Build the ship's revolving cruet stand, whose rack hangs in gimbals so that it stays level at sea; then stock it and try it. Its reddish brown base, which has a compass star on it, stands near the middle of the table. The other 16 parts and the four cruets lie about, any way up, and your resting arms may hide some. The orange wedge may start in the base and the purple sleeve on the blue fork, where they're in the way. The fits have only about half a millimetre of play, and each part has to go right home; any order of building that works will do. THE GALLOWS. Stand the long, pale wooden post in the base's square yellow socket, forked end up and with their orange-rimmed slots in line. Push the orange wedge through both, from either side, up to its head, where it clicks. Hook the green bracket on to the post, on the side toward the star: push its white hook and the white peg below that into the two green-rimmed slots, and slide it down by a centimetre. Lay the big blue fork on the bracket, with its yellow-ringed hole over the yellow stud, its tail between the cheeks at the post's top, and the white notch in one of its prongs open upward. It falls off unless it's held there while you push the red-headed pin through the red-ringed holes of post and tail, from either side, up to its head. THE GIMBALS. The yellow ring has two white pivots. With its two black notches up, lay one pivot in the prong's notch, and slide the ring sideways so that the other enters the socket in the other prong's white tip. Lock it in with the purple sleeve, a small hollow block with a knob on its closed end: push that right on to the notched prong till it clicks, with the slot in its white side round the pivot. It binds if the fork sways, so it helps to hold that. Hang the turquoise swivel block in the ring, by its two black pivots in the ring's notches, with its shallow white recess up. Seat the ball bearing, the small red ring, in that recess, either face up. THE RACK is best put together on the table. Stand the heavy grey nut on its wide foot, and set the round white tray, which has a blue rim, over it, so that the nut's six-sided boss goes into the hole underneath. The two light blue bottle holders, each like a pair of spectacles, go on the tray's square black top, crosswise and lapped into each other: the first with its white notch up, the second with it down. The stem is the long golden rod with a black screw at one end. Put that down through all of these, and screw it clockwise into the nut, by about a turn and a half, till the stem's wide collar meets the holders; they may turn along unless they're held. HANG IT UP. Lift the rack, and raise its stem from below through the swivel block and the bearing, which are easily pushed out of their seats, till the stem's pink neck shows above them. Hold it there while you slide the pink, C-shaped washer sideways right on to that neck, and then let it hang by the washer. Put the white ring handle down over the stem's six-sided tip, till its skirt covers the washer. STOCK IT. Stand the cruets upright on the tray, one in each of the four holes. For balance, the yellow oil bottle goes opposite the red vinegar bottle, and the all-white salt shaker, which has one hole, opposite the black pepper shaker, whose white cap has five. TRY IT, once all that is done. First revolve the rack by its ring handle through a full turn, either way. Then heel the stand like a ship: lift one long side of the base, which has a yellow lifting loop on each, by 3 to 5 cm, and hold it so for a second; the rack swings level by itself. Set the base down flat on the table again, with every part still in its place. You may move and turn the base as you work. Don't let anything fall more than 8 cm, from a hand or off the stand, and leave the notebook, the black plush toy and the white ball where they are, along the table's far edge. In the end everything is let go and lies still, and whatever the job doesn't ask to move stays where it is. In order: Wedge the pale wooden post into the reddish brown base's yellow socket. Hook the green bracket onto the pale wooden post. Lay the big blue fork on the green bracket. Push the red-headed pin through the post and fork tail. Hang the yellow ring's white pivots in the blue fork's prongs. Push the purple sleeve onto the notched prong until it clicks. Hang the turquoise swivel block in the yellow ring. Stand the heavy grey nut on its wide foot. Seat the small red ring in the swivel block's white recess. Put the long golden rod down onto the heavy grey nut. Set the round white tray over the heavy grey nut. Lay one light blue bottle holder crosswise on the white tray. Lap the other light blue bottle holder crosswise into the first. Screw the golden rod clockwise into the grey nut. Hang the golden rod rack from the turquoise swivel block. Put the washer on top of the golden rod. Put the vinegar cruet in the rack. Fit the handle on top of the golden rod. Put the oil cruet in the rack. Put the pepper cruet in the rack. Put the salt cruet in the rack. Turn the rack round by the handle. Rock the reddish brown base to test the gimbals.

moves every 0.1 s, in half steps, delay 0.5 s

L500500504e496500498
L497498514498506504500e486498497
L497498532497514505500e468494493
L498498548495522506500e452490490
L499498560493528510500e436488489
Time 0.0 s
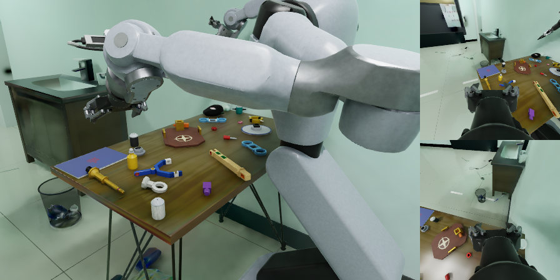C521 R487559630447583519537502593090e603462581 L440555425460558571587498550090e553524340

L501496574493532514500e425484490
L507498586491538513500e412480492
L516502595490544515500e398476499
L523504603489548517500e390474506
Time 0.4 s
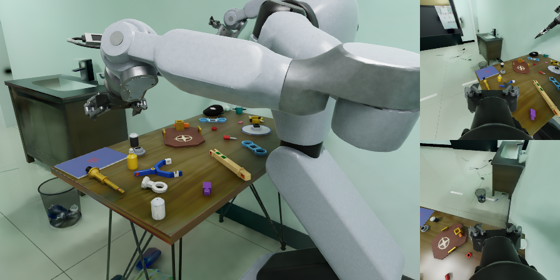C521 R487559630447583519537502593090e603462581 L439554433466559574592504539090e545522339

L536510607488552519500e381470515
L548512611488558519500e374466525
L561520611487562518500e368462537
L570524606486566520500e368460551
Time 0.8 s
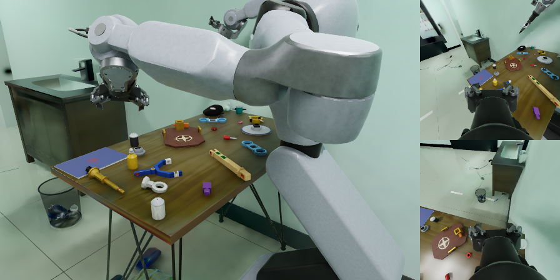C521 R487559630447583519537502593090e603462581 L441554451481560578598517511090e526518338

L583530599488568521500e370458565
L591534587488570521500e377456578
L600544574484572519500e382454591
L603546562486574520500e388456605
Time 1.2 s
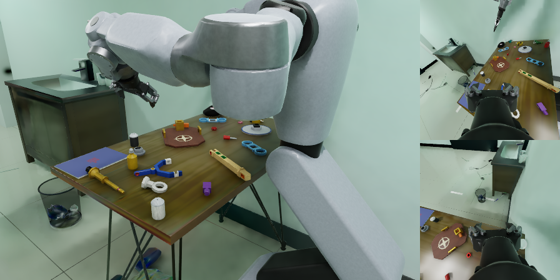C521 R487559630447583519537502593090e603462581 L450556472502565576592529473090e504512343

L602548546485574522500e401452614
L600552532483574521500e412454624
L598554519484574519500e424458632
L589556506485572517500e439462633
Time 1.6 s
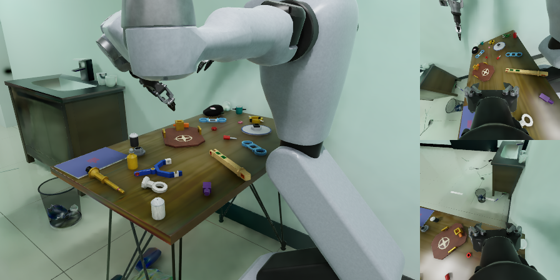C521 R487559630447583519537502593090e603462581 L472564492530575558554537424090e476501362

L580554492483572516500e453464635
L570552485483570516500e467466635
L558550482485566517500e478470630
L547546477486562515500e490474624
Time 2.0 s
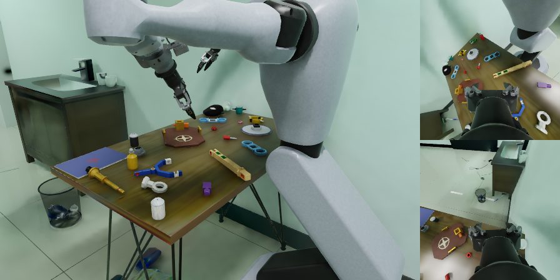C521 R487559630447583519537502593090e603462581 L490573498541585533507533406090e460494384

L538540477487558513500e499478615
L527536478487552513500e506482606
L520532478488546512500e511484595
L514528480490542511500e515488583
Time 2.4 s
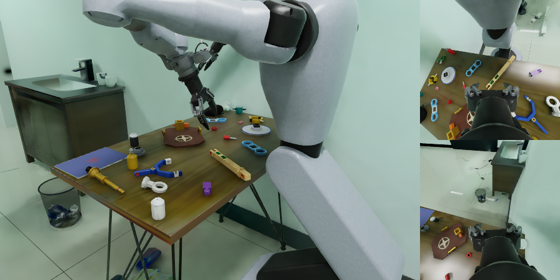C521 R487559630447583519537502593090e603462581 L507585495538592498450519415090e452486414

L510522485491536509500e515490570
L506516487492528507500e513494555
L502512492495518506500e511496537
L501506494498510504500e505498521
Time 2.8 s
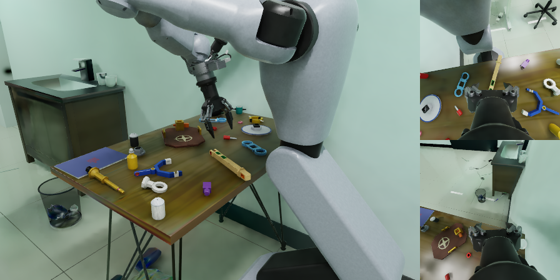C521 R487559630447583519537502593090e603462581 L512592491525594478421507439090e452482435

L499502497e503498508
hold
hold
hold
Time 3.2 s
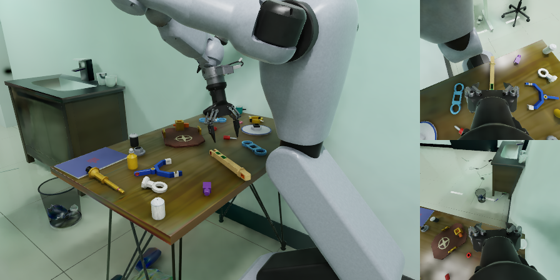C521 R487559630447583519537502593090e603462581 L514595488517594471412501453090e454481445

hold
R496514480500494500495 L502514496500502500472
R494528463500488500495 L504528491498502499472
R492548440498480499489e479490494 L507532486498500499460
R490556430501476498491e470486492 L504528491497498501475
R492570416502470496484 L504514493498500499486
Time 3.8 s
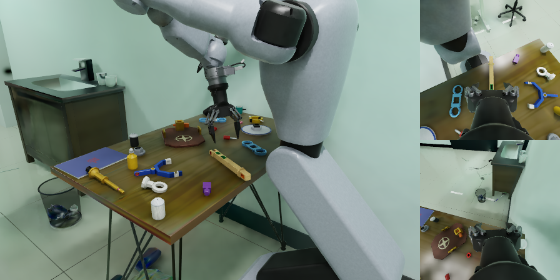C521 R487559630447583519537502593090e602462581 L514595488515594470411500455090e455481447

R488578403499466497488 L501506498
R490586395499466497482
R485582395501466498487
R487580395499466497482
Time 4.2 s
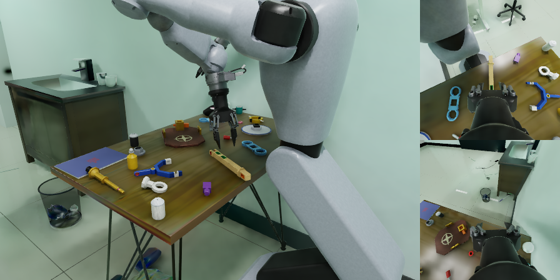C521 R485566620445582513525502597079e600462581 L514601486515594469411500455045e454484448

R485576399498468499488
R488562420500474500487
R493550437499480497493
R493538452499484497492
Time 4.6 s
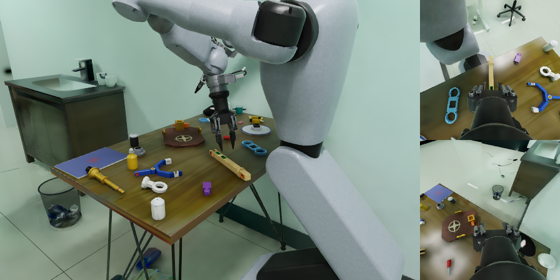C521 R481584598444583498497500600056e592465582 L514601486515594469410500456042e454485448

R494532459500486500495
R497518479500492500500
R500506491
hold
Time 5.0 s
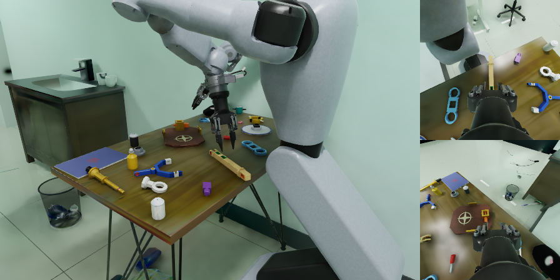C521 R479596582446583488480501598041e584469583 L514601486515594469410500456042e454485448

hold
hold
R492518498502500501494 L501518498500498500493
R485536495502500501494 L502536496500498500493
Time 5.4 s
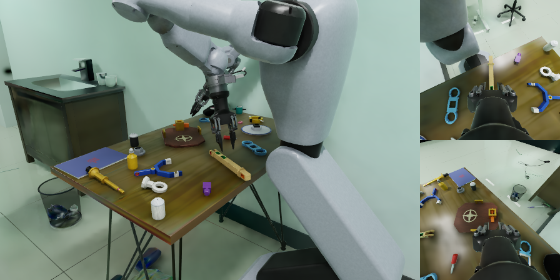C521 R478599578447583486475501597037e580471583 L514601486515594469410500456042e454485448

R479550492500502500495 L504548488500500500495
R472552493 L507554486
R477542493 L508544484
R480532495 L507532486
R487518500 L504518493
R496510500 L502510496
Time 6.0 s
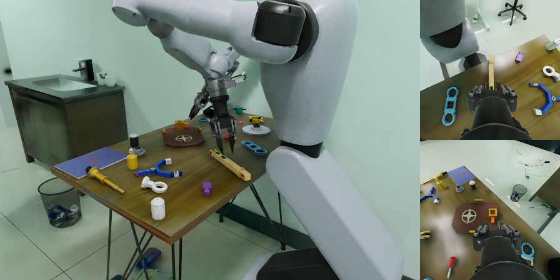C521 R475605578446583487476500597031e576475584 L514607486515594470411500455036e453489448

R499502502500500500470 L500504500499498502464
R500500500500500500470 L500502500499498502464
R500500500500500500482 L501500498500500500476
R499500502500500500487 L499500497500502500480
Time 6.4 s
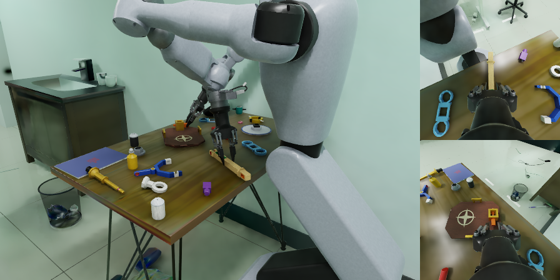C521 R471612576446583487476500597031e571480584 L516614483515594470411500455036e453494449

R499500502500500500487 L501500498500502500480
R499500502500500500487 L501500498500500500480
hold
hold
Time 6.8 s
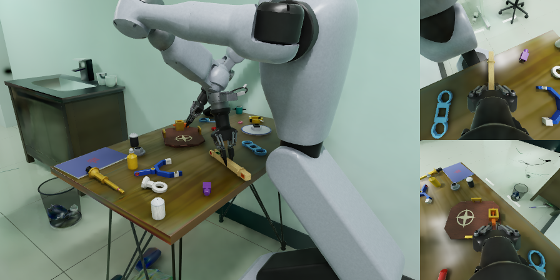C521 R471612576446583486476500597013e570480584 L516615484515594470411500454020e453494450

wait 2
R505500503
R509500504
R513500504
R516500503
R516500503
R513500504
R510500503
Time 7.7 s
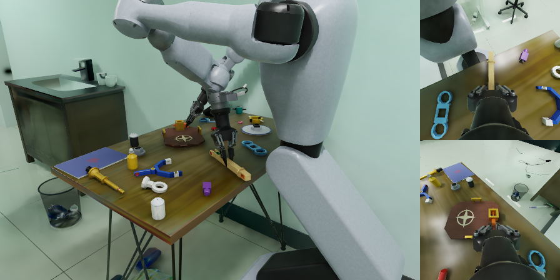C521 R471612576446583486475500597013e571480584 L516615483515594470411500455020e453494449

R506500501
hold
hold
R513500504 L500480500
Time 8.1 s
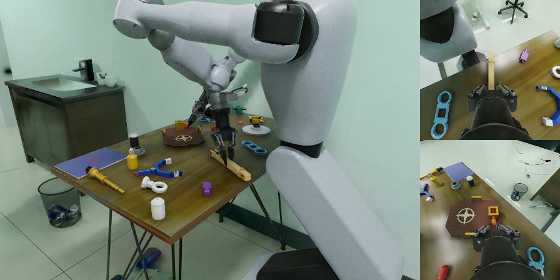C521 R474612577446583486475500597013e572480584 L516615483515594470411500455020e453494449

R521500506501500498490 L500460500
R527500509502500496490 L487434522509502504490
R529500510502500496490 L478418540516502508490
R529500510500500496490 L458428575534504512490
R525500508 L442446603547506517490
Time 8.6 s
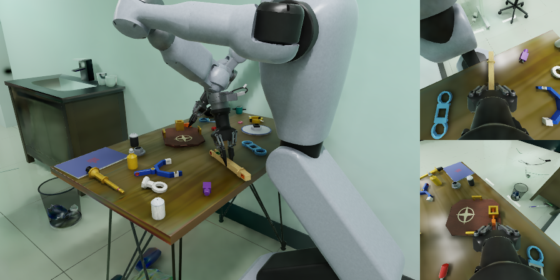C521 R476612577446583486475500597014e574479584 L516613483516594470411500454020e453491448

R513500504 L442452609549506518490
R505500503 L443452610549506518490
L444452609549506518490
L442452608549506518490
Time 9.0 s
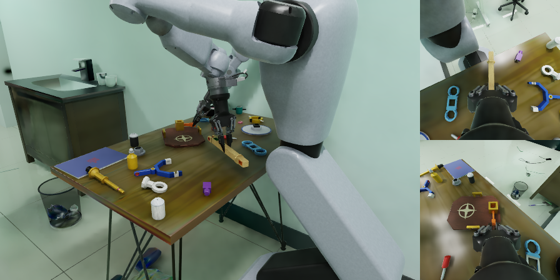C521 R481612579449585486475500597014e576478585 L509599495508599487410501457020e453484441

L445454607549506518490
L444456604550504516490
L445458602548506515490
L442460603547506517490
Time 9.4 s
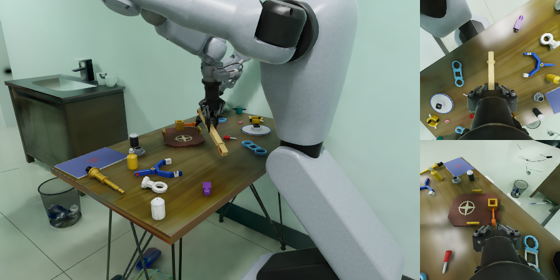C521 R482612579449585487475500597014e577477585 L495590518494597524408504462020e451483432

L440462604547504517490
L438462603547504517490
L438464599546504516490
L440468595542502514490
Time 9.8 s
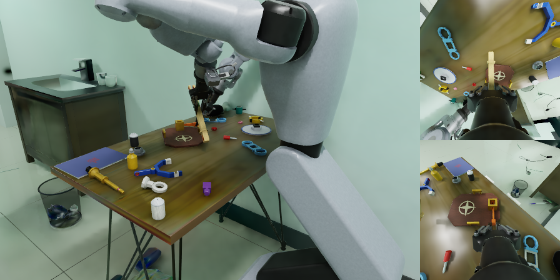C521 R482612579449585487475500597014e577477585 L483579542484579559405504469020e450488427

L446482583536502513490
L452494574534502512490
L470518543519500507490
L484536514
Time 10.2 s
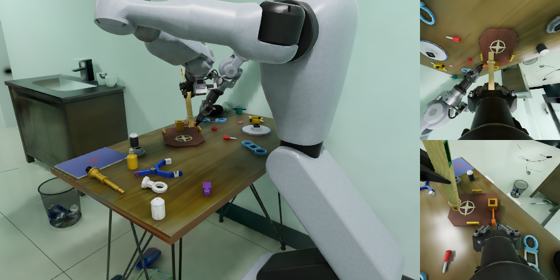C521 R482612579449585487475500597014e577477585 L471569564478550584404502474020e449495428

L496518504
L498504504
hold
hold
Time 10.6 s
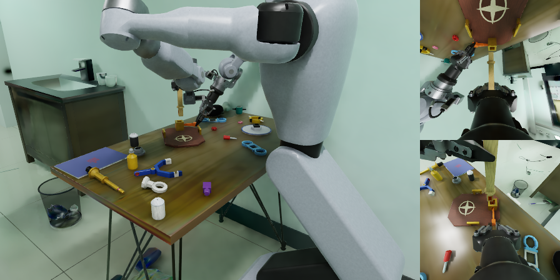C521 R482612579449585487475500597014e577477585 L464569576477532592403500475020e449502433

hold
hold
L500502500
L500506500
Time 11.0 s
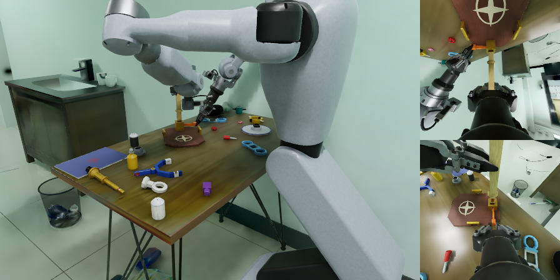C521 R482612579449585487475500597014e577477585 L463571577476532592403500475020e449504434

L501510498
L503512499
L503508499
L500508500
L498508499
L498512499
L498512499e501494512
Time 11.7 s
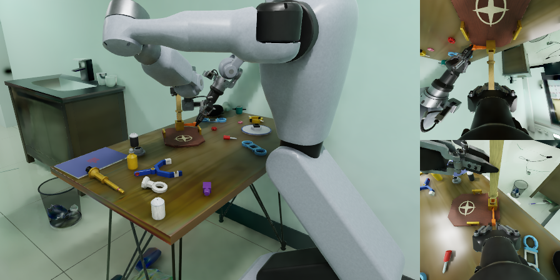C521 R482612579449585487475500597014e577477585 L463572577477531592403501475020e449504435

L501508498e501490512
L501506498
L500508500
L500510500
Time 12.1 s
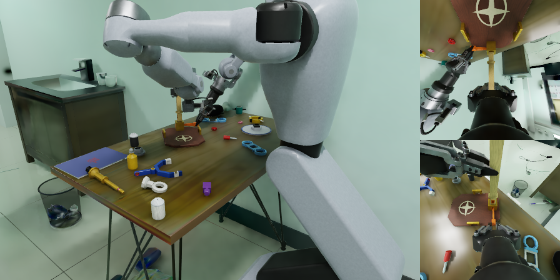C521 R482612579449585487475500597014e577477585 L463573577477531592403501475020e449505435

L500512500
L501508498
L501508498
L500510500e501494512
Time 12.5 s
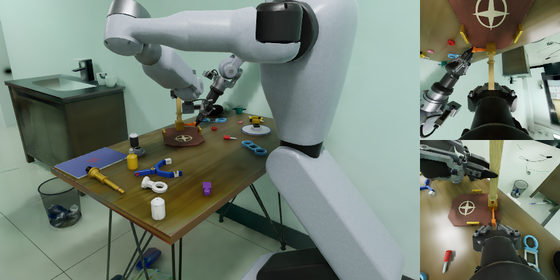C521 R482612579449585487475500597014e577477585 L463575577476531592403500475020e449504437

L500512500e502494514
L502510501
L501506498
L501508498
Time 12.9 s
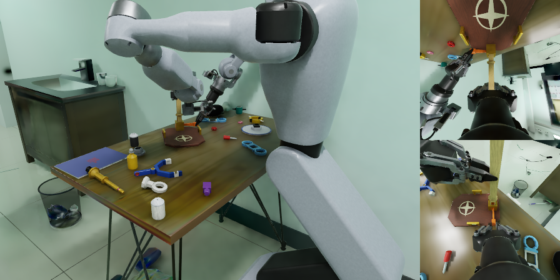C521 R482612579449585487475500597014e577477585 L463576577476531592403500475020e449504437

L501510498
L501512498
L500512500
L500508500
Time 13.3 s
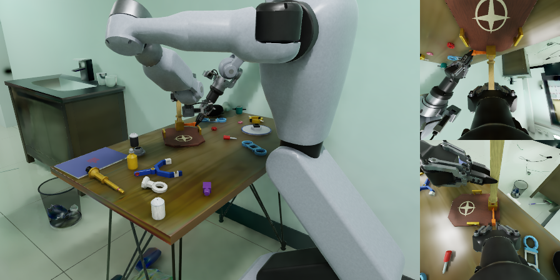C521 R482612579449585487475500597014e577477585 L463578577476531592403500475020e450504439

L501508498
L501510498
L501512498
L500512500
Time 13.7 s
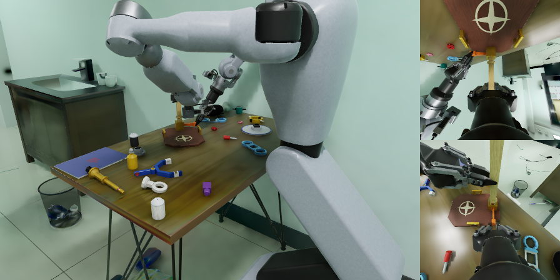C521 R482612579449585487475500597014e577477585 L463579577476531592403500475020e450505439

L500508500
L501508498
L501510498
L501512498
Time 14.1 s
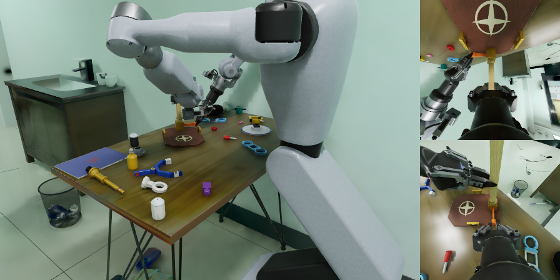C521 R482612579449585487475500597014e577477585 L463581577476531592403500475020e450506439

L500508500
L500506500
hold
hold
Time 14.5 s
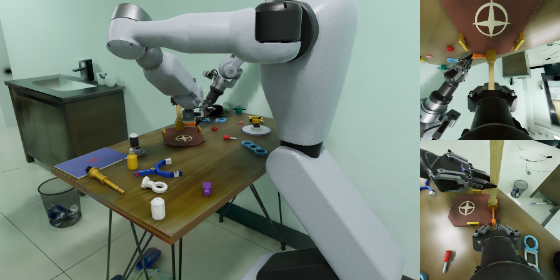C521 R482612579449585487475500597014e577477585 L463582577476531592403500475020e450506440

hold
hold
R495500497
R489502495501500498490
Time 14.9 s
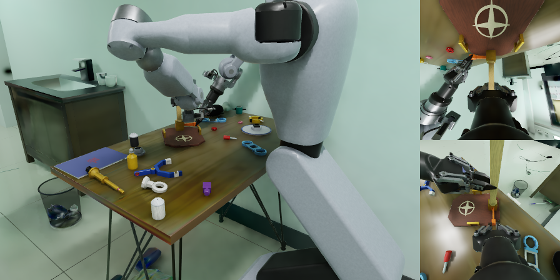C521 R482612579449585487475500597014e576477585 L463583577476531592403500475020e450507440

R487502494
R487500496
R486500497
R486500497
R484498497
R484498497
R486498497
R486500497
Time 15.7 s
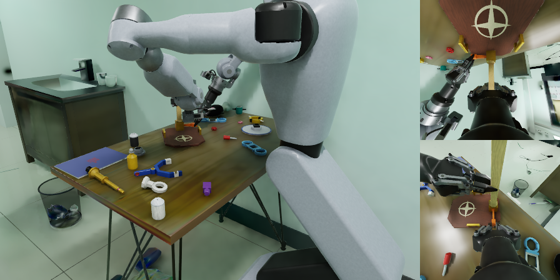C521 R480612578450586487475500597014e575478584 L463583577476531592403500475020e450507440

R484500497
R484498497
R484498497
R484500497
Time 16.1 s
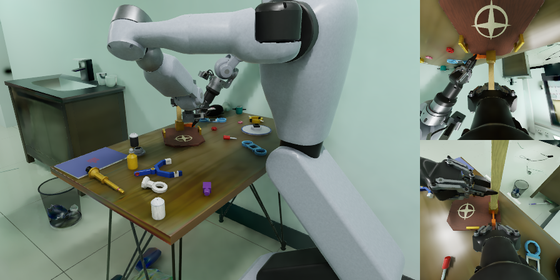C521 R478612578450585487475500597014e573478584 L463583577476531592403500475020e450507440

R486500497
R486500497
R486500497
R487500498
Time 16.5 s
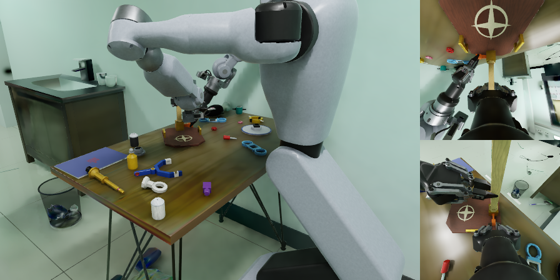C521 R475612577450586487475500597014e571478583 L463583577476531592403500475020e450507440

R487500498
R484498497
R487498498
R494500499
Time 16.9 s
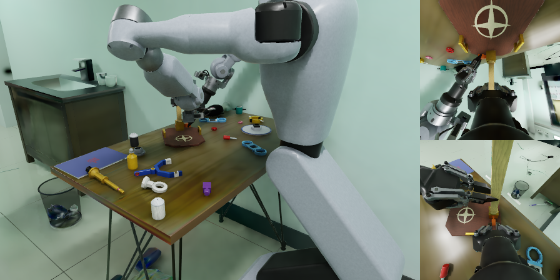C521 R473612577450585487475500597014e569479583 L463583577476531592403500475020e450507440

R494500499
R494498499
R494498499
R494500499
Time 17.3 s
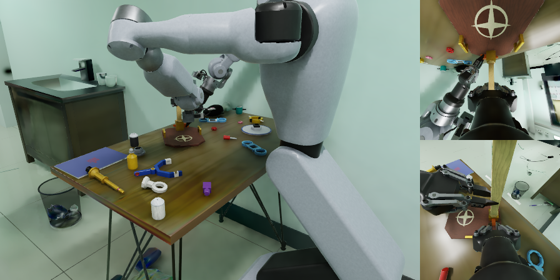C521 R471612576450586487475500597014e568479583 L463583577476531592403500475020e450507440

R494500499
R494498499
R494498499
R494500499502500501514 L501500498502500501514
R494500499502500501514 L501500498502500501514
R494498499500500500512 L500500500500500500512
L498490504
L498488504
L499494502
L497496501
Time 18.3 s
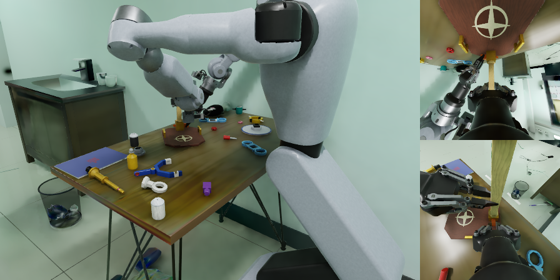C521 R471612576450586488475499597024e568479582 L464584576477532592403500475029e450507440

R511484501 L502492483
R521468503 L506486465
R547454514502500501500 L511488436499494488500
R569450518504500500500 L512490417496488476500
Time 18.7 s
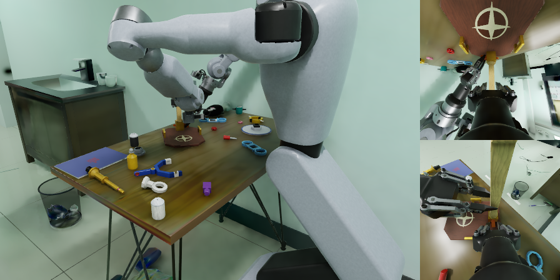C521 R470611576450586487475500597027e568478582 L464583577477531592403500475032e450507439

R600472527511502496493 L506506407493478450500
R618494532516500495493 L498514410493468428500
R631508529515500492494 L493518410494464421500
R629504528514502494500 L495516411496464422500
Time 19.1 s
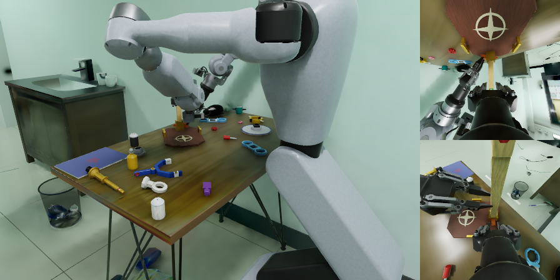C521 R475606577450586488475499597027e574475583 L464581570476532592404503473032e449506433

R631502524514504494500 L493516410498460423500
R632504523512506493500 L493516410500456424500e525498403
R632502518510508494500 L494518408502452423500e529494410
R632502516508510493500 L490518408503450426500
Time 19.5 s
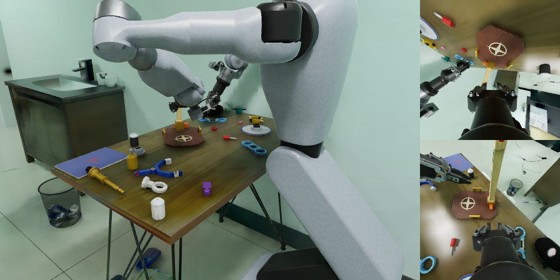C521 R497603585453588497476490596020e590467583 L463585550475549584424543452032e449506413

R633502510504512491500 L491520409503444430500
R634500508504514493500 L495520411505440431500
R634498504500518491500 L500520413508438435500e541490431
R633500497496520489500 L496520413506432438500e541484440
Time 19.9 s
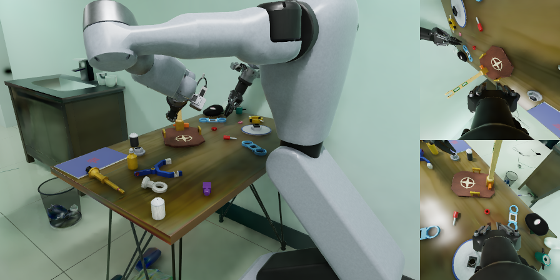C521 R524604591457590508479481596020e608462580 L462589530482563576479573435032e455508392

R631496491494524490500 L503522417503430444500
R635496484489528490500 L503520421504428446500
R629494474485532490500 L510520425504426451500
R624494470482536491500 L507518428502424456500
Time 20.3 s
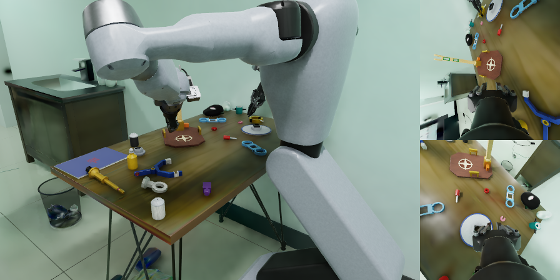C521 R552604593464592514488480597020e623456574 L460593512484568571547569445032e463508375

R604494469484534492500 L515518434499426462500
R591494469484530492500 L511516436499424466500e490490511
R562494475487522496500 L517516444498424468500e476488526
R542496487492514498500 L514514444494426471500
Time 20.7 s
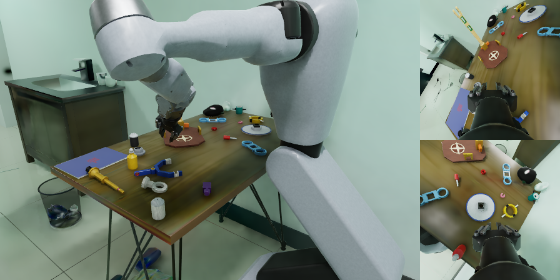C521 R579603589473595513506488599020e627447565 L459597495475574562591540488032e470506366

R518498495496506498500 L514512449494428472500
R505498503 L510510452493426474500
L509510460495438478500
L503508468497450483500e484486523
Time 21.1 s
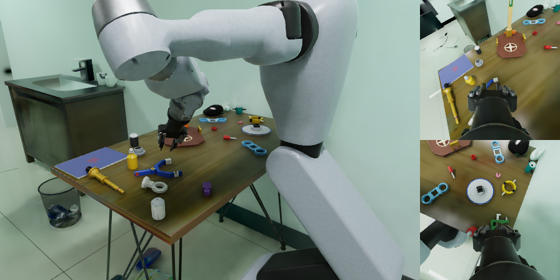C521 R598602583480598507527499596020e627442559 L461602480466583543589514544032e470506366

L500508473497464487500e487482518
L497504483497476492500
L498502490497488496500
L496500498
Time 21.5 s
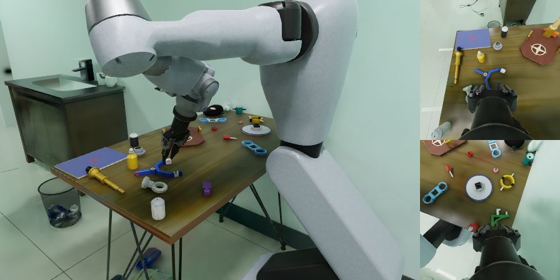C521 R600602582481598506529500596020e627441558 L464604470466592521556501583032e465505372

hold
hold
hold
R498520499 L494512499500498500493
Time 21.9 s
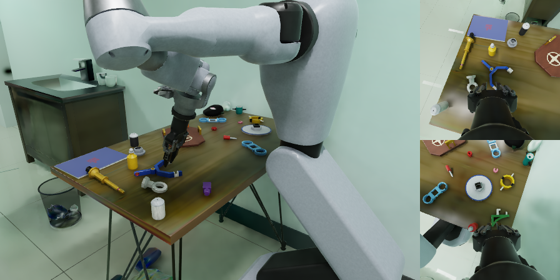C521 R600602582481598506530500596020e627441558 L465605466470594513539499592032e463504375

R496540500 L490526502500498500493
R493556496 L492538503500498500495
R491560500499498502500 L491542505
R491550500 L493536501
R494536504 L494528499e488492519
R496520500 L498518499e489488517
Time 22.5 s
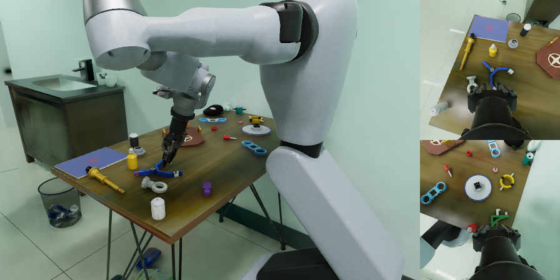C521 R599607583481598506530500595020e628446562 L463608466469594514538499592027e462504377

R500512500 L499510497
R500506500500498500481 L501506498498500499473
R501502498501498498481 L502502501500500500473
R501502498501500498490 L502502501500500500485
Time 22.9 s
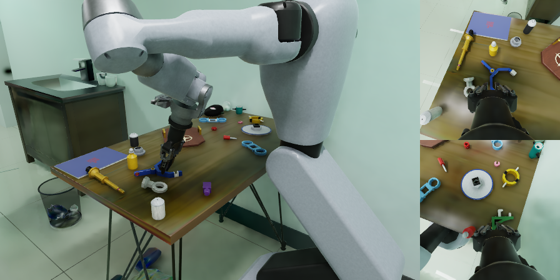C521 R597616583480598505529501596020e631453569 L461614467469594513538499593026e460505380

R501502498500500500491 L503502499500500500490
R501502498500500500491 L504502497501502498490
L501502498501502498490
hold
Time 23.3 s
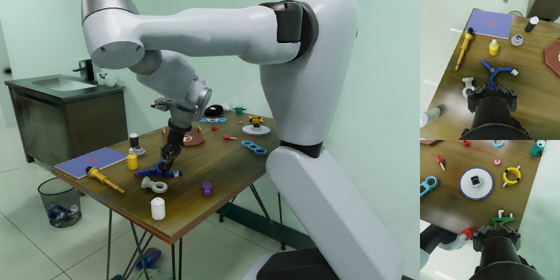C521 R597617583480598506529500596010e631455570 L461615467469594513538500593010e459504381

hold
hold
hold
R501482498 L501480498
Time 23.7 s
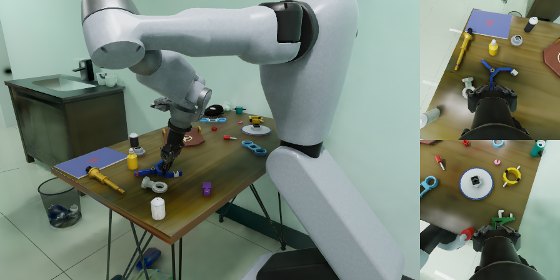C521 R597617583480598506529500596010e631455570 L461615467469594514539499592010e459504381

R501464498 L501460498
R479440497506484505491 L486440515504510515490
R461426492512468512491 L473434527507520526490
R436430484520448519491 L466448537508534538490
R419442480527432522491 L454462544509542549490
R410446475528428525491 L460468545507548548490
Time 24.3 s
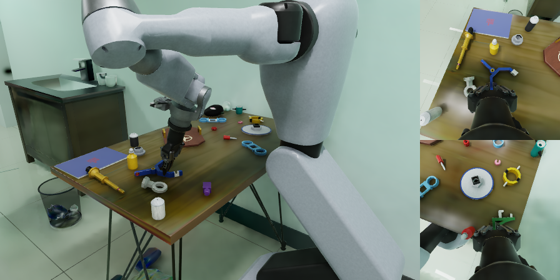C521 R598613583481598506529500596010e630451567 L462612466470595513538500592010e460503379

R409446477527428527491 L463466548506554546490
R410446480530428526491 L457454555502560541490
R409444482530428526491 L452444561498564537490
R407444481532426525491 L448422573493566528490
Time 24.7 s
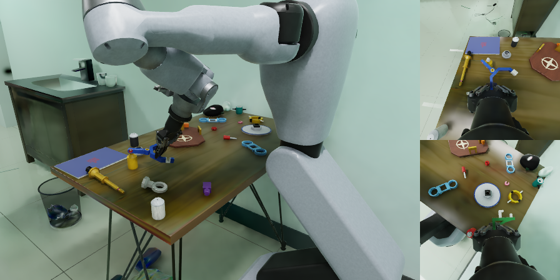C521 R585600581466593509491487599010e626442559 L452600474448581528557509582010e462502376

R406444487535426524491 L451412576484566519490
R403446483539428521491 L453392582479562507490
R402446485545428522491 L459390578470556497490
R401448480548428521491 L467384580467550490490e444388600
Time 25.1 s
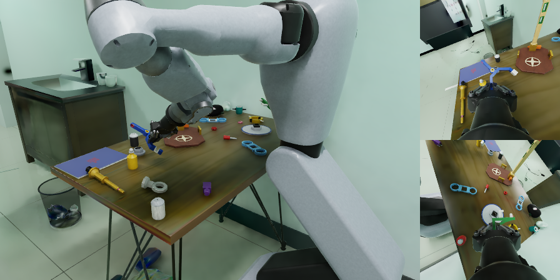C521 R566589575445584502446462575010e627439556 L445590489446562557583529547010e467501370

R402450483552430521491 L472388575462544486490e448354637
R402452481557432519491 L473398565461538485490
R405456480561434517491 L475408559459534484490
R408460475563438518491 L487424558467526486490e507390666
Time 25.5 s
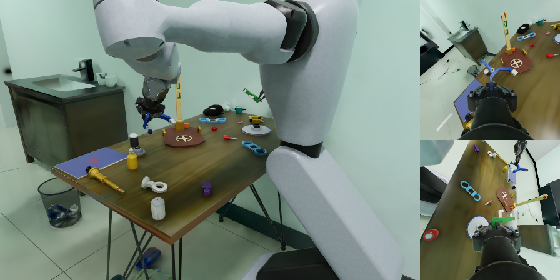C521 R544577571434575490425436514010e632442556 L442573506482576563595531491010e467489375

R412466475567442518491 L494434557474518489490e521416651
R420472472570446517491 L500466536483510494490
R423474471570450517491 L505484531
R429482472570456517491 L508498511
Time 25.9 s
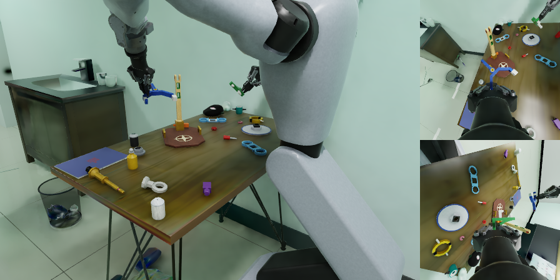C521 R527569568431572488439434456010e631443559 L443557517509591541590511458010e461469399

R434486472572458518491 L504496504e515476514
R440492468572462518491 Le519472516
R443496470571468519491 L495498497
R448502470570470521491e360520513 L496498498
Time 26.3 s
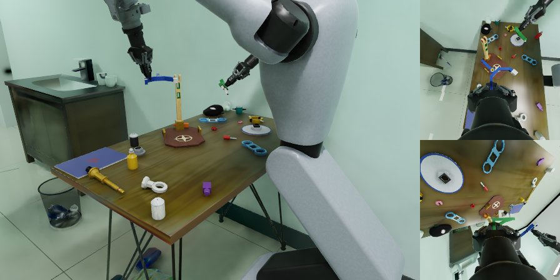C521 R510562565426567497473466410010e621441561 L444548526517594529586500449010e463456422

R450506471569470518491e370546525
R445500475570472521491 Le514482512
R444500477572472522491 Le517478515
R446504478570472521491e413584535 L495500497
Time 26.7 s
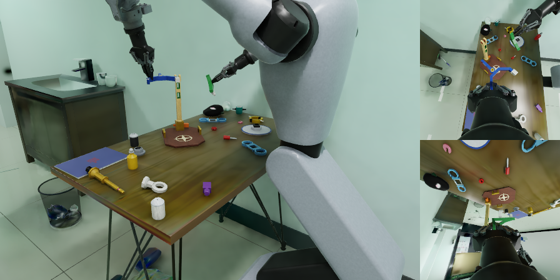C521 R494558561414550512502527404010e594440561 L445548527517594529586500449010e465453424

R445504480570472521491e441588542
R445496489568474525491
R444498486569474523491 Le515482514
R453500499560478518491e471554514 Le517480515
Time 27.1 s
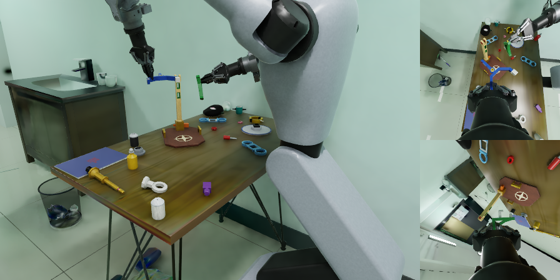C521 R484557557406529515511570429010e570448563 L445548527517594529586500449010e466452425

R457500510548482515491e501544530
R470498530526492511491
R481498529509496504491
R495500520e525508521
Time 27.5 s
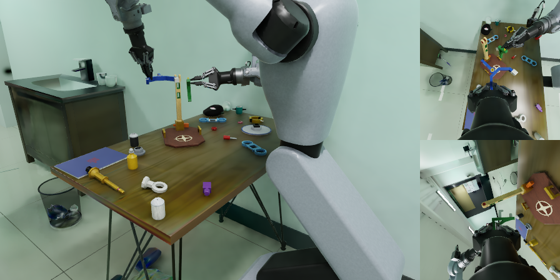C521 R472556553400506502505598482010e556463568 L445548527517594529586500449010e467450426

R498500508e523508520 Le509490509
Le509490509
hold
hold
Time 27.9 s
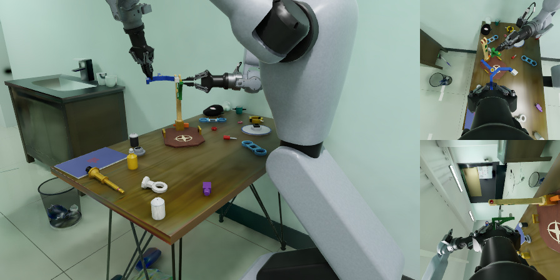C521 R467556556400500496500600498010e554468570 L444548527517594529586500449010e468449427

hold
R500500504
R499500511
R501502512e541508529
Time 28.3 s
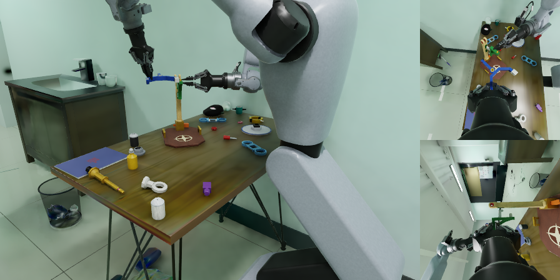C521 R467556558400500496500600499010e557468572 L445548527517594529586500449010e469448427

R498500513e553512537
R496496518
R496496509
R497500510e526506515
R498500513e531508518
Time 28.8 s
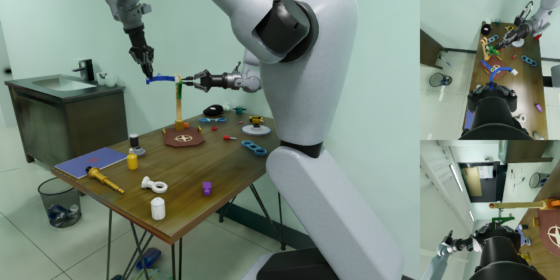C521 R467557558400500495500600500010e559469573 L445548527517594529586500449010e469447428

R497498514
R496498509
R496500512
R499500511e514502507
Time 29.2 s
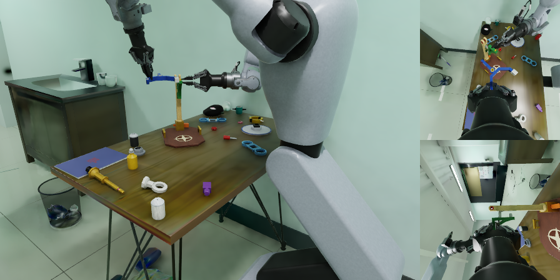C521 R466556560400500495500600499010e564470577 L445548527517594529586500449010e469447428

R498500513e516502508
R497498514
R497498510
R497500510
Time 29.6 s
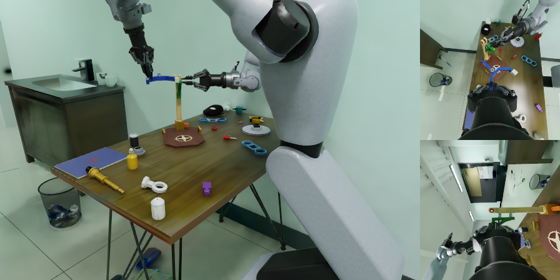C521 R466556563400500496500600499010e568472579 L445548527517594529586500449010e469447428

R496500512
R498500508
hold
hold
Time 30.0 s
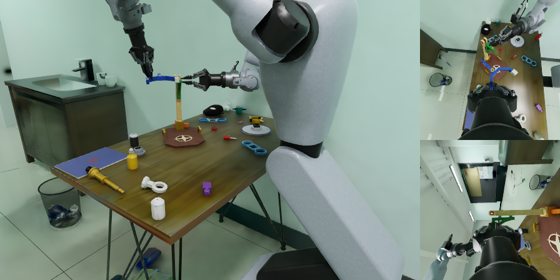C521 R465556565400500496500600499010e569472580 L445548527517594529586500449010e469447428

hold
R502508501
R502512501
R502510501
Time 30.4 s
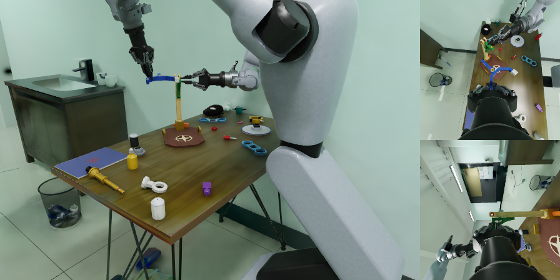C521 R465556567400500496500600499010e569473580 L445548527517594529586500449010e469447428

R500510500
R498514499
R500512500
R500506500
R501506498
R501506498
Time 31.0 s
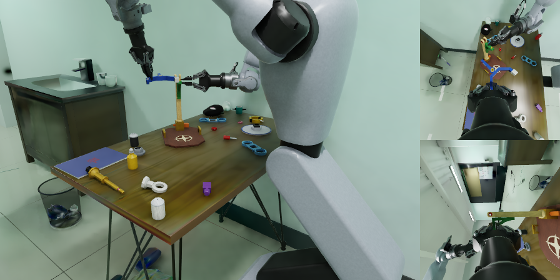C521 R465558567400499496499600499010e569474581 L445548527517594529586500449010e469447428

R500506500
R502506501
R502506501
R503506499
R503506499
R502506501499500497514
R502506501499500497508
R502504501499500497505
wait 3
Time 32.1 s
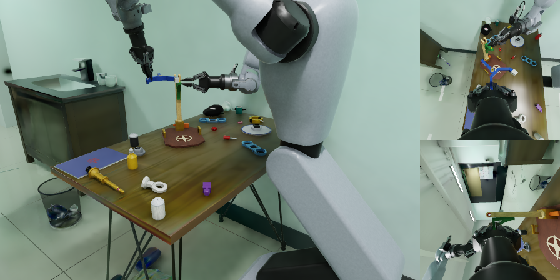C521 R465559567400499496499600499012e568475581 L445548527517594529586500449010e469447428

R516498499
R533498501
R558504500496502498500
R572508498491504496500
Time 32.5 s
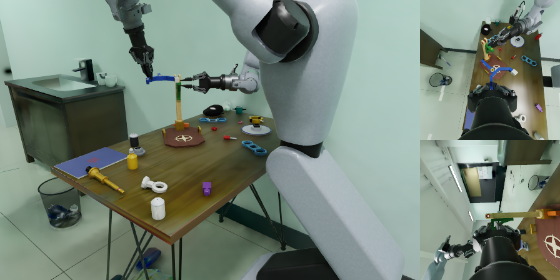C521 R466560567400501496501600499018e569474581 L445548527517594529586500449010e469447428

R568530489473512482522 L507498512e510490521
R557546479458518472522 L514496525e514488531
R559552467449522468514 L524494545
R563558467445524466500 L532494562
R562558464445526466500 L544494578
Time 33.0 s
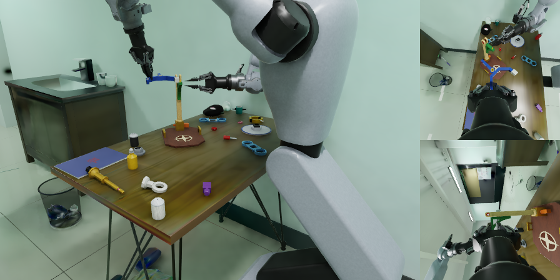C521 R477562567400505499505600492021e575472582 L445548527517594529586500449010e470447430

R563556467446528464500 L547492581498502499490
R560550465445530466500 L541494571
R557548466447532467500 L533496561
R554546467450532466500 L518506536
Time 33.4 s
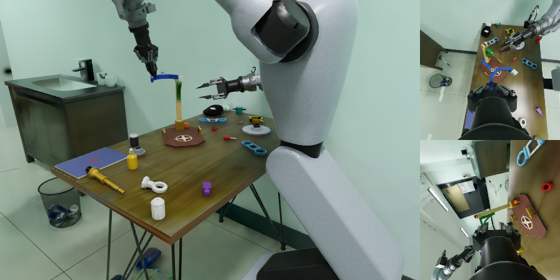C521 R489573562404528509522589459038e582469583 L450547535517594529586500449010e472446436

R553544470452532465500 L510512521
R549540473456532467500 L503510508
R545538476458532468500 L503504504
R537530480464528473500
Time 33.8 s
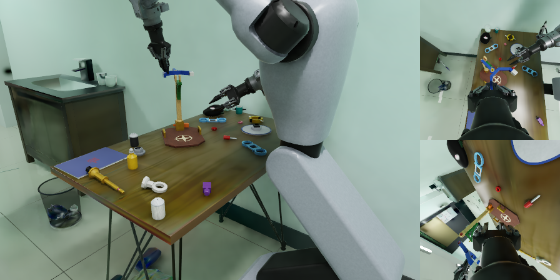C521 R503587557419558513528556422038e590465582 L458546550517594528586499449010e474446447

R527524491472524480500e506494496
R518516495480516486500e497494496
R509510500489510490500
R503504504496506496500
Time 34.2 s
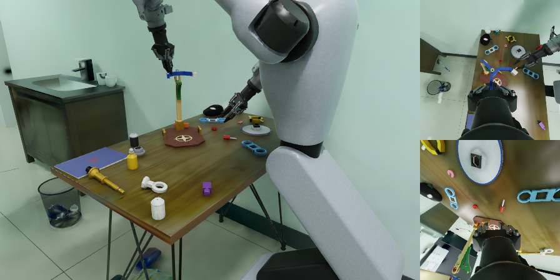C521 R517599549444583504514515402038e595462581 L460547552517594528586499448010e475447450

R496500503
hold
hold
hold
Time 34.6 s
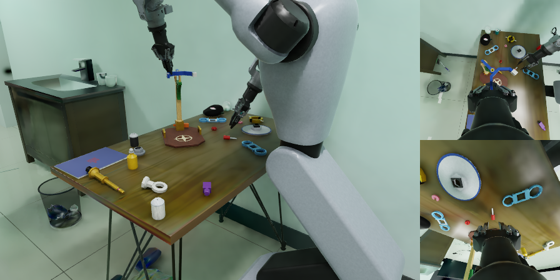C521 R521602548453588499503500400038e597462581 L460547552517594528586499448010e475447450

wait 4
R494518499500492500495
R490536497500486500495
R485550499500486500500
R479556497500486500500
R481546497500492500500
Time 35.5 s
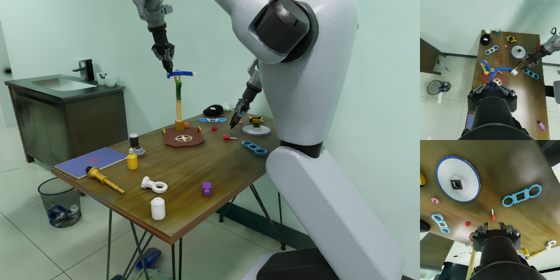C521 R521603548453588498504500400038e595463582 L460547553517594528586499449010e475447450

R483532498
R489518499
R496508500
R499502502500500500466
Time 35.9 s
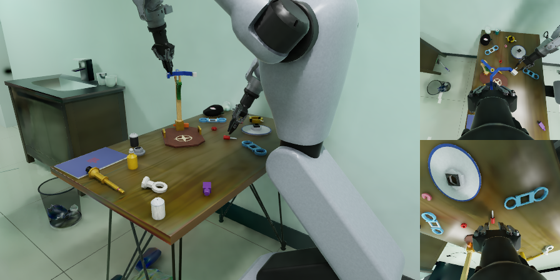C521 R518612547453588493513500401034e589468583 L460547553517594528586499449010e475447450

R499500502500500500466
R498500499500500500479
R500500500500500500484
R500500500500500500484
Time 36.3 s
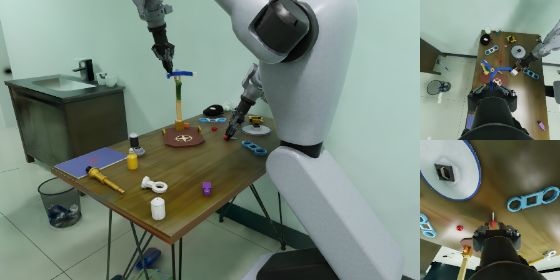C521 R516616547453588493514500401034e584472585 L460547553517594528586499449010e475447450

R499500502500500500484
hold
hold
hold
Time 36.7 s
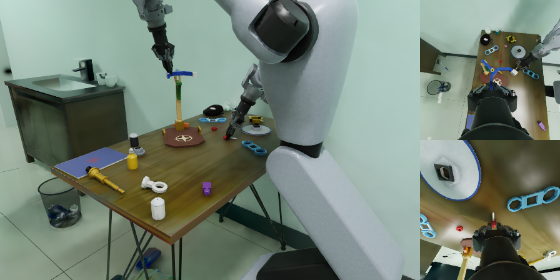C521 R516616547453588493514499401017e586470584 L460547553517594528586499449010e475447450

hold
R500480500
R500460500
R487426505498498499490
R479404512495496497490
R453386528492492498490
R441384538489490495490e531422451
R429378550490492497490e513432451
R430380550492492498490
R431384549491492496490
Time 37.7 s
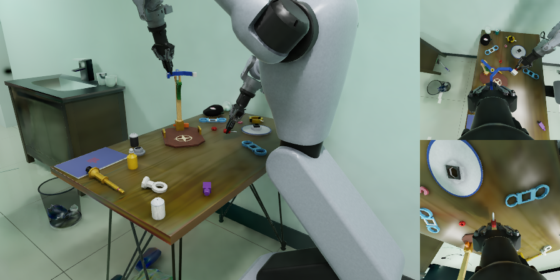C521 R514603548456589490516496401017e590462580 L460547553517594528586499449010e475447450

R428384547491490496490
R421386548492492498490
R417388546492494498490e438474463
R410398542492494498490e416478458
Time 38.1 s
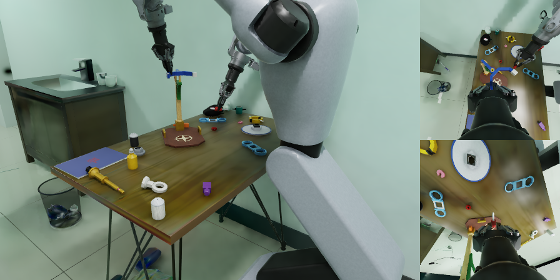C521 R503577555463590476524484404017e595448571 L460547553517594528586499449010e475447450

R406406545495496497490
R395426542496498500490
R381436533
R387470520502504505490e410524475
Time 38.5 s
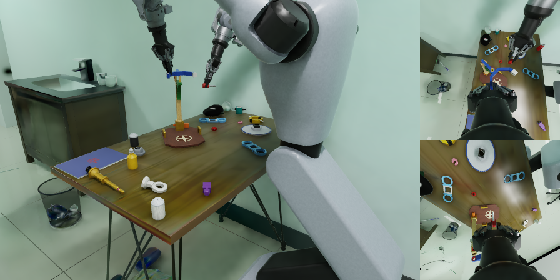C521 R488554562468588466529475408017e586444565 L460547553517594528586499449010e475447450

R393490514505508509490e423524475
R425514508505508507490
R443520503505506507490
R456524494504504506490
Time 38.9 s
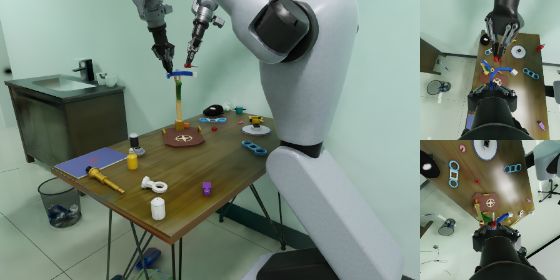C521 R470541567470587462531471409017e571444561 L460547553517594528586499449010e475447450

R460528491504504504490
R470550494503504504490
R477568493503504504490
R496564496
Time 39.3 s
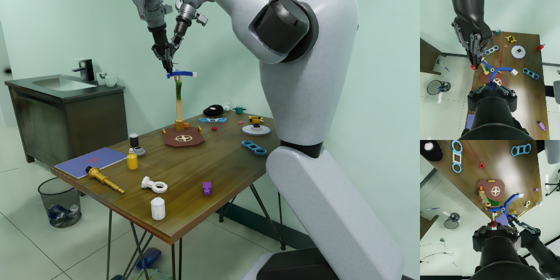C521 R452541569463587467527476407017e559449558 L460547553517594528586499449010e475447450

R504544491
R504520497
R504508497e505506512
Re506504510
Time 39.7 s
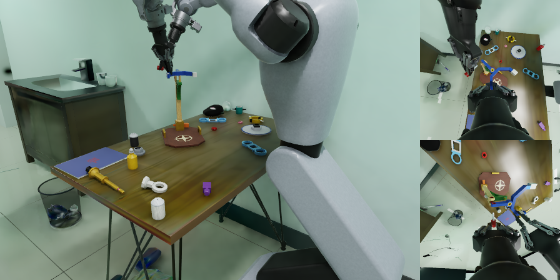C521 R445550569458586472524480405017e555452558 L460547553517594528586499449010e475447450

R500502496
R501504498
R501504498
hold
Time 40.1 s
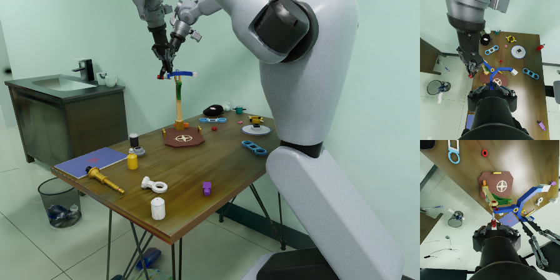C521 R445555569459587472524480405017e554454559 L460547553517594528586499449010e475447450

hold
hold
L500504500
L503506499500498500490
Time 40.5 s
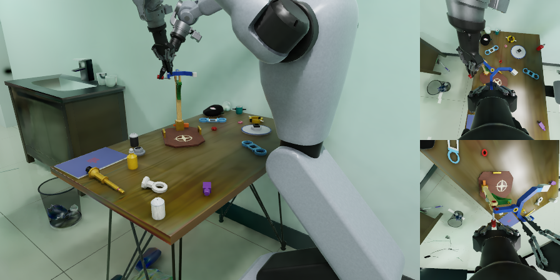C521 R445556569459586471524480405017e554455560 L460547553517594528586499449010e475448450

L505508498
L507510499502498501490
L504510500
L504508496
L503508499
L503510499
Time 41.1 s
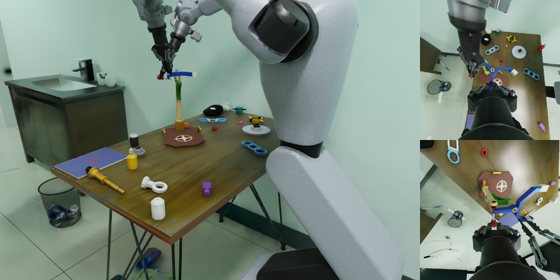C521 R445556568459586471524480405017e554455560 L460548553517594528586499449010e474448450

L503508499
L503506499e507496508
L500508500e507496508
L499510497
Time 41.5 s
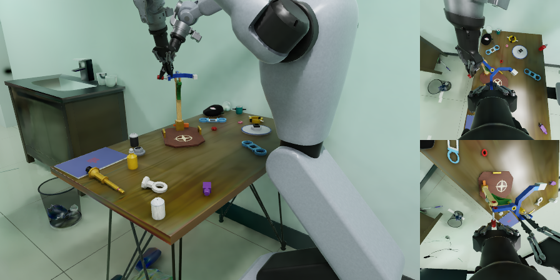C521 R445556568459586471524480405017e554455560 L460550553516594529587501450010e474448449

L501510498
L503508499
L501508498
L501510498
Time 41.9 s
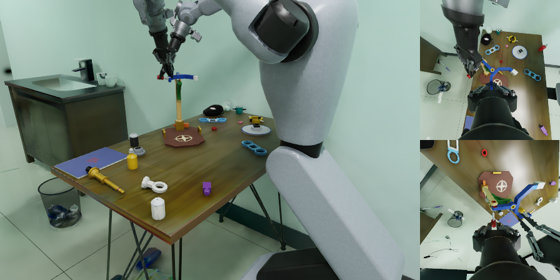C521 R445556568459586471524480405017e554455560 L460551553517594529587500450010e474448450

L501512498
L501510498
L501506498
L501504498
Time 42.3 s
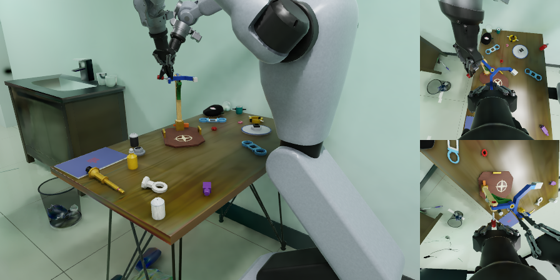C521 R445556568459586471524480405017e554455560 L460553553516594529587501450010e474448450

hold
hold
hold
L501502498498500499490
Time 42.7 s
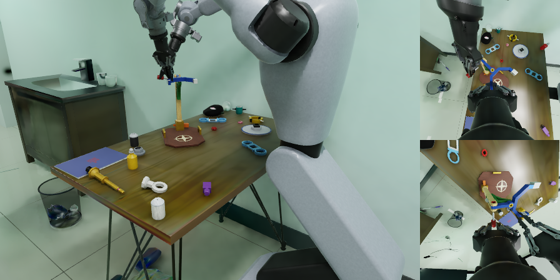C521 R445556568459586471524480405017e554455560 L460554553516594529587500450010e474448451

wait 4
R504500502501500494490
R508502502502500487490
R505500503505500485490
R506502505506500483490
R504500504504500487490
R503500508504502488490
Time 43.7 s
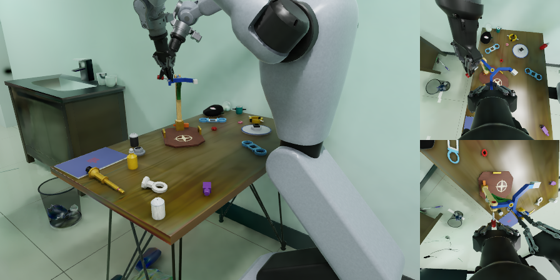C521 R446556568461587471524479405017e553455559 L460554552517594529587500450010e474449451

R502498505503502495490
R496498503
hold
hold
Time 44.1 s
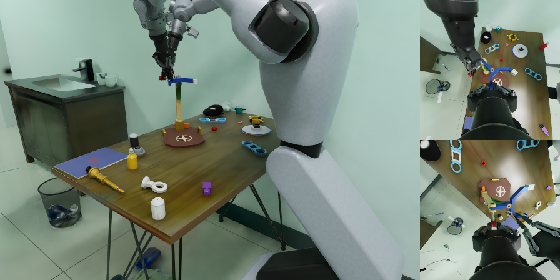C521 R448557568471592474522479405017e549456556 L460554552517594529587500450010e474449451

hold
hold
hold
hold
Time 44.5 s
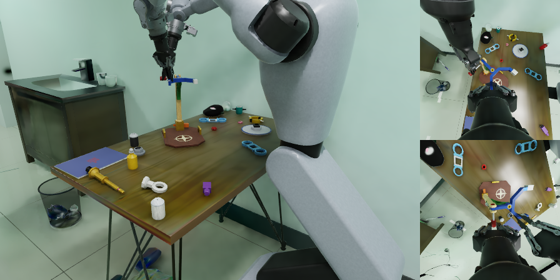C521 R448557569473593475520480404017e547456555 L460554552517594529587500450010e474449451

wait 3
R506500501
R513500502
R512500504
R512502504
R513502504
R512502504
R512502504
R515502505
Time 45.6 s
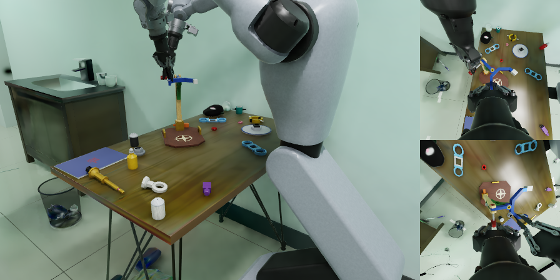C521 R449556569473593475520480404017e548455555 L460554552517594529587500450010e474449451

R513502504
R513502504
R513502504
R513502504
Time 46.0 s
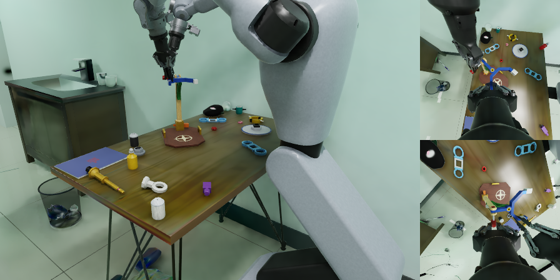C521 R452556570473593475520480404017e550454556 L460554552517594528587500450010e474449451

R513502504
R515502505
R512502504
R512502504
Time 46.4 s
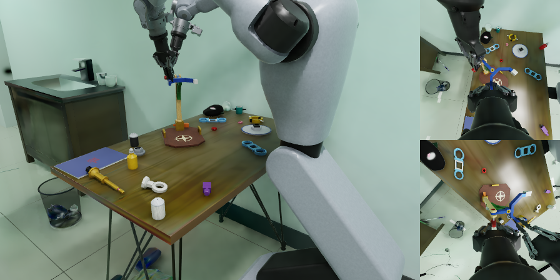C521 R454556570473593474520480404016e552453556 L460554552517594528587500450010e474449451

R513502504
R511502505
R505502503
R504502502
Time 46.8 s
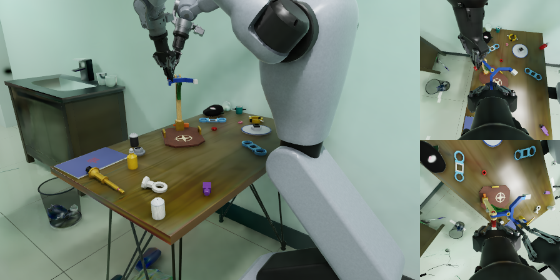C521 R456556571473593475520480404016e554452557 L460554552517594528587500450010e474449451

R504502502
R504502502
R504502502
R504502502
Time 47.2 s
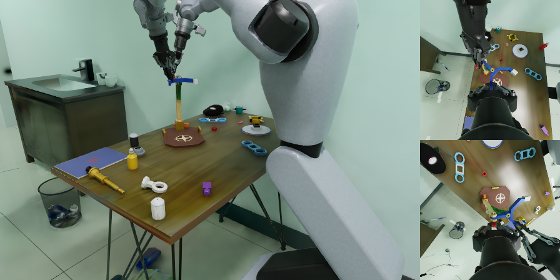C521 R457556571473593475520480404016e554451557 L460554552517594529587500450010e474449451

hold
hold
R502502501500498500514 L498500499500500500514
R502500501500498500514 L500500500500500500512
R498500499498500499512 L500500500500500500510
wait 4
R504482504 L498484495
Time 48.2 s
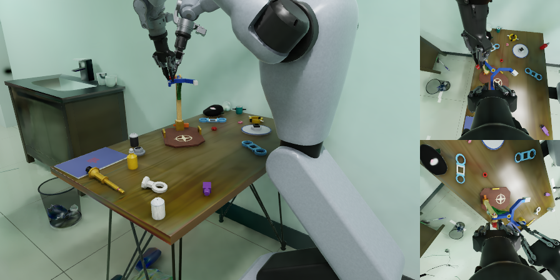C521 R458557572474593474521480404029e555451557 L460554552517594529587500450021e474449451

R510464512 L496466489
R522452522502504501500 L494460481509504509507
R533452528502506501500 L495466475516510517507
R564492529503514499540 L507482463527518527512
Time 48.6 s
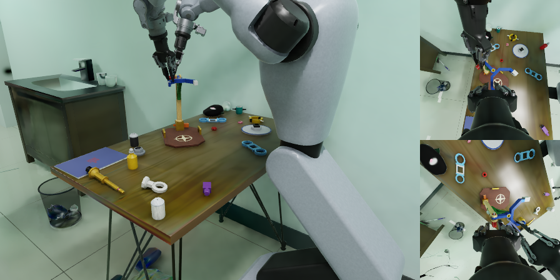C521 R458556571474593474521479404030e555451557 L460554552517594528587500450021e474448449

R585532531504520496540e553460493 L512494461537524534509
R607558526504524493540e550462489 L524506452539528535506
R614560532505526494528 L524512452540528536500
R618560532505528494516 L523516453543528535500
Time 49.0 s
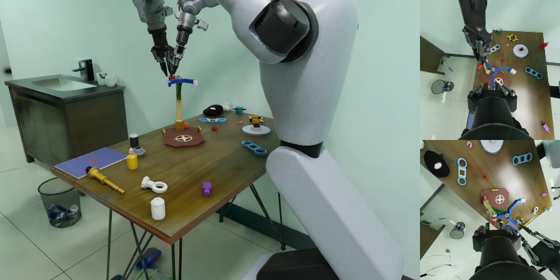C521 R462549575473593475519480404030e559447557 L458547549512593534585509448026e475445441

R616562528505530494506 L520518454543526535500
R615560525504530496500e541480494 L519522458544526533500
R616562528504530496500e535484493 L517524461546526529500
R616562533504532496500 L509534464547524527500
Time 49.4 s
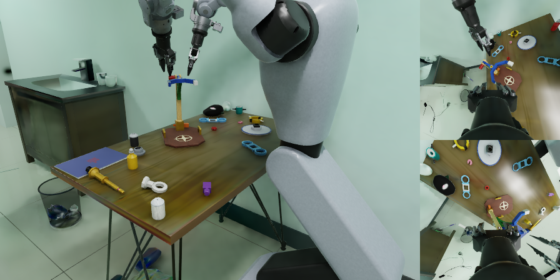C521 R484559584472595486499485401085e571440556 L458545542493576565562554443035e473444417

R614562532504534497500 L504536469545524527500
R613562533505536498500 L498540472542522523500
R614562532507538499500 L489538477542520523500e450602502
R612562531507540499500 L487538480537516520500e457592515
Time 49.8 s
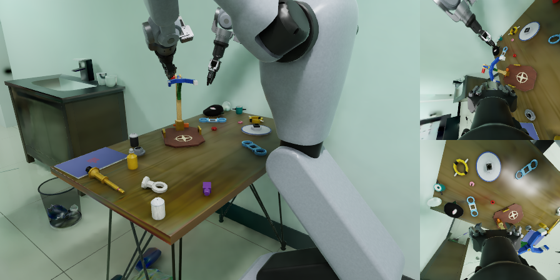C521 R506572592472596497476490403088e581437557 L460546536492544589531586460035e467455401

R612562531506542501500 L485532486532512516500
R607562533506542501500 L488522492521510512500
R606564530506542501500e516526530 L491520496512506508500
R590554526507538504500 L496506500507504504500
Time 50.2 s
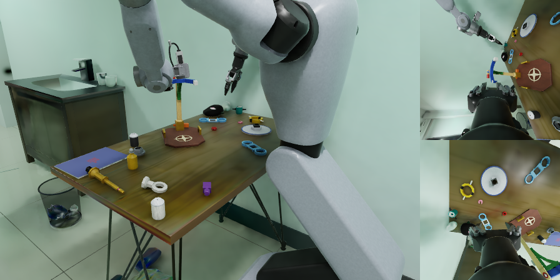C521 R526583600473596509454495411088e588438560 L461550532503515599509598485035e460470398

R581548520505534503500 L497506501
R556534512504524502500
R537524507502516501500
R516510503502508501500
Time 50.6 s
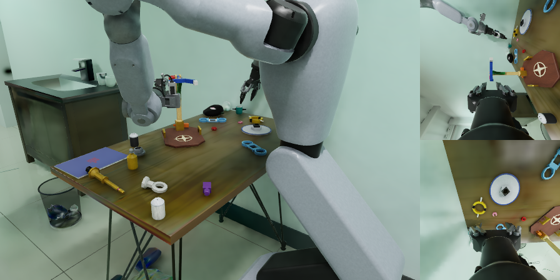C521 R549596609476594525427500431088e594442566 L459554529510497599499600503035e454482402

R507504499
hold
hold
hold
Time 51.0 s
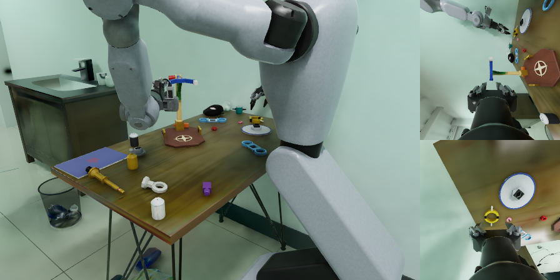C521 R559602613479593531418500443088e597446570 L459555530510497599499600503035e453483403

R497520501498500499495 L502500514
R495540502497500501495 L503500530
R489552508 L504500542
R486558511 L503502544
R487548513 L503502535
R491534513 L503502526
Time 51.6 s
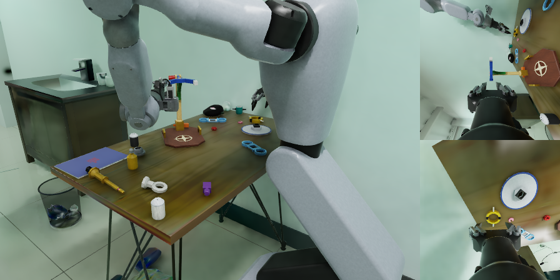C521 R560604612480593531417501444087e596449572 L459554531510497599499600503035e453484405

R493518510 L500502513
R496510504 L498502504
R497504501500498500460 L497504501498500499464
R499500502500498500460 L497502501498500499464
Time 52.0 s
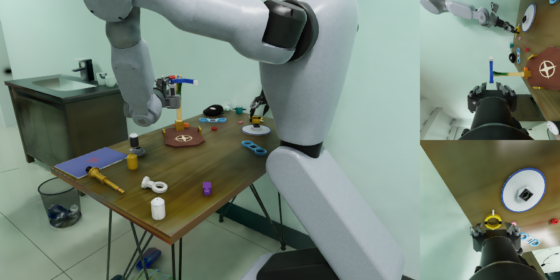C521 R558615614479593531417500444083e594456578 L460554539511496599499600504035e452484410

R497500501500500500460 L497502501498498499476
R497500501500500500460 L498502499498498499484
R497500501500500500460 L501502498500500500484
R499500502500500500460 L498500499499500502484
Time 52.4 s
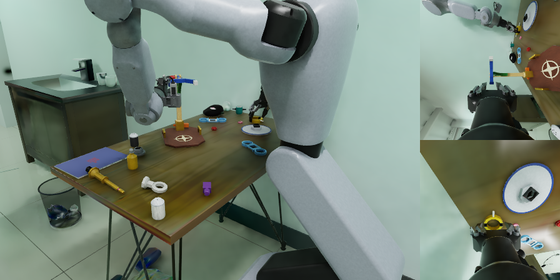C521 R557617615479593531417500444072e592460580 L460554540511497599499600503023e451485412

hold
hold
hold
hold
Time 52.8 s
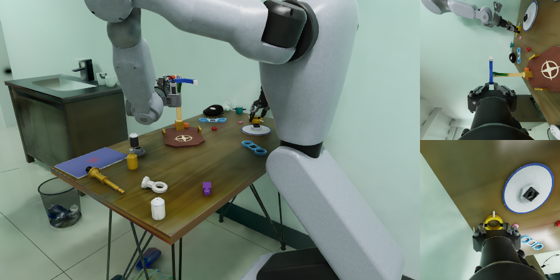C521 R557617615479593530417500444068e592460580 L460554541510497599499600503016e451484412

hold
R500480500
R500460500
R483430489502498505490
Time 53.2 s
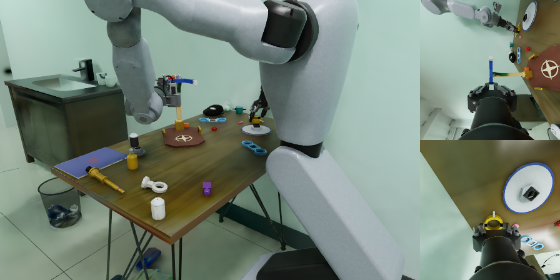C521 R557617615479593531417500444068e593458579 L460554541510497599499600503016e451484412

R469412476501494507490
R446408456501490512490
R431408446504488515490
R425412434501486516490e512440439
R421410434501486516490e511444436
R422412437502484514490
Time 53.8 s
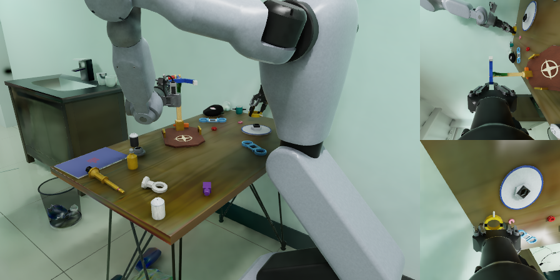C521 R554605613476592530418498442068e596450573 L460554540510497599499600503016e451484412

R421414434502482514490
R419418433505480513490
R417420432505478513490
R416422432504476511490
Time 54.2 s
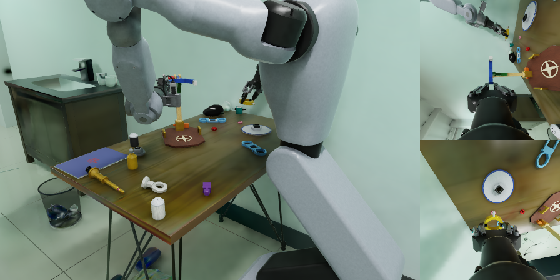C521 R539587601464589528425490435068e600438561 L460554541510497599499600503016e451484412

R415424433504472511490
R410428429506468510490
R409432431509466509490e485480462
R406436429510460507490e477484469
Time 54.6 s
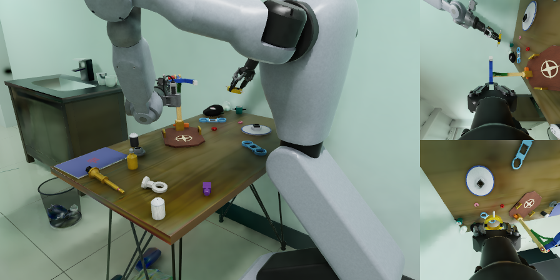C521 R520568585451584523438485423068e603430549 L460554541510498599499600503016e451484412

R405442431512458504490
R401450429514454503490
R400458426514450503490e460504509
R406470429514448498490e456512521
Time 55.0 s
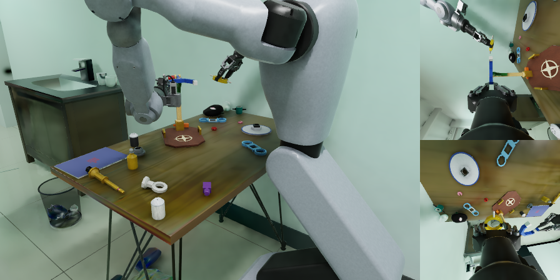C521 R502554570442580513459484410068e602426542 L460554540510498599499600503016e451484412

R408474434514448498490
R420492445513456497490
R433510456513464497490
R462524477507480499490e465528543
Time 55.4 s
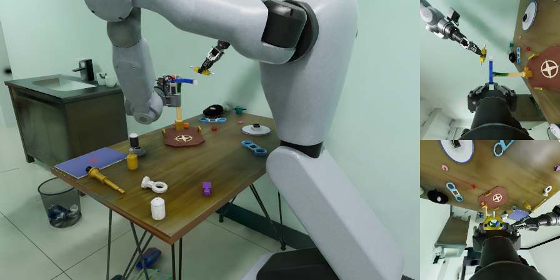C521 R485546556439579501488492401068e595425540 L460554540510498599499600503016e451484412

R486528493502494501490e492532556
R496518498
R500504496
hold
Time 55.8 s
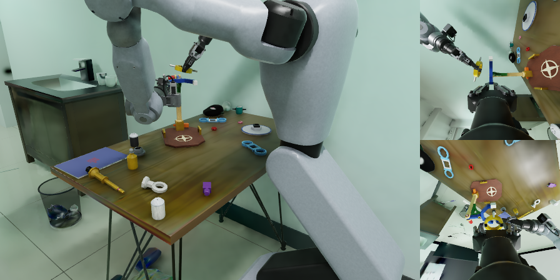C521 R470545544443581489522502402068e585428543 L460554540510498599499600503016e451484412

hold
hold
R499504502
R498510504
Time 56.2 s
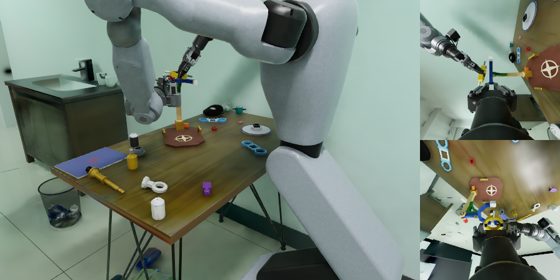C521 R468549543443581488524502403068e581431549 L460554540510498599499600503016e451484412

R499512502
R500514504e505518531
R500516504e506522537
R500512500
R499510497
R500514500
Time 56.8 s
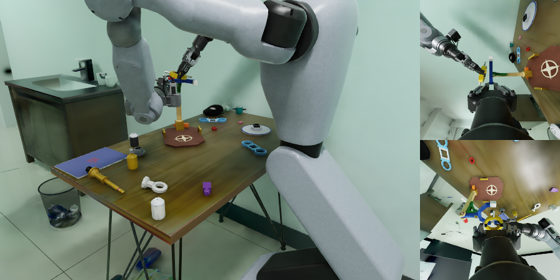C521 R467550543443581488524502403068e581432550 L460554540510498599499600503016e451484412

R500512500e500512518
R506512501e503512517
R509510500499500497490
R511510501501500494490
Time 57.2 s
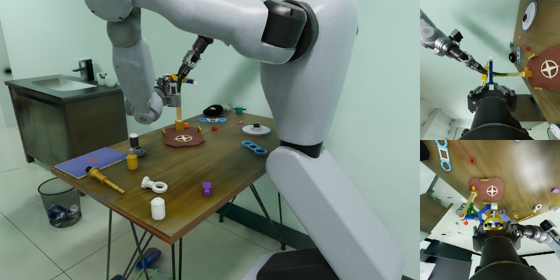C521 R467552544443581488524502403068e582435554 L460554540510498599499600503016e451484412

R510508503502502492490
R504504502502502492490
R502504501502500492490e495506506
R498502499501500494490e495510511
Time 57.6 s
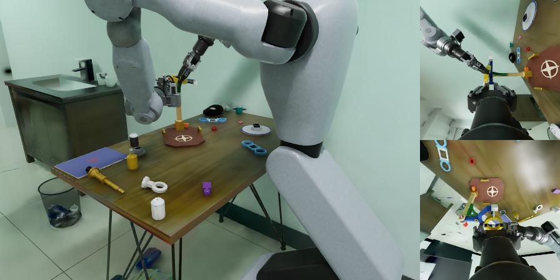C521 R468554544443582488524502403068e581436556 L460554540510498599499600503016e451484412

R497502501501500494490
R497504501502500492490
R498504499502500492490
R498504499501500494490e490508506
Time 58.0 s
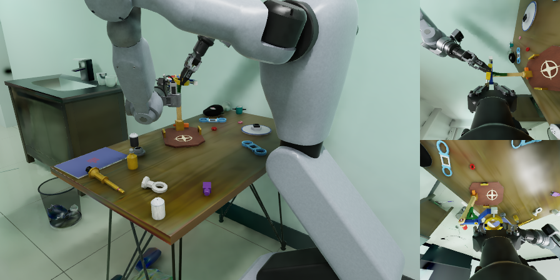C521 R470556544449586489524502403068e580436555 L460554540510498599499600503016e451484412

R498504499501500494490e489508508
R497504501502500492490
R497504501502500492490
R497504501502502492490
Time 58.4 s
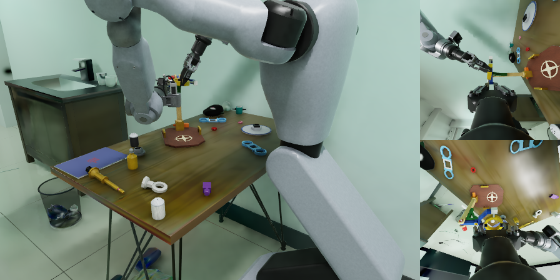C521 R470557544454588491524502403068e578437555 L460554540510498599499600503016e451484412

R500504500502502492490
R504502502
R510502503
R510502503
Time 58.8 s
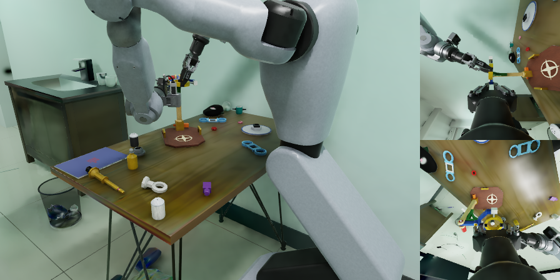C521 R470557544459591492524502403068e575437554 L460554540510498599499600503016e451484412

R505502503
hold
hold
hold
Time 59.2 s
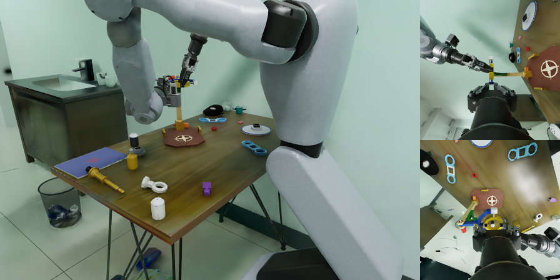C521 R471558544462592492524502403068e574437553 L460554540510498599499600503016e451484412

R502500501501500498514 L500500500501500498516
R502500501501500498510 L500500500501500498516
R499500502500500500508 L500500500500500500514
hold
hold
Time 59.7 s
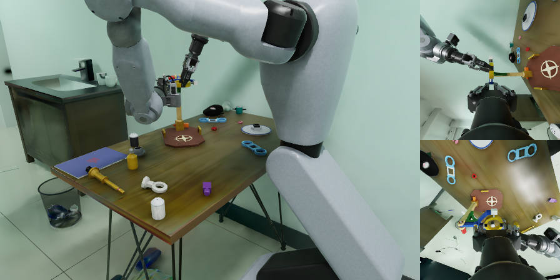C521 R471558544462592492524502403068e574437553 L460554540510498599499600503016e451484412

hold
hold
R509484500 L500502482
R514466503 L496502462
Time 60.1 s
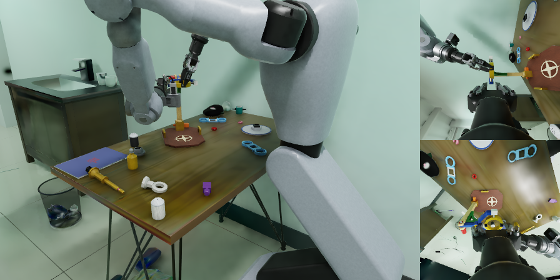C521 R471558545462592493523502403077e575436553 L460554540510497599499600503031e451484411

R524452514497498501494 L496492436488494479508
R533452523491498500494 L499478421476488459508
R549470551478498500461e557502524 L510464416468484446512
R558486573467498499464e550518538 L515458416464480438508
R568490594453506495476 L522458410464480433505e613448357
R567484591443512494493 L526462406466480434500e618420405
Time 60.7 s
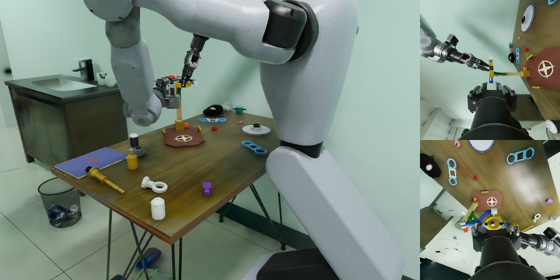C521 R474552545462592491525501403076e580436554 L459555533508501600505600498033e455481402

R547480568444524492500e509532536 L529478396467478435500
R525474535449532490500e487508505 L528496384464478438500
R509478509465528489500 L532524382468478444500
R504486497476524490500 L533538383472478453500e580440501
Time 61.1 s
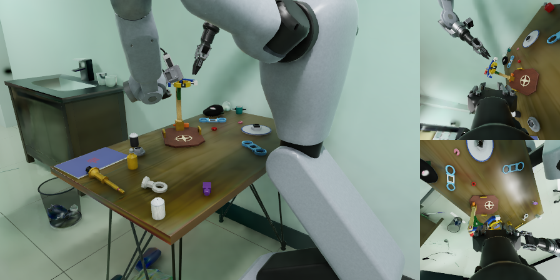C521 R487547556465588467527476407038e589438560 L460550514501528596551583476045e471467380

R496484485481520493500e478476471 L540556388478480458500e553476488
R495486482485518495500e468468460 L540562397486480466500
R496490480483522494500 L543574403490482471500
R495492478478528496500 L546580407492484476500
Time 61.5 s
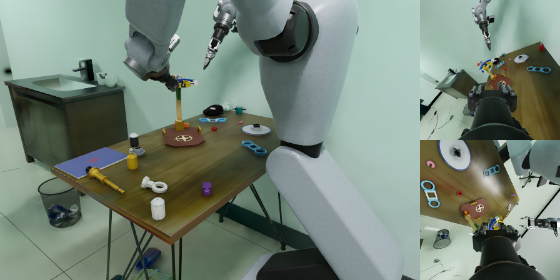C521 R494542565461573444507442419036e591443566 L467549492505549587586542471045e492448372

R493500474470536503500e495482479 L545588413494484481500e489540463
R492506471461544507500e495486482 L546592416496484485500e485556450
R500528478462548510500 L544592424501484489500
R498534481463548517500 L543596421500486491500
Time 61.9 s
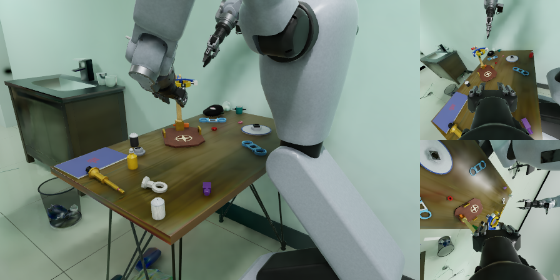C521 R492539561455567441492431428036e589440562 L475562471508558581597515480045e501443371

R502542483464546523500 L545596422500486491500
R503550486465546525500 L543596423501486494500e473582460
R504552488466542528500 L537582434501488494500e482574464
R503552490471540528500 L527566446500490496500
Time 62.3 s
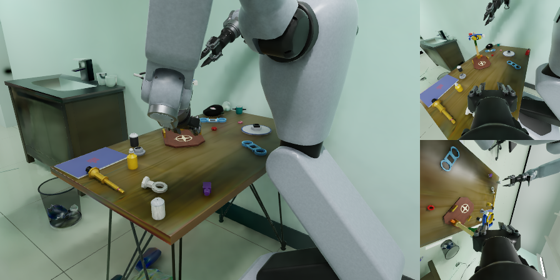C521 R488539557432548444479415452036e590440562 L485580454506559581599505489045e497452365

R500546496475534523500 L519548461499494497500
R502540492479528521500 L515536470
R499528497486520515500 L505518485
R500522496488512510500 L499506493
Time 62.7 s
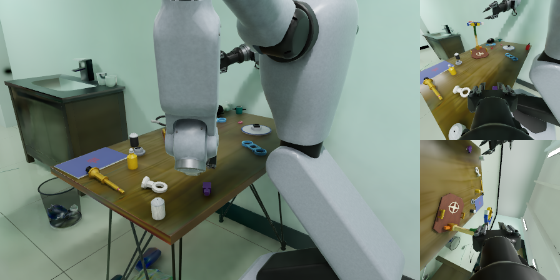C521 R487547557409520463487403480036e596452574 L494598440502557582600501497045e490466359

R498506499495506506500 Le513500491
R500504500 Le513500491
L497500496
L499502497
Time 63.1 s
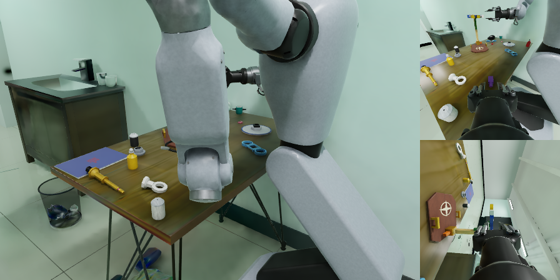C521 R487555557401500483501400496036e597471586 L497606434501557582600499500045e489474356

hold
hold
hold
hold
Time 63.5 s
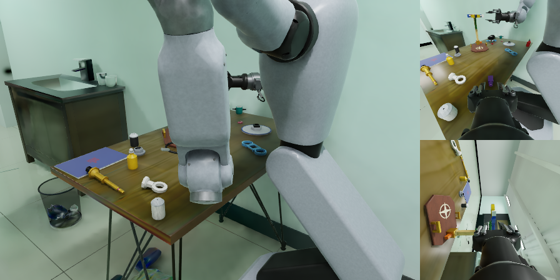C521 R487556557401498485503400498036e597476588 L497606434501557582600499500045e489474355

hold
R483498498 L499514511500498500495
R469496496501502498500 L497526523500496500495
R457496492 L498532539
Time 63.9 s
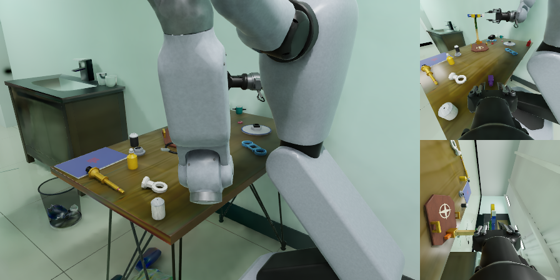C521 R487555557401498485503400498036e596476588 L497606434500557582600500500045e489474355

R456496489 L498534546
R463498493 L495524542
R471498495 L495514533
R486500497 L496508518
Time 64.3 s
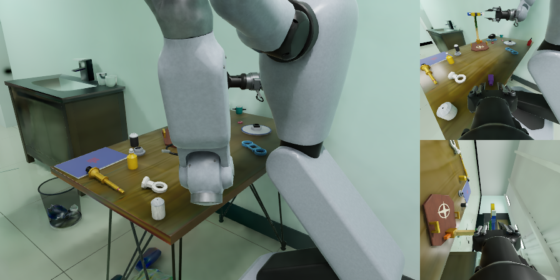C521 R483555557401498486502400498036e594476588 L497610437499558582600499501041e488479355

R496500498 L498504508
R501502498499500497464 L496502503502498501460
R501502498499500497464 L497502501502498501460
R501500498500500500477 L500500500500500500472
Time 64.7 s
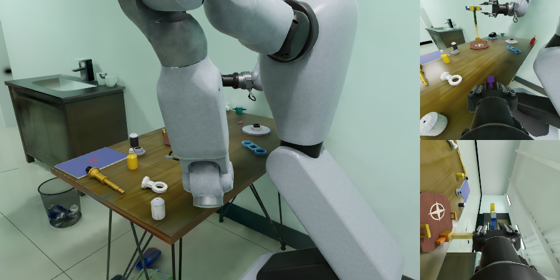C521 R477554556401498486502400498036e590476587 L497615443499558582600499501041e486485354

R499498497500500500485 L500500500500500500477
R499498497500500500485 L500500500500500500477
R498498499500500500485 L500500500500500500477
hold
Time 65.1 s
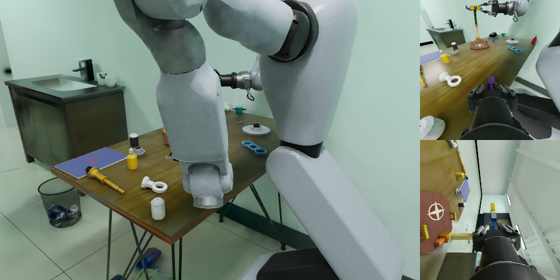C521 R476555556401499486501400498016e589476587 L497615444498557582600500502023e485487354

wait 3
L499482502
L499464502
L497444523505496489490
L496430545512492477490
L490434584520486459490
L485446611527480442490
L482446623528482438490
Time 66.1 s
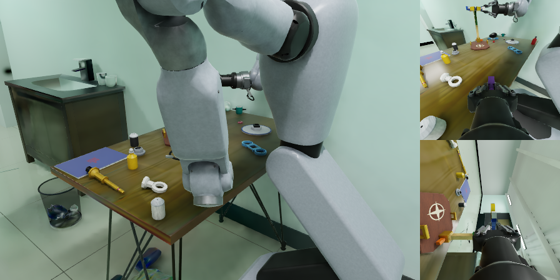C521 R476555556401499486501400498016e589476587 L496612444498557582600500502023e486484354

L473446618527484442490
L466442615523486444490
L463438611521490444490
L456432608519494447490
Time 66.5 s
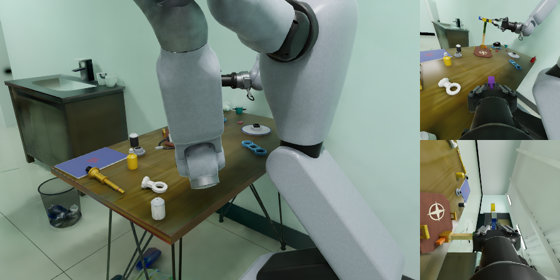C521 R476555556401499486501400498016e589476587 L495600459505546589594467512024e487483354

L452432606518498451490
L446426600516502454490
L441424596512504457490
L433422590511508461490
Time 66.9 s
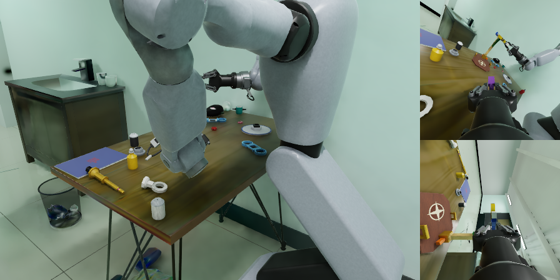C521 R476555556401499486501400498016e589476587 L489589482511528595567427514024e483497354

L432422584509512464490
L424424576506514470490e473576547
L423424569507516472490e472576557
L435438564506512479490
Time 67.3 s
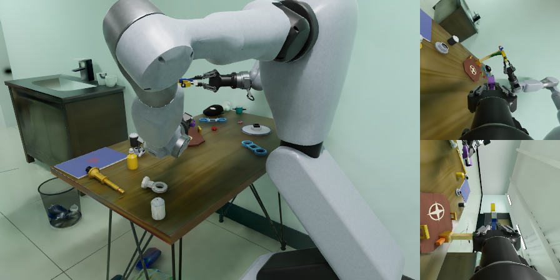C521 R476555556401499486501400498016e589476587 L479576503519513597534406506024e478511359

L451456563503508486490
L478472549502504492490
L493490537
L500498518
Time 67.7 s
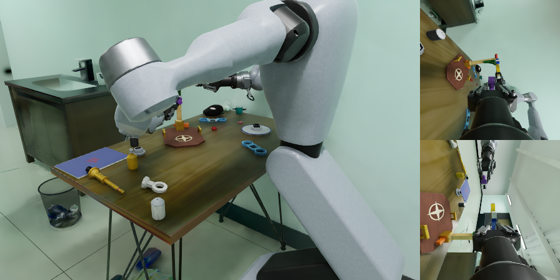C521 R476555556401499486501400498016e589476587 L467561519533502594508400499024e471524368

L499496506e493492505
Le495490502
hold
hold
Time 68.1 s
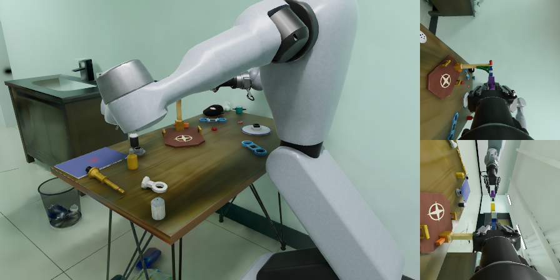C521 R476555556401499486501400498016e589476587 L462555529537499593501400498024e466531378

hold
hold
hold
hold
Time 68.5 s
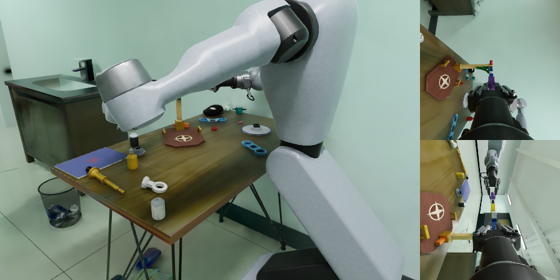C521 R476555556401499486501400498016e589476587 L462555530537499593501400498024e466531379

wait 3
L501502503
L502504505
L505504509
L505504509
L503504508e488486510
L500504509e486482511
L498502508
L498502508
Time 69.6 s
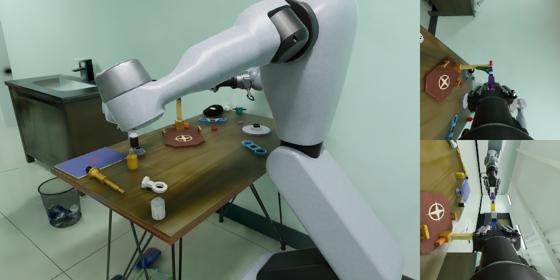C521 R476555556401499486501400498016e589476587 L462555531536498593501400498024e465531380

L500502509
L500502509
L500502509e490486511
L500502509e488484510
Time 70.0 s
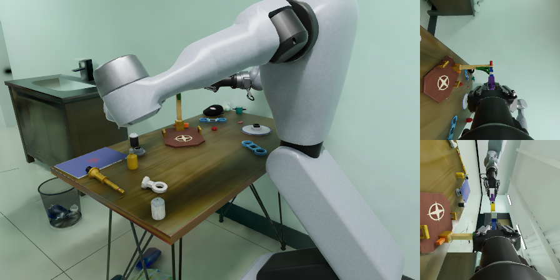C521 R476555556401499486501400498016e589476587 L462555532536498593501400498024e464530381

L500504509
L500504509
L500504509
L500504509
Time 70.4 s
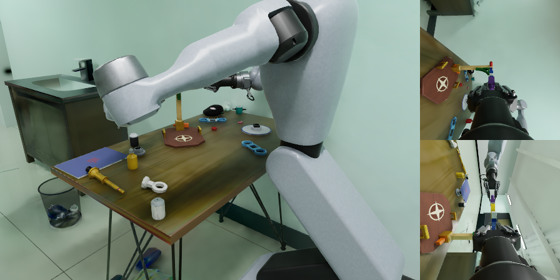C521 R476555556401499486501400498016e589476587 L461555534536498593501400497024e463529383

L500504509e490486511
L500504509e489484513
L500504509
L500504509
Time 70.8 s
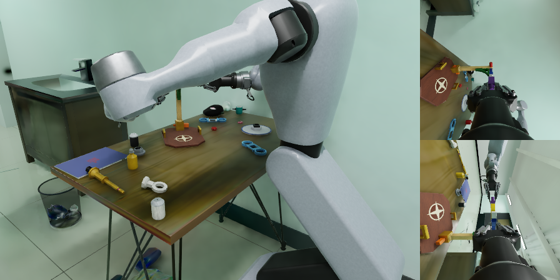C521 R476555556401499486501400498016e589476587 L461555536537498593501400497024e461528384

L500504509
L500504509
L500504509
L500504509e490486511
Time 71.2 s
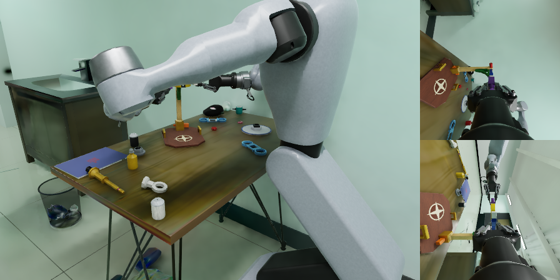C521 R476555556401499486501400498016e589476587 L460555537536498593501400497024e460527386

L498504508e489484513
L498504508
L498504508
L496504507
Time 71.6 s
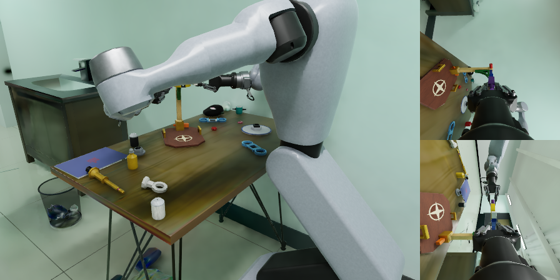C521 R476555556401499486501400498016e589476587 L460555539536498593501400497024e459526388

L498504504
L499504502
L499504502
L499504502
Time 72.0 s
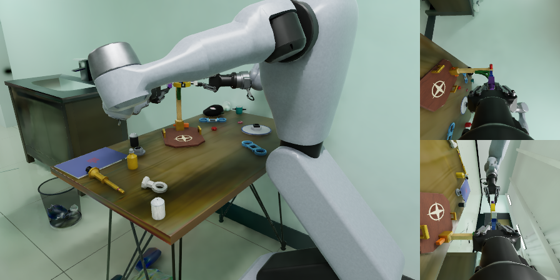C521 R476555556401499486501400498016e589476587 L460555540537498593501400497024e458525389

L499504502
L499504502
L499504502
L499504502
L498504504
L498504504
L497504505
L497504505
L497504505
L498506504e495490506
L498506504e495490506
L498506504
L500500500
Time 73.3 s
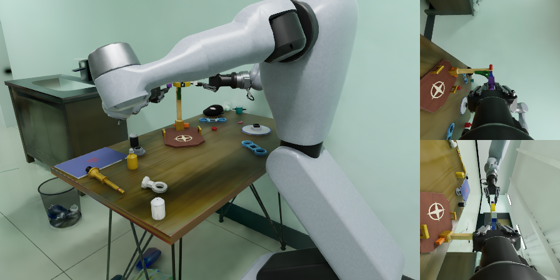C521 R476555556401499486501400498016e589476587 L459554541537498593500400497024e458525390

hold
hold
hold
hold
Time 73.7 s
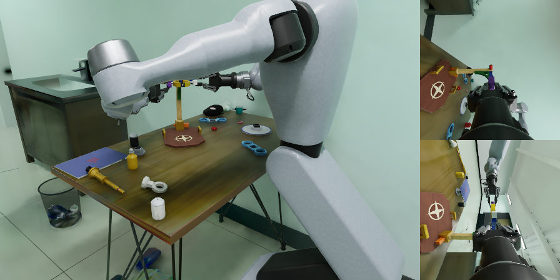C521 R476555556401499487501400498016e589476587 L459554541537498593500400497024e457524390

R501502498500498500516 L500500500500500500514
R501502498500498500516 L500500500500500500514
R501504503500500500513 L500500500500500500512
R502508510
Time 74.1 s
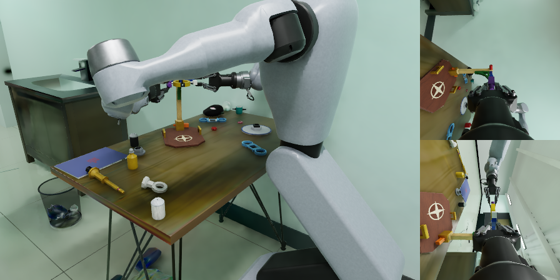C521 R476555556401499486501400498016e589476587 L459554541537498593501400498024e457524390

R500508509
R501508507
R502506505
R518504504 L494500481
R535502506 L486500464
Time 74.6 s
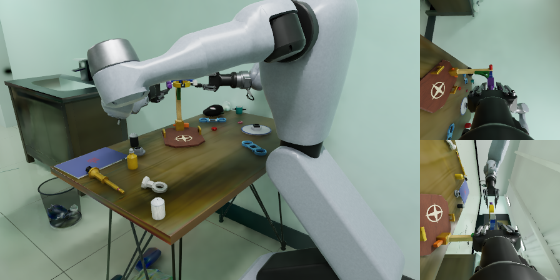C521 R476554555401498485502400498030e589476587 L459554541537498593501400498036e457524390

R556504517498504495500 L474516449499498511505
R569506527496506489500 L468532442498496521505
R565520554494518472500 L459560447496492545514
R552532579491528460500 L456582454494488566511
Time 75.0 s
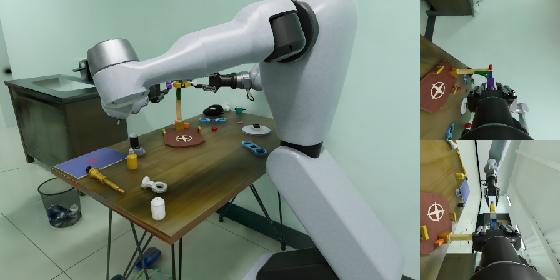C521 R477555556401499486502400498031e591476587 L459554540537498593501400498036e458523389

R550528585490530457505 L459588453493496577507
R550532589489530454505 L459592448491506581500
R549532591489530454507 L451586451490516580500
R548530593490530453500 L448582452487524576500
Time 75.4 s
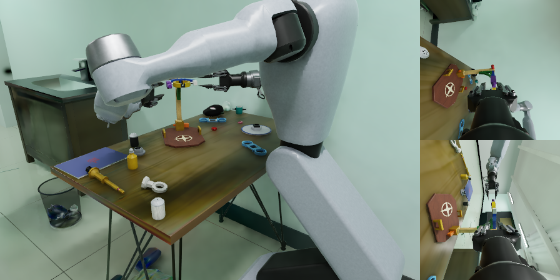C521 R491560566401514496486401502031e601467583 L451564528532510594528404501047e461520382

R547530595490530453505 L447568458487534572500
R545528598492530454500 L452562461484540568500
R544530600492532454505 L452548467482542560500e484504532
R543528599491530455500 L457542470479544552500e481504538
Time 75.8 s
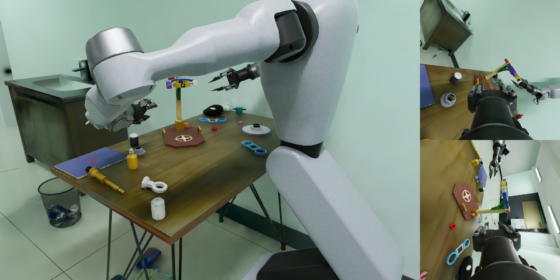C521 R502569585414549515454413519037e606452574 L442583518526534590578438501051e462518379

R542530601492530454505 L462528481483540543500
R543534604492530454500 L469522482485536535500
R539532602492530454505 L479516488488524523500
R543534604492530454500 L486510493492516516500
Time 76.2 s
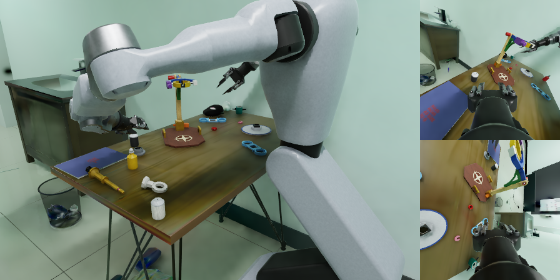C521 R514578605443578526433437540043e597443566 L433597509530559575595480478051e459517384

R533530596494528459500 L496506494495508506500
R533528592493526461500
R524522574495520469500
R516516563498516477500
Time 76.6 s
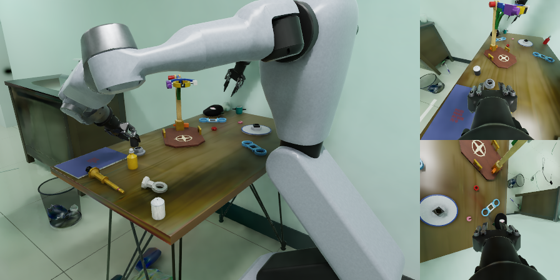C521 R526586624482594527428468561048e581446565 L428601506530573561591499458051e456517389

R519518552495514478505
R520518554497514479505
R509510536500508487500
R497502516
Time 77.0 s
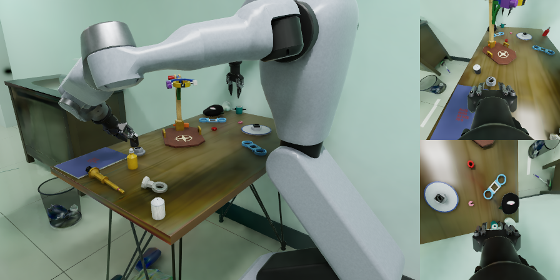C521 R534592639512597522434491575049e565458570 L427602506530574560590499456051e455516391

R496498504e506502505
Re509500504
hold
hold
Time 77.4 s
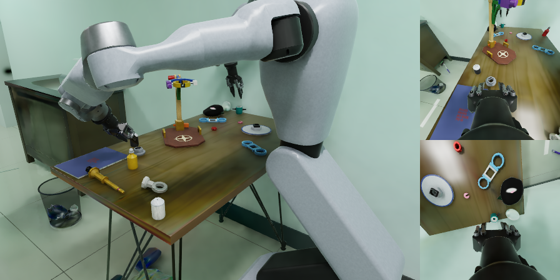C521 R537595646525595518440501580054e558468573 L428602505530574560590499456051e455516391

hold
hold
hold
R503520504500500500495 L502514510502502501495
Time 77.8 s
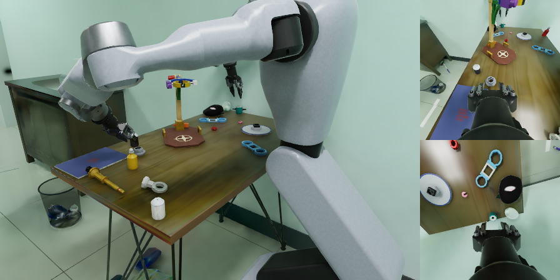C521 R537594647525595518440501580054e558470574 L428602505530574560590499456051e455517392

R506538505502500501495 L506530519502504501495
R514556507 L512544526
R515562505497498501500 L513548529
R513552506 L513538524
R510536507 L511528519
R502518505 L504516511
R502510501 L503512504
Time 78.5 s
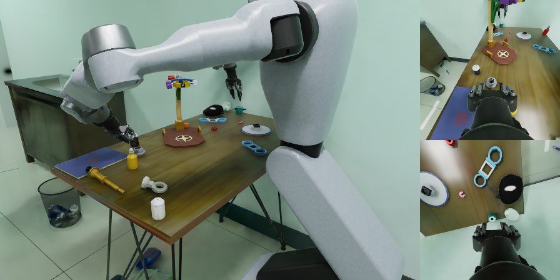C521 R538601648525595519439500579049e558473575 L429606509531574560589500454046e455518394

R497504501500500500460 L498508499499502502460
R498502499500500500460 L500504500499502502460
R498500499500500500463 L502500501500500500465e504508497
R498502499500500500465 L500500500502500501468e503508495
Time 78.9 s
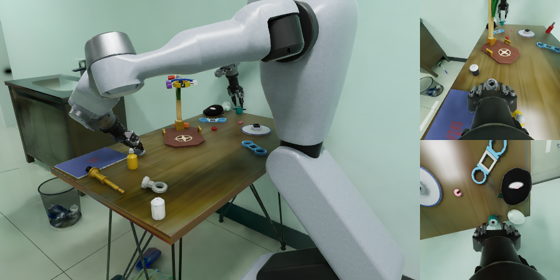C521 R540609650525595518439501579049e558479577 L431612513531574560589499454046e454521398

R498502499500500500465 L502500501502500501468
R498500499500500500465 L500500500500500500468
hold
hold
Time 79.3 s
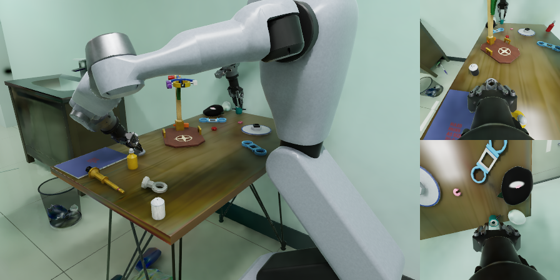C521 R540609650525595518439501579036e558480577 L431613513531575559589500454032e454521399

hold
hold
R499484497 L500480500
R499466497 L500460500
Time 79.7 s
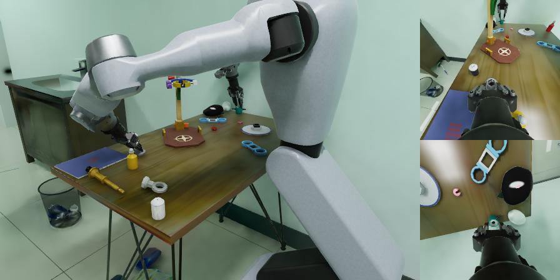C521 R540609650525595519439501579036e558480577 L431613513531574559589500454032e454522398

R488432488502494501490 L511444492502488501490
R482412478503488499490 L527442482503474499490
R462408450504480497490 L566438470502460496490
R454414430503474495490 L596434469502450496490
R449418419502470496490 L626430484502458496490
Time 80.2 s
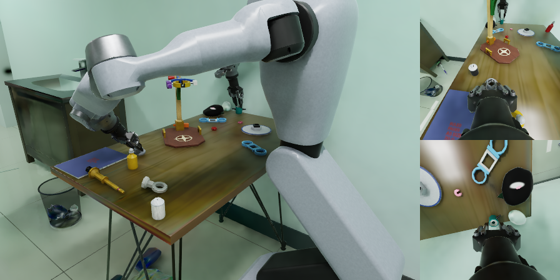C521 R539605648525595518438501579036e558474575 L431608512530575560590500456032e456520392

R448418421504470497490e521422452 L640428502501464498490e544488437
R449418419502470496490e529432459 L636430523502474501490e520502474
R442420414501470498490 L634436535501482503490
R444420419504470497490 L612446540501490503490
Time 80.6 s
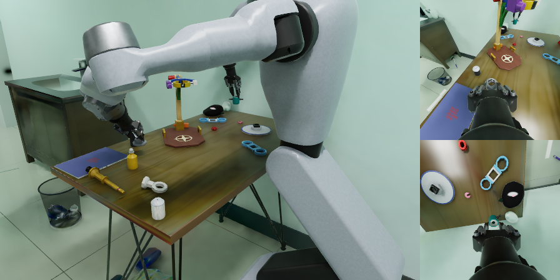C521 R530588637523594524427501568036e559460567 L441596506509574566599498489032e462515378

R446420420503468495490e528452461 L601456539501498503490
R446422420502466496490e537460474 L564476520
R439426416502466501490 L549488509
R441428413503462499490 L522496500
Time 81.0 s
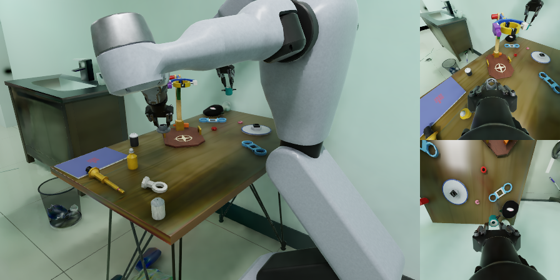C521 R519571620519593530414501551036e562446557 L465584510493575566599499511032e466515372

R442430414502458496490e529472477 L511498501
R441434413502456496490e537480494 Le495476502
R435440406500454500490 Le494472504
R437448402500446500490
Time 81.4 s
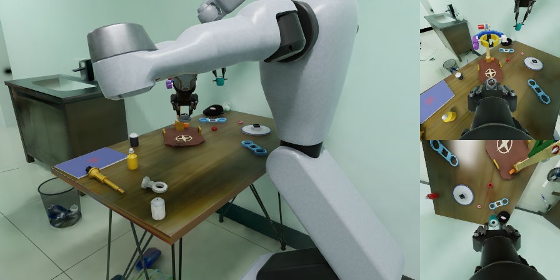C521 R507556603513593535404503527036e566437549 L477579514492575566599500512032e463516376

R439452403500442500490e525492503
R438466400497438501490e525504526
R434478394493432501490
R440494395494428499490 Le494472504
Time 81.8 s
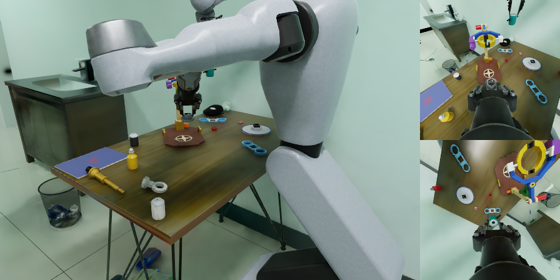C521 R495546586504593538400505499036e570433544 L478579514492574566599500512032e462515377

R444502401493428501490 Le494470504
R458514419494440499490e495532551
R467520437496450500490e490540560
R481528462496470500490
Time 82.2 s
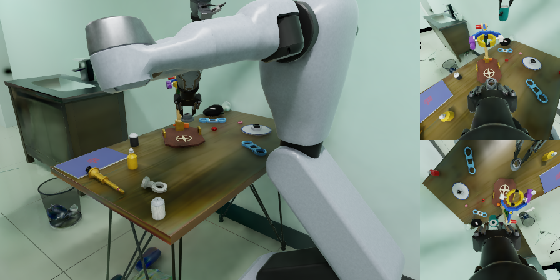C521 R480538562485594532415504447036e573432546 L478579514492574566599500512032e462513377

R495528484497490501490
R500514500 Le496478503
R500502504e500510513 Le496480503
R499498506e501508512
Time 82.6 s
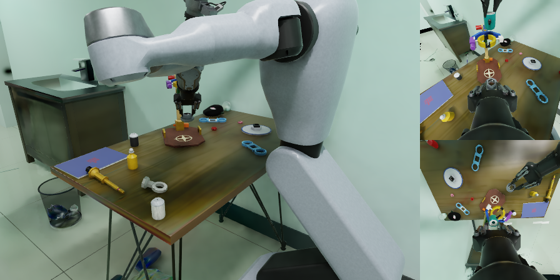C521 R471541547474594520442502418036e572435550 L478579514492574566599500512032e462511377

R498498504
R499496506
R499496506
R500498504
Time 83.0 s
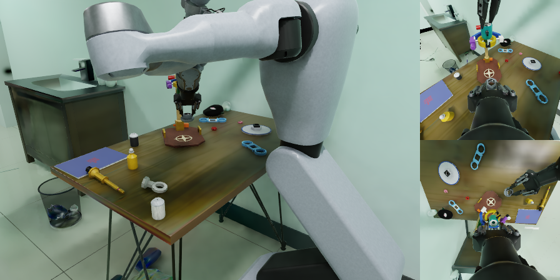C521 R471545544473595518446501416036e571439554 L478579514492574566599500512032e461509378

hold
hold
hold
hold
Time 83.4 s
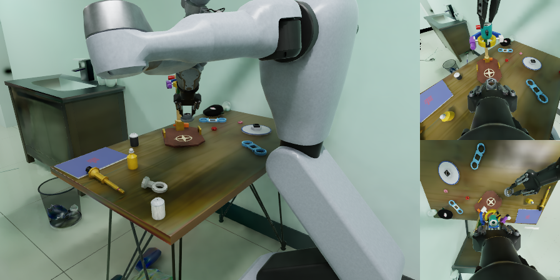C521 R471545544473595518446500416036e571439555 L478579514492574566599500512032e461508378

hold
R500506500499498497490
R499512502499496497490
R497510501
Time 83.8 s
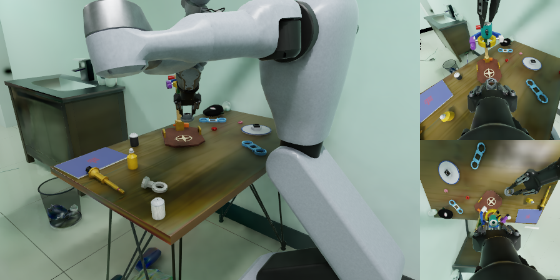C521 R471544545473595518446501416036e571439555 L478579514492574566599500512032e461508378

R499512497e494524526
R499514497498498499490e494528530
R499514493
R500512496
R499514497
R500512496e494518517
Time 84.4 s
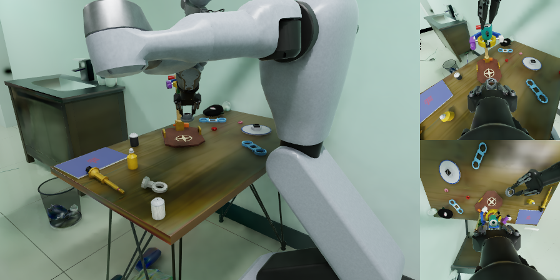C521 R471546545474595518447501415036e570441557 L478579514492574566599500512032e461508378

R502514496e495520520
R499516493
R500516496
R500514496
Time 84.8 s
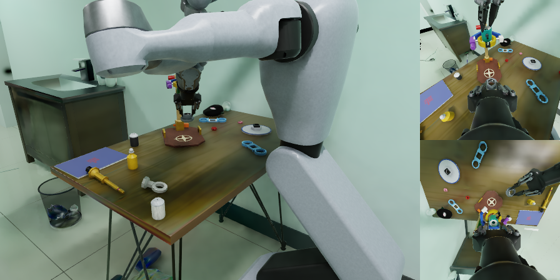C521 R470548545474595517448501415036e569444560 L478579514492574566599500512032e461508378

R501512498
R500512500e495518515
R500510496e495518515
R501508489
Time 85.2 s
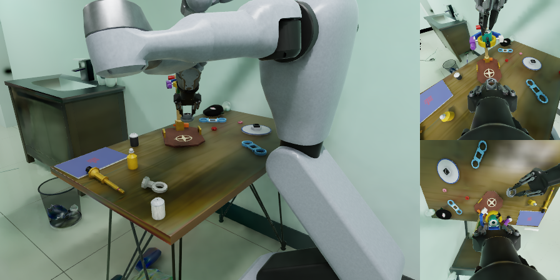C521 R470551545474595517448501415036e569447562 L478579514492574566599500512032e461508378

R501506494
R501508498
R499510497
R499510497
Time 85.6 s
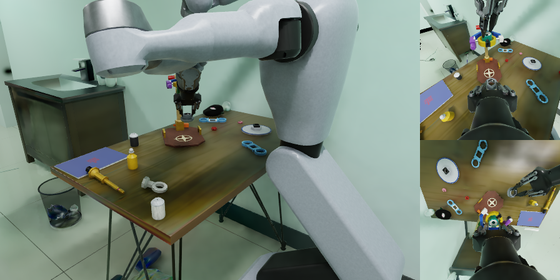C521 R470553545474595517448501415036e568448563 L478579514492574566599500512032e461508378

R501508498e496514512
R501504498e497512510
hold
hold
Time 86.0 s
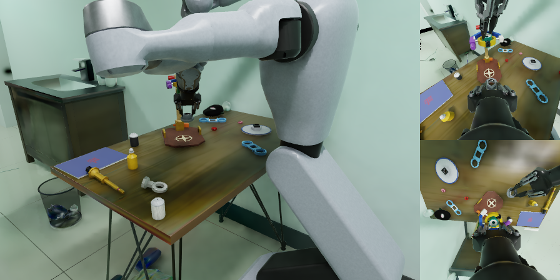C521 R470553545474595517448501415036e568449565 L478579514492574566599500512032e461508378

hold
R501502498498500499514 L515508514
R501502498498500499507 L529516528
R504482496498500499505 L548528539
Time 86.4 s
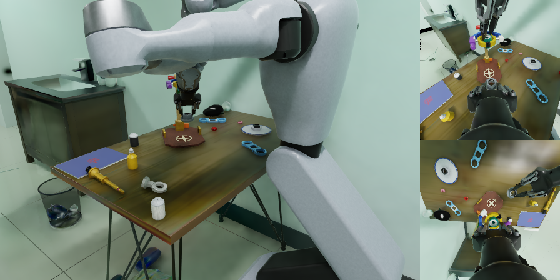C521 R471554545474595517448501415036e568451566 L478579514492574566599500512032e460509380

R511464492 L555534547500504500490
R522450504493512496500 L571542560499506497490
R539454517484522492500 L575548570e467534631
R551468541470540488506 L584550575498504499490e477540642
R565482554460556482506 L582550574497506501490
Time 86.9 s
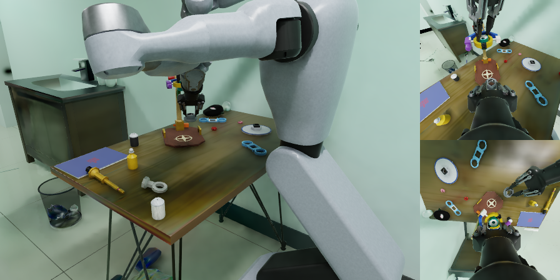C521 R471554544475595516448501415043e569450566 L483582519491574567599500512032e457511388

R567502569458566481500 L580550573500506500490
R566518570458570481500e546514525 L579550575
R567546573460574482500e544516524 L575552570497504501490
R562560582464578482500 L573550569
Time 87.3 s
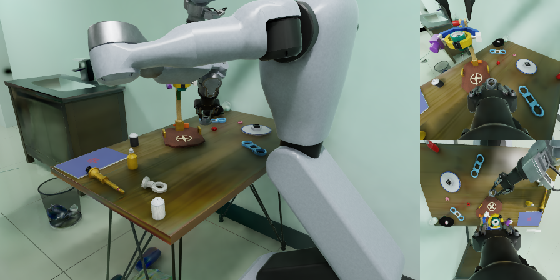C521 R481545548485599503430492429045e577449568 L501591536495574567600500508032e451520415

R557588575470576485500 L552552557
R549606569477574488500 L540554542500502500490e533548550
R540616555482566491500e525538526 L517546524e522536522
R533622550487560491500e512536521 L510536512
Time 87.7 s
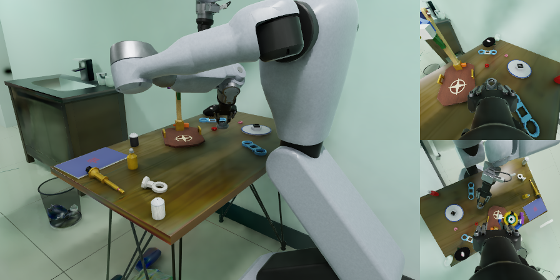C521 R493548560493598481405487470048e586454574 L516599549498574567600499504032e453529437

R529622545494554490500 L502518505
R523622540497548492500 L499508502
R516604526498538495500
R514590522498532495500
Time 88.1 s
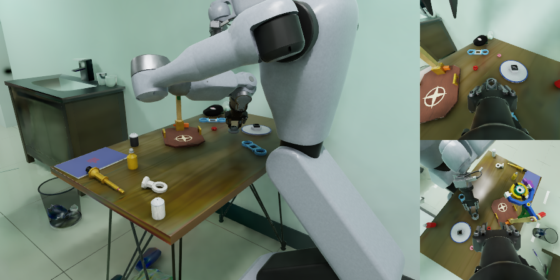C521 R503571576484593468405494531048e593463582 L526609559498574567600500503032e459537450

R508562515499524497500
R508542511499516497500
R504520504498506499500
R502508501
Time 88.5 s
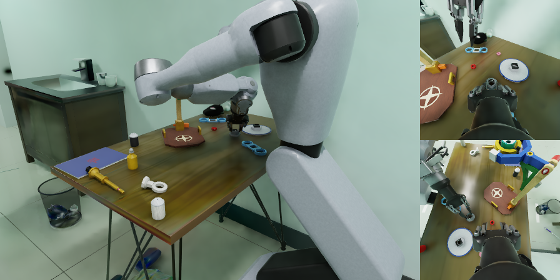C521 R506592584479594473419499558048e594470585 L526611559498574567600500503032e460539451

hold
hold
hold
L500504500
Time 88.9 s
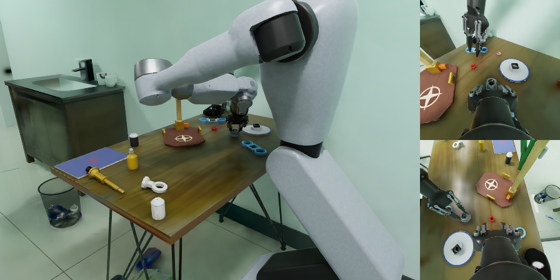C521 R507601586477594475426500568048e593475587 L526611559498574567600500503032e460539451

L500506500498498499490
L501508498
L502506501
L500508500
L500508500
L500504500
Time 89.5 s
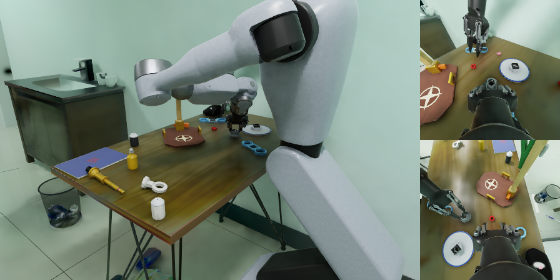C521 R507601586477594474426500568048e593475587 L526612559498575567600499504032e461539451

L501504498
L501504498
L501504498
L501504498
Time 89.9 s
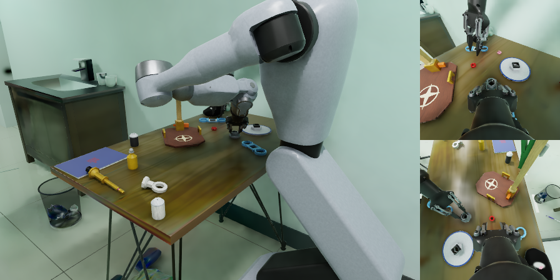C521 R507601586477594474426500568048e593475587 L526613559498574567600499504032e461540451

L500500500
hold
hold
hold
L500500500500500500514
L500500500500500500514
L500500500500500500512
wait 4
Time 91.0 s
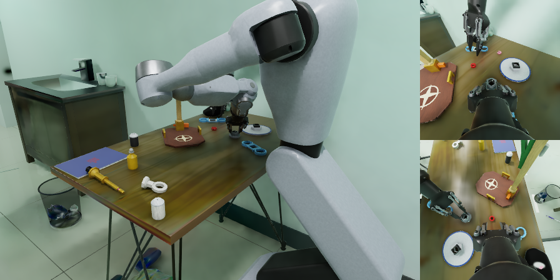C521 R507601586477594474426500568048e593475587 L526613560498575566600499504041e461540451

L501486489
L501472476
L485458454503508508500
L471452441504518515500
L443468425505536527500
L422480419506552538500
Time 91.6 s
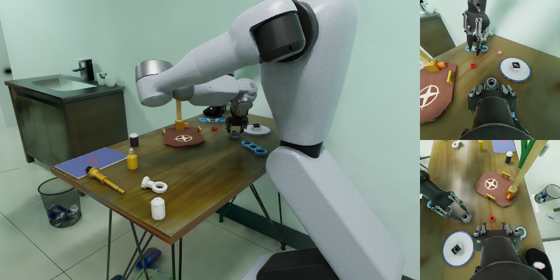C521 R507601586477594474426500568048e593475587 L526612558498575566600499504044e459538449

L402490409503552544496
L404488410504552542500
L402490409503552544500
L400492408501552543500
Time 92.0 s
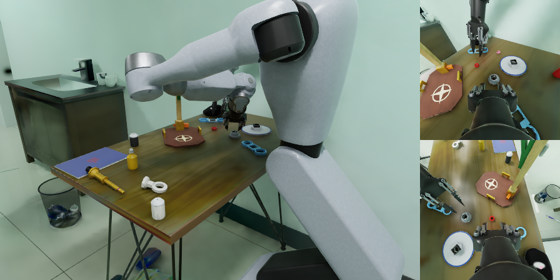C521 R507601586477594474426500568048e593475587 L518604546501572570598515483044e453525435

L399492410499550542500
L394492412499546542500e540454370
L394492412498544541500e549482370
L394492416497542538500
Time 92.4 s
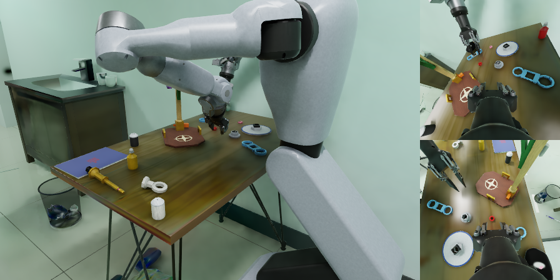C521 R507601586477594474426500568048e593475587 L502601530506570571577541452041e450507414

L395492419494542539500
L391494417493540541500e551514414
L393494418491538540500e551530420
L392494420489534539500
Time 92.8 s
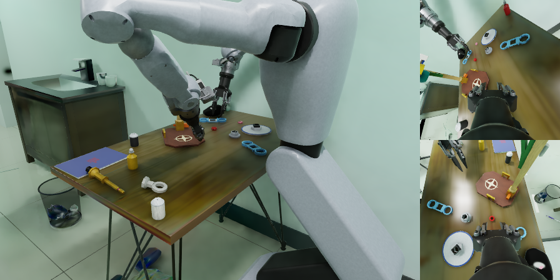C521 R507601586477594474426500568048e593475587 L481600509512574566532560427041e457494387

L393492423487532540500
L396496422485530539500
L399500421482526540500e531528464
L399500419480522541500e529530468
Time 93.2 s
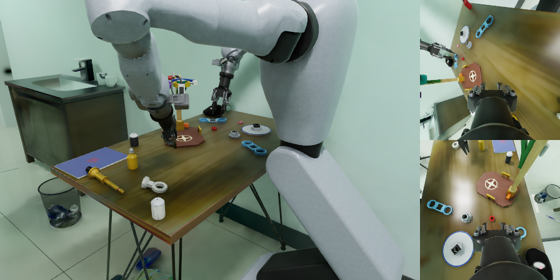C521 R507601586477594474426500568048e593475587 L461600491510582557488558419041e467494371

L407502423479518539500
L411504427477514538500
L424506438479510534500
L436504448481506529500
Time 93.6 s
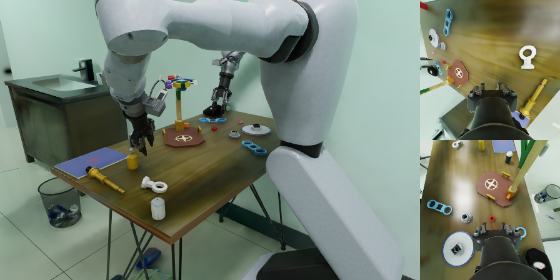C521 R507601586477594474426500568048e593475587 L442600476497588547457541420041e473498363

L459504462487504518500
L476504477492502512500
L488502488496500504500
L498502495
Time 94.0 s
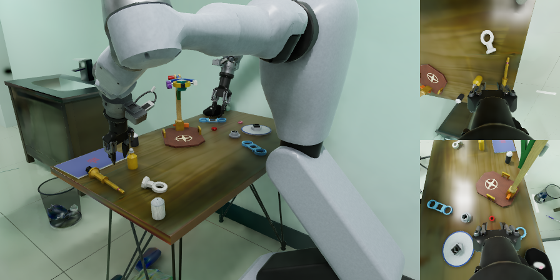C521 R507601586477594474426500568048e593475587 L422601459474591531439509421041e477502358

hold
hold
hold
hold
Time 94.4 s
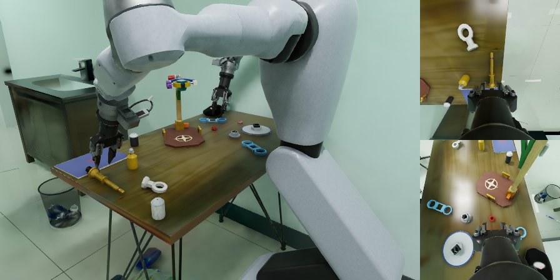C521 R507601586477594474426500568048e593475587 L417602455468591526437500422041e478502358

R496518494500500500495 L496518504502500501493
R493536488500500500495 L491534509502502501493
R491552478 L490552506498502499495
R485558477 L485556508
R487548480 L487548505
R491534487 L489536504
R494518495 L495520502
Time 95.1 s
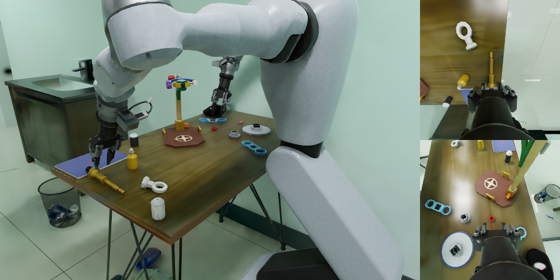C521 R506606585477594475427500568044e590478588 L415606457467590528437501422035e474500361

R497510496 L500512500
R496502498500500500460 L501506498500500500465
R496500498500500500460 L503504499500500500465
R496500498500500500470 L502502501500500500477
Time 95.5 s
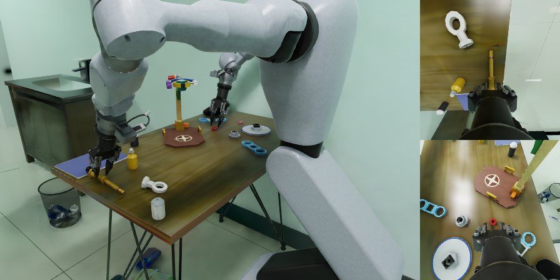C521 R504615582477594475427500568043e586482588 L413614458467591527437500422034e470498366

R498500499500500500476 L502502501500500500482
R498500499500500500476 L503502499500500500482
R498500499500500500476 L503502499500500500482
hold
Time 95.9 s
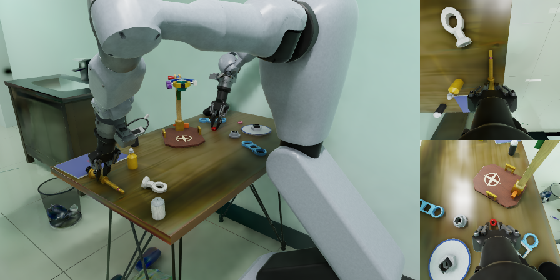C521 R504616581477594474427500568025e585483589 L412615458467591527437500422018e469498368

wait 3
R500480500 L501484498
R500462500 L501466498
R494428499498502499490 L505434516506496496490
R489408495495504497490 L513410533514490494490
R472386493488506496490 L536414562527480482490
R465378489485508495490 L558428582536472473490
R455376491487510496490 L568436587537468469490
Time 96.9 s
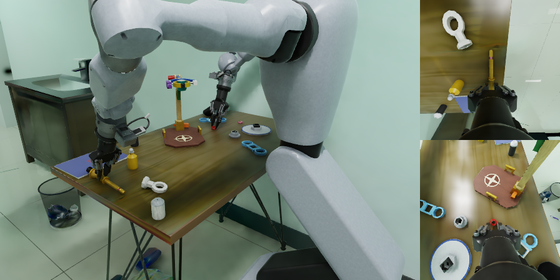C521 R504611581477594474427501568025e586479588 L414611457469591526437501422018e471499365

R456378489487510496490 L575442584536466464490
R454380484488508496490 L580448582535464457490
R452380479492508498490 L584452579534462454490e504514496
R450386466496506500490 L591464574532460449490e504516497
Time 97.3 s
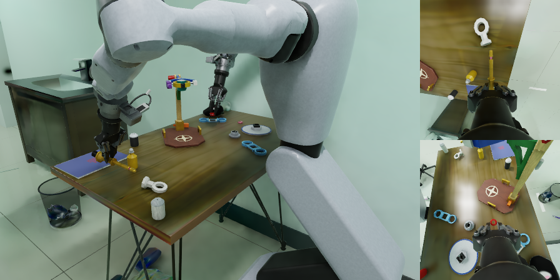C521 R499588578480592466431512572025e588471585 L425597470479590539455527415018e474500361

R447390458497506501490e472440457 L599474571530460443490
R445404439504502502490e468432446 L600482565527460440490
R448418434512500504490 L601486561525460436490
R454448422517496506490 L602498555521462435490
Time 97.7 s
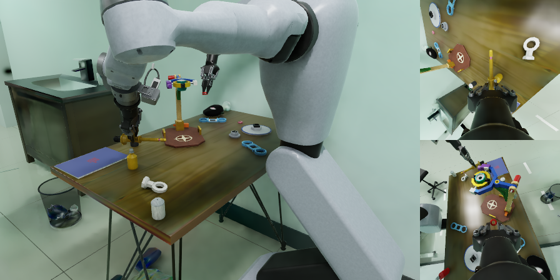C521 R492567574481590460436520574025e585464581 L440588485492583555489555417018e475500361

R457472416522494509490e477438438 L603502553521464435490
R469496418521492506490e473440433 L604510547520464432490
R478512436521492506490 L605514541518464431490e477526524
R493526465512496504490 L605518536517466430490e473536531
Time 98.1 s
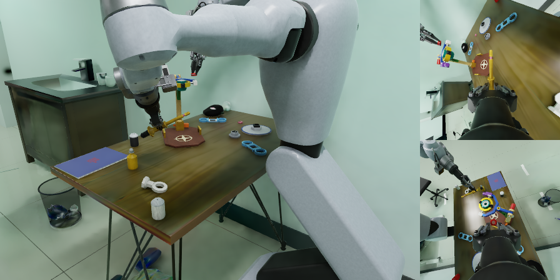C521 R479546561478591464438516577025e579451570 L464584500509567574549562438018e474502362

R503528481e483488476 L603516540517468430490
R502518496e486486475 L587516541511476445490
R504506504 L574514541508484461490
R502500505 L546504538505492480490
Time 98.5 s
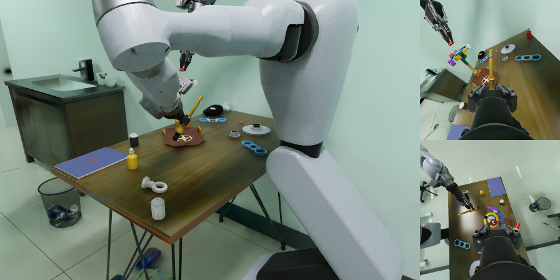C521 R471545548474593476435501576025e575443562 L482585509515550585585538463018e470505366

R501500503 L527502531503500495490e489532528
Re496492489 L506496519e498520508
Re496492489 L496494507
L494496504
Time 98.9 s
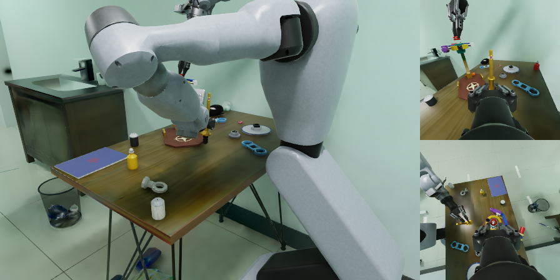C521 R471548545474594477434501575025e572441558 L499588518515535592599503483018e464512375

L493496505
L493494505
L496494504
L496496503
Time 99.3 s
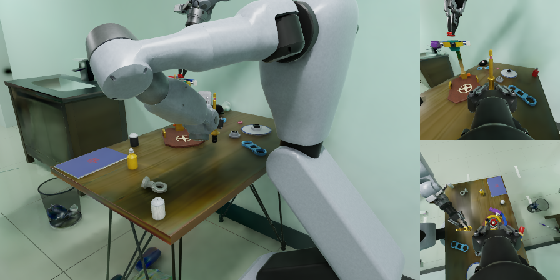C521 R471548545474594477434500575025e572440557 L503589521516534593599500483018e461516380

L496498503
L499498502
L499498502
hold
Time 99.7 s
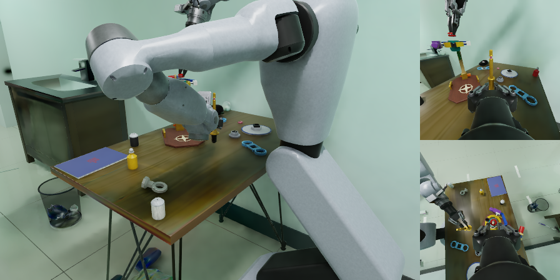C521 R471548545474594477434500575025e572440557 L503588521516534593599500483018e461516380

hold
hold
hold
R500506500
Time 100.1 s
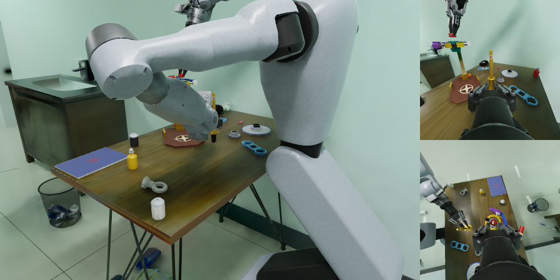C521 R471548545474594477434500575025e572440556 L502588522515534593599500484018e461516380

R500512500503500499490
R500510500
R501512498
R499514502
R500514500
R500512500
R500514500
R500512500
R502506501
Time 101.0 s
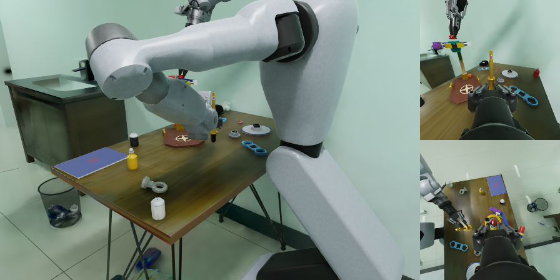C521 R471551545474594478434500575025e571440556 L502588522515534593599500484018e461516380

hold
Re496496494
Re496496494
hold
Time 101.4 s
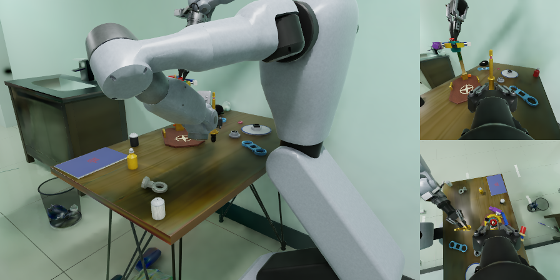C521 R471553545474594478434500575025e571441557 L502588522515534593599500484018e461516380

hold
hold
R500502500500500500514
R500502500500500500510
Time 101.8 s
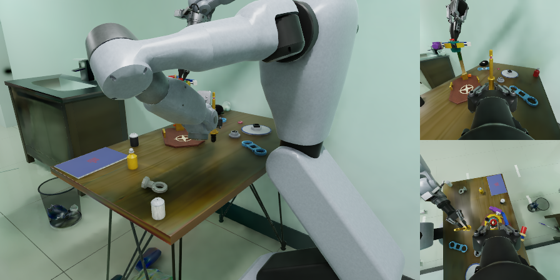C521 R471553545474594478434500575025e570441556 L502588522515534593599500483018e461516380

R500502500500500500508
hold
hold
hold
R507486504
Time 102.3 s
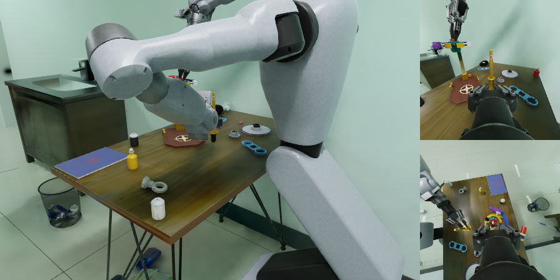C521 R471553545474594478434500575033e570440556 L502588522515534593599500483018e461516380

R512468508
R526468520502498501512
R542478528504498502512
R571504533504496500526
R589524537506494501520
R600540541507494499512
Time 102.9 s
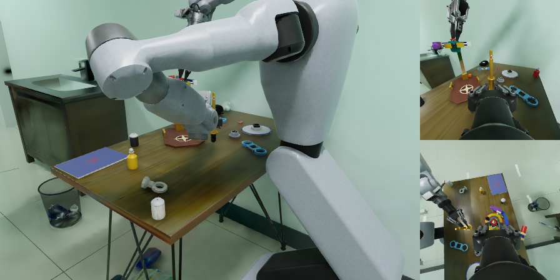C521 R473551546475594477434501575034e573439556 L502588522515534593599500483018e461516380

R606544539505492498500e571496510
R604550538503492499500
R603554540503492499500
R602560537504492497500
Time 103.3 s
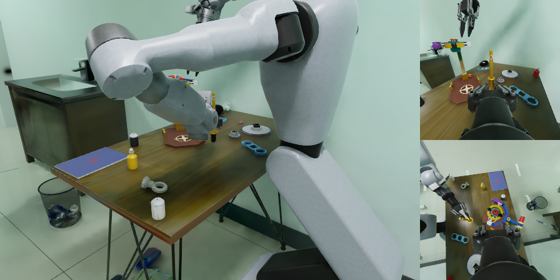C521 R486551553475595481432497573061e583437558 L502588522515534593599500483018e461516380

R598562537502492496500
R596566536500492496500
R593568537501492498500
R591570534499490497500
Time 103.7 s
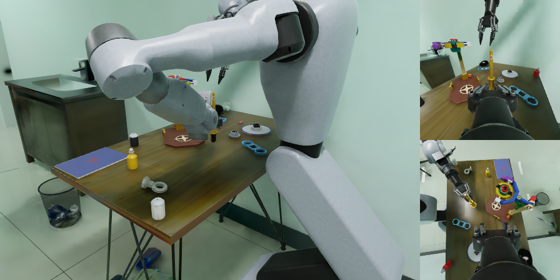C521 R508562563477596483427495568063e597438561 L502588522515534593599500483018e461516380

R589574533498490495500
R583576534498492495500
R580574533498492495500
R565564530497494496500
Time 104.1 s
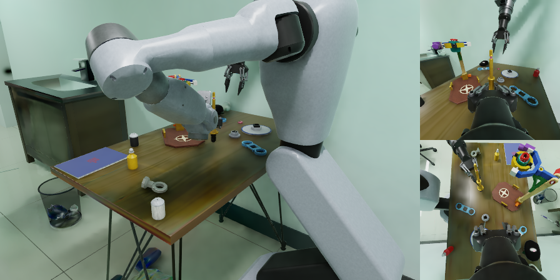C521 R528576571480597483422495563063e606443566 L502588522515534593599500483018e461516380

R553554524499494497500
R537538520
R523524512499498497500
R509512509
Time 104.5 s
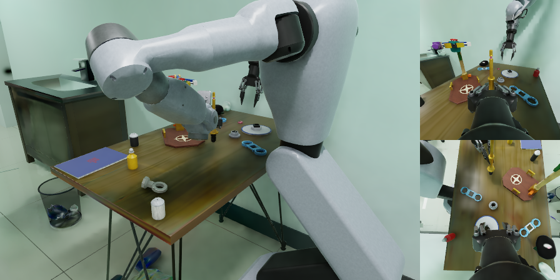C521 R546591578485597481417498556063e611449571 L502588522515534593599500483018e461516380

R502504505
hold
hold
hold
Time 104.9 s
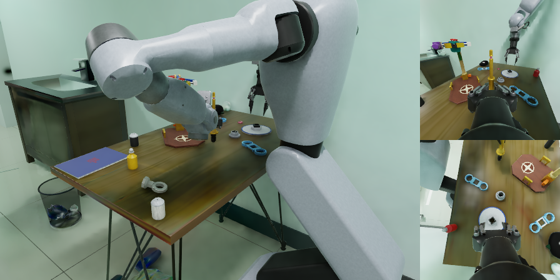C521 R555600581488597480416501554063e612453575 L502588522515534593599500483018e461516380

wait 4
R496518496499496502496
R495538493499494502500
R495554488500494500500
R493560488500494500500
R495550488
R497536492
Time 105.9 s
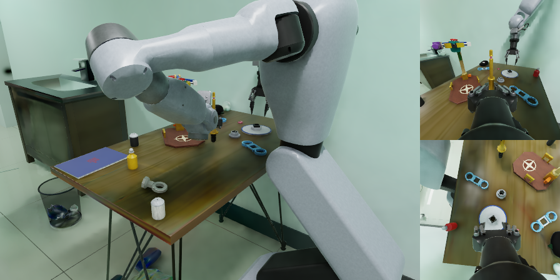C521 R554601581488597480415500552063e610455576 L502588522515534593599500483018e461516380

R497520496
R500510500
R499504502500500500460
R499502502500500500460
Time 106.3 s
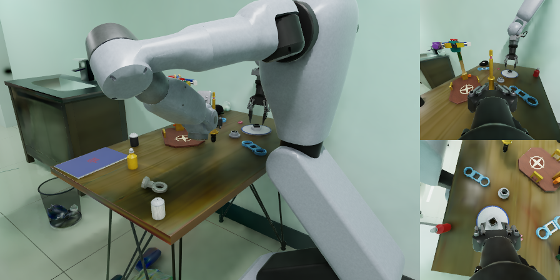C521 R553612579488597479413500549060e606461580 L502588522515534593599500483018e461516380

R500500500500500500460
R500500500500500500460
R500500500500500500460
R500500500500500500460
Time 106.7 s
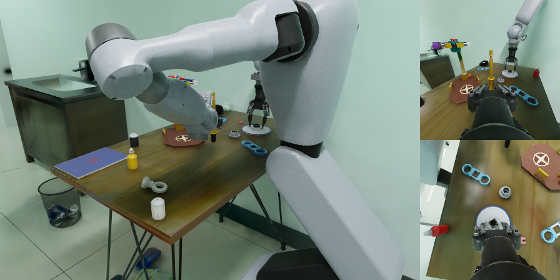C521 R553615579488597479413500549048e604463582 L502588522515534593599500483018e461516380

hold
hold
hold
hold
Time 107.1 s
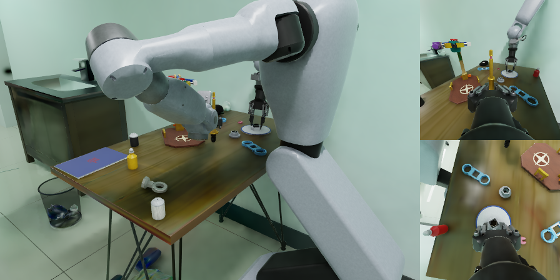C521 R553615579488597479413500549044e604463582 L502588522515534593599500483018e461516380

R500484500
R500470500
R482456487499508502490
R469450476499516502490
R443464454500528500490
R422480437500538500490
R416488425497538501490
R420492427497538501490
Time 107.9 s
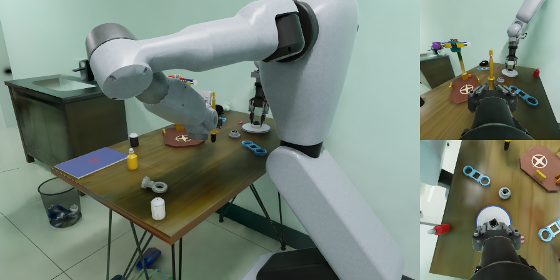C521 R552610578488597479414500551044e605461580 L502588522515534593599500483018e461516380

R433496438500530500490
R447500445498522499490
R469512467498512499490
R487520485500504500490
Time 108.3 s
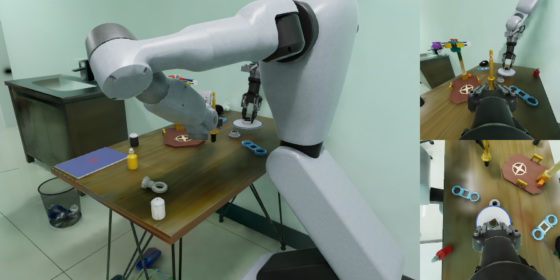C521 R535605566482597484434500575044e602459579 L502588522515534593599500483018e461516380

R498514495
R499504497e488496496
Re491492496
hold
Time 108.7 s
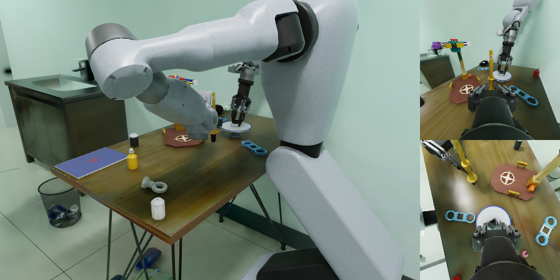C521 R526605558480597486445500584044e597461581 L502588522515534593599500483018e461516380

hold
hold
hold
hold
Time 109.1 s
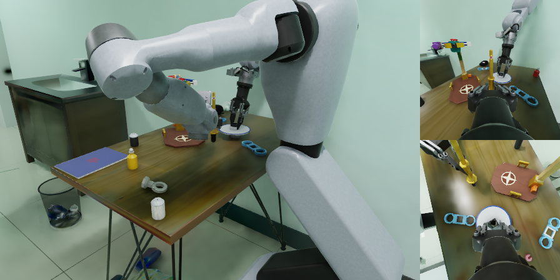C521 R526607557480597486446500584044e594462581 L502588522515534593599500483018e461516380

hold
R502506501
R502512501
R503510499
R503510499
R502514501
R503512499
R501510498
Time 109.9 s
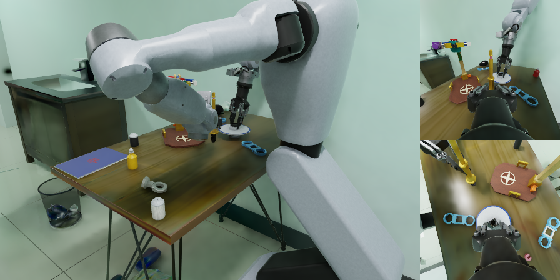C521 R526608558479597487446500584044e593462581 L502588522515534593599500483018e461516380

R500514500
R501510498
R501510498
R499512497
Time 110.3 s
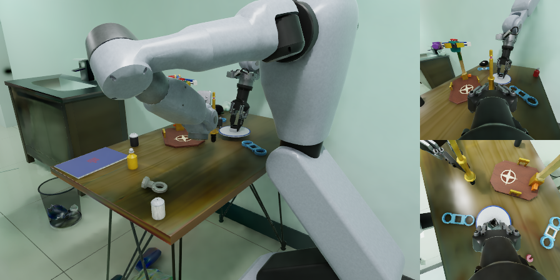C521 R526610558480597487446500584044e592463582 L502588522515534593599500483018e461516380

R501508498
hold
hold
hold
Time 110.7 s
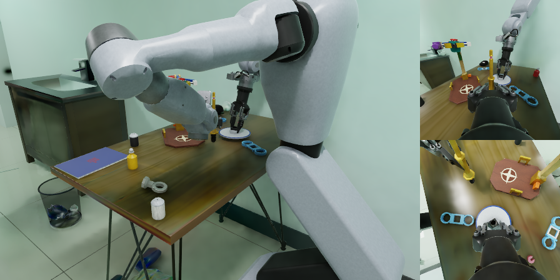C521 R526612558479597487447500584044e591464582 L502588522515534593599500483018e461516380

R501502498500500500514
R501502498500500500514
R501502498498500499512
hold
hold
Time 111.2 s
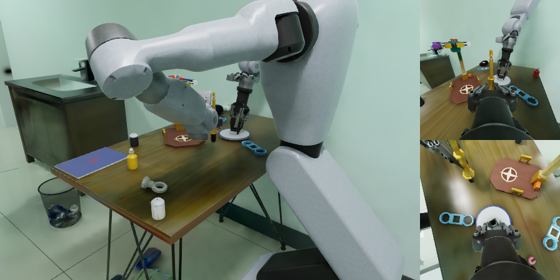C521 R526612558480597487446500584044e591465583 L502588522515534593599500483018e461516380

hold
hold
R504484502
R506466505
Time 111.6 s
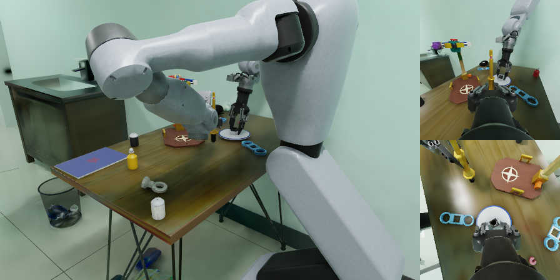C521 R526613558480597486446501584056e591465582 L502588522515534593599500483018e461516380

R506448519502496501500
R504440529503492499500
R483462561508476497500
R462486591513460495500
R450498614514452494509
R445498620514448494509
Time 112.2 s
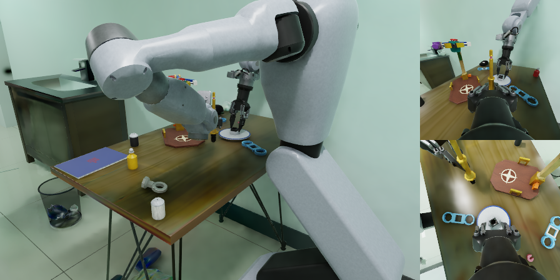C521 R528605560480597485444501583056e592461580 L502588522515534593599500483018e461516380

R442498626514450494511
R443498624514448494507
R445500620514450494508
R448500615513454495505
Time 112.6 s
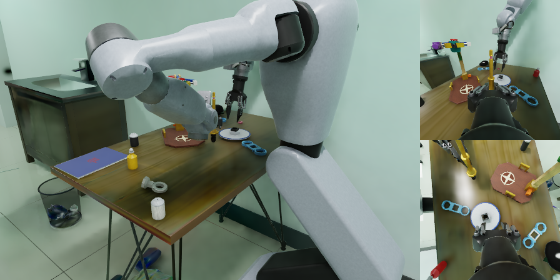C521 R522602573487598487424499565059e587458578 L502588522515534593599500483018e461516380

R456498594513464497506
R465498574511472496500
R473498554506476496500
R477498547505480498500
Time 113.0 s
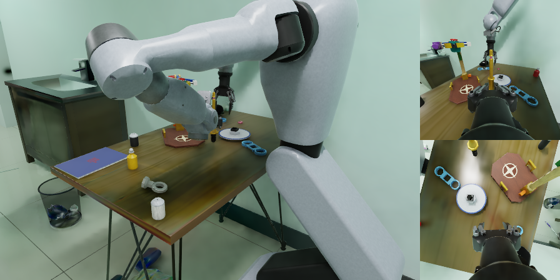C521 R510602600497600493403499525073e571463576 L502588522515534593599500483018e461516380

R488498530504490500500
R495498511
hold
hold
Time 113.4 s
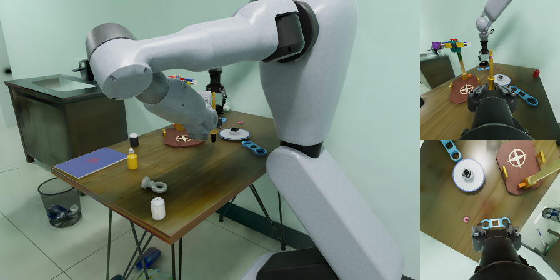C521 R503602614500600499400500504077e563469576 L502588522515534593599500483018e461516380

R500520500
R499540497
R503558495
R503562499
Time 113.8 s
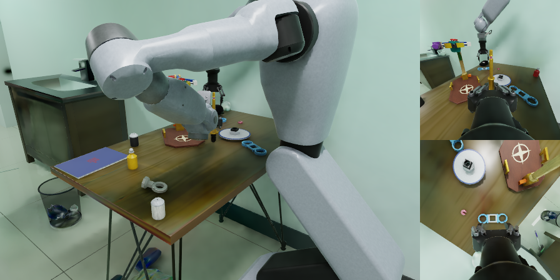C521 R502602616500600500400500501077e560472576 L502588522515534593599500483018e461516380

R502552501
R502538501
R501520503
R502510501
R499504502500500500460
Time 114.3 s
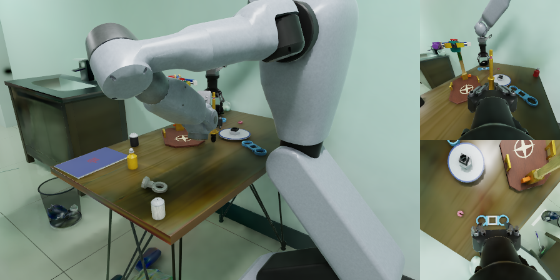C521 R502613615500600500400500501077e558477577 L502588522515534593599500483018e461516380

R499502502500500500460
R500500500500500500460
R500500500500500500460
R500500500500500500460
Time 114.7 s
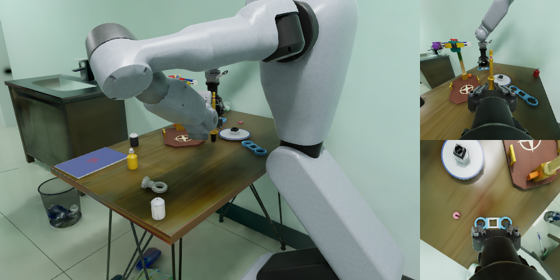C521 R502617615500600500400500501077e557481577 L502588522515534593599500483018e461516380

R500500500500500500460
hold
hold
hold
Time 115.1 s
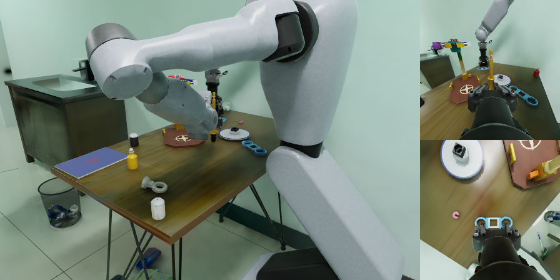C521 R502617615500600500400500501059e557481577 L502588522515534593599500483018e461516380

hold
R500482500
R500466500
R507452481500488500490
R518450460500478500490
R531464424498462499490
R542480401498448499490
R551488383498442499490
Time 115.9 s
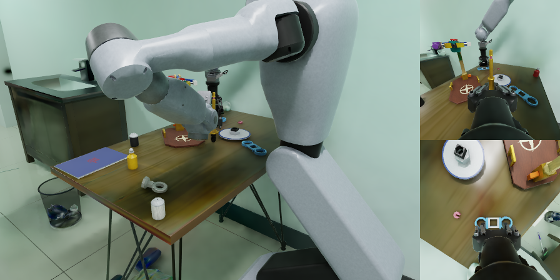C521 R502613615500600500400500499059e558476576 L502588522515534593599500483018e461516380

R553488379498442499490e537444485
R551488378498442499490e537452485
R548486376496442498490
R547486383498444499490
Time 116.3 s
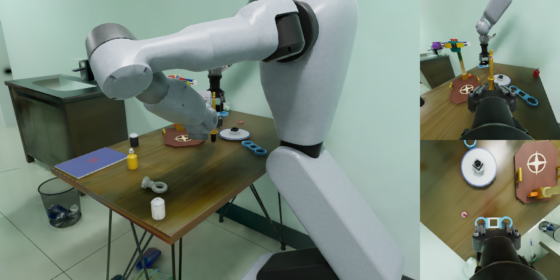C521 R508607600500600501405500468059e563465573 L502588522515534593599500483018e461516380

R543486390498448499490
R539492403498456499490
R531496419497462501490
R521510452498476499490
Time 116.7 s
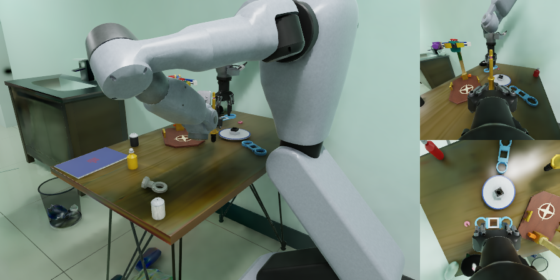C521 R517604579500600501424501435059e568456570 L502588522515534593599500483018e461516380

R509518478500490500490
R502514492
R501504494
hold
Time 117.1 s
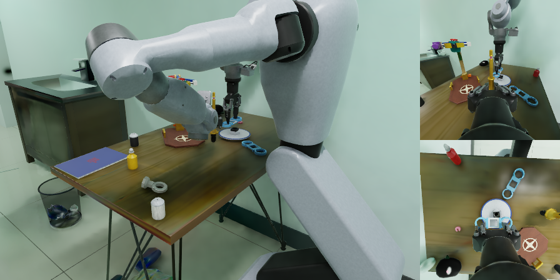C521 R525603560500600500450500413059e570451567 L502588522515534593599500483018e461516380

hold
R500506500
R502512501498502499490
R504510500
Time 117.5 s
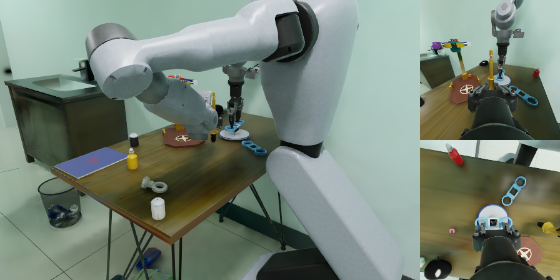C521 R526605558500600500453500411059e569451567 L502588522515534593599500483018e461516380

R502510501
R500512500
R500510500e505512513
R499510502e505514513
R498512499
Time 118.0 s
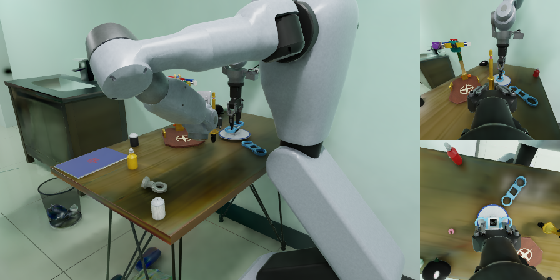C521 R526607558500600500453500412059e569452568 L502588522515534593599500483018e461516380

R500508500
hold
R500500500
hold
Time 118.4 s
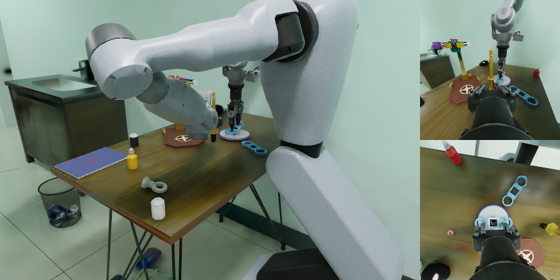C521 R526609557500600500453500412059e568454569 L502588522515534593599500483018e461516380

R500498500
R500496500
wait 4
R500498500500500500514
R500500500500500500512
R500500500500500500510
hold
hold
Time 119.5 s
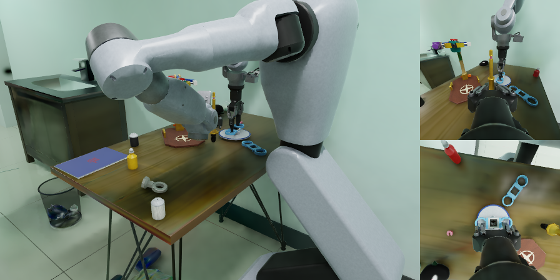C521 R526609557500600500453500412059e568455570 L502588522515534593599500483018e461516380

hold
hold
R500482500
R500466500
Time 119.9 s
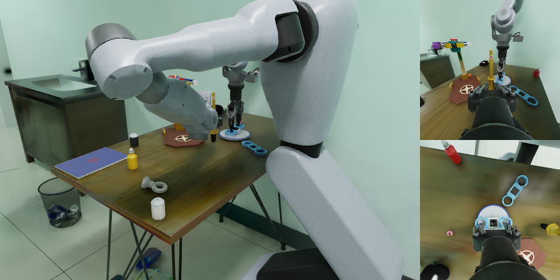C521 R526609557500600500453500412070e569454569 L502588522515534593599500483018e461516380

R504454488501490498500
R510450476499480497500
R522472442501452494500
R534496412501432489500
R548506390499422484507
R550508391499420484507
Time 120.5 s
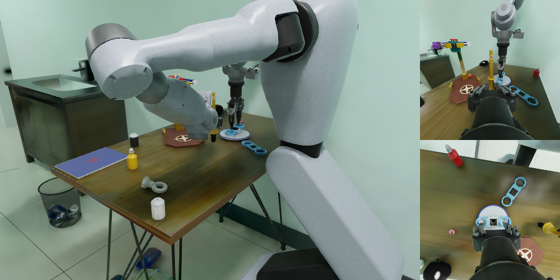C521 R527602556502600499457500410070e570450567 L502588522515534593599500483018e461516380

R542508405498434486506
R535506424499446488500e456522489
R522504446500460491500e470524501
R517504457498472495500
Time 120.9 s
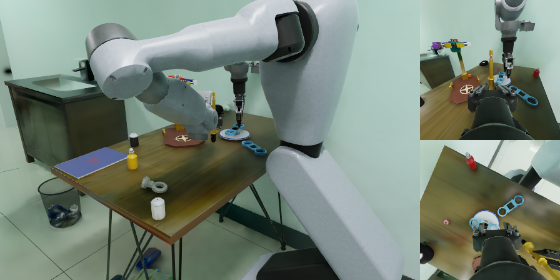C521 R534600539509600504506503400074e566448561 L502588522515534593599500483018e461516380

R508504479499486497500
R506502492
hold
hold
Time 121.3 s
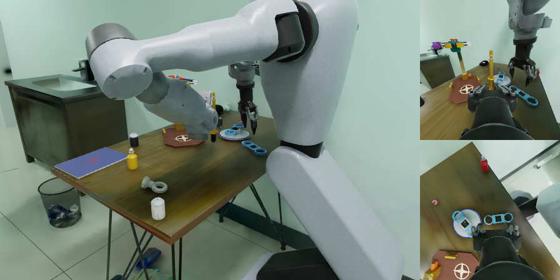C521 R540601526515599507538501408077e558449558 L502588522515534593599500483018e461516380

hold
R503520499
R505540498
R511554501498500499496
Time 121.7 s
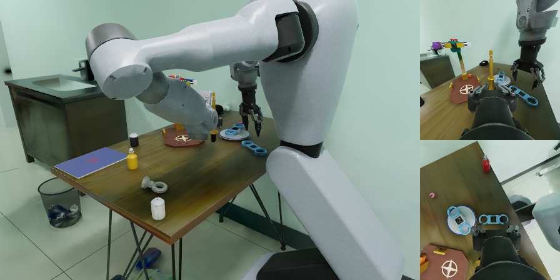C521 R541601523515599508544501410077e554452558 L502588522515534593599500483018e461516380

R513562502e477574542
R512552504e487572545
R510538498
R503520499
R501510503
R499504502502500501460e507518517
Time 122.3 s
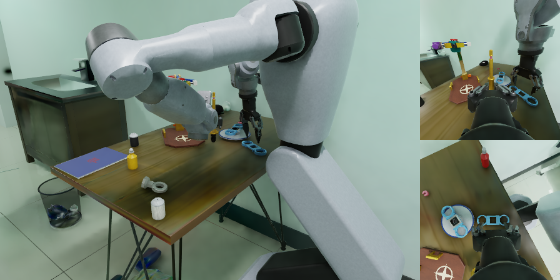C521 R542611523515599508544501410075e550459560 L502588522515534593599500483018e461516380

R499502502502502501460e509516518
R500502496498502499460
R502502496498500499460
R501502498498500499460
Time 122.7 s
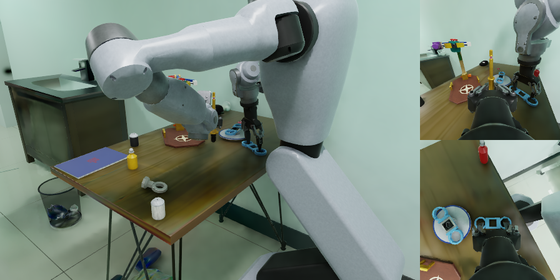C521 R543617523515599508544500410068e549467565 L502588522515534593599500483018e461516380

R501502498500500500460
hold
hold
hold
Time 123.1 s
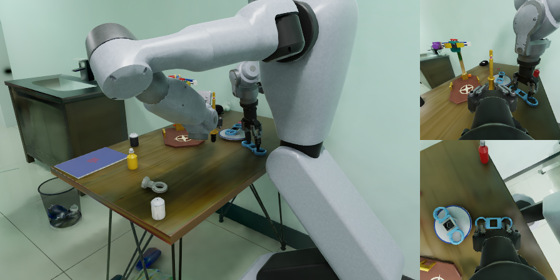C521 R543617523515599508544500410059e549469567 L502588522515534593599500483018e461516380

hold
R501484498
R501466498
R494452513499498506490
R488448523497494510490
R479458552496486518490
R468470578496480527490e607452524
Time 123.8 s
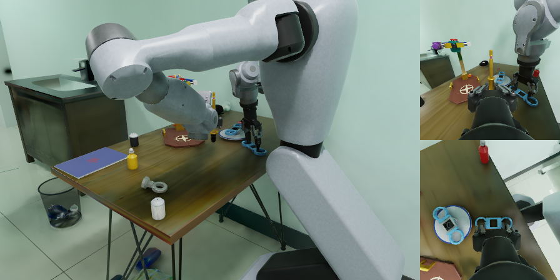C521 R544615523516598508543500410059e552466567 L502588522515534593599500483018e461516380

R466474597498470521490e591444500
R460472612502460514490
R454480607507454499490
R455488596514450485490e434456434
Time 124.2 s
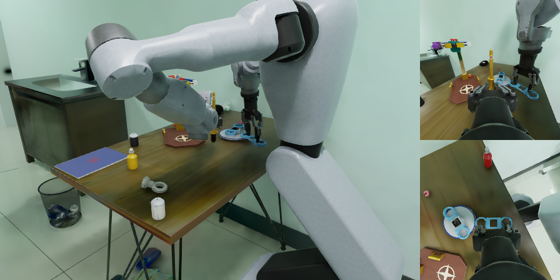C521 R540606528507600506550502413059e563459569 L502588522515534593599500483018e461516380

R457496568516458481490e407468427
R467500553518468482490
R481516524510482489490
R489526508504494497490
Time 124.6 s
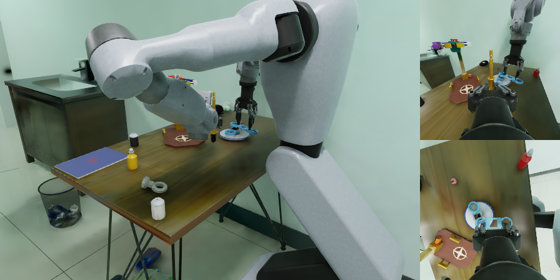C521 R532602549499600505577504436059e572450567 L502588522515534593599500483018e461516380

R496518503e496520518
R498506504e504512515
R496500500
hold
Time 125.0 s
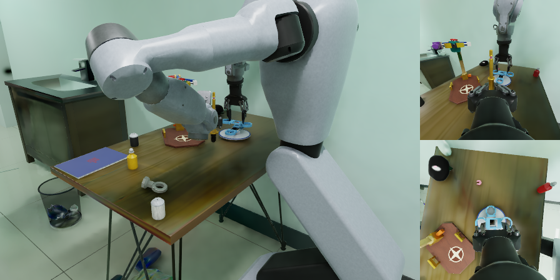C521 R527603557508599515588500453059e562448560 L502588522515534593599500483018e461516380

hold
hold
hold
hold
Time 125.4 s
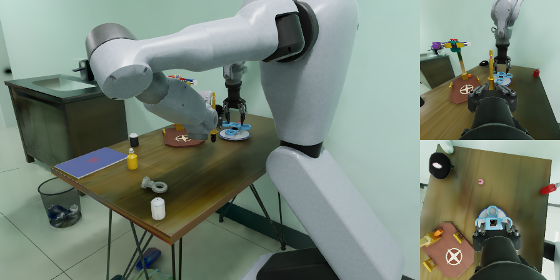C521 R528605557508599515588500453059e560450561 L502588522515534593599500483018e461516380

hold
R499506502
R499512502
R502512501
R502512501
R501512503e500514513
R501510503e502514514
R498510499
R498510499
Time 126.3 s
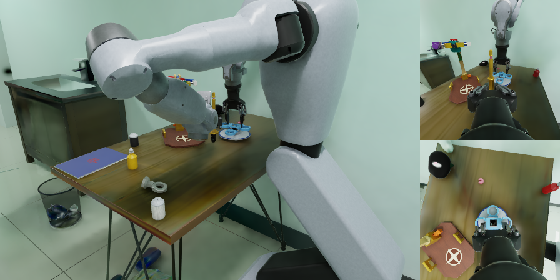C521 R527606557508599515588500453059e560452562 L502588522515534593599500483018e461516380

R500500500
R500500500
R500498500
hold
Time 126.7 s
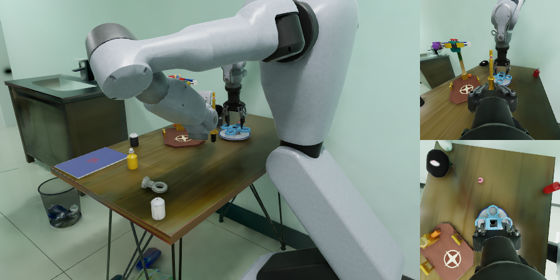C521 R527608558508599515588500453059e560454564 L502588522515534593599500483018e461516380

hold
hold
hold
R499502502
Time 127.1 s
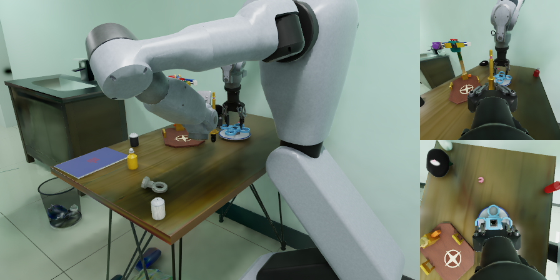C521 R527608558508599515588500453059e560454564 L502588522515534593599500483018e461516380

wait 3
R500510500
R500510500
R500506500
hold
R500502500
R503500499499500497490
R504498497498502495490
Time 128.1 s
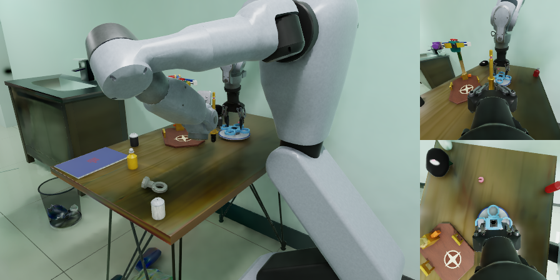C521 R527609558508599515588500453059e559454564 L502588522515534593599500483018e461516380

hold
R501504498
R502508496
R502506496
R502502496
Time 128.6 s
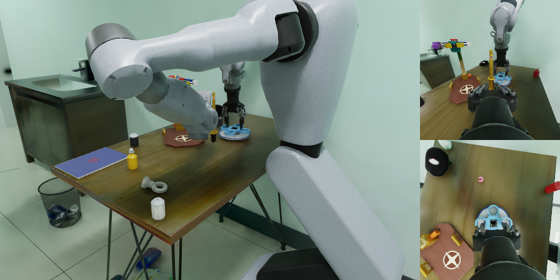C521 R527609558510598514588498453059e559455564 L502588522515534593599500483018e461516380

R502502496
R504498496
R505494494
R504496496
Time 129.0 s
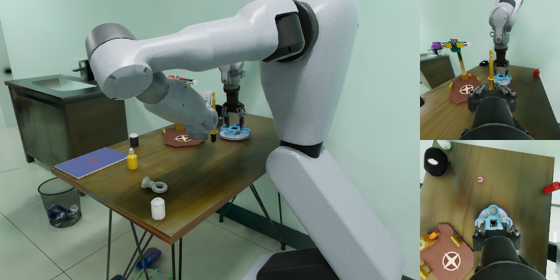C521 R527609558510598515588498452059e558455563 L503588522515534593599500483018e461516380

R500500500
hold
hold
hold
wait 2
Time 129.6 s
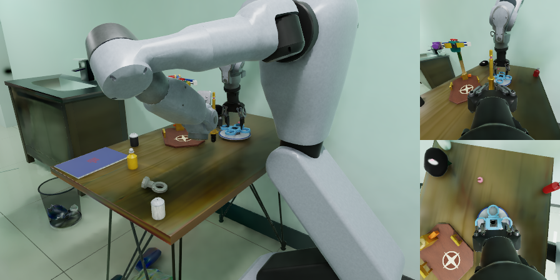C521 R527609558510598514588498452059e559454563 L503588522515534593599500483018e461516380

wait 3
R500500500501498503490
R500502500
hold
R500502500
R500502500501498503490
hold
hold
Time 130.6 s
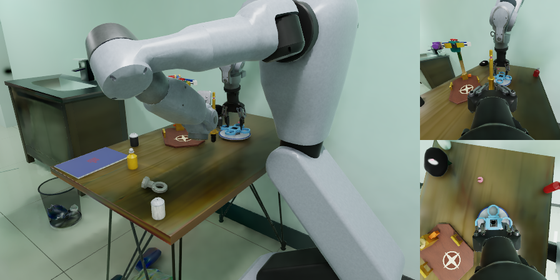C521 R527609558509599514588499453059e559455564 L503588522515534593599500483018e461516380

hold
hold
R500500500502500501514
R500500500500500500512
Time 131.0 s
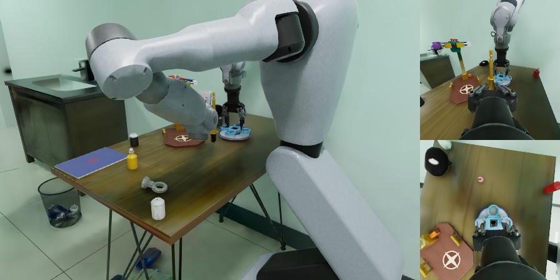C521 R527609558508599515588499453059e559455564 L503588522515534593599500483018e461516380

R500500500500500500510
hold
hold
hold
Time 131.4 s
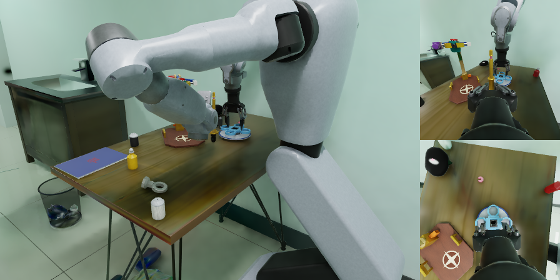C521 R527609558508599515588500453060e559455564 L503588522515534593599500483018e461516380

hold
R499484497
R496466494
R493432492497490501500
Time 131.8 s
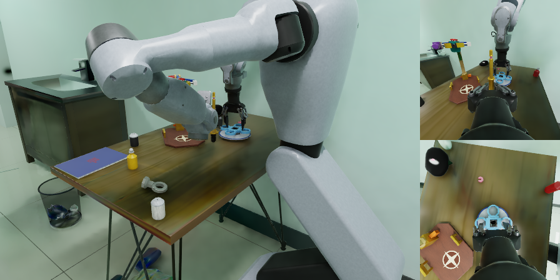C521 R527609558508599515588500453070e560453563 L503588522515534593599500483018e461516380

R493408492496480500500
R493388501494462504489
R498378504492446503489
R503374508490442502481 L509496513499496502490
R498374508490440502486 L517492529497492505490
R497376510492444503481 L541482553497498505490
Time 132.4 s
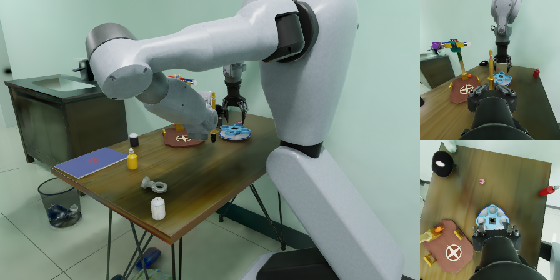C521 R527597556508599514592498460070e568445559 L503588522515534593599500483018e461517380

R493380510491446505487 L550478571499504506490
R492402507491456505486 L560474590500518504490e476540589
R492422507494466504492 L562480600500530500490e482538591
R495442506496474503492e538504501 L552482602502536496490
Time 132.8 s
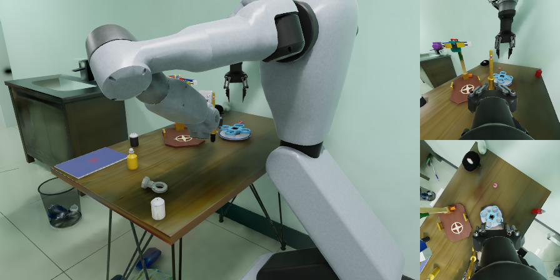C521 R528572556503600507600497504049e587433552 L503588524511535593599503487018e459519385

R495452506498480504495 L547488599503540495490
R496472503499488502500 L534494586502534496490
R496490503 L523502571502528496490e502524572
Re510520529 L510514543501516498490e506530537
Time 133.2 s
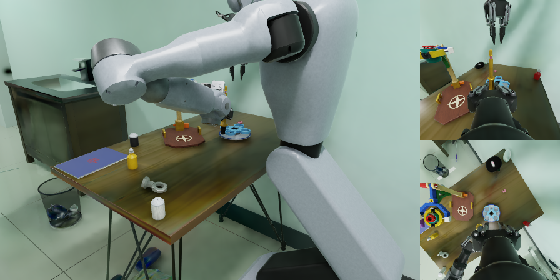C521 R528552557501600501593499537031e604430550 L517584541523537590597504474018e454524402

Re514524536 L494526521500504500490
R497500496 L496520503
L498508499
hold
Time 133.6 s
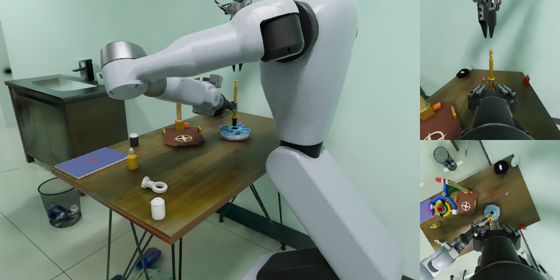C521 R527546558499600500589501546027e609431552 L528583559549534580585500448018e452528420

hold
hold
hold
hold
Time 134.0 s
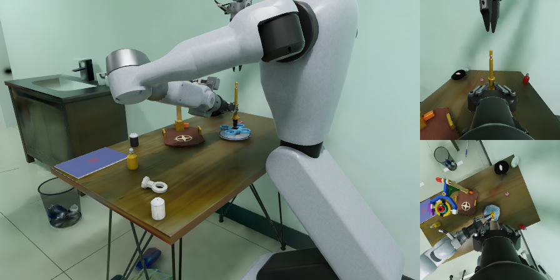C521 R527546558499600500589501546027e610433554 L527586560550535579585500447018e452530423

hold
hold
L499504502
L499506502
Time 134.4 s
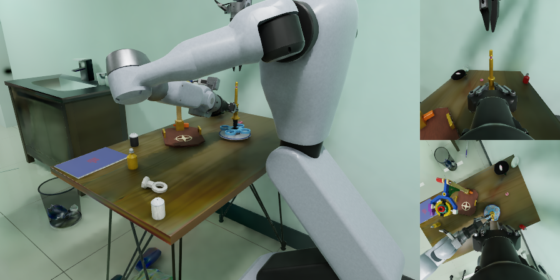C521 R527546558499600500589501546027e610433554 L527586560550535579585500447018e452531423

L501508503
L502506501
L502508501
L502508501
L502510501
L502508501
L502508501
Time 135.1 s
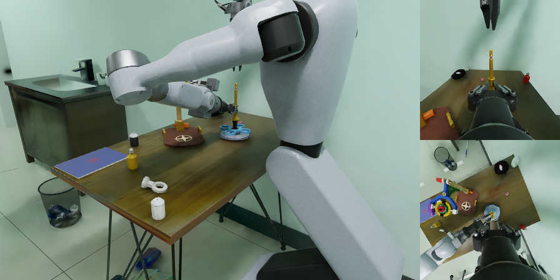C521 R527546558499600500589501546027e610433554 L527587560550535579585500447018e453531423

L500508500
L500510500
L500508500
L502508501
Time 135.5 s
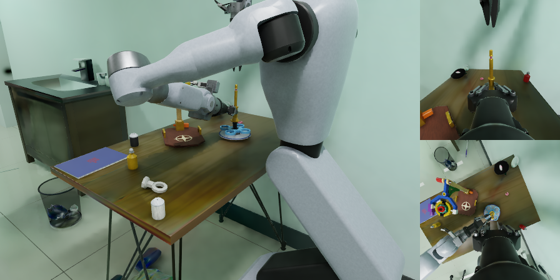C521 R527546558499600500589501546027e610433554 L527589560550535580585500447018e453532423

L501508503
L501510503
L500508500e504512497
L500508500e504512496
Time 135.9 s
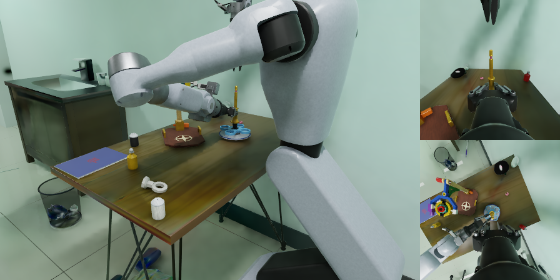C521 R527546558499600500589501546027e610433554 L527590560550535579585500447018e453532424

L499506502
L499508502
hold
hold
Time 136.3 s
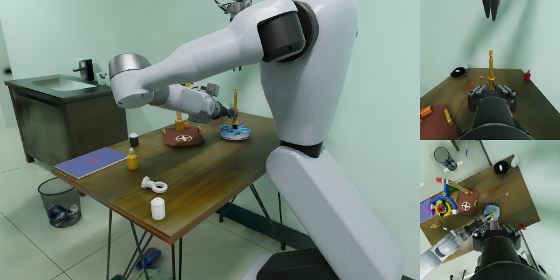C521 R527546558499600500589501546027e610433554 L527592560550535579585500447018e453533424

hold
hold
R500516500
R500530500
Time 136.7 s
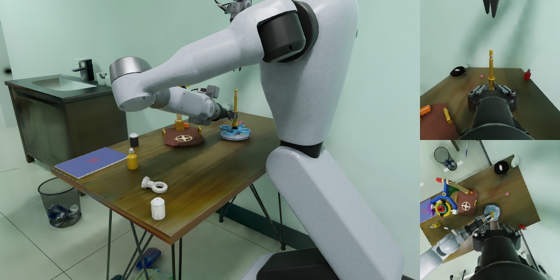C521 R527546558499600500589501546027e610434555 L527594560550535579585500447018e454535423

R505554498
R505570498e477524533
R509570495e475522532
R506560492496500498500
R504546496
R505538498
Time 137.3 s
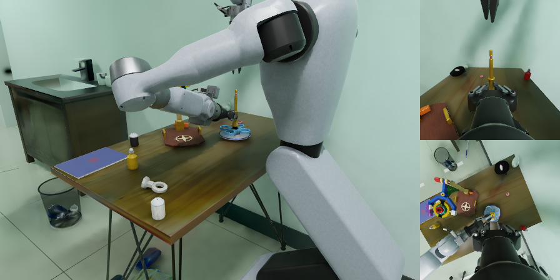C521 R526551559498600501589501546027e608435557 L527594561550535579585500447018e454535424

R504530497
R504526497e479494494
R504514497498500499493e485492490
R504504500499500497493
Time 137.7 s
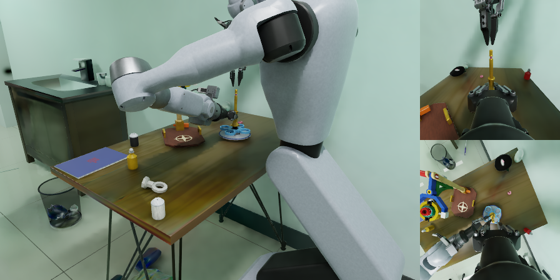C521 R527564558499600499589501546027e604438562 L527594561550535579585500447018e454535424

hold
hold
hold
hold
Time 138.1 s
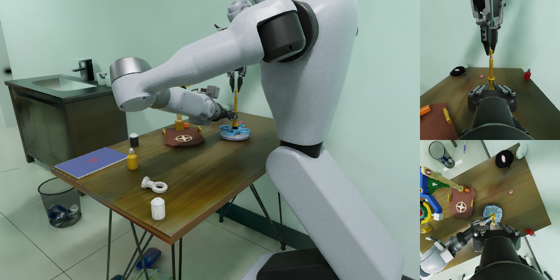C521 R527568558499600499589501546025e600439562 L527594561550535579585500447018e454535424

R501500498500500500480
R501500498500500500480
R503500499500500500490
R503500499500500500491
R501500498500500500491
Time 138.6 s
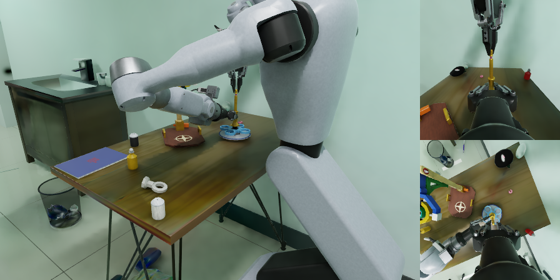C521 R527568558500600499589501545015e600438562 L527594561550535579585500447018e454535424

R501500498500500500491
hold
hold
hold
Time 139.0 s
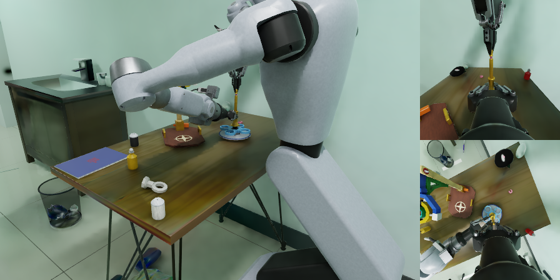C521 R527568558500600499589501545009e600438562 L527594561550535579585500447019e454535424

hold
L498500499500500500522
L498500499500500500522
L500500500500500500519
L500500500502500501506
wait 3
L490496484498500499515
L480492468498498499515
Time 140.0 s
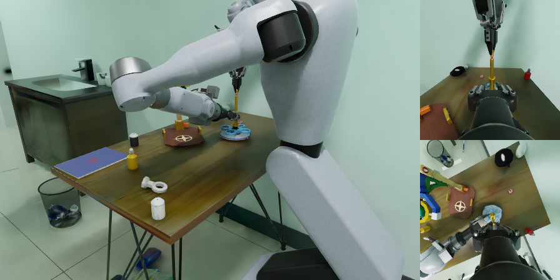C521 R528568558500600499589501546009e600438562 L527593561550534580585501447039e454535424

L472518448493494505515
L472546435487492509507
L483560449485492508506e509512460
L493562470486494506500e512526479
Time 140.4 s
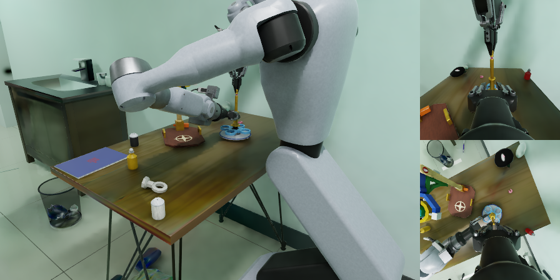C521 R528568558500600499589501546009e600438562 L526593559550534580585500447044e454534421

L506542496495496502500
L508526515
L509510513
L503502504
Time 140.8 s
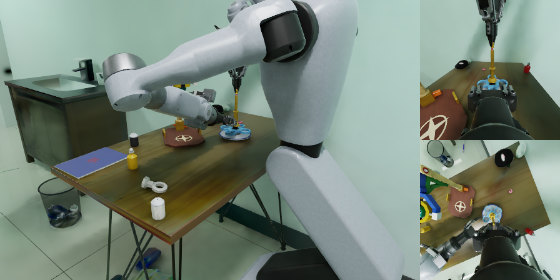C521 R528568558500600499589501545009e600438562 L520603548543545579588500452059e454534414

L499500502500500500460
L500500500500500500460
L500498500500502500460
L502498501500502500460
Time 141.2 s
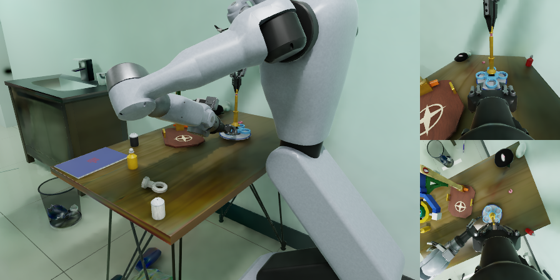C521 R528568558500600499589501545009e600438562 L521608549541546579588500453060e455537414

L501498503500500500460
L502498501500500500460
hold
hold
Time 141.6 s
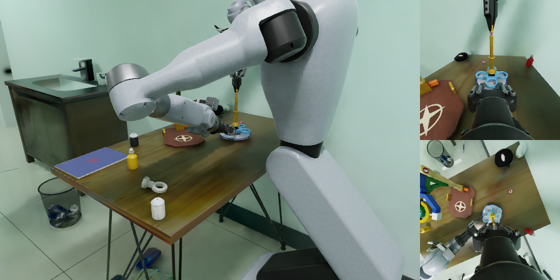C521 R528568558500600499589501545009e600438562 L521608549542546578588500453046e455537414

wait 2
R500500500500512500491
R499502497502522501491
R501506498503536499491
R501506498501548498491e484484479
R503504499500574500491
R504502500500598500491
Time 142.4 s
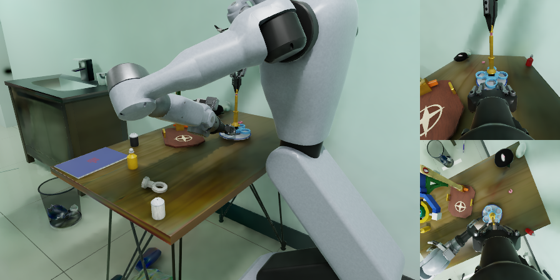C521 R527568558499600499591501542009e599438561 L521608549542546578588500453046e455537414

R505498498500602500491
R504500500500600500491e486482475
R503504499500600500491e476480468
R501508503501600498491
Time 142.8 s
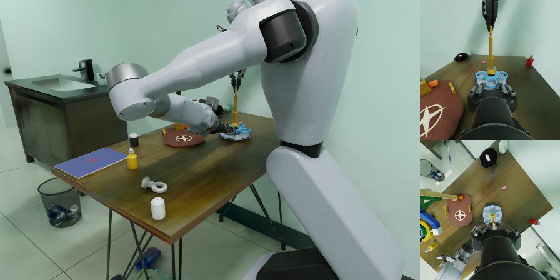C521 R527569558499600500600501492009e597435558 L521608549541546578588500453046e455537414

R501506503500600500491
R502504501500600500491e455468438
R504502502501602498491e432454399
R506498505502610496491e432462397
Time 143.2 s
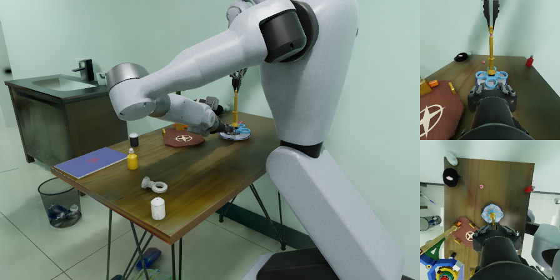C521 R527569557499600500565501424009e594432553 L521608549541546578588500453046e455537414

R506498505501616498491e440474410
R506502505501622498491e435482410
R504506504501626498491e430490412
R504506504501630498491e449498441
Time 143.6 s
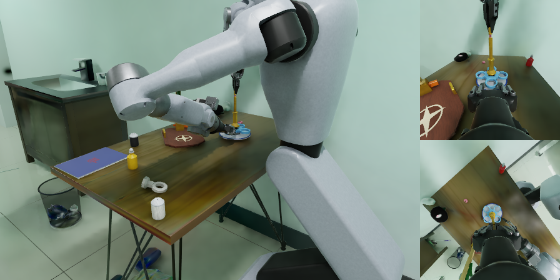C521 R526569557499600500508500400009e588429545 L521608549542546578588500453046e455537414

R504506502501634498491e472500471
R504502500501636498491e486502488
R506500496498636499491
R507500495496634498491
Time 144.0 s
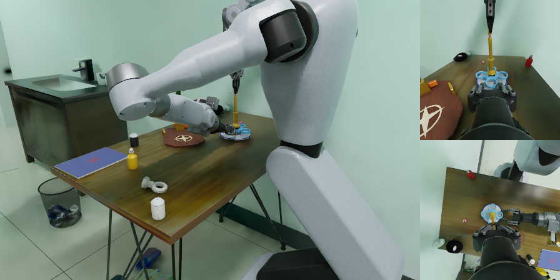C521 R526570558500600500441500419009e578425531 L521608549542546578588500453046e455537414

R504504496496628498491e511504528
R502508496498618499491e522506546
R500510496497604501491
R500506496498600499491
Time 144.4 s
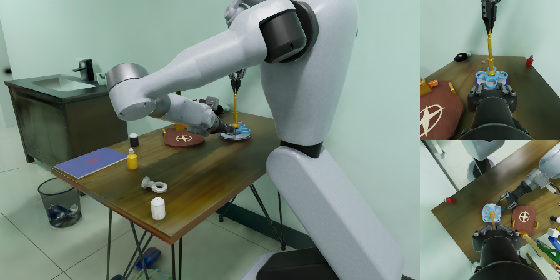C521 R526570559500600501401500488010e574424527 L521608549542546578588500453046e455537414

R505500498498602499491e527504536
R504500500501602498491e532504540
R503504499500578500491
R501508498500554500491
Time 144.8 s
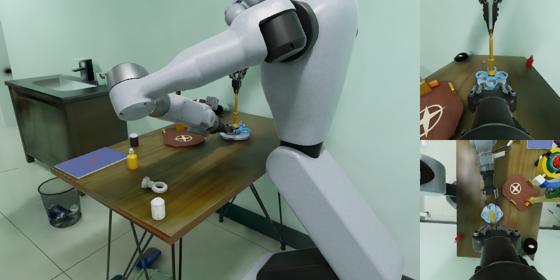C521 R526570558500600500436500577010e576425531 L521608549541546578588500453046e455537414

R502506501500528500491
R506502501501506498491e506504514
R506498501e509504518
R504498500
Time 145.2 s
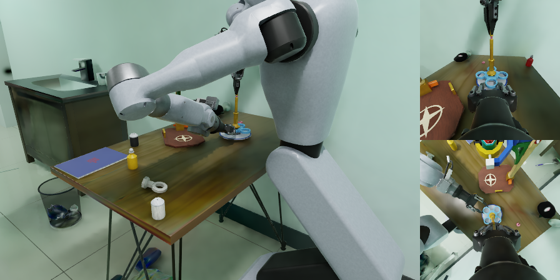C521 R527571558500600499493501600009e578425534 L521608549542546578588500453046e455537414

R500500500
L497502501
hold
hold
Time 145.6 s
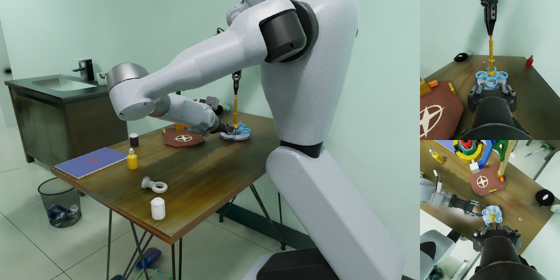C521 R527570558500600499505501600009e578425533 L521608549542546578588500453046e455537414

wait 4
R504500500500500500527
R508500502500500500527
R507500499498476499522
R504500497498450499506e531510542
R496500494497418501500e533514550
R495500491497394501500
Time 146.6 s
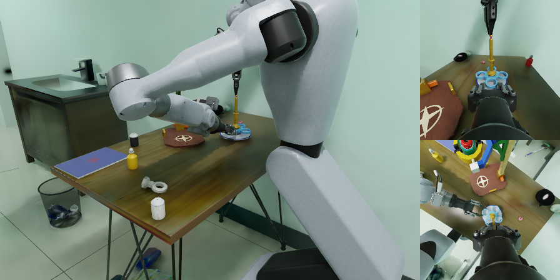C521 R527570558500600500505500600022e579426535 L521608549542546578588500453046e455537414

R497502492497384501500
R500502491496384500500
R503502490496388498500e523516538
R501500494498388499500e527518540
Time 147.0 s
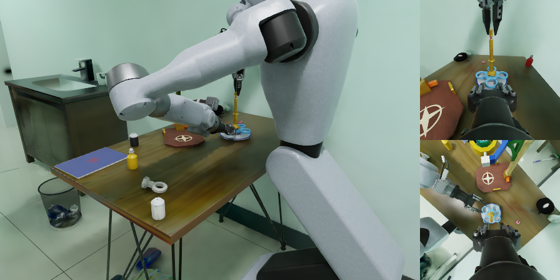C521 R528570560501600501469500595036e582427540 L521608549542546578588500453046e455537414

R500500491498388499500
R504502493498388499500
R504502491498388499500
R504502493498388499500
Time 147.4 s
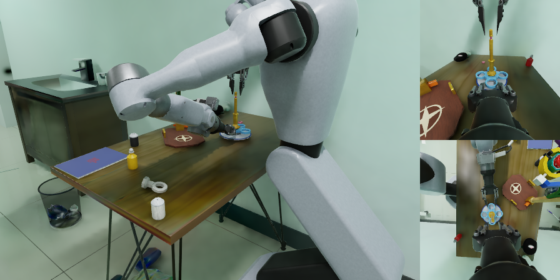C521 R527570560501600501403500526036e587429547 L521608549542546578588500453046e455537414

R504502491499386497500
R504502491499388497500
R503502490496388498500e495492487
R500502491496388500500
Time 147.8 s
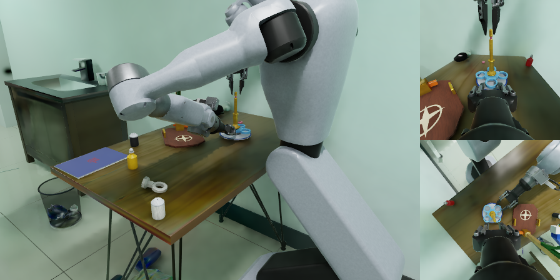C521 R527570559500600502418501443036e592434555 L521608549542546578588500453046e455537414

R517498502503372495500e489476468
R524500501502356492500e504494491
R525500499503342490500
R531500500505328489500
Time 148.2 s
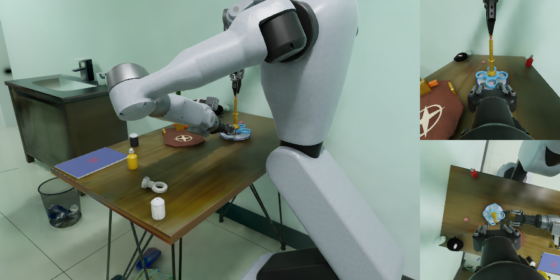C521 R525571558497600501481500402036e596437560 L521608549542546578588500453046e455537414

R535502502505316489500e490482475
R542504505509310487500e486478469
R550502511512314486500e490484475
R546502511511326487500e498494490
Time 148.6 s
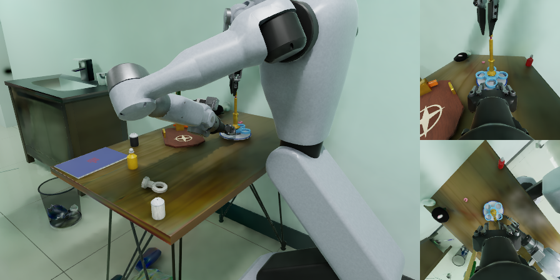C521 R522570557494600500545503411036e595435557 L521608549542546578588500453046e455537414

R530500511507370490500
R515500505503414495500
R500500500500464500500
R497502496499494502500e497498496
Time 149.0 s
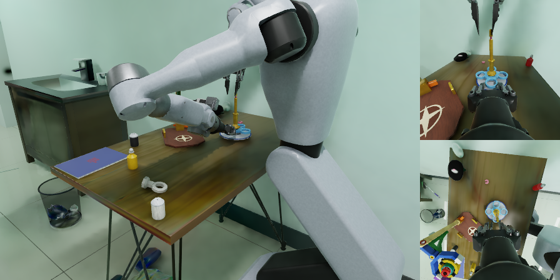C521 R524570556495600498598505479036e595434556 L521608549542546578588500453046e455537414

hold
hold
hold
hold
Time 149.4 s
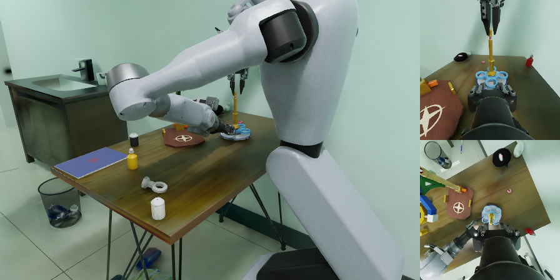C521 R528570558500600500589500546036e595434556 L521608549542546578588500453046e455537414

hold
hold
hold
R495500497500500496490
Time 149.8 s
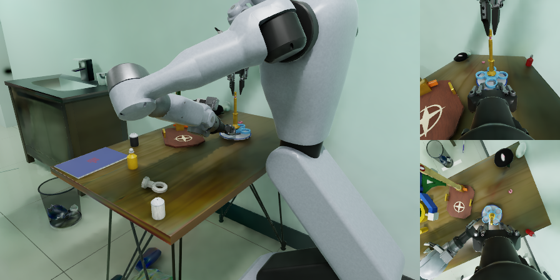C521 R528571558499600500589501546036e593434555 L521608549542546578588500453046e455537414

R490502493503500490490
R491502496503500495488
R496500498501500498493
hold
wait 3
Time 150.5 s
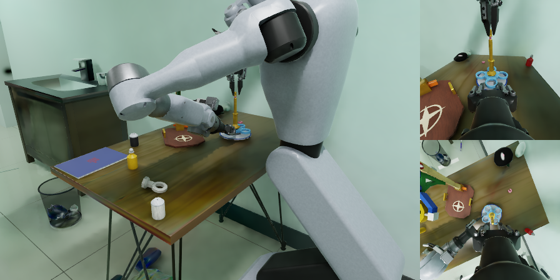C521 R527571557503600501589497546025e591433554 L521608549542546578588500453046e455537414

R498500499500500500479
R498500499500500500479
R500500500500500500489
R500500500500500500492
R500500500500500500491
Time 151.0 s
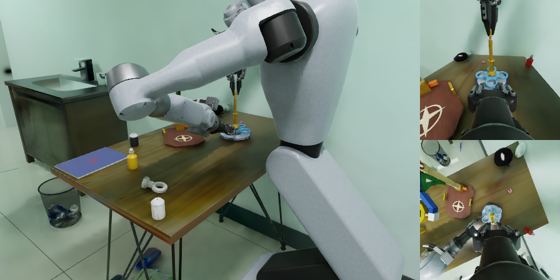C521 R527571557504600501589496545021e590433554 L521608549542546578588500453046e455537414

R500500500500500500491
R505500503497500505491
R509500504496500509491
R509500504497500505491
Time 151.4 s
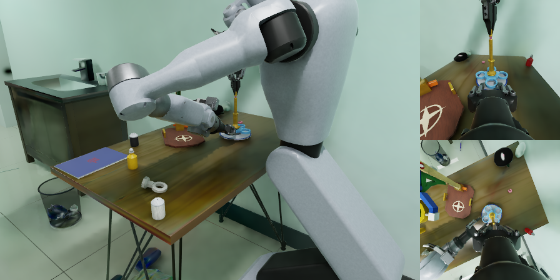C521 R527571557503600501589497546009e591433555 L521608549542546578588500453046e455537414

R504502500
hold
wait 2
R502500501500512500491
R502498501500524500491
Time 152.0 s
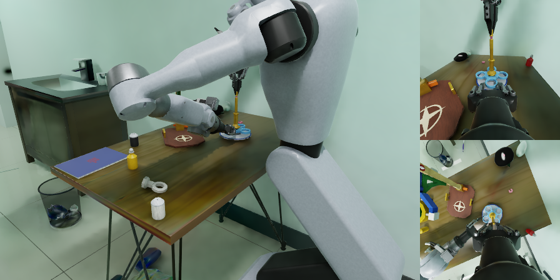C521 R528570558500600499589501546009e594434556 L521608549542546578588500453046e455537414

R503498499500538500491
R502502501502548501491
R502506501502572501491
R502506501500594500491e478484471
R504504500499600497491e480486472
R505500503501600498491
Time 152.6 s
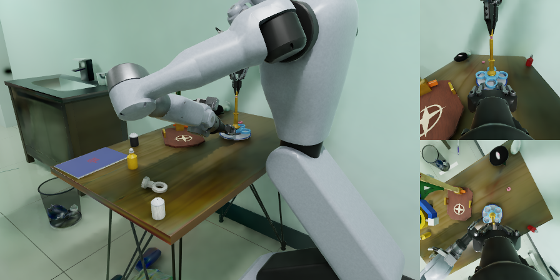C521 R528570557499600499597501524009e593432554 L521608549542546578588500453046e455537414

R505498503501600498491
R504500502501600498491
R501500503500600500491
R501504503502600501491e462480450
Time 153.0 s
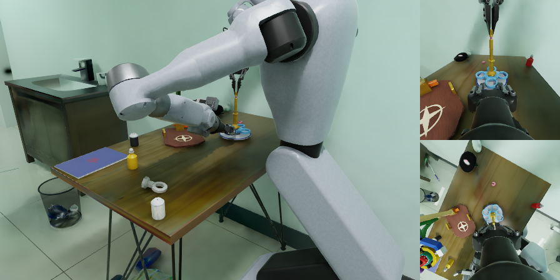C521 R527571557499600500590501456009e591431550 L521608549541546578588500453046e455537414

R503508504501600498491e444472428
R504506504502604496491
R509500504501586498491
R510498503501568498491
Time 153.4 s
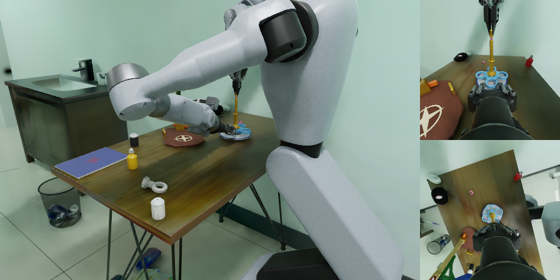C521 R527571557499600500533500406009e587429546 L521608549542546578588500453046e455537414

R508498502501542498491e506500505
R505502503501528498491e521506535
R503506499500538500491
R503506499500548500491
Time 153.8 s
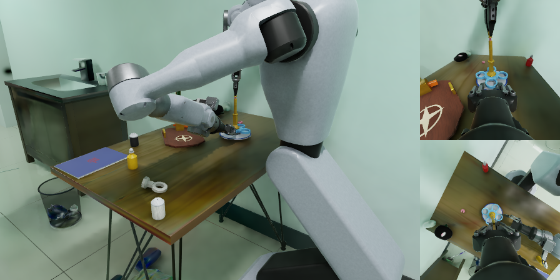C521 R526571557499600500474500403009e581426538 L521608549542546578588500453046e455537414

R504502502501552498491e495500497
R504496502501552498491e510502512
R504496500500550500491
R503500499500550500491
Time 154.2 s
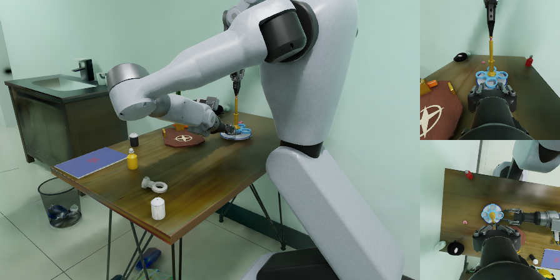C521 R526572558500600501442500419009e579426535 L521608549542546578588500453046e455537414

R502504501500552500491e505504516
R503506504500552500491e517508537
R502506501498552499491
R500500500500500500491
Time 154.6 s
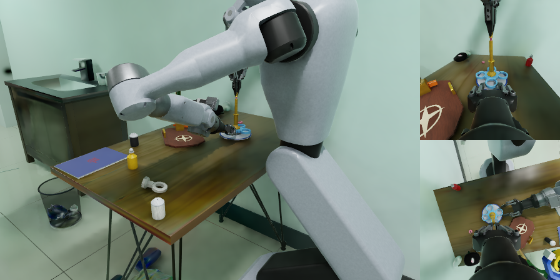C521 R527571558500600501417500444010e578425534 L521608549542546578588500453046e455537414

R500500500500500500491
R501500498500516500491
R500500500500506500491
hold
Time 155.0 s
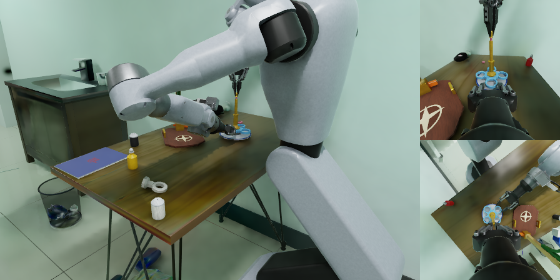C521 R527572558500600500402500480010e578426535 L521608549542546578588500453046e455537414

hold
R502500501500506500491
R502500501500512500491
R500500500500500500491
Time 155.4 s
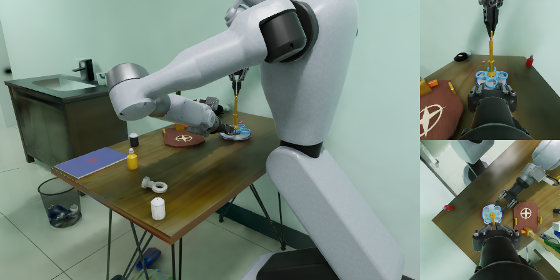C521 R527572558500600501402500480010e577426534 L521608549542546578588500453046e455537414

R500500500500500500491
hold
hold
hold
hold
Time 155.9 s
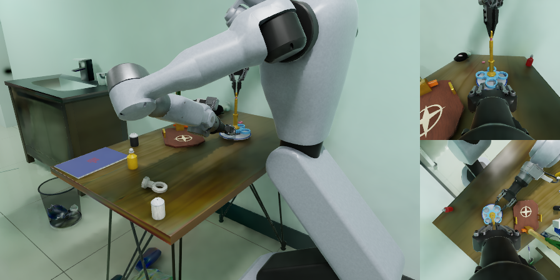C521 R527572558500600501401500483010e577426534 L521608549542546578588500453046e455537414

R500500500500500500515 L500500500500500500514
R500500500500500500515 L500500500500500500512
R500500500500500500512 L500500500500500500510
hold
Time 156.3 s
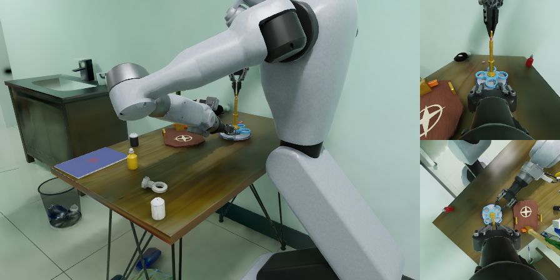C521 R527572558500600501401500484010e577426534 L521608549542546578588500453046e455537414

hold
hold
hold
R500482500500500500507 L499482497
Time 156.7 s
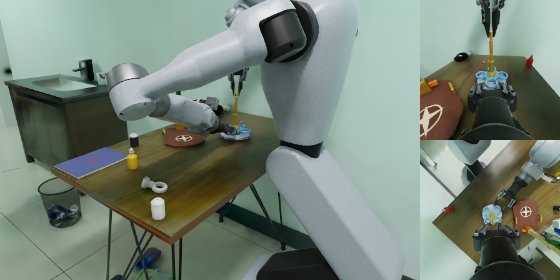C521 R527572558500600501401500484023e577426534 L521608549542546578588500453056e455537414

R502464501500502500507 L499464497
R502454510499522502505e565496527 L508442520511500496491
R505452516496540503500e576502544 L522432537521502490491
R505468518490560506505 L525454544518500491492e513532515
R509484527490578506505 L523482543510500494500e515540523
R519492534489582504508e548510533 L518500536504500496492
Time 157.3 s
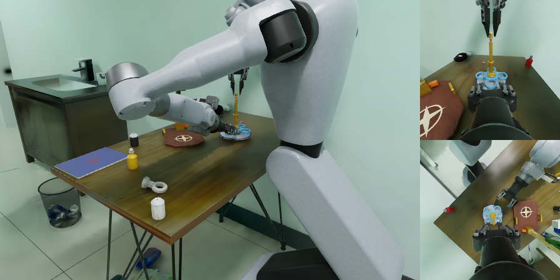C521 R527569558501600500401501485029e581425535 L521605549542546578588500453056e455537414

R519490534489580504506e555512534 L511508528503498499493
R513492524491566505506 L502510514500498500495
R512494521494552504500 L500504504
R511496514496538503500 L496502500500500500460
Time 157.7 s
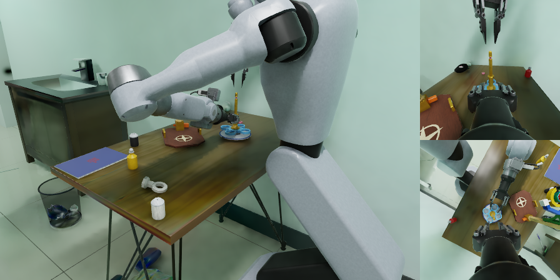C521 R529562562497600495404499529034e591425539 L526595557545534582588500452047e456539416

R508496511497528501500 L497502501500500500460
R503498504497514501500e514504507 L497502501499500502472
Re512504508 L497502501499500502482
L497502501500500500482
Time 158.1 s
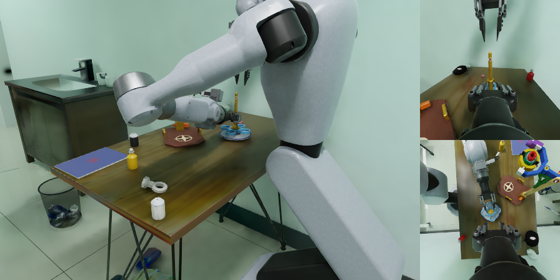C521 R532561568491599492430500572041e598426543 L528596560545533583588500453040e457543420

L497502501500500500482
hold
hold
hold
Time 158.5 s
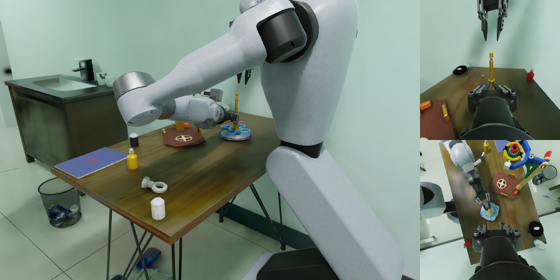C521 R534561569490599491440501580042e601426544 L528595560545533583588500452018e457543420

hold
R503514513498512499505 L498484499
R505530527496526498505 L498466499
R512562548492544498500 L486446493502496501490
R516582563492556498500 L475430488505494498490
R525596577491556505500 L447434472507492499490
R525600584493552510500 L426440461507490499490e504478415
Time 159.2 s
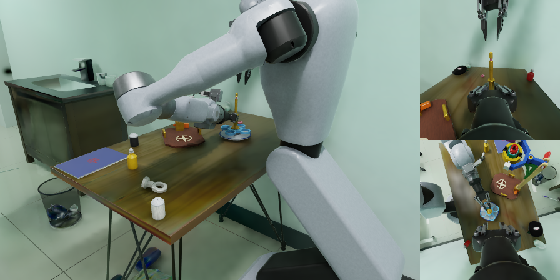C521 R533561570489599492442500582043e600428546 L527595560545534583588500452018e457542419

R528600588497544516500 L409450450505486498490e513478402
R526598587500534522500 L402458445505484498490
R527584571502522523500 L403480443503486499490
R525572562502514523500 L407494445503488499490
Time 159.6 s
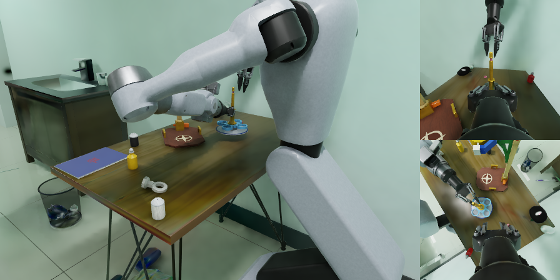C521 R535576583484598492475504597046e599435557 L520587556541534585590500456018e456537411

R518550545503508517500 L425506454503490499490e523490440
R518536531502504510500 L439512465500490500490e522500455
R505516512 L461510476501494498490
R505508503 L469506482
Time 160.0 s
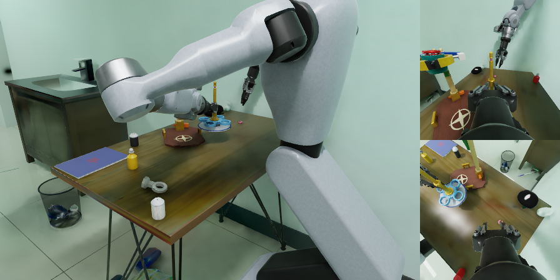C521 R539595600467594498499502600046e605449572 L499581545532533589594501466018e459532394

L471506486503498499490
L470508489502496501490
L461512512500496500490
L451518532500496500490
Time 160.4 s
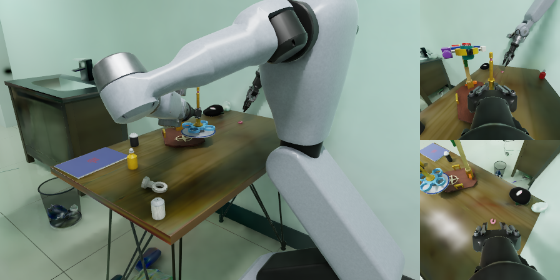C521 R542602607458591500502500600046e611457577 L485585536526533591596500473018e462529383

L458506553
L469496563e490536547
L484486555e495532538
L489488539
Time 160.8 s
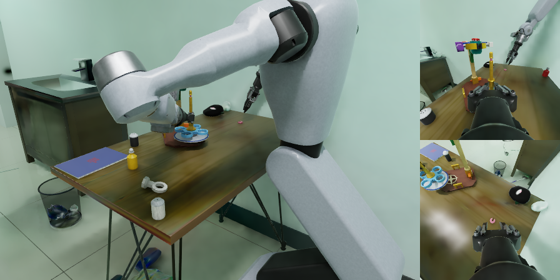C521 R542602607458591500502500600046e611457578 L479589535524534591597500475018e462530383

L497490521
L502488510
L502486505
L504484506
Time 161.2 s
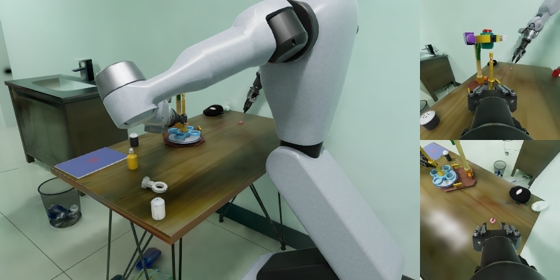C521 R542602607458591500502501600046e611457578 L471592546522535591597500477018e461534391

L504484506
L504488504
L504494502
L502496501
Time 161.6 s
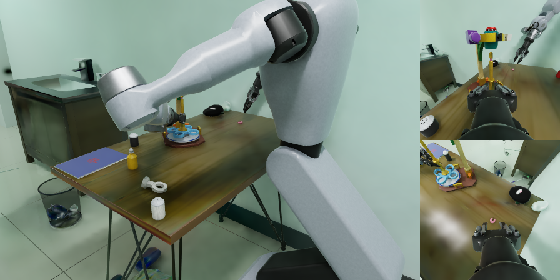C521 R542602607458591500502501600046e611457578 L471592547522535591597500477018e460536393

hold
hold
hold
hold
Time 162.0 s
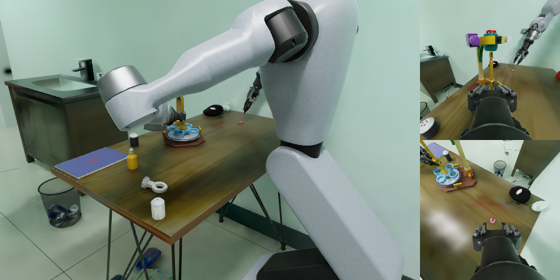C521 R542602607458591500502501600046e611458578 L471591548522534591597500476018e460536393

R496518500500498500500
R490536502500494500500
R486552502500492500495
R481560502502494501495
R486548502
R488534501
R492518503
R497510501
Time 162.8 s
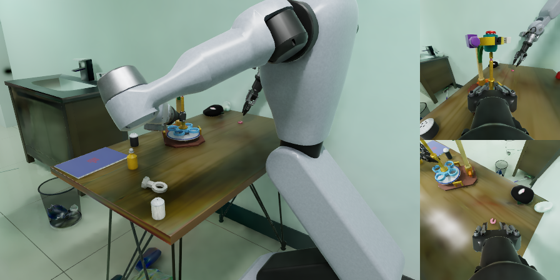C521 R539610607457591499498500600044e607463581 L471591548522534592597500476018e460536393

R499504502501500498460
R499502502501500498460
R499500502500500500471
R502500501500500500475
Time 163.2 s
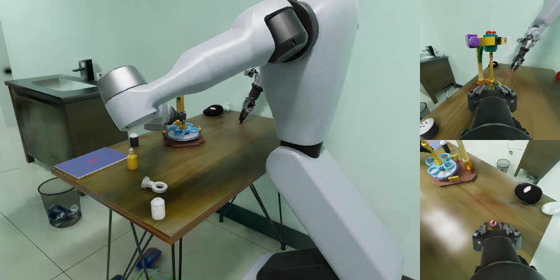C521 R537616607458591498497500600042e604468584 L471591548522534592597500476018e460536393

R502500501500500500475
R502500501500500500475
hold
hold
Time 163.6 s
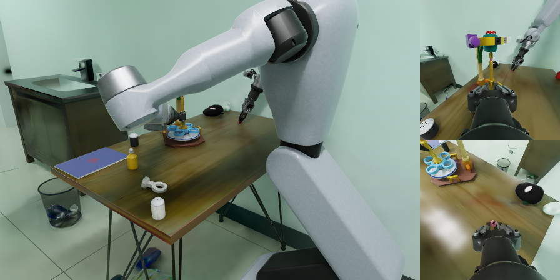C521 R537617607458591498497500600026e604467584 L471591548522534592597500476018e460536393

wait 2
R500482500
R499464502
R487438485500498500490
R477420471500496500490
R452416443499490502490
R441422424500488500490
R435424414500486500490
R432424415499486502490
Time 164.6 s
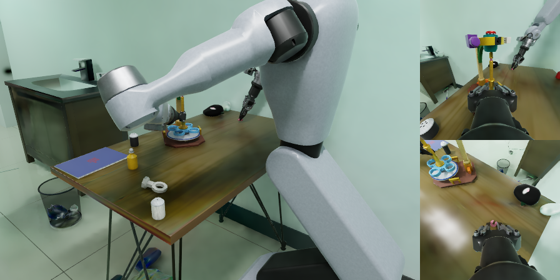C521 R537610607459591498497500600026e605463582 L471591548522534592597500476018e460536393

R434426416499488502490
R435424414500486500490
R437424415502486501490
R436424417501486503490e489464463
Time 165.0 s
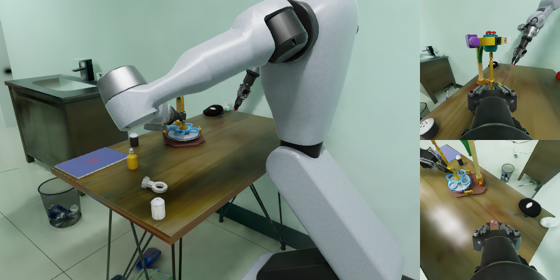C521 R524592592459591495488500599026e604451573 L471591548522534592597500476018e460536393

R436426417500486500490
R434424416500486500490
R433422418502486501490
R436424422502488501490
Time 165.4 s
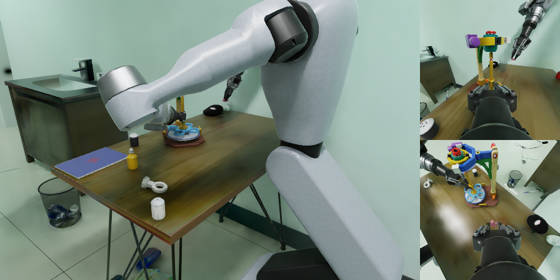C521 R513578577459591492481500598026e601442566 L471591548522534592597500476018e460536393

R435426423501488503490
R436430426499488502490
R436450444500490500490
R435468461502492501490e448488465
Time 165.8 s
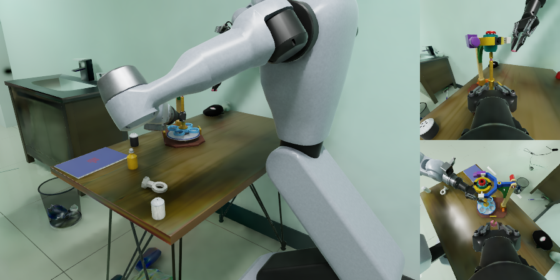C521 R498561558461591488471500596026e596435557 L471591548522534592597500476018e460536393

R450492480e452496481
R464506496
R482508500
R493502496
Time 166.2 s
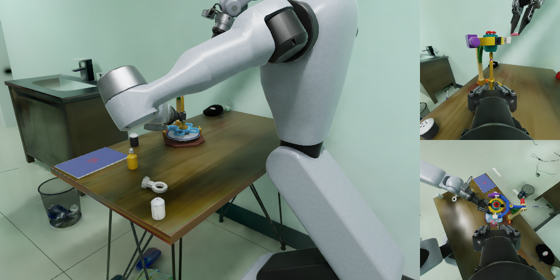C521 R487550546461591485464500593026e590431550 L471591548522534592597500476018e460536393

hold
hold
hold
L501492503
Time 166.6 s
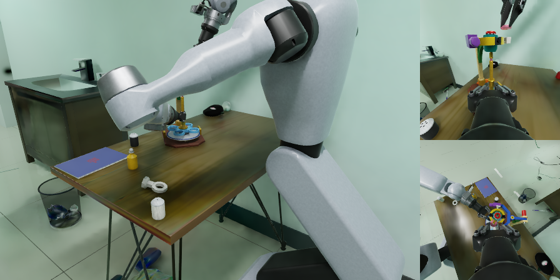C521 R480549544461591484463500593026e584430547 L471591548522534592597500476018e460536393

L501484503498498499490
L501478503
L499476502
L499478502
L497478501
L500476500
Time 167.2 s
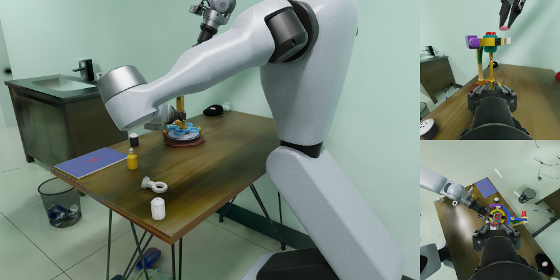C521 R479549543461591484463500593026e583430547 L472589548522534591597500477018e460535393

L499474502
L499474502
L497476501
L497476501
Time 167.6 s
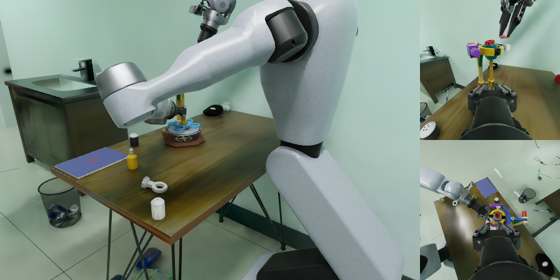C521 R480549543461591484463500593026e583430547 L472585548522534591597499477018e460534392

L499474502
L499474502
L499472502e503502495
L499472502e503504495
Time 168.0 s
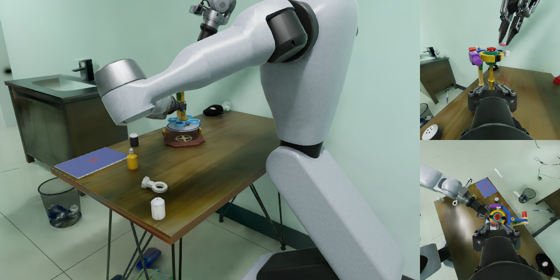C521 R480549543461591484463500593026e583430547 L472580548522534591597499477018e459532391

L500474500
L500486500
L500494500
hold
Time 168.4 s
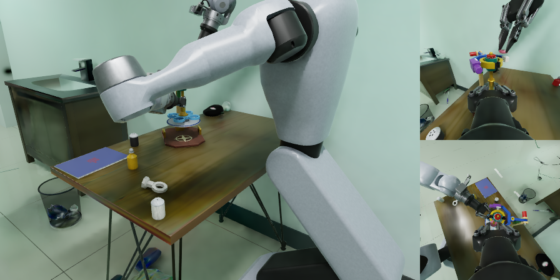C521 R480549543461591484463500593026e583430547 L472574548522534591597500477018e459531390

hold
hold
hold
R495502502
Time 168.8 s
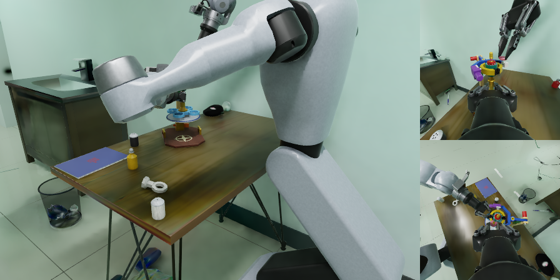C521 R480549543461591484463500593026e583430547 L472572548522534591597500477018e460531390

R489504504499500502490
R489502504
R489502504
R487500505499500502490
R487500503
R487500503
R486500502
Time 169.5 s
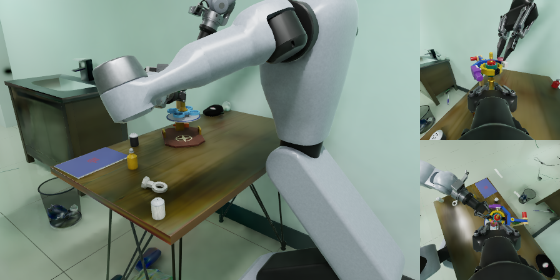C521 R478550544461591484463500593026e581431548 L472572548522534591597500477018e460531390

R487498503
R488498501e496508512
R486500502e495508511
R487498503
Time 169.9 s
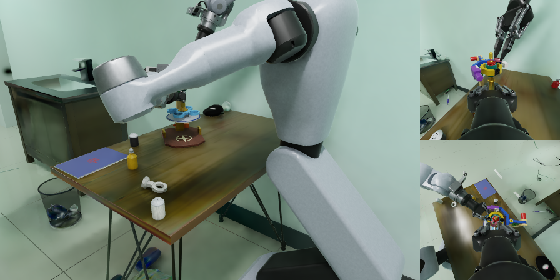C521 R476550544460590484463500593026e580432549 L472572548522534591597500477018e460531390

R487500503
R486500502
R490500502
hold
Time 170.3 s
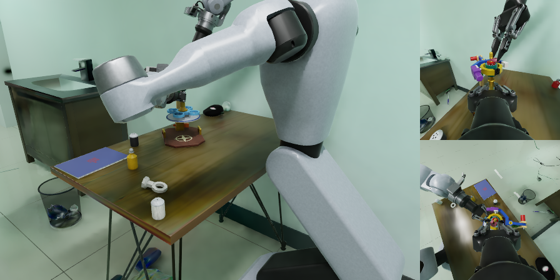C521 R473550545460590484463500593026e578433549 L471572548521534591597500477018e460531390

hold
hold
hold
R502500501500500500514
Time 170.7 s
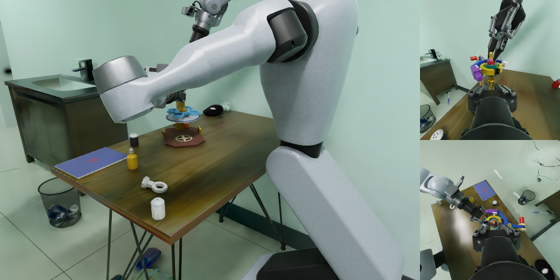C521 R471550545460590484463500593026e577433550 L471572548521534591597500477018e460531389

R502500501500500500512
R500500500500500500510
hold
hold
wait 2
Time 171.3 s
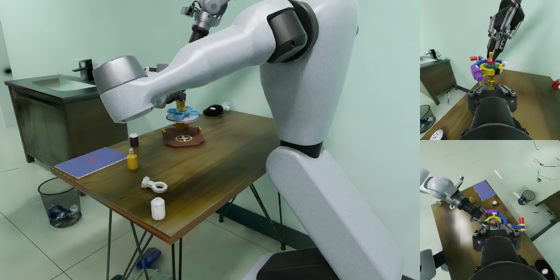C521 R471550545460590484463500593036e576434550 L472572548522534591597500477018e460531390

R507484504 L498504499
R515468505 L498504499
R532468516507494508500 L498504499498500499516
R549480522514488512500 L498504499498500499516
R576518526523478516519 L493498483500500500513
R590544529533470523519 L490498462
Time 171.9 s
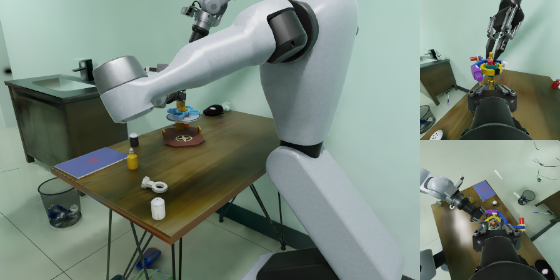C521 R472549545461590483462501593036e579433550 L472572548522534591597500477018e460531390

R611564524533466523513 L481492430496500503500
R613564520533464523500 L480486410495502506500
R615566521532462520500 L476508390488506530535
R613564520529460519500 L480530378483514552535
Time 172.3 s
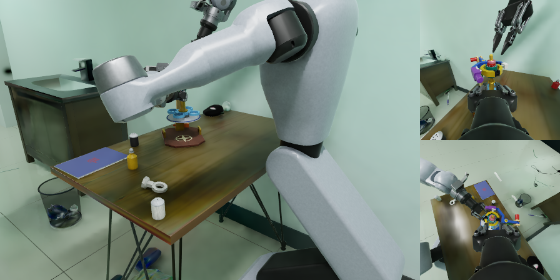C521 R480546551453588490454486588042e591431550 L472570547522533592597500476032e460529387

R612562522526458515500 L485540372481518557524e554444417
R614562523527456513500 L485546372478520558507e560444425
R614558523524452510500 L489546374476524557500
R616558522521448506500 L490548372474526556500
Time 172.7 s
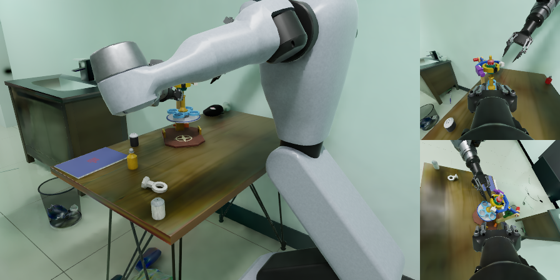C521 R504559558438578498436451559055e611434555 L467569527520541589595515472051e467519373

R613554529521446499500 L490552372471530555500
R613552529521444495500 L492554371467532553500
R606544525520440487500 L493554374464536551500
R600540518514440480500 L498556377458540549500
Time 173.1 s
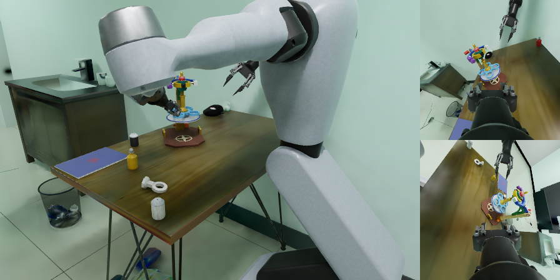C521 R524570561433574489426437524055e622439558 L464575504512559580577545455066e477508360

R587532514512442475500 L502554387455542540500
R579528508512444470500 L507550396452542534500e504474502
R571520501511446468500e407474508 L505546413452540530500e483494512
R563518498508448466500e376466503 L509546422450540524500
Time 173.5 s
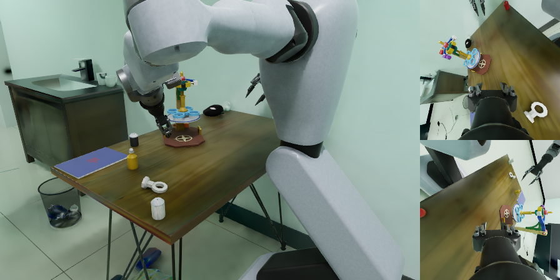C521 R548581563446579472423440479055e628444561 L461586478502578562539557427066e487497351

R563518493506448461500 L510538443456534516500
R560516492506450461500 L512530457463528511500
R558514491508450461500e355486482 L508522470474520507500
R557514488508450461500e333490467 L507518481484512505500
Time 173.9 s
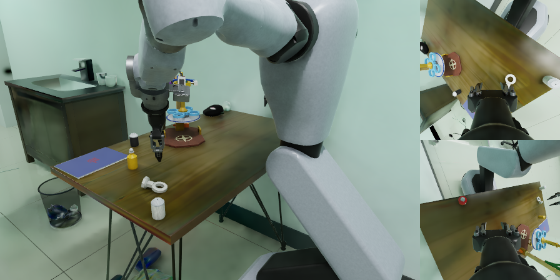C521 R568588564484591462431462439055e617443563 L461597454491596528493527404066e488495351

R563514486506452461500 L502510487492504503500
R561514485505454462500 L504506493
R547510485504462469500e376524461 L501504494
R536508486503470475500e392524460 L499504493
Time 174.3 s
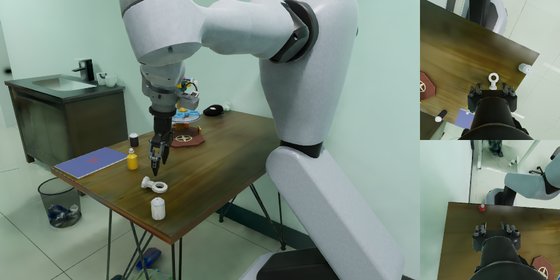C521 R580591563519593467447481417055e596440563 L463602446487599508474504403066e483500353

R530506493503478481500 L498504495
R524506492501482485500 L498504495
R512502495500490491500 L500504496
R503500495 L502504496
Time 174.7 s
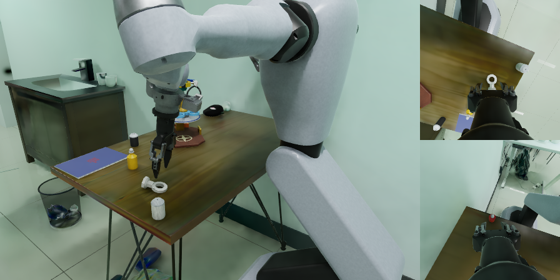C521 R592594561553584485476498403055e567443556 L463603446485599505472501404066e482503355

hold
hold
hold
hold
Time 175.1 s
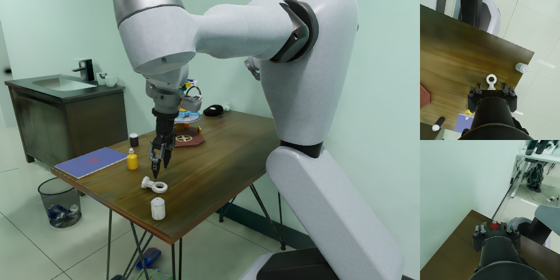C521 R596595560561579492487500401055e557446553 L463603445486599505472501404066e482503355

R497522496 L497516501500500500495
R496544494 L495532502500500500495
R504558491500500500495 L496544503
R512566495500502500495e490560548 L495548502
R519550494e505548549 L497542501
R520534492 L499532502
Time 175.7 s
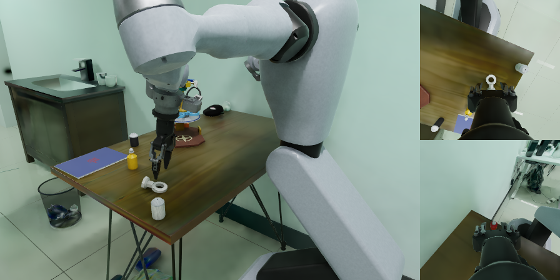C521 R596596560561579492486500401055e555448554 L462604445485599505473500404065e481503355

R511518496 L499518502
R506508496 L502510501
R500504500500500500460 L501504503500502500460
R500502500500500500460e509500509 L501502503500502500460
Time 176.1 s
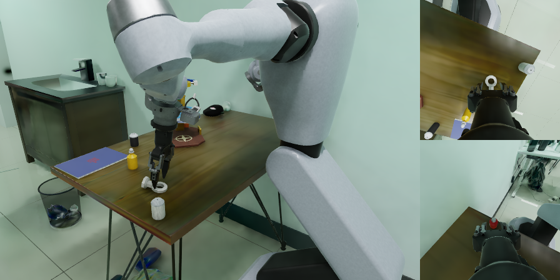C521 R598608559561579492486501401051e552457560 L461613445485599504473500404062e479507357

R499500502500500500461e512500508 L499500502500500500460
R497502501499500502467 L500500500500500500460
R497502501499500502467 L502500501500500500460
R497500501499500502467 L502500501500500500460
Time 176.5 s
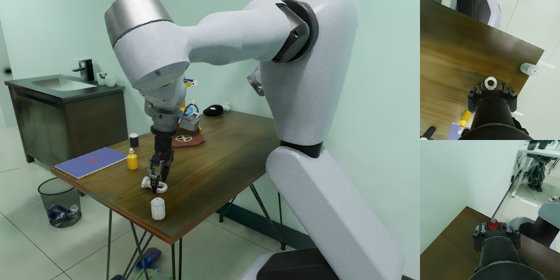C521 R600610558561579491486500401039e552460563 L461616445485599504472500404051e478508357

hold
hold
hold
hold
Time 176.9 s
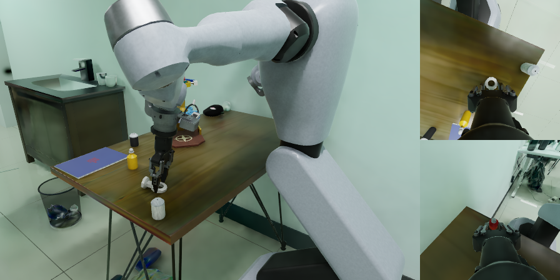C521 R600610558561579491486500401034e553460564 L461616445485599504472500404045e478508357

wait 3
R498482499 L500480500
R498462499 L499460502
R489454486506518501490 L497432530507496490490
R477454475512536504490 L500414554512490479490
R458468464518556509490 L489406581520484474490
R444482455522572513490 L490408602524482465490
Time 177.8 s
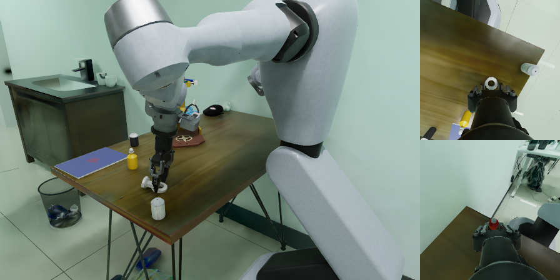C521 R599609559560579491486499401034e555458563 L462615445486599504472500404045e478508357

R440486455522576513490e535462484 L488408606523480462490
R439486456522578511490e549462491 L490408606523478462490
R426484457518578513490 L492410607523476458490
R420482463518578513490 L493412604522474455490
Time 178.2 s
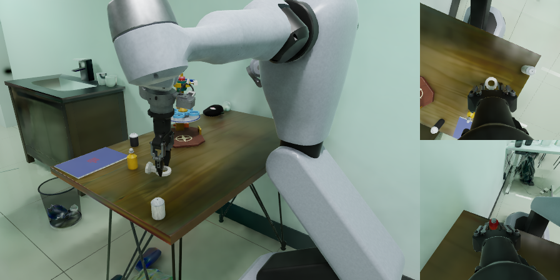C521 R592602553553583482460506408034e559449558 L465600455502599511479511403045e477509359

R412478479514578512490e547466485 L493414604522474455490
R406474487511578510490e567470504 L497414606522474455490
R384470501505574513490 L497414606521472452490
R380466512500568513490 L499414606520472450490
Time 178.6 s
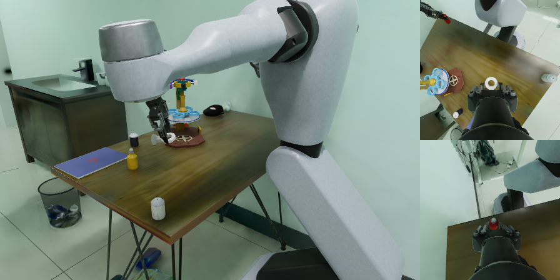C521 R577599544529591471415511448034e565441554 L467581476530591529501530405045e470517368

R379466536498560513490e554498527 L500416605520470450490
R384466545494550513490e560510545 L500416605521470448490
R380464554488542514490 L502420604519470444490
R386466564487534513490 L502422604517468444490
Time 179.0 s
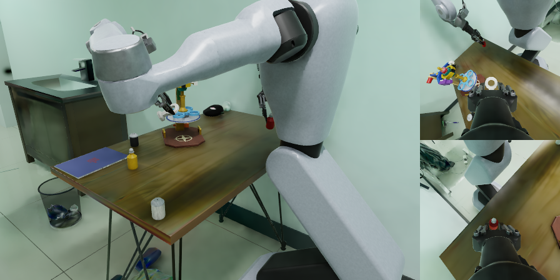C521 R552593542500595469401504512034e574436552 L469561501554566552535538414045e463524379

R394470570485524513490 L505424598519470444490
R403470570484518510490 L507426595518472446490
R406470574484516510490e503546553 L509444580514476453490
R408470573483514512490e502552555 L510454565512480461490
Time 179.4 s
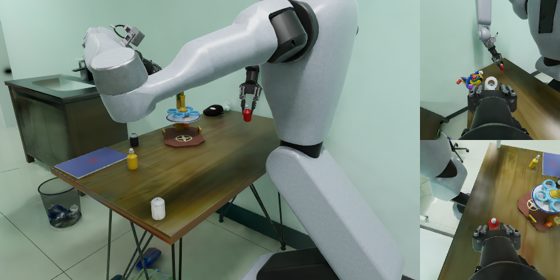C521 R529586551481592467412499547034e580438557 L470543524561533572567528431045e461532387

R406474563485512513490 L506484538507488477490
R404476555486510511490 L505510518504494488490
R412480521489508508490 L496510507501496494490
R421488497493506505490
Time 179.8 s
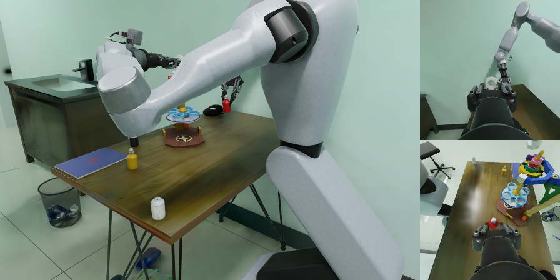C521 R510580564470586458419500558034e579445565 L471529543551503586586506449045e462540392

R448494474 L496496500
R469500476 L496496500
R487502485 L496496500
R497502492 L496496500
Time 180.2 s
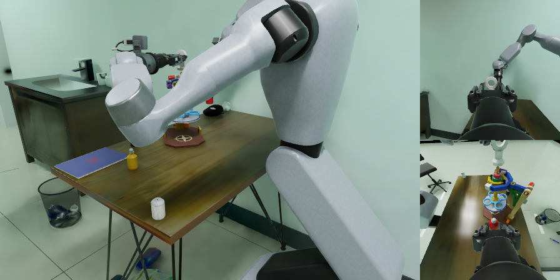C521 R493575573462580454423501564034e577452571 L472529546548497588588499452045e464545394

hold
hold
hold
hold
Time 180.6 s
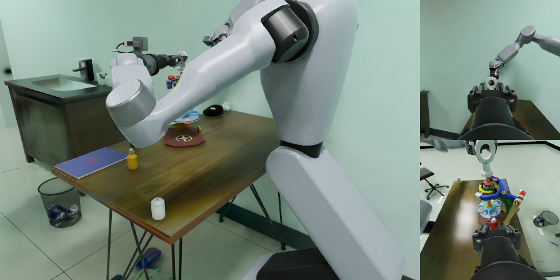C521 R486574568461579452423501564034e573454571 L472529546548497588588499452045e464545395

L500504500500502500490
L500508500500504500490
L500510500501504498490
L500508500
L500510500500502500490
L503512499
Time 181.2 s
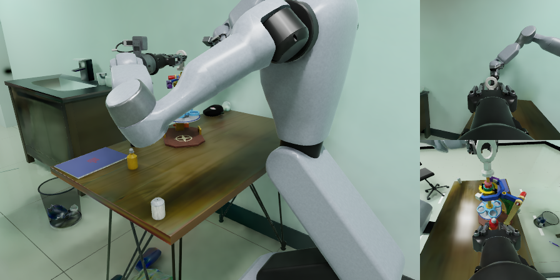C521 R486575568461579452423501564034e572454571 L472529546548496587588499452045e464545395

L503512499500504500490
L503512499
L499512502
L502510501
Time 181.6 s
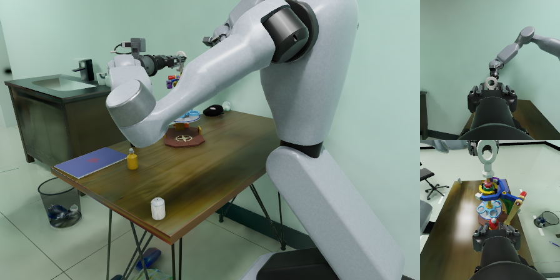C521 R486575568461579452423501564034e572454571 L471530546550496587587499450045e464545396

L503512499
L503514499
L502514501
L504512502
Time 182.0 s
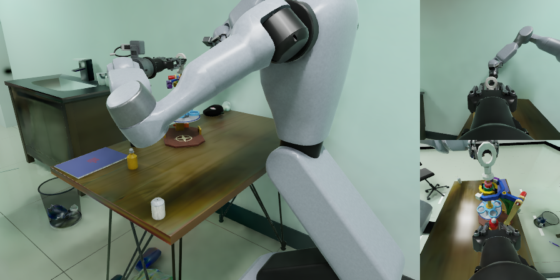C521 R486575568461579452423501564034e572454571 L471532546551496586586499449045e464546396

L503514499
L503514499
L502514501
L502514501
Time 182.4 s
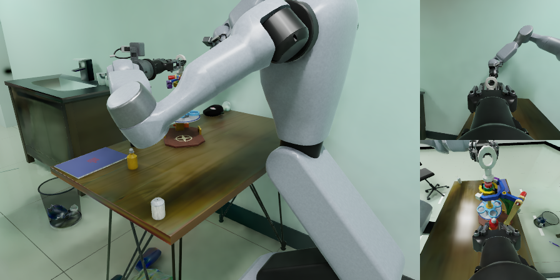C521 R486575568461579452423501564034e572454571 L471533546551496586586499449045e464546396

L503514499
L503510499
L502508501
L502506501
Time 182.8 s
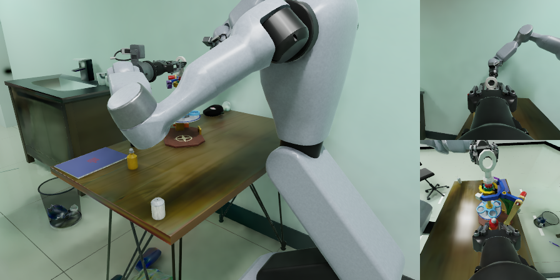C521 R486575568461579452423501564034e572454571 L471535546551495586586500449045e464547396

L503506499
L503504499
L503504499
hold
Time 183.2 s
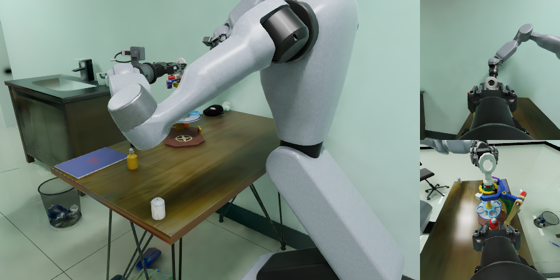C521 R486575568461579452423501564034e572454571 L471536546551495586586499449045e465547396

hold
hold
hold
hold
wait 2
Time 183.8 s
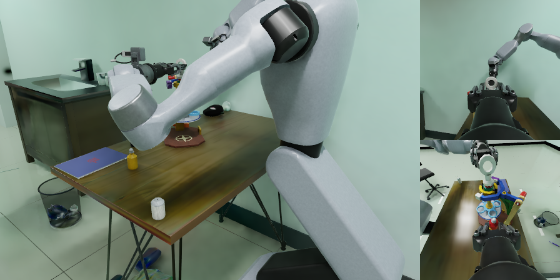C521 R486575568461579452423501564034e572454571 L472537546551496586586499449045e465547396

L499500502501500498514
L499500502501500498514
L500500500500500500512
hold
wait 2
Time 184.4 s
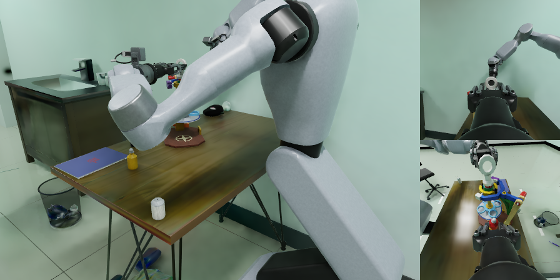C521 R486575568461579452423501564034e572454571 L472537546551495586586499449046e465547396

hold
L490500484
L480502468
L465512445497500501500
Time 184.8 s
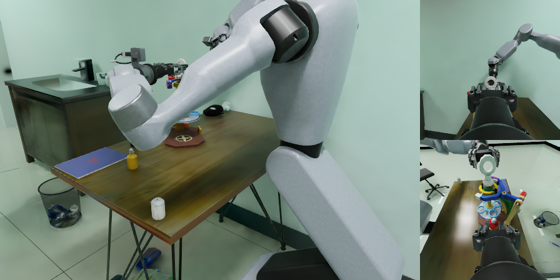C521 R486575568461579452423501564034e572454571 L472537546551495586586499449058e465546395

L457524430
L450552422489498504500
L453578419482500505500
L452586416479498505500e519482453
L452590416478494505500e521482452
L451584413479490505500
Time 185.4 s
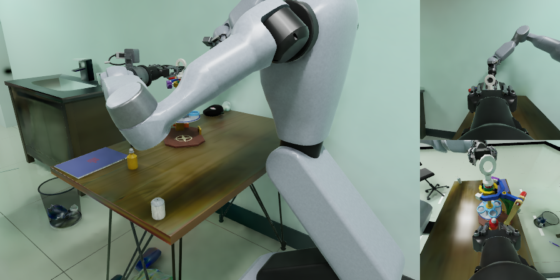C521 R486575568461579452423501564034e572454571 L465540534552498585585499448058e466543388

L452584412479486507500
L454584413477482506500
L456584413477480506500
L459586411476474508500
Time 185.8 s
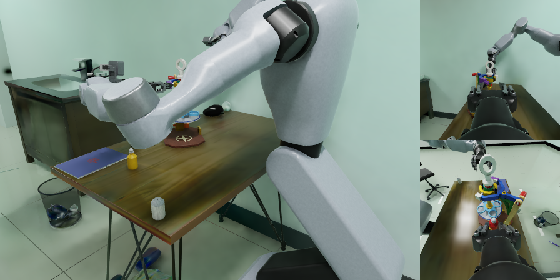C521 R486575568461579452423501564034e572454571 L457555519551510585586495449058e469538378

L459586411476470508500
L467582413476468508500e530418452
L468580415476466508500
L476566426479470507500
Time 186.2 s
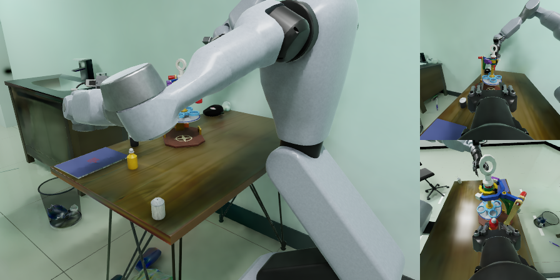C521 R486575568461579452423501564034e572454571 L445574498536529589593494464058e475526365

L480558437481472506500
L492542458487480503500
L499528470492488503500
L500512487497494501500
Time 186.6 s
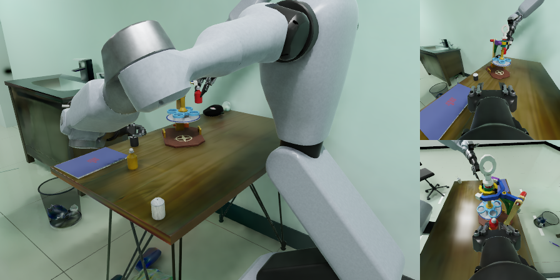C521 R486575568461579452423501564034e572454571 L436589483513544589599496487058e479513358

L503506495
hold
hold
L502516514500500500492
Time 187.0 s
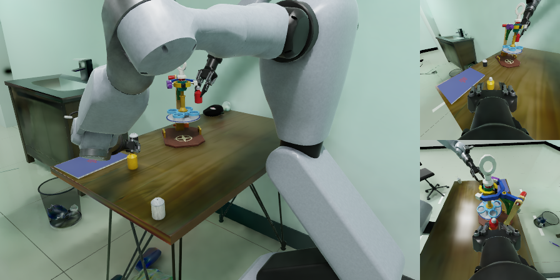C521 R486575568461579452423501564034e572454571 L432598473497552585600500503058e481502355

L501530530500500500492
L497534543502500501494
L490532548
L492522543
L492512534
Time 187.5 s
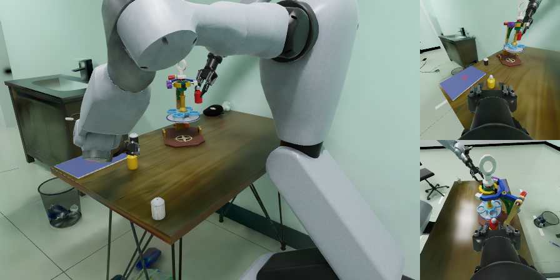C521 R486575568461579452423501564034e572454571 L433601474497553585600499504054e481506356

L491506518
L494504508
L493502501499498502460
L496500500499500502460
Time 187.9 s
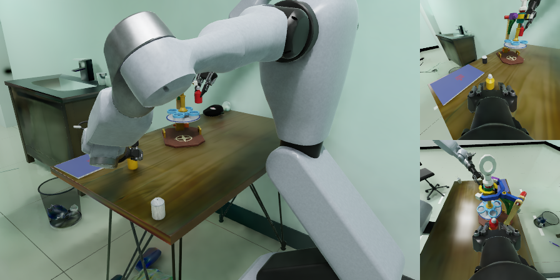C521 R486575568461579452423501564034e572454571 L433607482498553585600499503051e480515357

L499498502500500500461
L499498502500500500466
L497498501500500500466
L497498501500500500466
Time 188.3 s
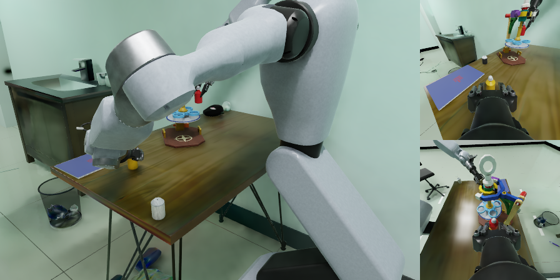C521 R486575568461579452423501564034e572454571 L432608484497553585600500504039e480519358

hold
hold
hold
hold
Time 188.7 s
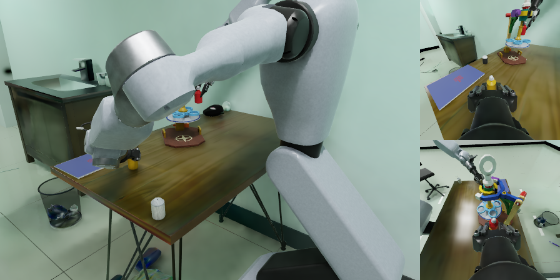C521 R486575568461579452423501564034e573454571 L432608484497553585600500504034e480518358

R498482499 L500480500
R498464499 L502462501
R496460500 L520438523502504501490
R496468498 L538428545502508501490
R495488493 L559428574502512501490
R491504491499502502490 L572432589501512503490
R483524480 L582432596502514501490
R478538471499502502490 L580430595502516501490
R465534454 L574434594504514502490e489578537
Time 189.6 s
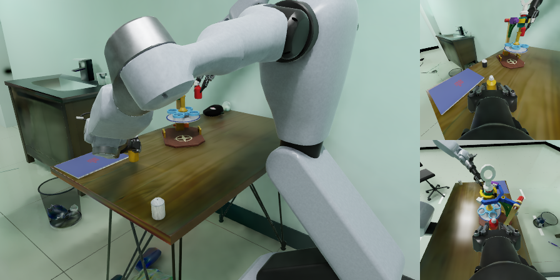C521 R485568568461579452423501564034e574452570 L437596490500553585600500501034e479517358

R457524443 L573436592504514500490e485582548
R462510450 L564446587504512500490
R475504465 L552454584504510502490
R487500485e502506505 L542470578
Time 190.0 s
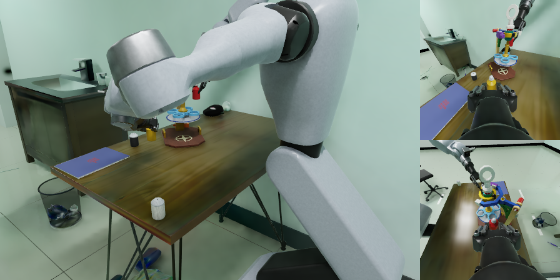C521 R482572565459578453424500565034e571452569 L450586506506554584600500493034e477523361

R496500494e510506512 L531480573
L520490554e473512549
L512496539e474492534
L503502517
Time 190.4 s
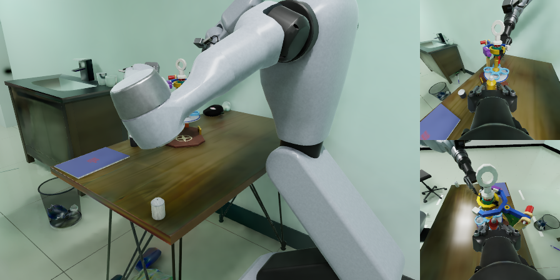C521 R475575556459578453424500565034e566454568 L463576524513553584599500484034e474537372

L502502505
hold
hold
hold
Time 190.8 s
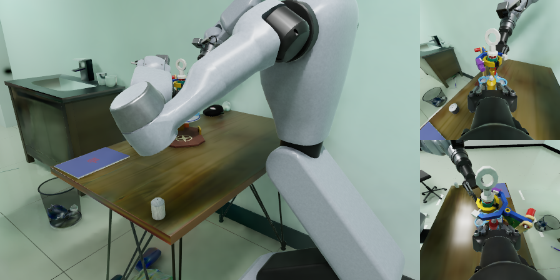C521 R474575555460578452424500565034e566455569 L468573536514552584599500483034e469543382

hold
R500502500 L500506500
R501506498 L499508497
R501506498 L499508497
R501506498 L499508497e488474496
R500506500 L500510500e487468496
R500508500 L498510499
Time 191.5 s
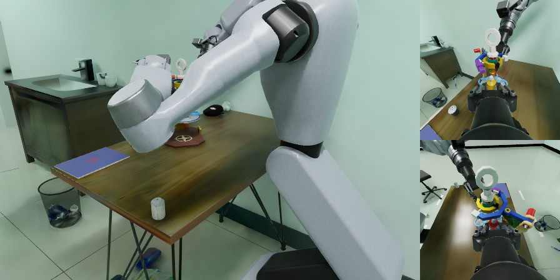C521 R474575555460578453424500565034e566455569 L468573536514553584599500483034e468542383

R500508500e506510510 L501510498
R500508500e505510512 L498508499
R498506499 L498510499e492482498
R498508499 L498512499e490478497
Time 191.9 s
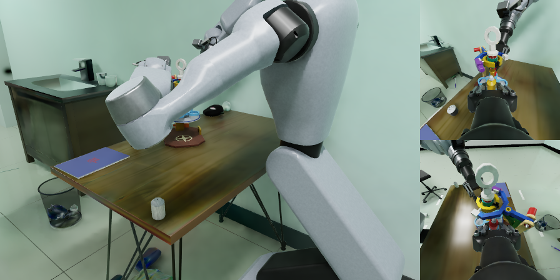C521 R474577555460578452424501565034e566456569 L468574536514552584599500484034e467540383

R498508499 L499512497
R498508499 L501510498
R498506499 L500506500
R500506500 L498508499
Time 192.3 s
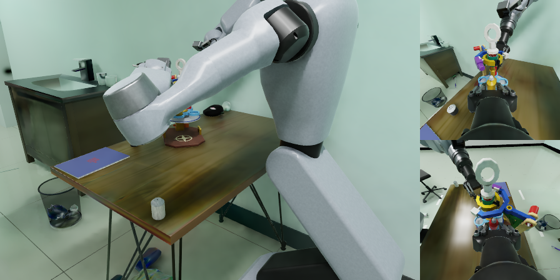C521 R474579555460578453424500565034e567457570 L468576536514552584599500484034e466538383

R500508500 L500510500e493486501
R500510500 L500512500e493484501
R499508497 L501510498
R499508497 L500508500
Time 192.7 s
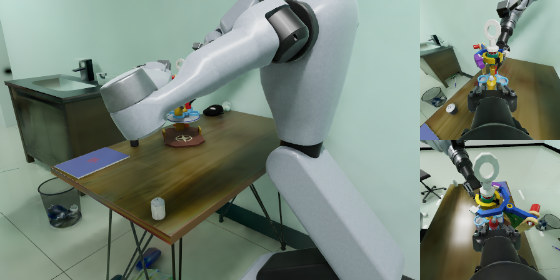C521 R474580555460578453424501565034e566458571 L468578536514552584599500483034e465536382

R500508500 L500508500
R500510500 L500510500
R500506500 L503508499
Re505506507 L503504499e496488500
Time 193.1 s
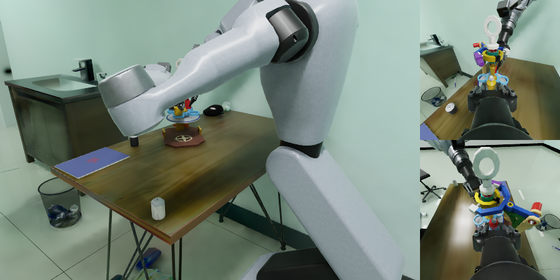C521 R474582555459578453424500565034e566459571 L468580536514553584599500483034e465535383

Re505506507 Le495488502
hold
hold
hold
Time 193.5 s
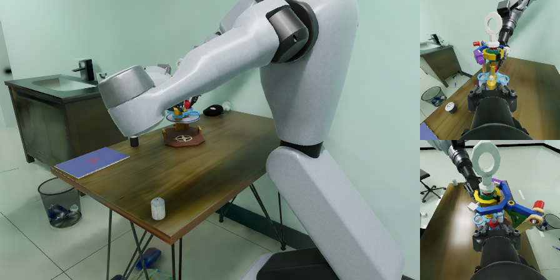C521 R474583555459578453424500565034e565460572 L468581536514552584599500484034e465534383

L500502500500500500514
L500502500500500500512
L500502500500500500510
hold
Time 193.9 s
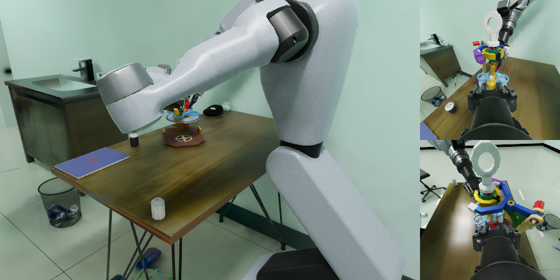C521 R474583555459578453424500565034e566460572 L468581536514553584599500484034e464533383

hold
hold
hold
L496490485
L494480468
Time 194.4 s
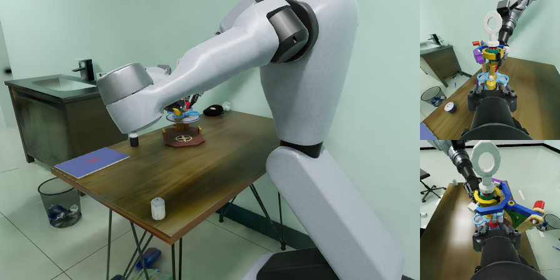C521 R474583555459578452424500565034e566460572 L468581536514552584599500483044e464533382

L487468449
L485464439
L454494457500492500500
L431526482500486500500
L407554490499482497505
L390564493498480499505
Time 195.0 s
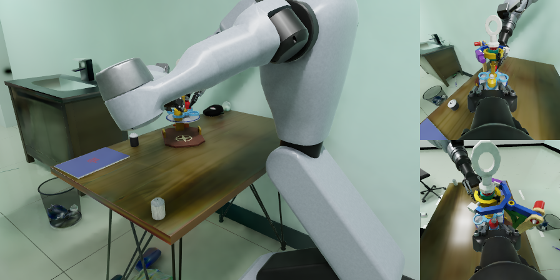C521 R474583555459578452424500565034e566460572 L466577528514553584599500484044e466529377

L385570493498478499507
L389566494498478499505
L408556492498482499505
L425544494498484499500e502532519
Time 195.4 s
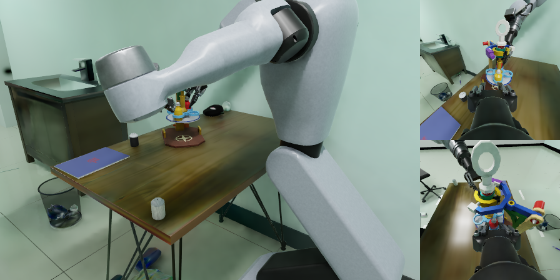C521 R474583555459578452424500565034e566460572 L450582524506552585600500493047e467527374

L444534497498488499500e502528514
L458522499501492498500
L476510499
L494504499
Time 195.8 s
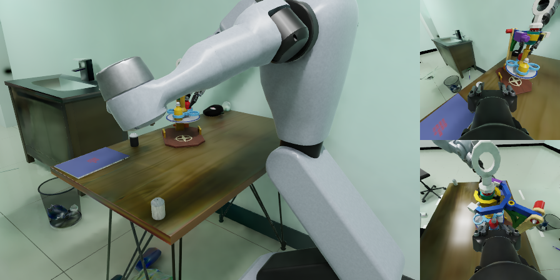C521 R474583555459578452424500565034e566460572 L430594523494553585600500507053e467532377

hold
hold
hold
hold
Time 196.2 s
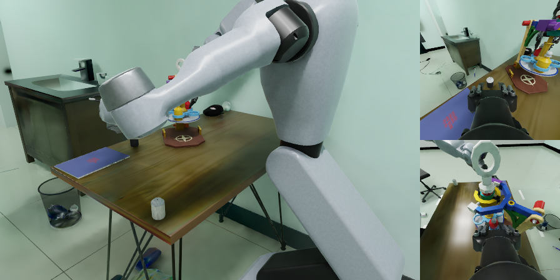C521 R474583555459578452424500565034e566460572 L423598523490553584599499512054e467535380

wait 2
L497512514500500500496
L495526529
L493536541
L489538546
L489528539
L490518529
L491510513
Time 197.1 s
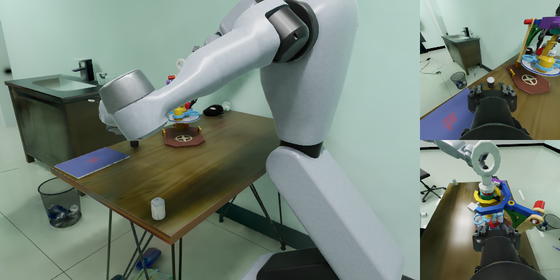C521 R474583555459578452424500565034e566460572 L423601526491553584599499512051e466538383

L494508504
L494504499501498503460
L496502500501500503460
L501504498500500500461
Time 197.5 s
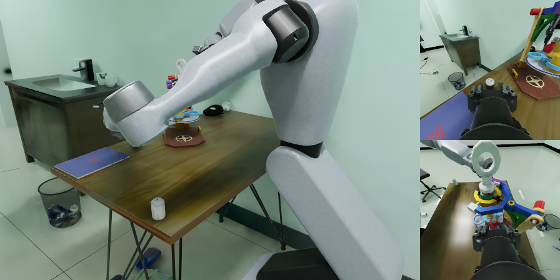C521 R474583555459578452424500565034e566460572 L422607534491553584599499512051e465543390

L501502498498500499467
L500502500498500499467
L498502499500500500467
hold
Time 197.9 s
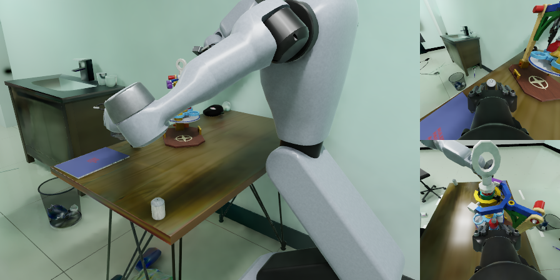C521 R474583555460578452424500565034e566460572 L421607535490552585599500512033e465544391

hold
hold
hold
L501482498
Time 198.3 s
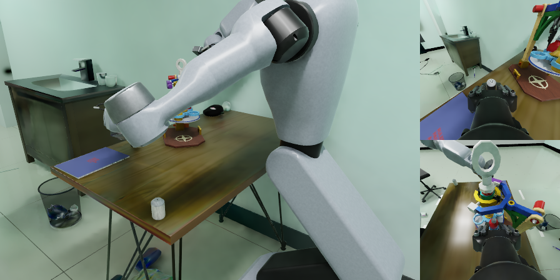C521 R474583555460578452424500565034e566460572 L421607535490552585599500512033e465543391

L501462498
L519430512502518501490
L537410525502538501490
L547410532501552503490
L554418536503562504490
L559422538503564504490e467486589
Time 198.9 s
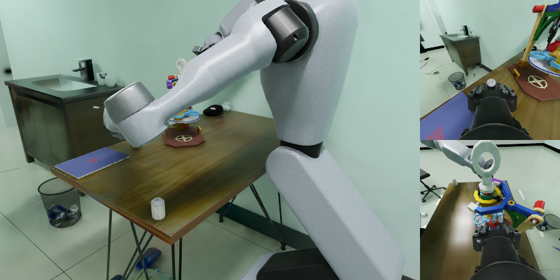C521 R474583555460578452424500565034e566460572 L422606534490553584599499512033e464542392

L555426538501562503490e469486603
L560428541503556499490
L561436539504548502490
L563460531501532503490
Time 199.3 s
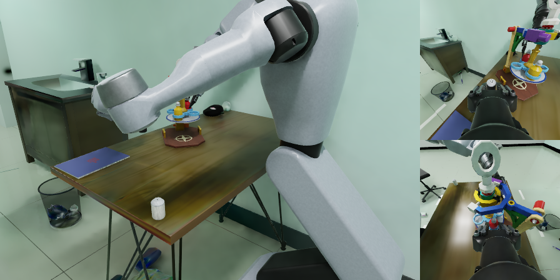C521 R474583555460578452424500565034e566460572 L435589539524553582596499473033e459536399

L565472527501520503490
L561484517501512498490
L562488515501510498490
L521498506
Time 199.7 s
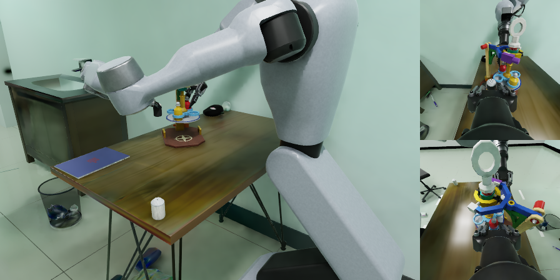C521 R474583555460578452424500565034e566460572 L451575547557553563575500434034e454533417

L505498503
hold
hold
L498502504
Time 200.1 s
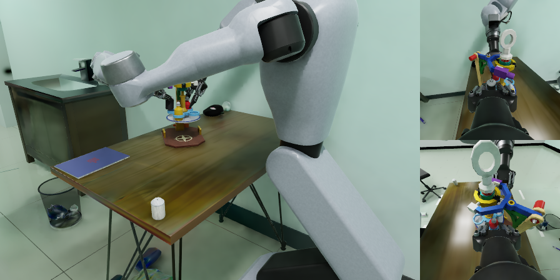C521 R474583555460578452424500565034e566460572 L461573550561553559570499428034e453532423

L498506504
L499506502
L499506502
L499506502
L499508502
L499508502
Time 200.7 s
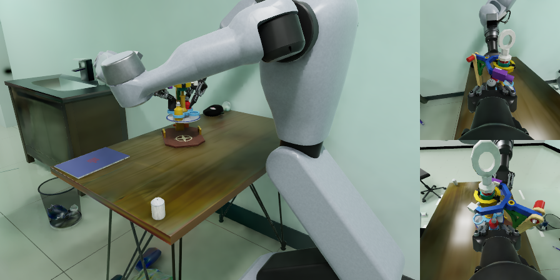C521 R474583555460578452424500565034e566460572 L462573550561553559569500428034e453532423

L501508503e496488498
L502510501e496488496
L497510496
L496508498
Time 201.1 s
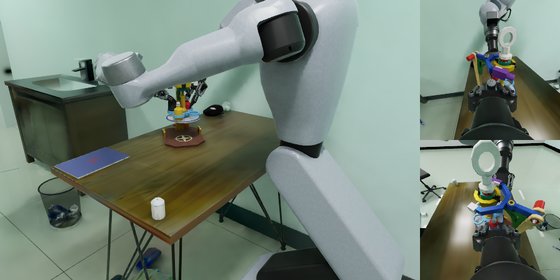C521 R474583555460578452424500565034e566460572 L461574550561553559569500428034e453532423

L496508500
L496508500
L497510501
L497510501
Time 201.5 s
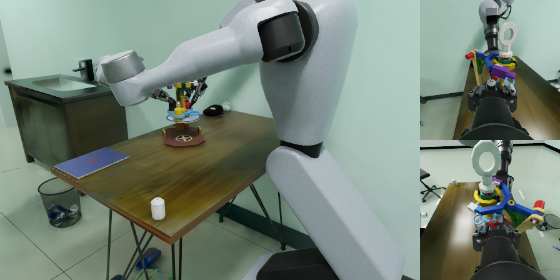C521 R474583555460578453424500565034e566460572 L462576550562553559569500428034e453531423

L497512501
L498512499
L500500500
hold
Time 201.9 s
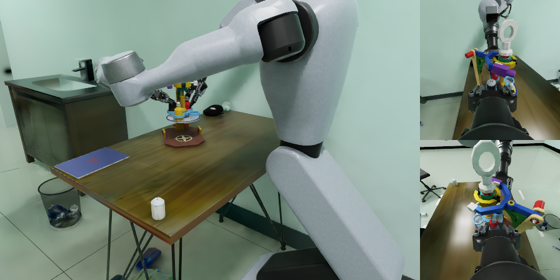C521 R474583555459578453424500565034e566460572 L462577550562553559569500428034e453532424

hold
hold
hold
L496502498502500501490
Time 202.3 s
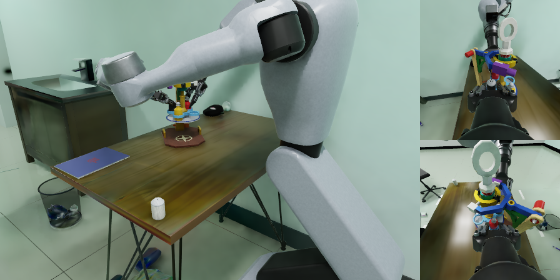C521 R474583555460578453424500565034e566460572 L462578551562552559569500428034e453532424

L494502495
L496502496
L496502496
L495502497
L495504497
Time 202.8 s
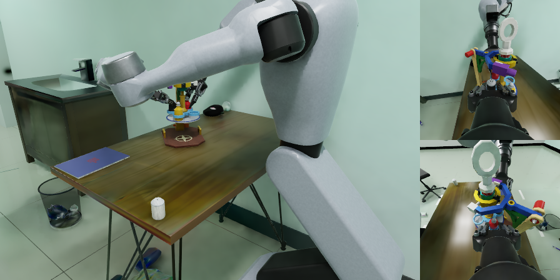C521 R474583555460578452424500565034e566460572 L462578551561552559569500428034e453532423

L495508497
L500500500
hold
hold
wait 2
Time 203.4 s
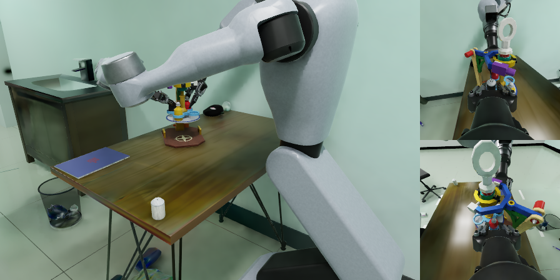C521 R474583555460578452424500565034e566460572 L462578550562552559569501428034e453532423

L496500498
L495500497
L495500497
L495500497
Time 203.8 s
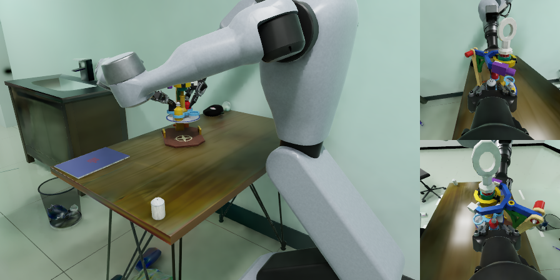C521 R474583555459578452424500565034e566460572 L462578550561552559569501428034e453532423

L495504497
L495508497
L500500500
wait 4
L496500498
L495500497
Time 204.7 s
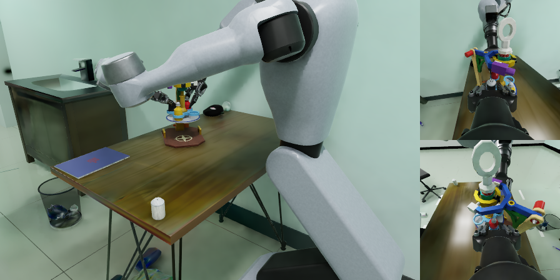C521 R474583555459578452424500565034e566460572 L462578550561552559569500428034e453532423

L495500497
L495500497
L500500500
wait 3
L500502500
L502504501
L502508501
L502510501
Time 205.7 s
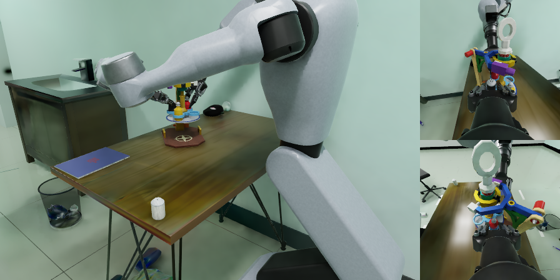C521 R474583555460578452424500565034e566460572 L462578550561552559569501428034e453532423

L502512501
L500500500
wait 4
R500500500500500500514
R500500500500500500512
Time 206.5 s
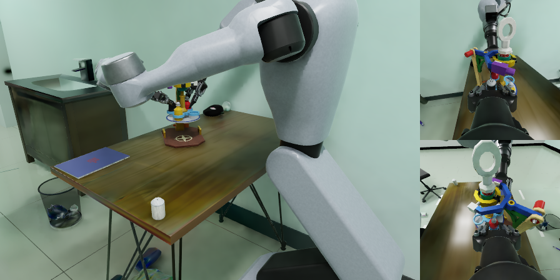C521 R474583555460578452424500565034e566460572 L462578550561552559569501428034e453532423

R498500499500500500510
R496498498
R496498498
R497498496
hold
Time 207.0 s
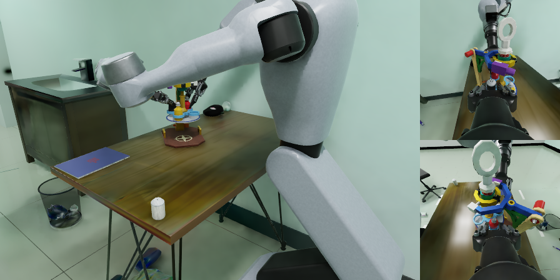C521 R475583555460578453424501565043e566460572 L462578550561552559569501428034e453532423

R506486505
R513474515
R524450532
R534434544
R533432545
R530438539
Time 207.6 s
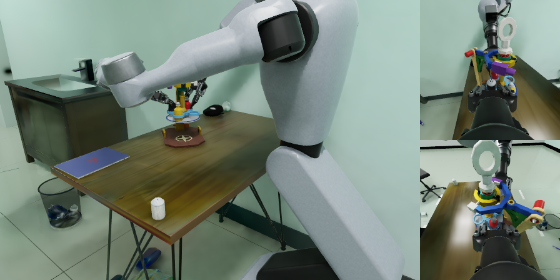C521 R475582555460578452424501565044e568459572 L462578550561552559569501428034e453532423

R522456529
R514470522
R510486512
R503494508
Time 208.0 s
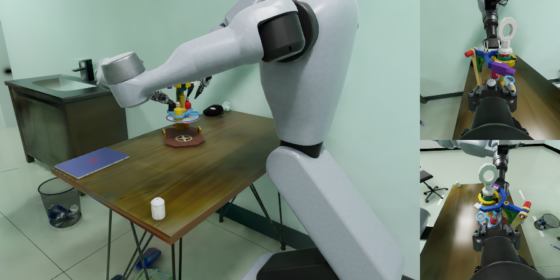C521 R481571562460578452424501565044e574455572 L462578550561552559569501428034e453532423

hold
hold
hold
hold
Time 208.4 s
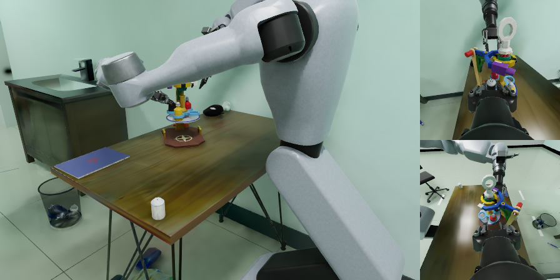C521 R484564566460578452424501565044e580452572 L462578550561552559569501428034e453532423

L498500499504500496490
L498500499508500488490
L498502499504500491490
L500498500
L503494504
L503498504
L504500502
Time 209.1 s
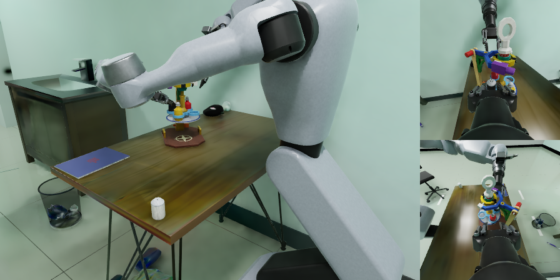C521 R484564566460578452424501565044e580452572 L461579550563549560569500428034e453533423

L504500502
L502504501e496490498
Le496490498
L496502498
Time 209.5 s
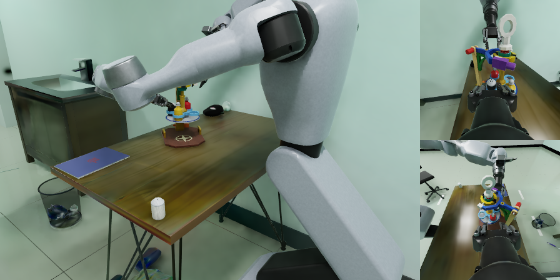C521 R484564566460578452424501565044e580452572 L461580550563548561569500428034e454534423

L496502500
L496502500
L496502500
hold
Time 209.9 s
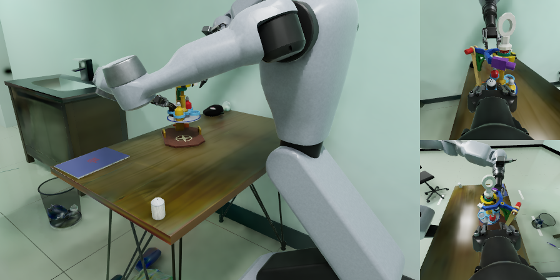C521 R484564566460578452424501565044e580452572 L462580550564547560569500427034e453534423

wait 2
L492496494500498500514
L487490489500498500512
L469474472500500500510
L458456459
L461462434496494498505
L480480414488488496505
L508498393483486494510
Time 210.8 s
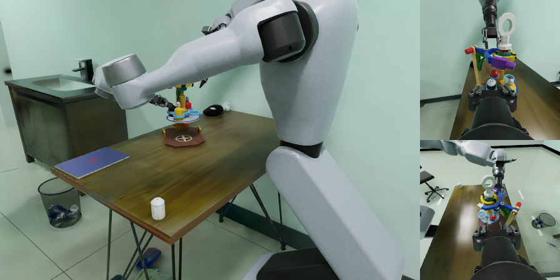C521 R484564566460578452424501565044e580452572 L460580547564548560569499428043e453532421

L527508382479484492508
L533514374479484492505
L532512376481484493500
L531514375483482494500
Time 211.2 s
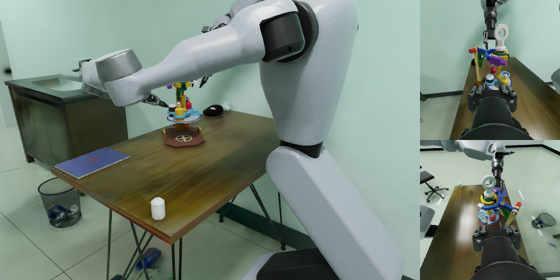C521 R484564566460578452424501565044e580452572 L453576532561551561574493433049e454528407

L530516376485480495500
L531518375487478498500
L530516376491476500500
L531516375493476501500
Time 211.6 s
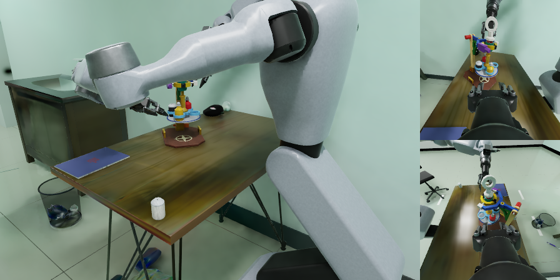C521 R484564566460578452424501565044e580452572 L457580505555558560582479446055e462521383

L530518376495476502500
L528520376498474504500
L528520376500472504500
L526522375502470505500e583376481
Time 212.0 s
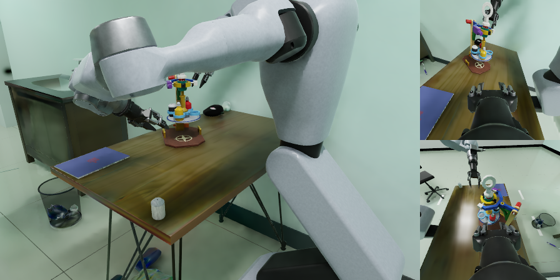C521 R484564566460578453424501565044e580452572 L460585479543563564590475464055e477507361

L525522376503468508500e567380500
L525526372505468509500
L524524376508466511500
L519526376509464513500
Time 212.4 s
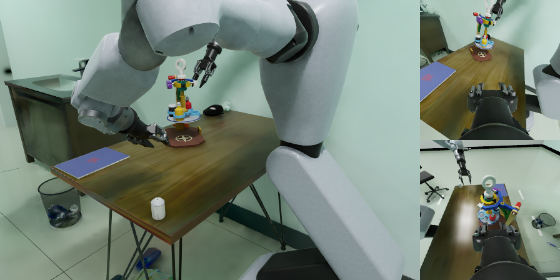C521 R484564566460578453424501565044e580452572 L463589455529565570596478480055e493490349

L515524378513464515500
L512522394511470514500
L509520409507474512500
L503512439507480508500e595546457
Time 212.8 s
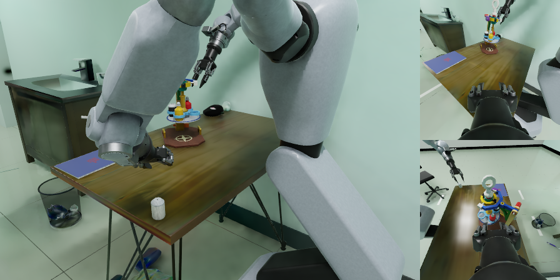C521 R484564566460578453424501565044e580452572 L466594427502562579599490506055e507472347

L498506463507486508500e587546465
L492498489506494505500
L493496501
L493494505
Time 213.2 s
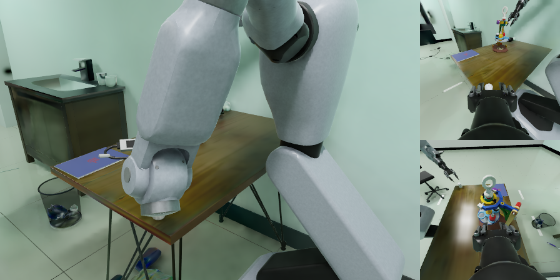C521 R484564566460578453424501565044e580452572 L470598405481556581597498525055e516471345

L495494506
L495494506
L495494506
L497496505
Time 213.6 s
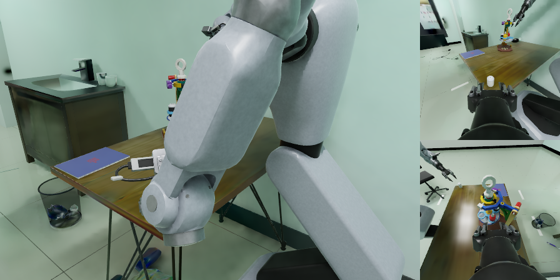C521 R484564566460578453424501565044e580452572 L470599402476553581596499529055e525476341

L498498504
hold
hold
hold
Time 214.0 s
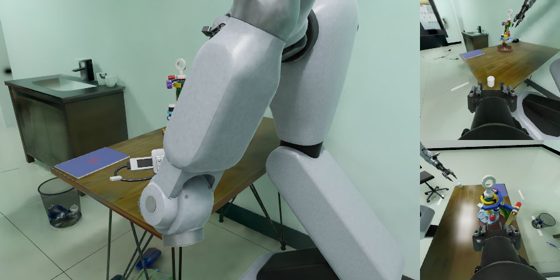C521 R484564566460578453424501565044e580452572 L469599402476553581596500529055e525476341

hold
L497514516499500502495
L492528530499498502495
L489534544503498499495e505548485
L488538547e511556483
L486526542
L490518533
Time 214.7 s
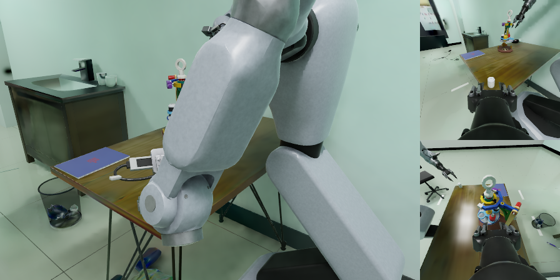C521 R484564566460578453424501565044e580452572 L468600404475553581596501529053e525479340

L497512516e524528492
L500508504e541530489
L496502498499498502460
L496502498499500502460
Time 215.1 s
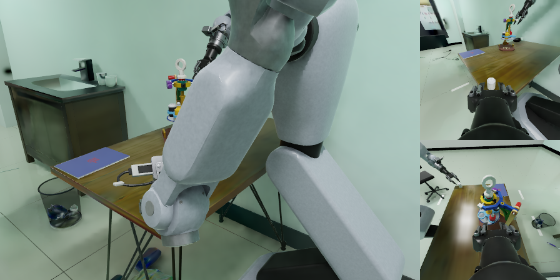C521 R484564566460578453424501565044e580452572 L466607413475552582596500530050e526486338

L499502497500500500462
L499502497500500500467
L501502498498500499467
L501502498500500500467
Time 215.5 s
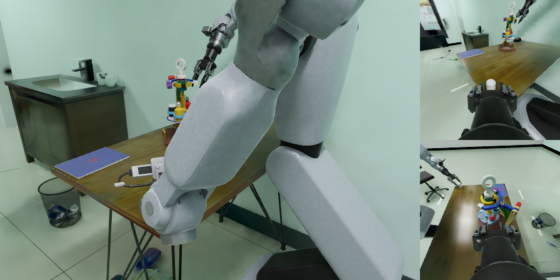C521 R484564566460578453424501565044e580452572 L465608414475552582596500529036e527490337

hold
hold
hold
hold
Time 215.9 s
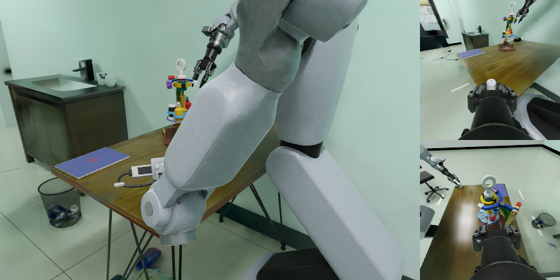C521 R484564566460578453424501565044e580452572 L465608414475552582596500529033e528490337

L498484499
L498466499
L494452526500502500490e540488500
L490452551499506497490e529494501
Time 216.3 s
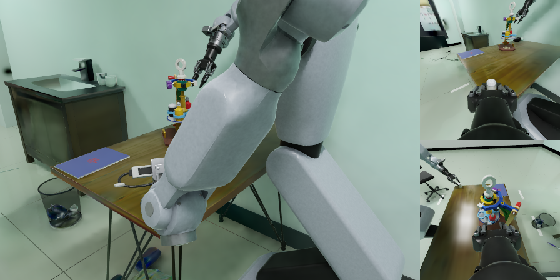C521 R484564566460578453424501565044e580452572 L465608414475552582596500529033e529490337

L479460592501510498490
L475478615499514497490
L481482629500514496490
L483480630502512496490
L493476632501510498490e414516516
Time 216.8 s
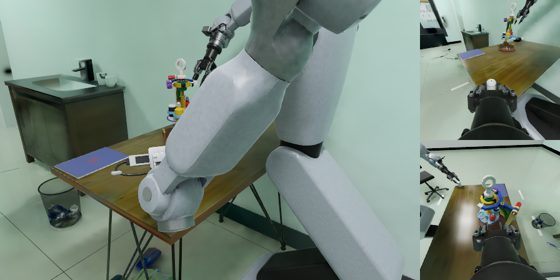C521 R484564566460578453424501565044e580452572 L464601418477554581596499528033e530489337

L497474632501508498490e412514521
L513474631502506496490
L515474628
L526468629502500501490
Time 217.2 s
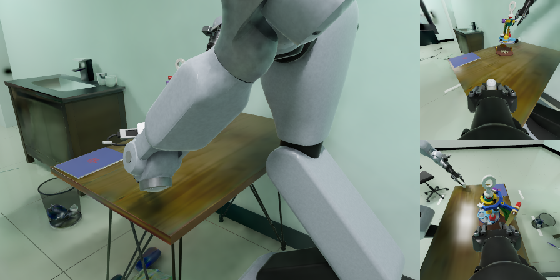C521 R484564566460578453424501565044e580452572 L459598444486557581598496520034e517492339

L531464627502498501490
L543460626504496500490
L546460623505492503490
L558460618504492502490
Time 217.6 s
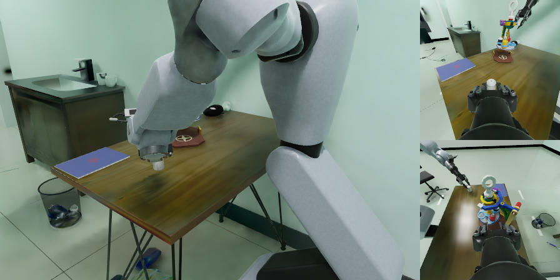C521 R484564566460578453424501565044e580452572 L459595467488558581598494519034e503497343

L568460611504492502490
L561460597505490503490
L560466586504492502490e426562595
L550474567502492501490e447566585
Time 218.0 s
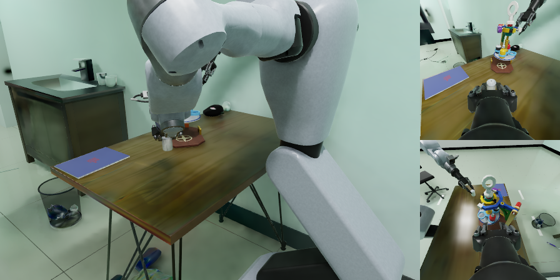C521 R484564566460578453424501565044e580452572 L464589491481557580597496526034e485503353

L545472558504492500490
L538478550504492502490
L539478548504492502490
L535482542503494499490
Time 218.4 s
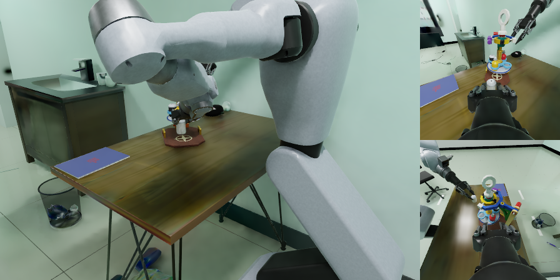C521 R484564566460578453424501565044e580452572 L474583511473556578594498534034e466511372

L532482540503494499490e486546573
L524478556504490502490e489560604
L530474575504488502490
L507478577504490502490
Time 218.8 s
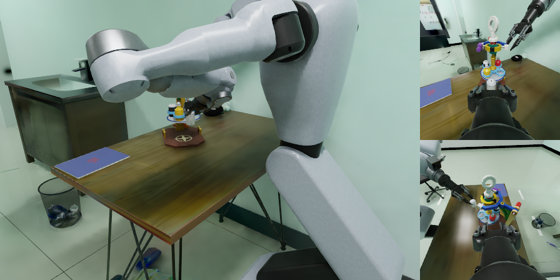C521 R484564566460578453424501565044e580452572 L481579521466555577591499541034e457522390

L483484570504494502490
L466490546501494503490
L471494528e501506507
L483498512e503508495
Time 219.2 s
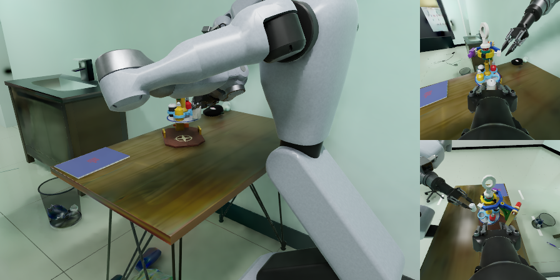C521 R484564566460578453424501565044e580452572 L487575532460553575588500547034e454531409

L495500502
hold
hold
hold
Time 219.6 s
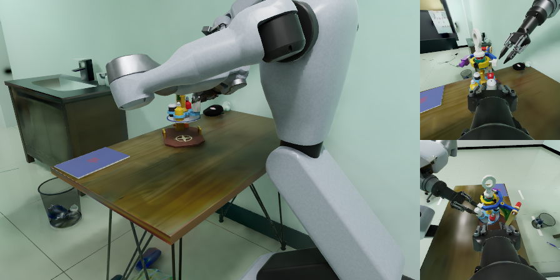C521 R484564566460578453424501565044e580452572 L483573543457552574587501549034e454534422

L499502502499500497490
L498506504
L496504504
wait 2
L502502501
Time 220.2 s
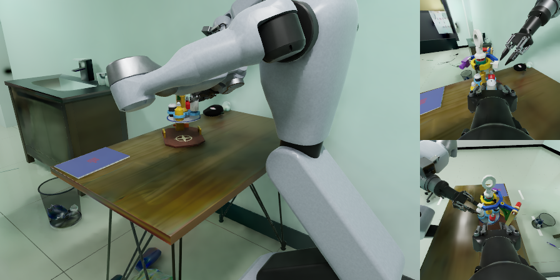C521 R484564566460578453424501565044e580452572 L482573543458553574587500550034e454535422

L502506501
L502510501
L500510500
L500510500
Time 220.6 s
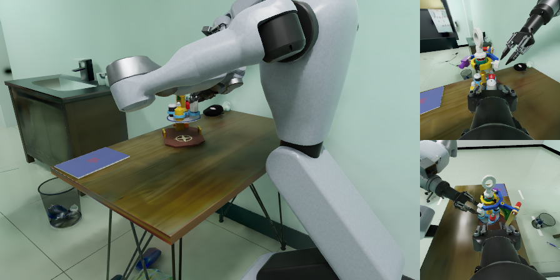C521 R484564566460578453424501565044e580452572 L482574544458553574587500550034e454535421

L500510500
L501510498
L501510498
L500510500
L498508499
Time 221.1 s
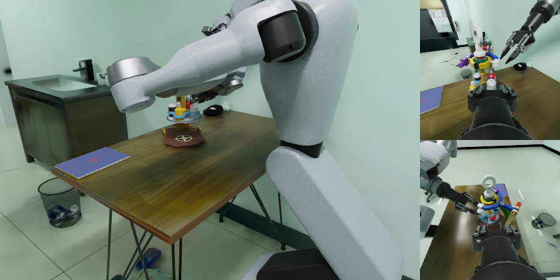C521 R484564566460578453424501565044e580452572 L482575544458553574587500550034e454535421

L498508499
L500510500
L501512498
L501510498
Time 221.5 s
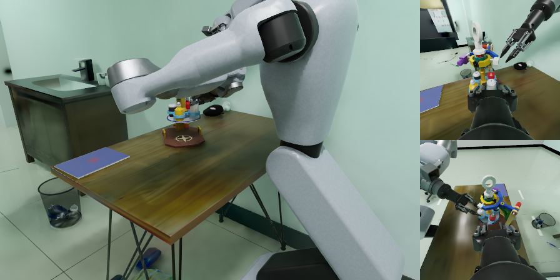C521 R484564566460578453424501565044e580452572 L482577544458553574587500550033e454536421

L500510500
L500510500
L498510499
L500506500
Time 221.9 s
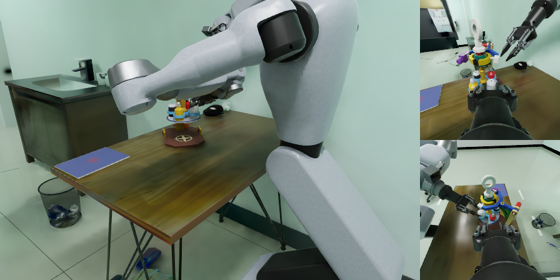C521 R484564566460578453424501565044e580452572 L482578544458553574587500550033e455537421

hold
hold
hold
hold
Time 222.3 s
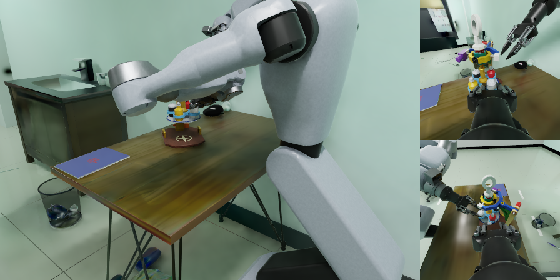C521 R484564566460578453424501565044e580452572 L482580544458553574587500550033e455537421

L501502498499500497514
L501502498499500497512
L500500500500500500510
hold
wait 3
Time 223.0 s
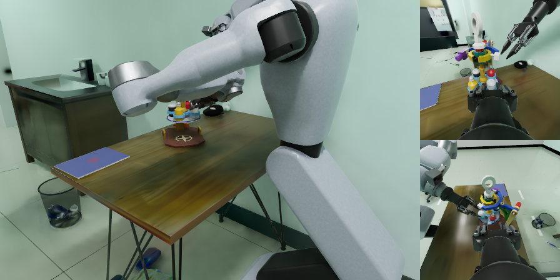C521 R484564566460578453424501565044e580452572 L482581544458553573587499550042e455537421

L506492487
L515482474
L525468459
L530458448
L513450460505504494519
L494448477509506487519e500474424
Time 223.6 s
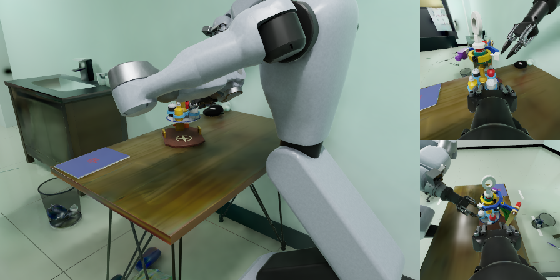C521 R484564566460578453424501565044e580452572 L482580543458553573587500550044e455537420

L463428484512510486513e506448385
L453414488513518482500
L437394496512534490500
L436388504509550500500
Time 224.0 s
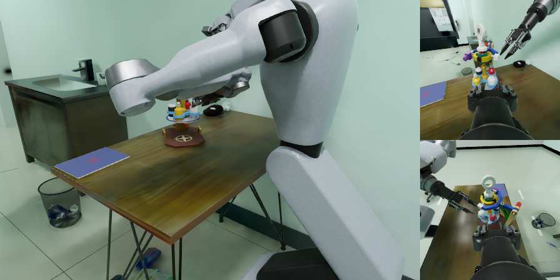C521 R484564566460578453424501565044e580452572 L487573534460554574587497549050e455533412

L432396511505556507500
L435404515503560513500
L442416518501560516500
L448424519500560518500
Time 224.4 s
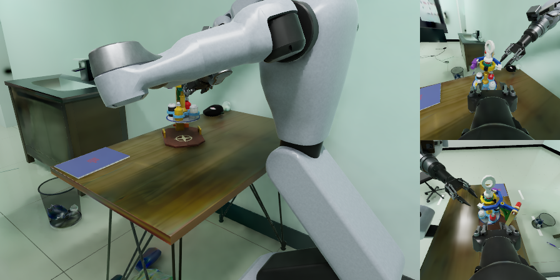C521 R484564566460578453424501565044e580452572 L481556532486552584595482526063e458520389

L459438520498552517500
L462448519499542515500
L471466514500526509500
L480480508499516506500e489462528
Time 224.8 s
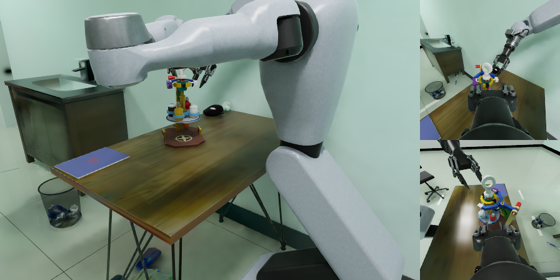C521 R484564566460578453424501565044e580452572 L474539535520551584598490483063e458511383

L491490505498508504500e496470512
L493496501
hold
hold
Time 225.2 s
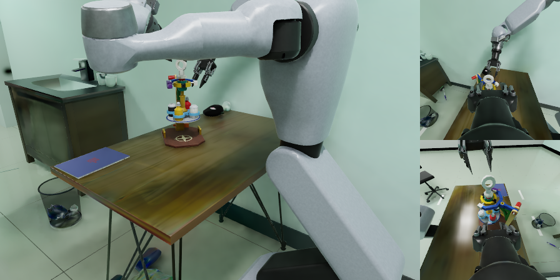C521 R484564566460578453424501565044e580452572 L469531538538554575590499456063e454506392

hold
L507512512
L514524527
L523538540
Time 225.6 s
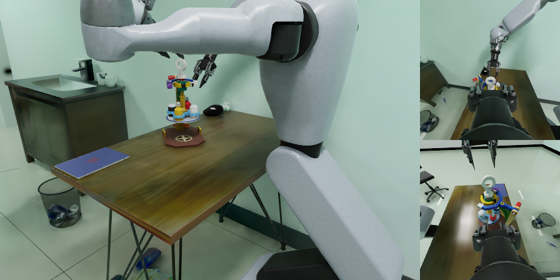C521 R484564566460578453424501565044e580452572 L468530539538555574589500454063e453504395

L524542545
L523536536501500498500e493494528
L516526526e496486518
L505514512
L503504504
hold
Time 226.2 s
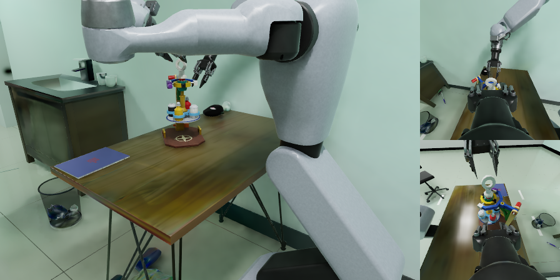C521 R484564566460578453424501565044e580452572 L472537547538554575589500454063e452504400

hold
L497498501502500501460
L499500502502500501460
L500502500500500500460
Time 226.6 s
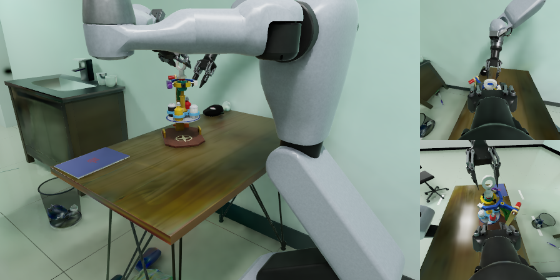C521 R484564566460578453424501565044e580452572 L474540549539554575589499454063e451503402

L500502500500500500460
L500502500500500500460
L500502500500500500460
L496502503500516500490
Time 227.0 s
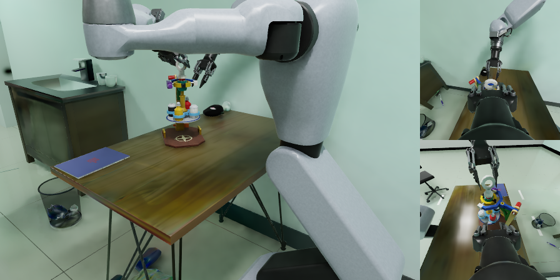C521 R484564566460578453424501565044e580452572 L473539549538554575589500454046e451503402

L493500505500532500490
L491500505500540500490
L494502504499542502490
L496502500499532502490
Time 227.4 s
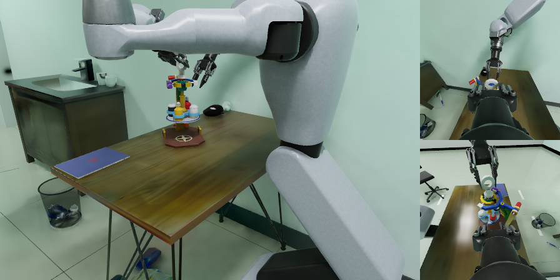C521 R484564566460578453424501565044e580452572 L474539549540554574588500452046e450503405

L499500497500522500490
L497500496500510500490
hold
hold
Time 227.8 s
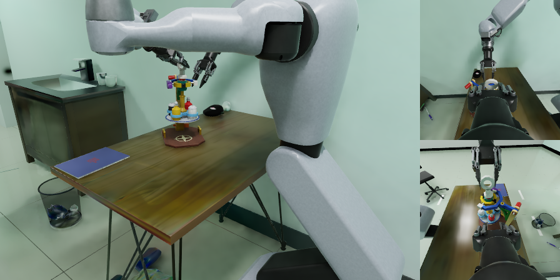C521 R484564566460578453424501565044e580452572 L475539549559554560571500430046e449502412

hold
hold
L500502500499500502516
L500502500500500500516
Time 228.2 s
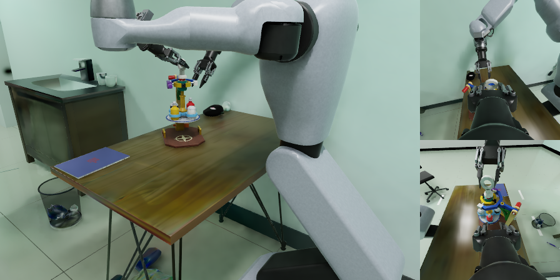C521 R484564566460578453424501565044e580452572 L475539548564554554564500423046e448501419

L500500500500500500514
L502498501500500500505
hold
hold
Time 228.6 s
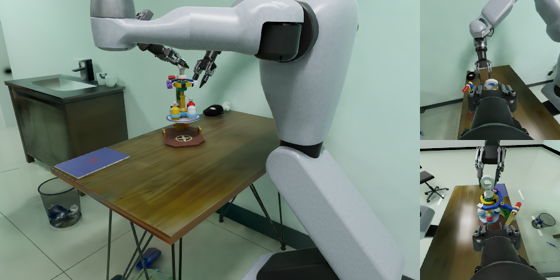C521 R484564566460578453424501565044e580452572 L475540548564554554564500424052e448501419

hold
L506498496500482500500
L511498492500462500500
L516500490500446500500
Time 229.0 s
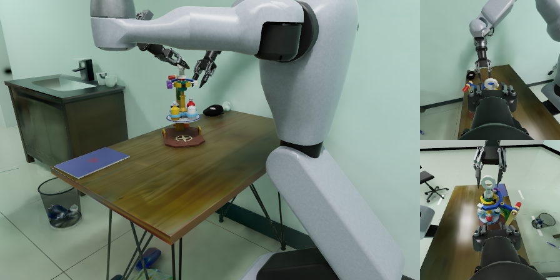C521 R484564566460578453424501565044e580452572 L474540548564554554565500424061e449501416

L520502496500436500500
L522502495500436500500
L521502499500434500500
L514502503500432500500
L509504500500426500500
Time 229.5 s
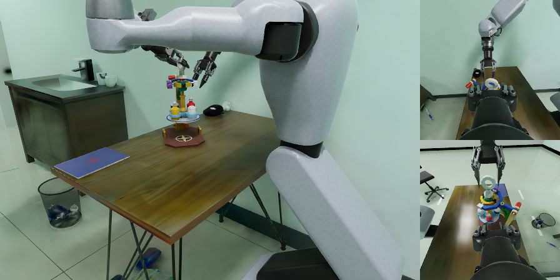C521 R484564566460578453424501565044e580452572 L472539549545554571584500446061e450502408

L504506497498418499500e480488581
L499508493498410499500e476482631
L493512483494410499500e480482658
L492518476492414498500e489480675
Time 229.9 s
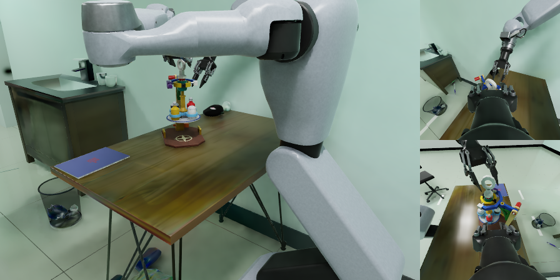C521 R484564566460578453424501565044e580452572 L472539550508554584600500490061e452506400

L493518470492432498500e498472644
L495514473494452499500e505464603
L499502493497482501500
L496500500
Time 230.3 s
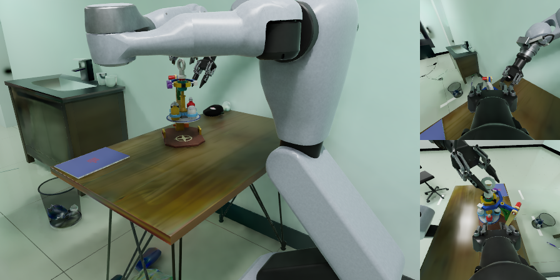C521 R484564566460578453424501565044e580452572 L469537552466552578591499541061e449505417

hold
hold
L499500502500500500460
L499500502500500500460
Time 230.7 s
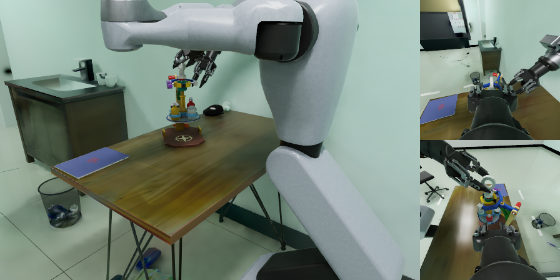C521 R484564566460578453424501565044e580452572 L468539548446554564576500564061e449502433

L500500500500500500460
L500500500500500500468
L500500500500500500480
L500500500500500500490
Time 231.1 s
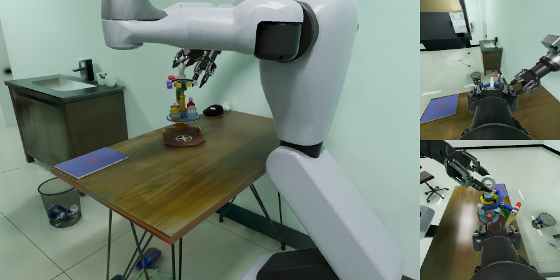C521 R484564566460578453424501565044e580452572 L468539548446554564576500565050e449501434

L500500500500500500490
L500500500500500500490
L495500497502520501490
L487500494502538501490
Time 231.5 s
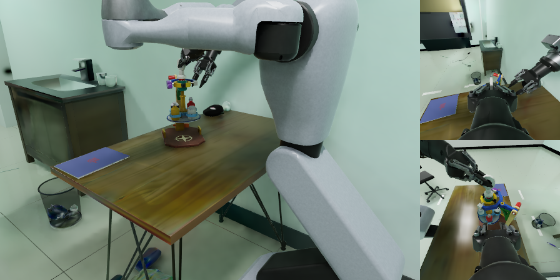C521 R484564566460578453424501565044e580452572 L468539549446554564576500565010e449501433

L484502492500552500490
L492502498498566499490
L491502500498568499490
L490500502500570500490
L493502501500574500490e512480457
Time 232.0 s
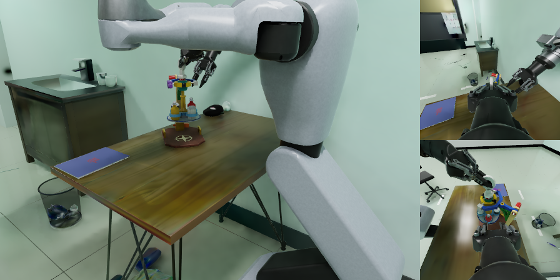C521 R484564566460578453424501565044e580452572 L468539549461554575589500546010e449502419

L492504498498580499490e503470495
L494506495497586501490e493468532
L493508492496592503490e485474571
L495508488496588504490e481482593
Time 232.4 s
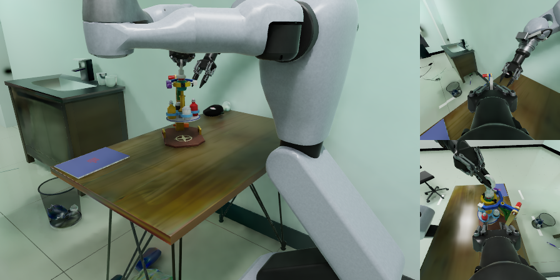C521 R484564566460578453424501565044e580452572 L471539551495553584600500506010e451502402

L495508484496582504490e483488607
L493506483496560503490e488494588
L491502491499534502490e496500558
L493502496500514500490
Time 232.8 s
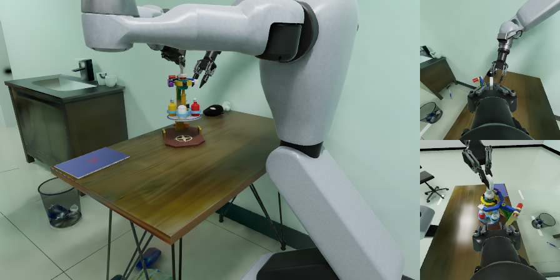C521 R484564566460578453424501565044e580452572 L474538552535552578592500460010e451499403

L496502500
L496502500
hold
hold
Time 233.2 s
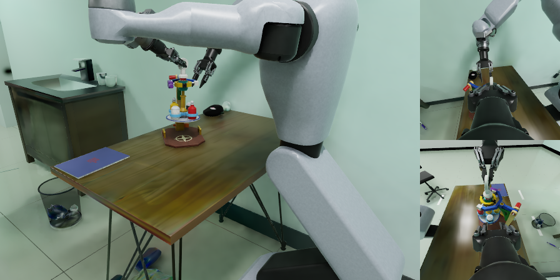C521 R484564566460578453424501565044e580452572 L475539548563554555565501424010e449497417

hold
L498502499500498500540
L498502499500498500540
L503500499500500500540
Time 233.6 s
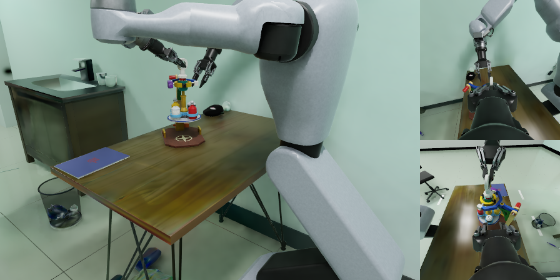C521 R484564566460578453424501565044e580452572 L475539548564554554564500423013e449497419

L504500500500500500525
L503500499500500500512
L502498501500500500505
hold
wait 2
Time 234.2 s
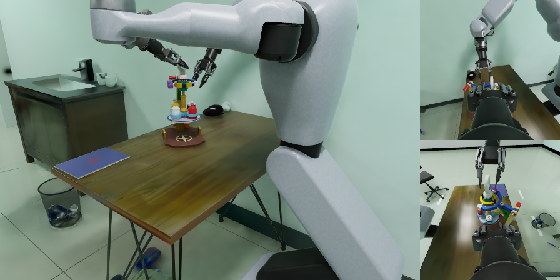C521 R484564566460578453424501565044e580452572 L475540548564554555565500424056e449498419

L504500496500482500500
L508500493500462500500
L516500490500446500500
L520500496500436500500
L524502496498436499500
L521502499500436500500
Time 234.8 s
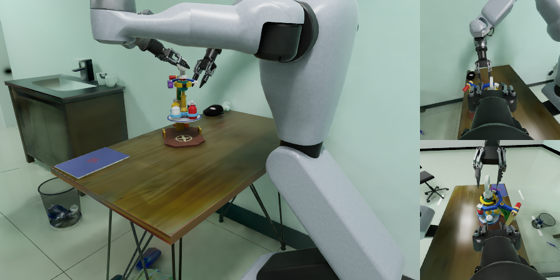C521 R484564566460578453424501565044e580452572 L473540549557554562573500432060e450499412

L515502501500432500500
L511504501500426500500
L504506500498420499500
L502508496498412499500e477490633
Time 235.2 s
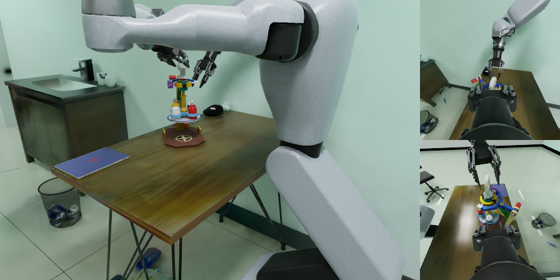C521 R484564566460578453424501565044e580452572 L472539550521554582597500475060e451501400

L497512487496414498500e480486658
L495516478492418498500e491478672
L495516473492436498500e501470639
L497510479496458500500e507466595
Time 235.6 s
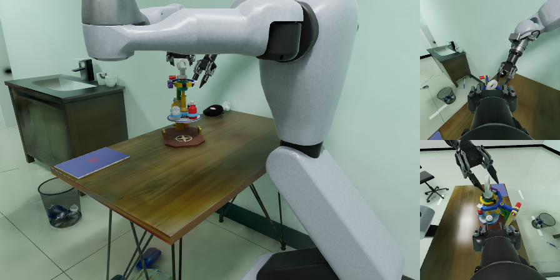C521 R484564566460578453424501565044e580452572 L471538552489552585599500513060e451503405

L496502494499484502500
L496502500
hold
hold
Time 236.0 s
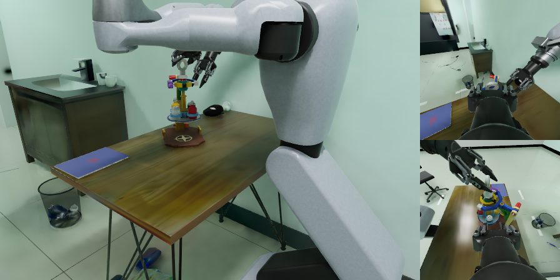C521 R484564566460578453424501565044e580452572 L469539549451554568581499559060e449501425

L499500502500500500460
L499500502500500500460
L500500500500500500460
L500500500500500500460
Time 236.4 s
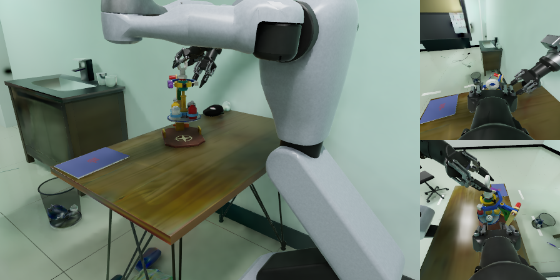C521 R484564566460578453424501565044e580452572 L468539548446554565577500564060e449498434

L500500500500500500460
L500500500500500500460
L493500496500518500490
L487500494500538500490
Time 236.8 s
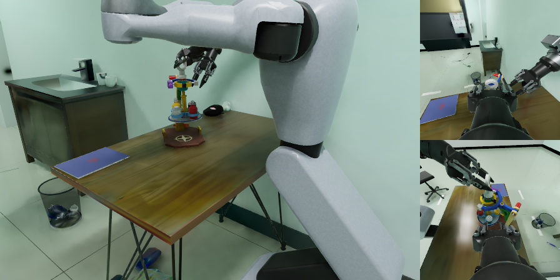C521 R484564566460578453424501565044e580452572 L468539549446554565577500564046e449498434

L487500494500554500490
L492500498500564500490
L492502498498566499490
L491502500498568499490
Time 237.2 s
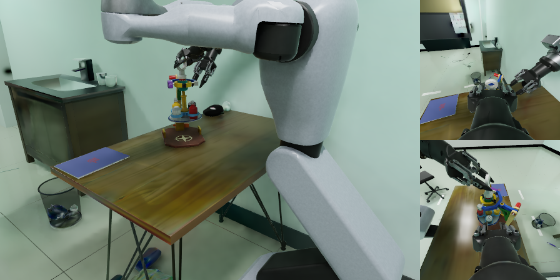C521 R484564566460578453424501565044e580452572 L468539549453554570583500556046e449499424

L492502503500572500490e512488461
L493502501500578500490e501478498
L495502497497584501490
L496502496496590503490
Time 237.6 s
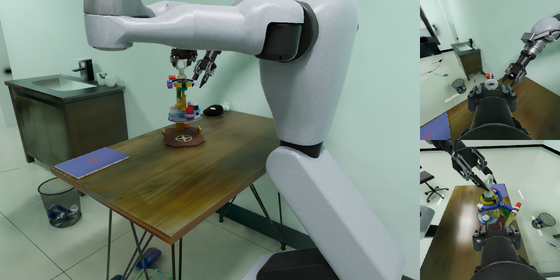C521 R484564566460578453424501565044e580452572 L470539550491554584599500511046e451499403

L498504490496586503490e481486593
L495504487498578504490e484494606
L494504486496556503490e490500584
L494506490497530501490
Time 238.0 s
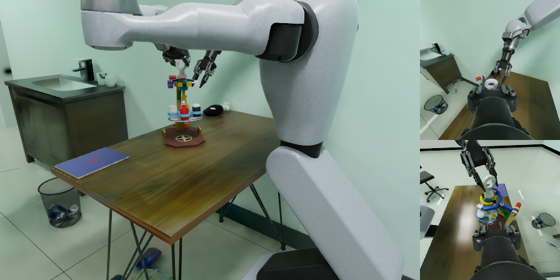C521 R484564566460578453424501565044e580452572 L473539551525553581596499471046e452498401

L496506496500512500490
L497506496
L499506497
L501506498
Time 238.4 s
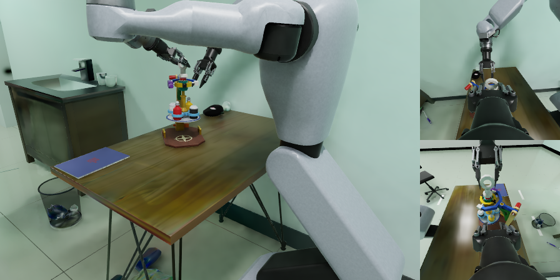C521 R484564566460578453424501565045e580452572 L475539549562554557567501426046e449496415

L501506498
L501506498
L499506497
L499506497
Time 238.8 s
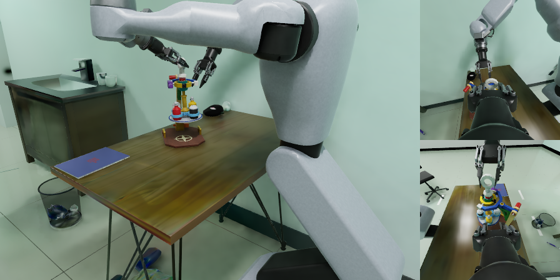C521 R484564566460578453424501565045e580452572 L475539548564554555565501424046e449496419

L499504497
L499504497498500499516
L499506497498500499516
L500504500498500499514
L501494503
L501494503
L502494501
L502496501
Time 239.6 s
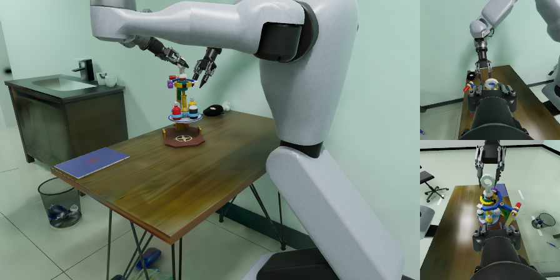C521 R484564566460578453424501565045e580452572 L475540548564555554565500424057e449496419

L506496496502482501500
L512498493500462500500
L516500490500446500500
L519500498500436500500
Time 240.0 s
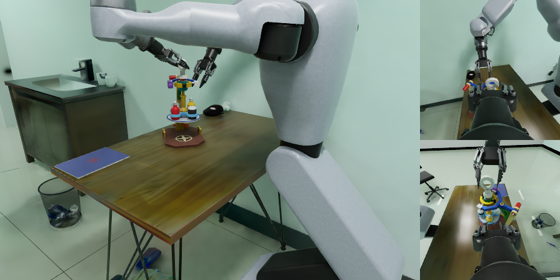C521 R484564566460578453424501565045e580452572 L474540548564554554565500424061e449497417

L519504498500434500500
L520504501500436500500
L515504501500432500500
L509504500500428500500
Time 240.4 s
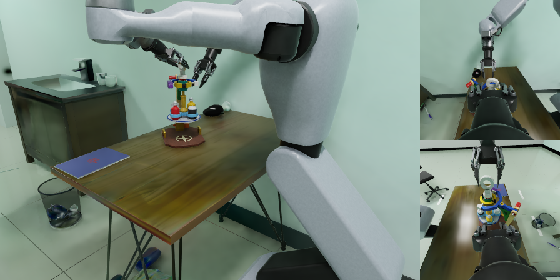C521 R484564566460578453424501565045e580452572 L473539549546554571584500446061e450498407

L505506498497420501500
L501508494497414501500e477490633
L495510487496414500500e481488656
L495516479494418499500e490482669
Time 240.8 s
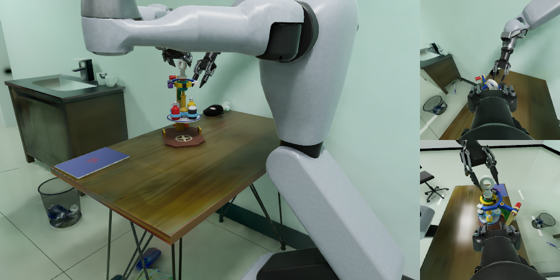C521 R484564566460578453424501565045e580452572 L472539550507553584600500492061e452501400

L495516475494436499500e500474636
L497510479496458500500e507466590
L495502493497484501500
L494500499
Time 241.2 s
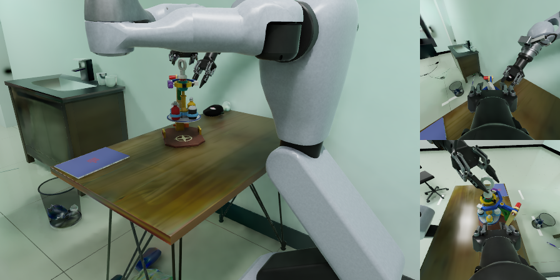C521 R484564566460578453424501565045e580452572 L469538552469552580593499537061e450501414

hold
hold
hold
L499502497500500500460
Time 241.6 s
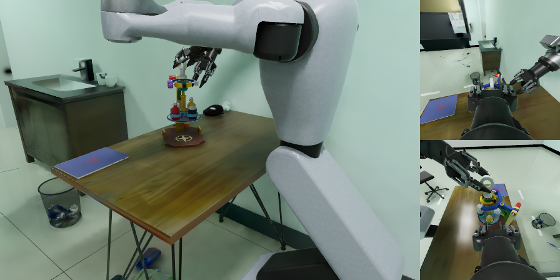C521 R484564566460578453424501565045e580452572 L468539549446554564576500564061e449497433

L498502499500500500460
L500500500500500500460
L500500500500500500469
L500500500500500500480
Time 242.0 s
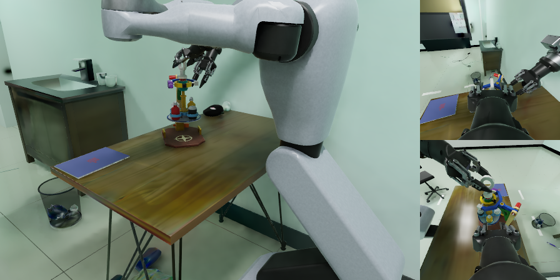C521 R484564566460578453424501565045e580452572 L468539549446554564576500565061e449497434

L500500500500500500490
L500500500500500500490
L500500500500500500490
L494500495500518500490
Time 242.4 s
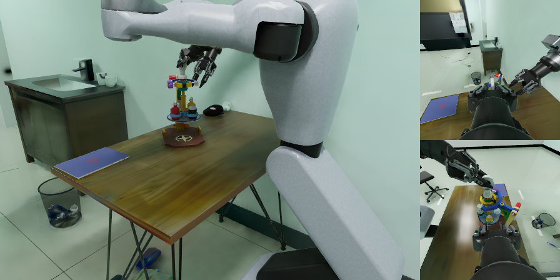C521 R484564566460578453424501565045e580452572 L468539549446554564576500564010e449497434

L488500492500538500490
L486500493500554500490
L490502497500564500490
L489502499500566500490
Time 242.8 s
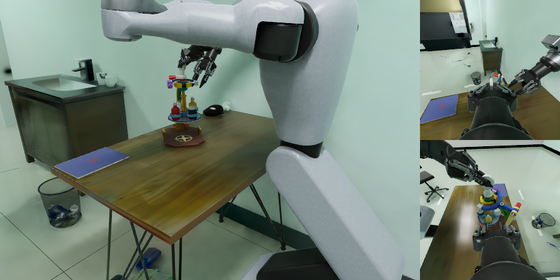C521 R484564566460578453424501565045e580452572 L468539549446554564576500564010e449497429

L491504500498568499490
L493504501498572499490
L493504501498578499490e501480498
L495504497497584501490e492474534
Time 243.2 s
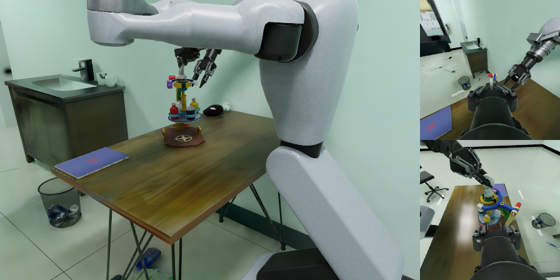C521 R484564566460578453424501565045e580452572 L470539550481554582598500522010e450499408

L496506496497588501490e484478573
L495508491496584503490e481484593
L495508488496578503490e484492606
L493506488496556503490e490498584
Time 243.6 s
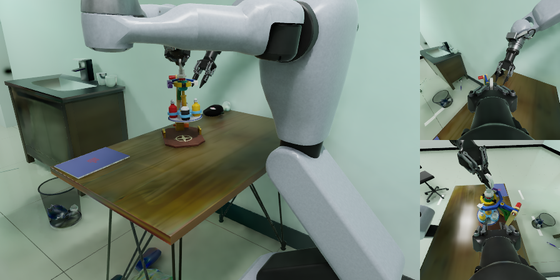C521 R484564566460578453424501565045e580452572 L472539551520553582597500477010e452498401

L493502492500530500490
L497500496500512500490
hold
hold
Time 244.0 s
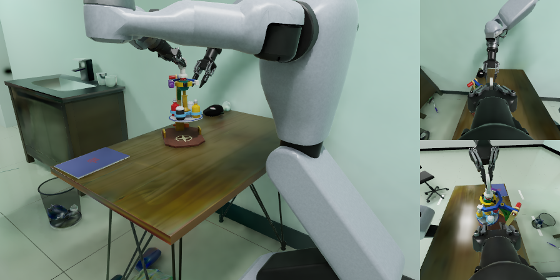C521 R484564566460578453424501565045e580452572 L475539549556554563574500433010e450496410

hold
L498500499500500500540
L498500499500500500540
L501500498500500500540
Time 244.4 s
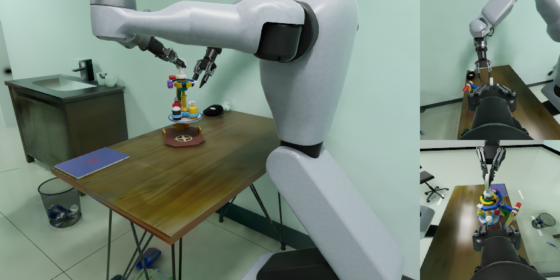C521 R484564566460578453424501565045e580452572 L475539548564554554565500424010e449496419

L501500498500500500525
L500500500500500500513
L500500500500500500505
hold
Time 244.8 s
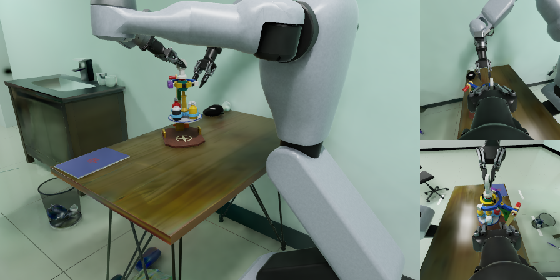C521 R484564566460578453424501565045e580452572 L475539548564554554565500424036e449496419

hold
hold
hold
L506500496500482500500
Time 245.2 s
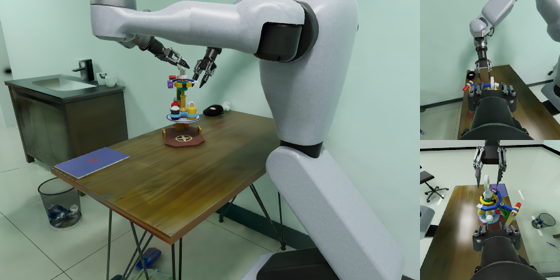C521 R484564566460578453424501565045e580452572 L475539548564554554565500424061e449496417

L511500492500462500500
L516498490503446499500
L519496498503436499500
L523502498500434500500
L521500502500434500500
L515502501500432500500
L509504500498426499500
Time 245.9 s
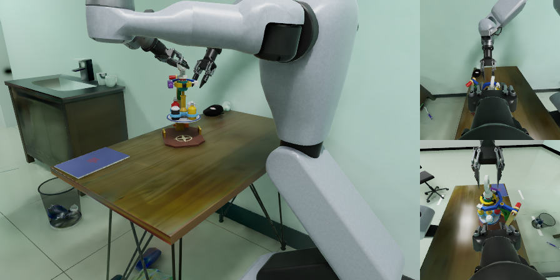C521 R484564566460578453424501565045e580452572 L472539549541554574588500452061e451498406

L507504499498420499500
L502506496498414499500e475494633
L497510487496414500500e480490658
L496514480494418499500e491484672
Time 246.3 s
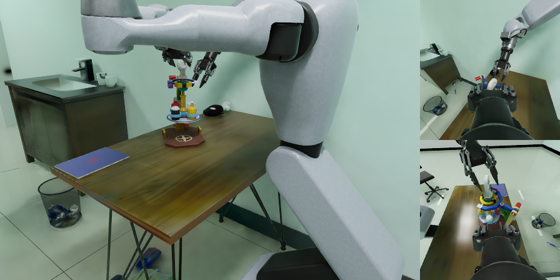C521 R484564566460578453424501565045e580452572 L472539550507553584600500492061e452501400

L496514476494436499500e501474639
L499510479496458498500e506468592
L496502494498484499500
L496500500
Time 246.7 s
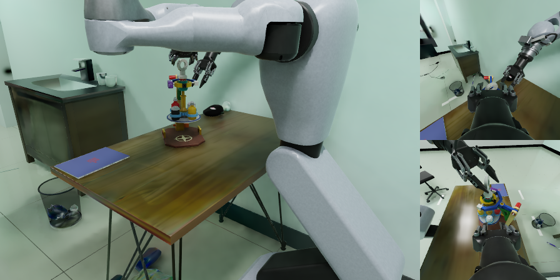C521 R484564566460578453424501565045e580452572 L469538551463552577590499544061e450500417

hold
hold
hold
L498500499500500500460
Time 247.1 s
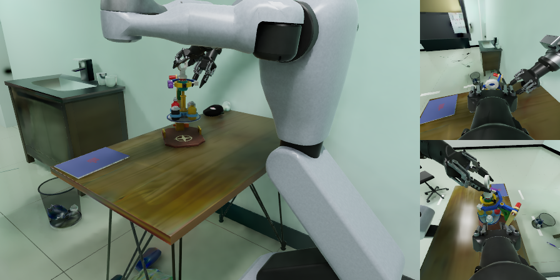C521 R484564566460578453424501565045e580452572 L468539548446554565576499565061e449497433

L498500499500500500460
L500500500500500500460
L500500500500500500460
L500500500500500500460
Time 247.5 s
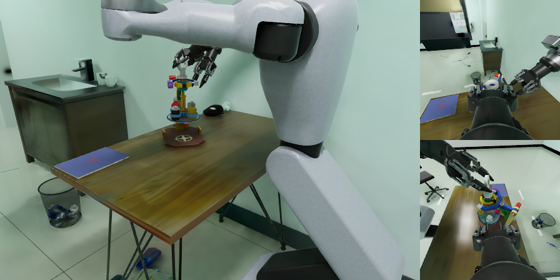C521 R484564566460578453424501565045e580452572 L468539549446554564576499565061e449496434

L500500500500500500460
L493500496500520500490
L487500494499538502490
L487500491500552500490
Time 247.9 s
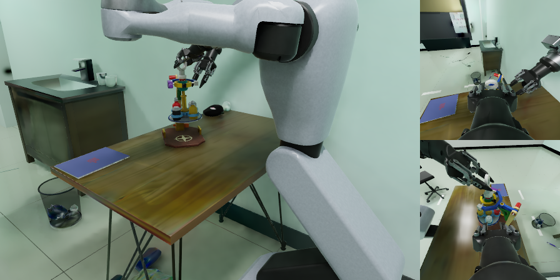C521 R484564566460578453424501565045e580452572 L468539549446554564576499565046e449496432

L496502498500566500490
L491502500500566500490
L493504501500568500490
L493504501498572499490
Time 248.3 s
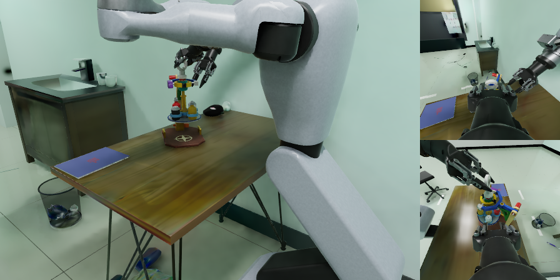C521 R484564566460578453424501565045e580452572 L468539549461554575589500547046e450497419

L493504501498578499490e501480498
L495504497497584501490e492474534
L496504496496588503490
L498504490496584503490e482486591
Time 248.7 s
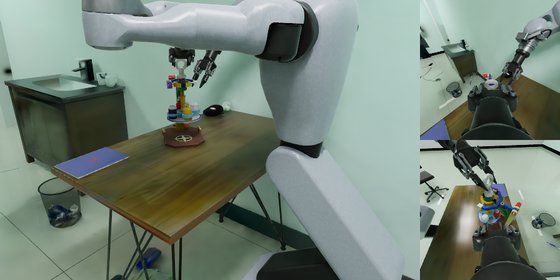C521 R484564566460578453424501565045e580452572 L470539550495553585600500505046e451499401

L497504487496578503490e483494603
L495506487497554501490e489500581
L493506492498530499490
L496506494500512500490
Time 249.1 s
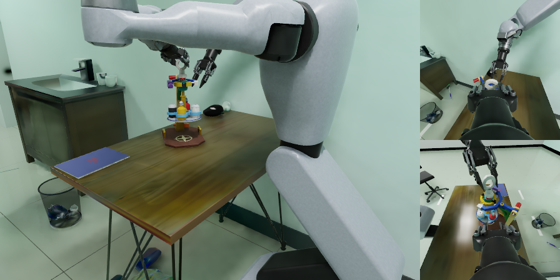C521 R484564566460578453424501565045e580452572 L474539551535553577591500459046e451497403

L496506498
L499506497
L499506497
L499506497
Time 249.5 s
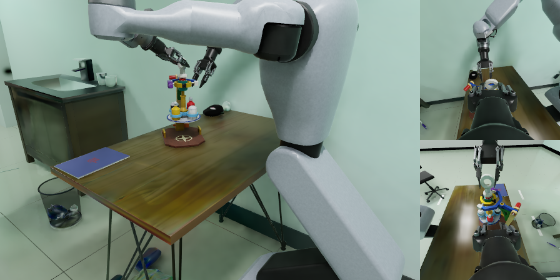C521 R484564566460578453424501565045e580452572 L475539548563554556566500425046e449496417

L499506497
L499506497
L501506498
L501506498497500501516
L499504497497500501516
L500502500500502500514
L502496501502502501505
L502496501
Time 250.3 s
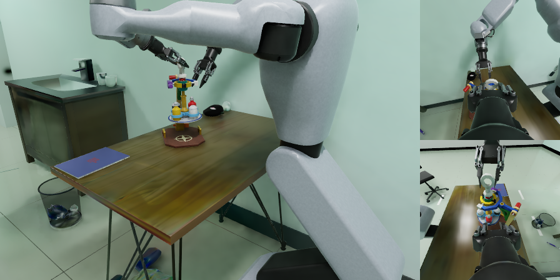C521 R484564566460578453424501565045e580452572 L475539548564554556566501424046e449496418

L502496501
L499496502
L508498497500478500500
L517498493500456500500
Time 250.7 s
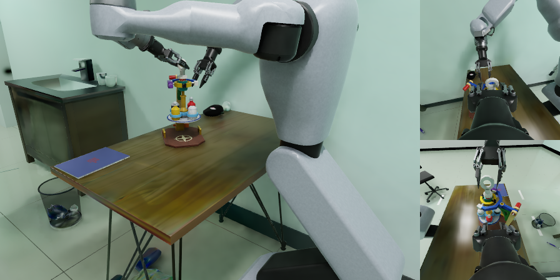C521 R484564566460578453424501565045e580452572 L474540548563554555565500424061e449496418

L525498490501438498500
L525498499501424498500
L523504498500420500500
L518506500499414502500e502518492
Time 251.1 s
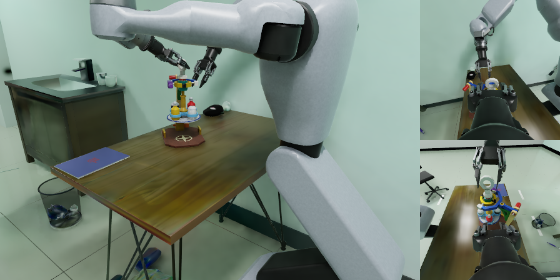C521 R484564566460578453424501565045e580452572 L474540549558555560571500430061e450496414

L507508499497402501500
L499512493496390500500
L493516483494388499500e474496657
L487526467490384497500e481490696
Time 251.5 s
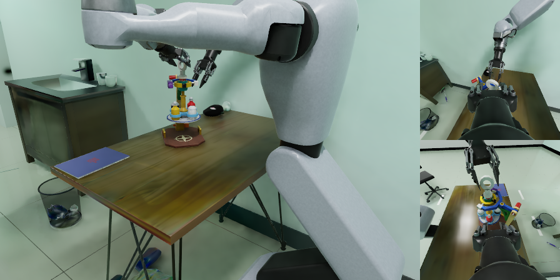C521 R484564566460578453424501565045e580452572 L473538551518553583598500479061e451499401

L484532452487398496500e490482683
L486536442485414495500e502470659
L497528452488446496500e504474605
L508512479494482499500e504488542
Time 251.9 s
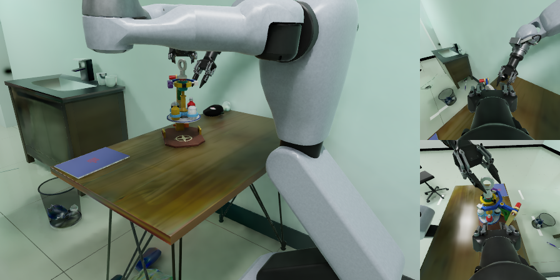C521 R484564566460578453424501565045e580452572 L472535555485549586598499518061e450500409

L500504496
hold
hold
L500500500500500500460
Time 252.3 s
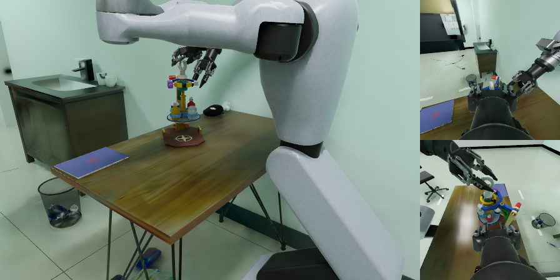C521 R484564566460578453424501565045e580452572 L469539549448553567578499562061e449497429

L500500500500500500460
L500500500500500500460
L500500500500500500468
L500500500500500500480
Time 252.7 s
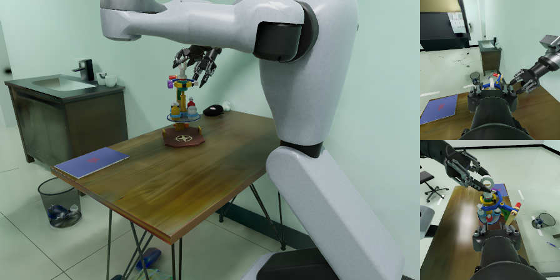C521 R484564566460578453424501565045e580452572 L469539549447554565577499563056e449496433

L500500500499500502490
L500500500499500502490
L500502500500500500490
hold
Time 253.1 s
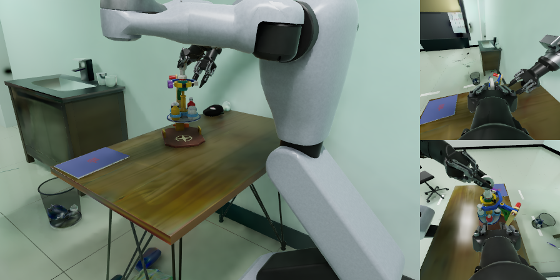C521 R484564566460578453424501565045e580452572 L469539549447554565577499563010e449496433

L500504500
L496504498500512500490e500468464
L496504496500524500490e500468428
L492502494497534501490
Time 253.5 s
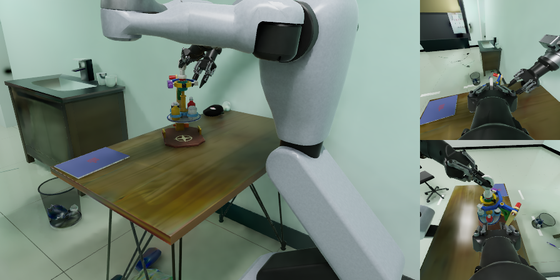C521 R484564566460578453424501565045e580452572 L469539549447554565578500563010e449495431

L496502496497540501490
L495502497500542500490
L496502500500542500490
L494502499500540500490
L494502499500540500490
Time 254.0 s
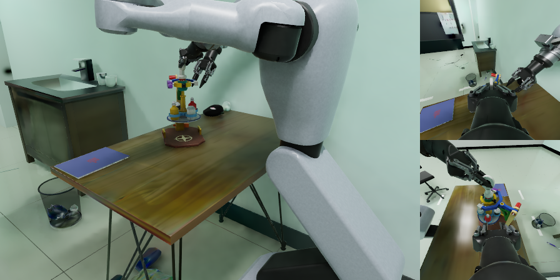C521 R484564566460578453424501565045e580452572 L469540549459554574588500548010e450493421

L493502501498540499490
L495502502498542499490
L493502501500542500490
L492502503500540500490
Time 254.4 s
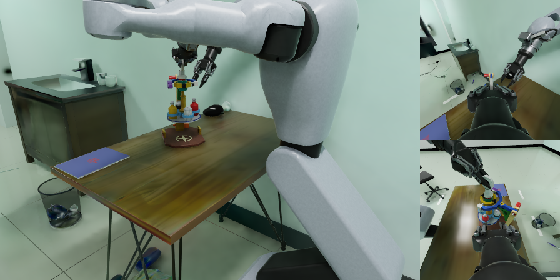C521 R484564566460578453424501565045e580452572 L471540550486554583599500516010e451495403

L492502503500540500490
L494502504500542500490
L494502504500542500490e490482548
L494502504499542502490
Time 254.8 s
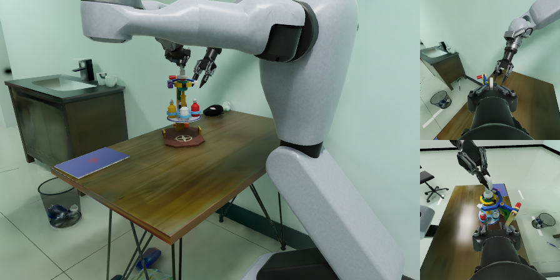C521 R484564566460578453424501565045e580452572 L473540550518554582598500478010e452495399

L494502504499542502490
L495502502500542500490
L496502503500536500490
L497502501499532502490e495514564
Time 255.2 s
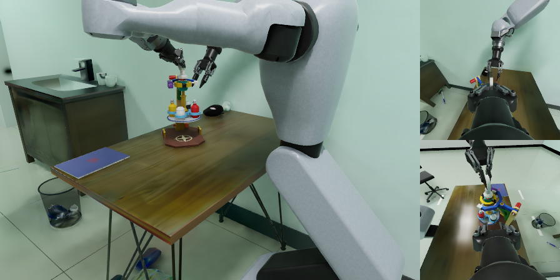C521 R484564566460578453424501565045e580452572 L474540549545554572585500447010e451493406

L499502497499524502490e497514547
L502500496501516498490
L501500498500508500490
hold
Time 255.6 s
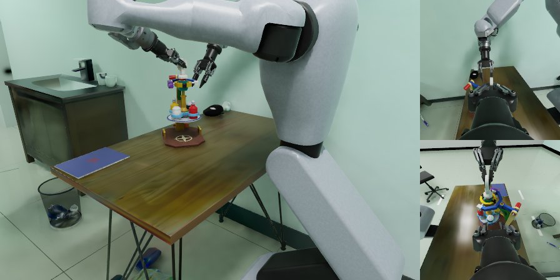C521 R484564566460578453424501565045e580452572 L475540549564554554565500424010e449492418

hold
hold
hold
hold
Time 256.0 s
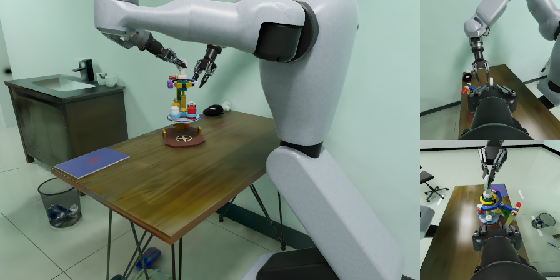C521 R484564566460578453424501565045e580452572 L476540548569554548557500418010e449493424

hold
L501500498500500500540
L501500498500500500540
L500500500500500500540
L500500500500500500525
L500500500500500500512
L500500500500500500505
hold
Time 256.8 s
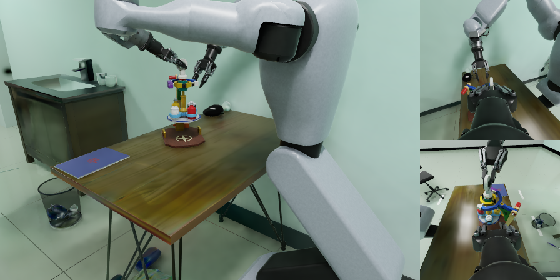C521 R484564566460578453424501565045e580452572 L476540548569555547557500418042e449493425

hold
hold
L504498496500482500500
L510496494500464500500
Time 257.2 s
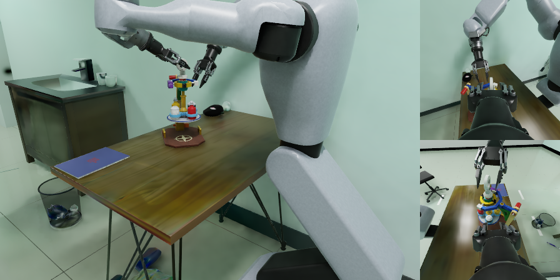C521 R484564566460578453424501565045e580452572 L476540548569555548557500418060e449493423

L515496492501446498500
L519496498503436499500
L521498497500434500500e516532410
L522500500500434500500e512532444
L521500502500436500500
L513502502500432500500
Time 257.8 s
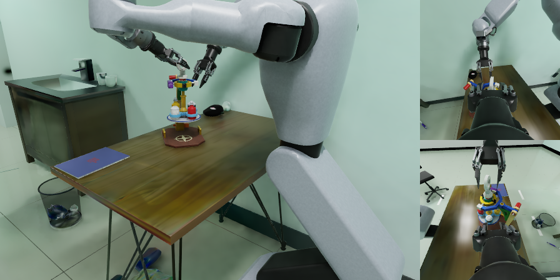C521 R484564566460578453424501565045e580452572 L474540549553554565578500437060e450494412

L509502500500426500500
L505504498500420500500
L499506493498422499500e479488624
L496510485496424498500e485488644
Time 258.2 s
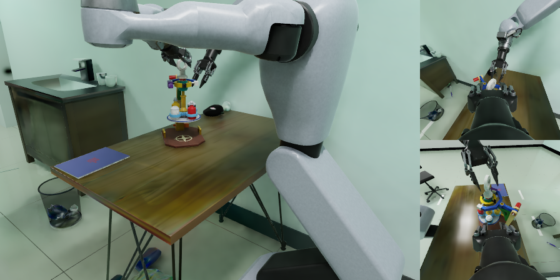C521 R484564566460578453424501565045e580452572 L472539550509554584599500489060e452498401

L495510482496442500500e493486619
L498506486496462500500e500482585
L498502495498484499500
hold
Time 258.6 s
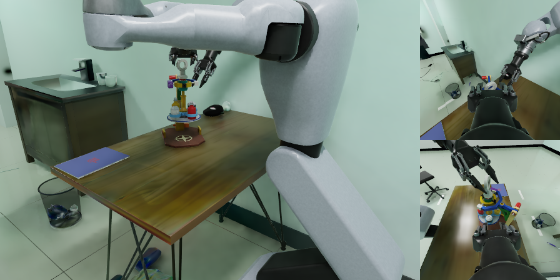C521 R484564566460578453424501565045e580452572 L471538552476552582596499529060e450499410

hold
hold
L498500499500500500460
L498500499500500500460
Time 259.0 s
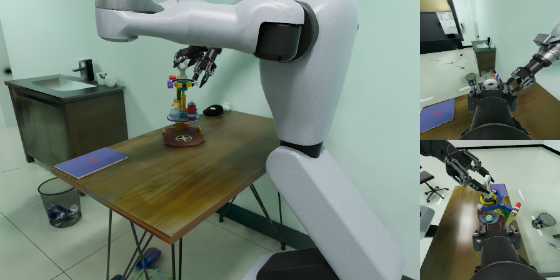C521 R484564566460578453424501565045e580452572 L470539549453554570583500556060e449496427

L500500500500500500460
L500500500500500500460
L500500500500500500460
L500500500500500500460
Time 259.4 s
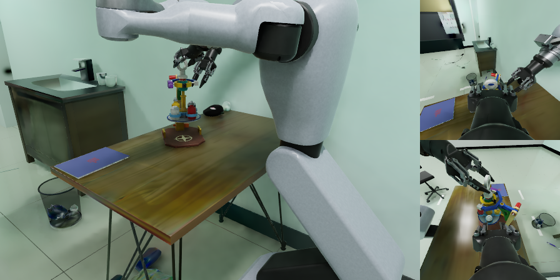C521 R484564566460578453424501565045e580452572 L469539549453554570583500556049e449496427

L500502500
L500506500
L496506498500512500490
L495506497500522500490e501490434
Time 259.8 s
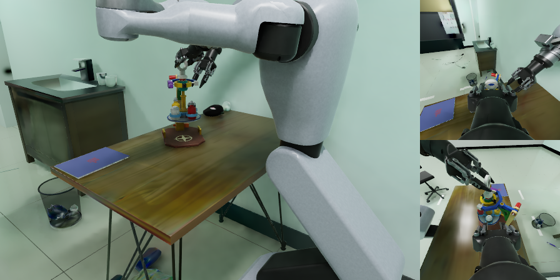C521 R484564566460578453424501565045e580452572 L469539549453554570583500556046e449496427

L494506495500532500490e506496411
L496506496497540501490
L493506496498540499490
L494504499498540499490
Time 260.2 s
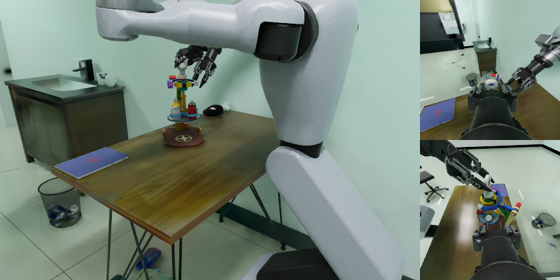C521 R484564566460578453424501565045e580452572 L469539550456554572585500553046e449496423

L494504499498538499490
L494504499500538500490
L494504499500540500490
L493504501498540499490
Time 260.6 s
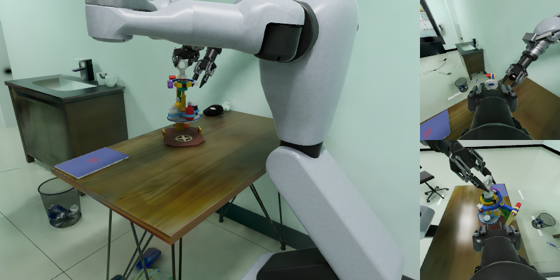C521 R484564566460578453424501565045e580452572 L470539550478553582597500525046e450496407

L493504501498538499490e500478504
L492504503500538500490e498474517
L493504501499540502490
L492504503499540502490
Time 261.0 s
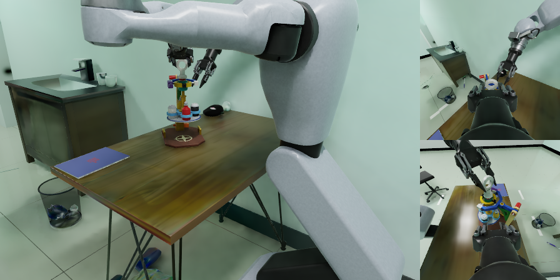C521 R484564566460578453424501565045e580452572 L472539550506553584600500493046e452497399

L492504503499540502490
L492504503499540502490
L492504503497540501490
L494504504498540499490
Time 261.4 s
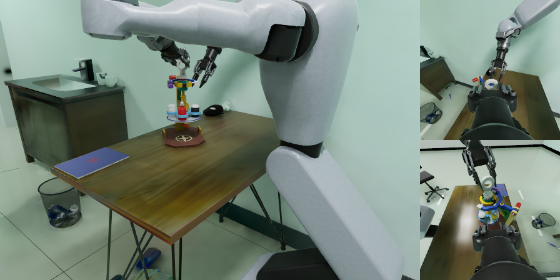C521 R484564566460578453424501565045e580452572 L474539550535553577591500458046e452493402

L495504502500534500490e492516565
L496504500500530500490e496518558
L499504497500522500490
L500504496500516500490
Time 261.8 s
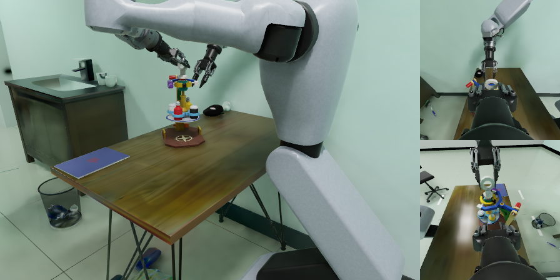C521 R484564566460578453424501565045e580452572 L475539549555554563575500434046e450492412

L499504497500508500490
L498504499
L498504499
hold
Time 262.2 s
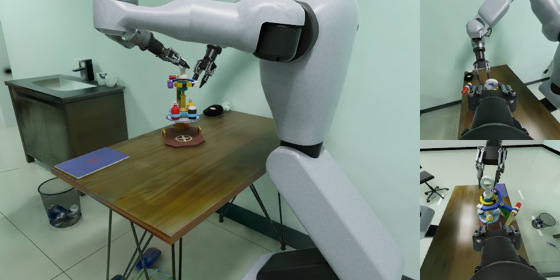C521 R484564566460578453424501565045e580452572 L476539548569554548558500418046e449493424

hold
hold
hold
hold
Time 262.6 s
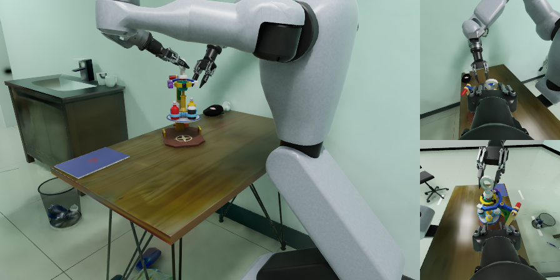C521 R484564566460578453424501565045e580452572 L476539548571554546555500416046e449493426

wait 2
L500502500499500502516
L500502500499500502516
L500502500500500500514
L504494502501500498505
L502496501
L502496501
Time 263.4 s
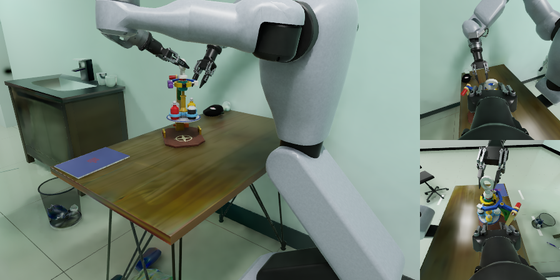C521 R484564566460578453424501565045e580452572 L476540548570554546555500416046e449494426

L502496501
L504494496502480501500
L507492490502462501500
L513494487500448500500
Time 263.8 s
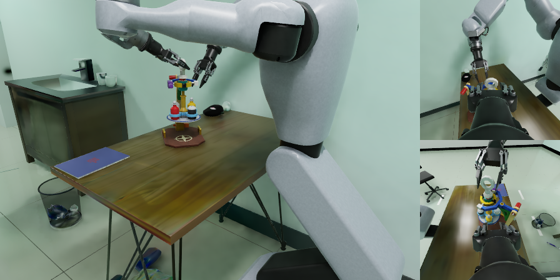C521 R484564566460578453424501565045e580452572 L476540548570554546555500416061e449494424

L519498498500436500500
L521500497500434500500e517532408
L523502498500436500500e512534439
L522502500501436498500
L515502501500432500500
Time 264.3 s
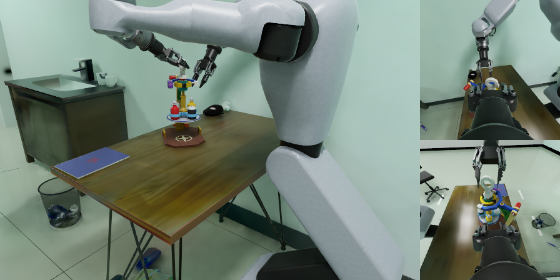C521 R484564566460578453424501565045e580452572 L473539549554554565577501436061e450495412

L507504499500426500500
L505506498498420499500
L501510494496422498500e479488619
L495512487496424498500e483486639
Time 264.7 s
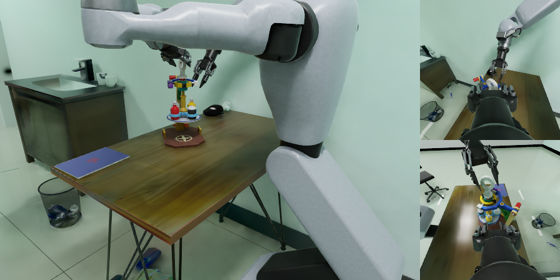C521 R484564566460578453424501565045e580452572 L472539550510553584599500488061e452499400

L494512481496442500500e491486618
L497510483496460500500e499484584
L500502496498484499500
hold
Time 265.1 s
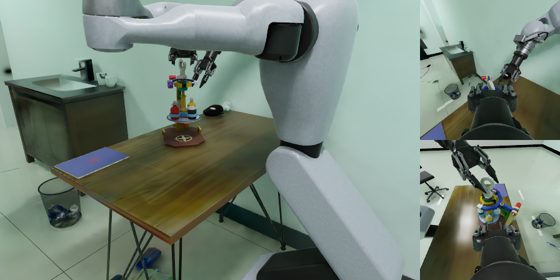C521 R484564566460578453424501565045e580452572 L470538552472552580594499534061e450499411

hold
hold
L498502499500500500460
L498502499500500500460
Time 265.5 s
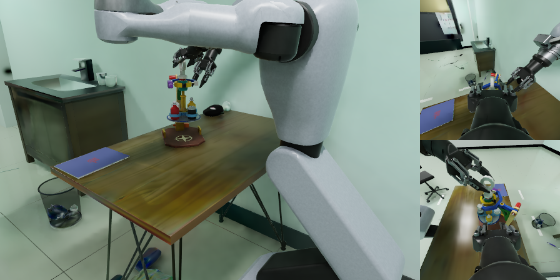C521 R484564566460578453424501565045e580452572 L470539549454554571584500555061e449497425

L500500500500500500460
L500500500500500500469
L500500500500500500480
L500500500500500500490
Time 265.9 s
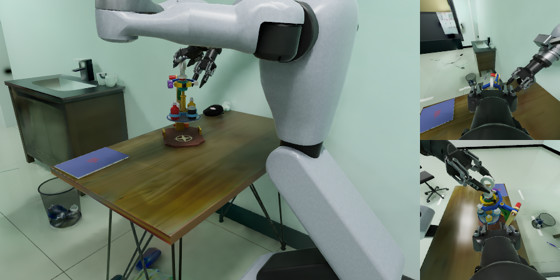C521 R484564566460578453424501565045e580452572 L469539549454554570584500555040e449497426

L500500500500500500490
L500500500500500500490
L500504500
L500506500
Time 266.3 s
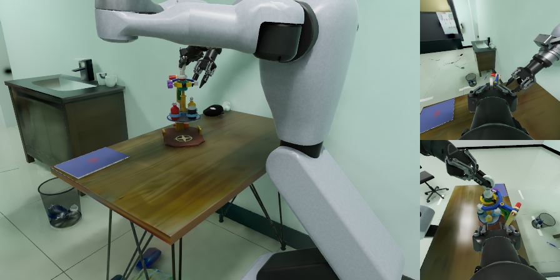C521 R484564566460578453424501565045e580452572 L469539549454554570584500555010e449497426

L496506498500512500490
L493506496500524500490e502494432
L492506494500532500490e506498411
L495506497497540501490
L495506497498540499490
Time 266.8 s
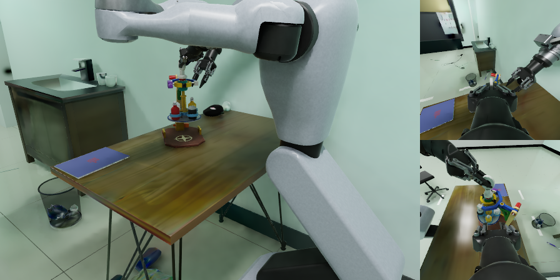C521 R484564566460578453424501565045e580452572 L469539549454554571584500555010e449497423

L494506499498540499490
L496506500498540499490
L493504501498540499490
L493504501500540500490
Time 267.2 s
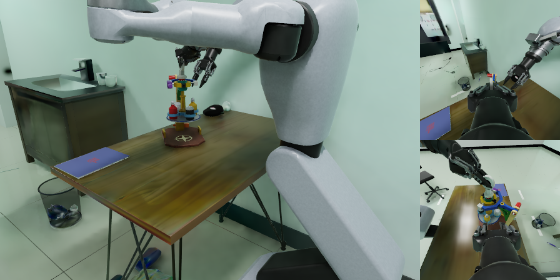C521 R484564566460578453424501565045e580452572 L470539550477553581596500527010e450497408

L491504500500540500490
L491506500498540499490e499476511
L490504502498540499490e495472524
L492506503499540502490
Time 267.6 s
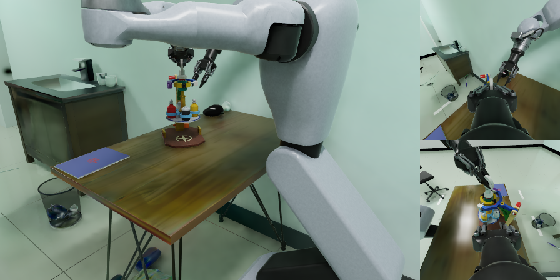C521 R484564566460578453424501565045e580452572 L472539550505554584600501494010e452497399

L492504503499540502490
L492504503499540502490
L491504505500540500490
L494504504500540500490
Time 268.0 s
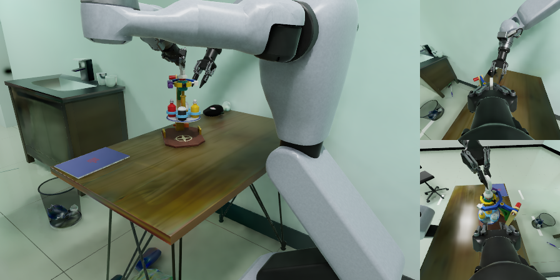C521 R484564566460578453424501565045e580452572 L474539550532554578592500462010e452495401

L494504504499540502490
L495504502499536502490
L496504500500532500490e498516568
L496504498500522500490e498516548
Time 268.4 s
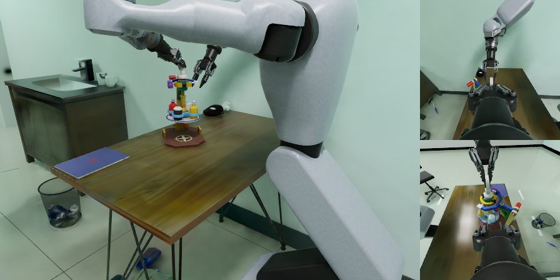C521 R484564566460578453424501565045e580452572 L475539549553554566578500437010e450493411

L499504497500516500490
L499504497500508500490
hold
hold
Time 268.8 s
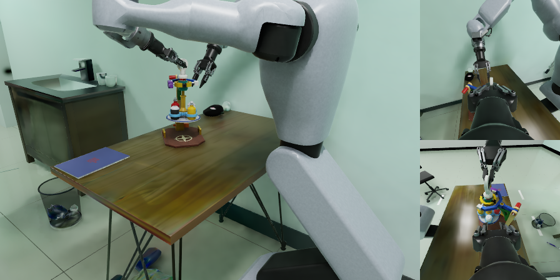C521 R484564566460578453424501565045e580452572 L476539548569554547556501417010e449492424

hold
hold
hold
hold
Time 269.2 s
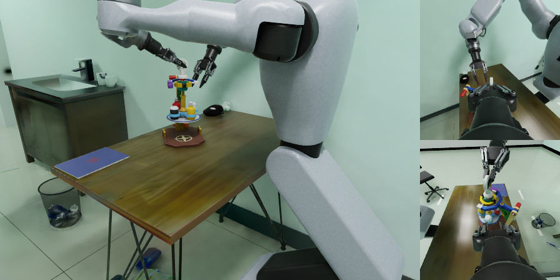C521 R484564566460578453424501565045e580452572 L476539548572554543550501414010e449494429

hold
L500504500500500500540
L500504500500500500540
L500500500500500500540
L500496500500500500526
L500496500500500500513
L500498500500500500505
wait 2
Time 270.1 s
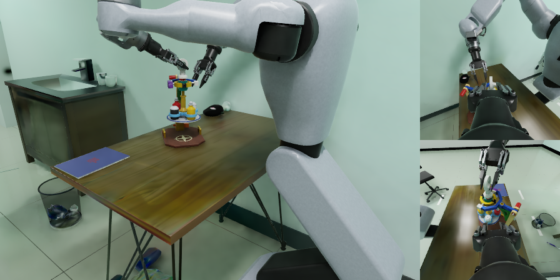C521 R484564566460578453424501565045e580452572 L476540548573554543550500414052e449494429

hold
L504496496500482500500
L509494491500462500500
L515494487500446500500
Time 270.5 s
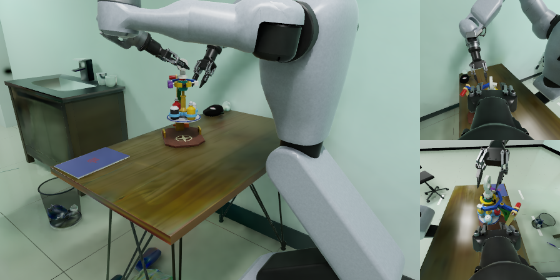C521 R484564566460578453424501565045e580452572 L475540548571554545553500415061e449494423

L522498495500436500500
L523500498500436500500e516530401
L525500499500436500500e515534429
L521500502503434499500
L519500503500432500500
L513504500500428500500
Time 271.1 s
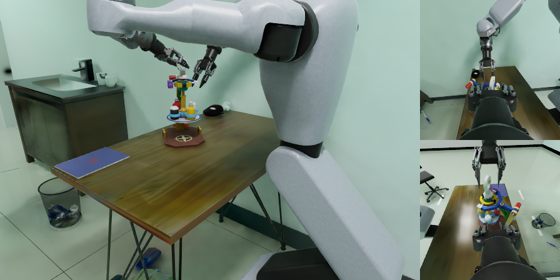C521 R484564566460578453424501565045e580452572 L473539549548554569582500443061e450495409

L507504499499422502500
L503508495497424501500e479486601
L499510488496426498500e480486626
L495510482496442500500e488490610
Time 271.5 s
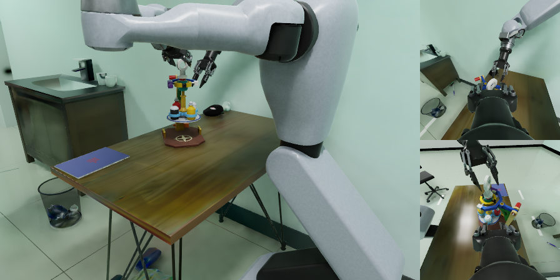C521 R484564566460578453424501565045e580452572 L472539550510553584599500489061e452499400

L497508483496460500500e495492582
L503500495500484500500
L502498501
hold
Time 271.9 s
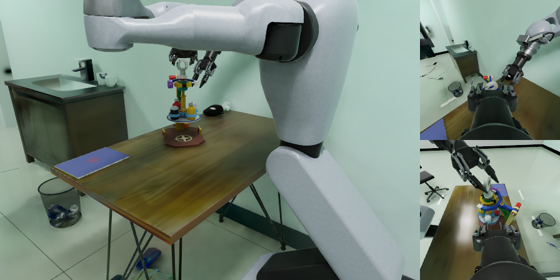C521 R484564566460578453424501565045e580452572 L469539551467553578592500539061e450499412

hold
L502502501500500500460
L502502501500500500460
L503502499500500500460
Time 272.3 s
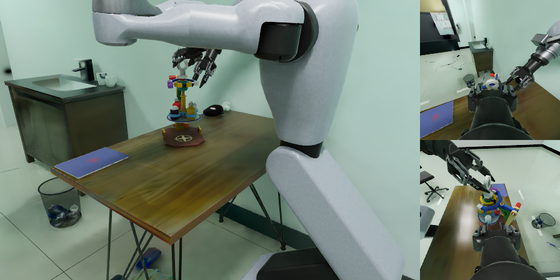C521 R484564566460578453424501565045e580452572 L469539549457553573586500551061e449498422

L501502498498500499460
L500502500498500499460
L500502500500500500460
L502504501
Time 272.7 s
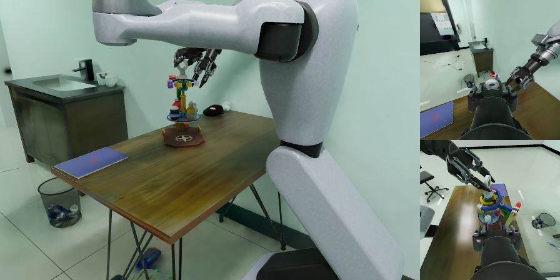C521 R484564566460578453424501565045e580452572 L469539549457553573586500551046e449498422

L503506499
L499506497498512499490
L496506496498524499490
L493506496498534499490
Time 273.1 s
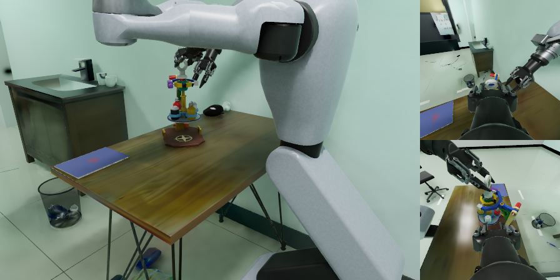C521 R484564566460578453424501565045e580452572 L469539549457553573586500551046e449498421

L493506496498540499490
L492506498498542499490
L494506499498542499490
L494506499498540499490
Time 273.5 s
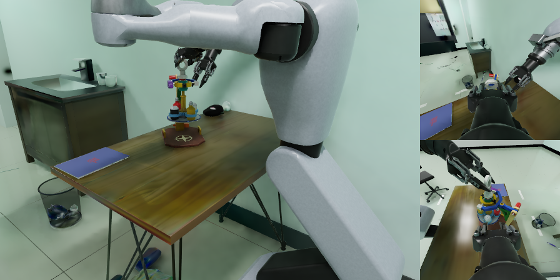C521 R484564566460578453424501565045e580452572 L470539550467553578592500538046e449499414

L491506500498540499490e508480475
L491506500498540499490e504474491
L491506500497540501490
L491506500497540501490
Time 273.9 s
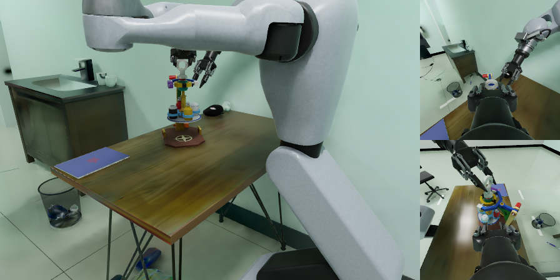C521 R484564566460578453424501565045e580452572 L471539550492553584600501509046e451499402

L493506501498540499490
L493506501498542499490
L493506501497542501490
L490506502499540502490
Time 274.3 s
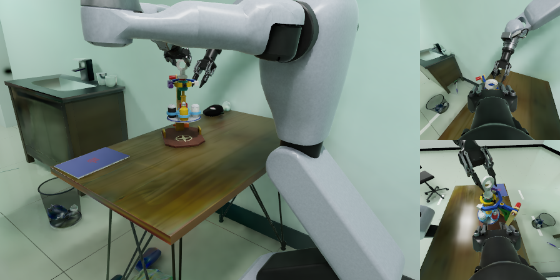C521 R484564566460578453424501565045e580452572 L473539550520553582597501476046e452497399

L492506503499540502490
L493506501497540501490
L493504501497542501490
L494504499500538500490
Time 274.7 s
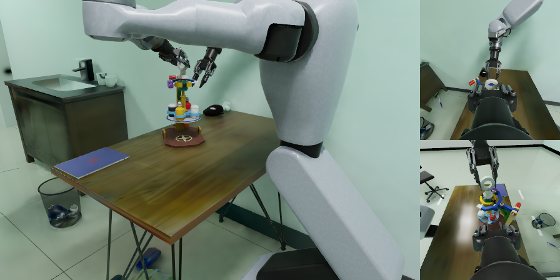C521 R484564566460578453424501565045e580452572 L475539550549554569581501442046e450495409

L494504499500532500490e501512570
L496506496499522502490
L498504495499514502490
L498504495500508500490
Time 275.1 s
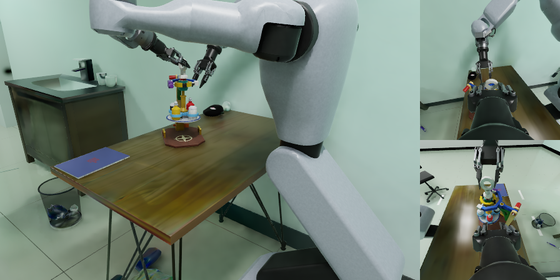C521 R484564566460578453424501565045e580452572 L476539549568554549558501418046e449494423

L497504496
L496504498
L498504499
L498504499
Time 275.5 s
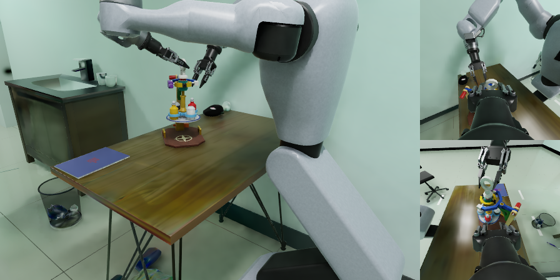C521 R484564566460578453424501565045e580452572 L476539548575554538545501410046e449495433

L498504499
L498504499
L498504499
R504518497500508500500 L498504499497500501516
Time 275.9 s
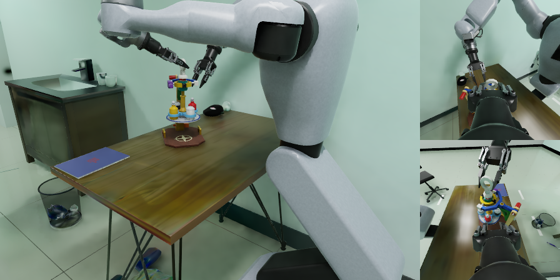C521 R484564566460578453424501565045e580452572 L476539548575554537544501410046e449495434

R506536496501516498500 L498504499497500501516
R519568489501530494509 L487494491500500500514
R522590486504540493509 L475476488503500499505
R534608477504544488512 L462462468502482501500e500472437
R535616475502548487508 L460450451502466501500e500468386
R533602474501540489509 L467450426500452500500
R529584477500532491506 L488454420500444500500
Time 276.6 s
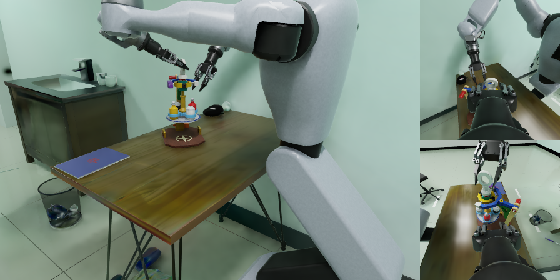C521 R485574567453580462437499578050e580452572 L475540546576555536543500410060e449493429

R517558484501522494505 L498454414502444501500
R514546485500516496500 L503454417502448501500
R506522492501508498500e497516510 L505462431502458501500e557530376
R504508491 L506466447504466502500e551528409
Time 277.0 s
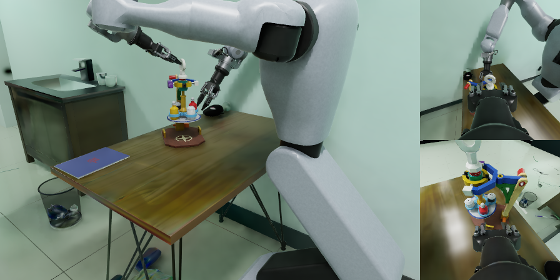C521 R489593565449583480463500593061e579455574 L466533538564554554565500424061e452492412

L505476462502474501500
L505480471502482501500
L504486487502492501500
L504490497
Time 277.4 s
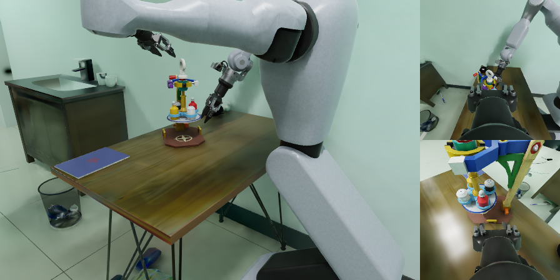C521 R492602563449585487475500597065e575459576 L462524520535555576591500459061e461494379

L502492501
L502492501
L502494501
L502494501
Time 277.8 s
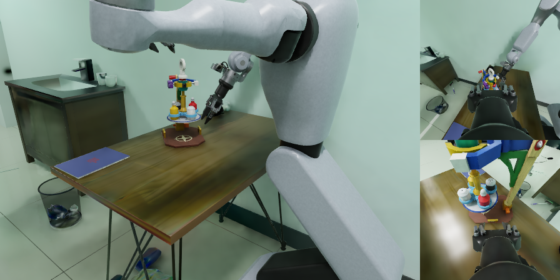C521 R492602563449585487475500597065e576460576 L462522515526554580595500469061e467497370

L501496503
hold
hold
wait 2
R492514498
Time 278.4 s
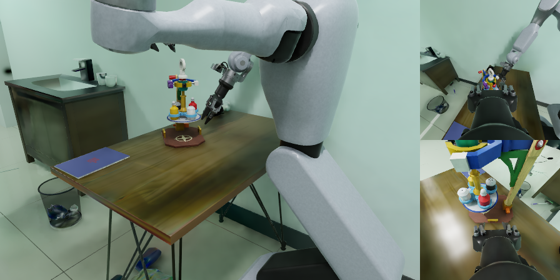C521 R492602563449585487475500597065e575460576 L462522516526554580595500469061e467497369

R485526495
R479534492
R475538492
R479534494499502502500
R485526495
R493514496498500499460
R496504498500500500460
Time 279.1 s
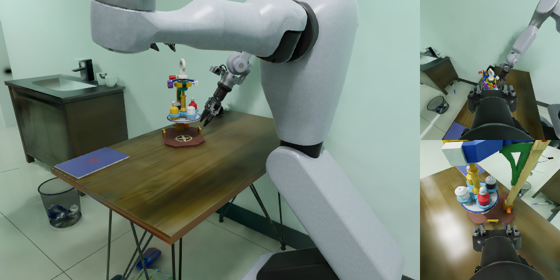C521 R489606562449585487475500597065e572463577 L462521516526554580595500469061e467497369

R497500501500502500460
R497500501500502500460
R497500501500500500460
R497500501500500500460
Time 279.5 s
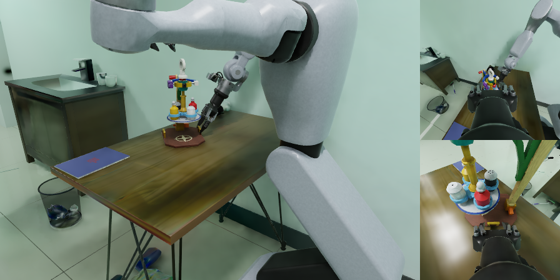C521 R486612561449585487475500597050e568468578 L462521516526554580595500469061e467497369

hold
hold
hold
hold
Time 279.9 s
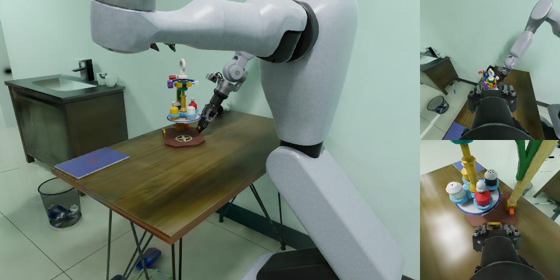C521 R486612561449585487475500597046e567468577 L462521516526554580595500469061e467497369

R497498501
R497496501501500498490
R497492501503500495490
R497486501502500492490
R496480500502500492490
R491476500503500490490
R488472501504500488490
R487470500504500488490
R487470500504500488490
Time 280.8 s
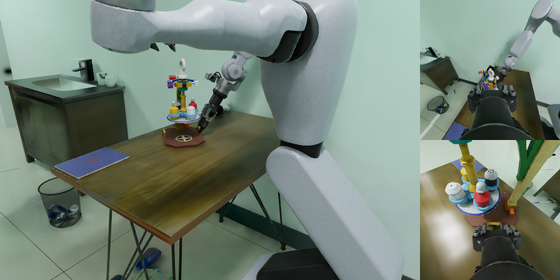C521 R487612561452587488476501597046e566467576 L462521516526554580595500469061e467497369

R487470500504500488490
R485470499505500489490
R485472499504500491490e499492493
R484476501504498493490e505498503
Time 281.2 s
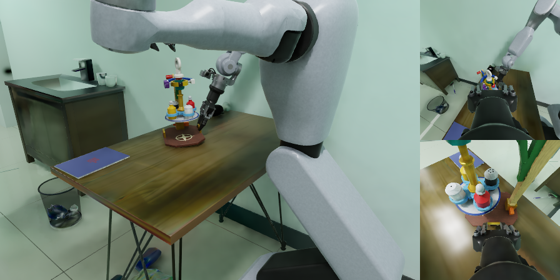C521 R486608561462592490476501597046e563462571 L462521516526554580595500469061e467497369

R486478502503500495490
R486482502502500496490
R486484502
R488488501
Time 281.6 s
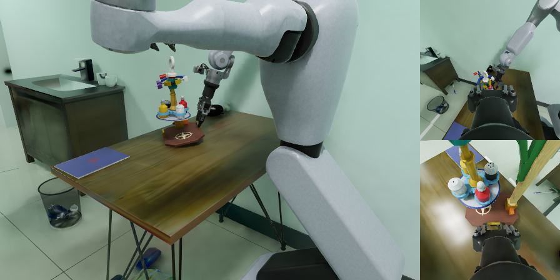C521 R486604560471596492476501597046e560459568 L462521516526554580595500469061e467497369

R488488501
R488488501
R488488501
R488490501
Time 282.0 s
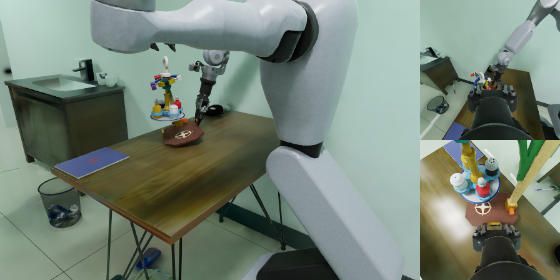C521 R485603560475597493476501597046e560459568 L462521516526554580595500469061e467497369

R490492502
R492494503
R493496501
R493496501
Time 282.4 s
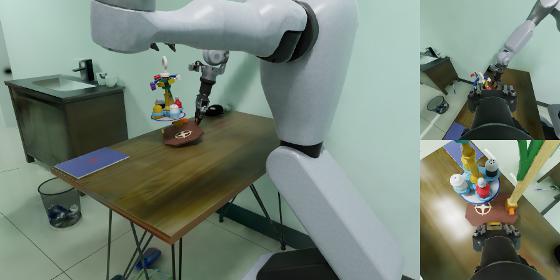C521 R485602560475597493476501597046e560459568 L462521516526554580595500469061e467497369

R493496501
R493498501
R495498502
R495498502
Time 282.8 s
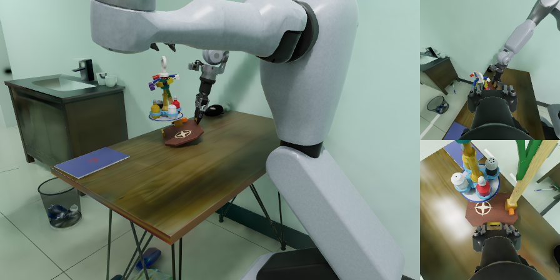C521 R485602560475596493476501597046e560459568 L462521516526554580595500469061e467497369

R493498501
R493498501
R495498502
R495498502
R493498501
R495498502
R495500502
R496504503499500506490
R499508502497500510490
R505516503496500512490
R510520503496500512490e529524532
R511522501496500512490e531526533
R511522501496500513490
R511524501497500514490
R511524501497502514490
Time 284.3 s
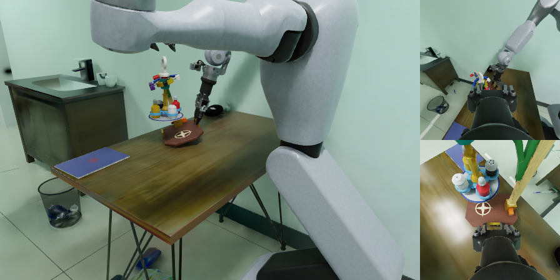C521 R484603561469595492476500597046e563460570 L462521516526554580595500469061e467497369

R511524501496500512490
R511522501496500512490
R509520500497500510490
R509518500496500507490
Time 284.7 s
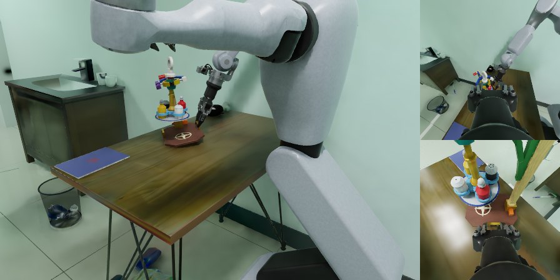C521 R486607561458590489475500597046e568465576 L462521516526554580595500469061e467497369

R507512499
R507510499498500504490
R507508499
R507508499
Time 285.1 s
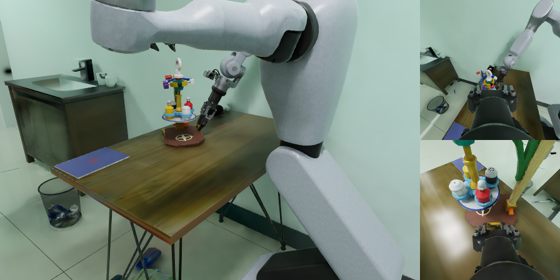C521 R486610561450586488475500597046e572469580 L462521516526554580595500469061e467497369

R507508499
R507508499
R507508499
R507508499
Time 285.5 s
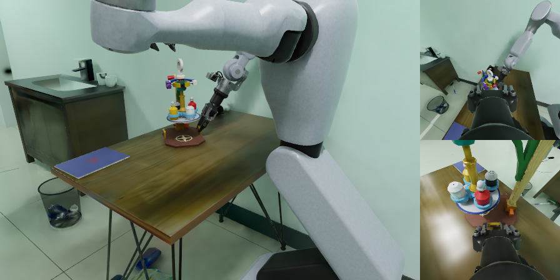C521 R486611561448584487475500597046e573471581 L462521516526554580595500469061e467497369

R507508499
R507508499
R507508499501502498516
R507508499501502498516
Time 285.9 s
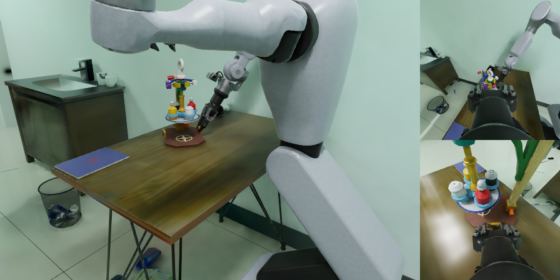C521 R486611561448584487475500597046e573471581 L462521516526554580595500469061e467497369

R507508499499500497514
R512510495
R510510498
R509508495
R506504496
R512490499
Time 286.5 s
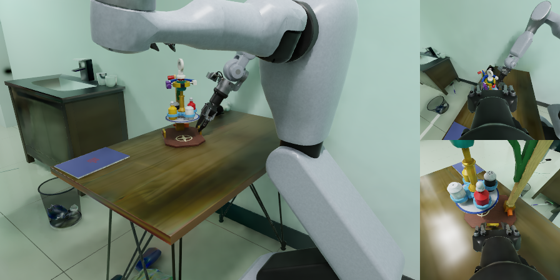C521 R486611562447584487476500597061e573471581 L462521516526554580595500469061e467497369

R516478503
R525454508
R536440509
R534440508
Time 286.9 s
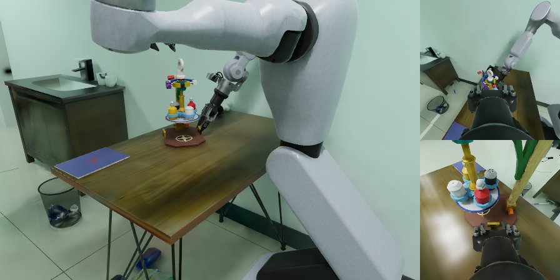C521 R487611562448585487476500597061e574470581 L462521516526554580595500469061e467497369

R530446506
R522460504
R516472503
R508486502
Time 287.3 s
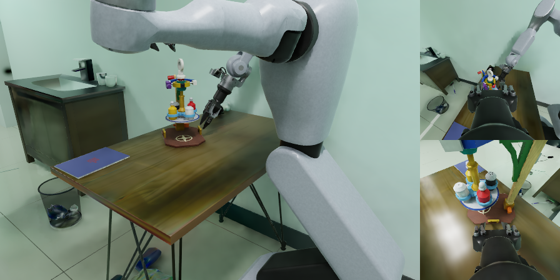C521 R493602563449585487476500597061e581464580 L462521516526554580595500469061e467497369

R502494501
hold
hold
hold
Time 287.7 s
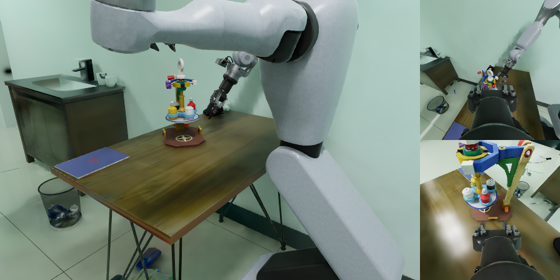C521 R497595564449585487476500597061e588459579 L462521516526554580595500469061e467497369

hold
hold
hold
hold
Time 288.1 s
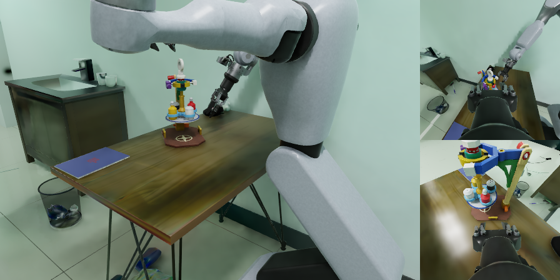C521 R497595564449585487476500597061e589458578 L462521516526554580595500469061e467497369

hold
hold
hold
hold
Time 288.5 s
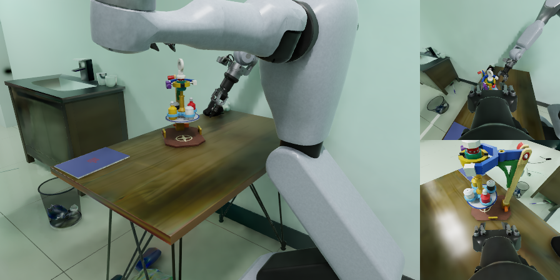C521 R497595564449585487476500597061e590458578 L462521516526554580595500469061e467497369

hold
hold
hold
hold
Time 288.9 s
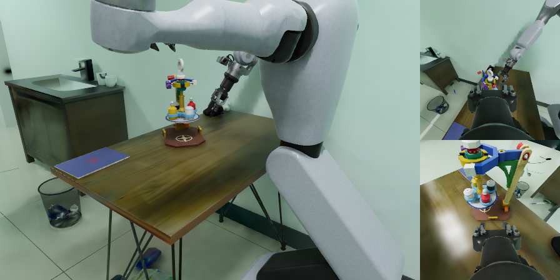C521 R497595564449585487476500597061e590458578 L462521516526554580595500469061e467497369

done
